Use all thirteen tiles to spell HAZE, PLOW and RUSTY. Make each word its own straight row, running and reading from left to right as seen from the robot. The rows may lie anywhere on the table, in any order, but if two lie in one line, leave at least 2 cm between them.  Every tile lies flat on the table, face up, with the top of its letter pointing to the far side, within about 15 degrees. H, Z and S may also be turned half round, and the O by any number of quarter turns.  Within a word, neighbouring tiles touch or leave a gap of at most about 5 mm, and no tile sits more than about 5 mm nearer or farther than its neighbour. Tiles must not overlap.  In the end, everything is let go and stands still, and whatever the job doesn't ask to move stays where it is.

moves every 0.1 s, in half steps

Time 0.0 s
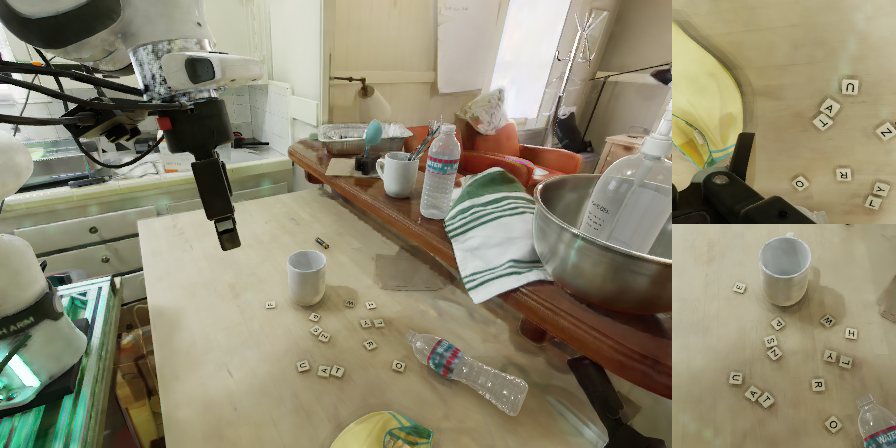C528 R469557339520597485467521592088e340467338

R508496511502486503460
R517490520505472506460
R535480541506460511460
R553470555508454514460
R564464567508456514468
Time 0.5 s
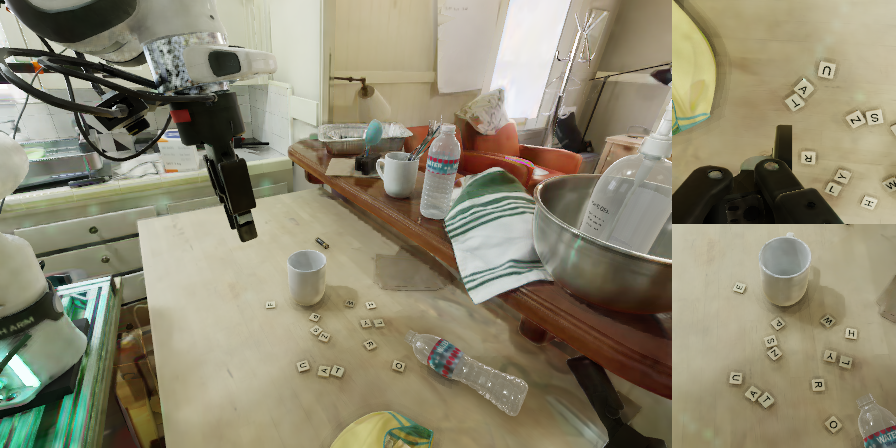C528 R473555345519598491450518585052e344466336

R571464569506460515477
R568468562503466515486
R567468560502466516500
R565468559502466516500
R561468557503468515500
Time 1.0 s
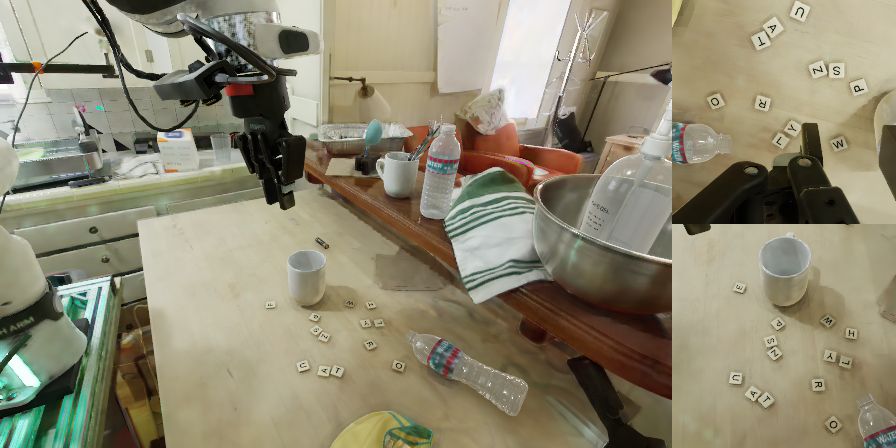C528 R482550356515599496433513573034e357462336

R548476539503476510500
R542478534503478510500
R536480528501476512500
R531478529503476510500
R530480527503478510500
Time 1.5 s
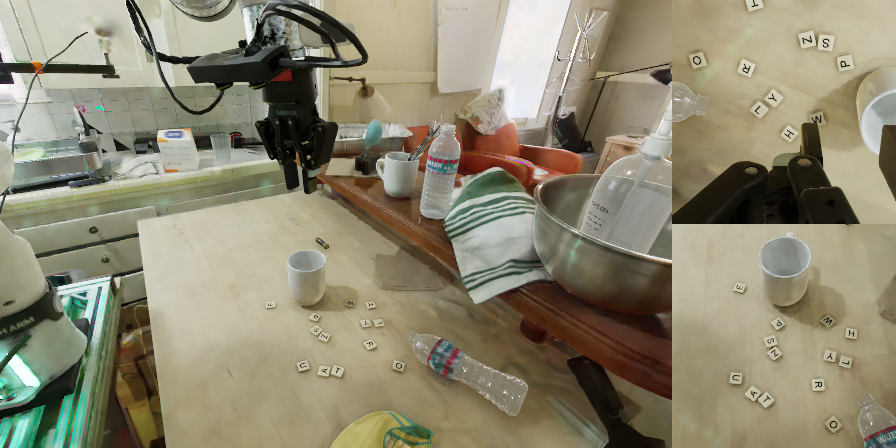C528 R490547364510599498421509561034e367460339

R525484521502484509500
R520486517502482509500
R519488516502480509500
R517486517503476510500
R517486517503476510500
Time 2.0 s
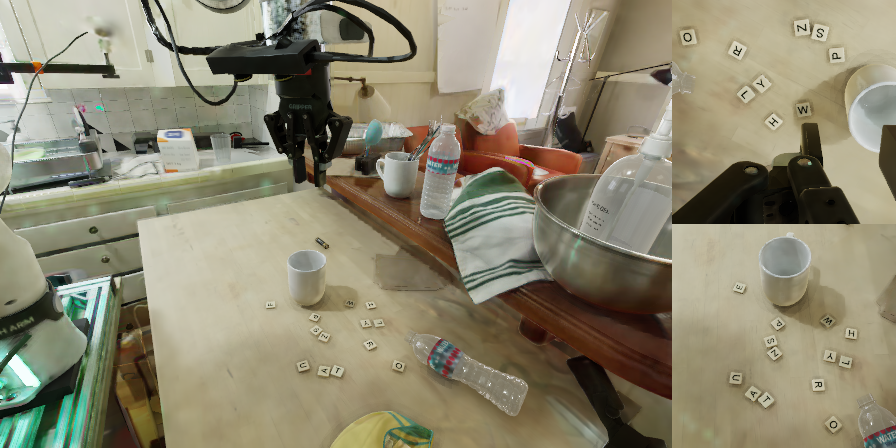C528 R492545367506600499415506552034e373459341

R516486515501468512500
R515488514501460514500
R512490509501468512500
R512492506502480509500
R508492504502490506500
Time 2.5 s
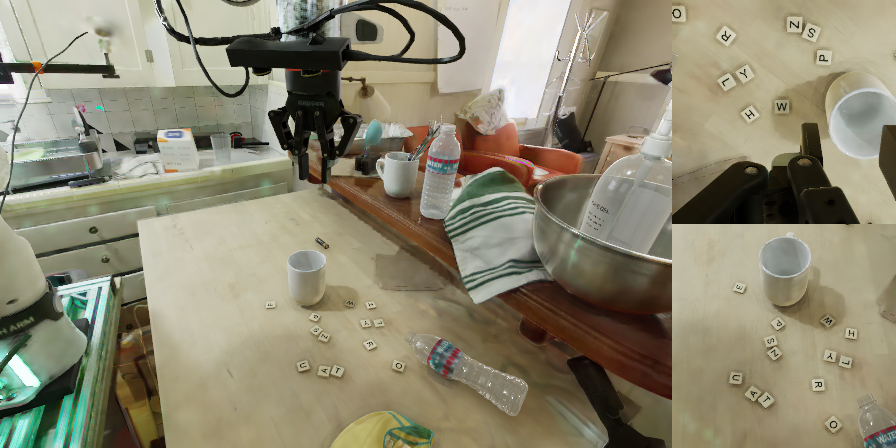C528 R494545368501600498407502537034e377459343

R505492504502496503500
R504492505
R504492505
R502492503
R504496502
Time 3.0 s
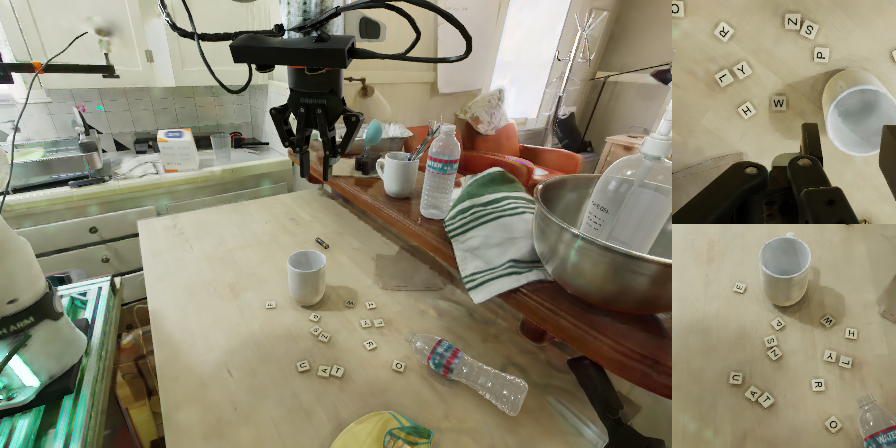C528 R494544369500600499407501535034e378459343

hold
hold
hold
hold
hold
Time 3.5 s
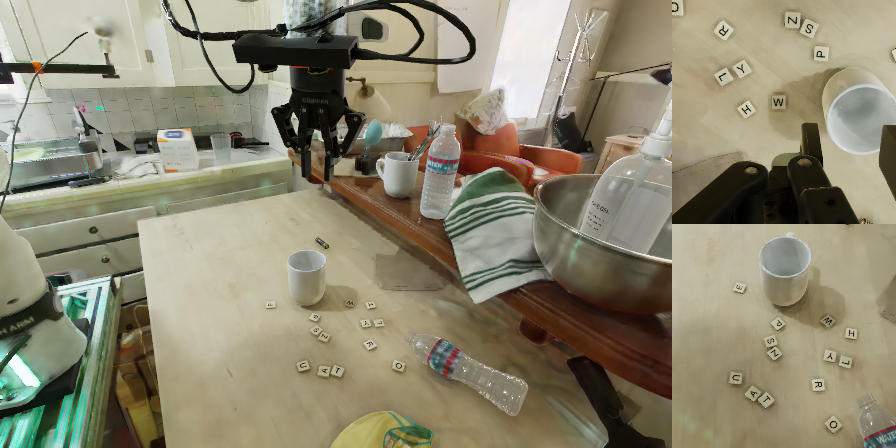C528 R495544369500600499406500535034e379459344

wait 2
R499508496500516500500
R501516494500532500500
R500536490500546500500
R502552486500554500500
R503574480499558498500
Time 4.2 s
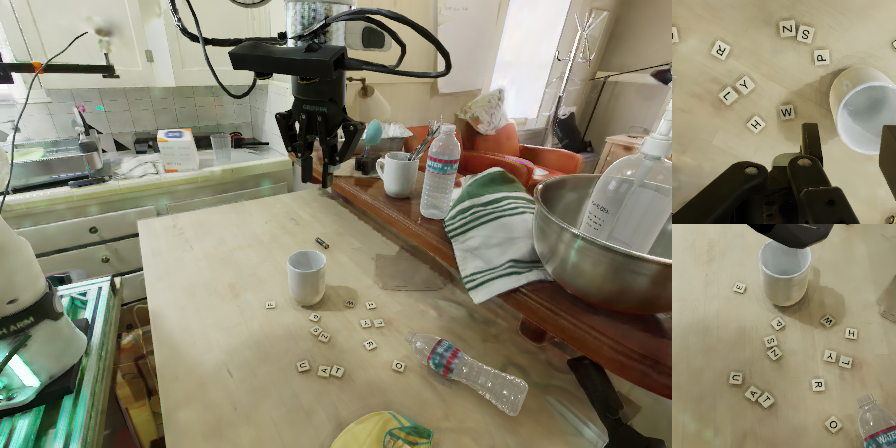C528 R495547368498600499415498553034e380459344

R506588478500558497500
R506596478499558496500
R505598479499560496500
R503598480501560494500
R503596483501560494500
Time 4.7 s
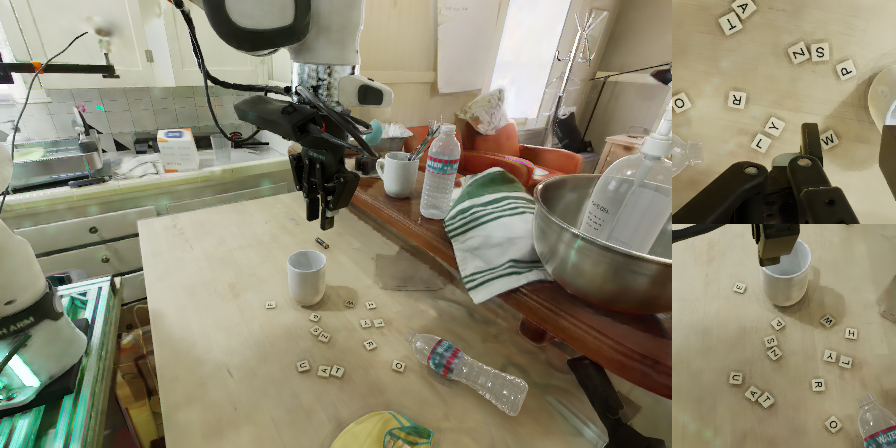C528 R496563364497600499438499578034e385460347

R501596484501560494500
R501596484499560496500
R501596487499560496500
R499596488499558496500
R498596491499558496500
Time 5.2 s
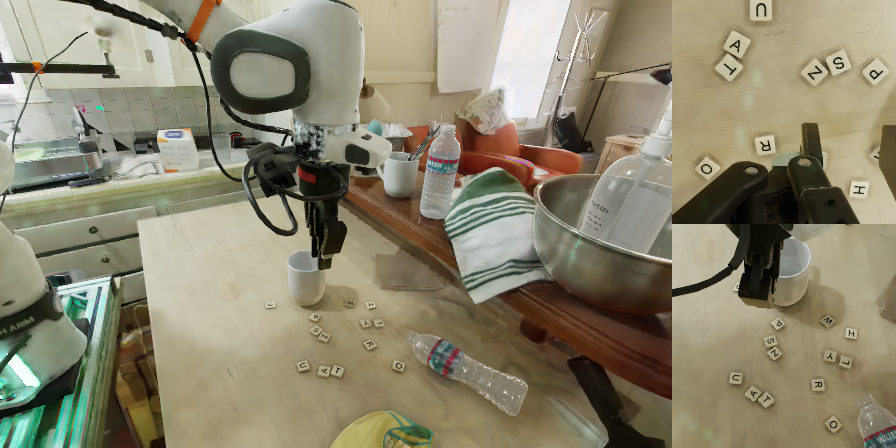C528 R496579361497600500469499595034e391461349

R497596492499558496500
R495596496499560496500
R494596499499560496500
R492596503499560496500
R490596507499558496500
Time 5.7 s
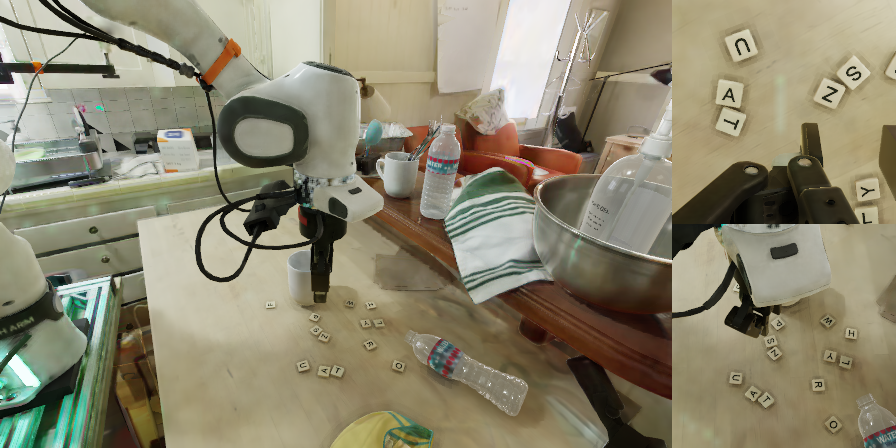C528 R496596361497600500503500600034e400464353

R489590513499556496500
R487580517499550496500
R489568518499542496500
R491544514499528496500
R491534514499528496500
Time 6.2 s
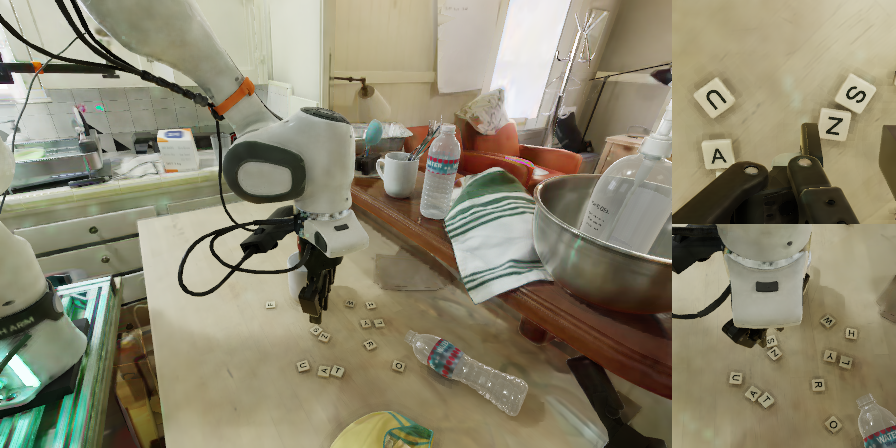C528 R496609363497600500528501596034e407467358

R491528514501530494500
R489528516502530496500
R488528514502528496500
R487524512500522497500
R488522511499526496500
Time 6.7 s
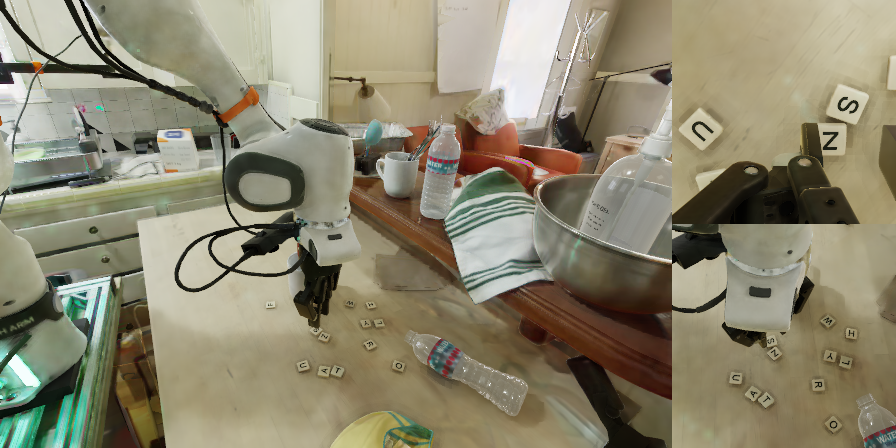C528 R495612364497600500542501591034e409468359

R487520512499532496500
R487520512499536496500
R486518511499542496500
R488516507499550496500
R488512504500538497500
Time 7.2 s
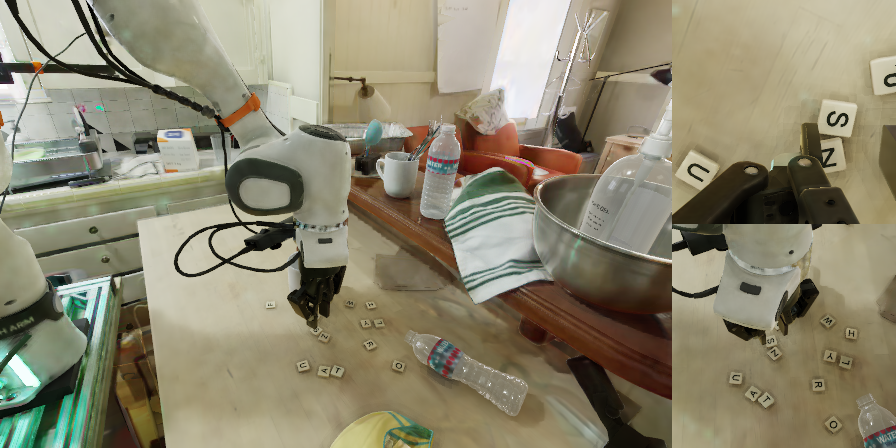C528 R495615366498600500559501581034e411469361

R488508501500524497500
R490506500500514497500
R490504500499510496500
R490504500499506496500
R490504500499506496500
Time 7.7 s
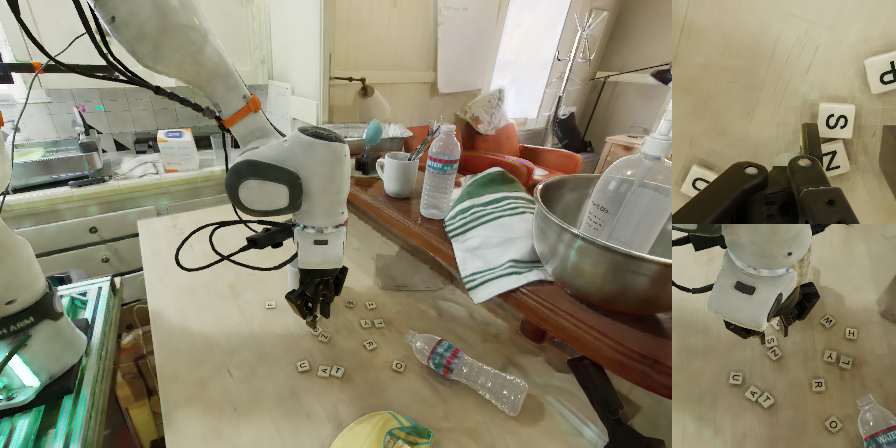C528 R495615366498600500567501575034e411469361

R490504500
R490502500
R494498499
R497496500
R498494501
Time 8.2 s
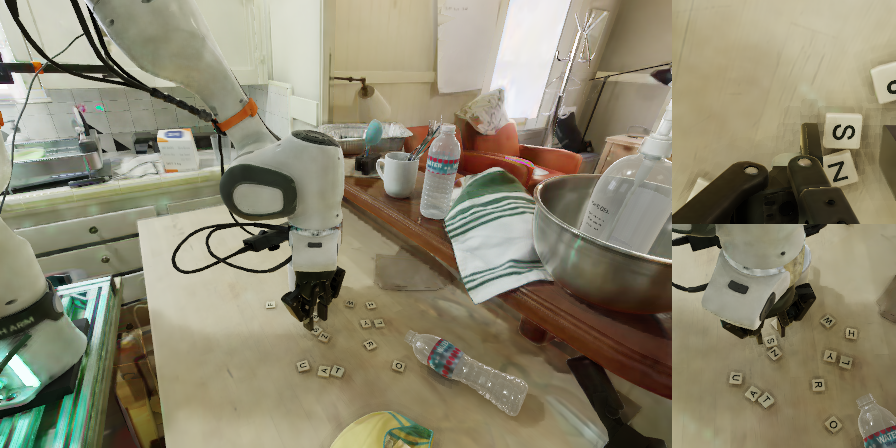C528 R494617366499600500568500573034e411469361

R498492501
R498494501
R497496500
hold
hold
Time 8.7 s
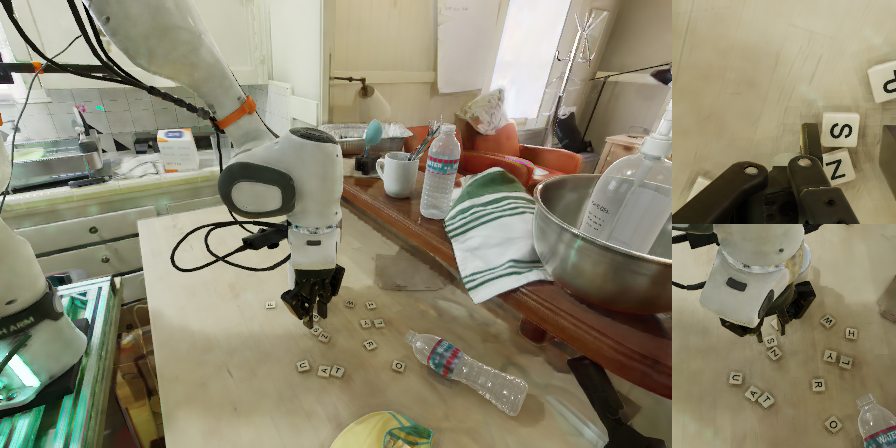C528 R494616366500600501568500573034e410469361

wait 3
R506510498
R509516498
R512522499
R512524499
R512522499
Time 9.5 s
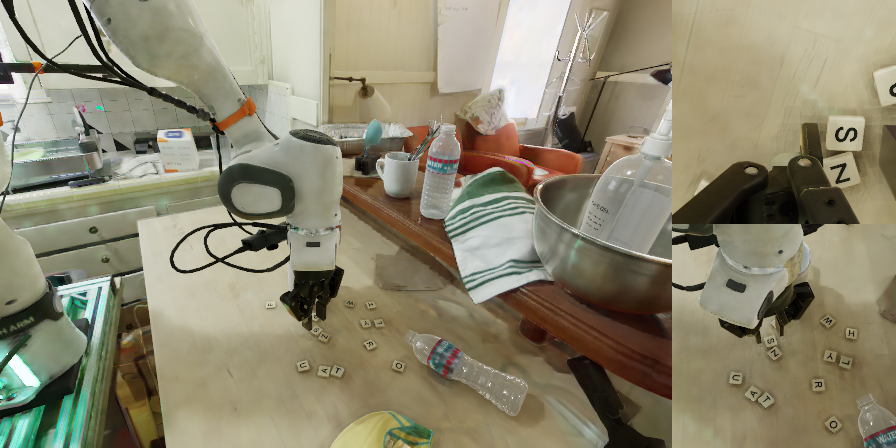C528 R493616366499600500568500574034e410469361

R514520499
R516520501
R517522503
R517522503
R515522504
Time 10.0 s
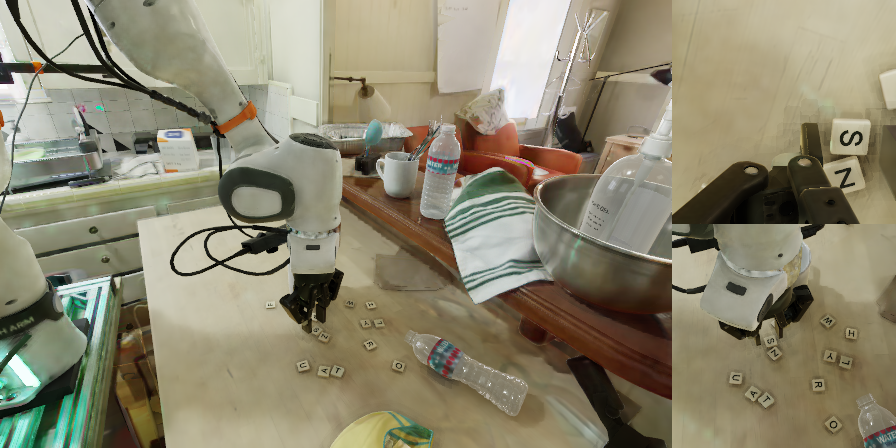C528 R493618366499600500568501574034e411469362

R515522504
R515520504
R511520502
R508520501
R508518501
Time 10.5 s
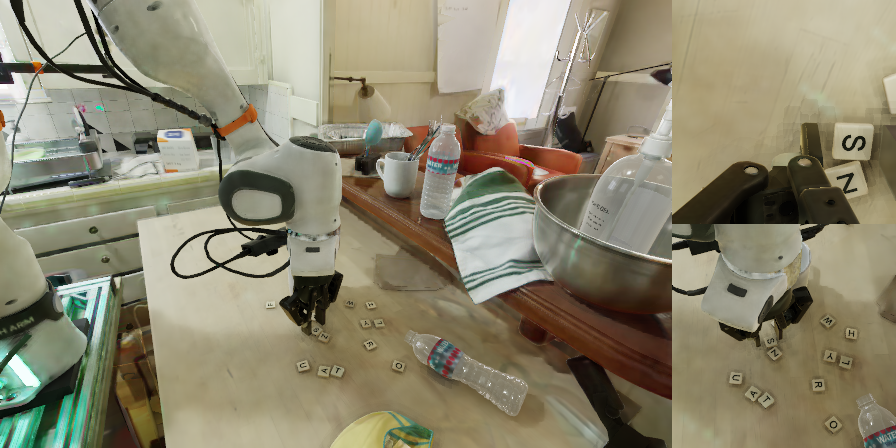C528 R493619366499600499567501574034e412470362

R510516503
R510514503
R510514503
R508512501
R508510501
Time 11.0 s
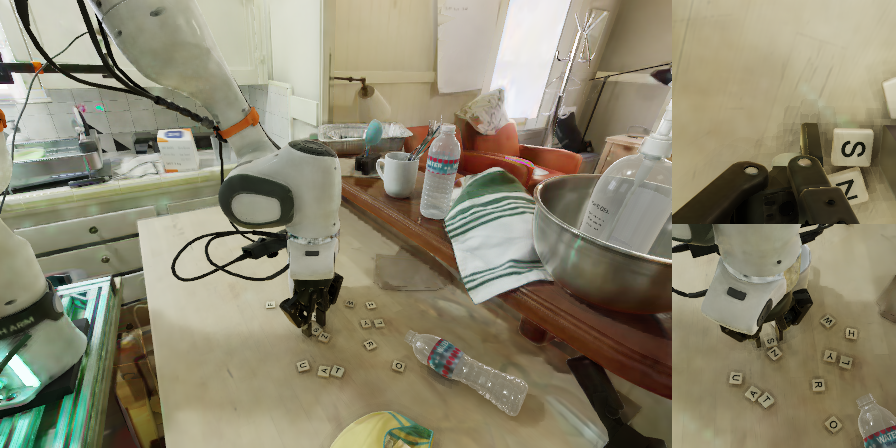C528 R493621366500600500568500573034e413471362

R508506501
R508500501
R506498501
R503498500
hold
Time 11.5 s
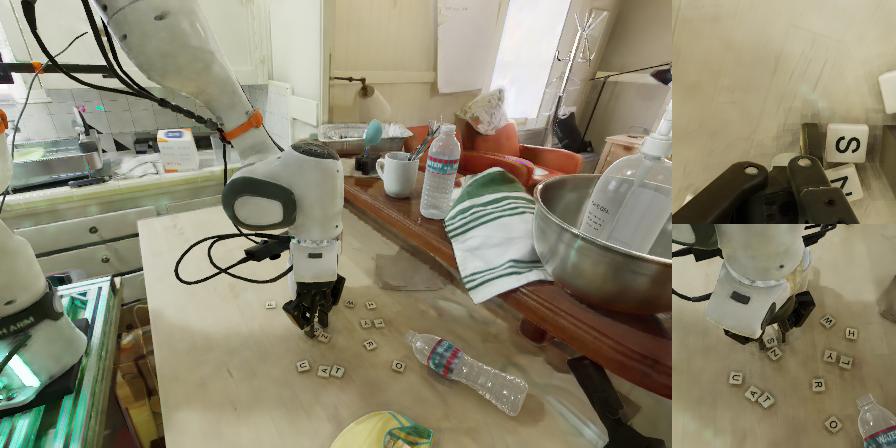C528 R494621366500600500568500574034e414471363

hold
hold
R497500500501500502466
R497500500501500502466
R497500500501500502470
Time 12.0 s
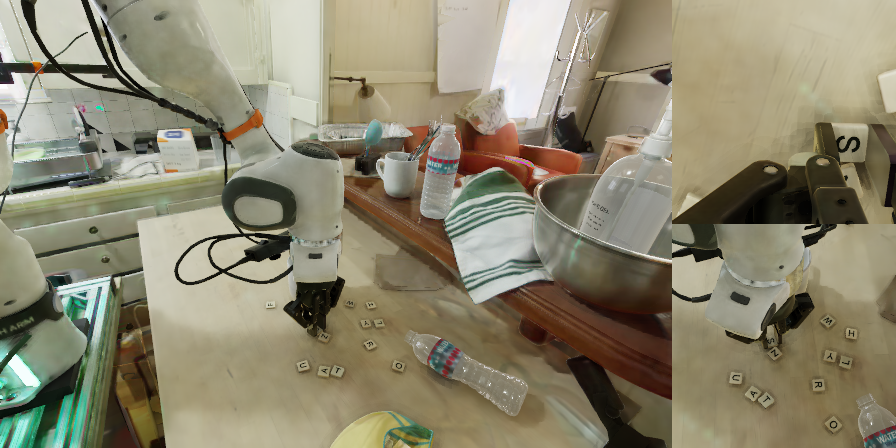C528 R494621366500600501568500574019e414471363

R497500500500500500479
R498500501498500501483
R498500501498500501483
R498500501498500501483
hold
R498488501
R498476501
R492466489500504500490
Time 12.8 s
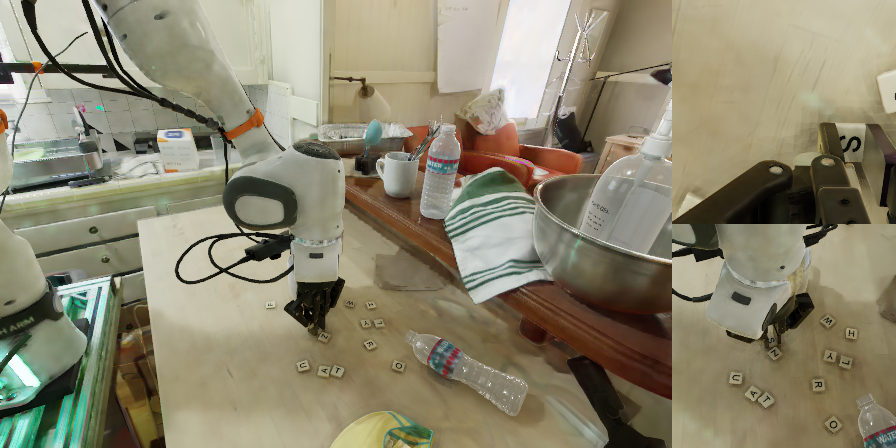C528 R494621366499600501568500574017e414471363

R484460475500506500490
R466464448500512500490
R449470428499514498490
R451478440499512498490
R444482434499512498490
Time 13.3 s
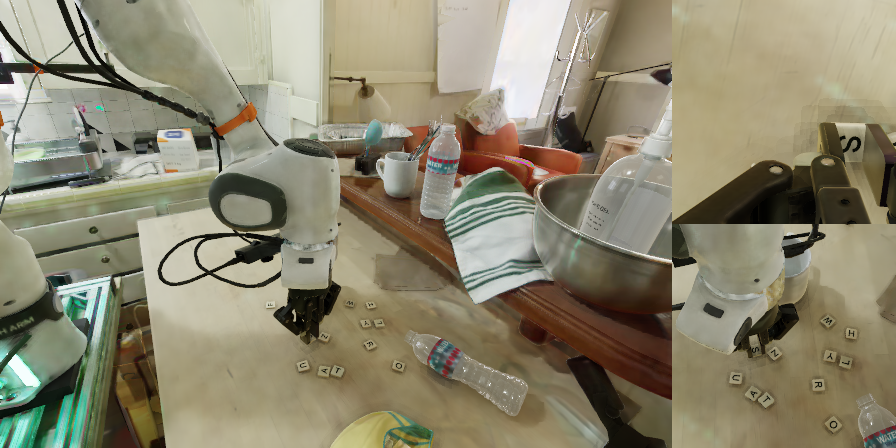C528 R491618357498600501572501570017e410469359

R443484433499512498490
R444486427500512497490
R444486424499514496490
R451486430500514493490
R459486444500510493490
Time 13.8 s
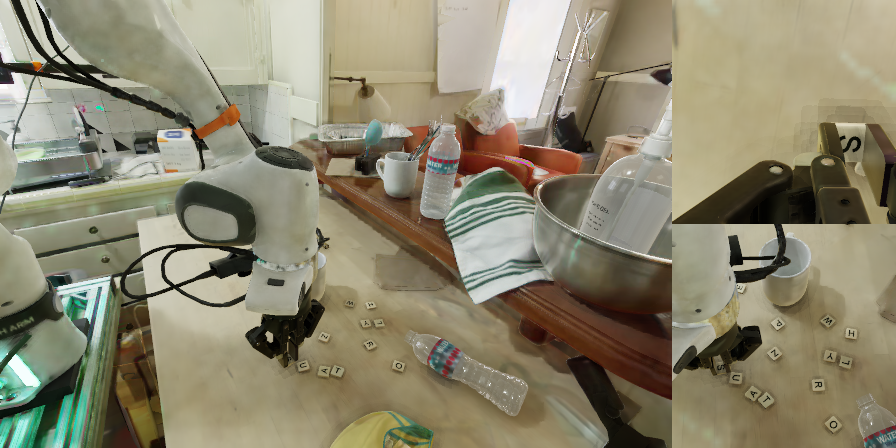C528 R483618344497600501577502563017e407466354

R465486456500512493490
R471486464500512493490
R479488475500510493490
R485492479498512494490
R488496484498516494490
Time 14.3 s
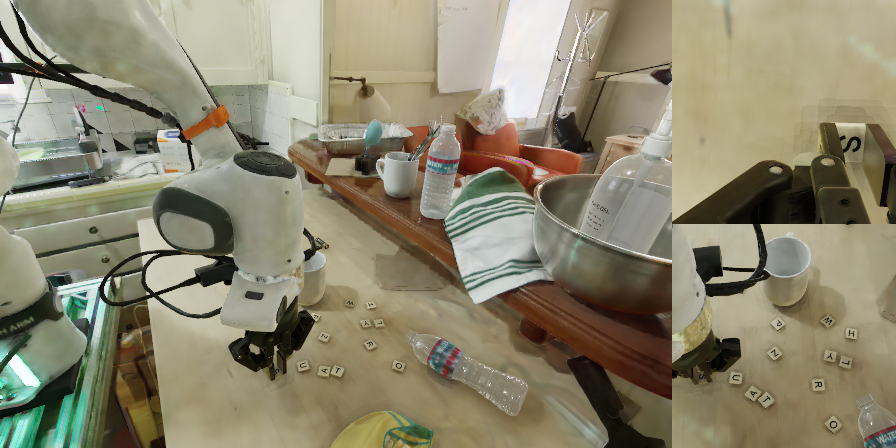C528 R479617339497600501581502559017e404465352

R492502489498516494490
R492508493498514494490
R494506495498510494490
R496510495498508494490
R496512495499508496490
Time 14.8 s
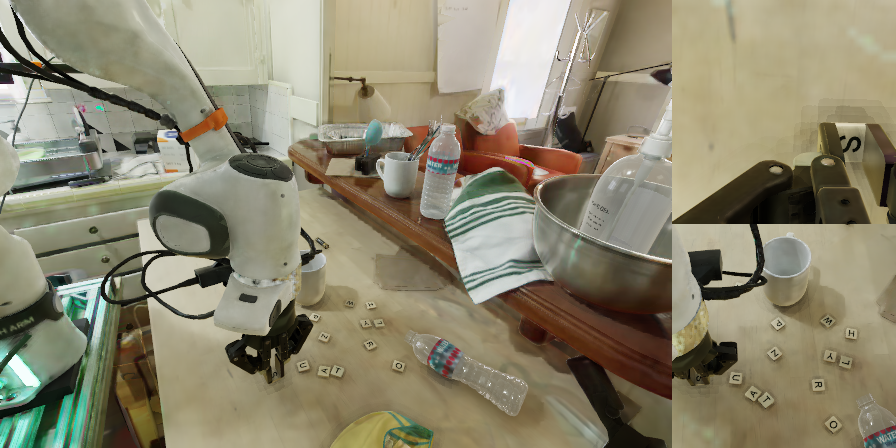C528 R479618338497600501584502555017e405465352

R498512497499506496490
R498512497499506496490
R500510497500504493490
R500510497500504493490
R497508500500504493490
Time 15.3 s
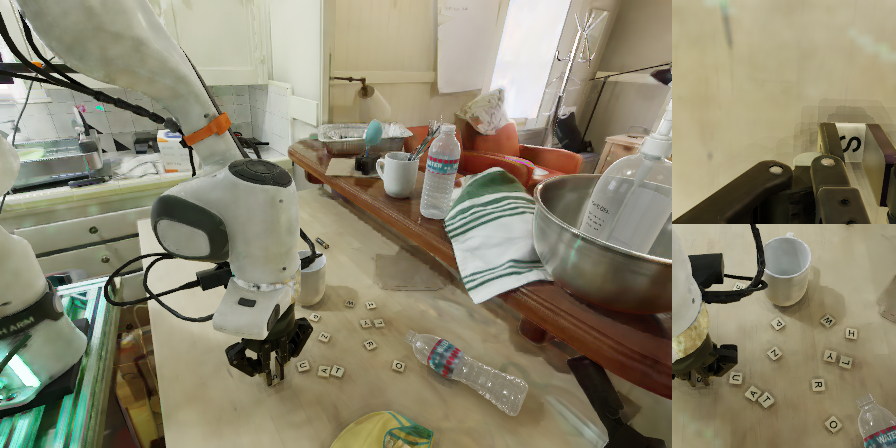C528 R478620338497600501585502553017e406466352

R493508500
R493506500
R494504499
R496502498
hold
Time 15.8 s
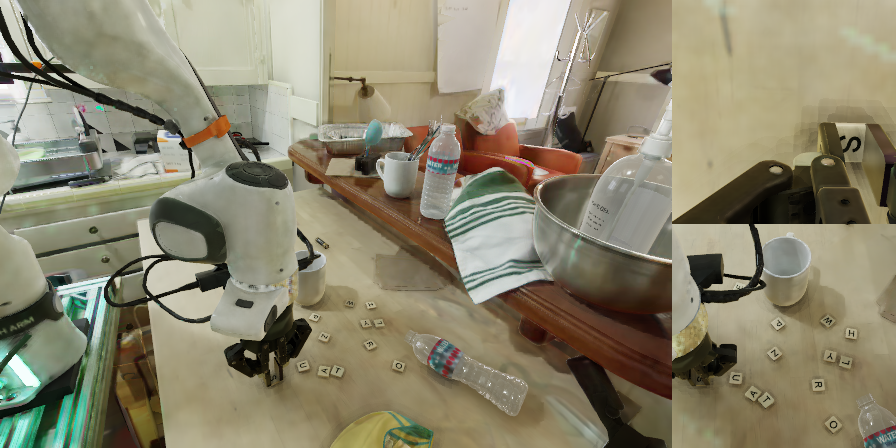C528 R478620338498600501585501552017e406466352

R496500498
hold
hold
R501496502
R501496502
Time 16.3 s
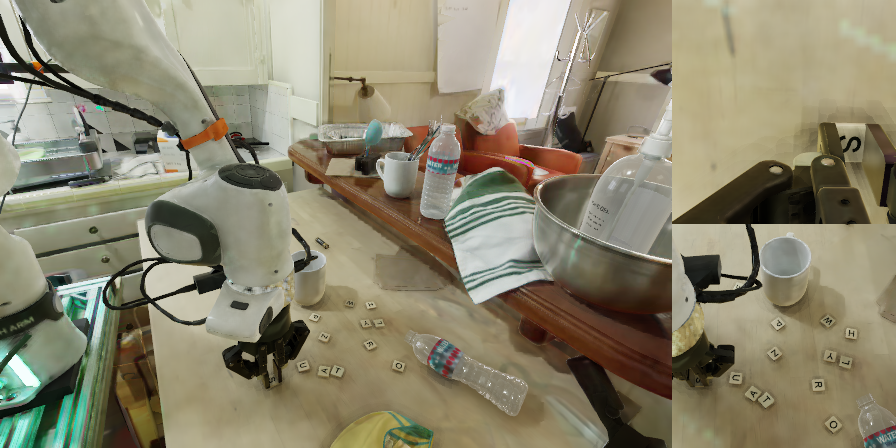C528 R478621338500600500586500552017e406466352

R500496500
R498496501
R498496501
R500496503
hold
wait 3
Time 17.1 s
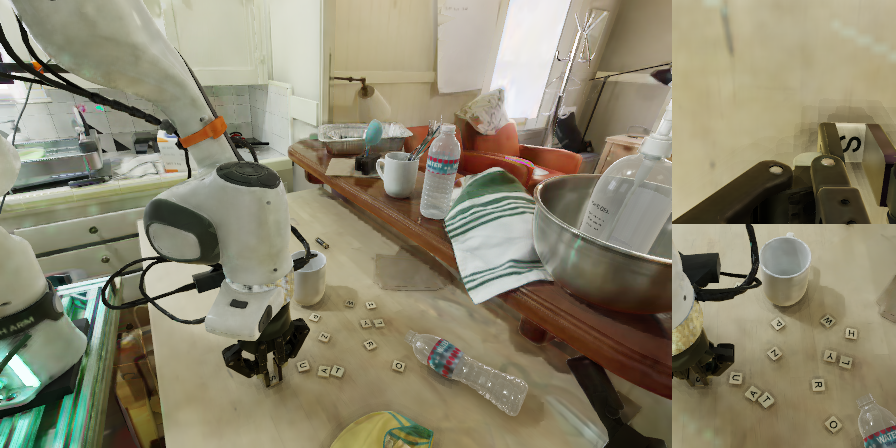C528 R478620338501600501585499552017e406466352

R499500498500498503517
R500498500500498503517
R500488500500500503517
R500476500500500503509
R511470502500494503500
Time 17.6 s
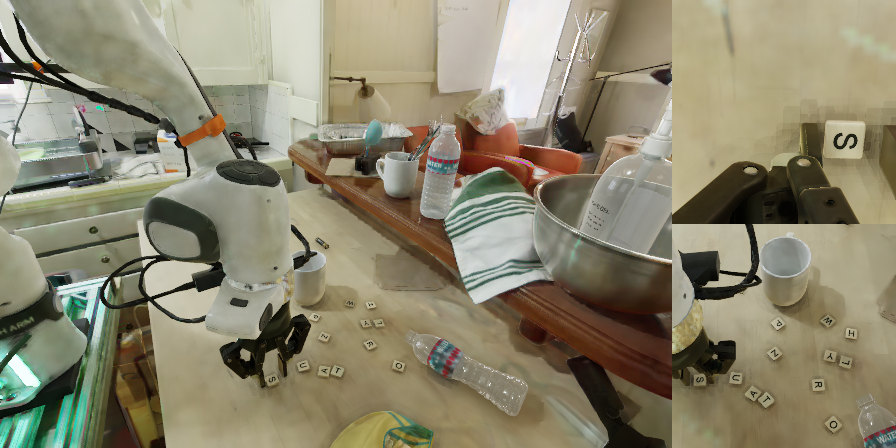C528 R478619338500600501585499553034e405465352

R524468502500488503500
R549476506498478501500
R572484507497468502500
R590494508497464502500
R602504510496464505500
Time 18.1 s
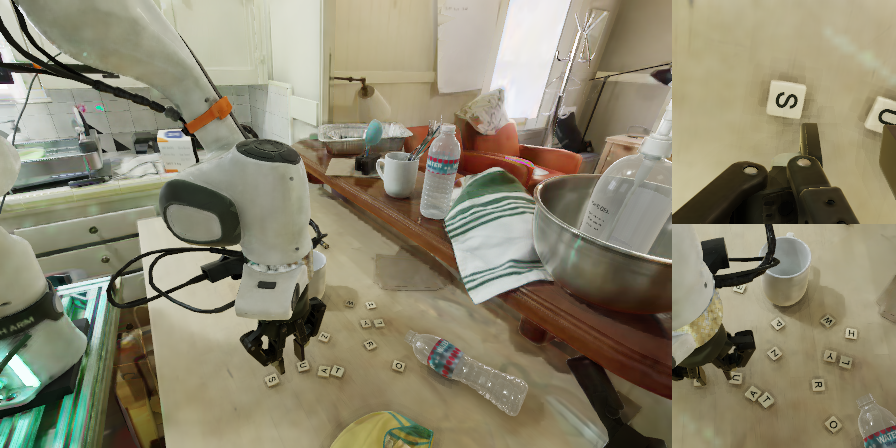C528 R487613341502600502575497566034e404465352

R592516504496470505500
R590522504496468505500
R582524504496468505500
R567524503498474507500
R560520503498472507500
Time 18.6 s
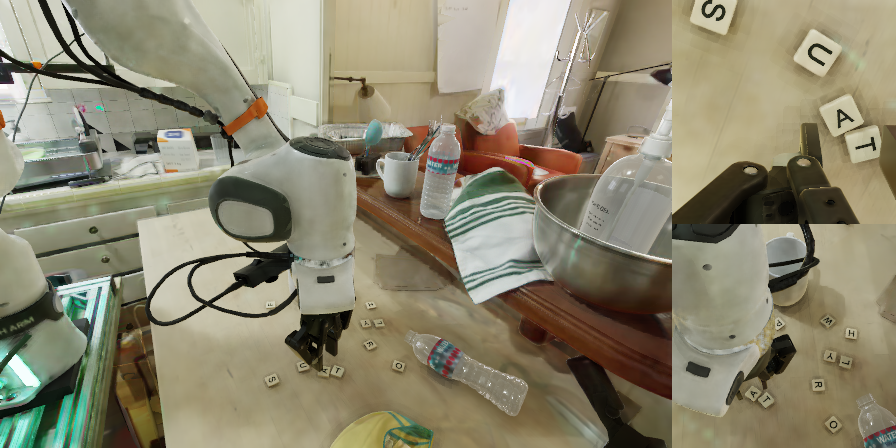C528 R500613342502600501561498579034e412469354

R552520504498468507500
R540518503498476504500
R531524502498472504500
R524528499498468504500
R519532499499468506500
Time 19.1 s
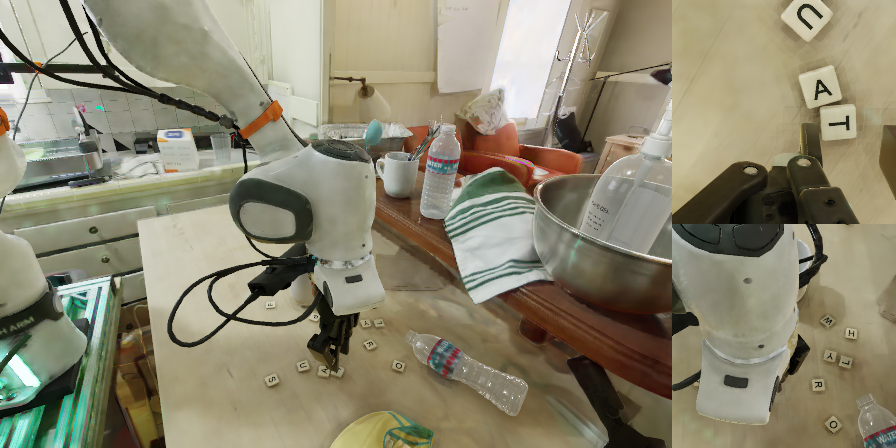C528 R504614343501600501545499589034e416471355

R518536497498472504500
R515532497498482504500
R514530499498490504500
R514528499
R514526499
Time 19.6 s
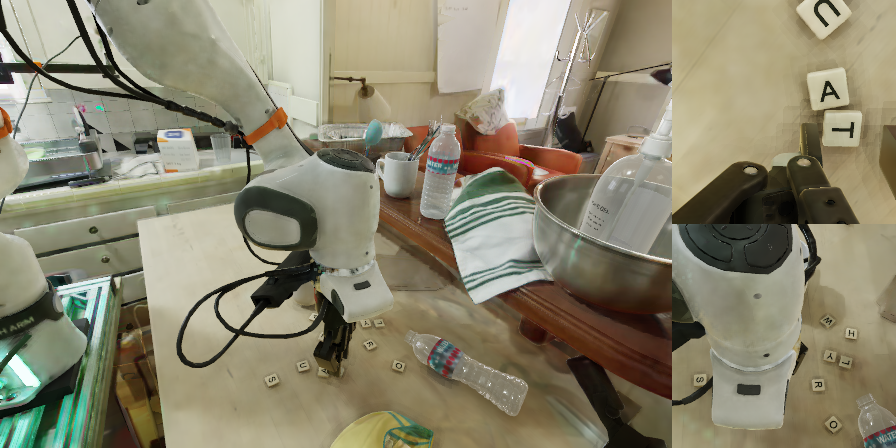C528 R505617343500600501536499593034e418473355

R514526499
R513526498
R513524498
R513524498
R510524497
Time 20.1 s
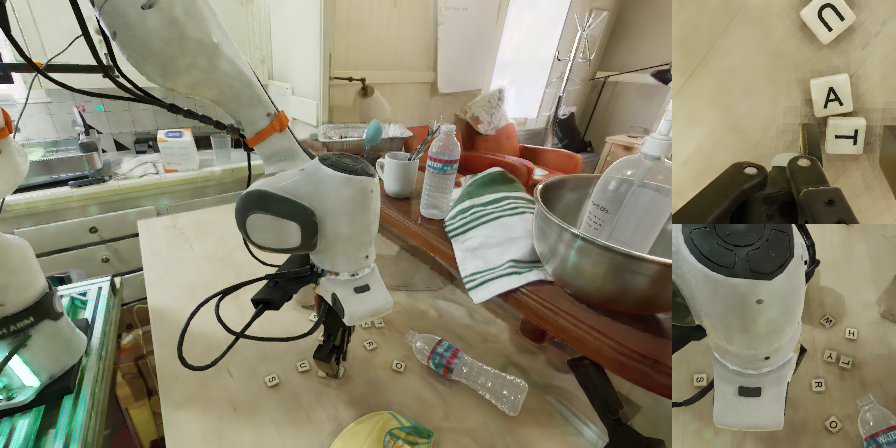C528 R504618343499600501536500593034e419473355

R512522496
R513520498
R513520498
R514518499
R514518499
R514518499
R514518499
R512514499
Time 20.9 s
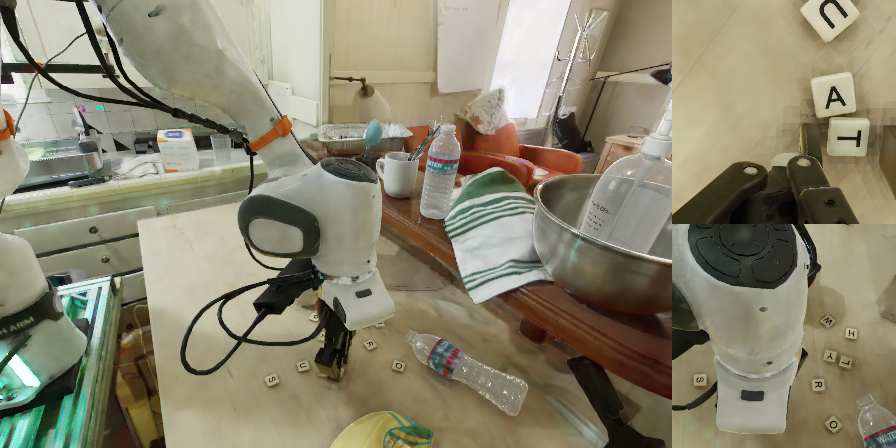C528 R505620343499600500536500593034e421474355

R507508500
R504502499
hold
R498494501
R497496500
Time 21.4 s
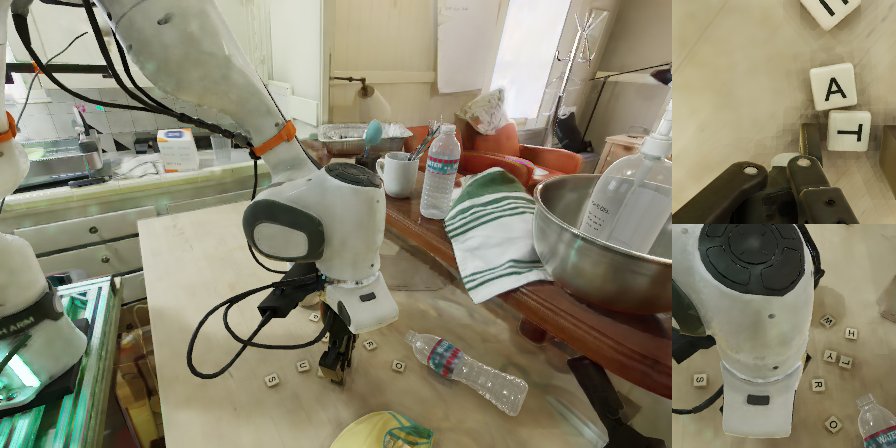C528 R506621343499600500536500593034e422476355

R496496501
R496496501
R496496501
R496496501
R496496501
R496496501
R496496501500500500466
R496496501500500500466
R496496501500500500469
R494498502500500500479
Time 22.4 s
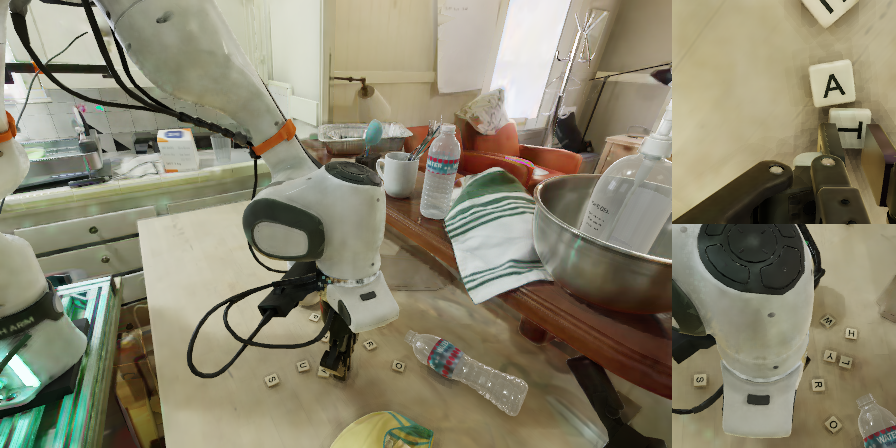C528 R506621343499600500536500593017e422475355

R493498500500500500483
R493500500500500500483
R496500501500500500483
hold
hold
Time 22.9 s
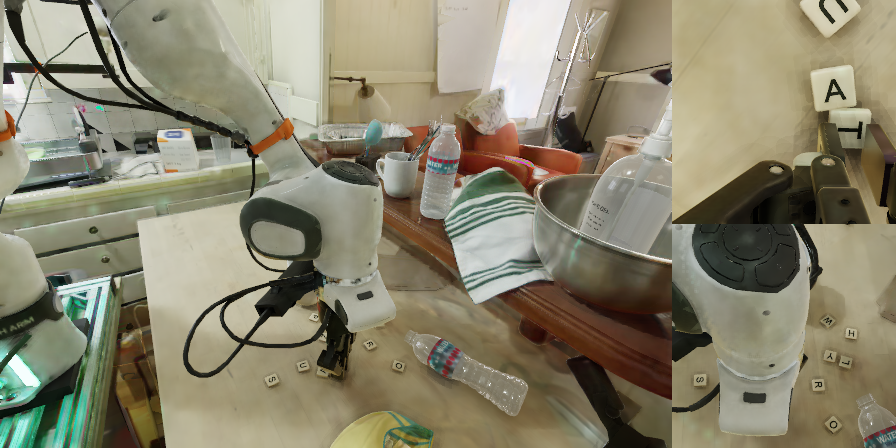C528 R505621343499600500536500593017e421475355

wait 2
R503488500
R503476500
R491470494500506500490
R477466489500512500490
R451474477500524503490
R430482469498536504490
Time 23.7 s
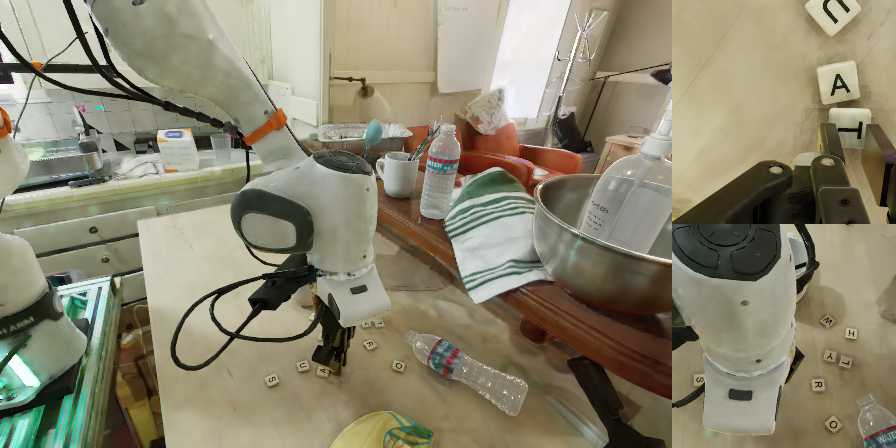C528 R505617342501600501539499592017e418473354

R414490464498540504490
R407494462497540502490
R425494469497532500490
R431494471497534500490
R443492473497536500490
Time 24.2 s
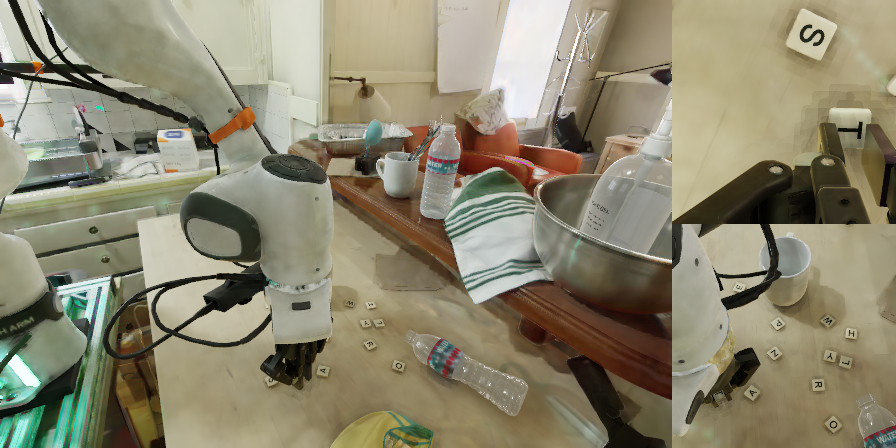C528 R489617335499600502560499580017e410468351

R457492479497530500490
R469492481497532500490
R474492482497536500490
R484498485494540499490
R488502487494542499490
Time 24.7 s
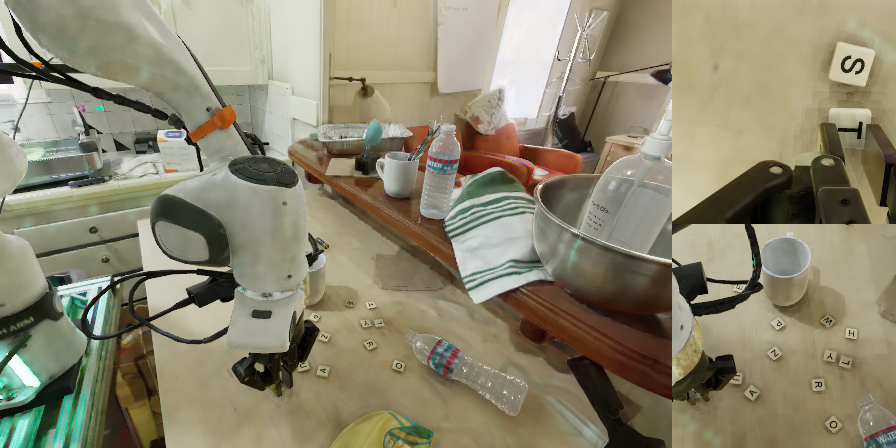C528 R483616331499600502575499566017e406466349

R496508491496538501490
R501512494496532501490
R504514495497522500490
R505516496497516500490
R506518498497510500490
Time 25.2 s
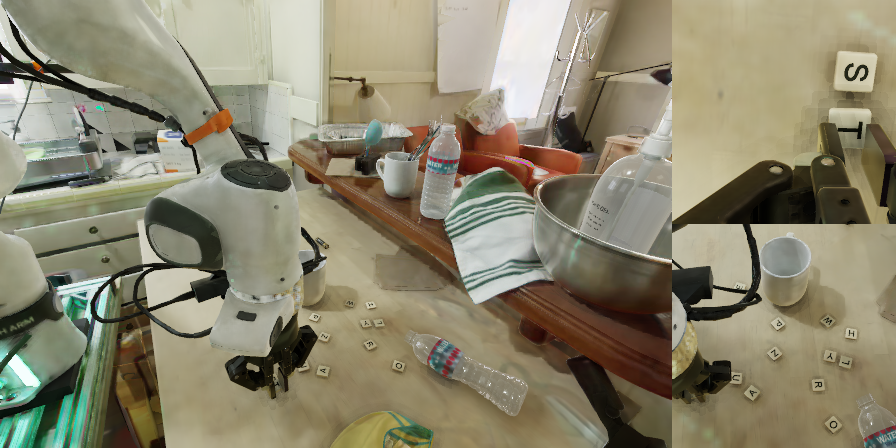C528 R481617331500600502583499555017e406466349

R507518500496508501490
R507516502496508501490
R505516504497506500490
R504516505497506500490
R501514504497506500490
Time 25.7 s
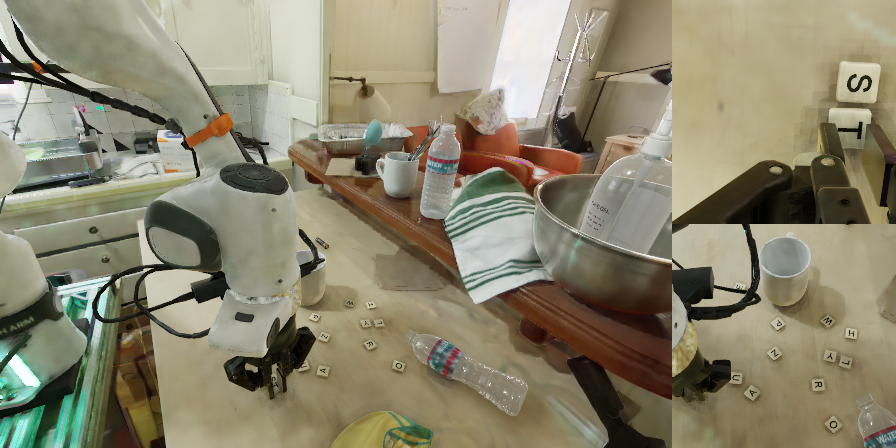C528 R480619332500600502584499554017e407466350

R504512502497506500490
R507510502497506500490
R508508501497506500490
R510508500497506500490
R510508500497506500490
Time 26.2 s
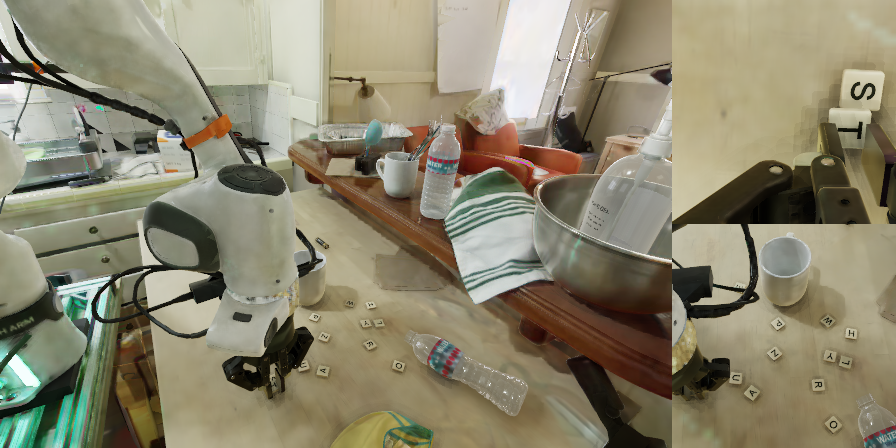C528 R480619332500600502584499554017e407466350

R510508500498506501490
R509508498
R509506498
R509504496
R509502496
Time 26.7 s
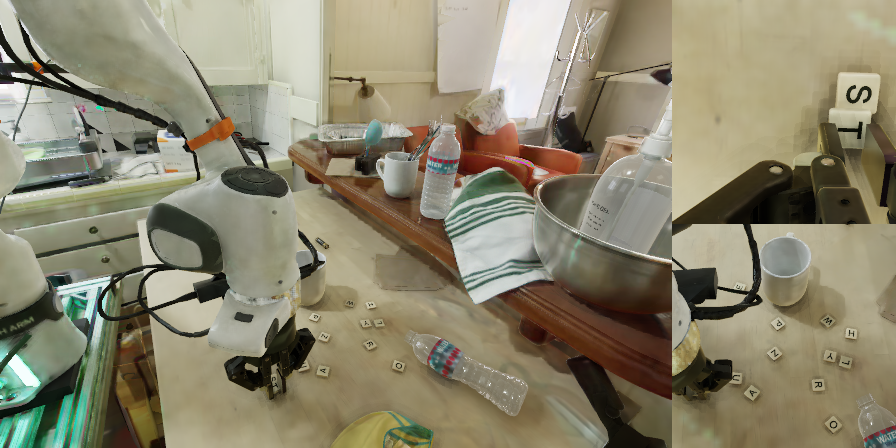C528 R480620333500600501585500552017e408467351

R506502495
R503502498
hold
hold
hold
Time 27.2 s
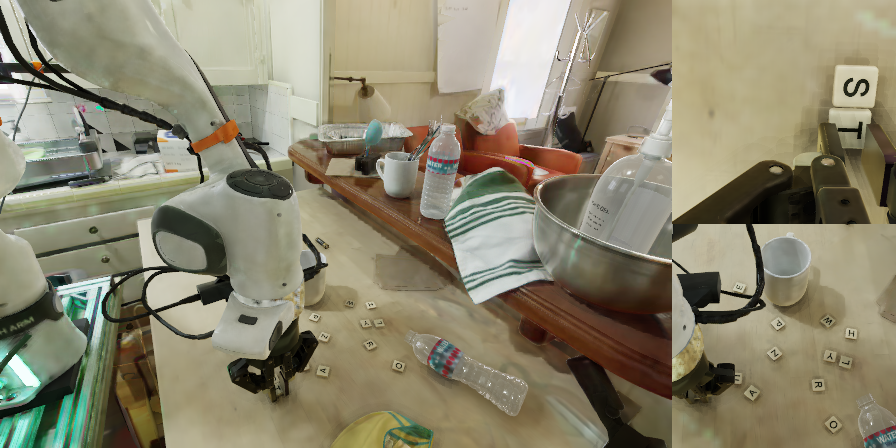C528 R481621332499600500585500552017e409467351

R498496501
R498496501
R497496502
R497496502
R497496502
R497494502500500500517
R497492502500500500517
R497482502500500500517
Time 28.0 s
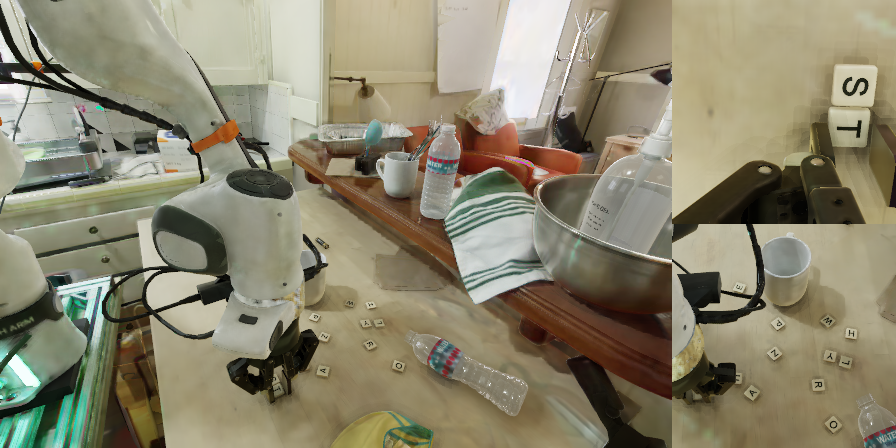C528 R481620332500600500585500552029e409467351

R497472502500500500509
R501468512
R504466519500504500500
R516474538500506500500
R524484552498510501500
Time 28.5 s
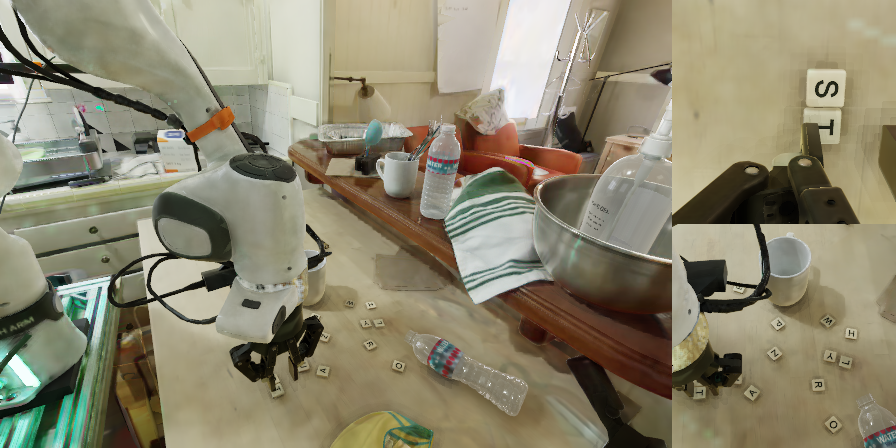C528 R483616336500600502587499550033e406466351

R529492560498510501500
R531496559497512502500
R522502541497508502500
R520506527497510502500
R519508519495510504500
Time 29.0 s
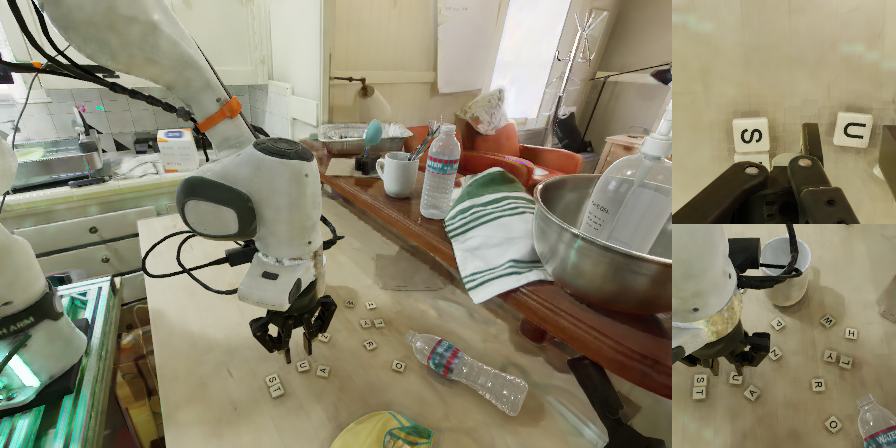C528 R488614345501600502590498545033e406466354

R515514514495512504500
R514520512497512502500
R509526506497512502500
R507530502497510502500
R507526500497508502500
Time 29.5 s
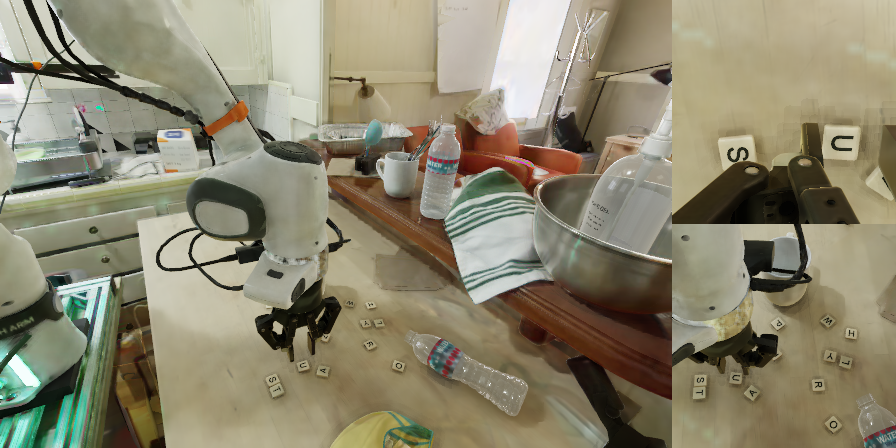C528 R489616347500600501592500539033e408467355

R507524500
R508522501
R508520501
R508520501
R507518500
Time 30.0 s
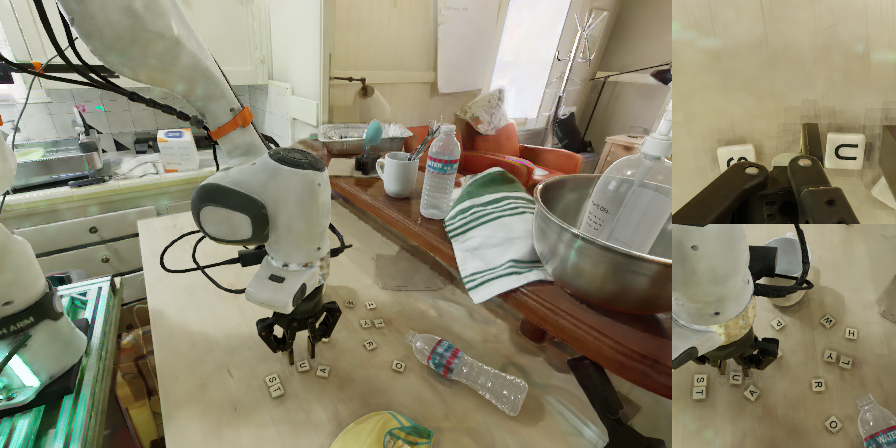C528 R489618347498600501593501538033e410468356

R509518498
R505516496
R504516495
R506514495
R506512495
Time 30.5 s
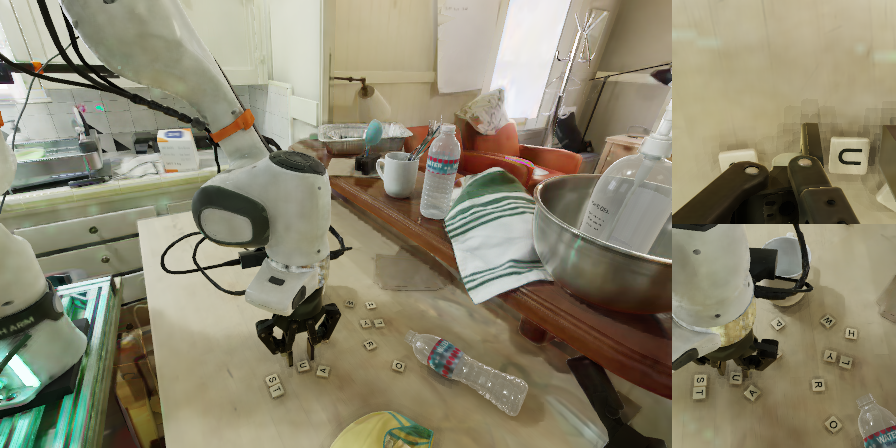C528 R488619347498600501593502537033e411469357

R506512495
R506512495
R506512495
R505510496
R500508497
hold
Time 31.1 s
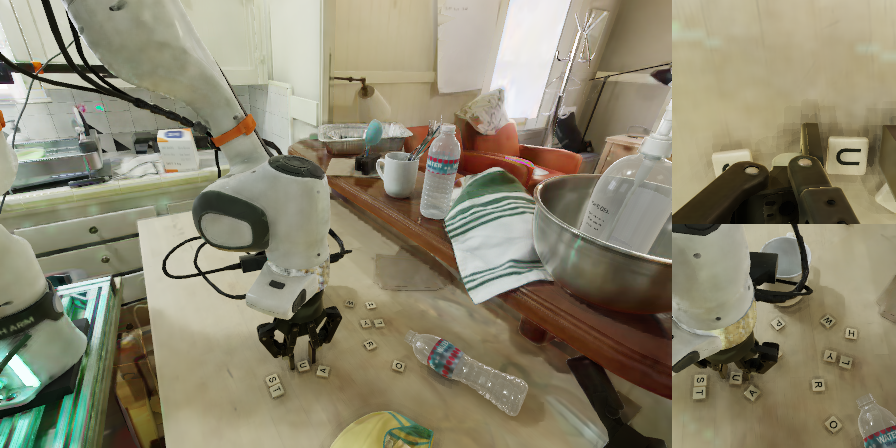C528 R489621347499600500593501537033e412469357

hold
hold
hold
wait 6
R498498501502500499466
R498498501502500499466
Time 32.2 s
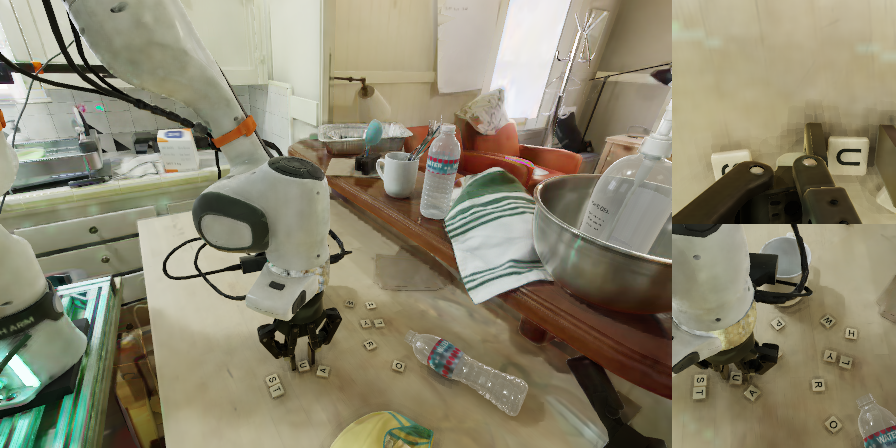C528 R489621347499600500593500537025e412469357

R498498501502498499470
R497498500500498500479
R497498500500498500483
R497498500500498500483
R497498500500498500483
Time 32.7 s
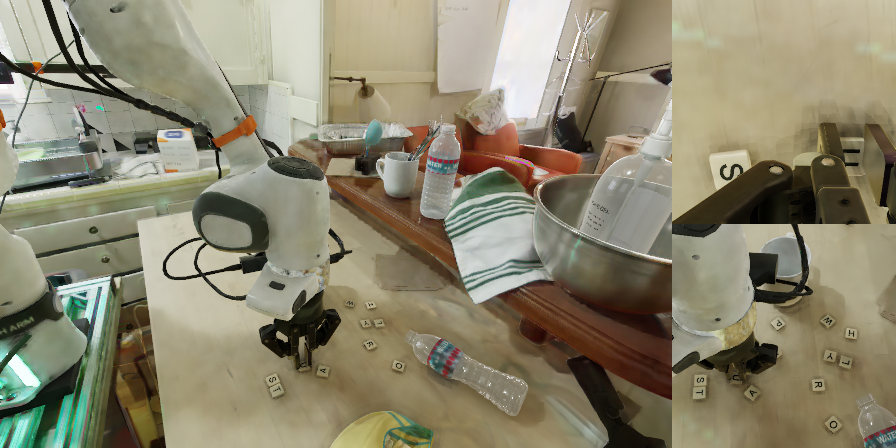C528 R489621347500600500593500537017e412469357

hold
hold
hold
R500488500
R502476499
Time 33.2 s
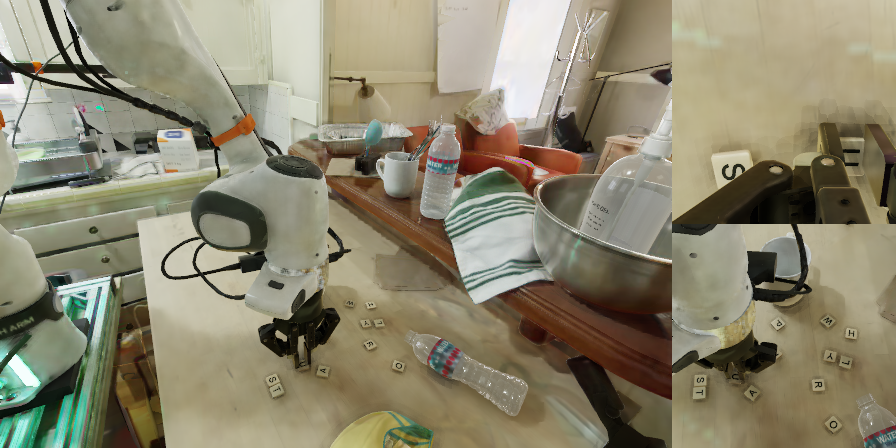C528 R489620347500600501593500538017e411469356

R490468497
R476464495498496501490
R450472492500494503490
R431482494499492506490
R422490495499490506490
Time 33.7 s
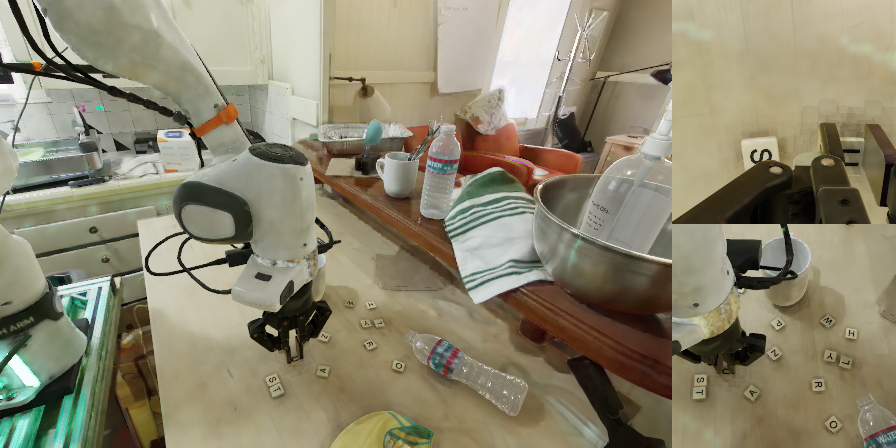C528 R484616346501600501591499541017e405466354

R426494497498490504490
R446494498498492501490
R462494498499492498490
R470494497499490498490
R480500497497488500490
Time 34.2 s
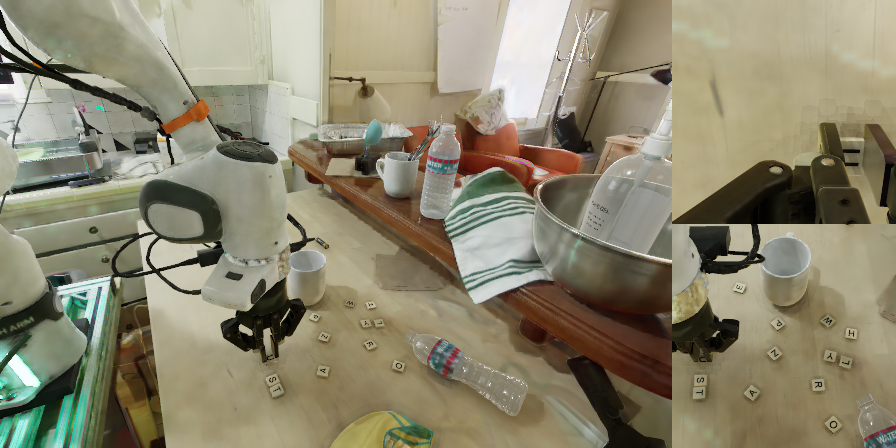C528 R475616346500600502589500546017e399463351

R488506497497486500490
R495512496497488500490
R499516496497490500490
R502514496497492500490
R504516495
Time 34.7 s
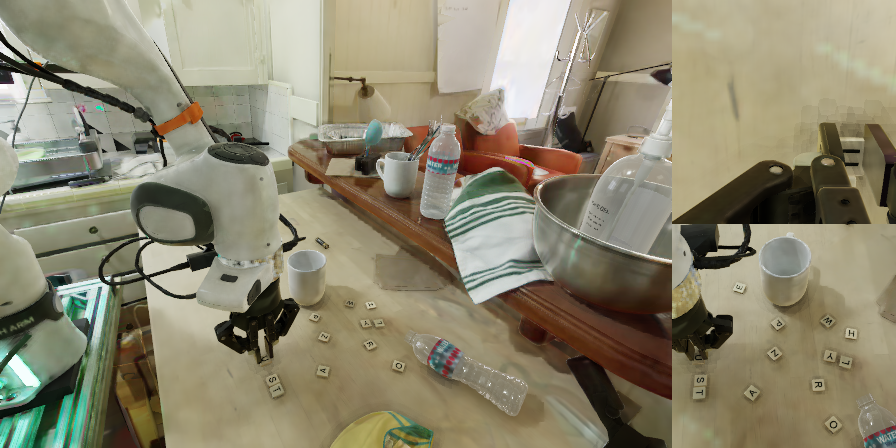C528 R473617346500600501585499552017e398463350

R508520494
R510520493
R511522492
R511520492
R511520492
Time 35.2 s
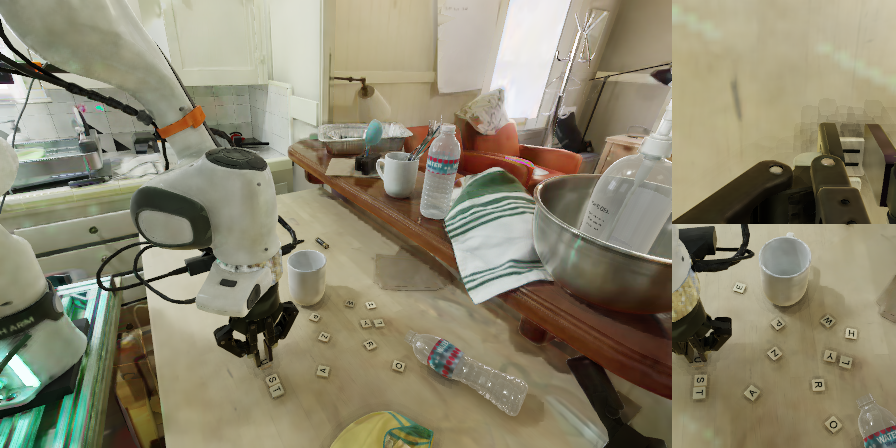C528 R473618345500600501585499553017e400463351

R511518492
R510516490
R511514492
R511512492
R511512492
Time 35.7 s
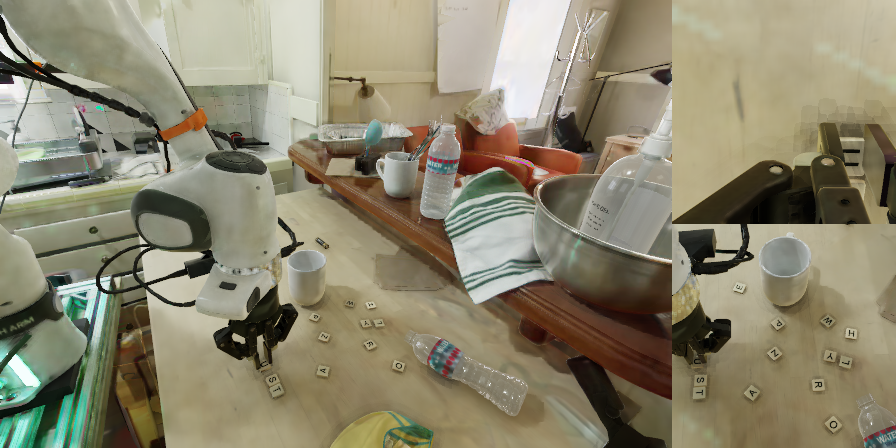C528 R473619345500600501585499553017e400464351

R511512492
R511510494
R511508494
R509504498
R506502501
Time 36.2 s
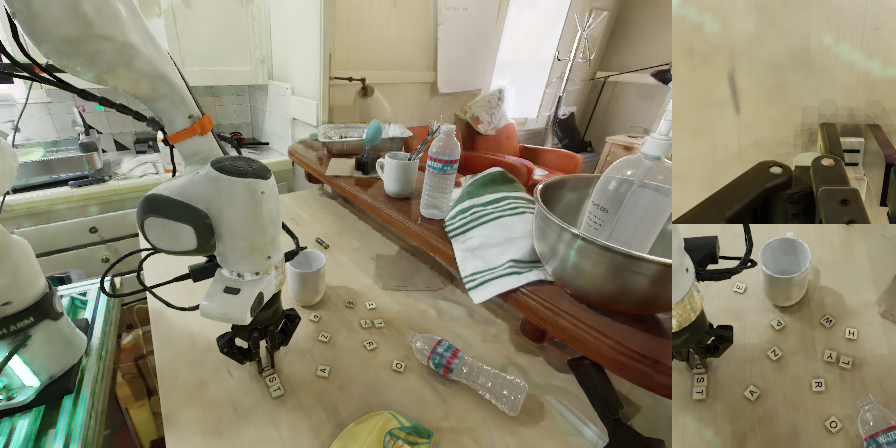C528 R474620344500600500585500553017e403465352

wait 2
R498498501
R498496501
R498496501
R498496501
R498496501
R498496501
R498498501
R498498501
R498496501501500502517
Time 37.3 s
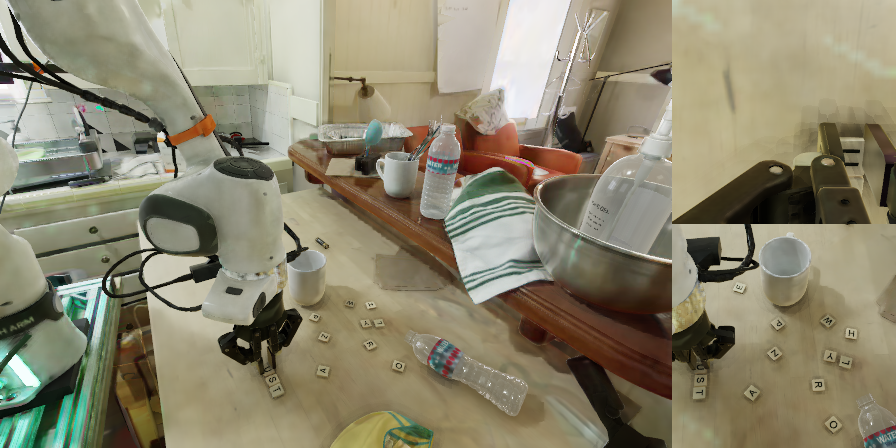C528 R474621344500600500585500553017e403465352

R498494501501500502517
R498484501501500502517
R497474502501500502509
R508468507501486502507
R518466514500470503507
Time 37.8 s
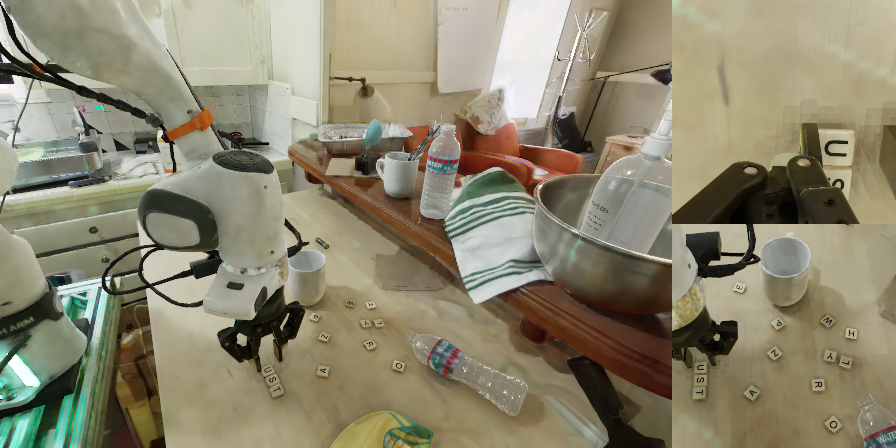C528 R475618345501600501583499555037e402464352

R540476528500456503507
R558486539498450504500
R573496545498450504500
R581506550496454505500
R578516545496460505500
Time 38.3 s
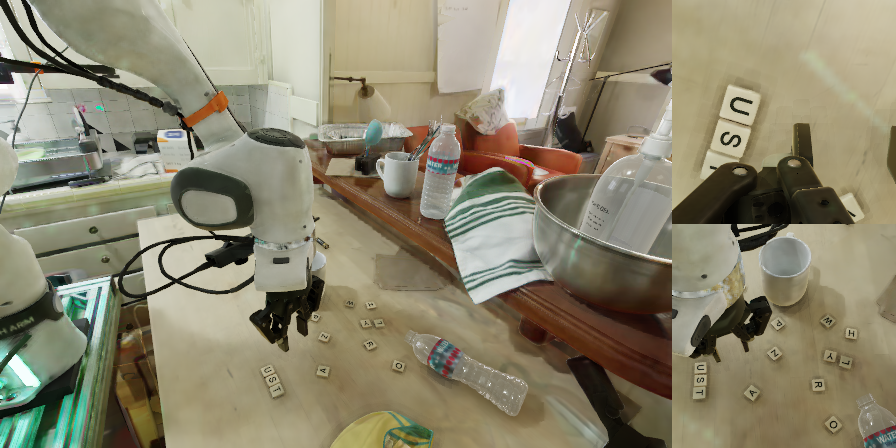C528 R487613352502600502564497577041e403465353

R578522545496462505500
R580524545496462505500
R576522543496466505500
R579522544498466507500
R582522544498464507500
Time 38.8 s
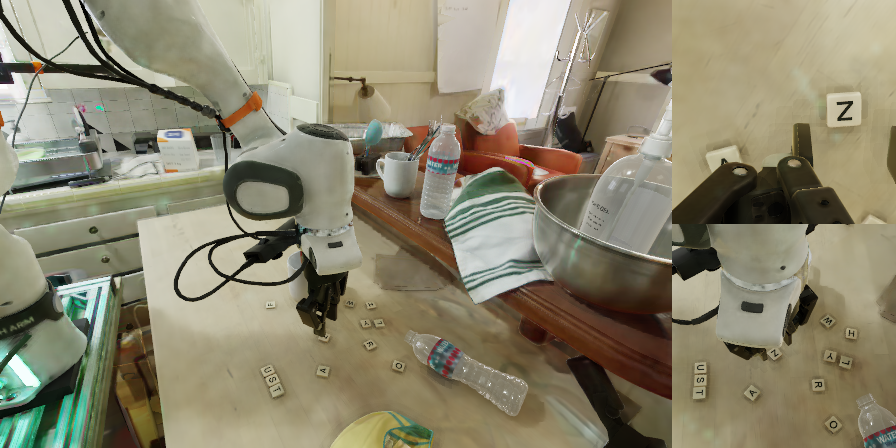C528 R500613362502600501545498589041e412469359

R580522541498466507500
R578522539499462506500
R572522537499460506500
R557522527499466506500
R548522522498464504500
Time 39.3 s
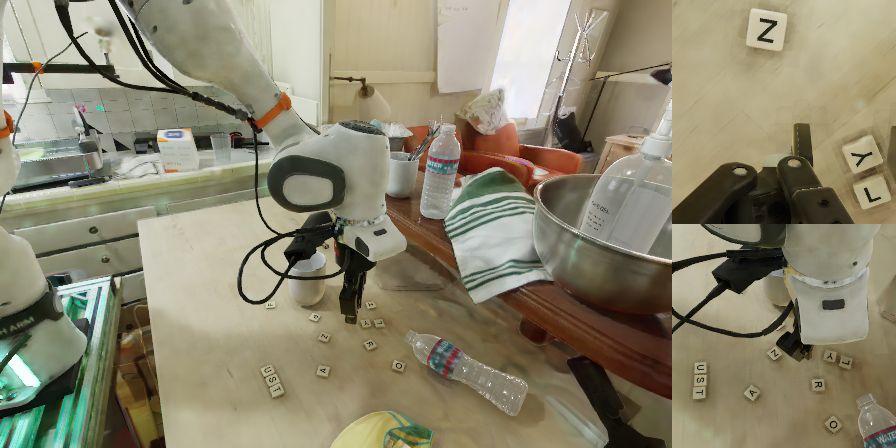C528 R512613369501600501524499597041e419474362

R541522519498458504500
R528522511496468505500
R520526507496464505500
R514532502496458505500
R509536498496450505500
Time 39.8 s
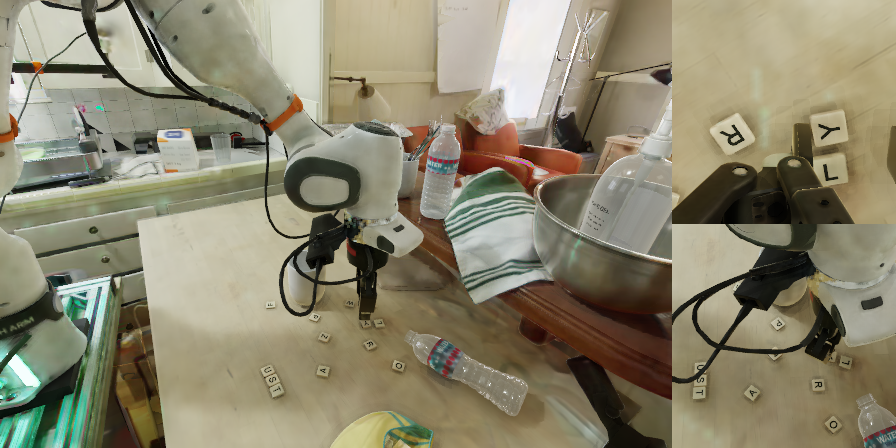C528 R517614373501600502499498600041e423477362

R506538495496448505500
R504532492495462504500
R504530492495476504500
R504530495494488502500
R504528495494492502500
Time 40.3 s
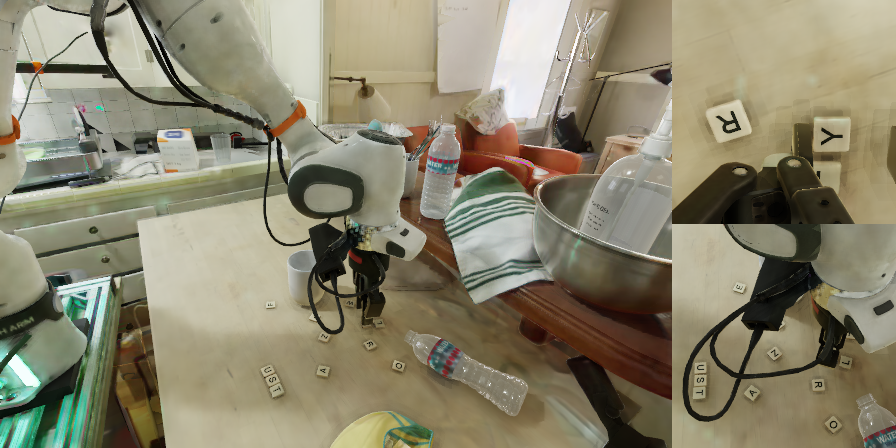C528 R517617372500600502481498598041e425479361

R505528496494496502500
R505526494496496501500
R505526494
R501524492
R500524490
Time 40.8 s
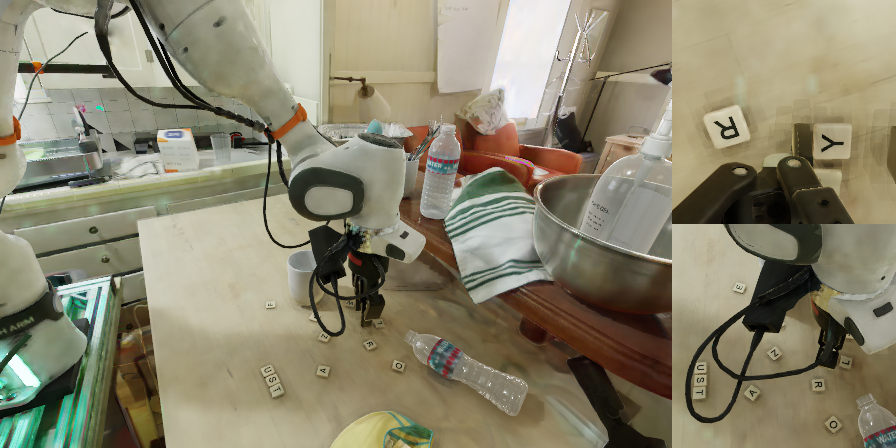C528 R517618372499600501480498598041e425479362

R501524492
R501522492
R502522493
R502520493
R504520495
R504520495
R502518496
R502514496
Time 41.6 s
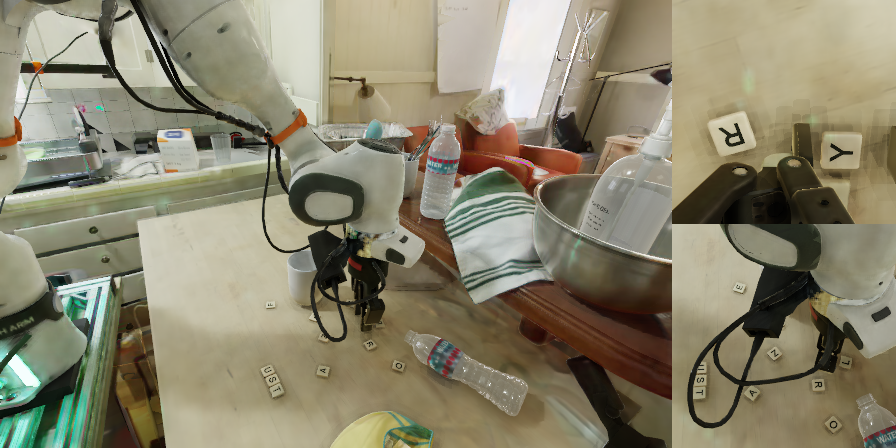C528 R517621371499600500479500598041e427480362

R503506498
hold
R503496500
R501496502
hold
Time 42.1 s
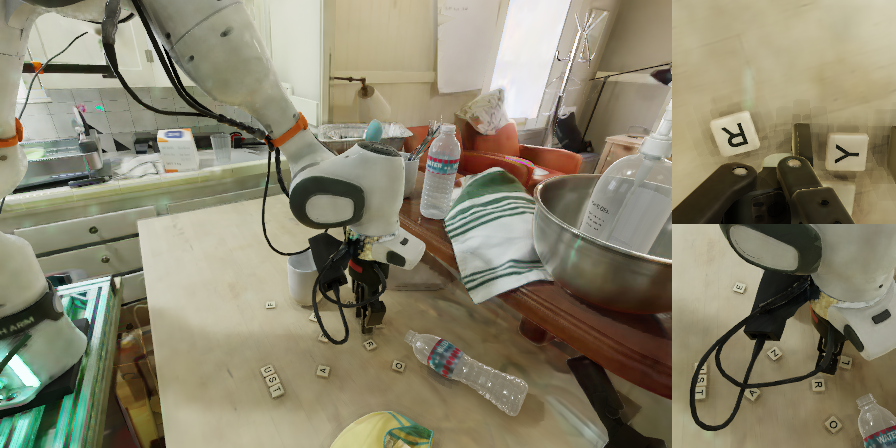C528 R518621371500600500478500598041e427481362

hold
hold
hold
hold
R498498501501500502460
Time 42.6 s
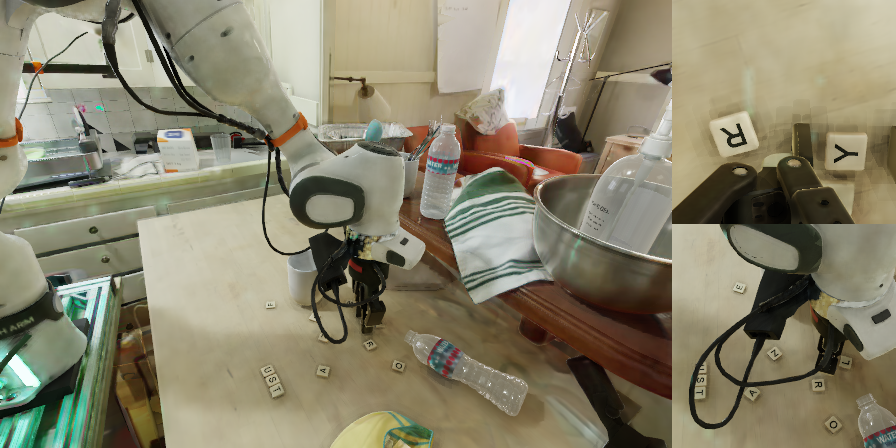C528 R518621371500600500479500598039e427481362

R498498501501500502460
R498498501501500502462
R497500500501500502471
R497500500501500502481
R497500500500500503483
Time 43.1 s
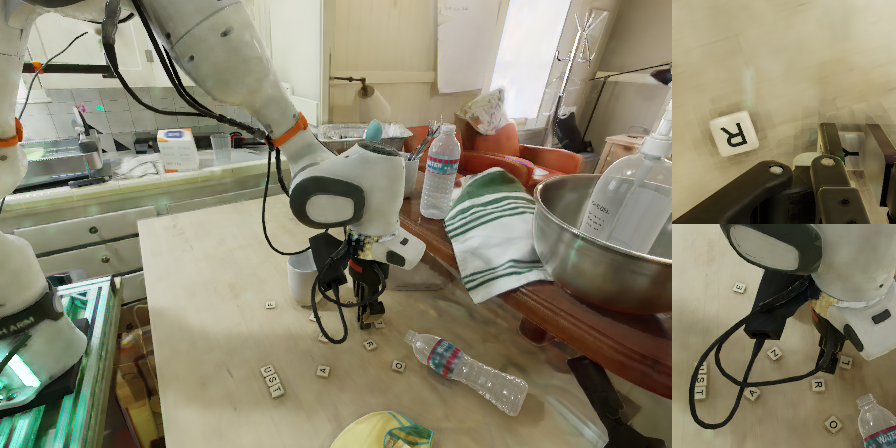C528 R518621371500600500479500598017e427481361

R497500500498500501483
R497500500498500501483
R498488501
R498476501
R500466500
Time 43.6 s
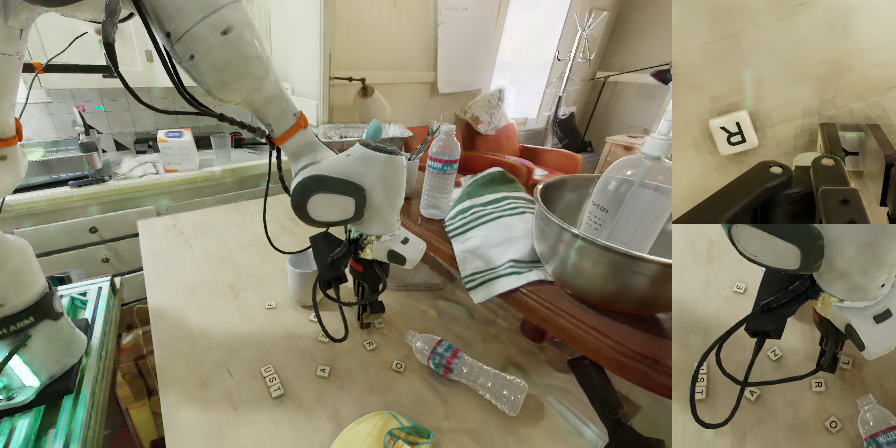C528 R518621371499600500479500598017e427481361

R497460500
R496466498500466500490
R495476496500432500490
R495486496500402500490
R494494495500390500490
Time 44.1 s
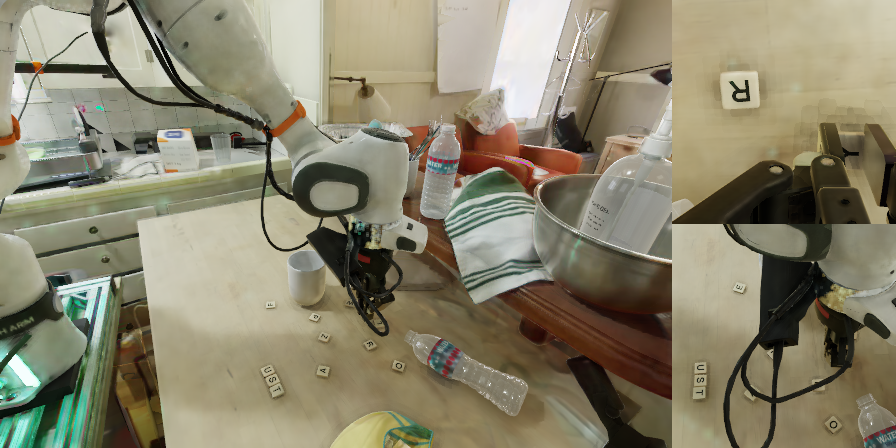C528 R518616372499600500456500590017e425479360

R485496483500402500490
R477494472500416500490
R459494451500430500490
R440494435500436500490
R444492444500454497490
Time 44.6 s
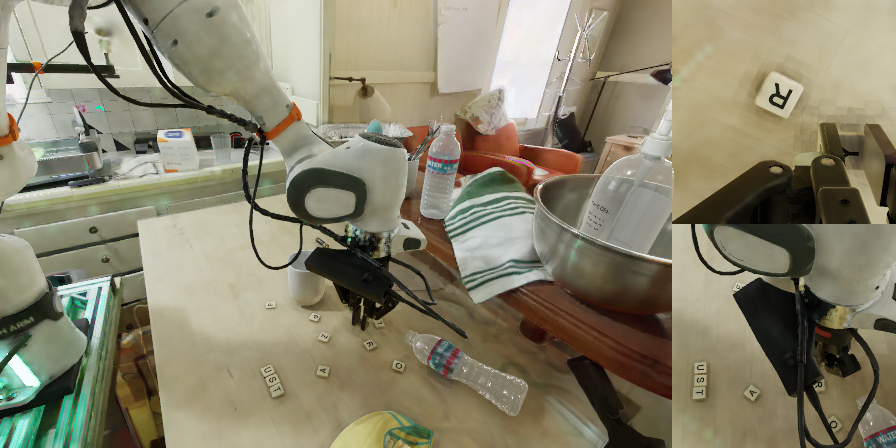C528 R515617366497600499418498557017e425478355

R439490441502458496490
R438490439501460494490
R434492434501458494490
R431492427500458493490
R430492425501456492490
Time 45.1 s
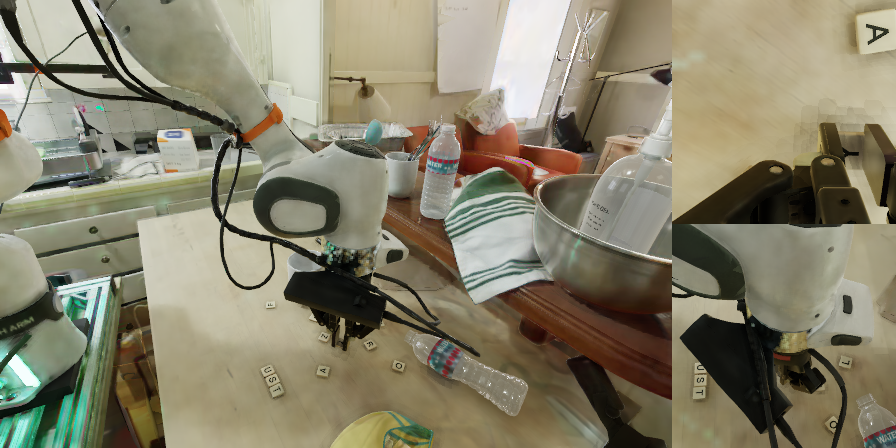C528 R505617352496600499406497533017e419473350

R429490428501458492490
R429490428501456492490
R429490428500456493490
R432490431500458493490
R435490431500454493490
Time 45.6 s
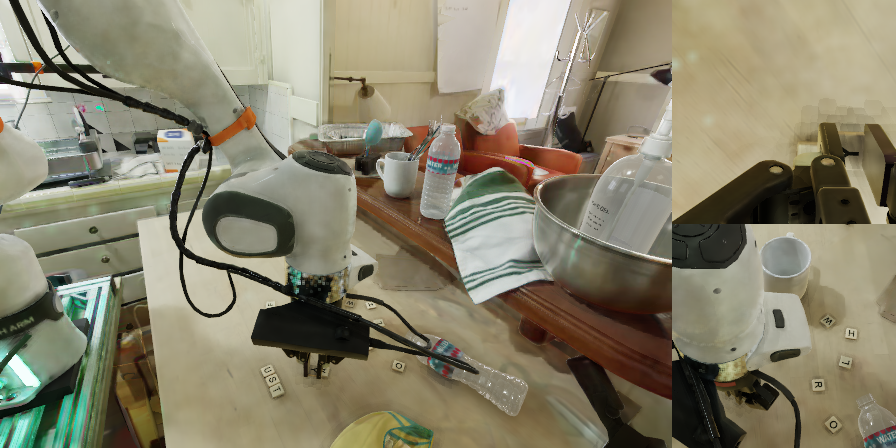C528 R493617338496600499401497510017e413469345

R441490437500452493490
R453490450500458493490
R463490460500454493490
R469490468501448492490
R480492480500460493490
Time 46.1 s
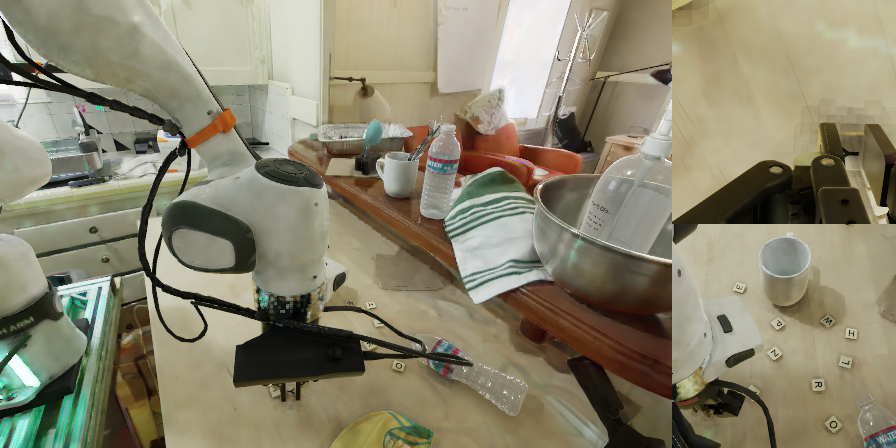C528 R486616328497600499402497483017e408467342

R484496485500458493490
R490500490500452493490
R492508493500444493490
R495512494500442493490
R495514496500458493490
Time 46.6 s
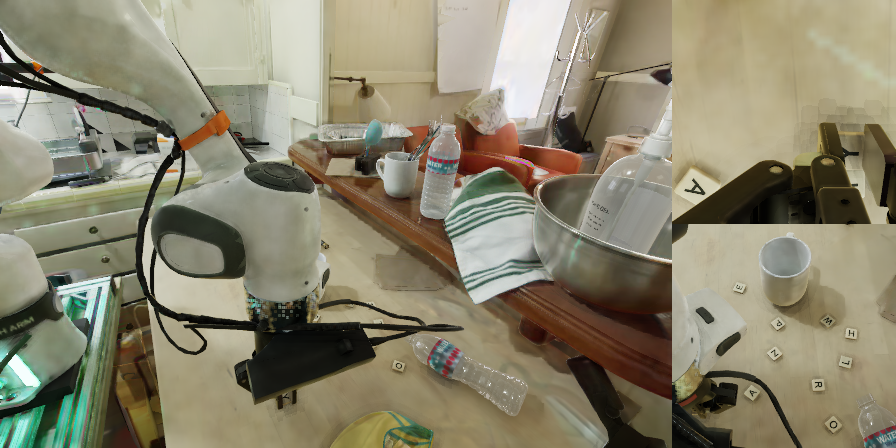C528 R485617327497600500410497456017e408467341

R497516500500474493490
R497518502500484493490
R497516502501490494490
R497516502499492496490
R497514502499494496490
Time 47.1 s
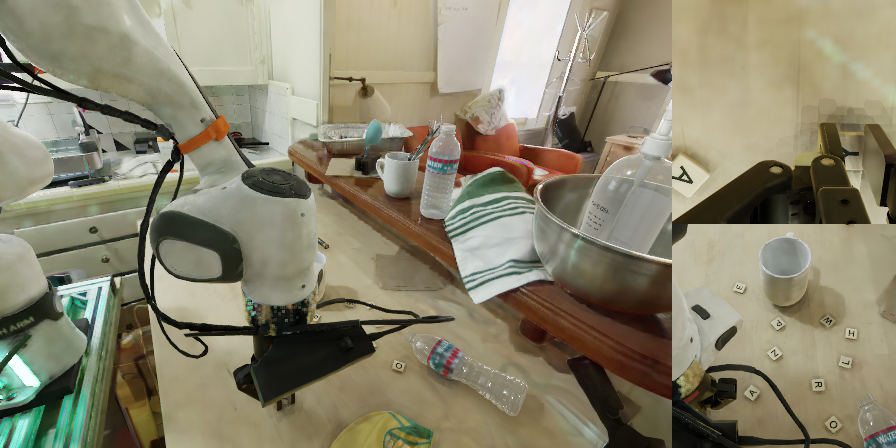C528 R484619328497600500414498450017e408467341

R495512504498496494490
R494510505500496493490
R494508505500496493490
R495508504500496493490
R498506501498498494490
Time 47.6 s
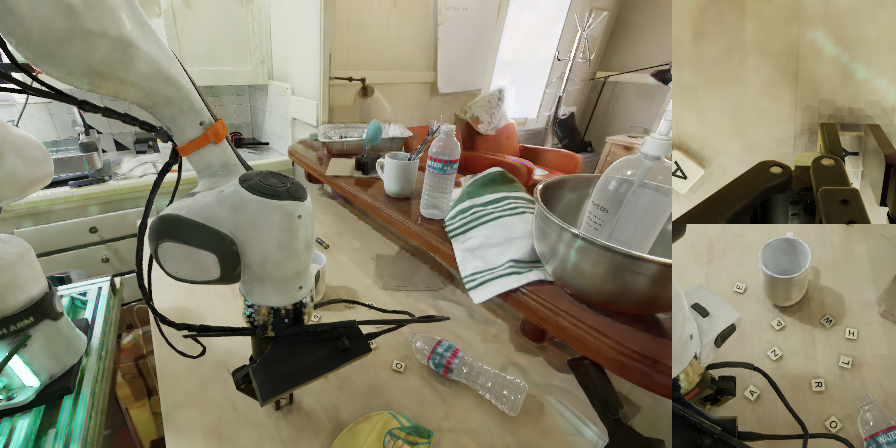C528 R483620328498600500414498449017e409467341

R500504500498498494490
R500504500498498494490
R500504500498498494490
R497504500
hold
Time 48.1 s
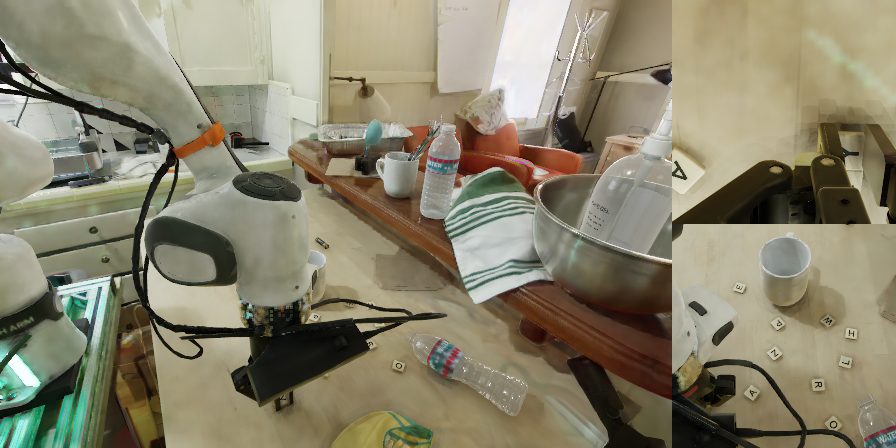C528 R483620328500600499415499448017e409467341

hold
hold
hold
hold
hold
R500496500500500500517
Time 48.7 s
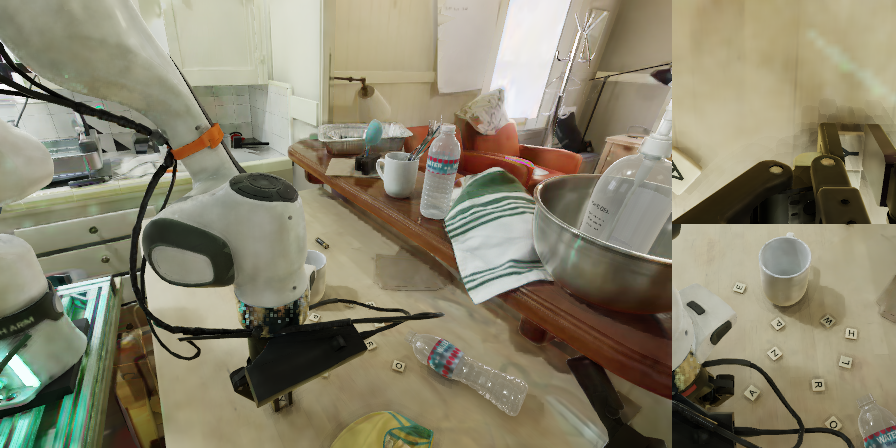C528 R483621328500600499415500448017e409467341

R500494500500500500517
R500484500500500500517
R500472500500500500509
R513468511501500502507
R521466522501500502507
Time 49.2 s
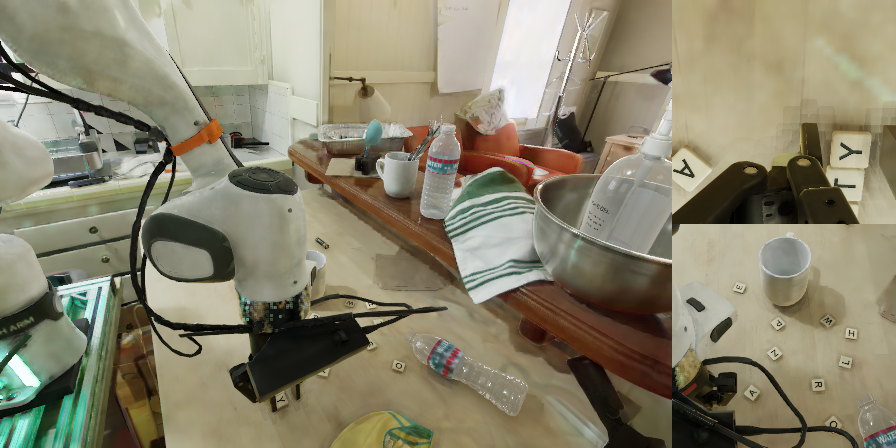C528 R484619328502600498415501448034e408467342

R538474542502500503507
R557482557
R555490554504504505500
R561498557502504506500
R567506557502504506500
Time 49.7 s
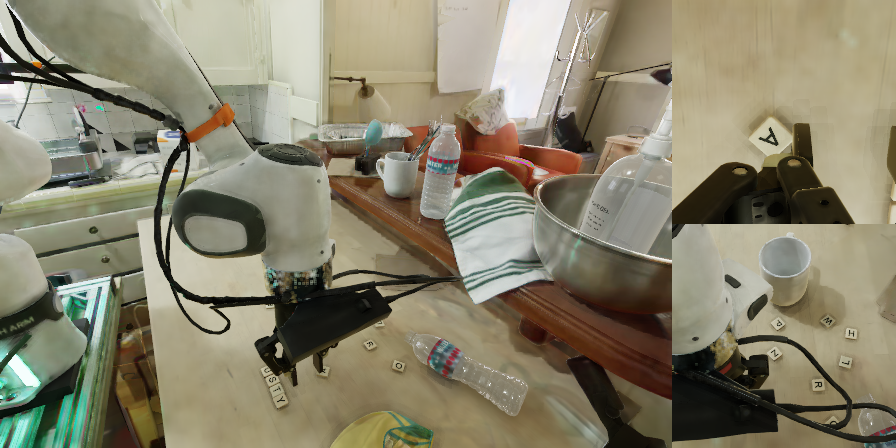C528 R493614337503600498415502447041e408467344

R576510563503504508500
R560512548503504508500
R563514548502504509500
R567514550500504507500
R575512559500504507500
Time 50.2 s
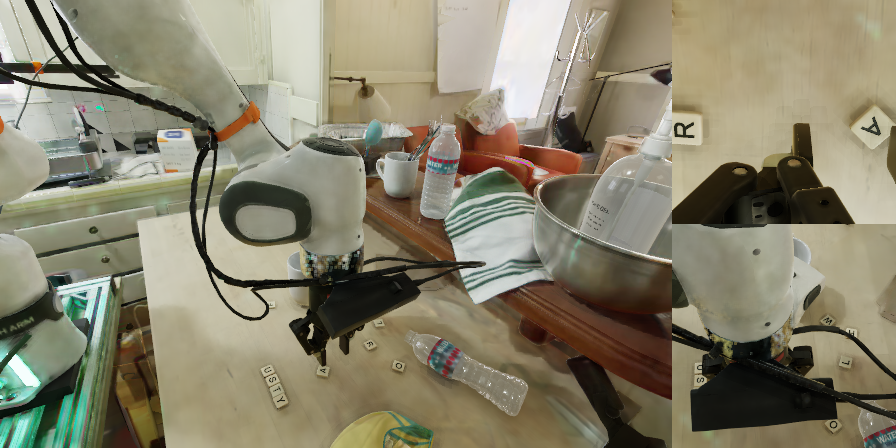C528 R503614346503600499415502447041e415470346

R560512548502504506500
R561512549502504506500
R559512546500506507500
R554512542500506507500
R551512542500504507500
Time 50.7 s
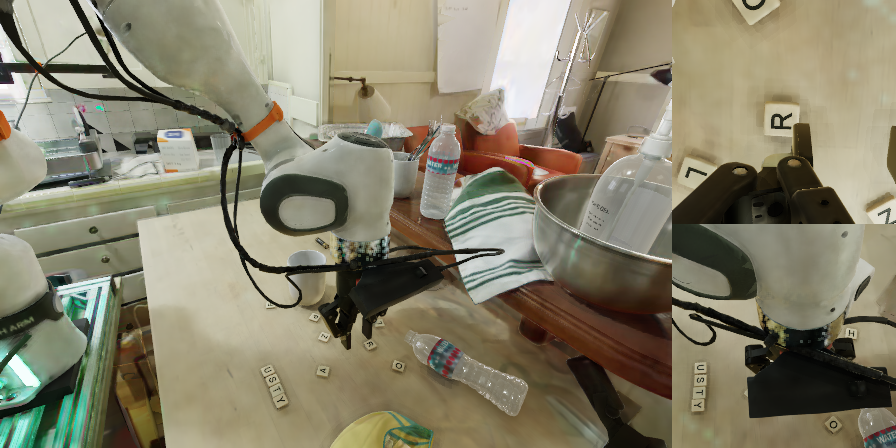C528 R513614354503600499415502448041e421474348

R544512537502504506500
R533512525502504506500
R526516518500504507500
R519522516500504507500
R515526514500504507500
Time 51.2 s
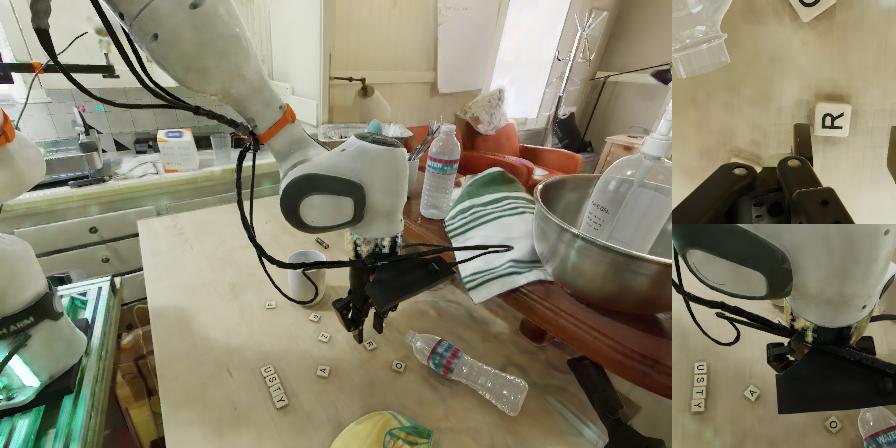C528 R518615358503600499415502448041e424477348

R511530512500504507500
R509524508502504506500
R508522507502504506500
R508520507501504504500
R506518505
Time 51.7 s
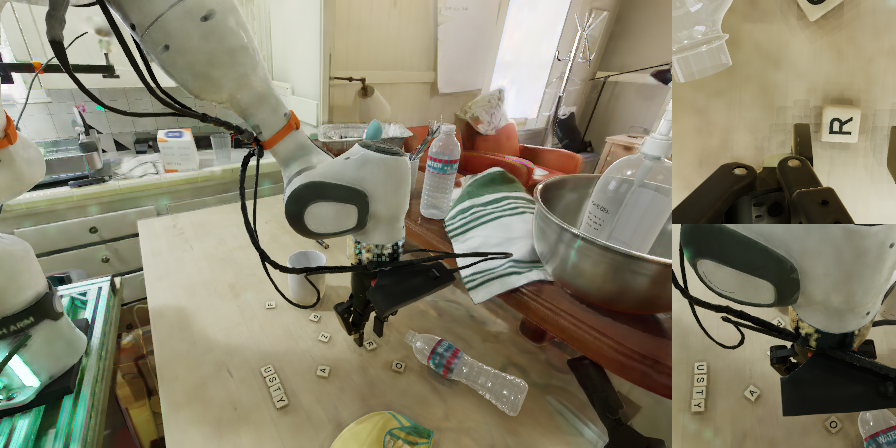C528 R518618358502600499414501448041e426478349

R508518504
R508516504
R508516504
R507516502
R506516501
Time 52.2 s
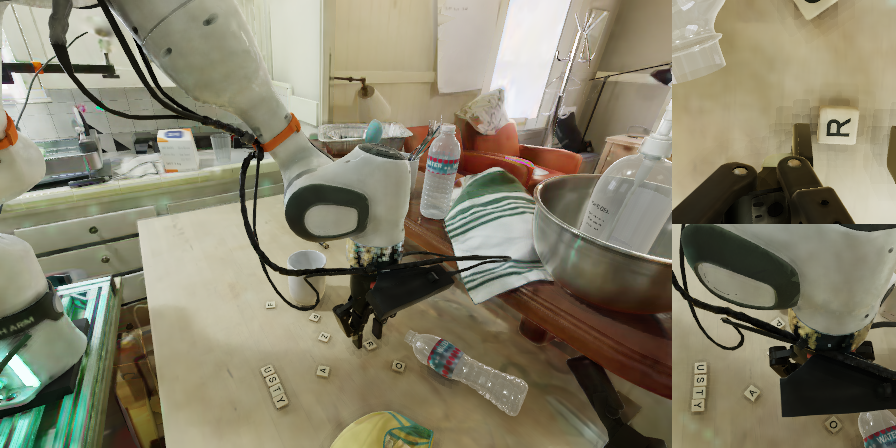C528 R518619358501600499414500448041e427479349

R506514501
R507512502
R507512502
R507510502
R507510502
R508510501
R508508501
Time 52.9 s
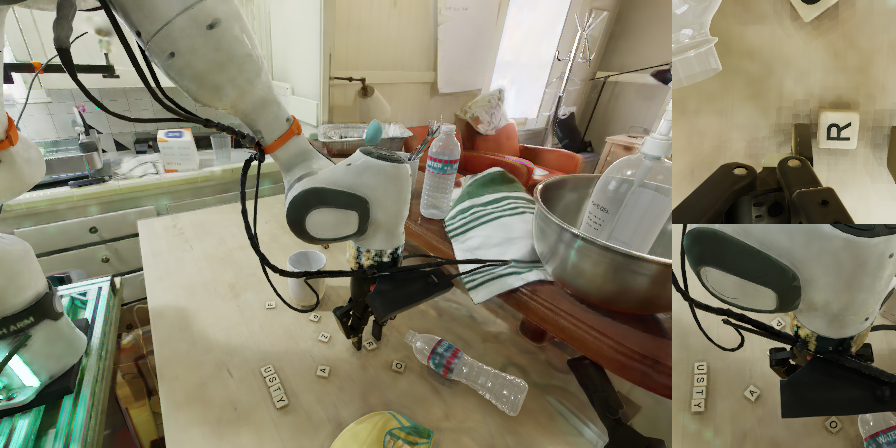C528 R518620358501600499414500449041e428480348

R507504502
R504502502
hold
hold
R497496500
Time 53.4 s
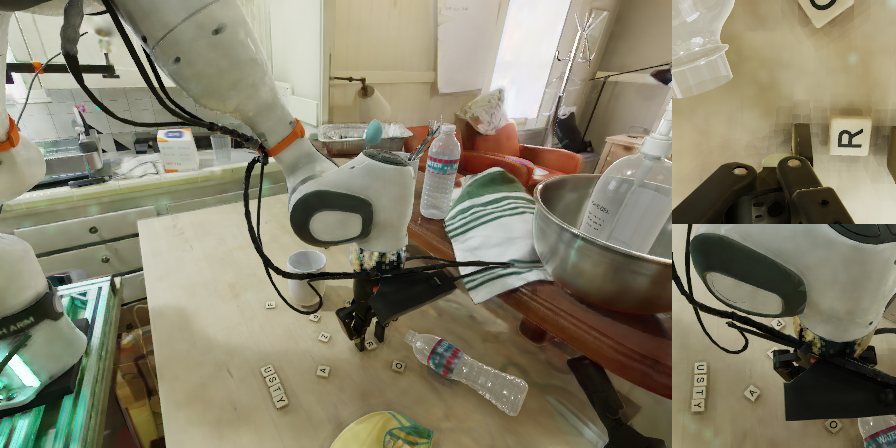C528 R519621359501600499414500450041e429481348

R497498500
R496498498
R496498501
R496498501
R496498501
R494498499
R496498498
R496498498501500502460
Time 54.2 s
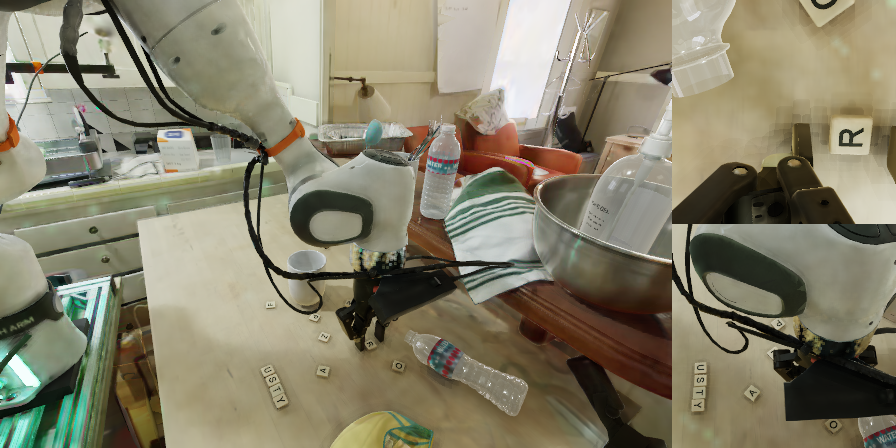C528 R519621359501600499414500450041e429481348

R496498498501500502460
R496498498501500502462
R497498500500500500472
R498498501500498500481
R497498502500498500483
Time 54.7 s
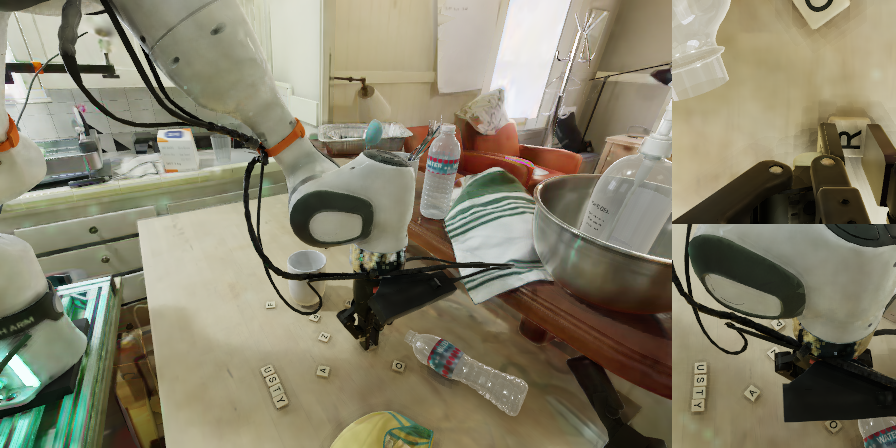C528 R519621358500600499413500450017e429481348

R498498501500498500483
R498498501500500500483
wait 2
R497486500
R497474500
R486468498
R472464496
R444476491
R418486486
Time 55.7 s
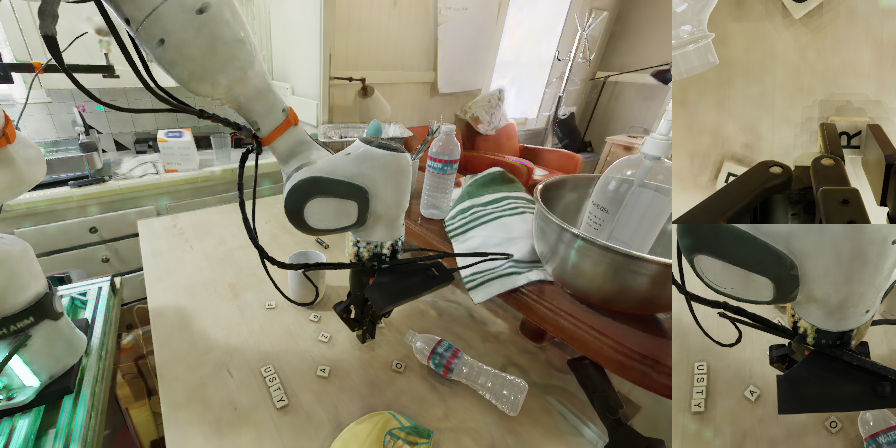C528 R515617358500600498414499450017e424477348

R401494484503498500490
R395496483
R409496485
R409494485504500495490
R408492486502500493490
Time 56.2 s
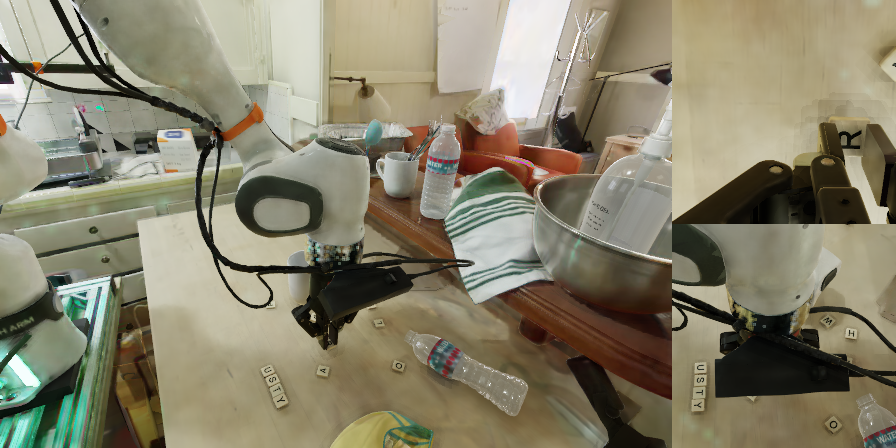C528 R498617354497600498414496449017e415471348

R417492489504500492490
R415492488504500492490
R412492485504500492490
R421492486502500493490
R425492486502500493490
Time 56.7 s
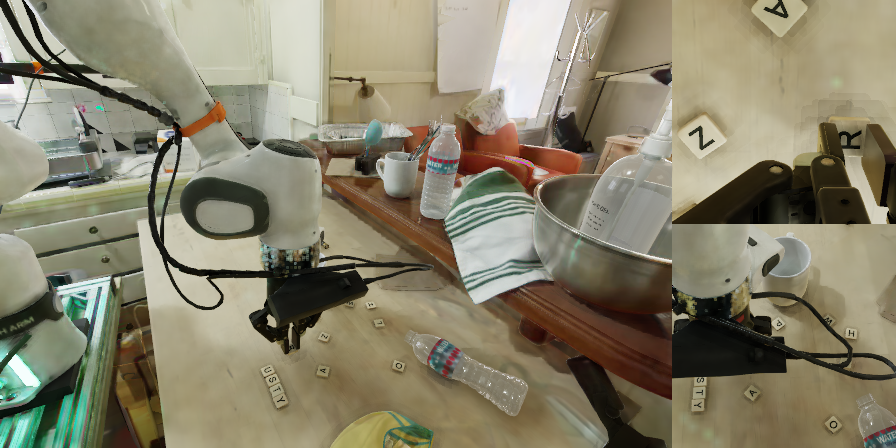C528 R482617351497600498415496448017e406466348

R435490489502500493490
R451490491504500492490
R462490493503500490490
R471492494503500490490
R482498496501500492490
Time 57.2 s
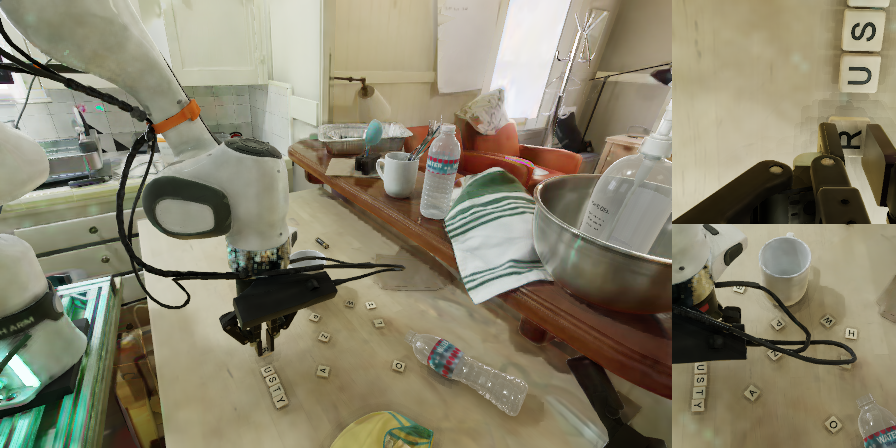C528 R472616349497600498415496448017e399463349

R490502497502500493490
R500508500502500493490
R507512500502500493490
R512514499502500493490
R515516497502500493490
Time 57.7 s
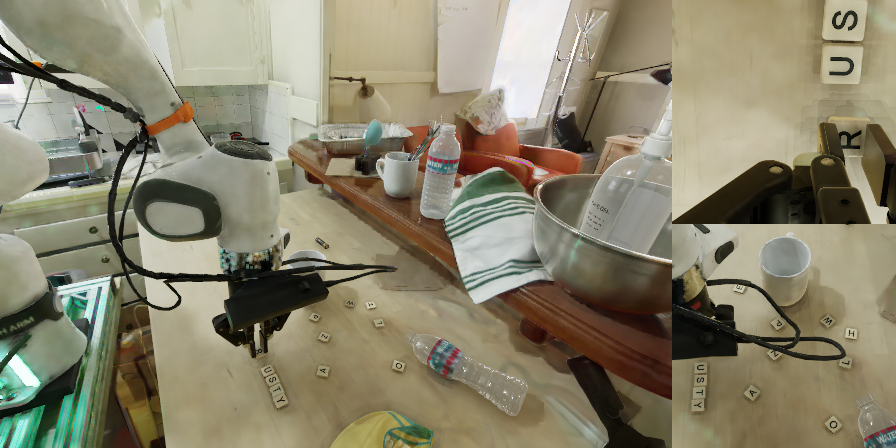C528 R469617349497600498415497447017e398463349

R516518495502500493490
R518518494502500493490
R517518493502500493490
R516516491
R513514491
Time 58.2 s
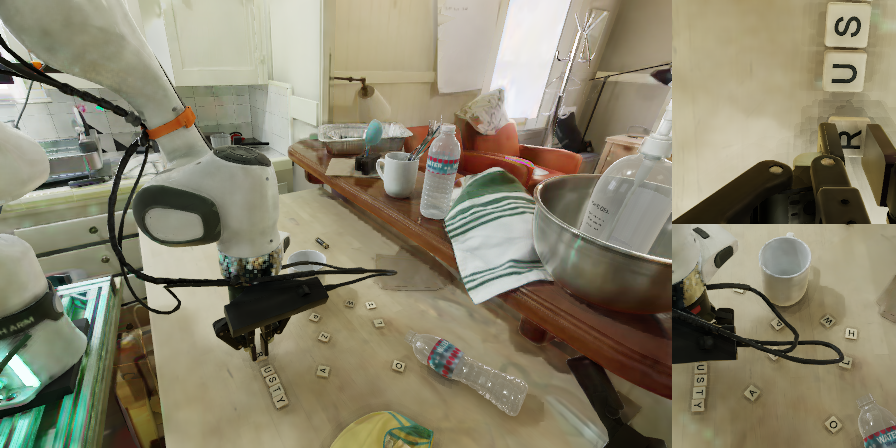C528 R470619349498600499415498448017e399463348

R510514490
R511512492
R512510493
R512508493
R514508495
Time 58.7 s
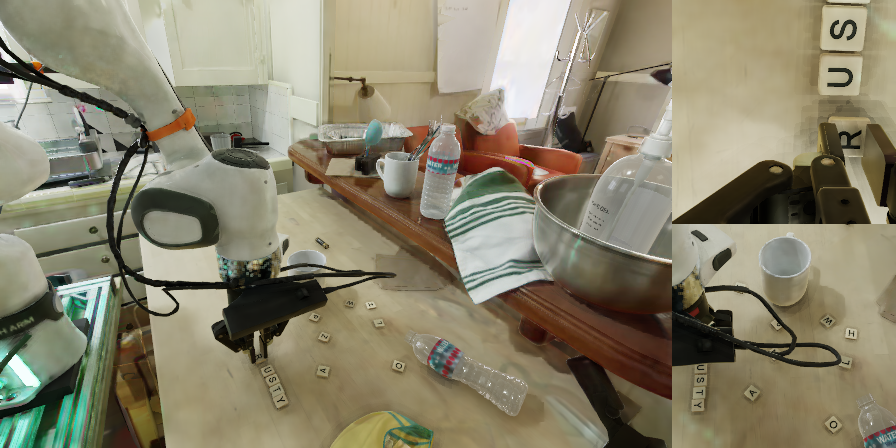C528 R469620348498600499415498448017e400463348

R514508495
R511508494
R506506495
R503504498
hold
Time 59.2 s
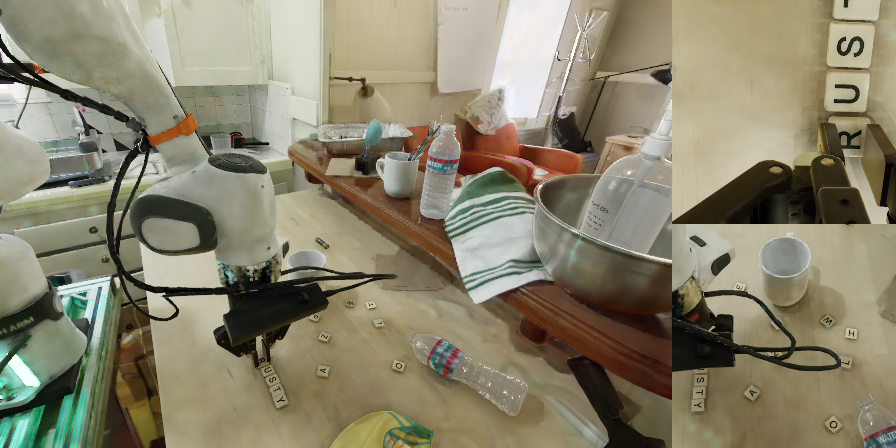C528 R471621347500600499415500447017e402464348

hold
R501496502
R501496502
R501496502
R501496502
R501496502
R501496502
R501496502
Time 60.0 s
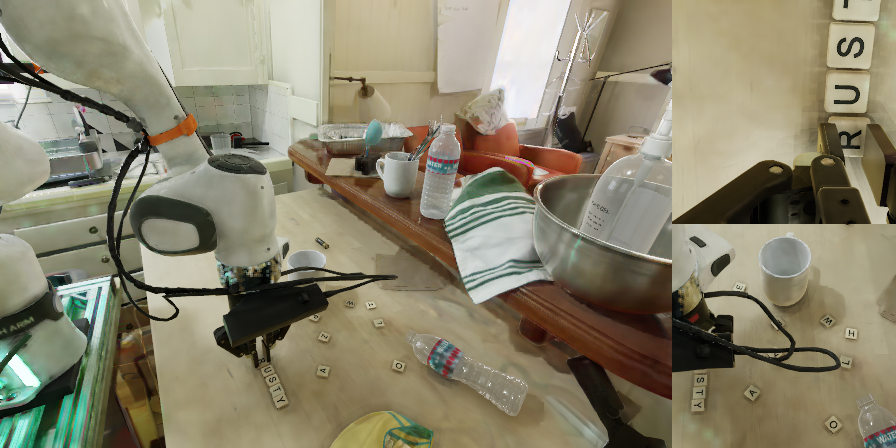C528 R471621347500600499415500448017e402464348

R501496502500500500517
R501494502500500500517
R501484502500500500517
R501474502498500501509
R508470514500504503507
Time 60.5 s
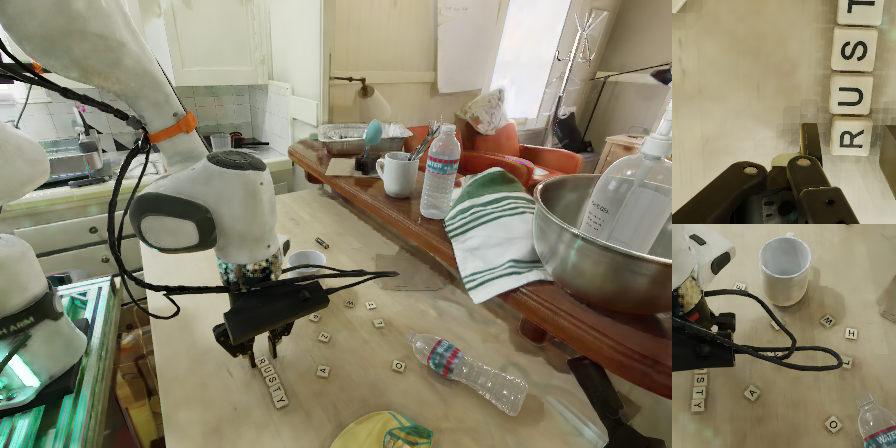C528 R472619347502600499415501448034e401464348

R515468527500510503507
R531476549500518503507
R543486565500526503500
R535496558501524504500
R539504560499524506500
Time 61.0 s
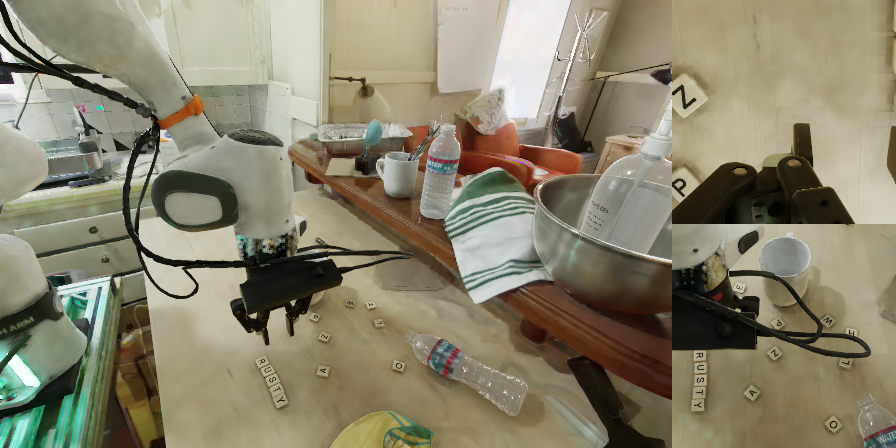C528 R478614356503600500410503456041e399463350

R546512563499524506500
R553516565498526507500
R553518562498526507500
R548518554498524507500
R541520542498522507500
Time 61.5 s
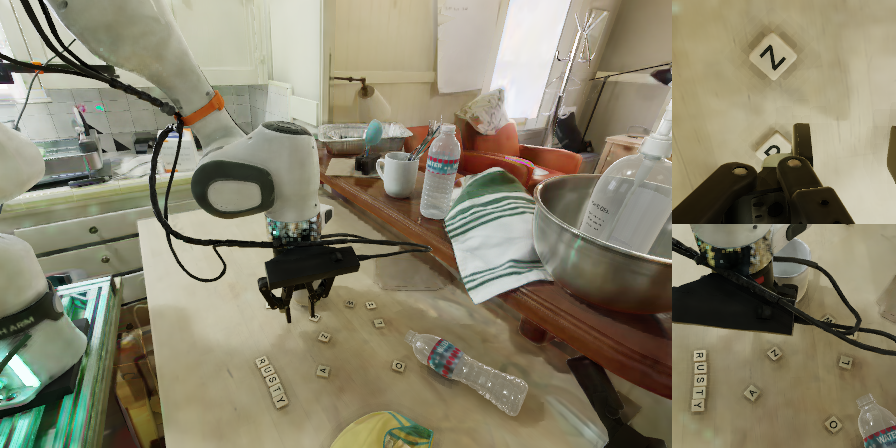C528 R486613367503600501406503467041e404465352

R531518529498518507500
R524518522495520506500
R520518517495520506500
R516518515495520506500
R513518511496518505500
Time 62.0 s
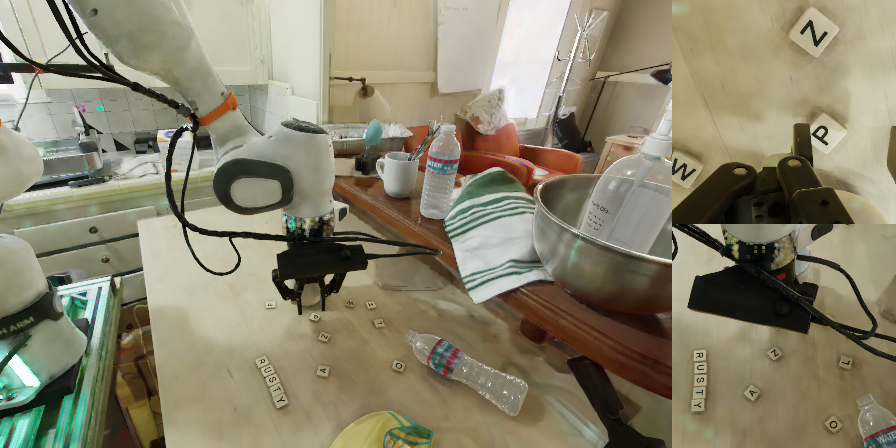C528 R491614373502600502402502479041e409467353

R509522506495518504500
R507526502494518505500
R506526501494514505500
R506526498495510504500
R505526496495506504500
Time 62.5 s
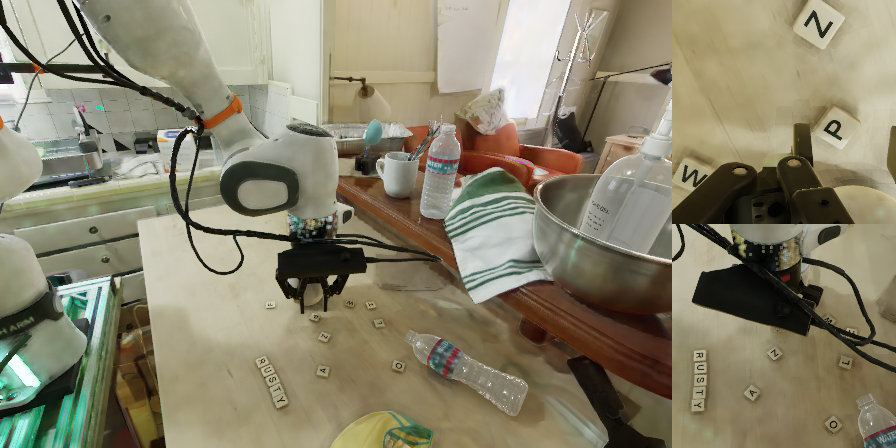C528 R492615374501600501401501485041e411468353

R502524493495504504500
R502520493494504502500
R504518495494504502500
R504516495494504502500
R505514496
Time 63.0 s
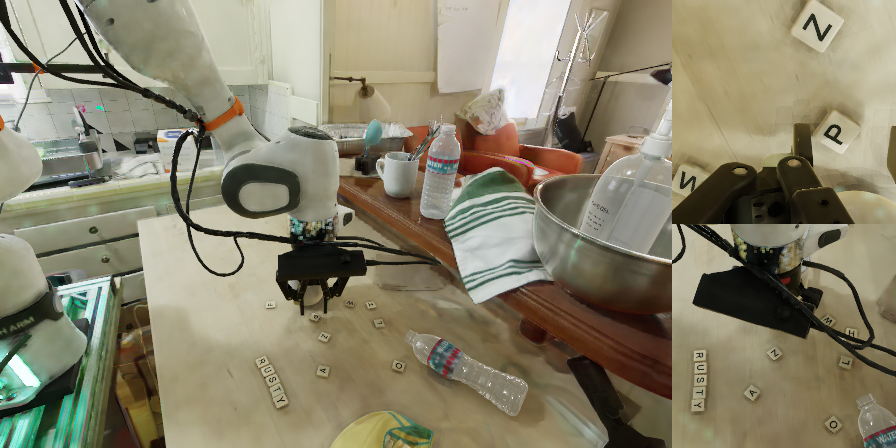C528 R492617374501600501401501486041e412469353

R504516495
R502514496
R500510497
R502506499
hold
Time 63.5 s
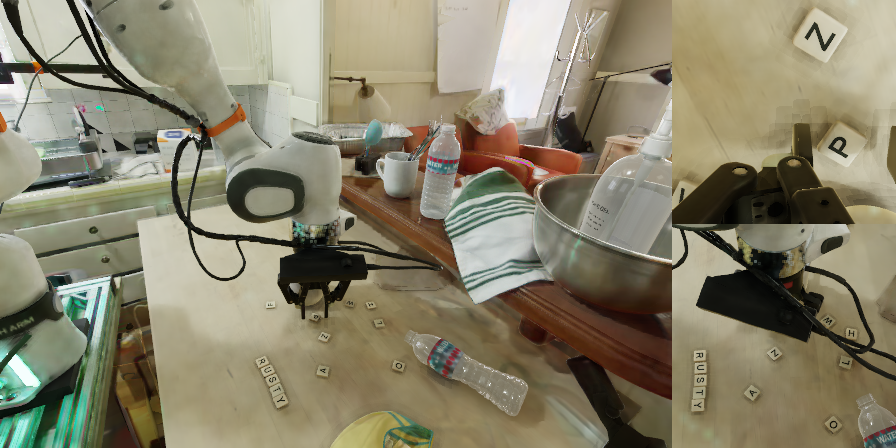C528 R493619373500600499401500488041e414470354

hold
R497496500
R497496500
R497496500
R497496500
R497496500
R497496500
R497496500
R502498499
R506498501
R506498501
R506500501
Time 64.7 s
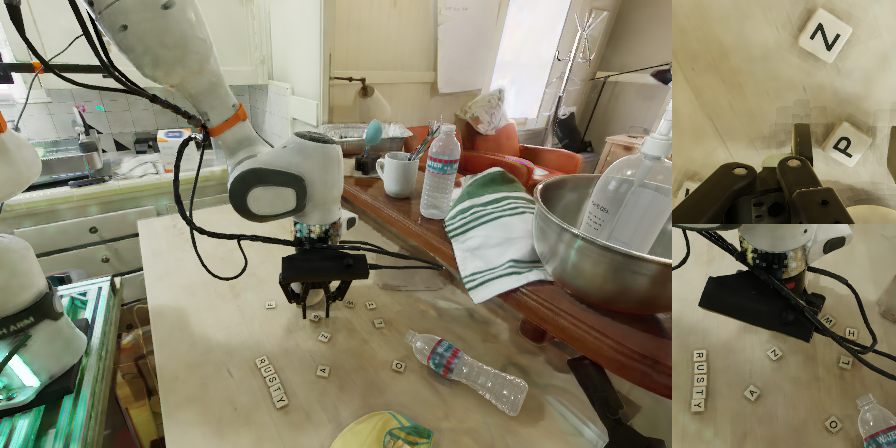C528 R493619373500600499401499488041e414470354

R503504500
R503510500
R502512499
R502514499
R500516500
R500518500
R497516500
R494516499
R497514500
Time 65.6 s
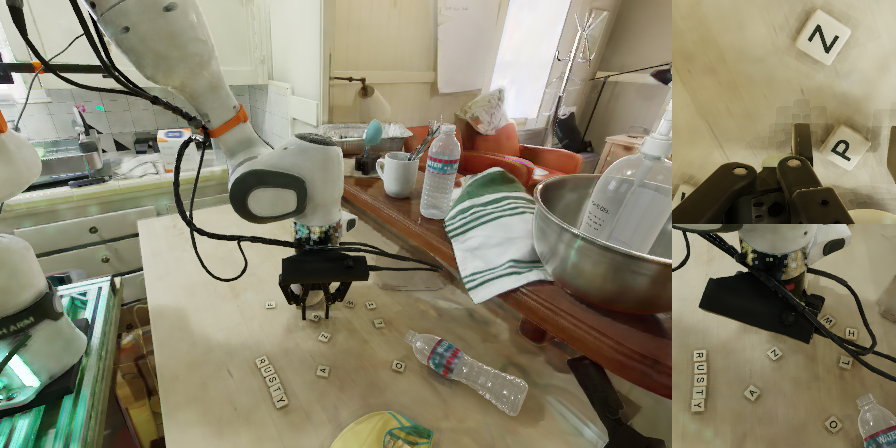C528 R493619373499600499401499487041e415470354

R497514500
R497512500
R497512500
R497512500
R497512500
R498510501
R501508502
R501504502
hold
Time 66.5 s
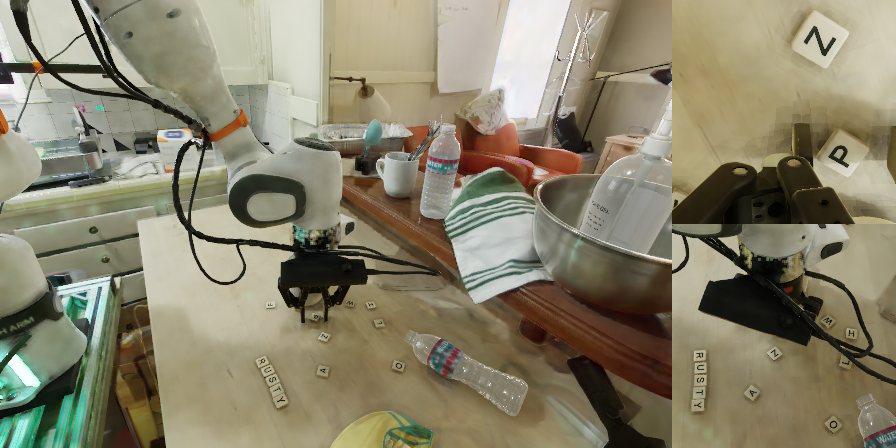C528 R492621373499600499401499488041e416471354

hold
hold
hold
hold
R500498500500498500460
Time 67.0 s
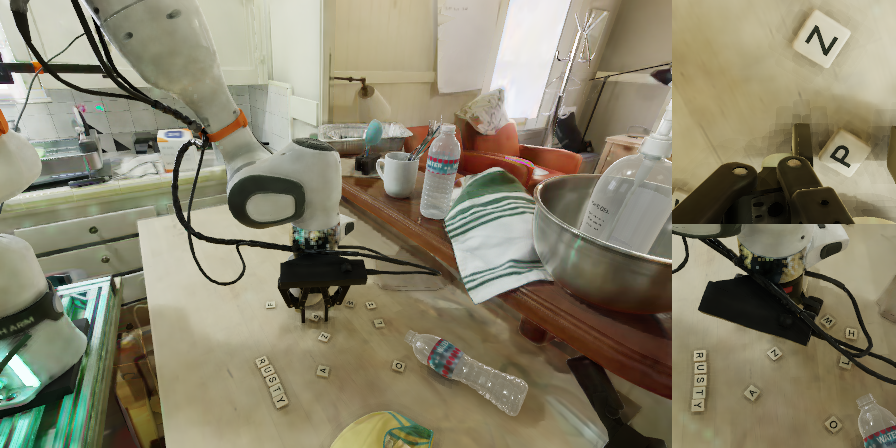C528 R493621373500600499401499488041e416471354

R500500500500498500460
R500498500500498500462
R500498500502500499472
R500500500502500499476
R499500498500500500476
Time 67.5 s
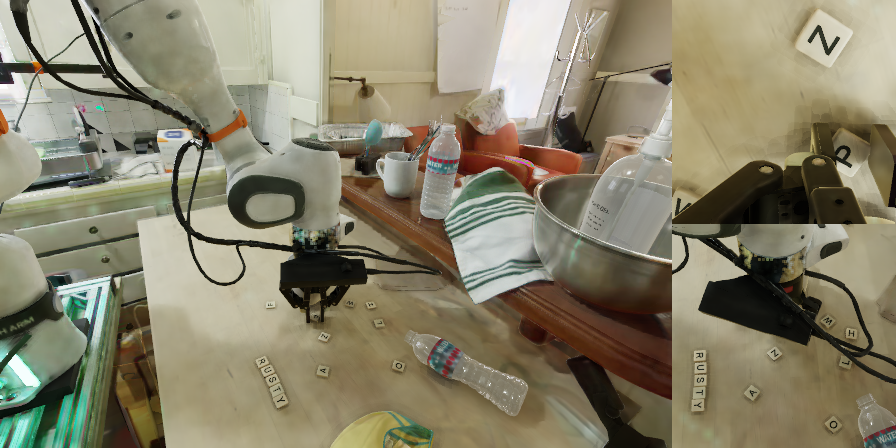C528 R493621373500600499401500487024e416471354

R499500498501500502476
hold
R499488498
R499476498
R506466495501484502490
R512460493501470502490
R527466490500458503490
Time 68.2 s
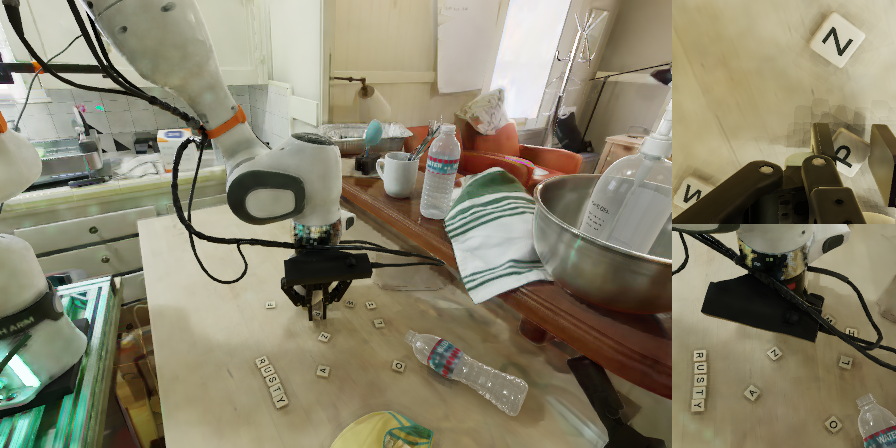C528 R494618373502600499402501479024e415470353

R541474488501452504490
R560484483501450504490
R571492482501448504490
R558500487501462504490
R557508490499462506490
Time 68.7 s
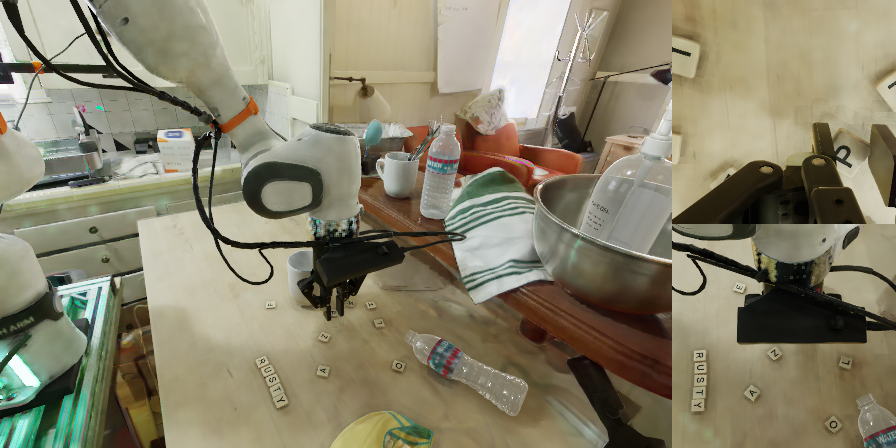C528 R503614369503600499412502453024e416471351

R554512492500460507490
R544510495500466507490
R539508496499464506490
R536506496499458506490
R529508499499452506490
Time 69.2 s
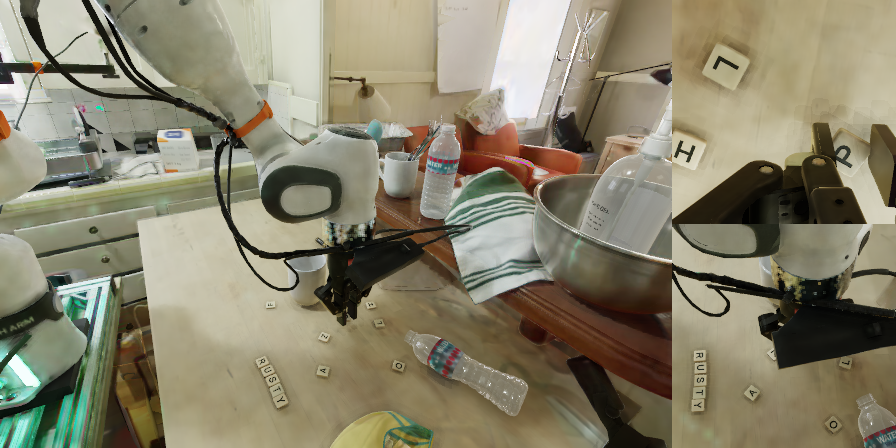C528 R509615368503600499424501435024e420474350

R524512499499448506490
R519518499499448506490
R514522499499446506490
R511518502502462506490
R511518502502476506490
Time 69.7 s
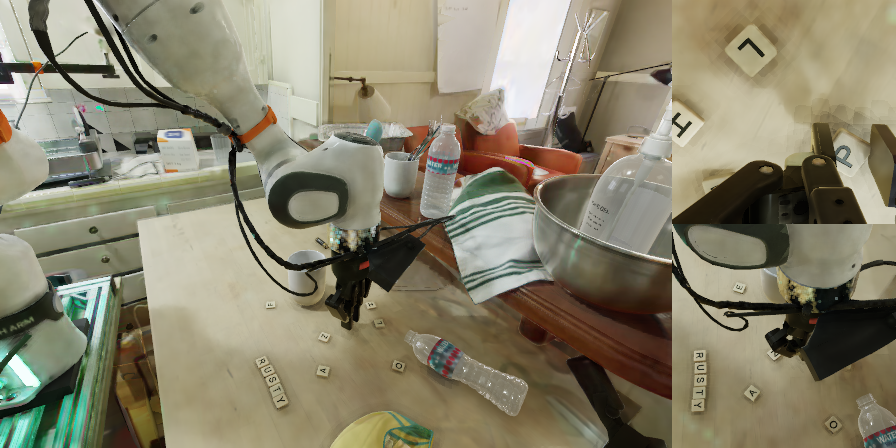C528 R510617367502600499445500417024e422475348

R511516502501488504490
R511514502501492504490
R512514503501494504490
R511512504
R511512504
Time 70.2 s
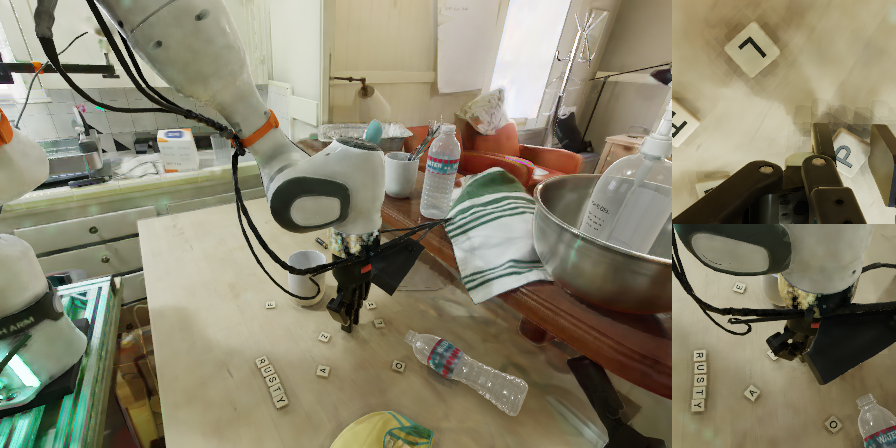C528 R510619367501600499448500414024e424476347

R508510504
R506510505
R506508505
R508506504
R508506504
R508506504
R508506504
R508506504
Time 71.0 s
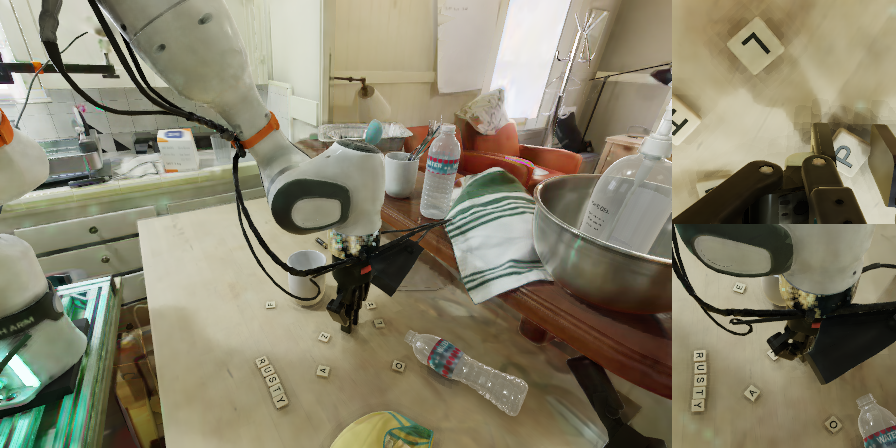C528 R510620368501600499449500414024e424477347

R507504500
R504502499
hold
hold
hold
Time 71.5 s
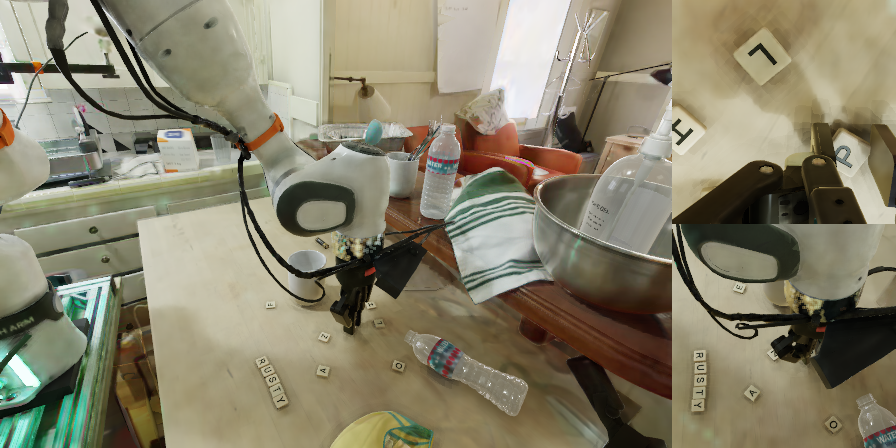C528 R511621368500600500450500414024e426478347

hold
hold
hold
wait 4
R499496498499502498514
R499496498499502498510
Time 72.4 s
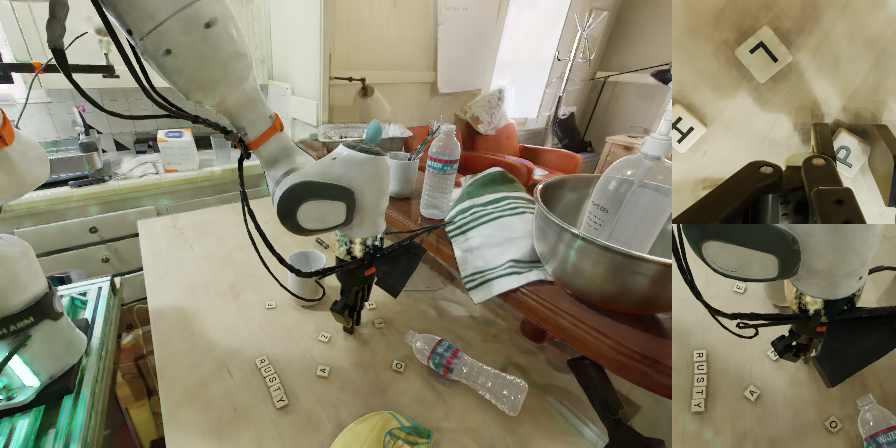C528 R511621368500600500450500414027e425478347

R499486498499502498510
R499474498
R507468502499518498507
R514466505500534500507
R531474515500548500505
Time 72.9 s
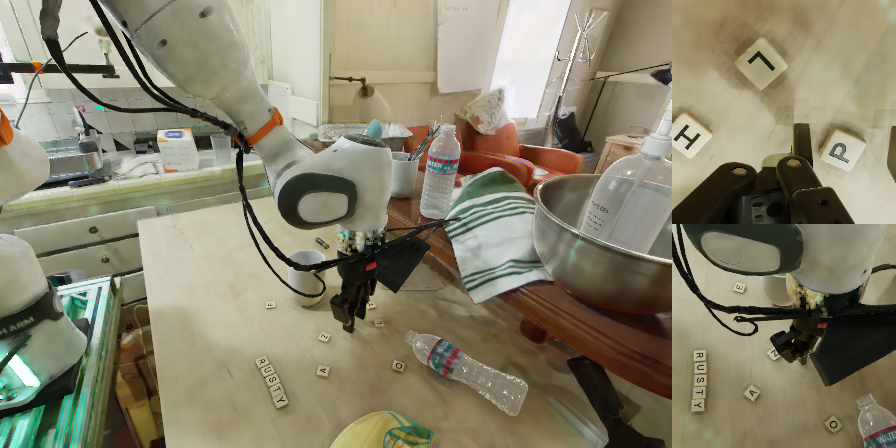C528 R512618367501600499446499416041e424477347

R547484523503554500500
R556494529503558500500
R560504531503558500500
R549512526504544502500
R542516524504546502500
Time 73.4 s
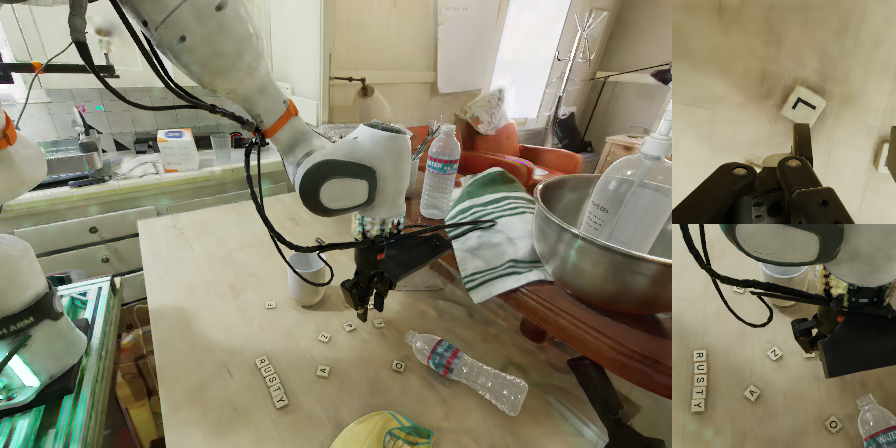C528 R520614370501600498422500438041e427479349

R537516520504550502500
R530518517504556502500
R525522517504558502500
R518526514504560502500
R512530513504560502500
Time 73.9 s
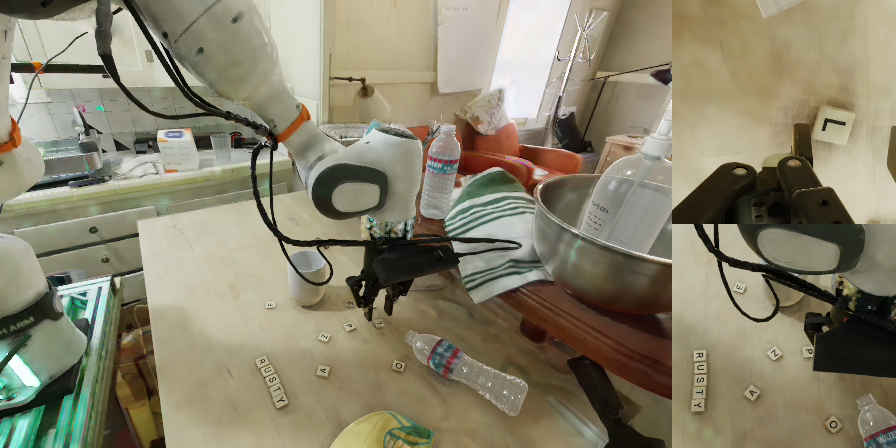C528 R524616371500600498406500466041e430482351

R511524512503544500500
R511522512503528500500
R511520512503516500500
R511518512503512500500
R510518510503510500500
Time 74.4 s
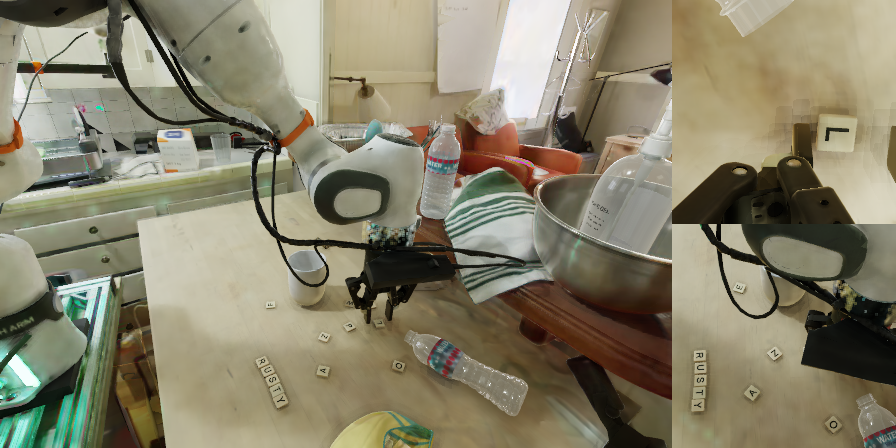C528 R524619371499600498403499478041e431483352

R510518510502508499500
R508516511503508498500
R507516510503506498500
R504514509503506498500
R506514508503506498500
R506512508503506498500
R506512508503506498500
R507512510503506498500
R507512510503506498500
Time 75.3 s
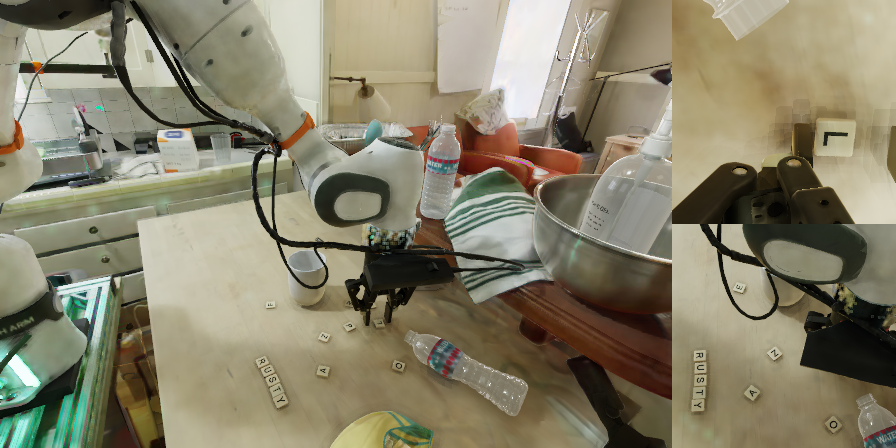C528 R524620371499600498402498478041e432484353

R507510510503506498500
R507510510503506498500
R508508507
R505504504
R506500501
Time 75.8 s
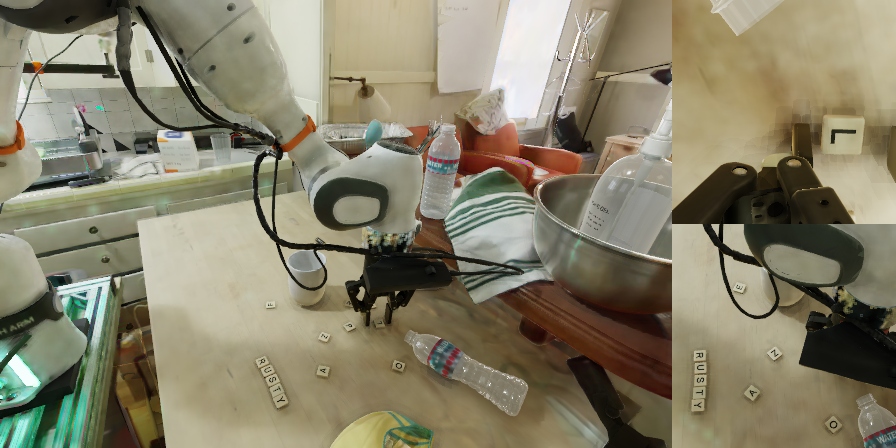C528 R524621373499600499402499481041e432484353

R504498499
hold
hold
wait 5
R497500500
hold
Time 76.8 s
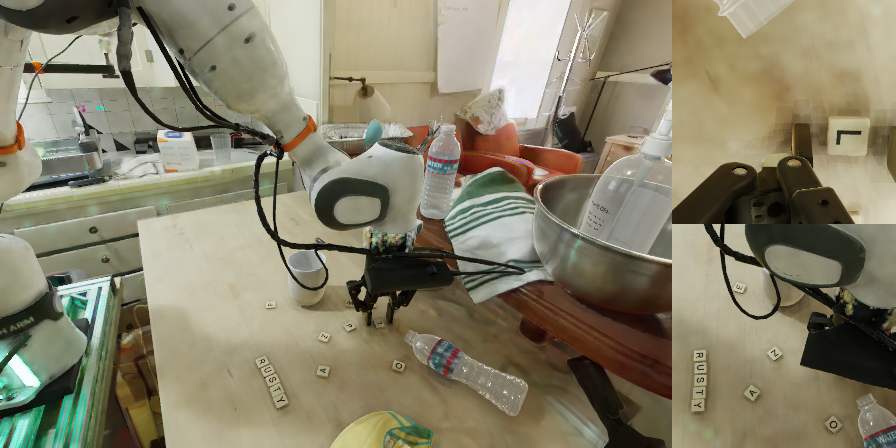C528 R525621373500600499402500481041e432485353

R498500501500498500460
R498502501500498500460
R497502500500498500462
R497500500500498500471
R498500501500498500481
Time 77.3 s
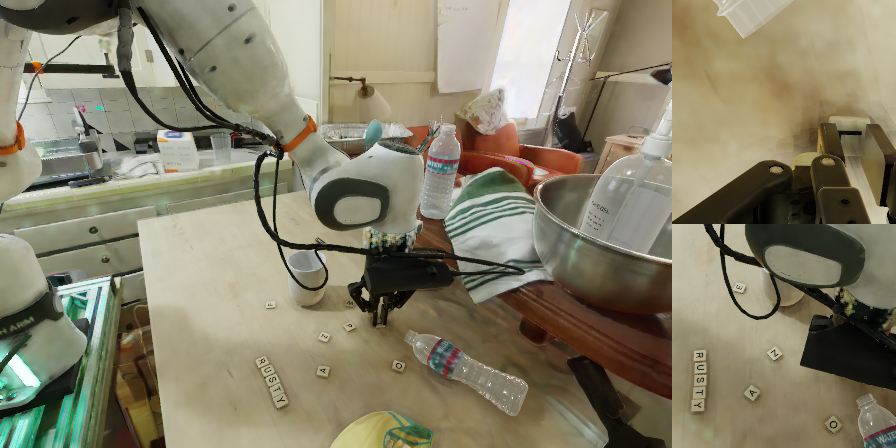C528 R525621373500600499402500481017e432484353

R498500501500498500483
R498500501500498500483
R498500501500500500483
R498488501
R499476498
R499466498
R499458498
R496462498500544500490
R492470496500586503490
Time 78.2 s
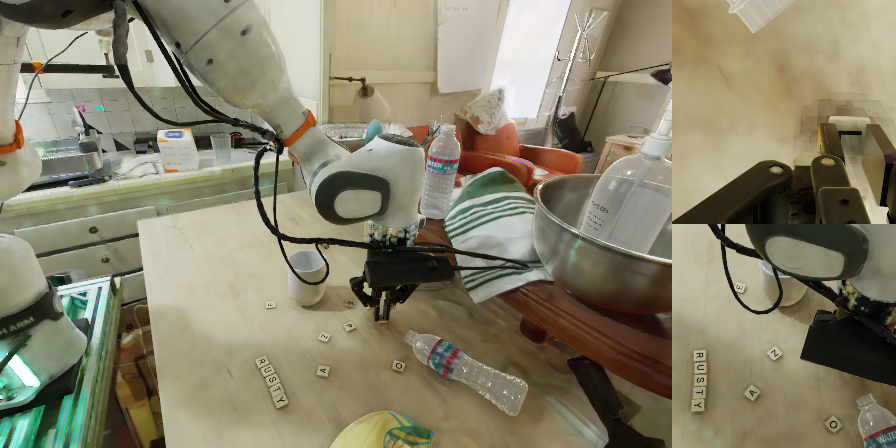C528 R526618373501600500400501491017e431483354

R489480496500622503490
R489486496498640504490
R489486498500646503490
R489486498500650503490
R490484497500650503490
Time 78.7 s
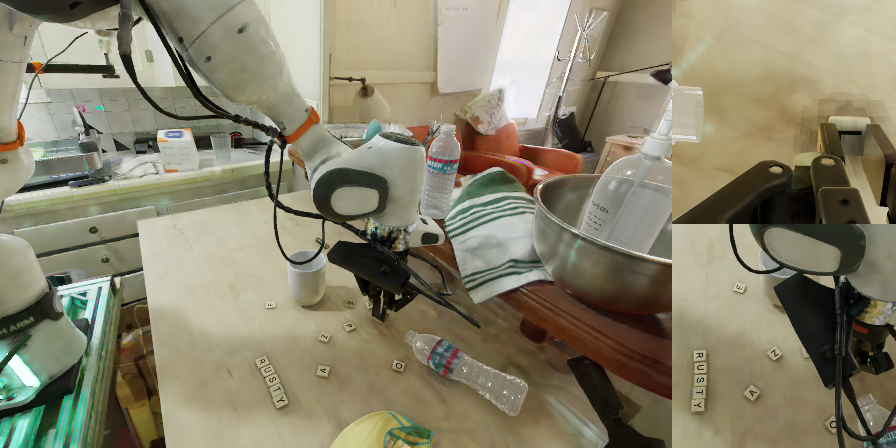C528 R526618373500600500428500569017e430483359

R492484496500652503490
R492484496500652503490
R490486497500652503490
R483488490501626504490
R474490485501598504490
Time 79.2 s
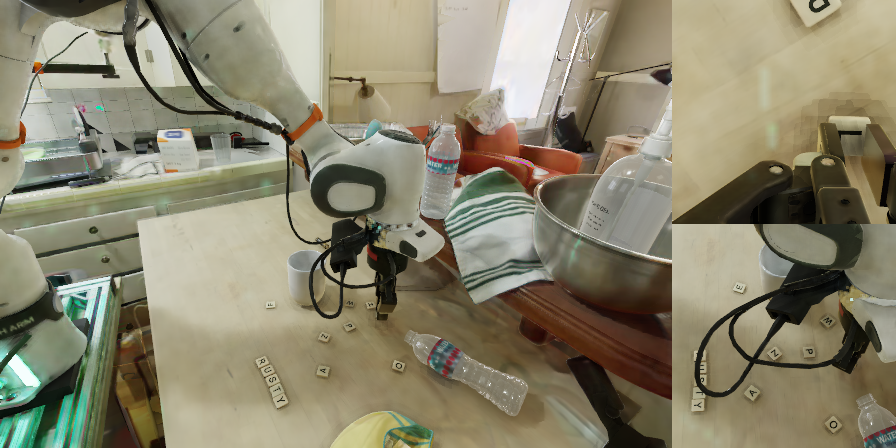C528 R526617373501600500502500600017e429483364

R457492469501578504490
R444492457501570504490
R437488452500566503490
R437484455501562502490
R450482470502546499490
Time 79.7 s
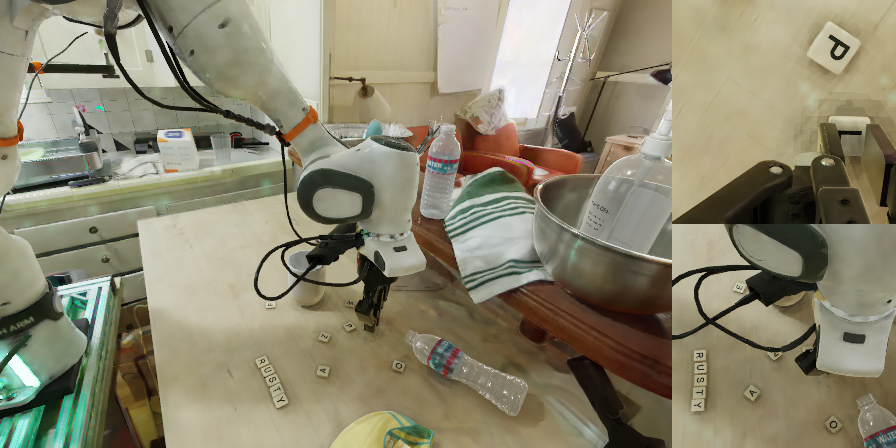C528 R521618366498600500544501590017e427481364

R459484478502546499490
R465486483500550497490
R472492489500556497490
R476496491500558497490
R481502494502560499490
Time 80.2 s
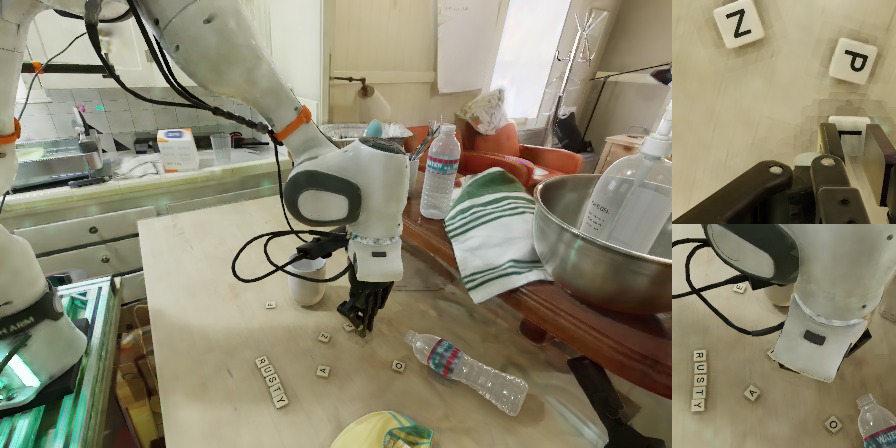C528 R517618362499600500571501571017e424479364

R485506496502562499490
R487508499502546499490
R488510501499528498490
R490510503499516498490
R491510502499510498490
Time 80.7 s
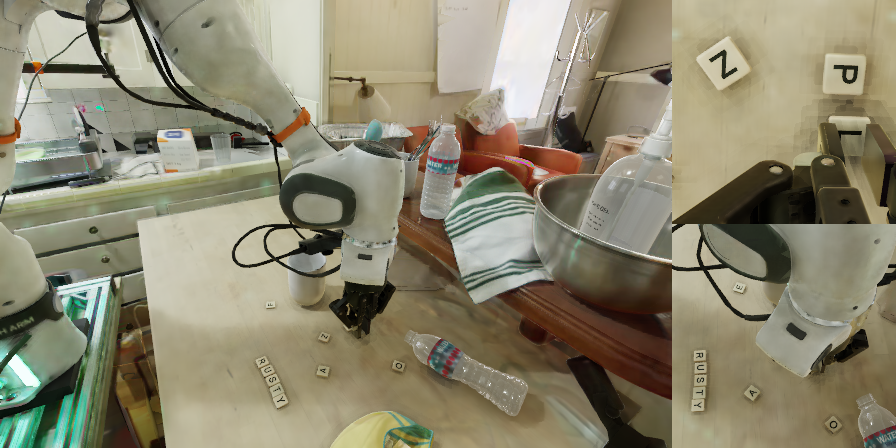C528 R515619363499600501583500555017e424479365

R491510502499508498490
R491508502500508500490
R490508503500506500490
R487506502500506500490
R488504501499506498490
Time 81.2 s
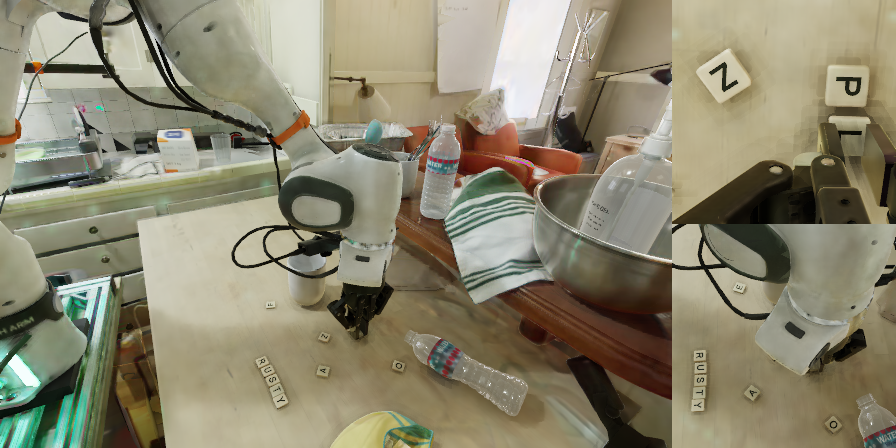C528 R514620363499600500584501555017e424479366

R491502502500506497490
R493500500500506497490
R493500498500506500490
R493500498
R494498499
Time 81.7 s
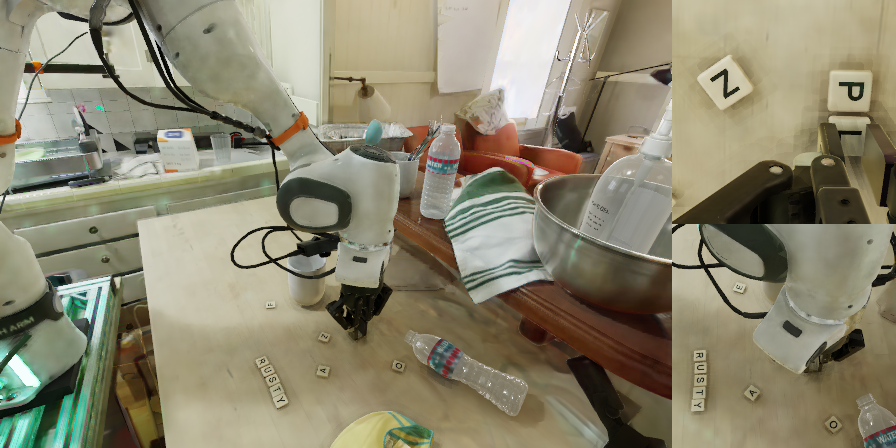C528 R514621363499600500585501553017e424479366

R494498499
R496496501
R497496500
R498496501
R498496501
R498496501
hold
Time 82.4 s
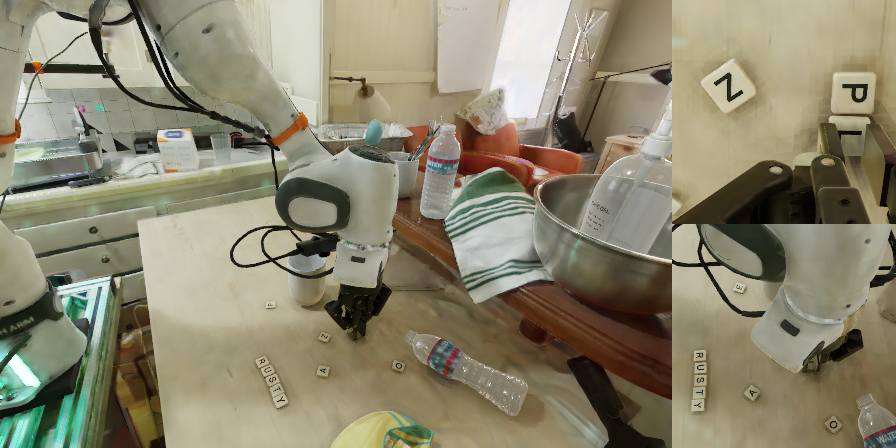C528 R513621363499600500585501552017e424479366

hold
hold
hold
hold
hold
R500500500500500500517
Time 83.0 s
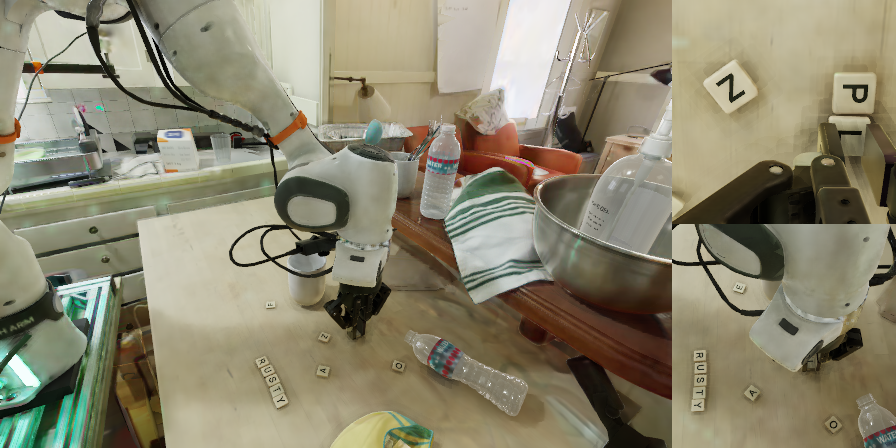C528 R513621363499600500585501552017e424479366

R500498500500500500517
R500488500500500500517
R500476500500500500509
R507470490500516500500
R512468479500532500500
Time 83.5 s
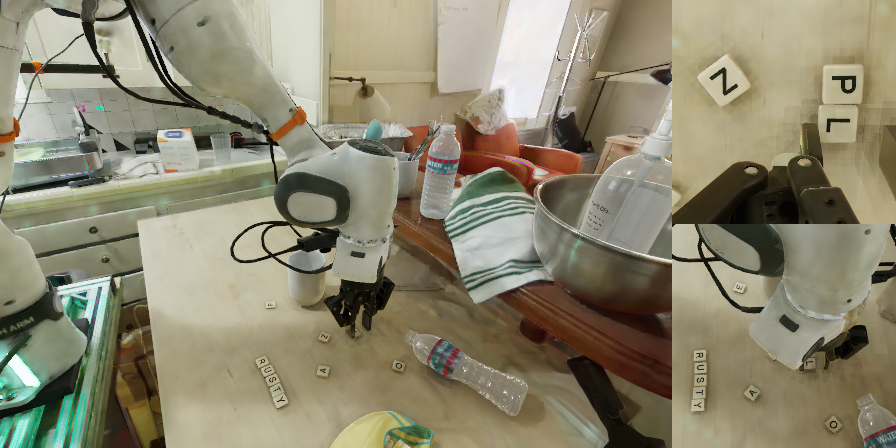C528 R514619364500600501586499551034e423478366

R518476457500546503500
R525486442501552504500
R535494430501554504500
R544500428501550504500
R545506437501540504500
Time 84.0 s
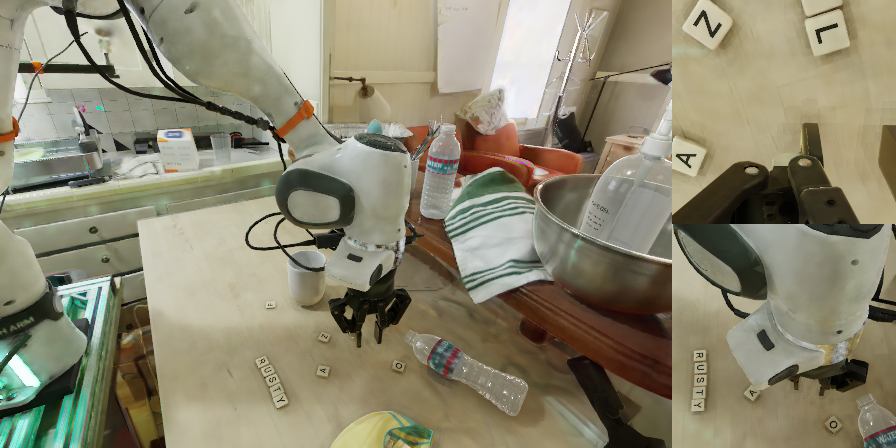C528 R518614353502600501597498522033e423477364

R536512458499566506500
R527514480500596507500
R519514496502620506500
R518512504501632504500
R529512496499594506500
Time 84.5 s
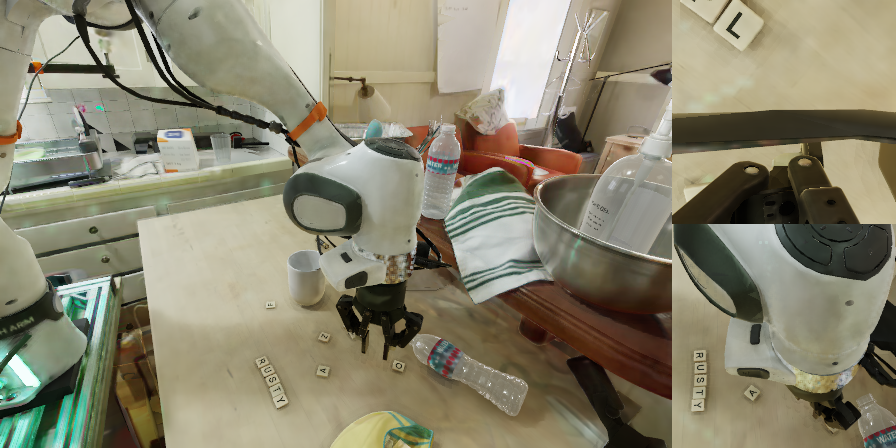C528 R521614348502600501590498457033e425480366

R539510486499554506500
R546510478499524506500
R542510479499512506500
R538512484499506506500
R537514493
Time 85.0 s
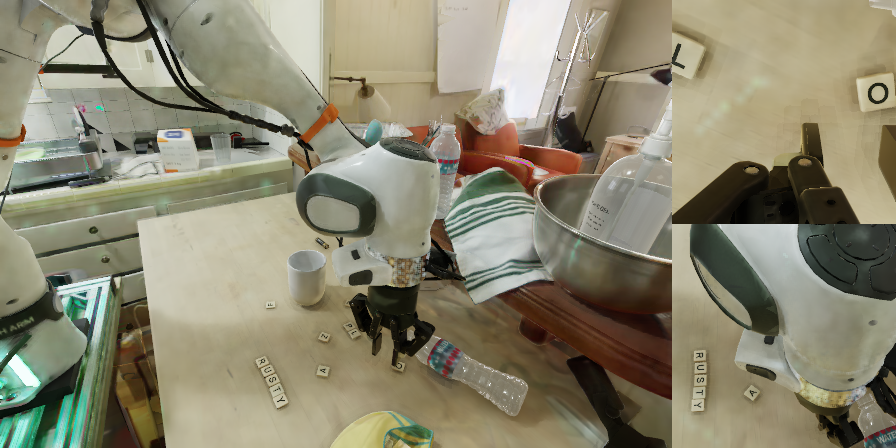C528 R525614345502600500582498443033e427482367

R536514496
R530514497
R526518498
R523524501
R520522500
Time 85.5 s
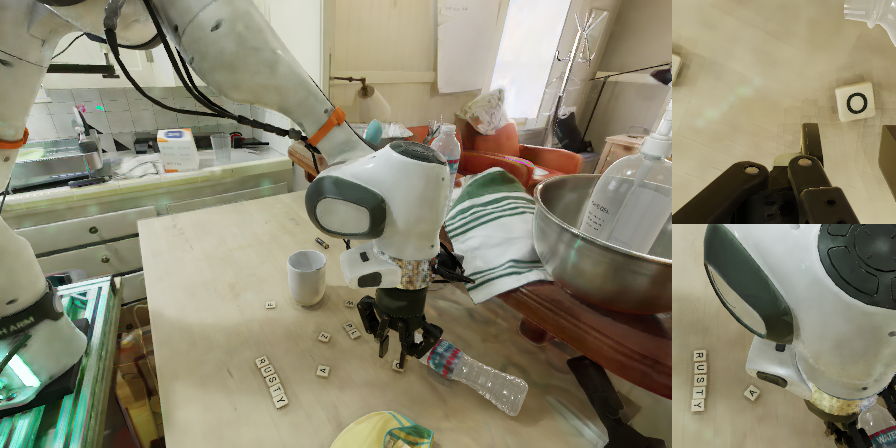C528 R528615345502600500582498442033e429484368

R518524501
R517522503
R517520503
R514516502
R514514502
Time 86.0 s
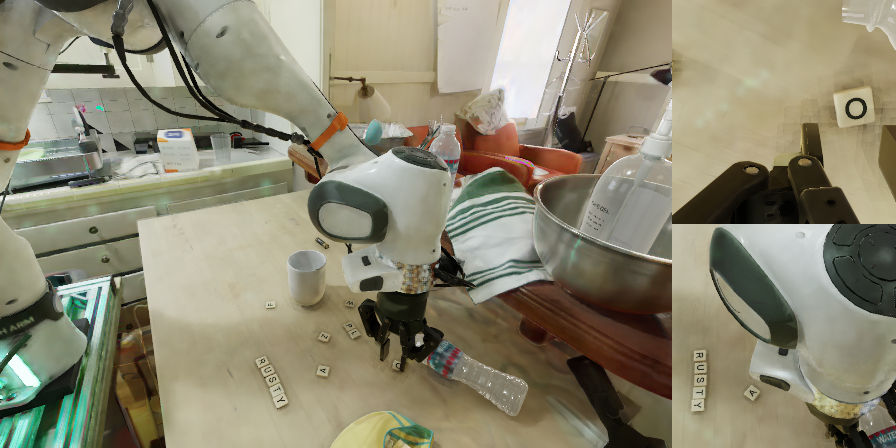C528 R528617345502600499582498442033e430486368

R514512502
R515512504
R514510502
R510508500
R506506501
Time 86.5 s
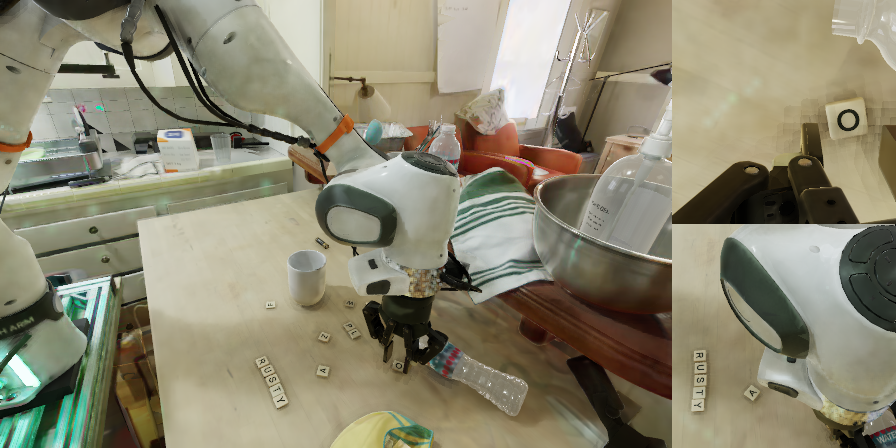C528 R530618345500600500582500442033e432488368

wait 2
R498496501
R497496500
R497496500
R497496500
R497496500
R497496500
R497496500
R497496500
R500498500
R504498499
R504498499
R504500499
R504504499
R503508500
R503510500
R503512500
R502514499
R502516499
R497518500
R494518499
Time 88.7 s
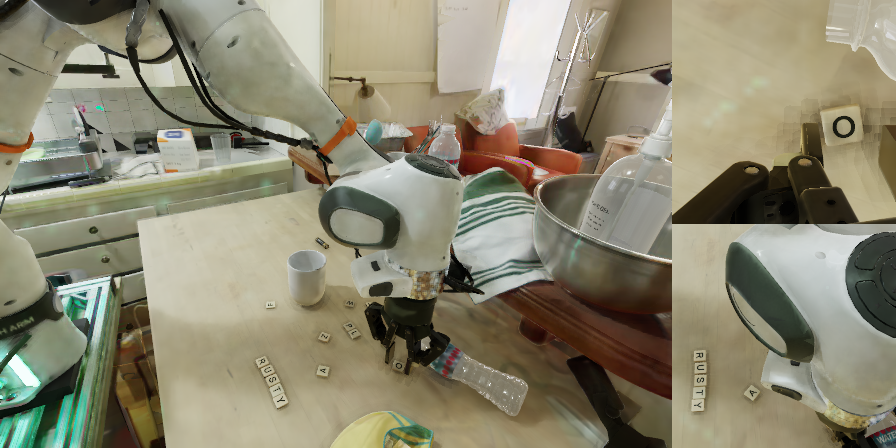C528 R530619345500600501581500442033e433489368

R496516501
R497514500
R497514500
R497512500
R497512500
R499512498
R500508497
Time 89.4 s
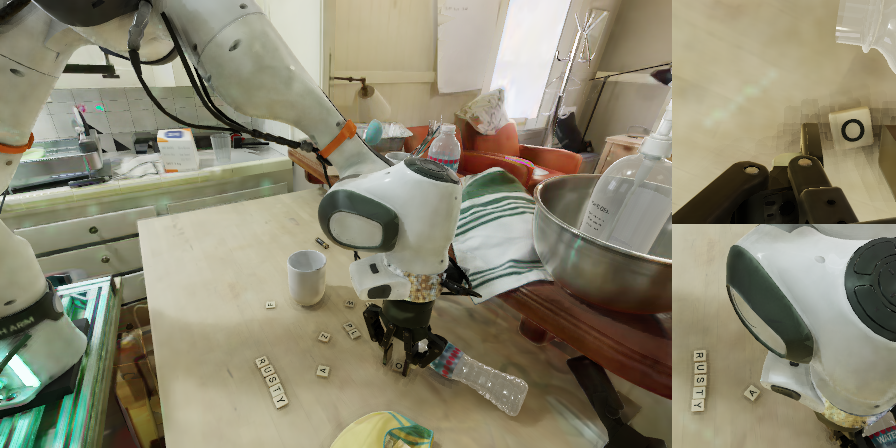C528 R530620345499600501581501442033e433489368

R502506496
R503502498
hold
hold
hold
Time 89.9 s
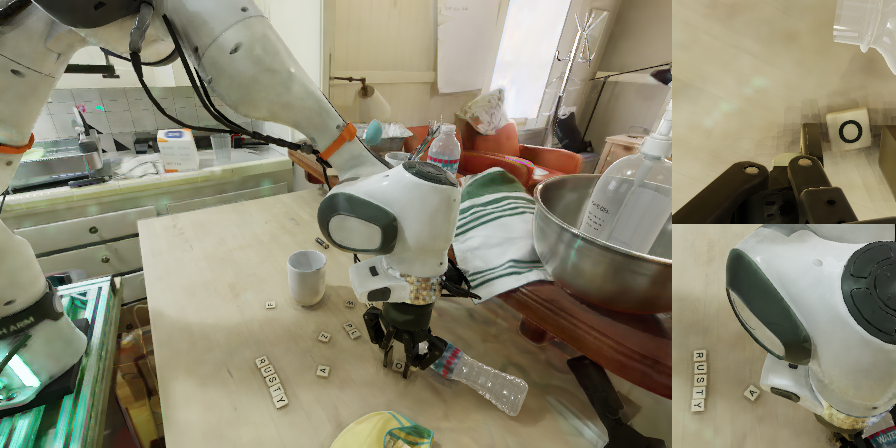C528 R530621345500600500582500442033e434489368

hold
hold
R498498501500500500466
R498498501500500500466
R498498501500500500470
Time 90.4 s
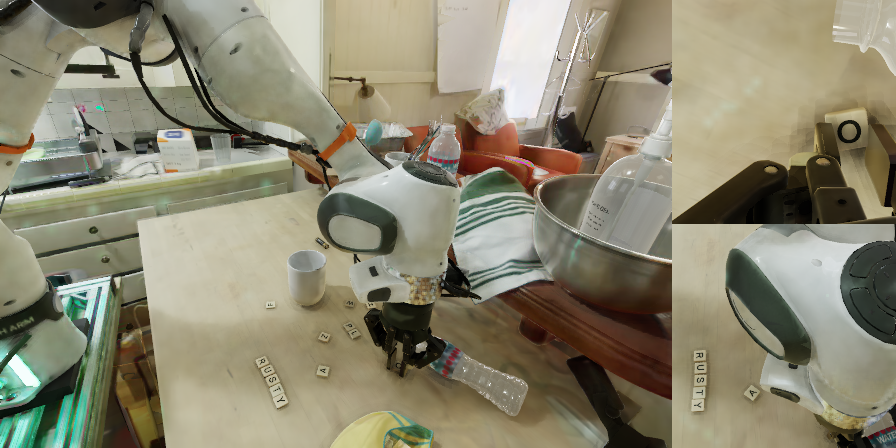C528 R530621345500600500582500442020e434489368

R498498501500500500479
R498498501500500500480
R498498501500500500480
R498498501500500500480
hold
R498486501
R498474501
R492466506500484500490
R486462511500468500490
R470470520498454501490
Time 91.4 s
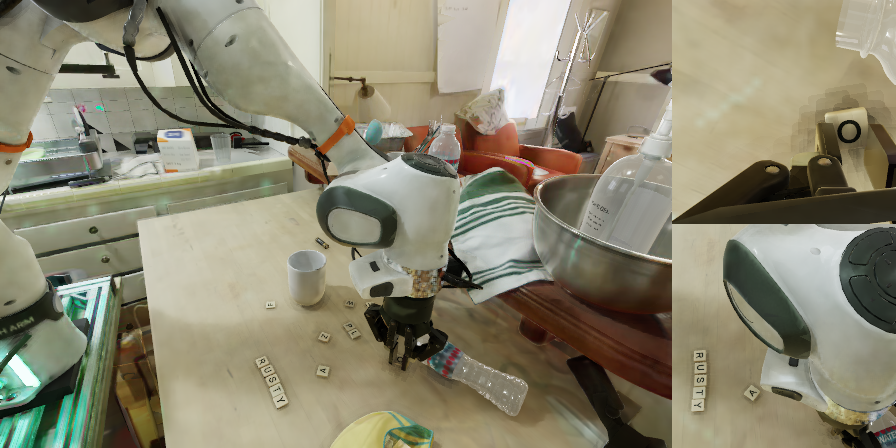C528 R530618346501600501586500449019e432487368

R457478526497448502490
R444486536497446502490
R439490542497446502490
R450492530497460502490
R456490525496460501490
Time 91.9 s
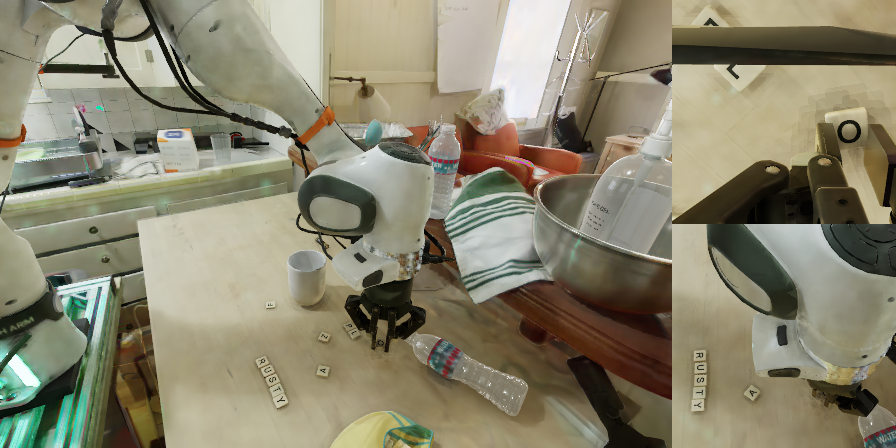C528 R523617353500600502597500475019e428483367

R461490521497456500490
R467490517497450500490
R471492514497446500490
R479494505496446501490
R487500499496446501490
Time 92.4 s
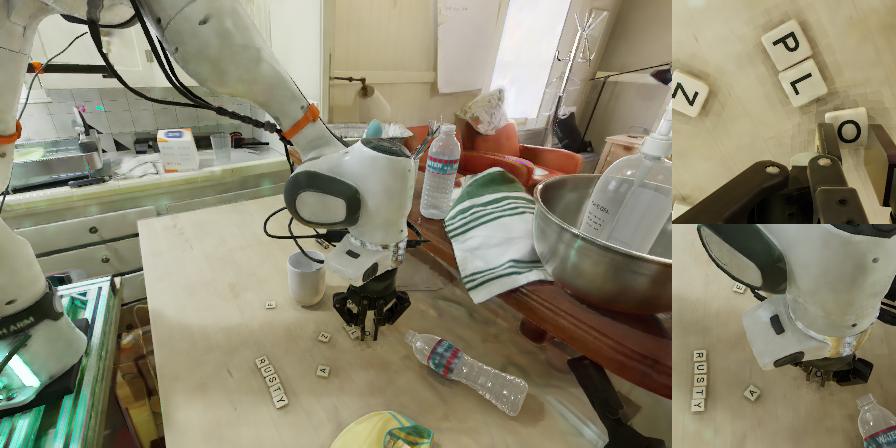C528 R518617359500600502600500509019e424479367

R494506492496446501490
R496510488497444500490
R498512487497460500490
R498512487497476502490
R497510490497488502490
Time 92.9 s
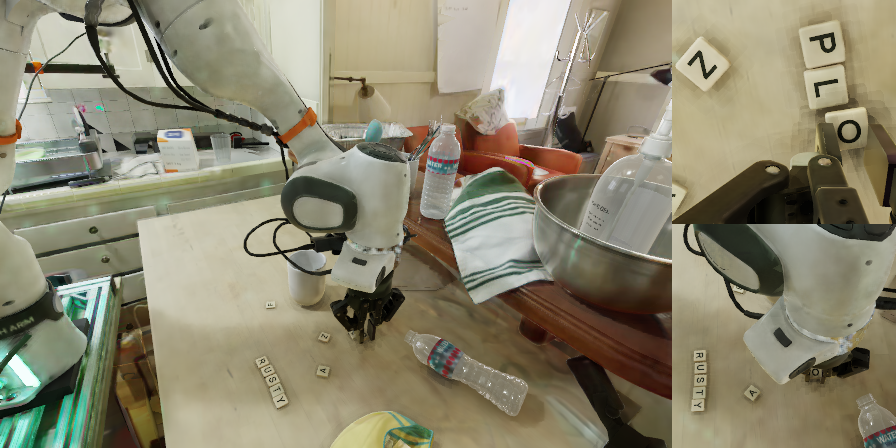C528 R517619359500600503594499533019e425479365

R498510491496494501490
R498510491
R497510490
R496510488
R494508485
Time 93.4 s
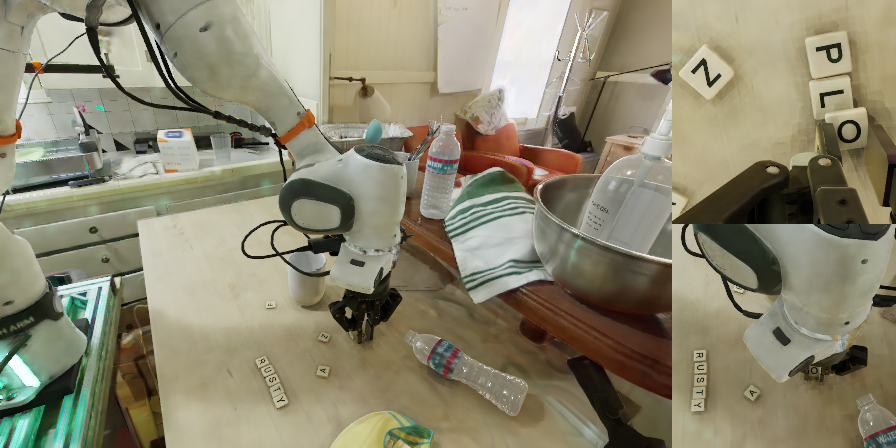C528 R516620360500600502594499535019e425479365

R497508485
R499506486
R501504487
R501504487
R501504487
R501504487
R501504487
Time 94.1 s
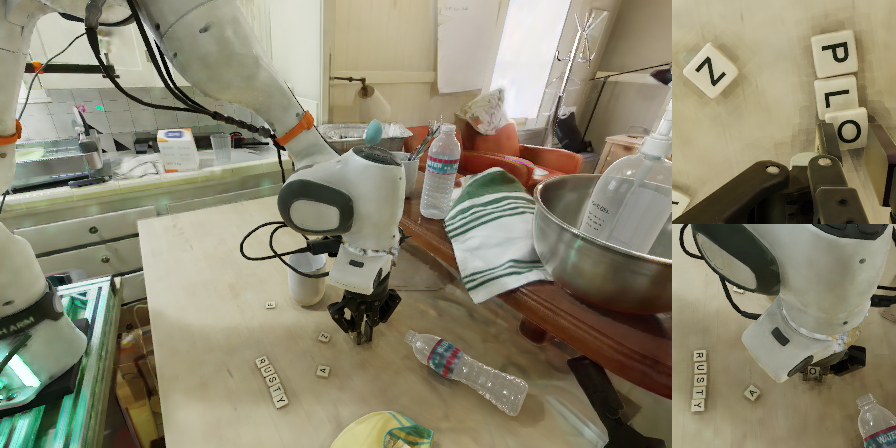C528 R516620360500600502593499536019e425479365

R501504487
R500504490
R499504496
hold
R502500506
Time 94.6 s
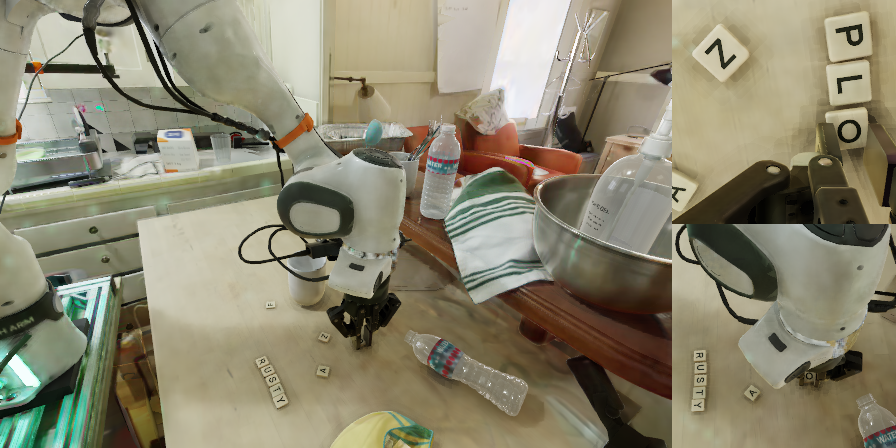C528 R516621358500600501593500536019e425480364

R502500506
R502498503
R504498502
R503498500
R503498500
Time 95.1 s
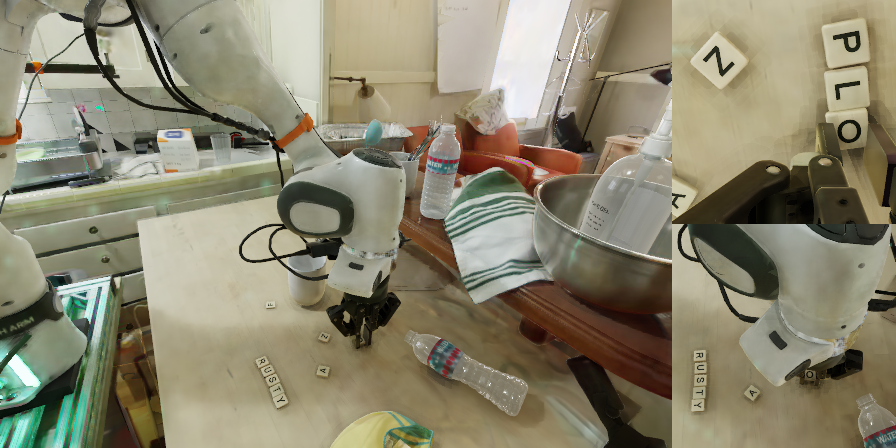C528 R516621358500600501594500535019e425480365

R503498500
R503498500
hold
R503498500500500500515
R503496500500500500515
R503486500500500500515
R500476500500500500507
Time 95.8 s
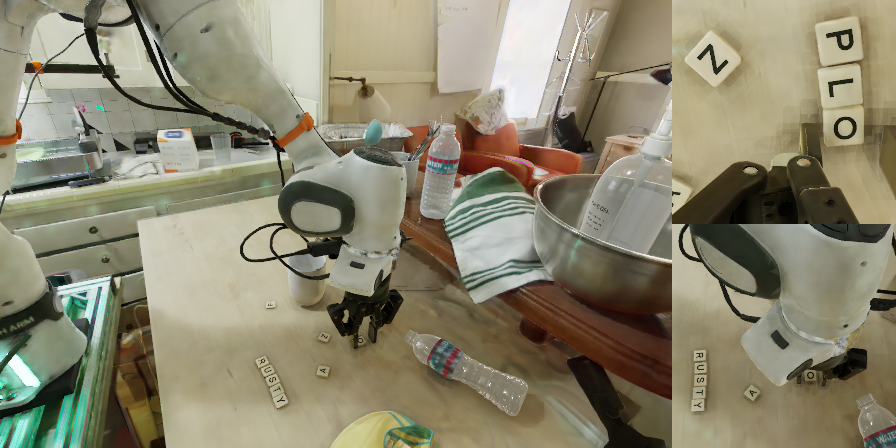C528 R516620358500600501594499535034e425479365

R496472511500492503507
R489468526500484503507
R480472550501468504505
R472480570502456503500
R465486588504450505500
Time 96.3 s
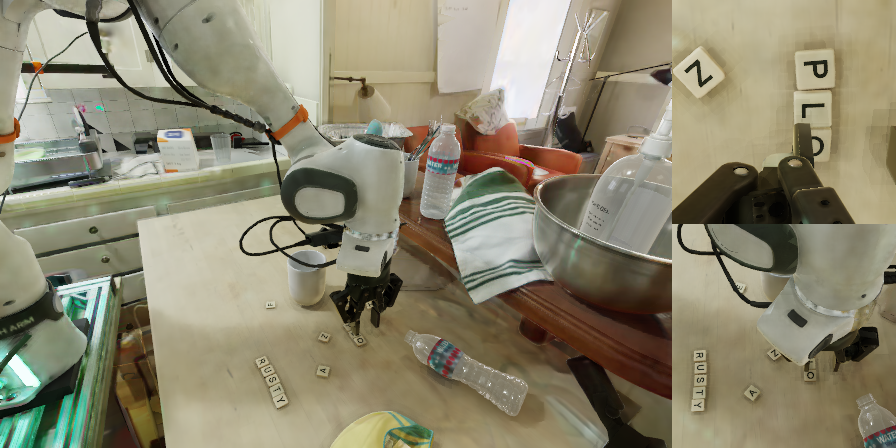C528 R517617364502600499589499545041e423478366

R460490594504448505500
R460492577502456506500
R461492568502454506500
R464492559501452504500
R468490541504460505500
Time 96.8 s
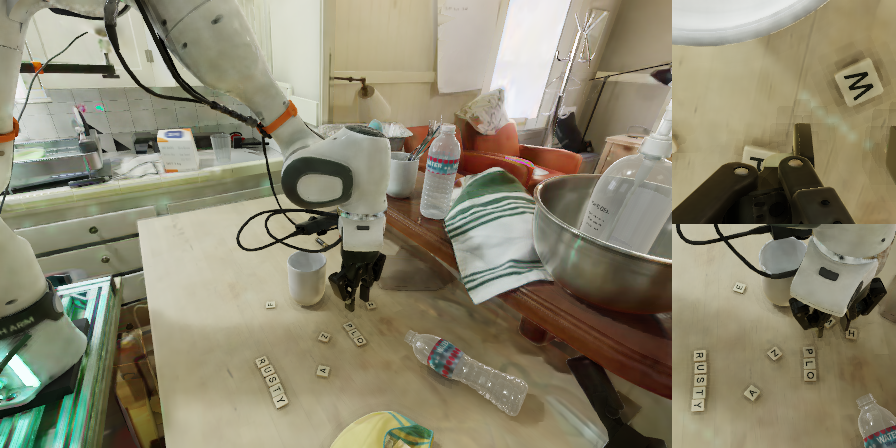C528 R514617381501600499572500570040e422478369

R472490533504456505500
R473490527502450503500
R477496519501444504500
R479504515501440504500
R484508505502448503500
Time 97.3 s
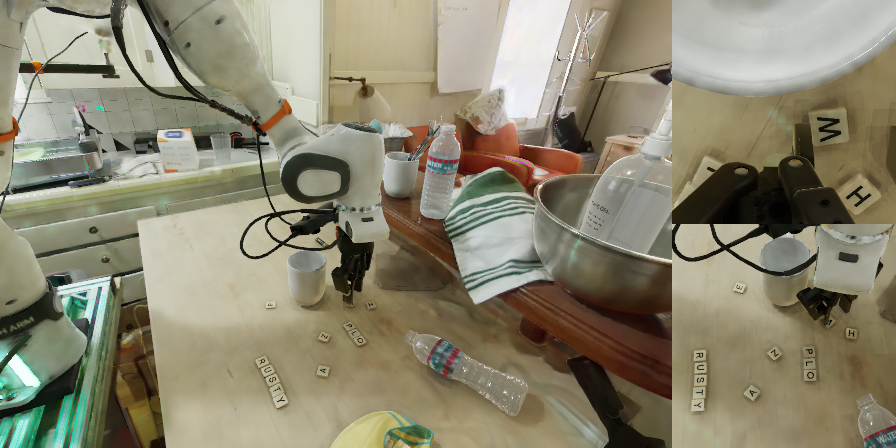C528 R512617387501600499551501586040e421478370

R488514497502456503500
R488512491502470503500
R490514490502482503500
R491516492501488502500
R491516494501492502500
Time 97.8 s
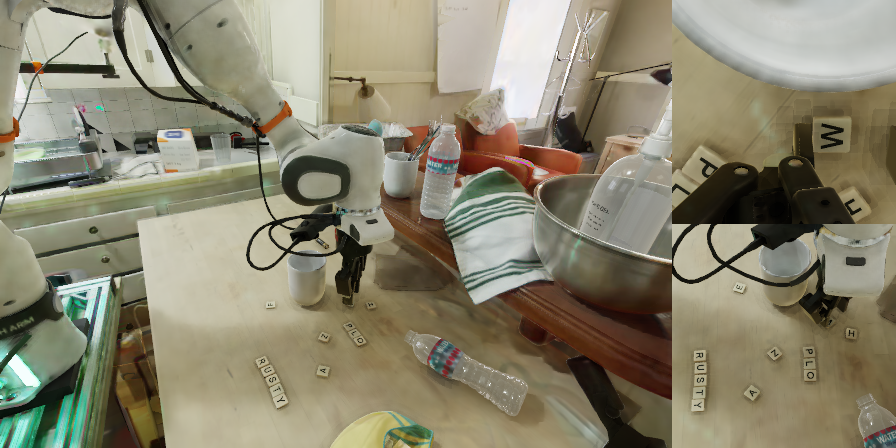C528 R512619387500600499536501593040e422478369

R492516496503494500500
R494514495503494500500
R494514495503494500500
R491512492503494500500
R490512490503494500500
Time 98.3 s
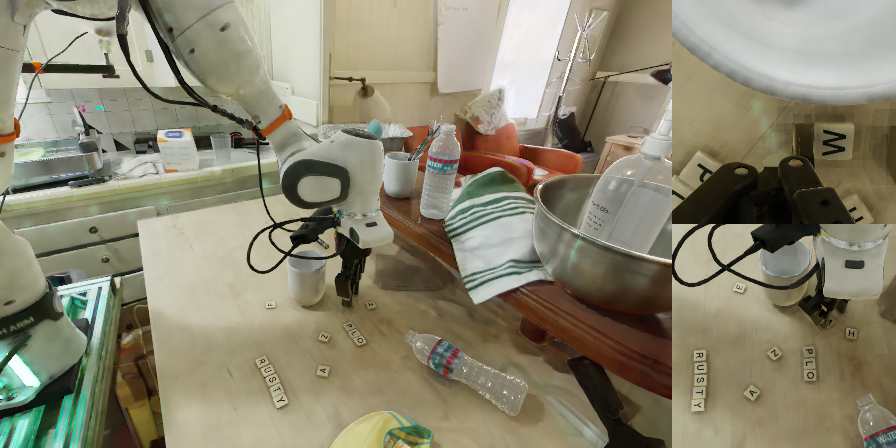C528 R511620387500600499535501594040e423479369

R490510490
R490508493
R491506494
R491506494
R492504496
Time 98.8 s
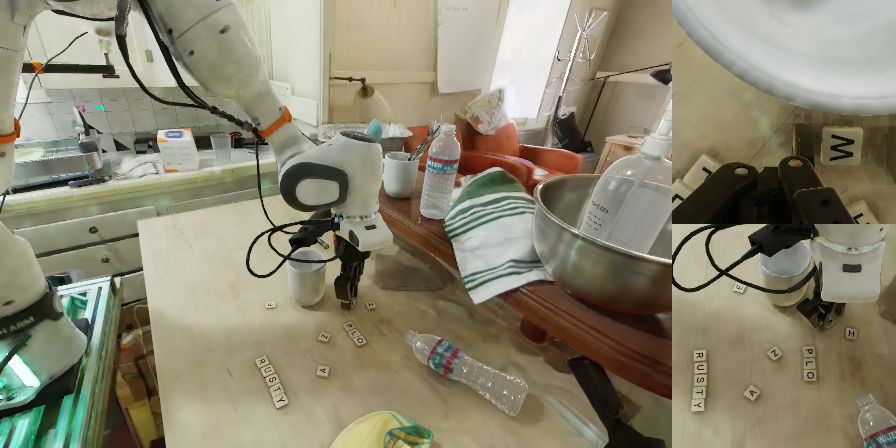C528 R511621386499600499533501594040e423479369

R495502496
R496500501
R497498502
R498496504
R498496504
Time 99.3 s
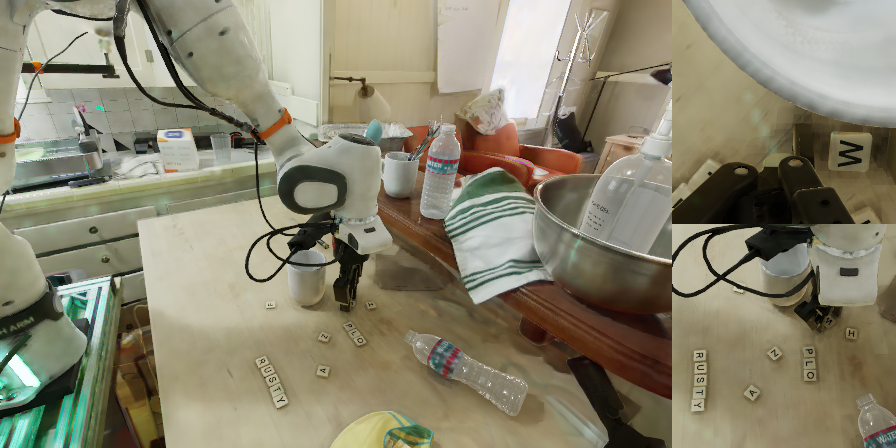C528 R510622386499600500532501595040e423479368

R500496503
R498496501
R498496501
R498496501
hold
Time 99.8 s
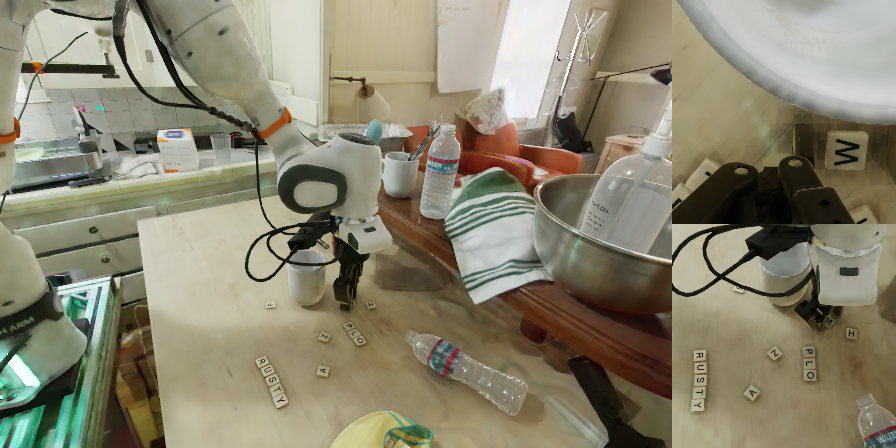C528 R510621386500600500533500594040e423479368

hold
hold
hold
R499500498498500501460
R500500500500500500460
R500500500500500500463
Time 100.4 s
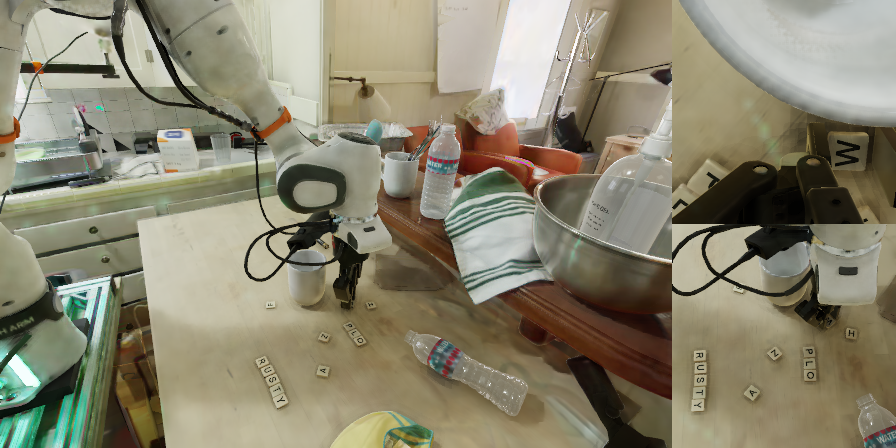C528 R510621386499600500533500594023e423479368

R500500500500500500472
R500500500500500500482
R500500500500500500483
R500500500500500500483
R500500500500500500483
R500488500
R500476500
R504468485
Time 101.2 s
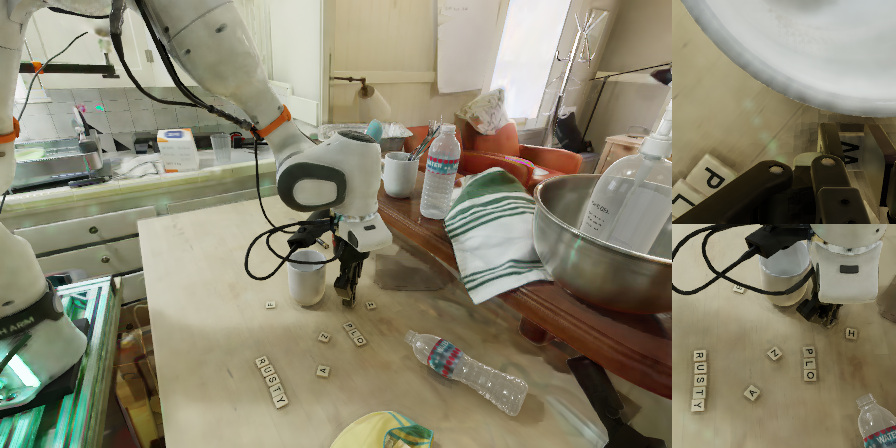C528 R510620386500600501533499594017e423478368

R505464469
R511474440
R514484418
R511494425
R514498421498490504490
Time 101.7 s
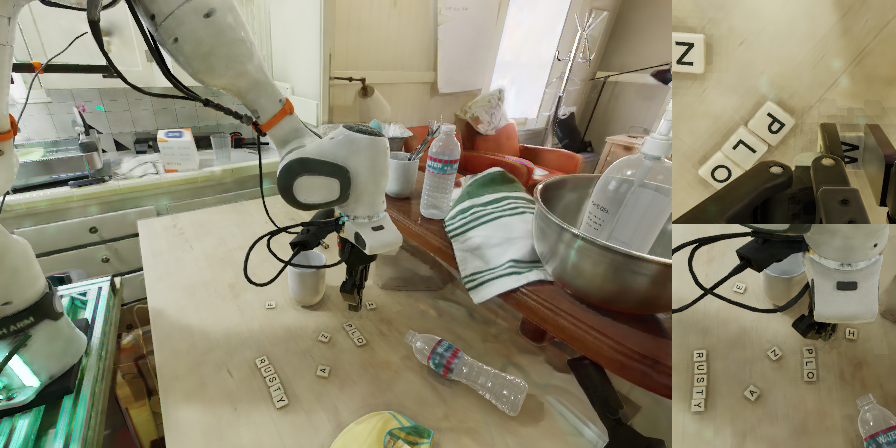C528 R514616376501600500533499595017e421476364

R515500419499478506490
R520500416499470506490
R524500411498460504490
R528500417500458503490
R528500437500464503490
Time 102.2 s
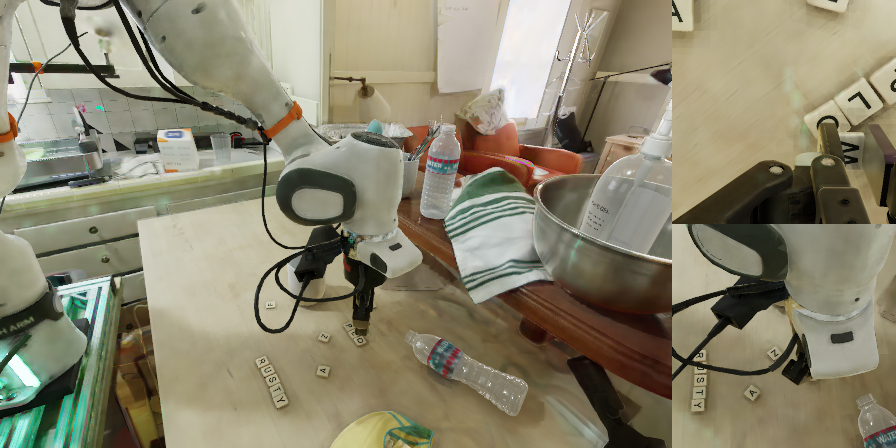C528 R516615360501600500513500599017e423476359

R526502451500460503490
R526504461498454504490
R523506473498462504490
R519508481496430505490
R516510488495396504490
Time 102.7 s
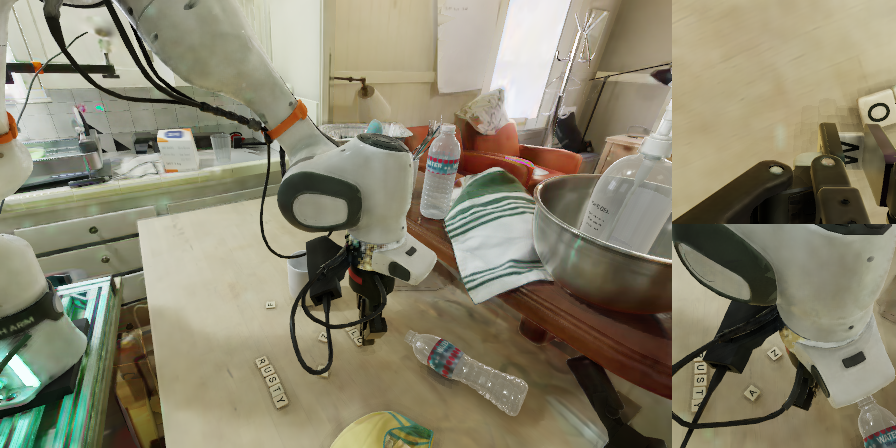C528 R517614355501600501488499599017e423477356

R516510491495366504490
R516510488497352502490
R518510487497346502490
R517508485496344501490
R518508487496344501490
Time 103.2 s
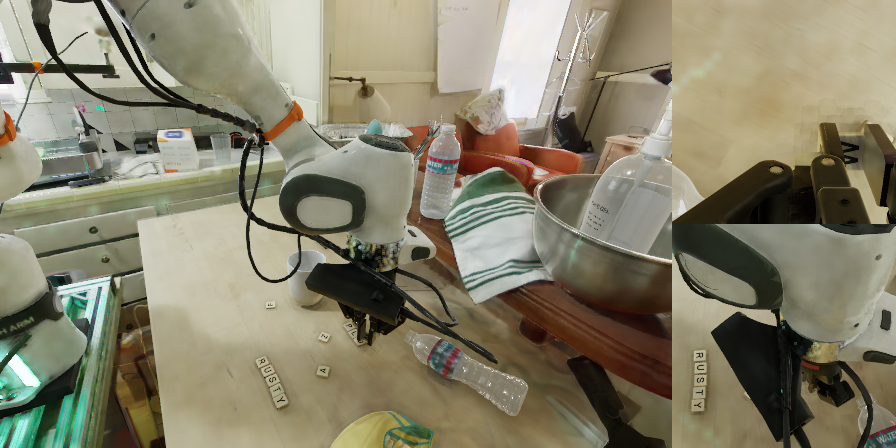C528 R517615355500600501414500551017e424477351

R516508488496344501490
R516510491496344501490
R514510489497344502490
R517514485497390502490
R519516481497436502490
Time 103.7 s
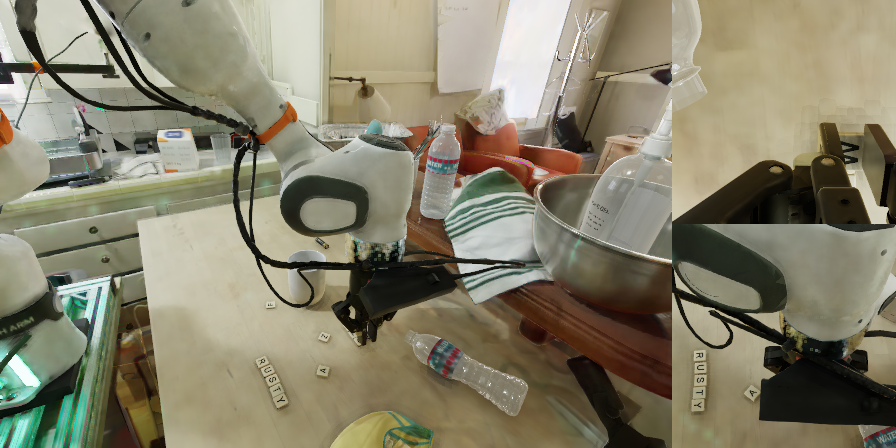C528 R517615355501600500410501456017e424477345

R520522483497472502490
R521526487498486501490
R520526493498494501490
R521526495
R521522495
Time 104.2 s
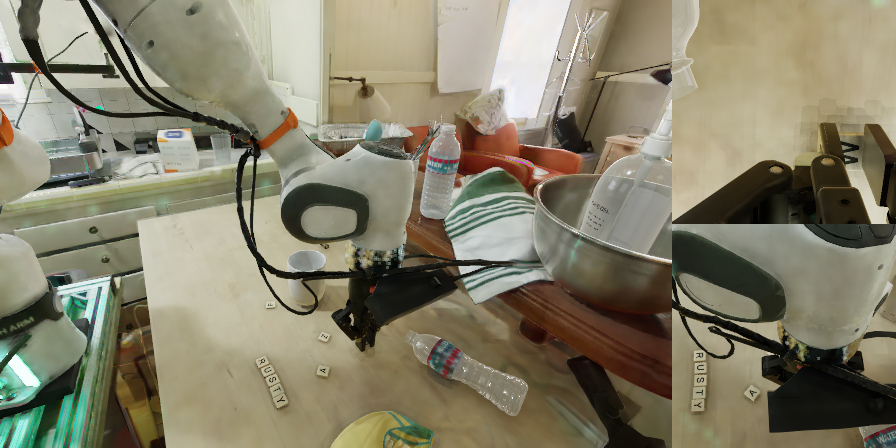C528 R516617354499600500414500448017e425478344

R522520496
R523518498
R523518498
R522516499
R519516499
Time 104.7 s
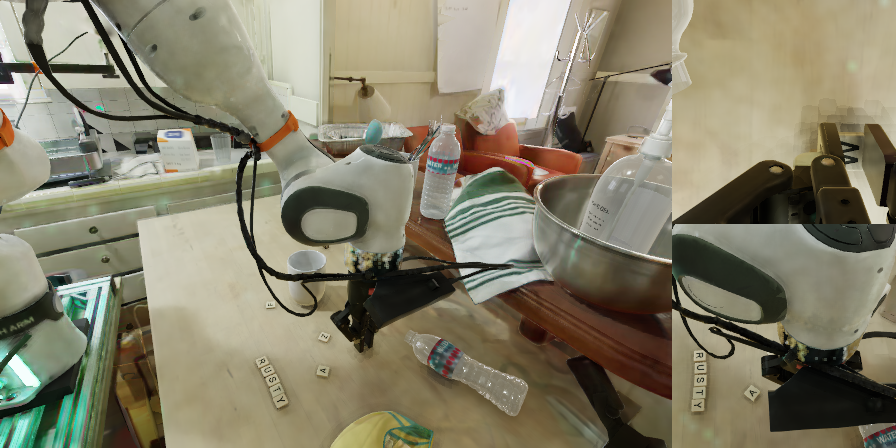C528 R516618355499600500415499448017e426478344

R519516499
R520514497
R520514497
R519512496
R521512495
R521512495
R519512496
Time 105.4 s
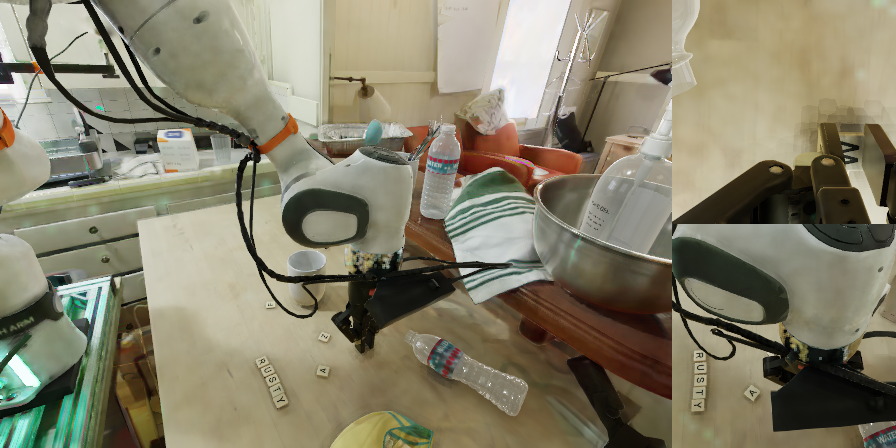C528 R516619355499600500415499447017e426479344

R515510497
R512506499
R507504500
hold
hold
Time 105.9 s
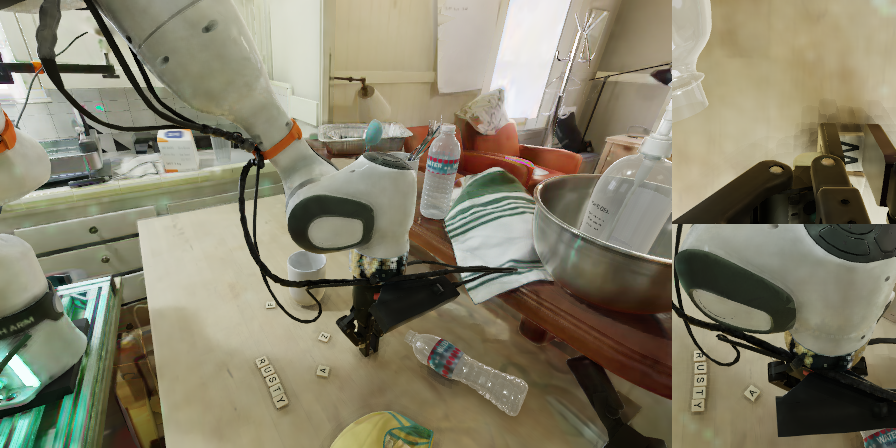C528 R518621354500600499415500448017e428480343

R498496501
R497496500
R497496500
R496496498
R496496498
R496496498
R497496500
R497496500
R497494500500498500517
R497492500500500500517
R497482500500500500517
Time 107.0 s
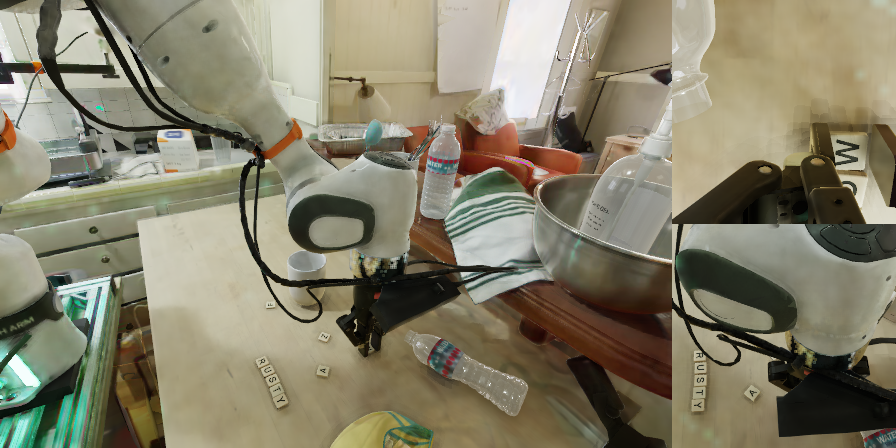C528 R519621354500600500415500448025e428480343

R496474498500500500509
R484470509498516501507
R469470518500532503507
R437480529501546504507
R410486539501552504500
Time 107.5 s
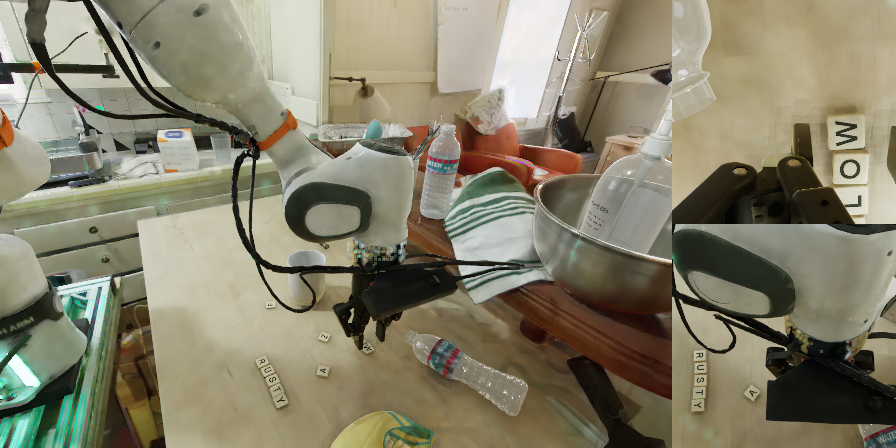C528 R517617356501600499408501461041e425478345

R418492533501540504500
R413492530501536502500
R410492526502538499500
R406494524502538499500
R399492525502540499500
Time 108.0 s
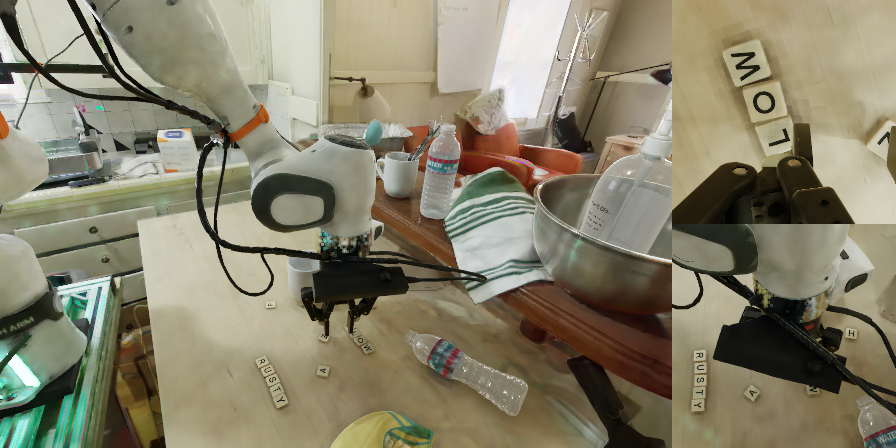C528 R504617361499600498402499481041e419473348

R395490525502542499500
R399490525502540499500
R397490526500542497500
R396490527502542496500
R400490526502542496500
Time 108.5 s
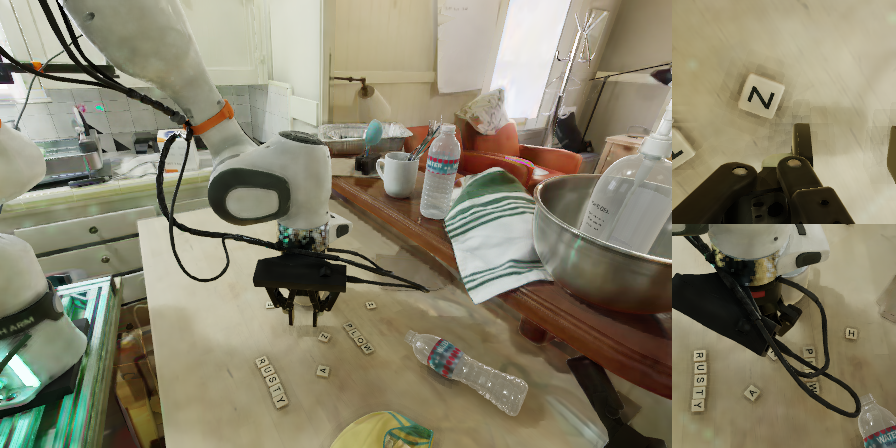C528 R486617367499600498400499507041e409467351

R402488532502542496500
R403488537500542497500
R411488541502540499500
R435488530503572498500
R461488518502604496500
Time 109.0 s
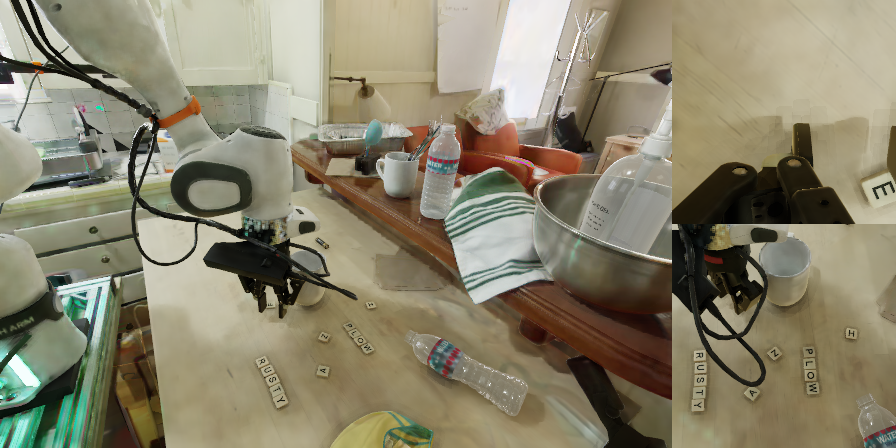C528 R471617373498600498408499538041e400464354

R482488506502628496500
R491492502500638497500
R496494501500644497500
R497496502502644499500
R485496526502602499500
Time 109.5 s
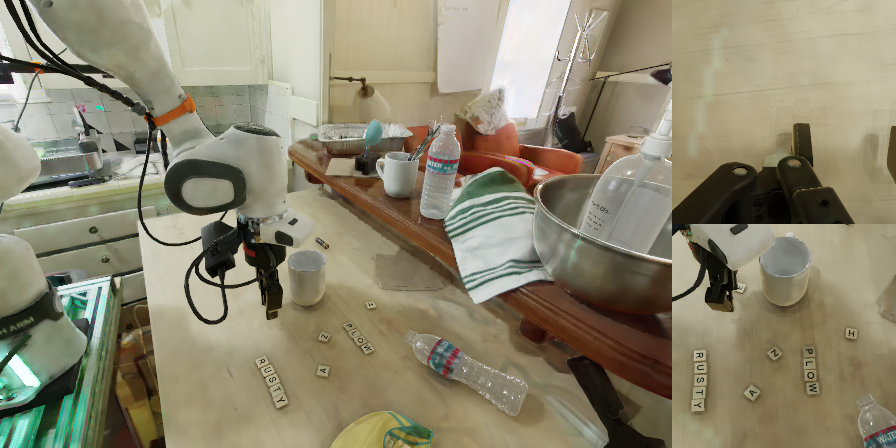C528 R470616373499600499461501592041e398463354

R477496547502560499500
R476496548502530499500
R486494548502514499500
R498494541503508498500
R503494528502506499500
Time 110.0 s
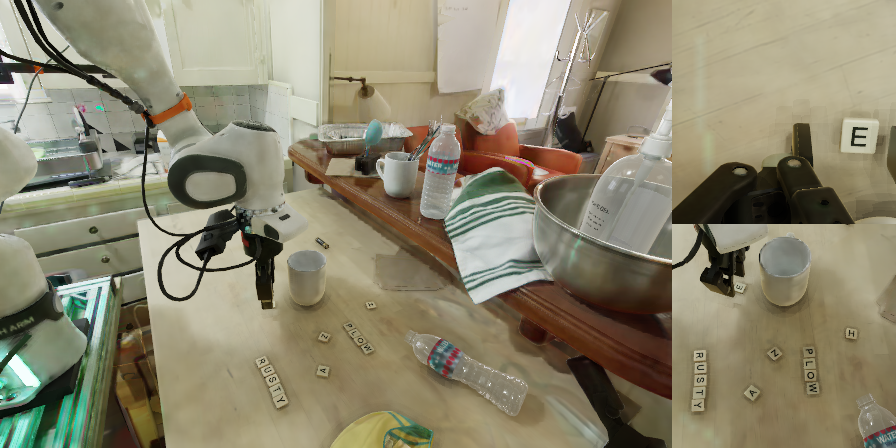C528 R468616381499600499485501599041e398463356

R507502522
R509508518
R509514516
R509520513
R508520511
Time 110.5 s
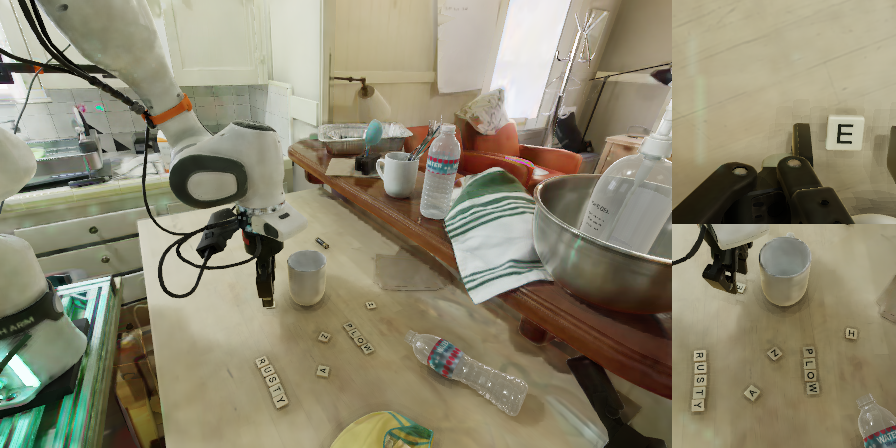C528 R468617383499600499487501599041e398463356

R508522511
R509520508
R509518508
R510518507
R509516506
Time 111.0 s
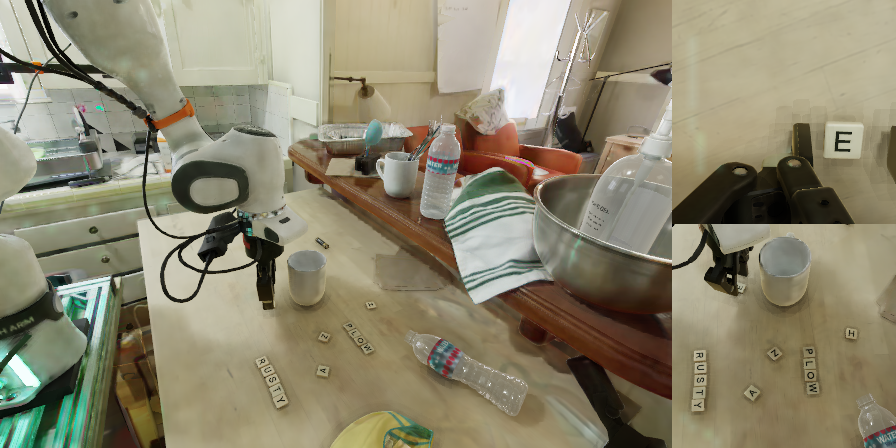C528 R468619383499600499487500599041e401464357

R508514504
R507514502
R504512499
R506510498
R506510498
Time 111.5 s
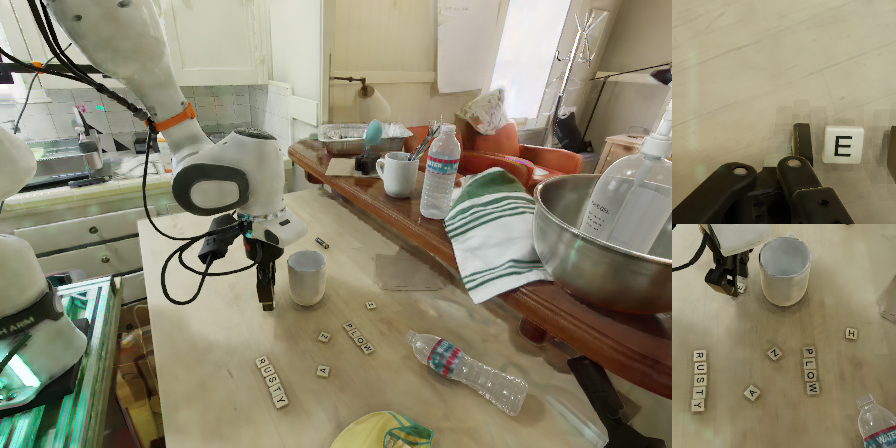C528 R468620383499600500487500599041e402465357

R506508498
R506508501
R506508501
R506508501
R506508501
R504506502
R505502504
R504500502
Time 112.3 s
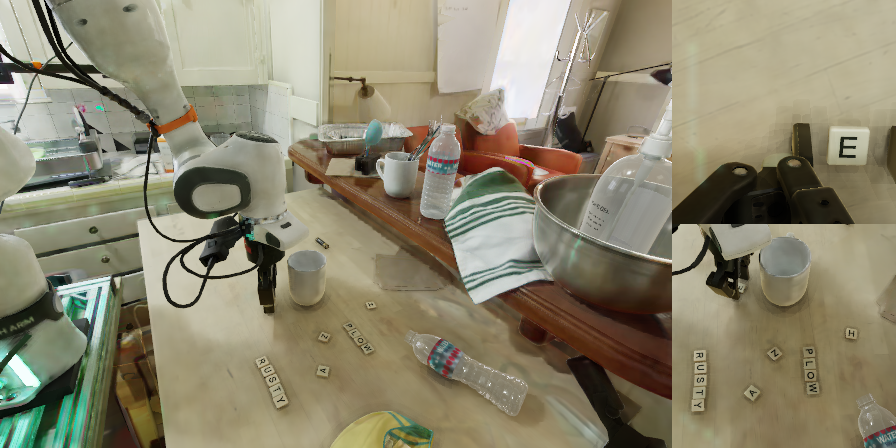C528 R469621383499600500487500599041e403465357

hold
hold
hold
hold
R497500500500500500460
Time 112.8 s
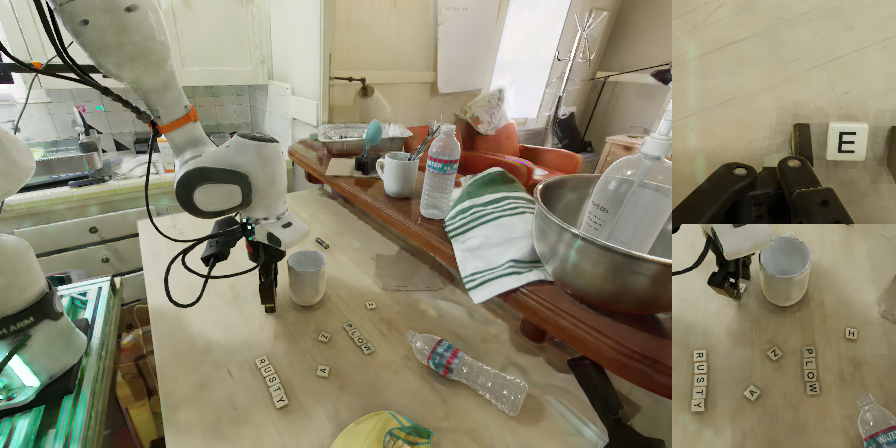C528 R469621383499600500487500599039e403465357

R497500500500500500460
R497500500500500500462
R497500500500500500472
R497500500500500500481
R497500500500500500483
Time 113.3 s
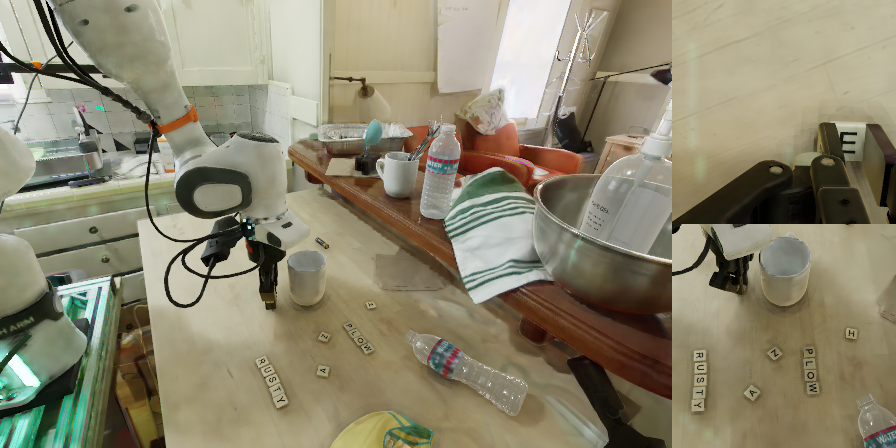C528 R469621383499600500487500599017e403465357

R497500500500500500483
R497500500500500500483
R497488500
R497476500
R491466487
R481458474
R472462446501516502490
R467470418501532502490
R471478424501528502490
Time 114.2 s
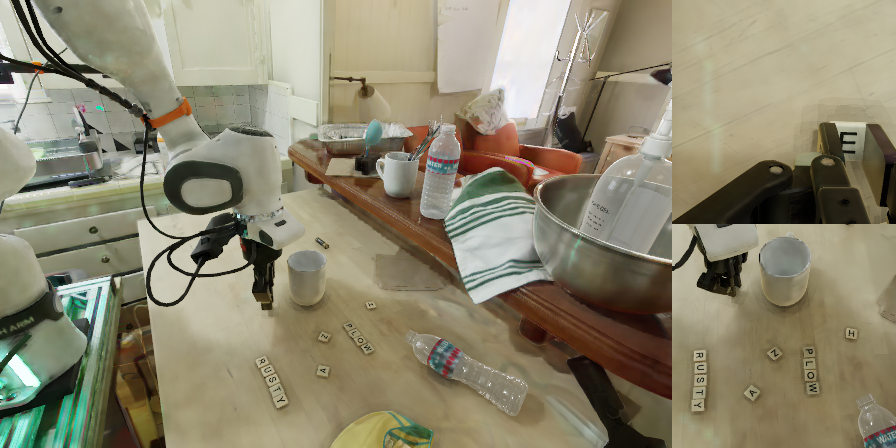C528 R468618377500600500495500600017e398463355

R492484422501530502490
R511486425501534502490
R525488427501536502490
R541490425501540502490
R557490429501540502490
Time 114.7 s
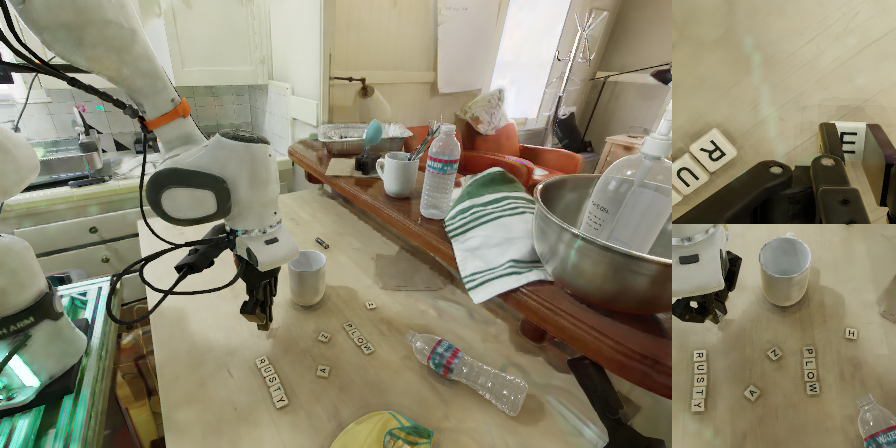C528 R471616363501600499516501599017e397463352

R563494437502538503490
R565500440504542505490
R560504443504544505490
R550506456504538505490
R538506464504542505490
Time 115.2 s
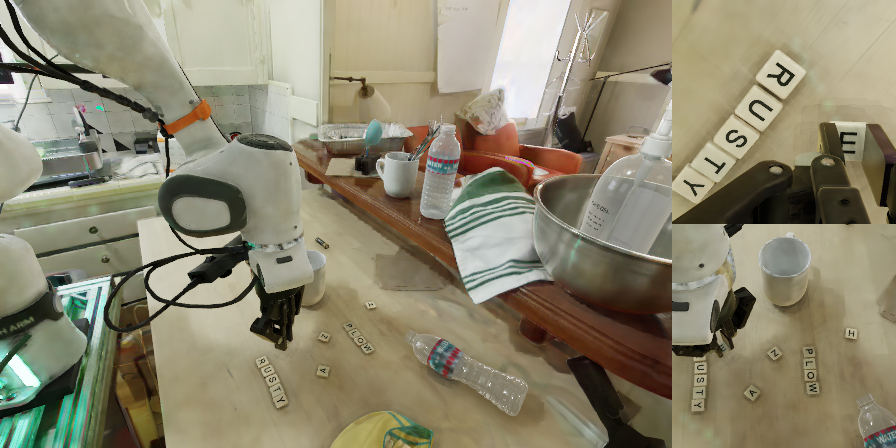C528 R481615352502600499537500593017e402464350

R530504470504546505490
R520502480504538505490
R512502489504570505490
R508500497504604505490
R504500502505634504490
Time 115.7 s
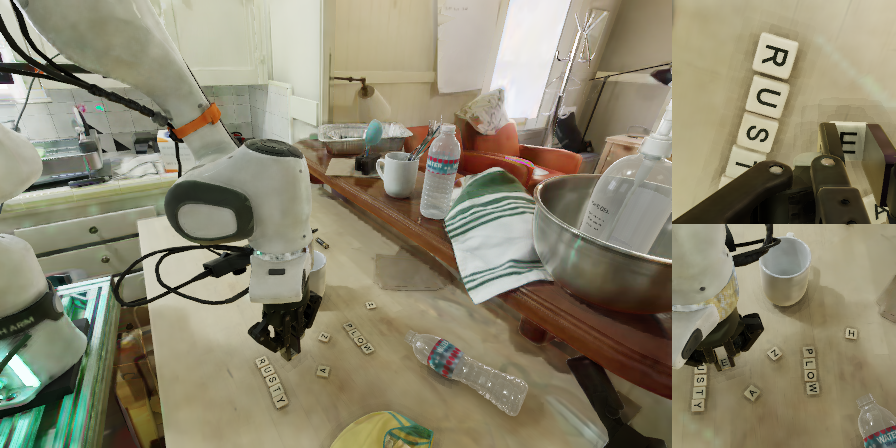C528 R484616347502600499575500567017e404465349

R503500508505646504490
R502500509505652504490
R500500507505654504490
R500500507505656504490
R500500507505656504490
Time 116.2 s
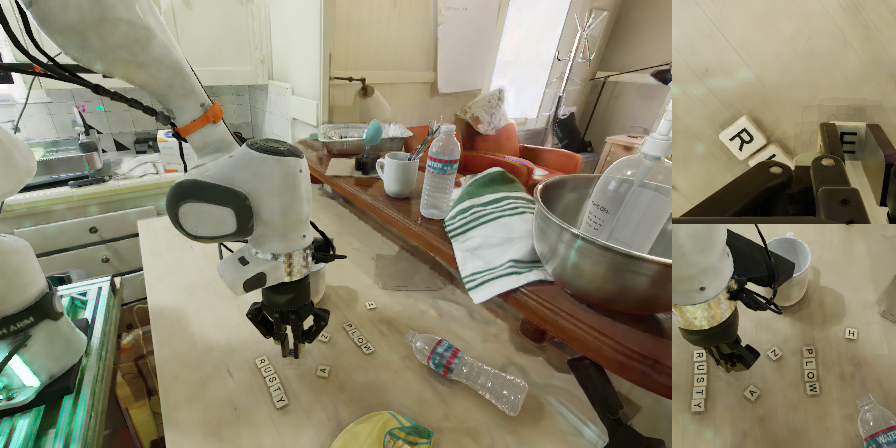C528 R485616347502600499597498477017e404465350

R500500507505656504490
R500500507505656504490
R502504503505610504490
R504508499505566504490
R506514498505532504490
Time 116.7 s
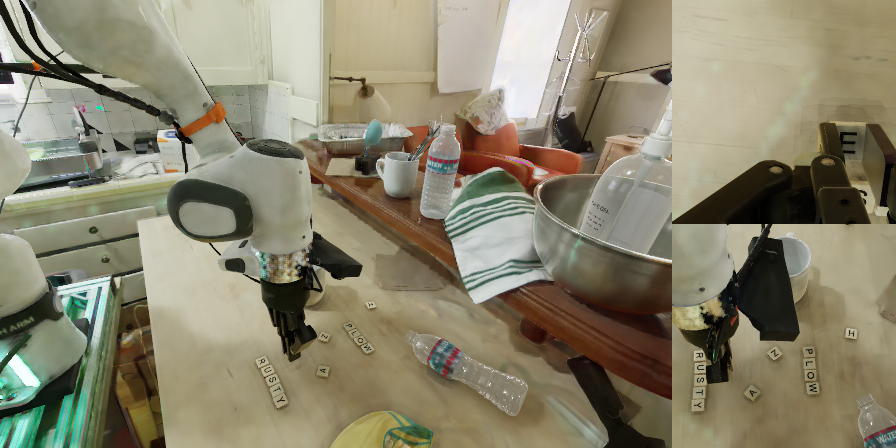C528 R484616347502600499557498418017e405465351

R506518498504516505490
R507514502502508503490
R508514504504506502490
R509512506
R509512506
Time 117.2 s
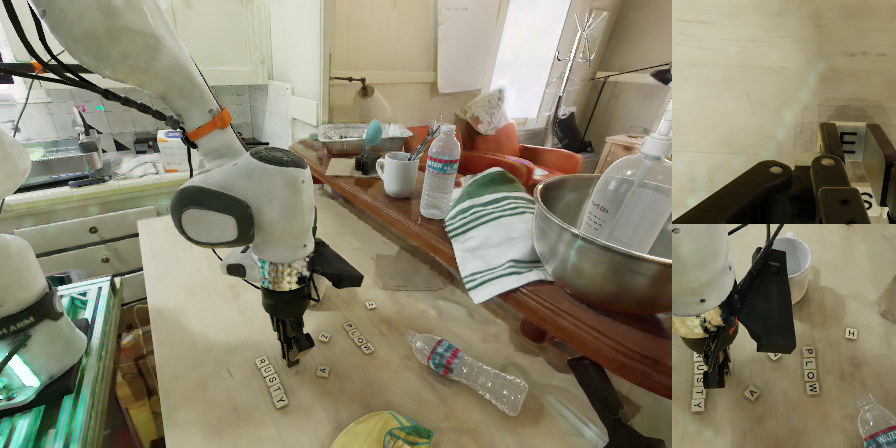C528 R484618346500600499553499415017e407466352

R509512506
R509510506
R509510508
R507508510
R505506514
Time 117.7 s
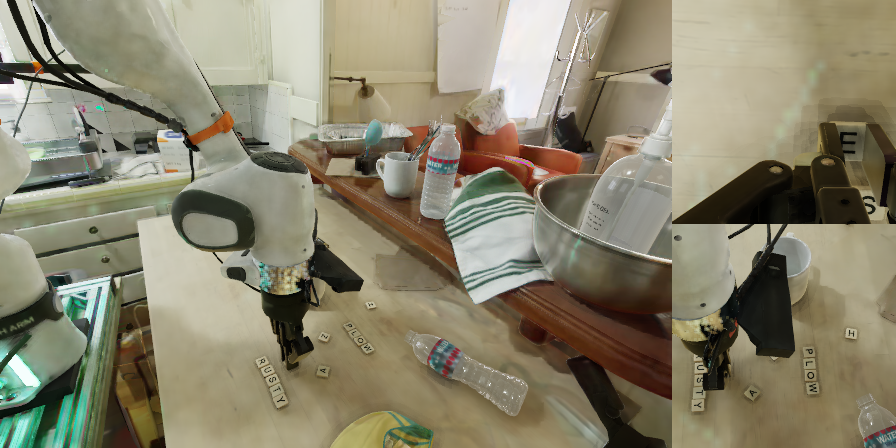C528 R484620346500600499552499415017e408467352

R507506512
R506504511
R506504511
R506502508
R506502508
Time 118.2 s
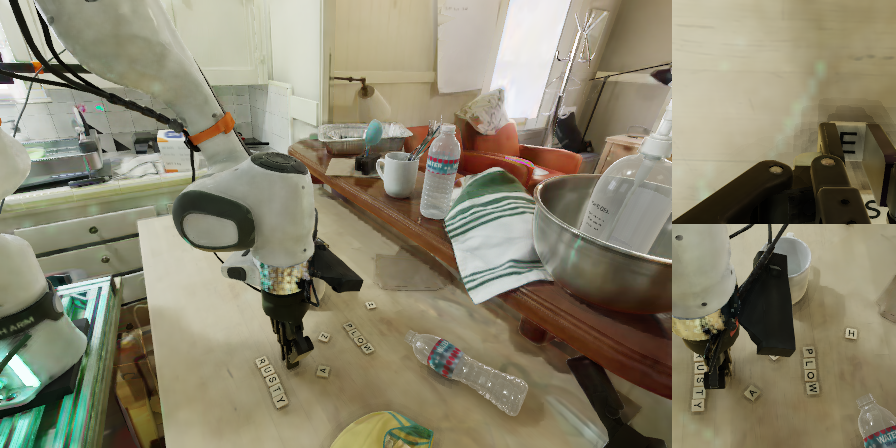C528 R484620346500600499552499414017e408467352

R505502506
R505502504
R504502502
hold
hold
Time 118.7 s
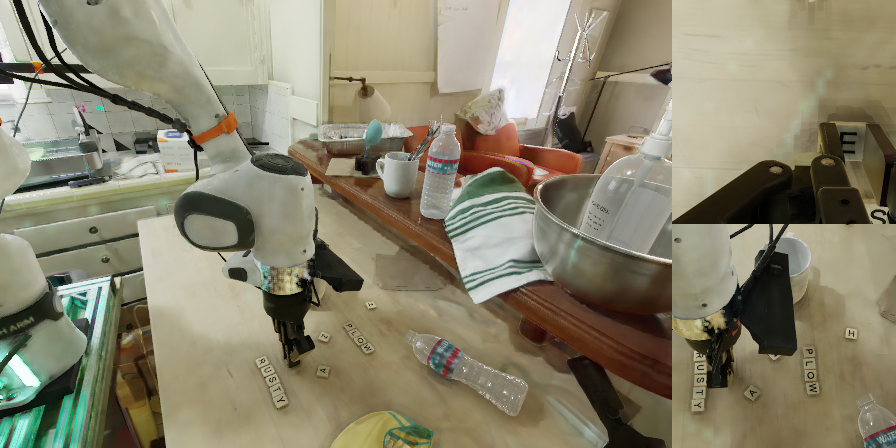C528 R484620348500600501552500415017e409467353

hold
hold
hold
hold
R499498498500500500517
R499496498500500500517
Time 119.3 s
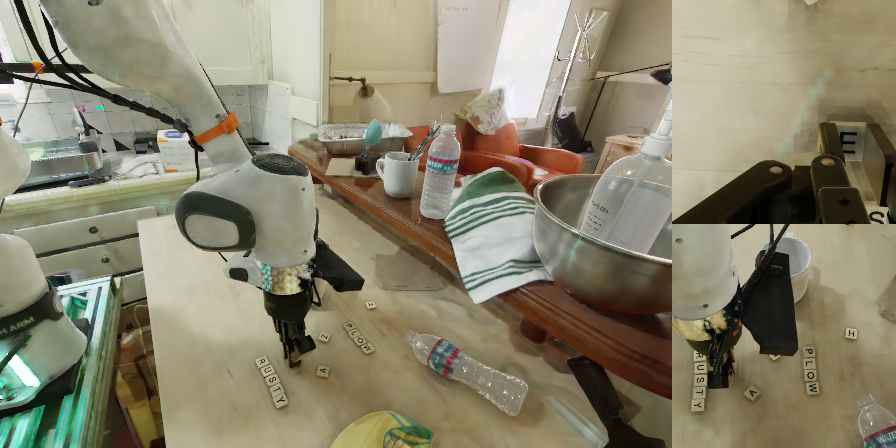C528 R485620348501600501552500415021e409467353

R499486498500500500517
R499476498500500500509
R506470508498492501507
R513464518498484501507
R528468539498472501507
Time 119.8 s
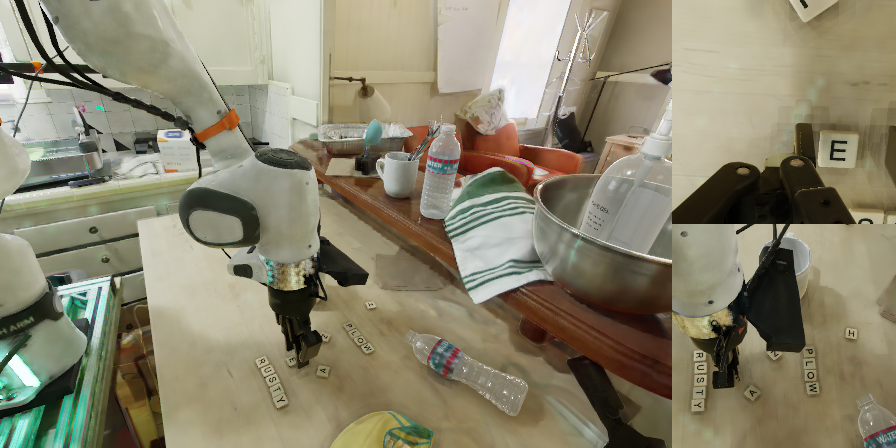C528 R487618349502600501555500417040e409467353

R539476556500460503500
R545484564498454504500
R545492558496454505500
R535500541496464505500
R529504529495464506500
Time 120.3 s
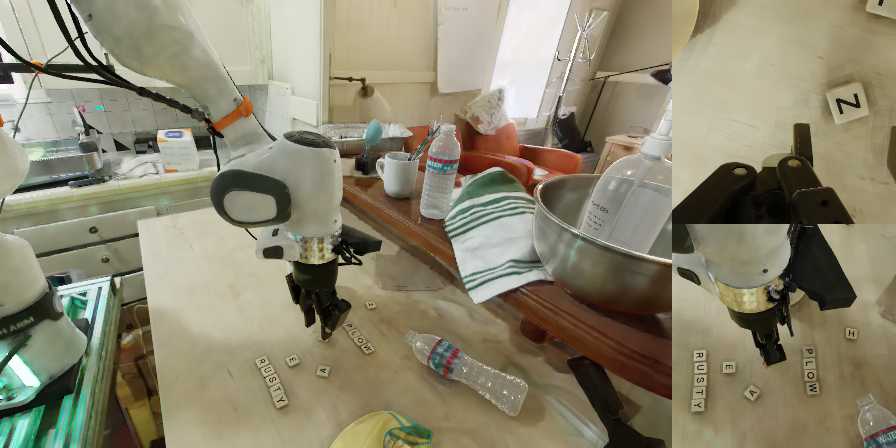C528 R496615360503600502574499433041e411468355

R523504521495460506500
R516502511495468506500
R509506506496464505500
R506512501495460504500
R500516497495462504500
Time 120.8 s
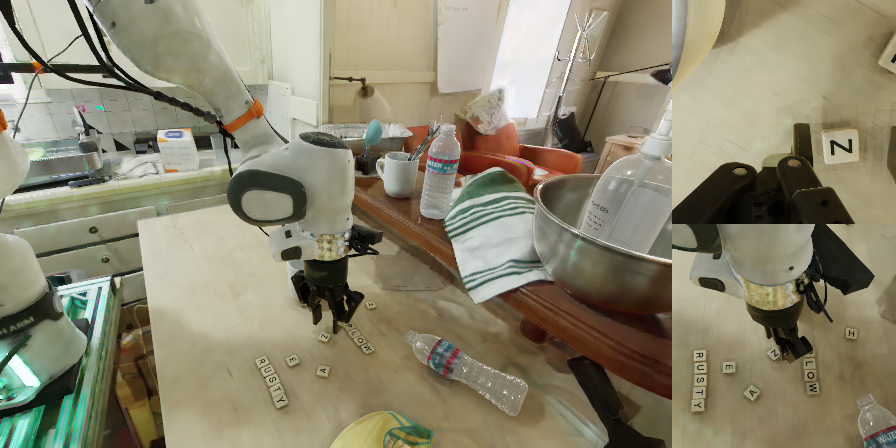C528 R499617364502600502587499451041e414470356

R498520494495466504500
R500514493495476504500
R501512492495486504500
R501512492496492501500
R501510492496496501500
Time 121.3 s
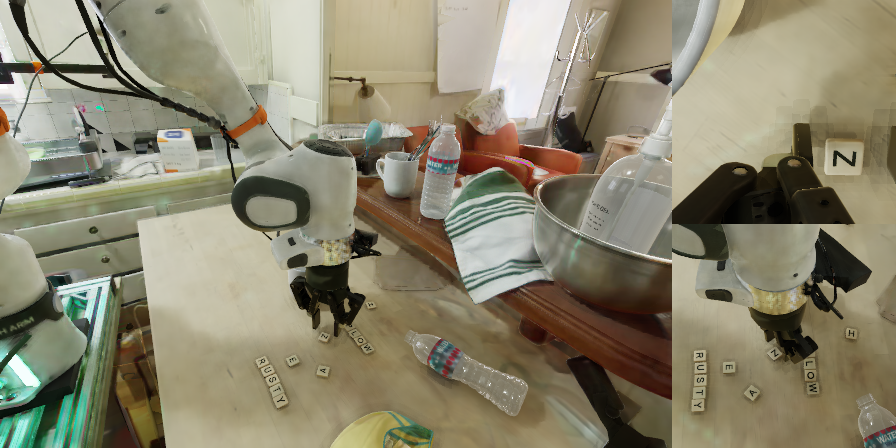C528 R499619364501600502592500460041e416471357

R500510490
R500508490
R500506490
R499506488
R496506488
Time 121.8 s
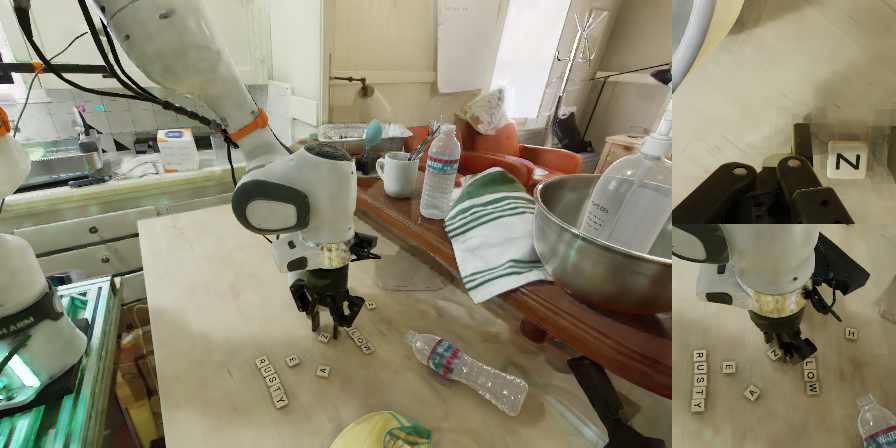C528 R499621364500600502592501461041e417472357

R496504488
R497502490
R496502491
R497500492
R497500492
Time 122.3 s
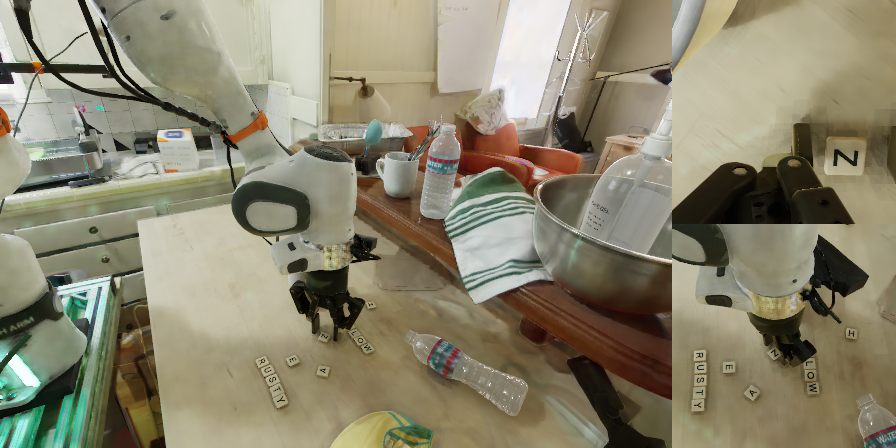C528 R499621363500600501592500462041e417472357

R496500495
R496500498
R494500499
R496500501
R496500501
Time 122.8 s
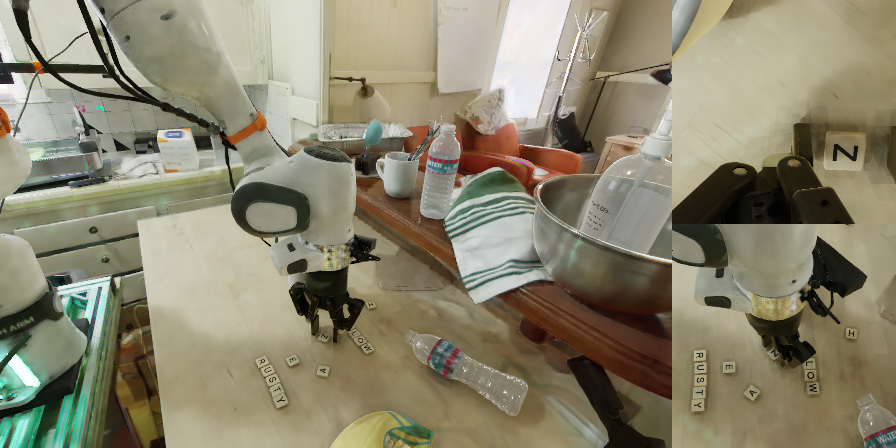C528 R499621362500600500593500462041e417472356

hold
hold
hold
hold
R500498500500500500460
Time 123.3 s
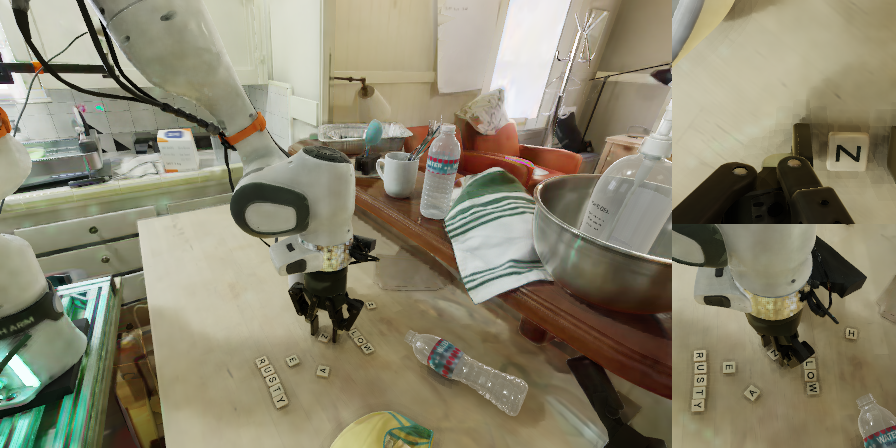C528 R499621362500600500592500462041e417472356

R500498500500498500460
R500498500500498500462
R500498500500500500472
R500498500500500500481
R500498500500500500483
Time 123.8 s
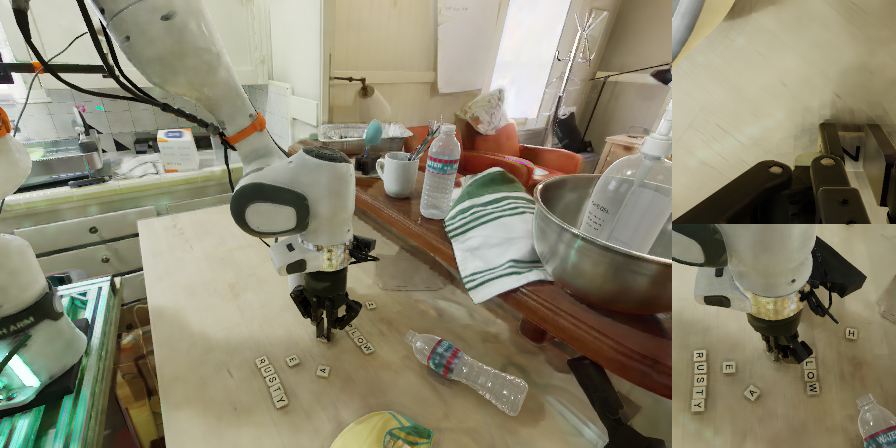C528 R499621362500600500592500462017e417472356

R500498500500500500483
R500498500500500500483
R500486500
R500474500
R490466497500484500490
R480462493501468502490
R458472484501456504490
R442482475501448504490
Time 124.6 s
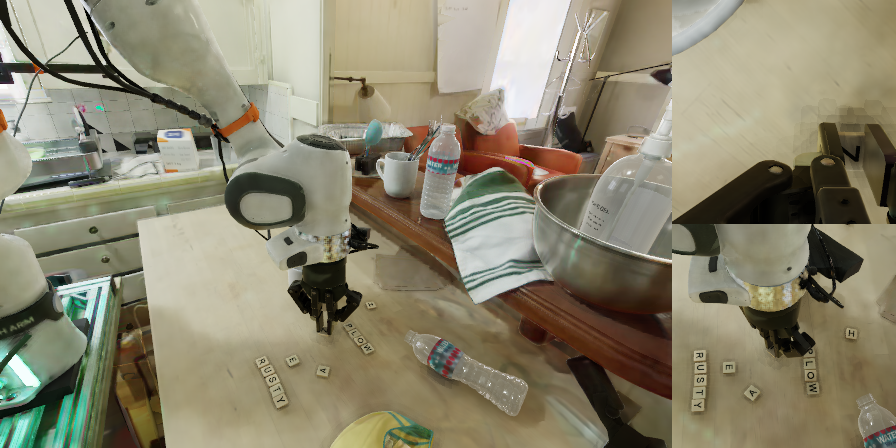C528 R498617362502600500597498474017e413470355

R425490466499446506490
R418492463501446504490
R437494472500460503490
R446492478500458500490
R454492482502456499490
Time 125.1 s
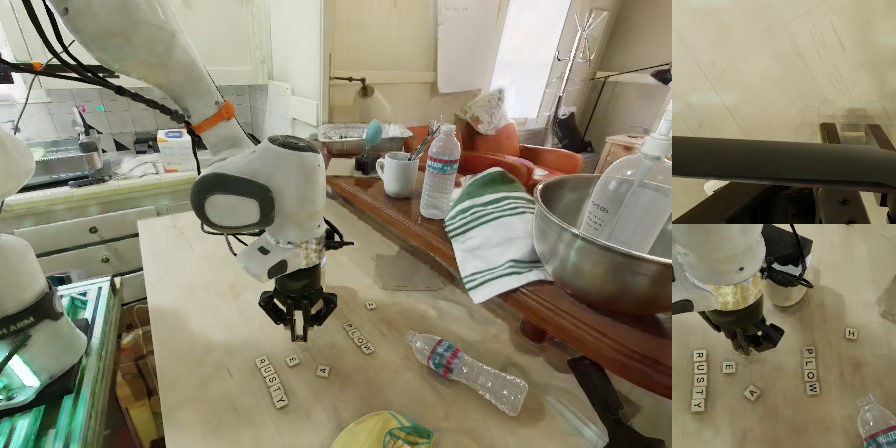C528 R486616356499600500600501502017e407466352

R465494486502464499490
R471496487502462499490
R476496488502456499490
R483500490502450499490
R490506493500446500490
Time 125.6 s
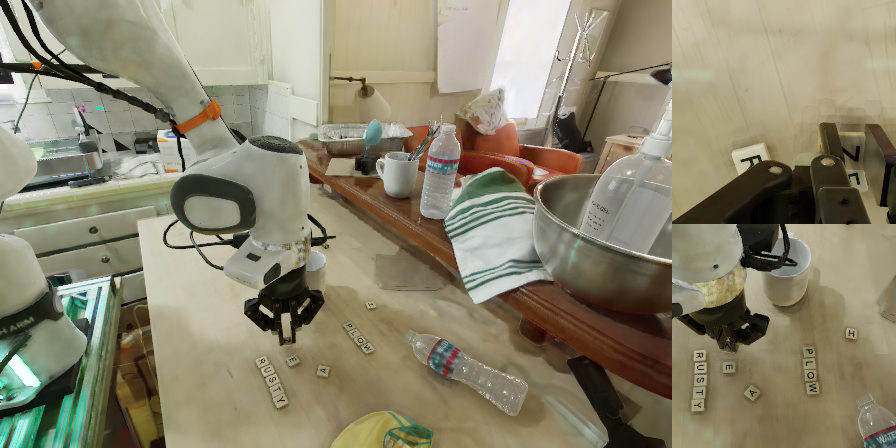C528 R481616355499600500596500527017e404465351

R494510495500444500490
R498516497500444500490
R500514497502460499490
R504516495500474500490
R506520491500486500490
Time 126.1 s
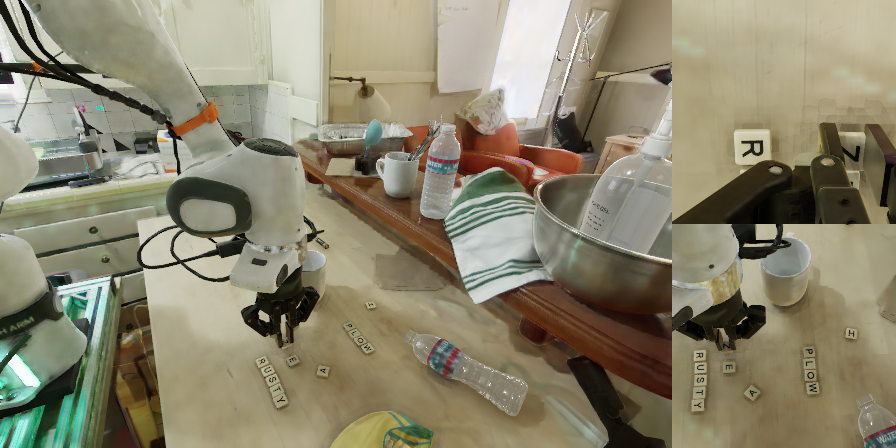C528 R480617355500600500587500550017e404465351

R508520491500492500490
R507520490
R507520490
R507518490
R507516490
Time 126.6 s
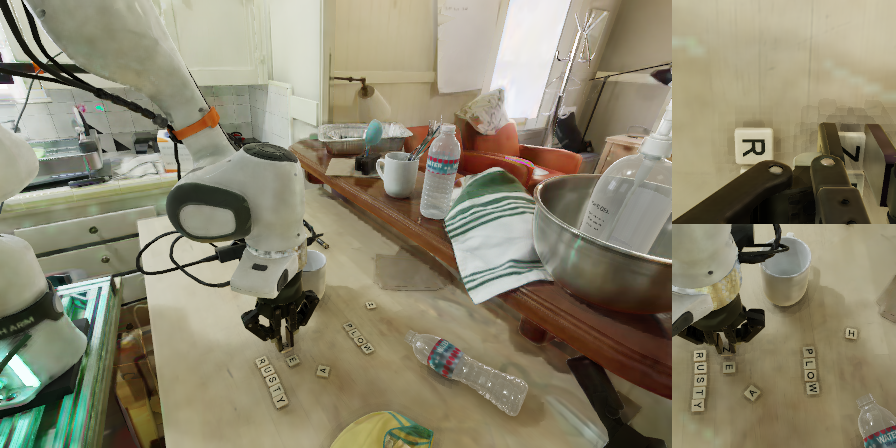C528 R481619354500600500586500551017e405465351

R506516491
R507514492
R505512494
R505512494
R505510494
R505510494
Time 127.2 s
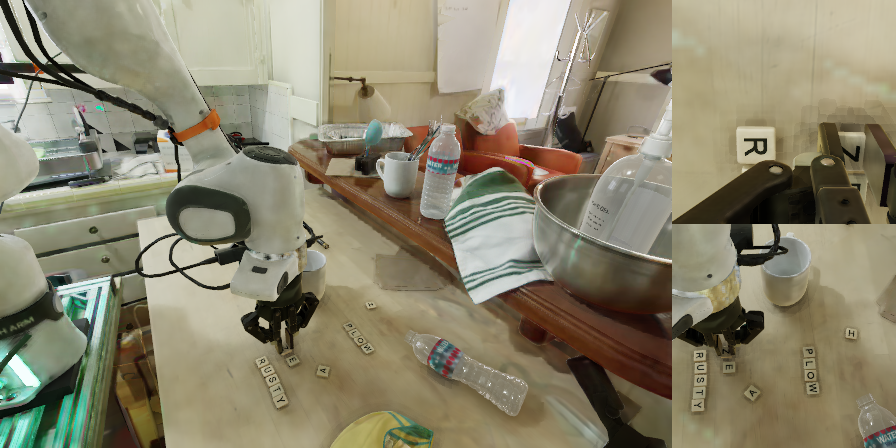C528 R480620353500600500586500551017e406466351

R506510495
R506508498
R507504500
R508500501
R507498502
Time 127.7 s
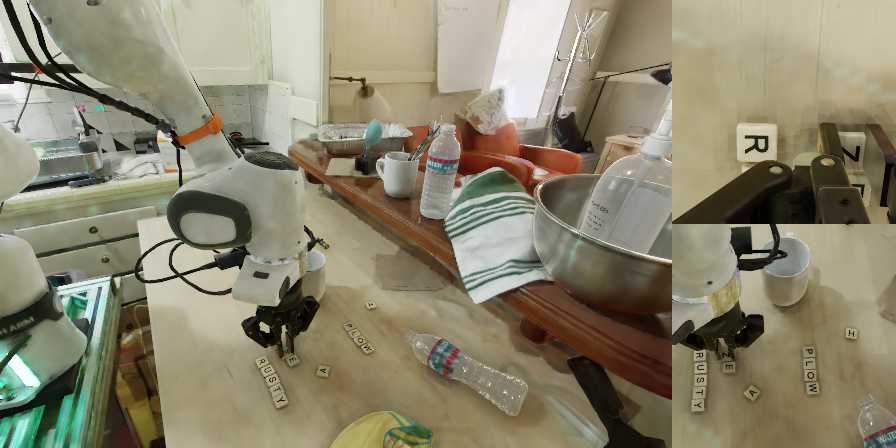C528 R481621353500600500585500553017e407466351

R504498502
hold
hold
hold
hold
R497498502501500502517
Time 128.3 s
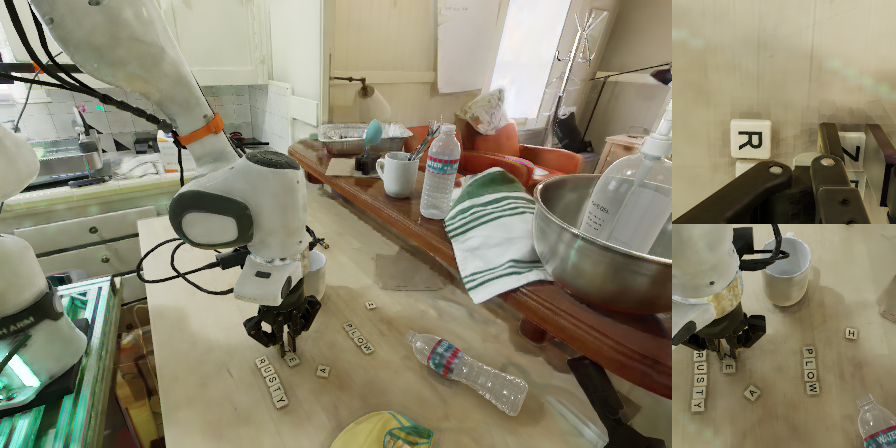C528 R482621353500600500585500553017e408467351

R498496501501500502517
R498486501501500502517
R497476500501500502509
R496468501501500502507
R496462501501500502507
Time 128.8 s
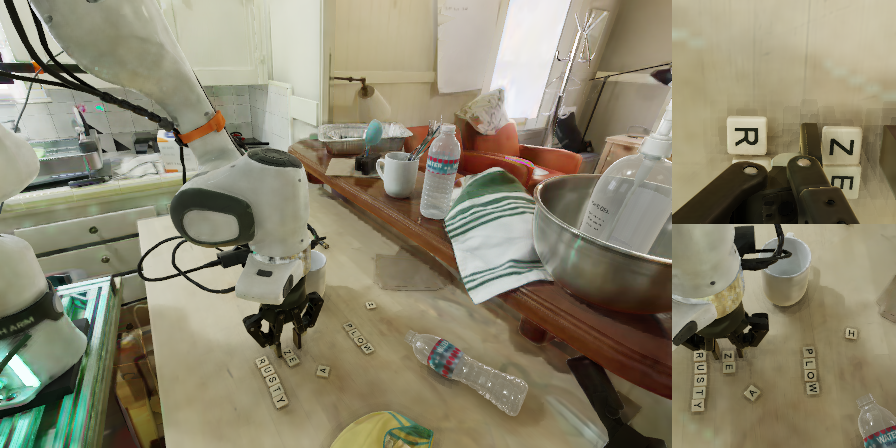C528 R482620353500600501585500552034e407466351

R493466500501456502507
R492472499500412500500
R492480499498378501500
R490486497498362501500
R489488496498356501500
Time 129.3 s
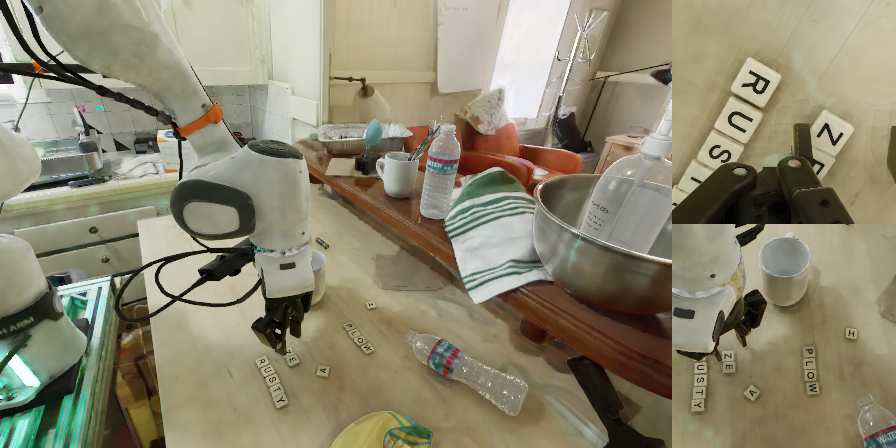C528 R482617354500600501540499592041e405465350

R491488494498352501500
R491488494498350501500
R492488493497350500500
R505488486497378500500
R516488478497404500500
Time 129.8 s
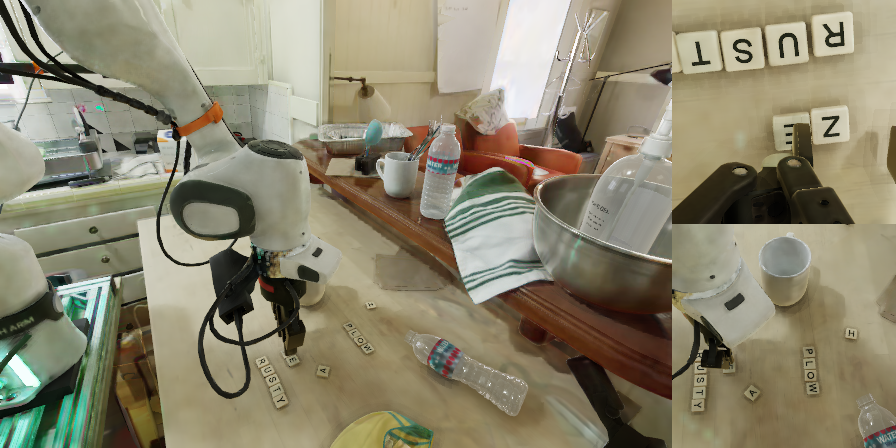C528 R482617354500600502455498589041e405466349

R540488463496424501500
R560492453496434501500
R571496448496438501500
R570502451496444501500
R556506461497458502500
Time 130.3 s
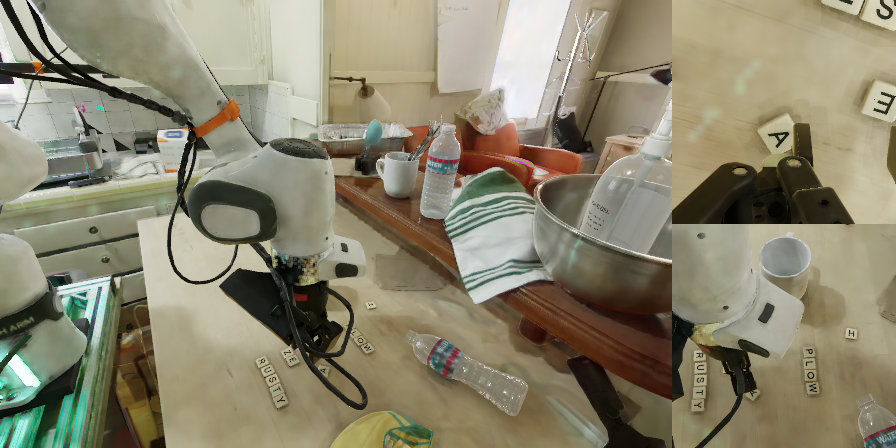C528 R491615347500600501425500567041e408467347

R545508470497456502500
R538506474497452502500
R526502481497462502500
R518506484496460501500
R515510487496454501500
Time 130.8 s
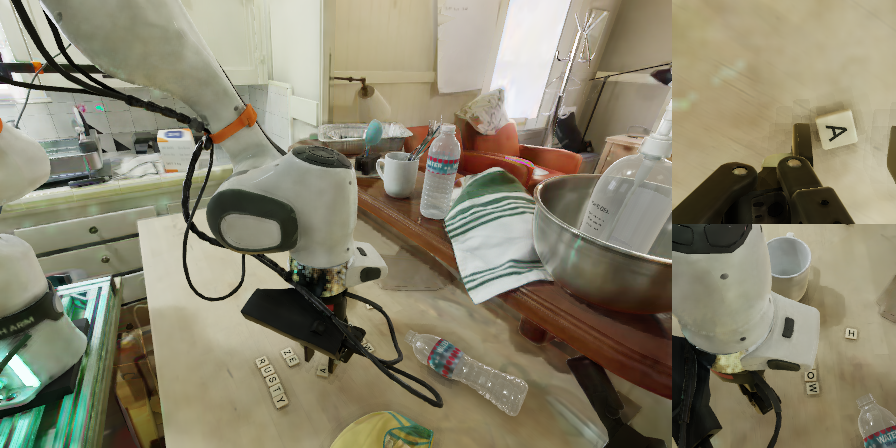C528 R498616343500600501410499544041e414470344

R509516488496446501500
R507518490496442501500
R506514491496458501500
R507514492497474500500
R506512495496488498500
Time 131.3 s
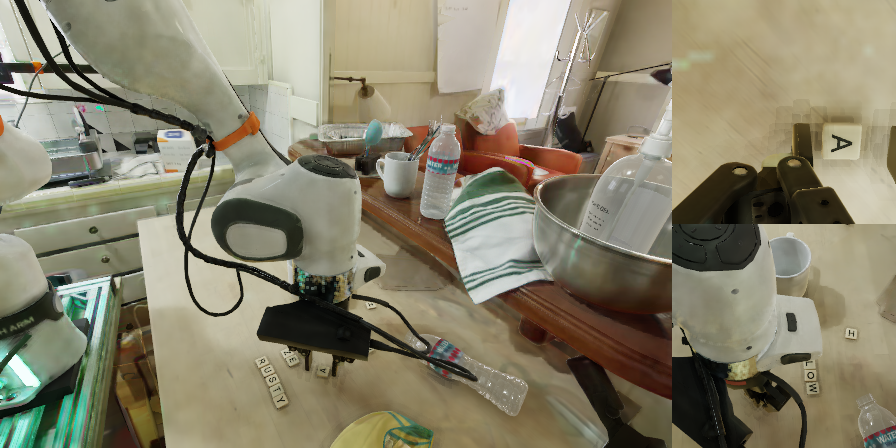C528 R498619342499600501402499520041e416471343

R506510495496492498500
R508510494496496498500
R508508494496496498500
R508506494496496495500
R506506495496496495500
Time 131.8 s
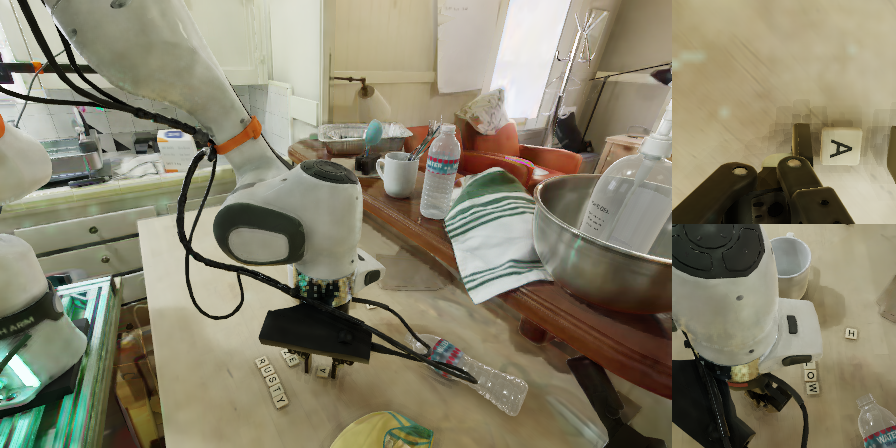C528 R497620342498600501402498519041e417472343

R503506498496496495500
R502504496496496495500
R502502496496496495500
R502502496496498495500
R502502496495498496500
R502502496495498496500
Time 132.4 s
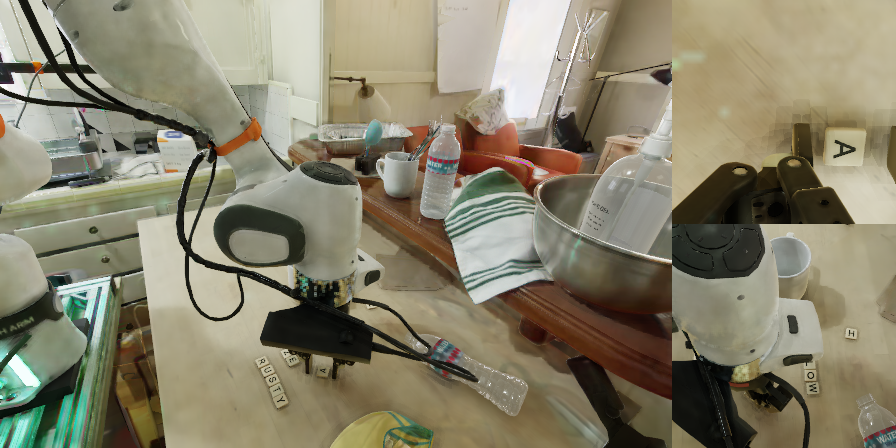C528 R498621342499600501401498517041e417472343

R500502497
hold
hold
hold
hold
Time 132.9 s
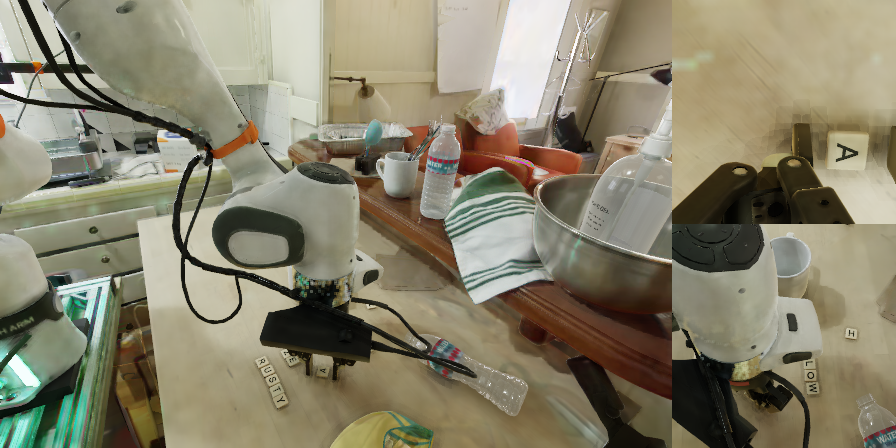C528 R498621342500600499401500517041e417472343

hold
hold
hold
R499496498500500500460
R499496498500500500460
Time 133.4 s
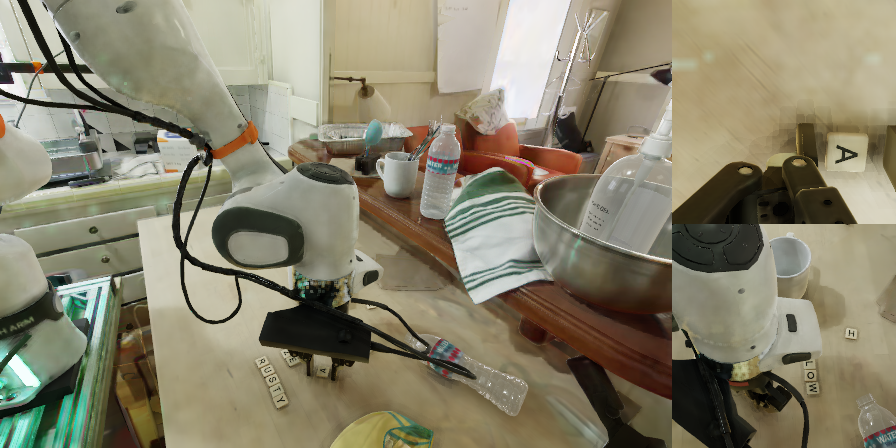C528 R498621342500600499402500518033e417472343

R500496500500498500463
R500496500500498500472
R500496500500498500481
R500496500500498500483
R500496500500498500483
R500498500500500500483
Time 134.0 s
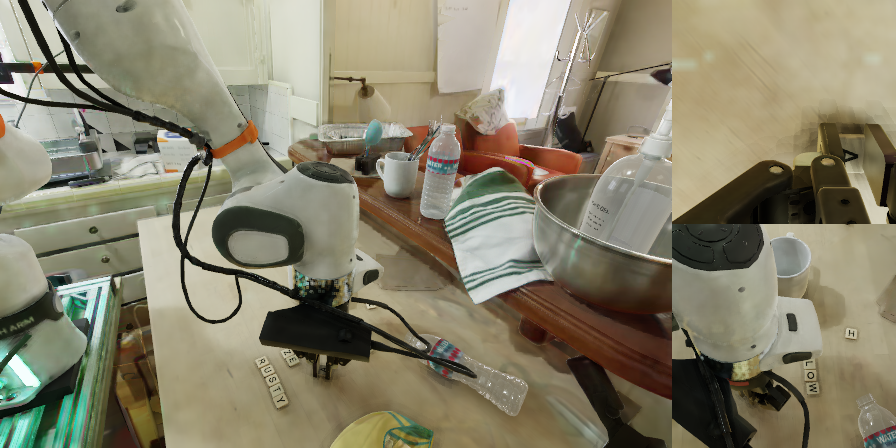C528 R498621342500600499402500518017e417472343

R497498500
hold
R497488500
R497476500
R497468500
R494466502
R491474502502540503490
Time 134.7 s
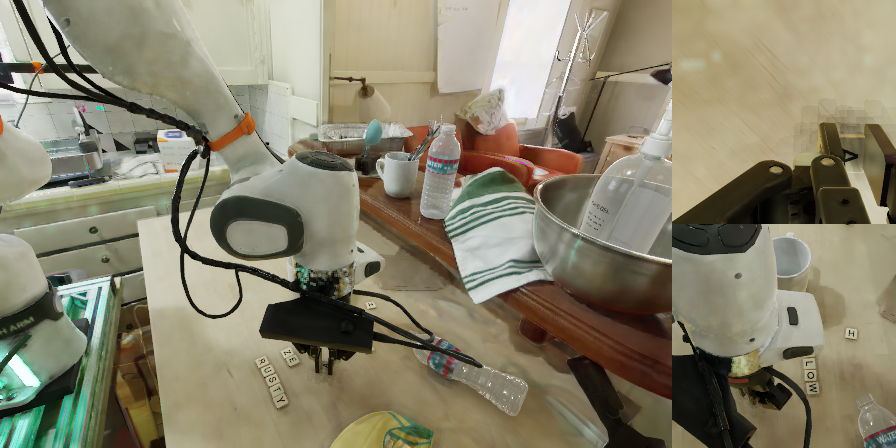C528 R499617341501600498402502519017e415471344

R491484504502580503490
R489494506505612504490
R492500509505628504490
R492502509505634504490
R492500509502638503490
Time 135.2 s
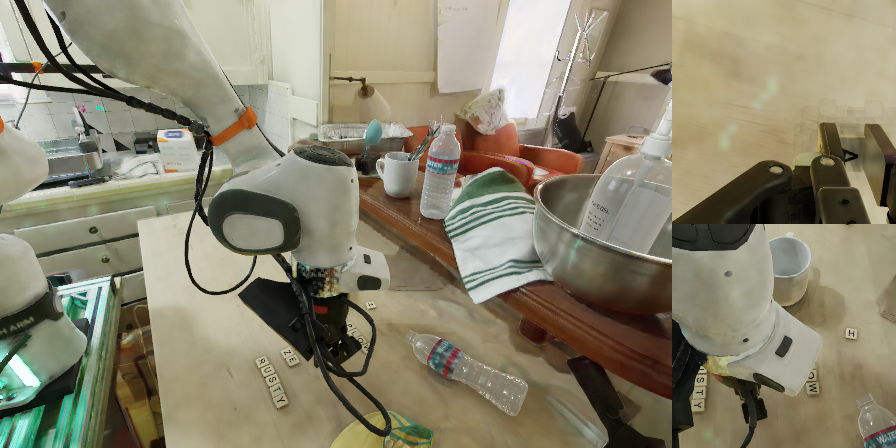C528 R499616341501600499436502577017e414470346

R493500508502640503490
R493500510504640502490
R485500516505616504490
R475500523505594504490
R457500536504576505490
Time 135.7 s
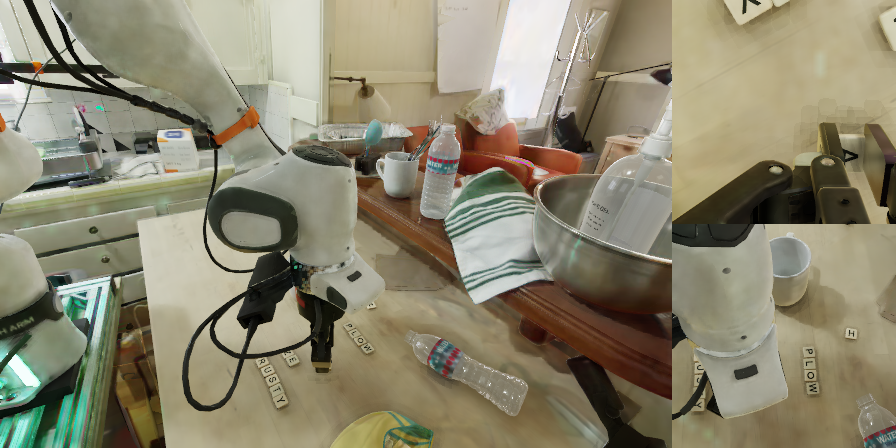C528 R498616342501600499499501600017e414470348

R441498548502568503490
R427498559502562503490
R419496565503560500490
R434496551502546499490
R440494547502548499490
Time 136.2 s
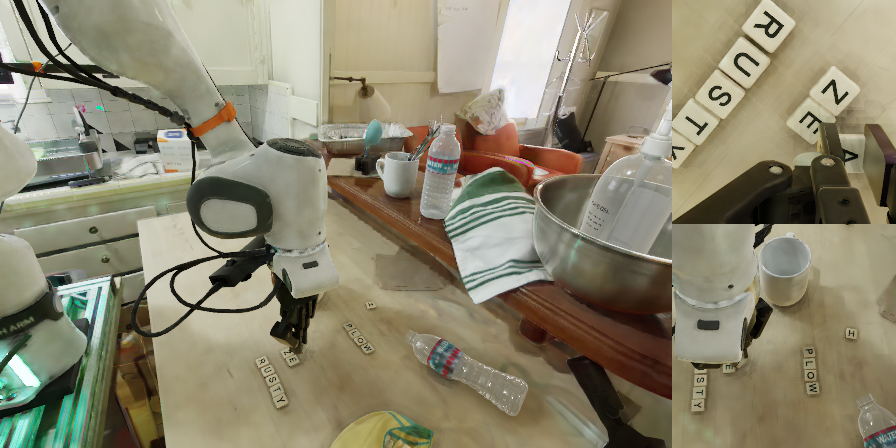C528 R487616352498600499535501594017e408467351

R450494540502548499490
R464496529502540499490
R471498524502544499490
R475498521502550499490
R483504517502556499490
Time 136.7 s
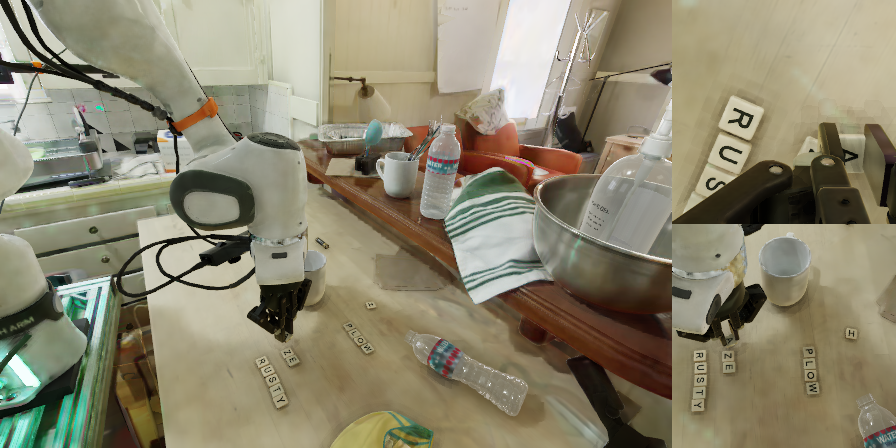C528 R480616358499600500560501580017e402464352

R488508514502560499490
R493512510502562499490
R498518507502562499490
R501520504502546499490
R504522502502528499490
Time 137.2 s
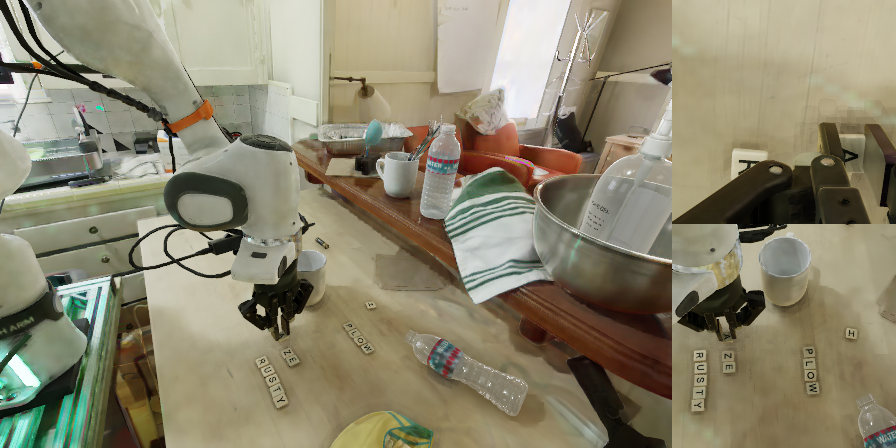C528 R478617359500600500582500557017e402464353

R506522501501516502490
R506522498501510502490
R508520497501508502490
R509520498501508502490
R508518497501508502490
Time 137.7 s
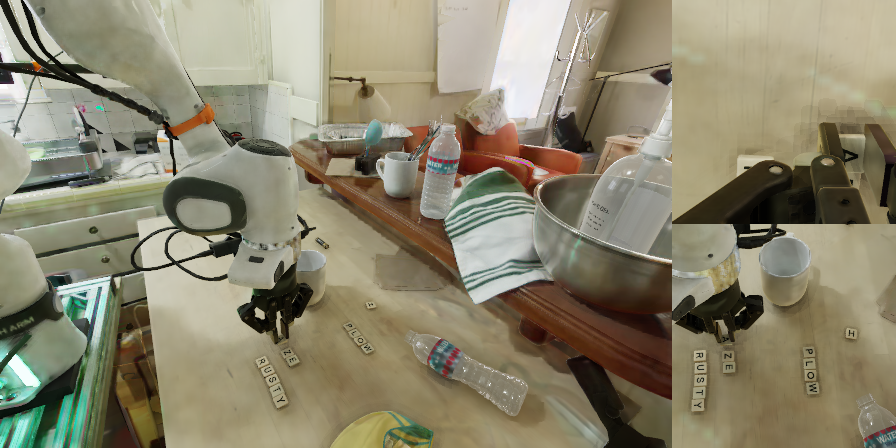C528 R478618358500600500584500555017e403465353

R505518496501506502490
R505516496
R506516498
R507514500
R506514501
R506514501
R506514501
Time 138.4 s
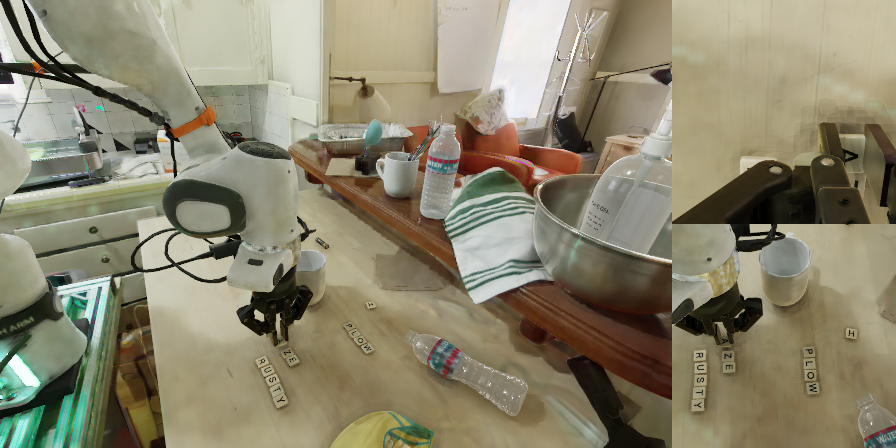C528 R478619357500600500584500554017e404465353

R506512501
R506508501
R508504501
R508500501
R507498502
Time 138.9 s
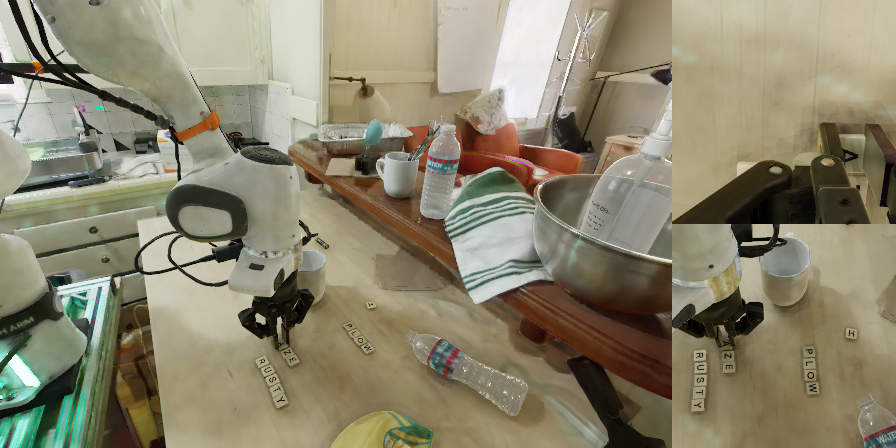C528 R478621357499600501585500552017e406466353

hold
hold
hold
hold
R496500498
hold
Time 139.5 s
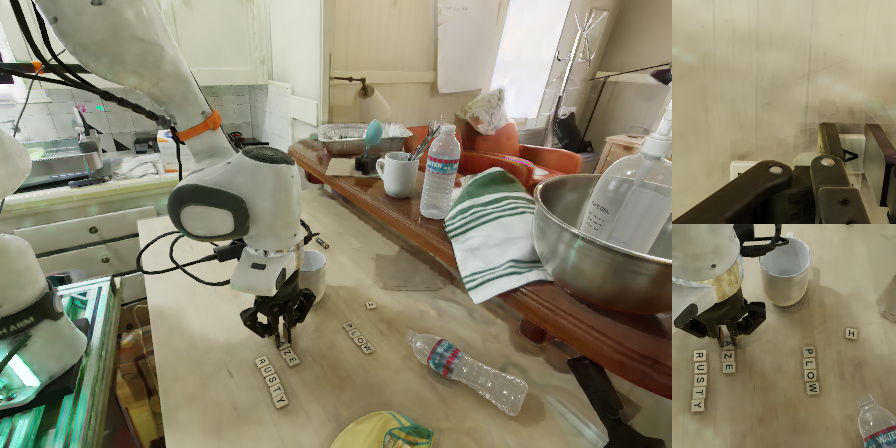C528 R479621358500600501585500552017e406466353

hold
hold
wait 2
R497498500500500500517
R497496500500500500517
R497486500500500500517
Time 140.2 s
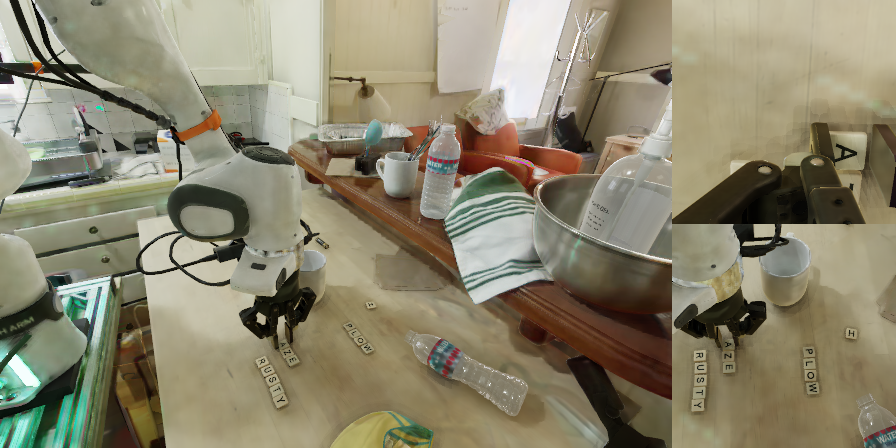C528 R479621357500600501585500552029e406466353

R497476500500500500509
R512468499500484500507
R526462498500466500507
R554468510500454500507
R574476520499448498500
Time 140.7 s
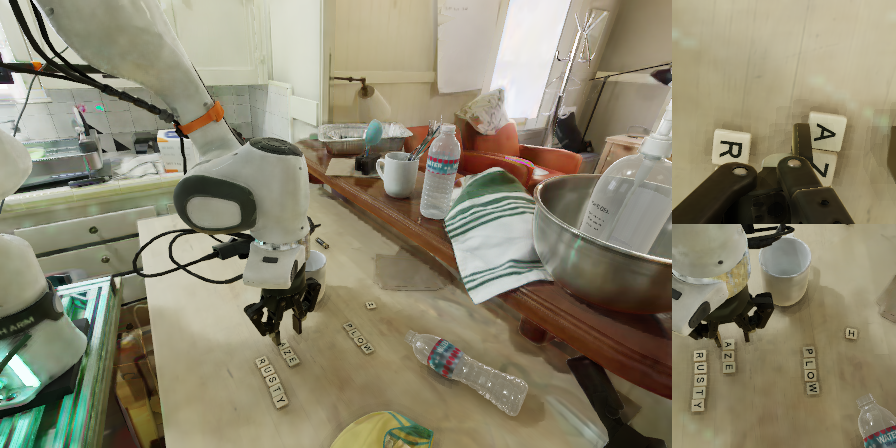C528 R482617358499600501576500565041e405466353

R586486536499450498500
R590498545498452501500
R583508546497458502500
R584512547497460502500
R586512549496460501500
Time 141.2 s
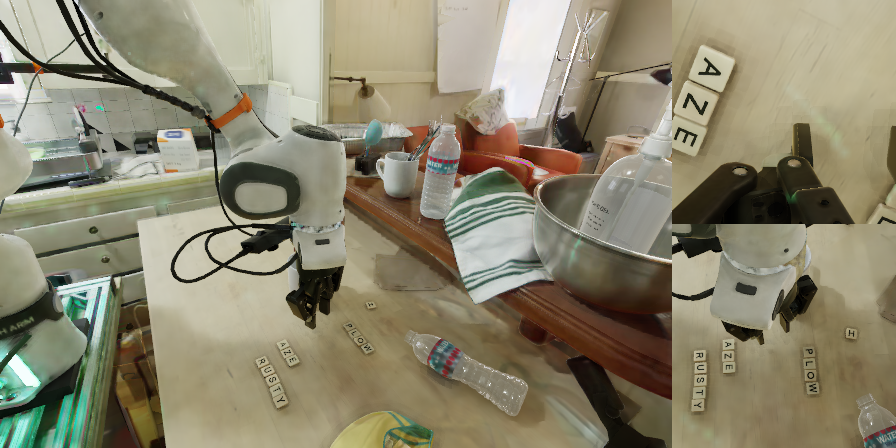C528 R496615367500600502555498584041e411469355

R582510547496462501500
R583508548496460501500
R585508552496458501500
R582508547496462501500
R582508547496458501500
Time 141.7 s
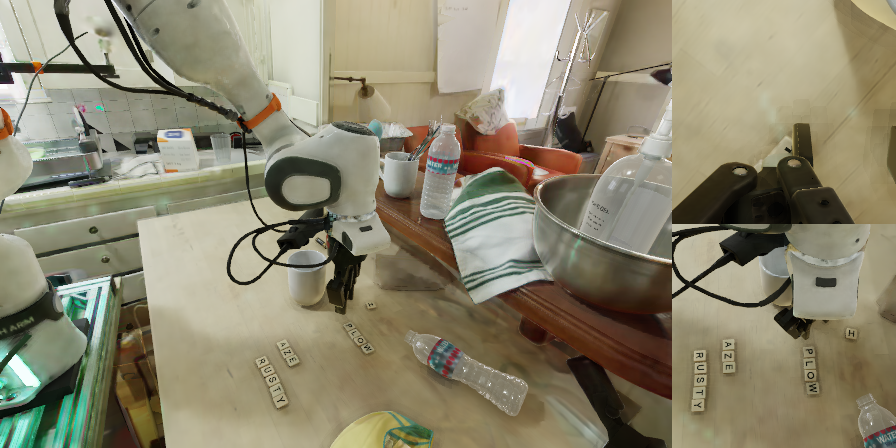C528 R508615377499600503535498594041e419474358

R577510540494456499500
R564510530494462499500
R555510524494458499500
R549508519494454499500
R537506510494464499500
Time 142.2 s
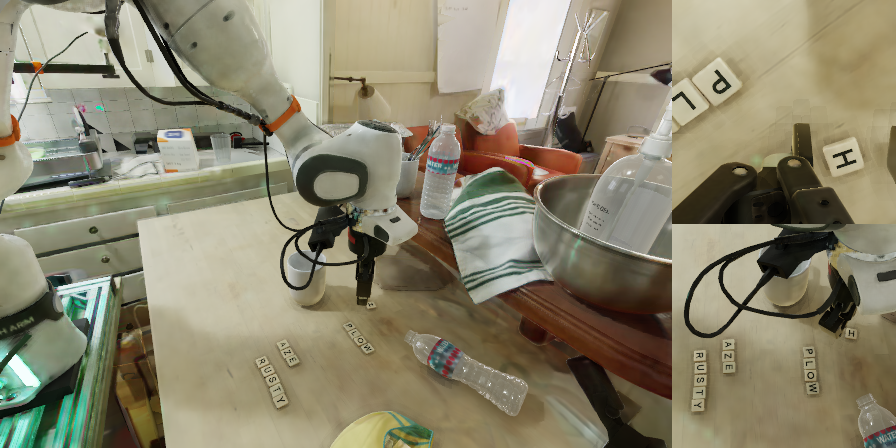C528 R517615384499600503510498599041e426479360

R531510505494460499500
R526516501494454499500
R519522499494448499500
R516524498494444499500
R512520496494460499500
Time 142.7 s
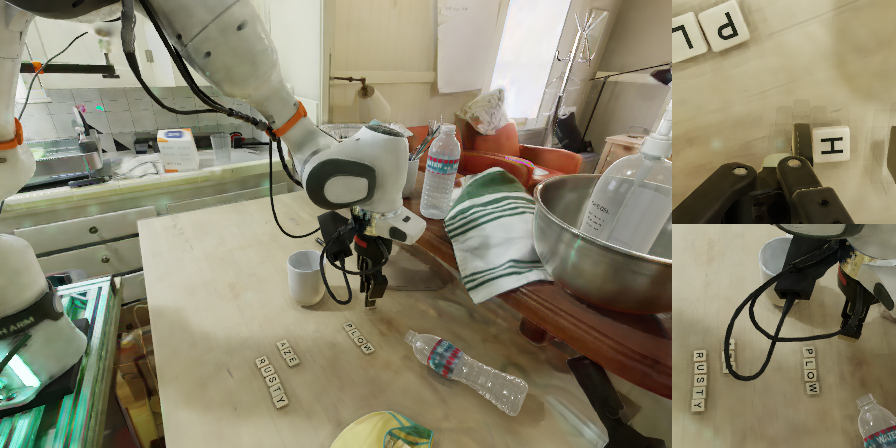C528 R520618386499600502479498598041e429482359

R512518496494476499500
R512516496496488498500
R513514498496492498500
R513512498496496498500
R512510496495496496500
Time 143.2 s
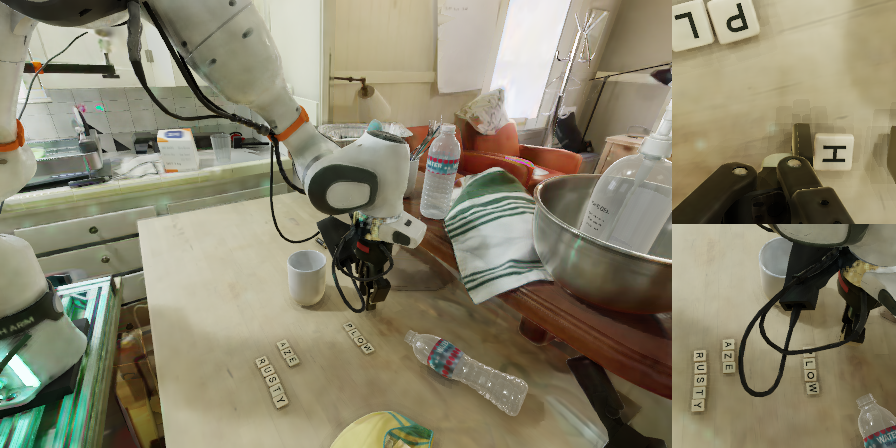C528 R520620385498600502473498596041e430483359

R512510496495496496500
R509510496495496496500
R508510494495498496500
R508508494496498495500
R510506493496498495500
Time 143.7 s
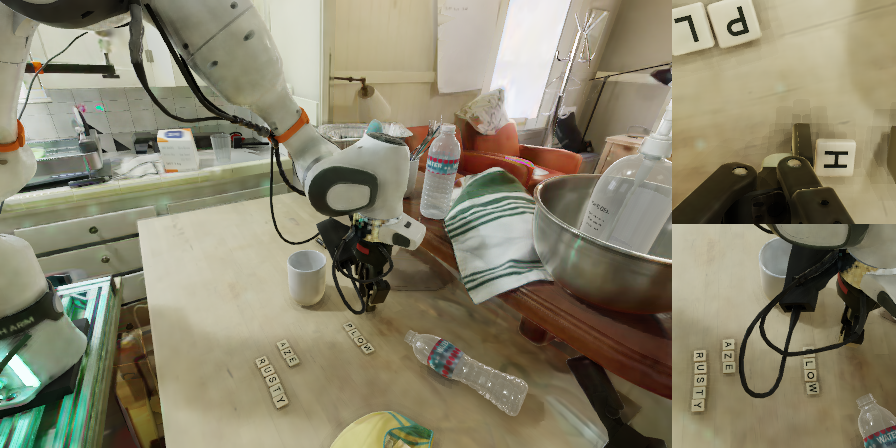C528 R520621385497600502472498596041e431483359

R510506493496498495500
R509506496496498495500
R509506496496498495500
R509506498496498495500
R509504498
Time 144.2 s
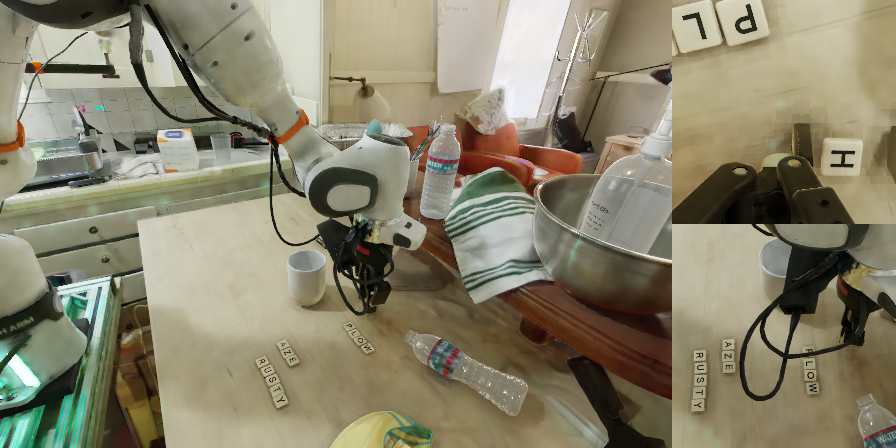C528 R520621385498600501471499596041e431483358

R507504500
R504502499
hold
hold
hold
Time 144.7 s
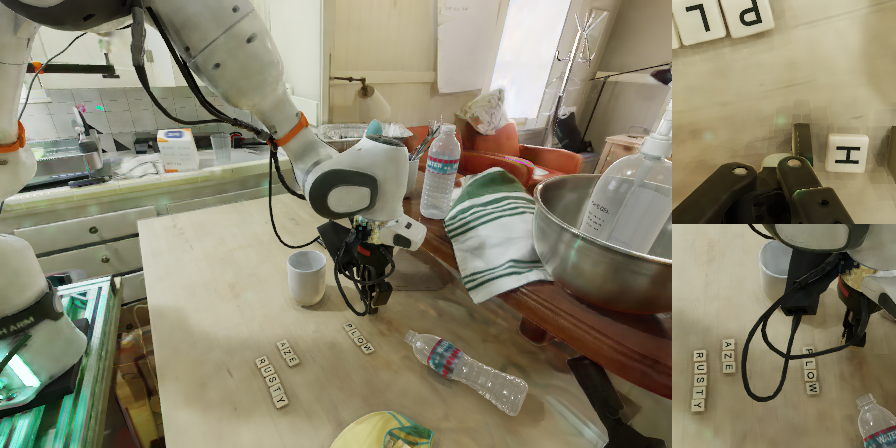C528 R521621384499600500471500596041e431484359

hold
hold
R498500501500500500460
R498500501500500500460
R498500501500500500462
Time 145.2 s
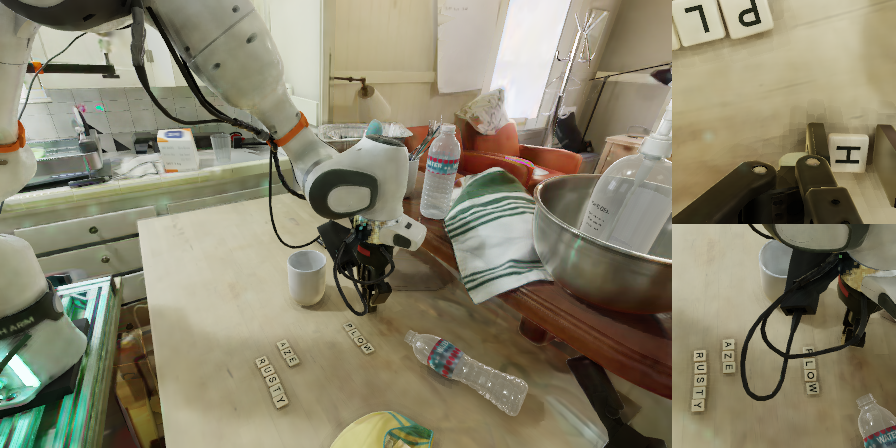C528 R521621384499600500472500596023e431484359

R498500501500498500472
R498500501500498500481
R498500501500498500483
R498500501500500500483
R498500501500500500483
R500488500
R499476498
R488458494500516500490
R478440487500532500490
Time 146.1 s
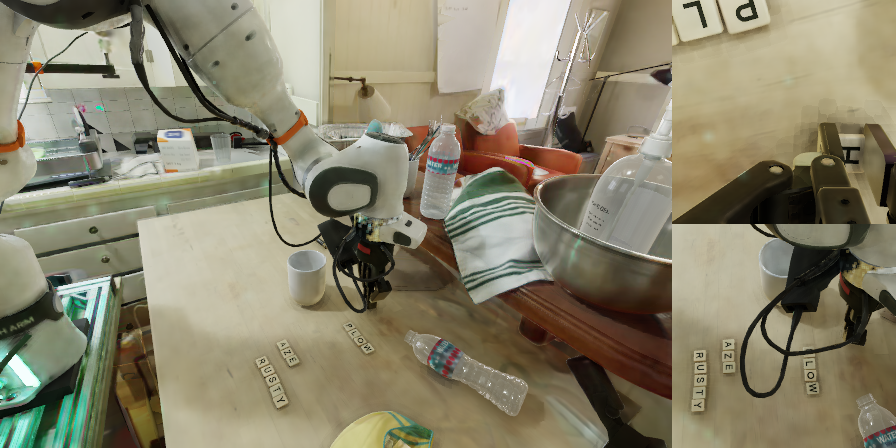C528 R522620385500600500475500597017e430483358

R453422473500546503490
R428408459501554504490
R408418449501556504490
R395434441501556504490
R402454451502544506490
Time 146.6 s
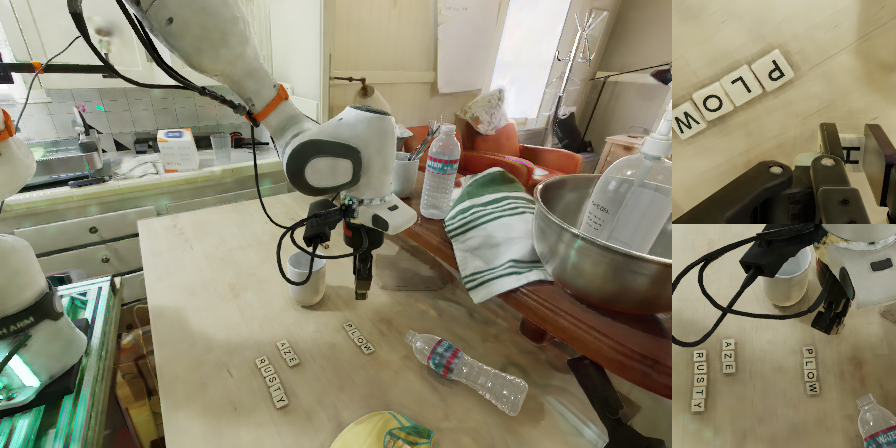C528 R516609378502600499502501600017e421475357

R400472452504544505490
R402482451504546505490
R419488460504540502490
R416488460503542500490
R412488461504544499490
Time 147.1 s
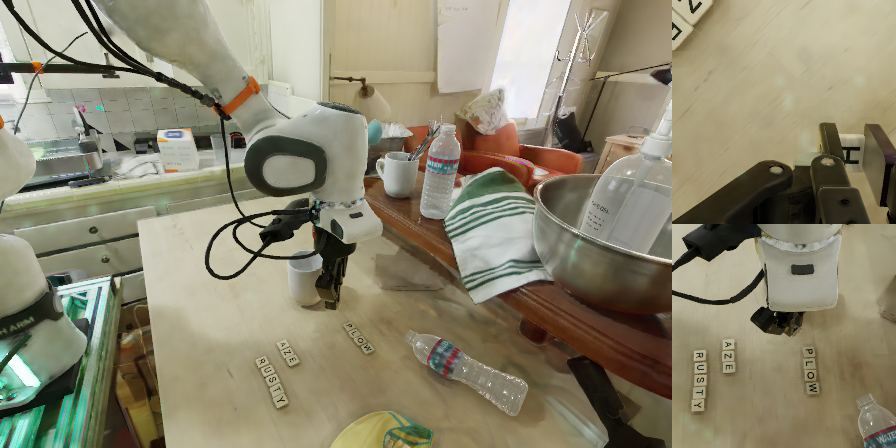C528 R500607368499600498529502596017e410468354

R422486468504538499490
R414488474504542499490
R406490477506546498490
R417490484506540498490
R420510492503542498490
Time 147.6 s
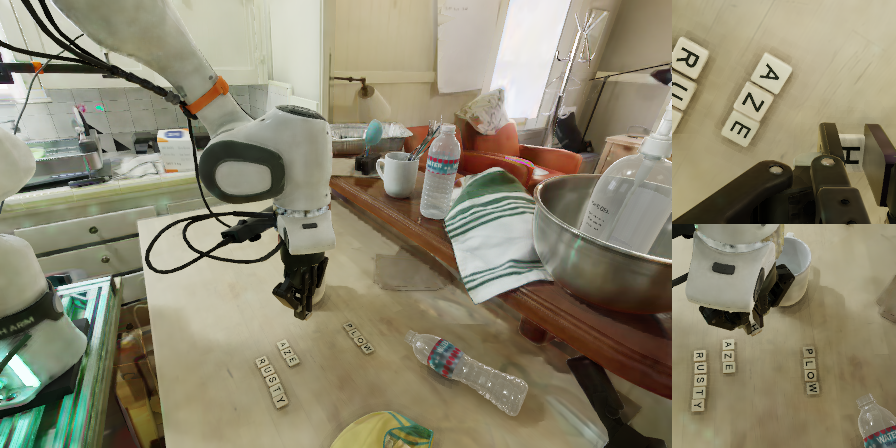C528 R487608362498600499551502586017e401464353

R427526499503544498490
R441528504503538498490
R452532506504542499490
R462528506504548499490
R474520505504540499490
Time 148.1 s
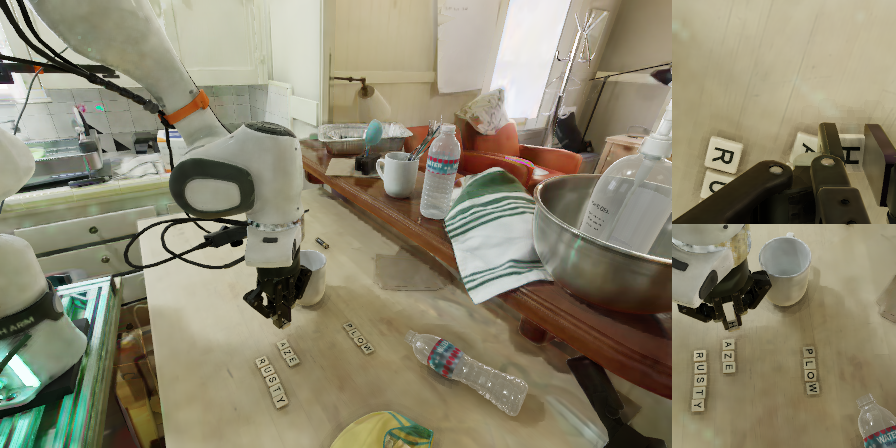C528 R478614363499600499571501571017e399463353

R482520506503542500490
R489522506503548500490
R495522506503538500490
R498524504503526500490
R498522501503514500490
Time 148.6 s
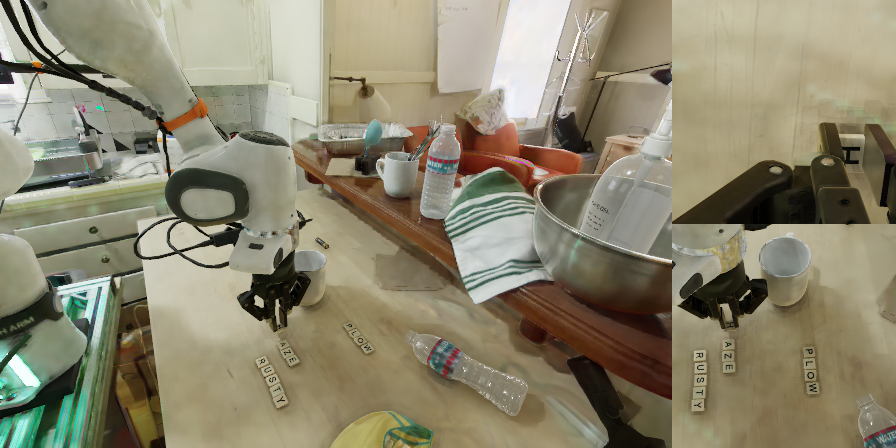C528 R476617364500600500583500556017e401464353

R500520497503510500490
R502516496503508500490
R502514496503506500490
R502510496
R501508494
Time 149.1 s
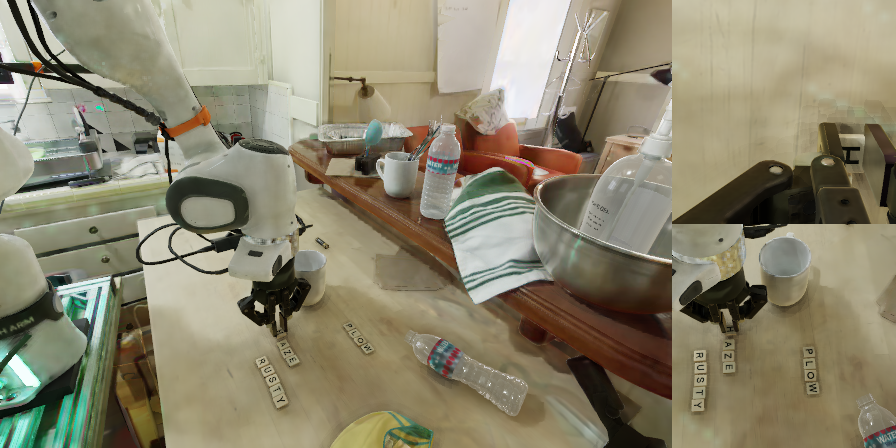C528 R476620363500600500584500554017e404465353

R498508491
R496506491
R494506492
R495504494
R496502495
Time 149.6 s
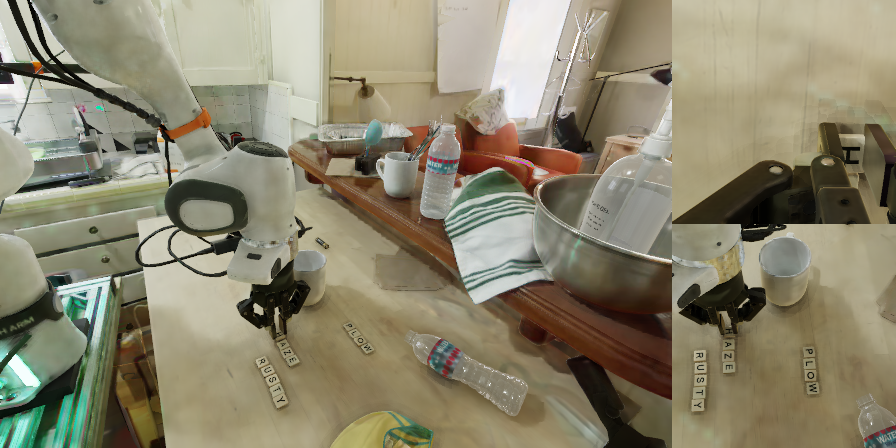C528 R476620362500600500584500554017e404465353

R496502495
R496502495
R496502495
R498502497
hold
hold
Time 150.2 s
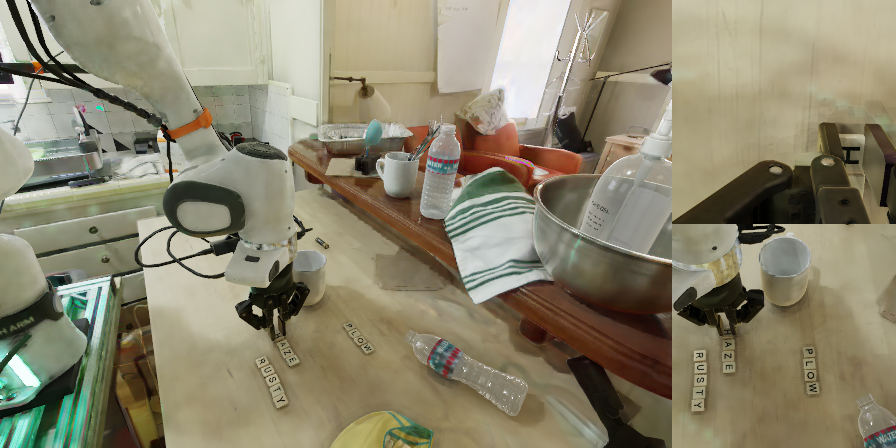C528 R476621362500600501585500552017e404465353

hold
hold
hold
R500498500500500500517
R500496500500500500517
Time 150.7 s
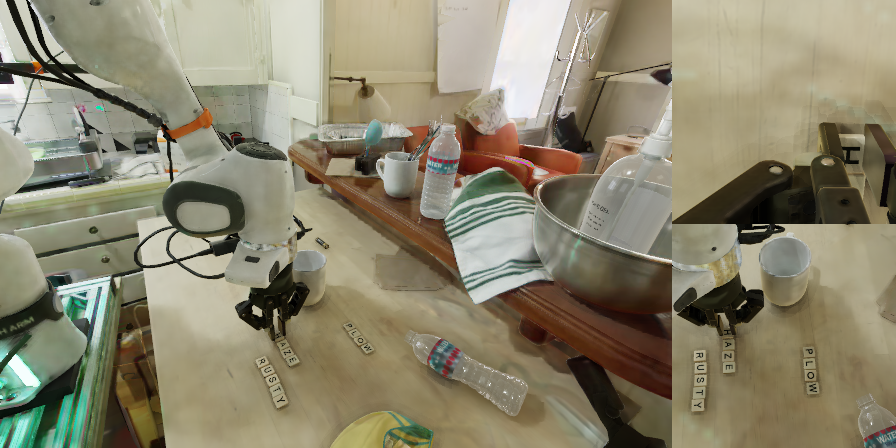C528 R476621362500600501585500553021e404465353

R500484500500500500517
R500470500500500500509
R504438499500492500540
R507408500498484501540
R515376497500478503540
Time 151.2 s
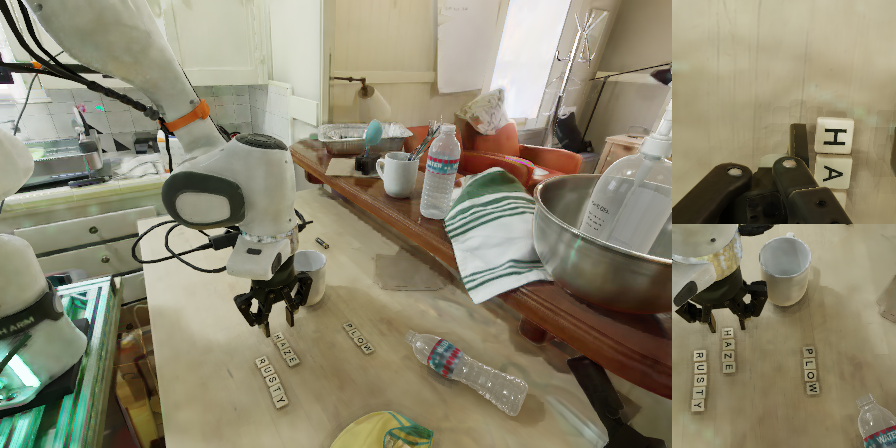C528 R477615362500600501583499556049e400464352

R525352494498474501540
R534360490498472501535
R539374486497472502526
R534408485495472504518
R531436485494472505509
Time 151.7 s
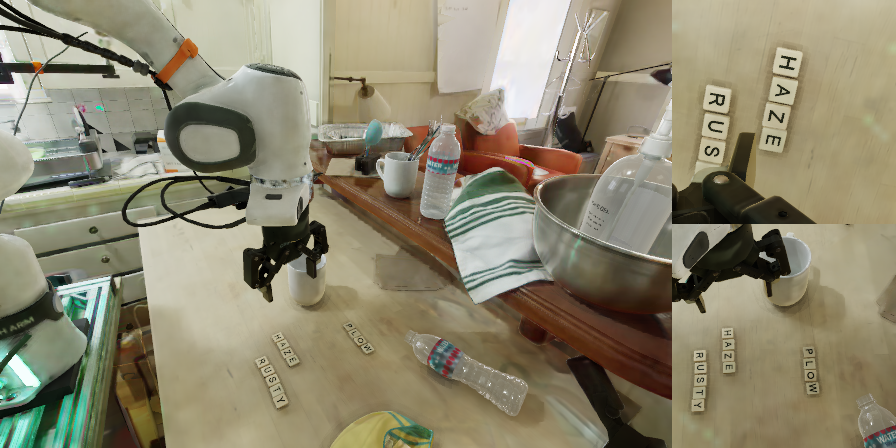C528 R484595362502600503574497567088e387460350

R521460485494472505500
R514474485494472505500
R508484487494480505500
R503488488494486505500
R502490489494492505500
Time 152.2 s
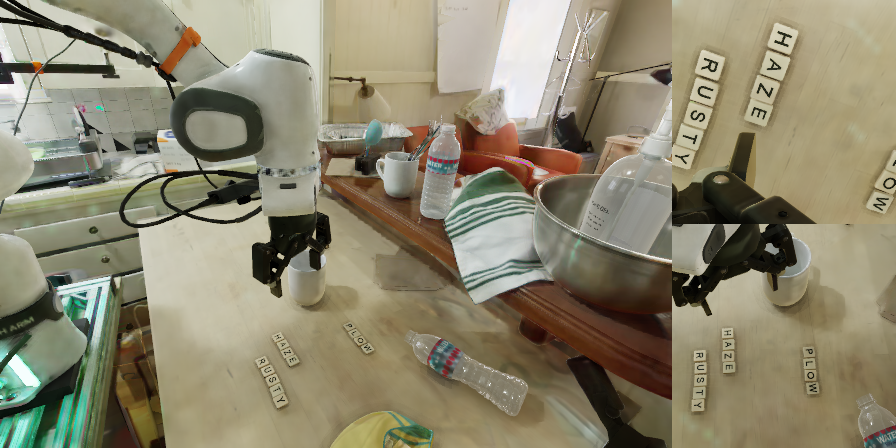C528 R486591362502600503563496577088e386460350

R502490489494496505500
R502490489494498505500
R502490489494498505500
R503492490495500504500
R502494496
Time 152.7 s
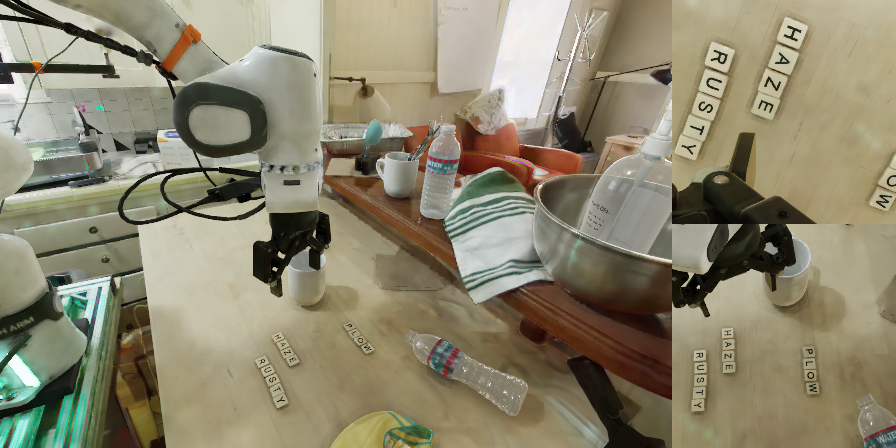C528 R486590360500600501561499579088e386460350

hold
hold
hold
hold
hold
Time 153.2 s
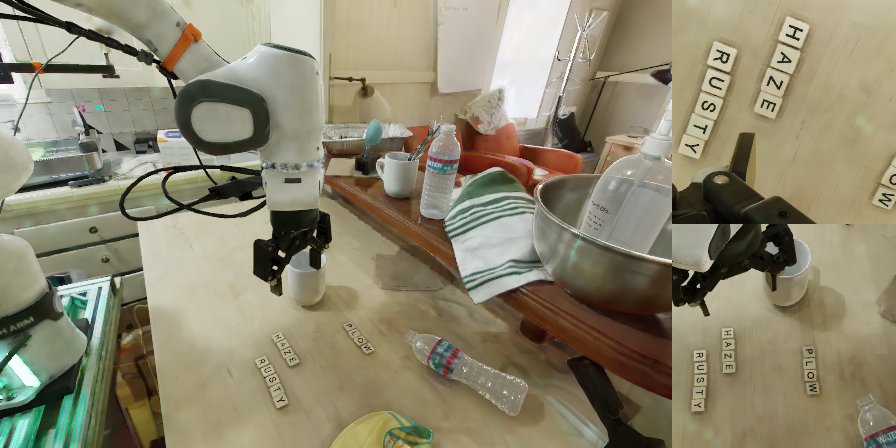C528 R486590360499600501562500578088e386460350

hold
hold
hold
hold
hold
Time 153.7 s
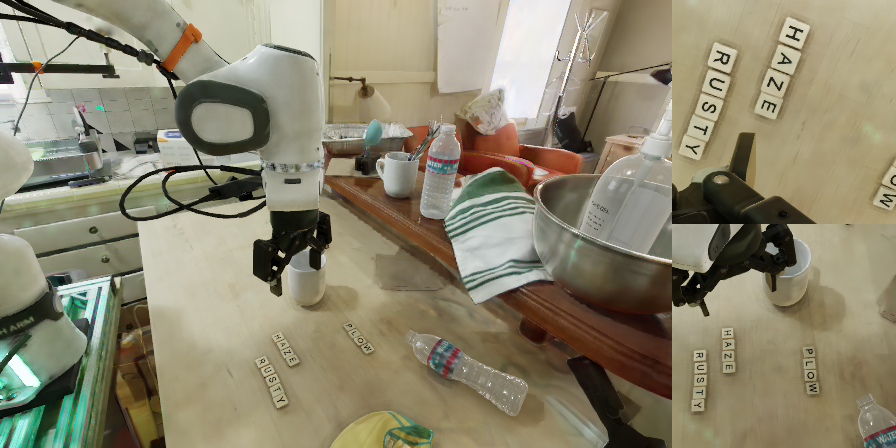C528 R486590360499600501562500578088e387460350

hold
hold
hold
hold
hold
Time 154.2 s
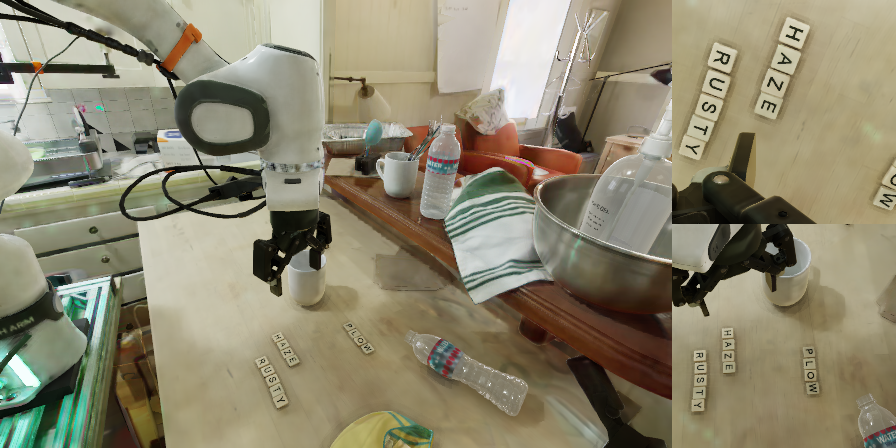C528 R486590360499600501562500578088e387460350

hold
hold
hold
hold
hold
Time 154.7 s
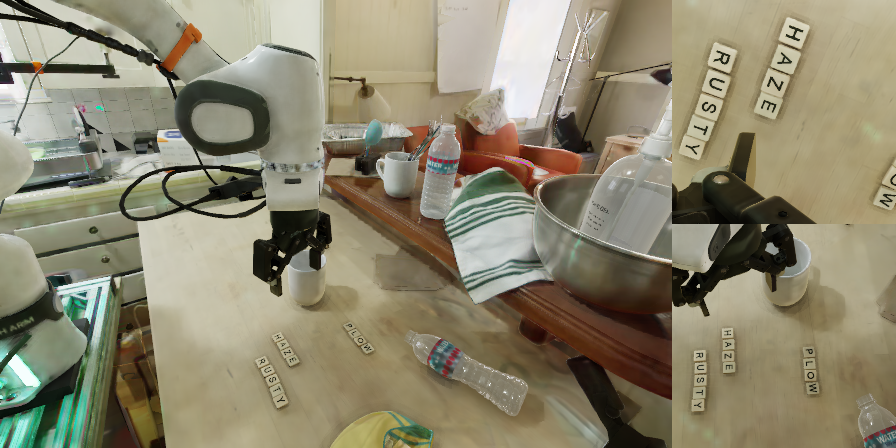C528 R486590360499600501562500578088e387460350

done
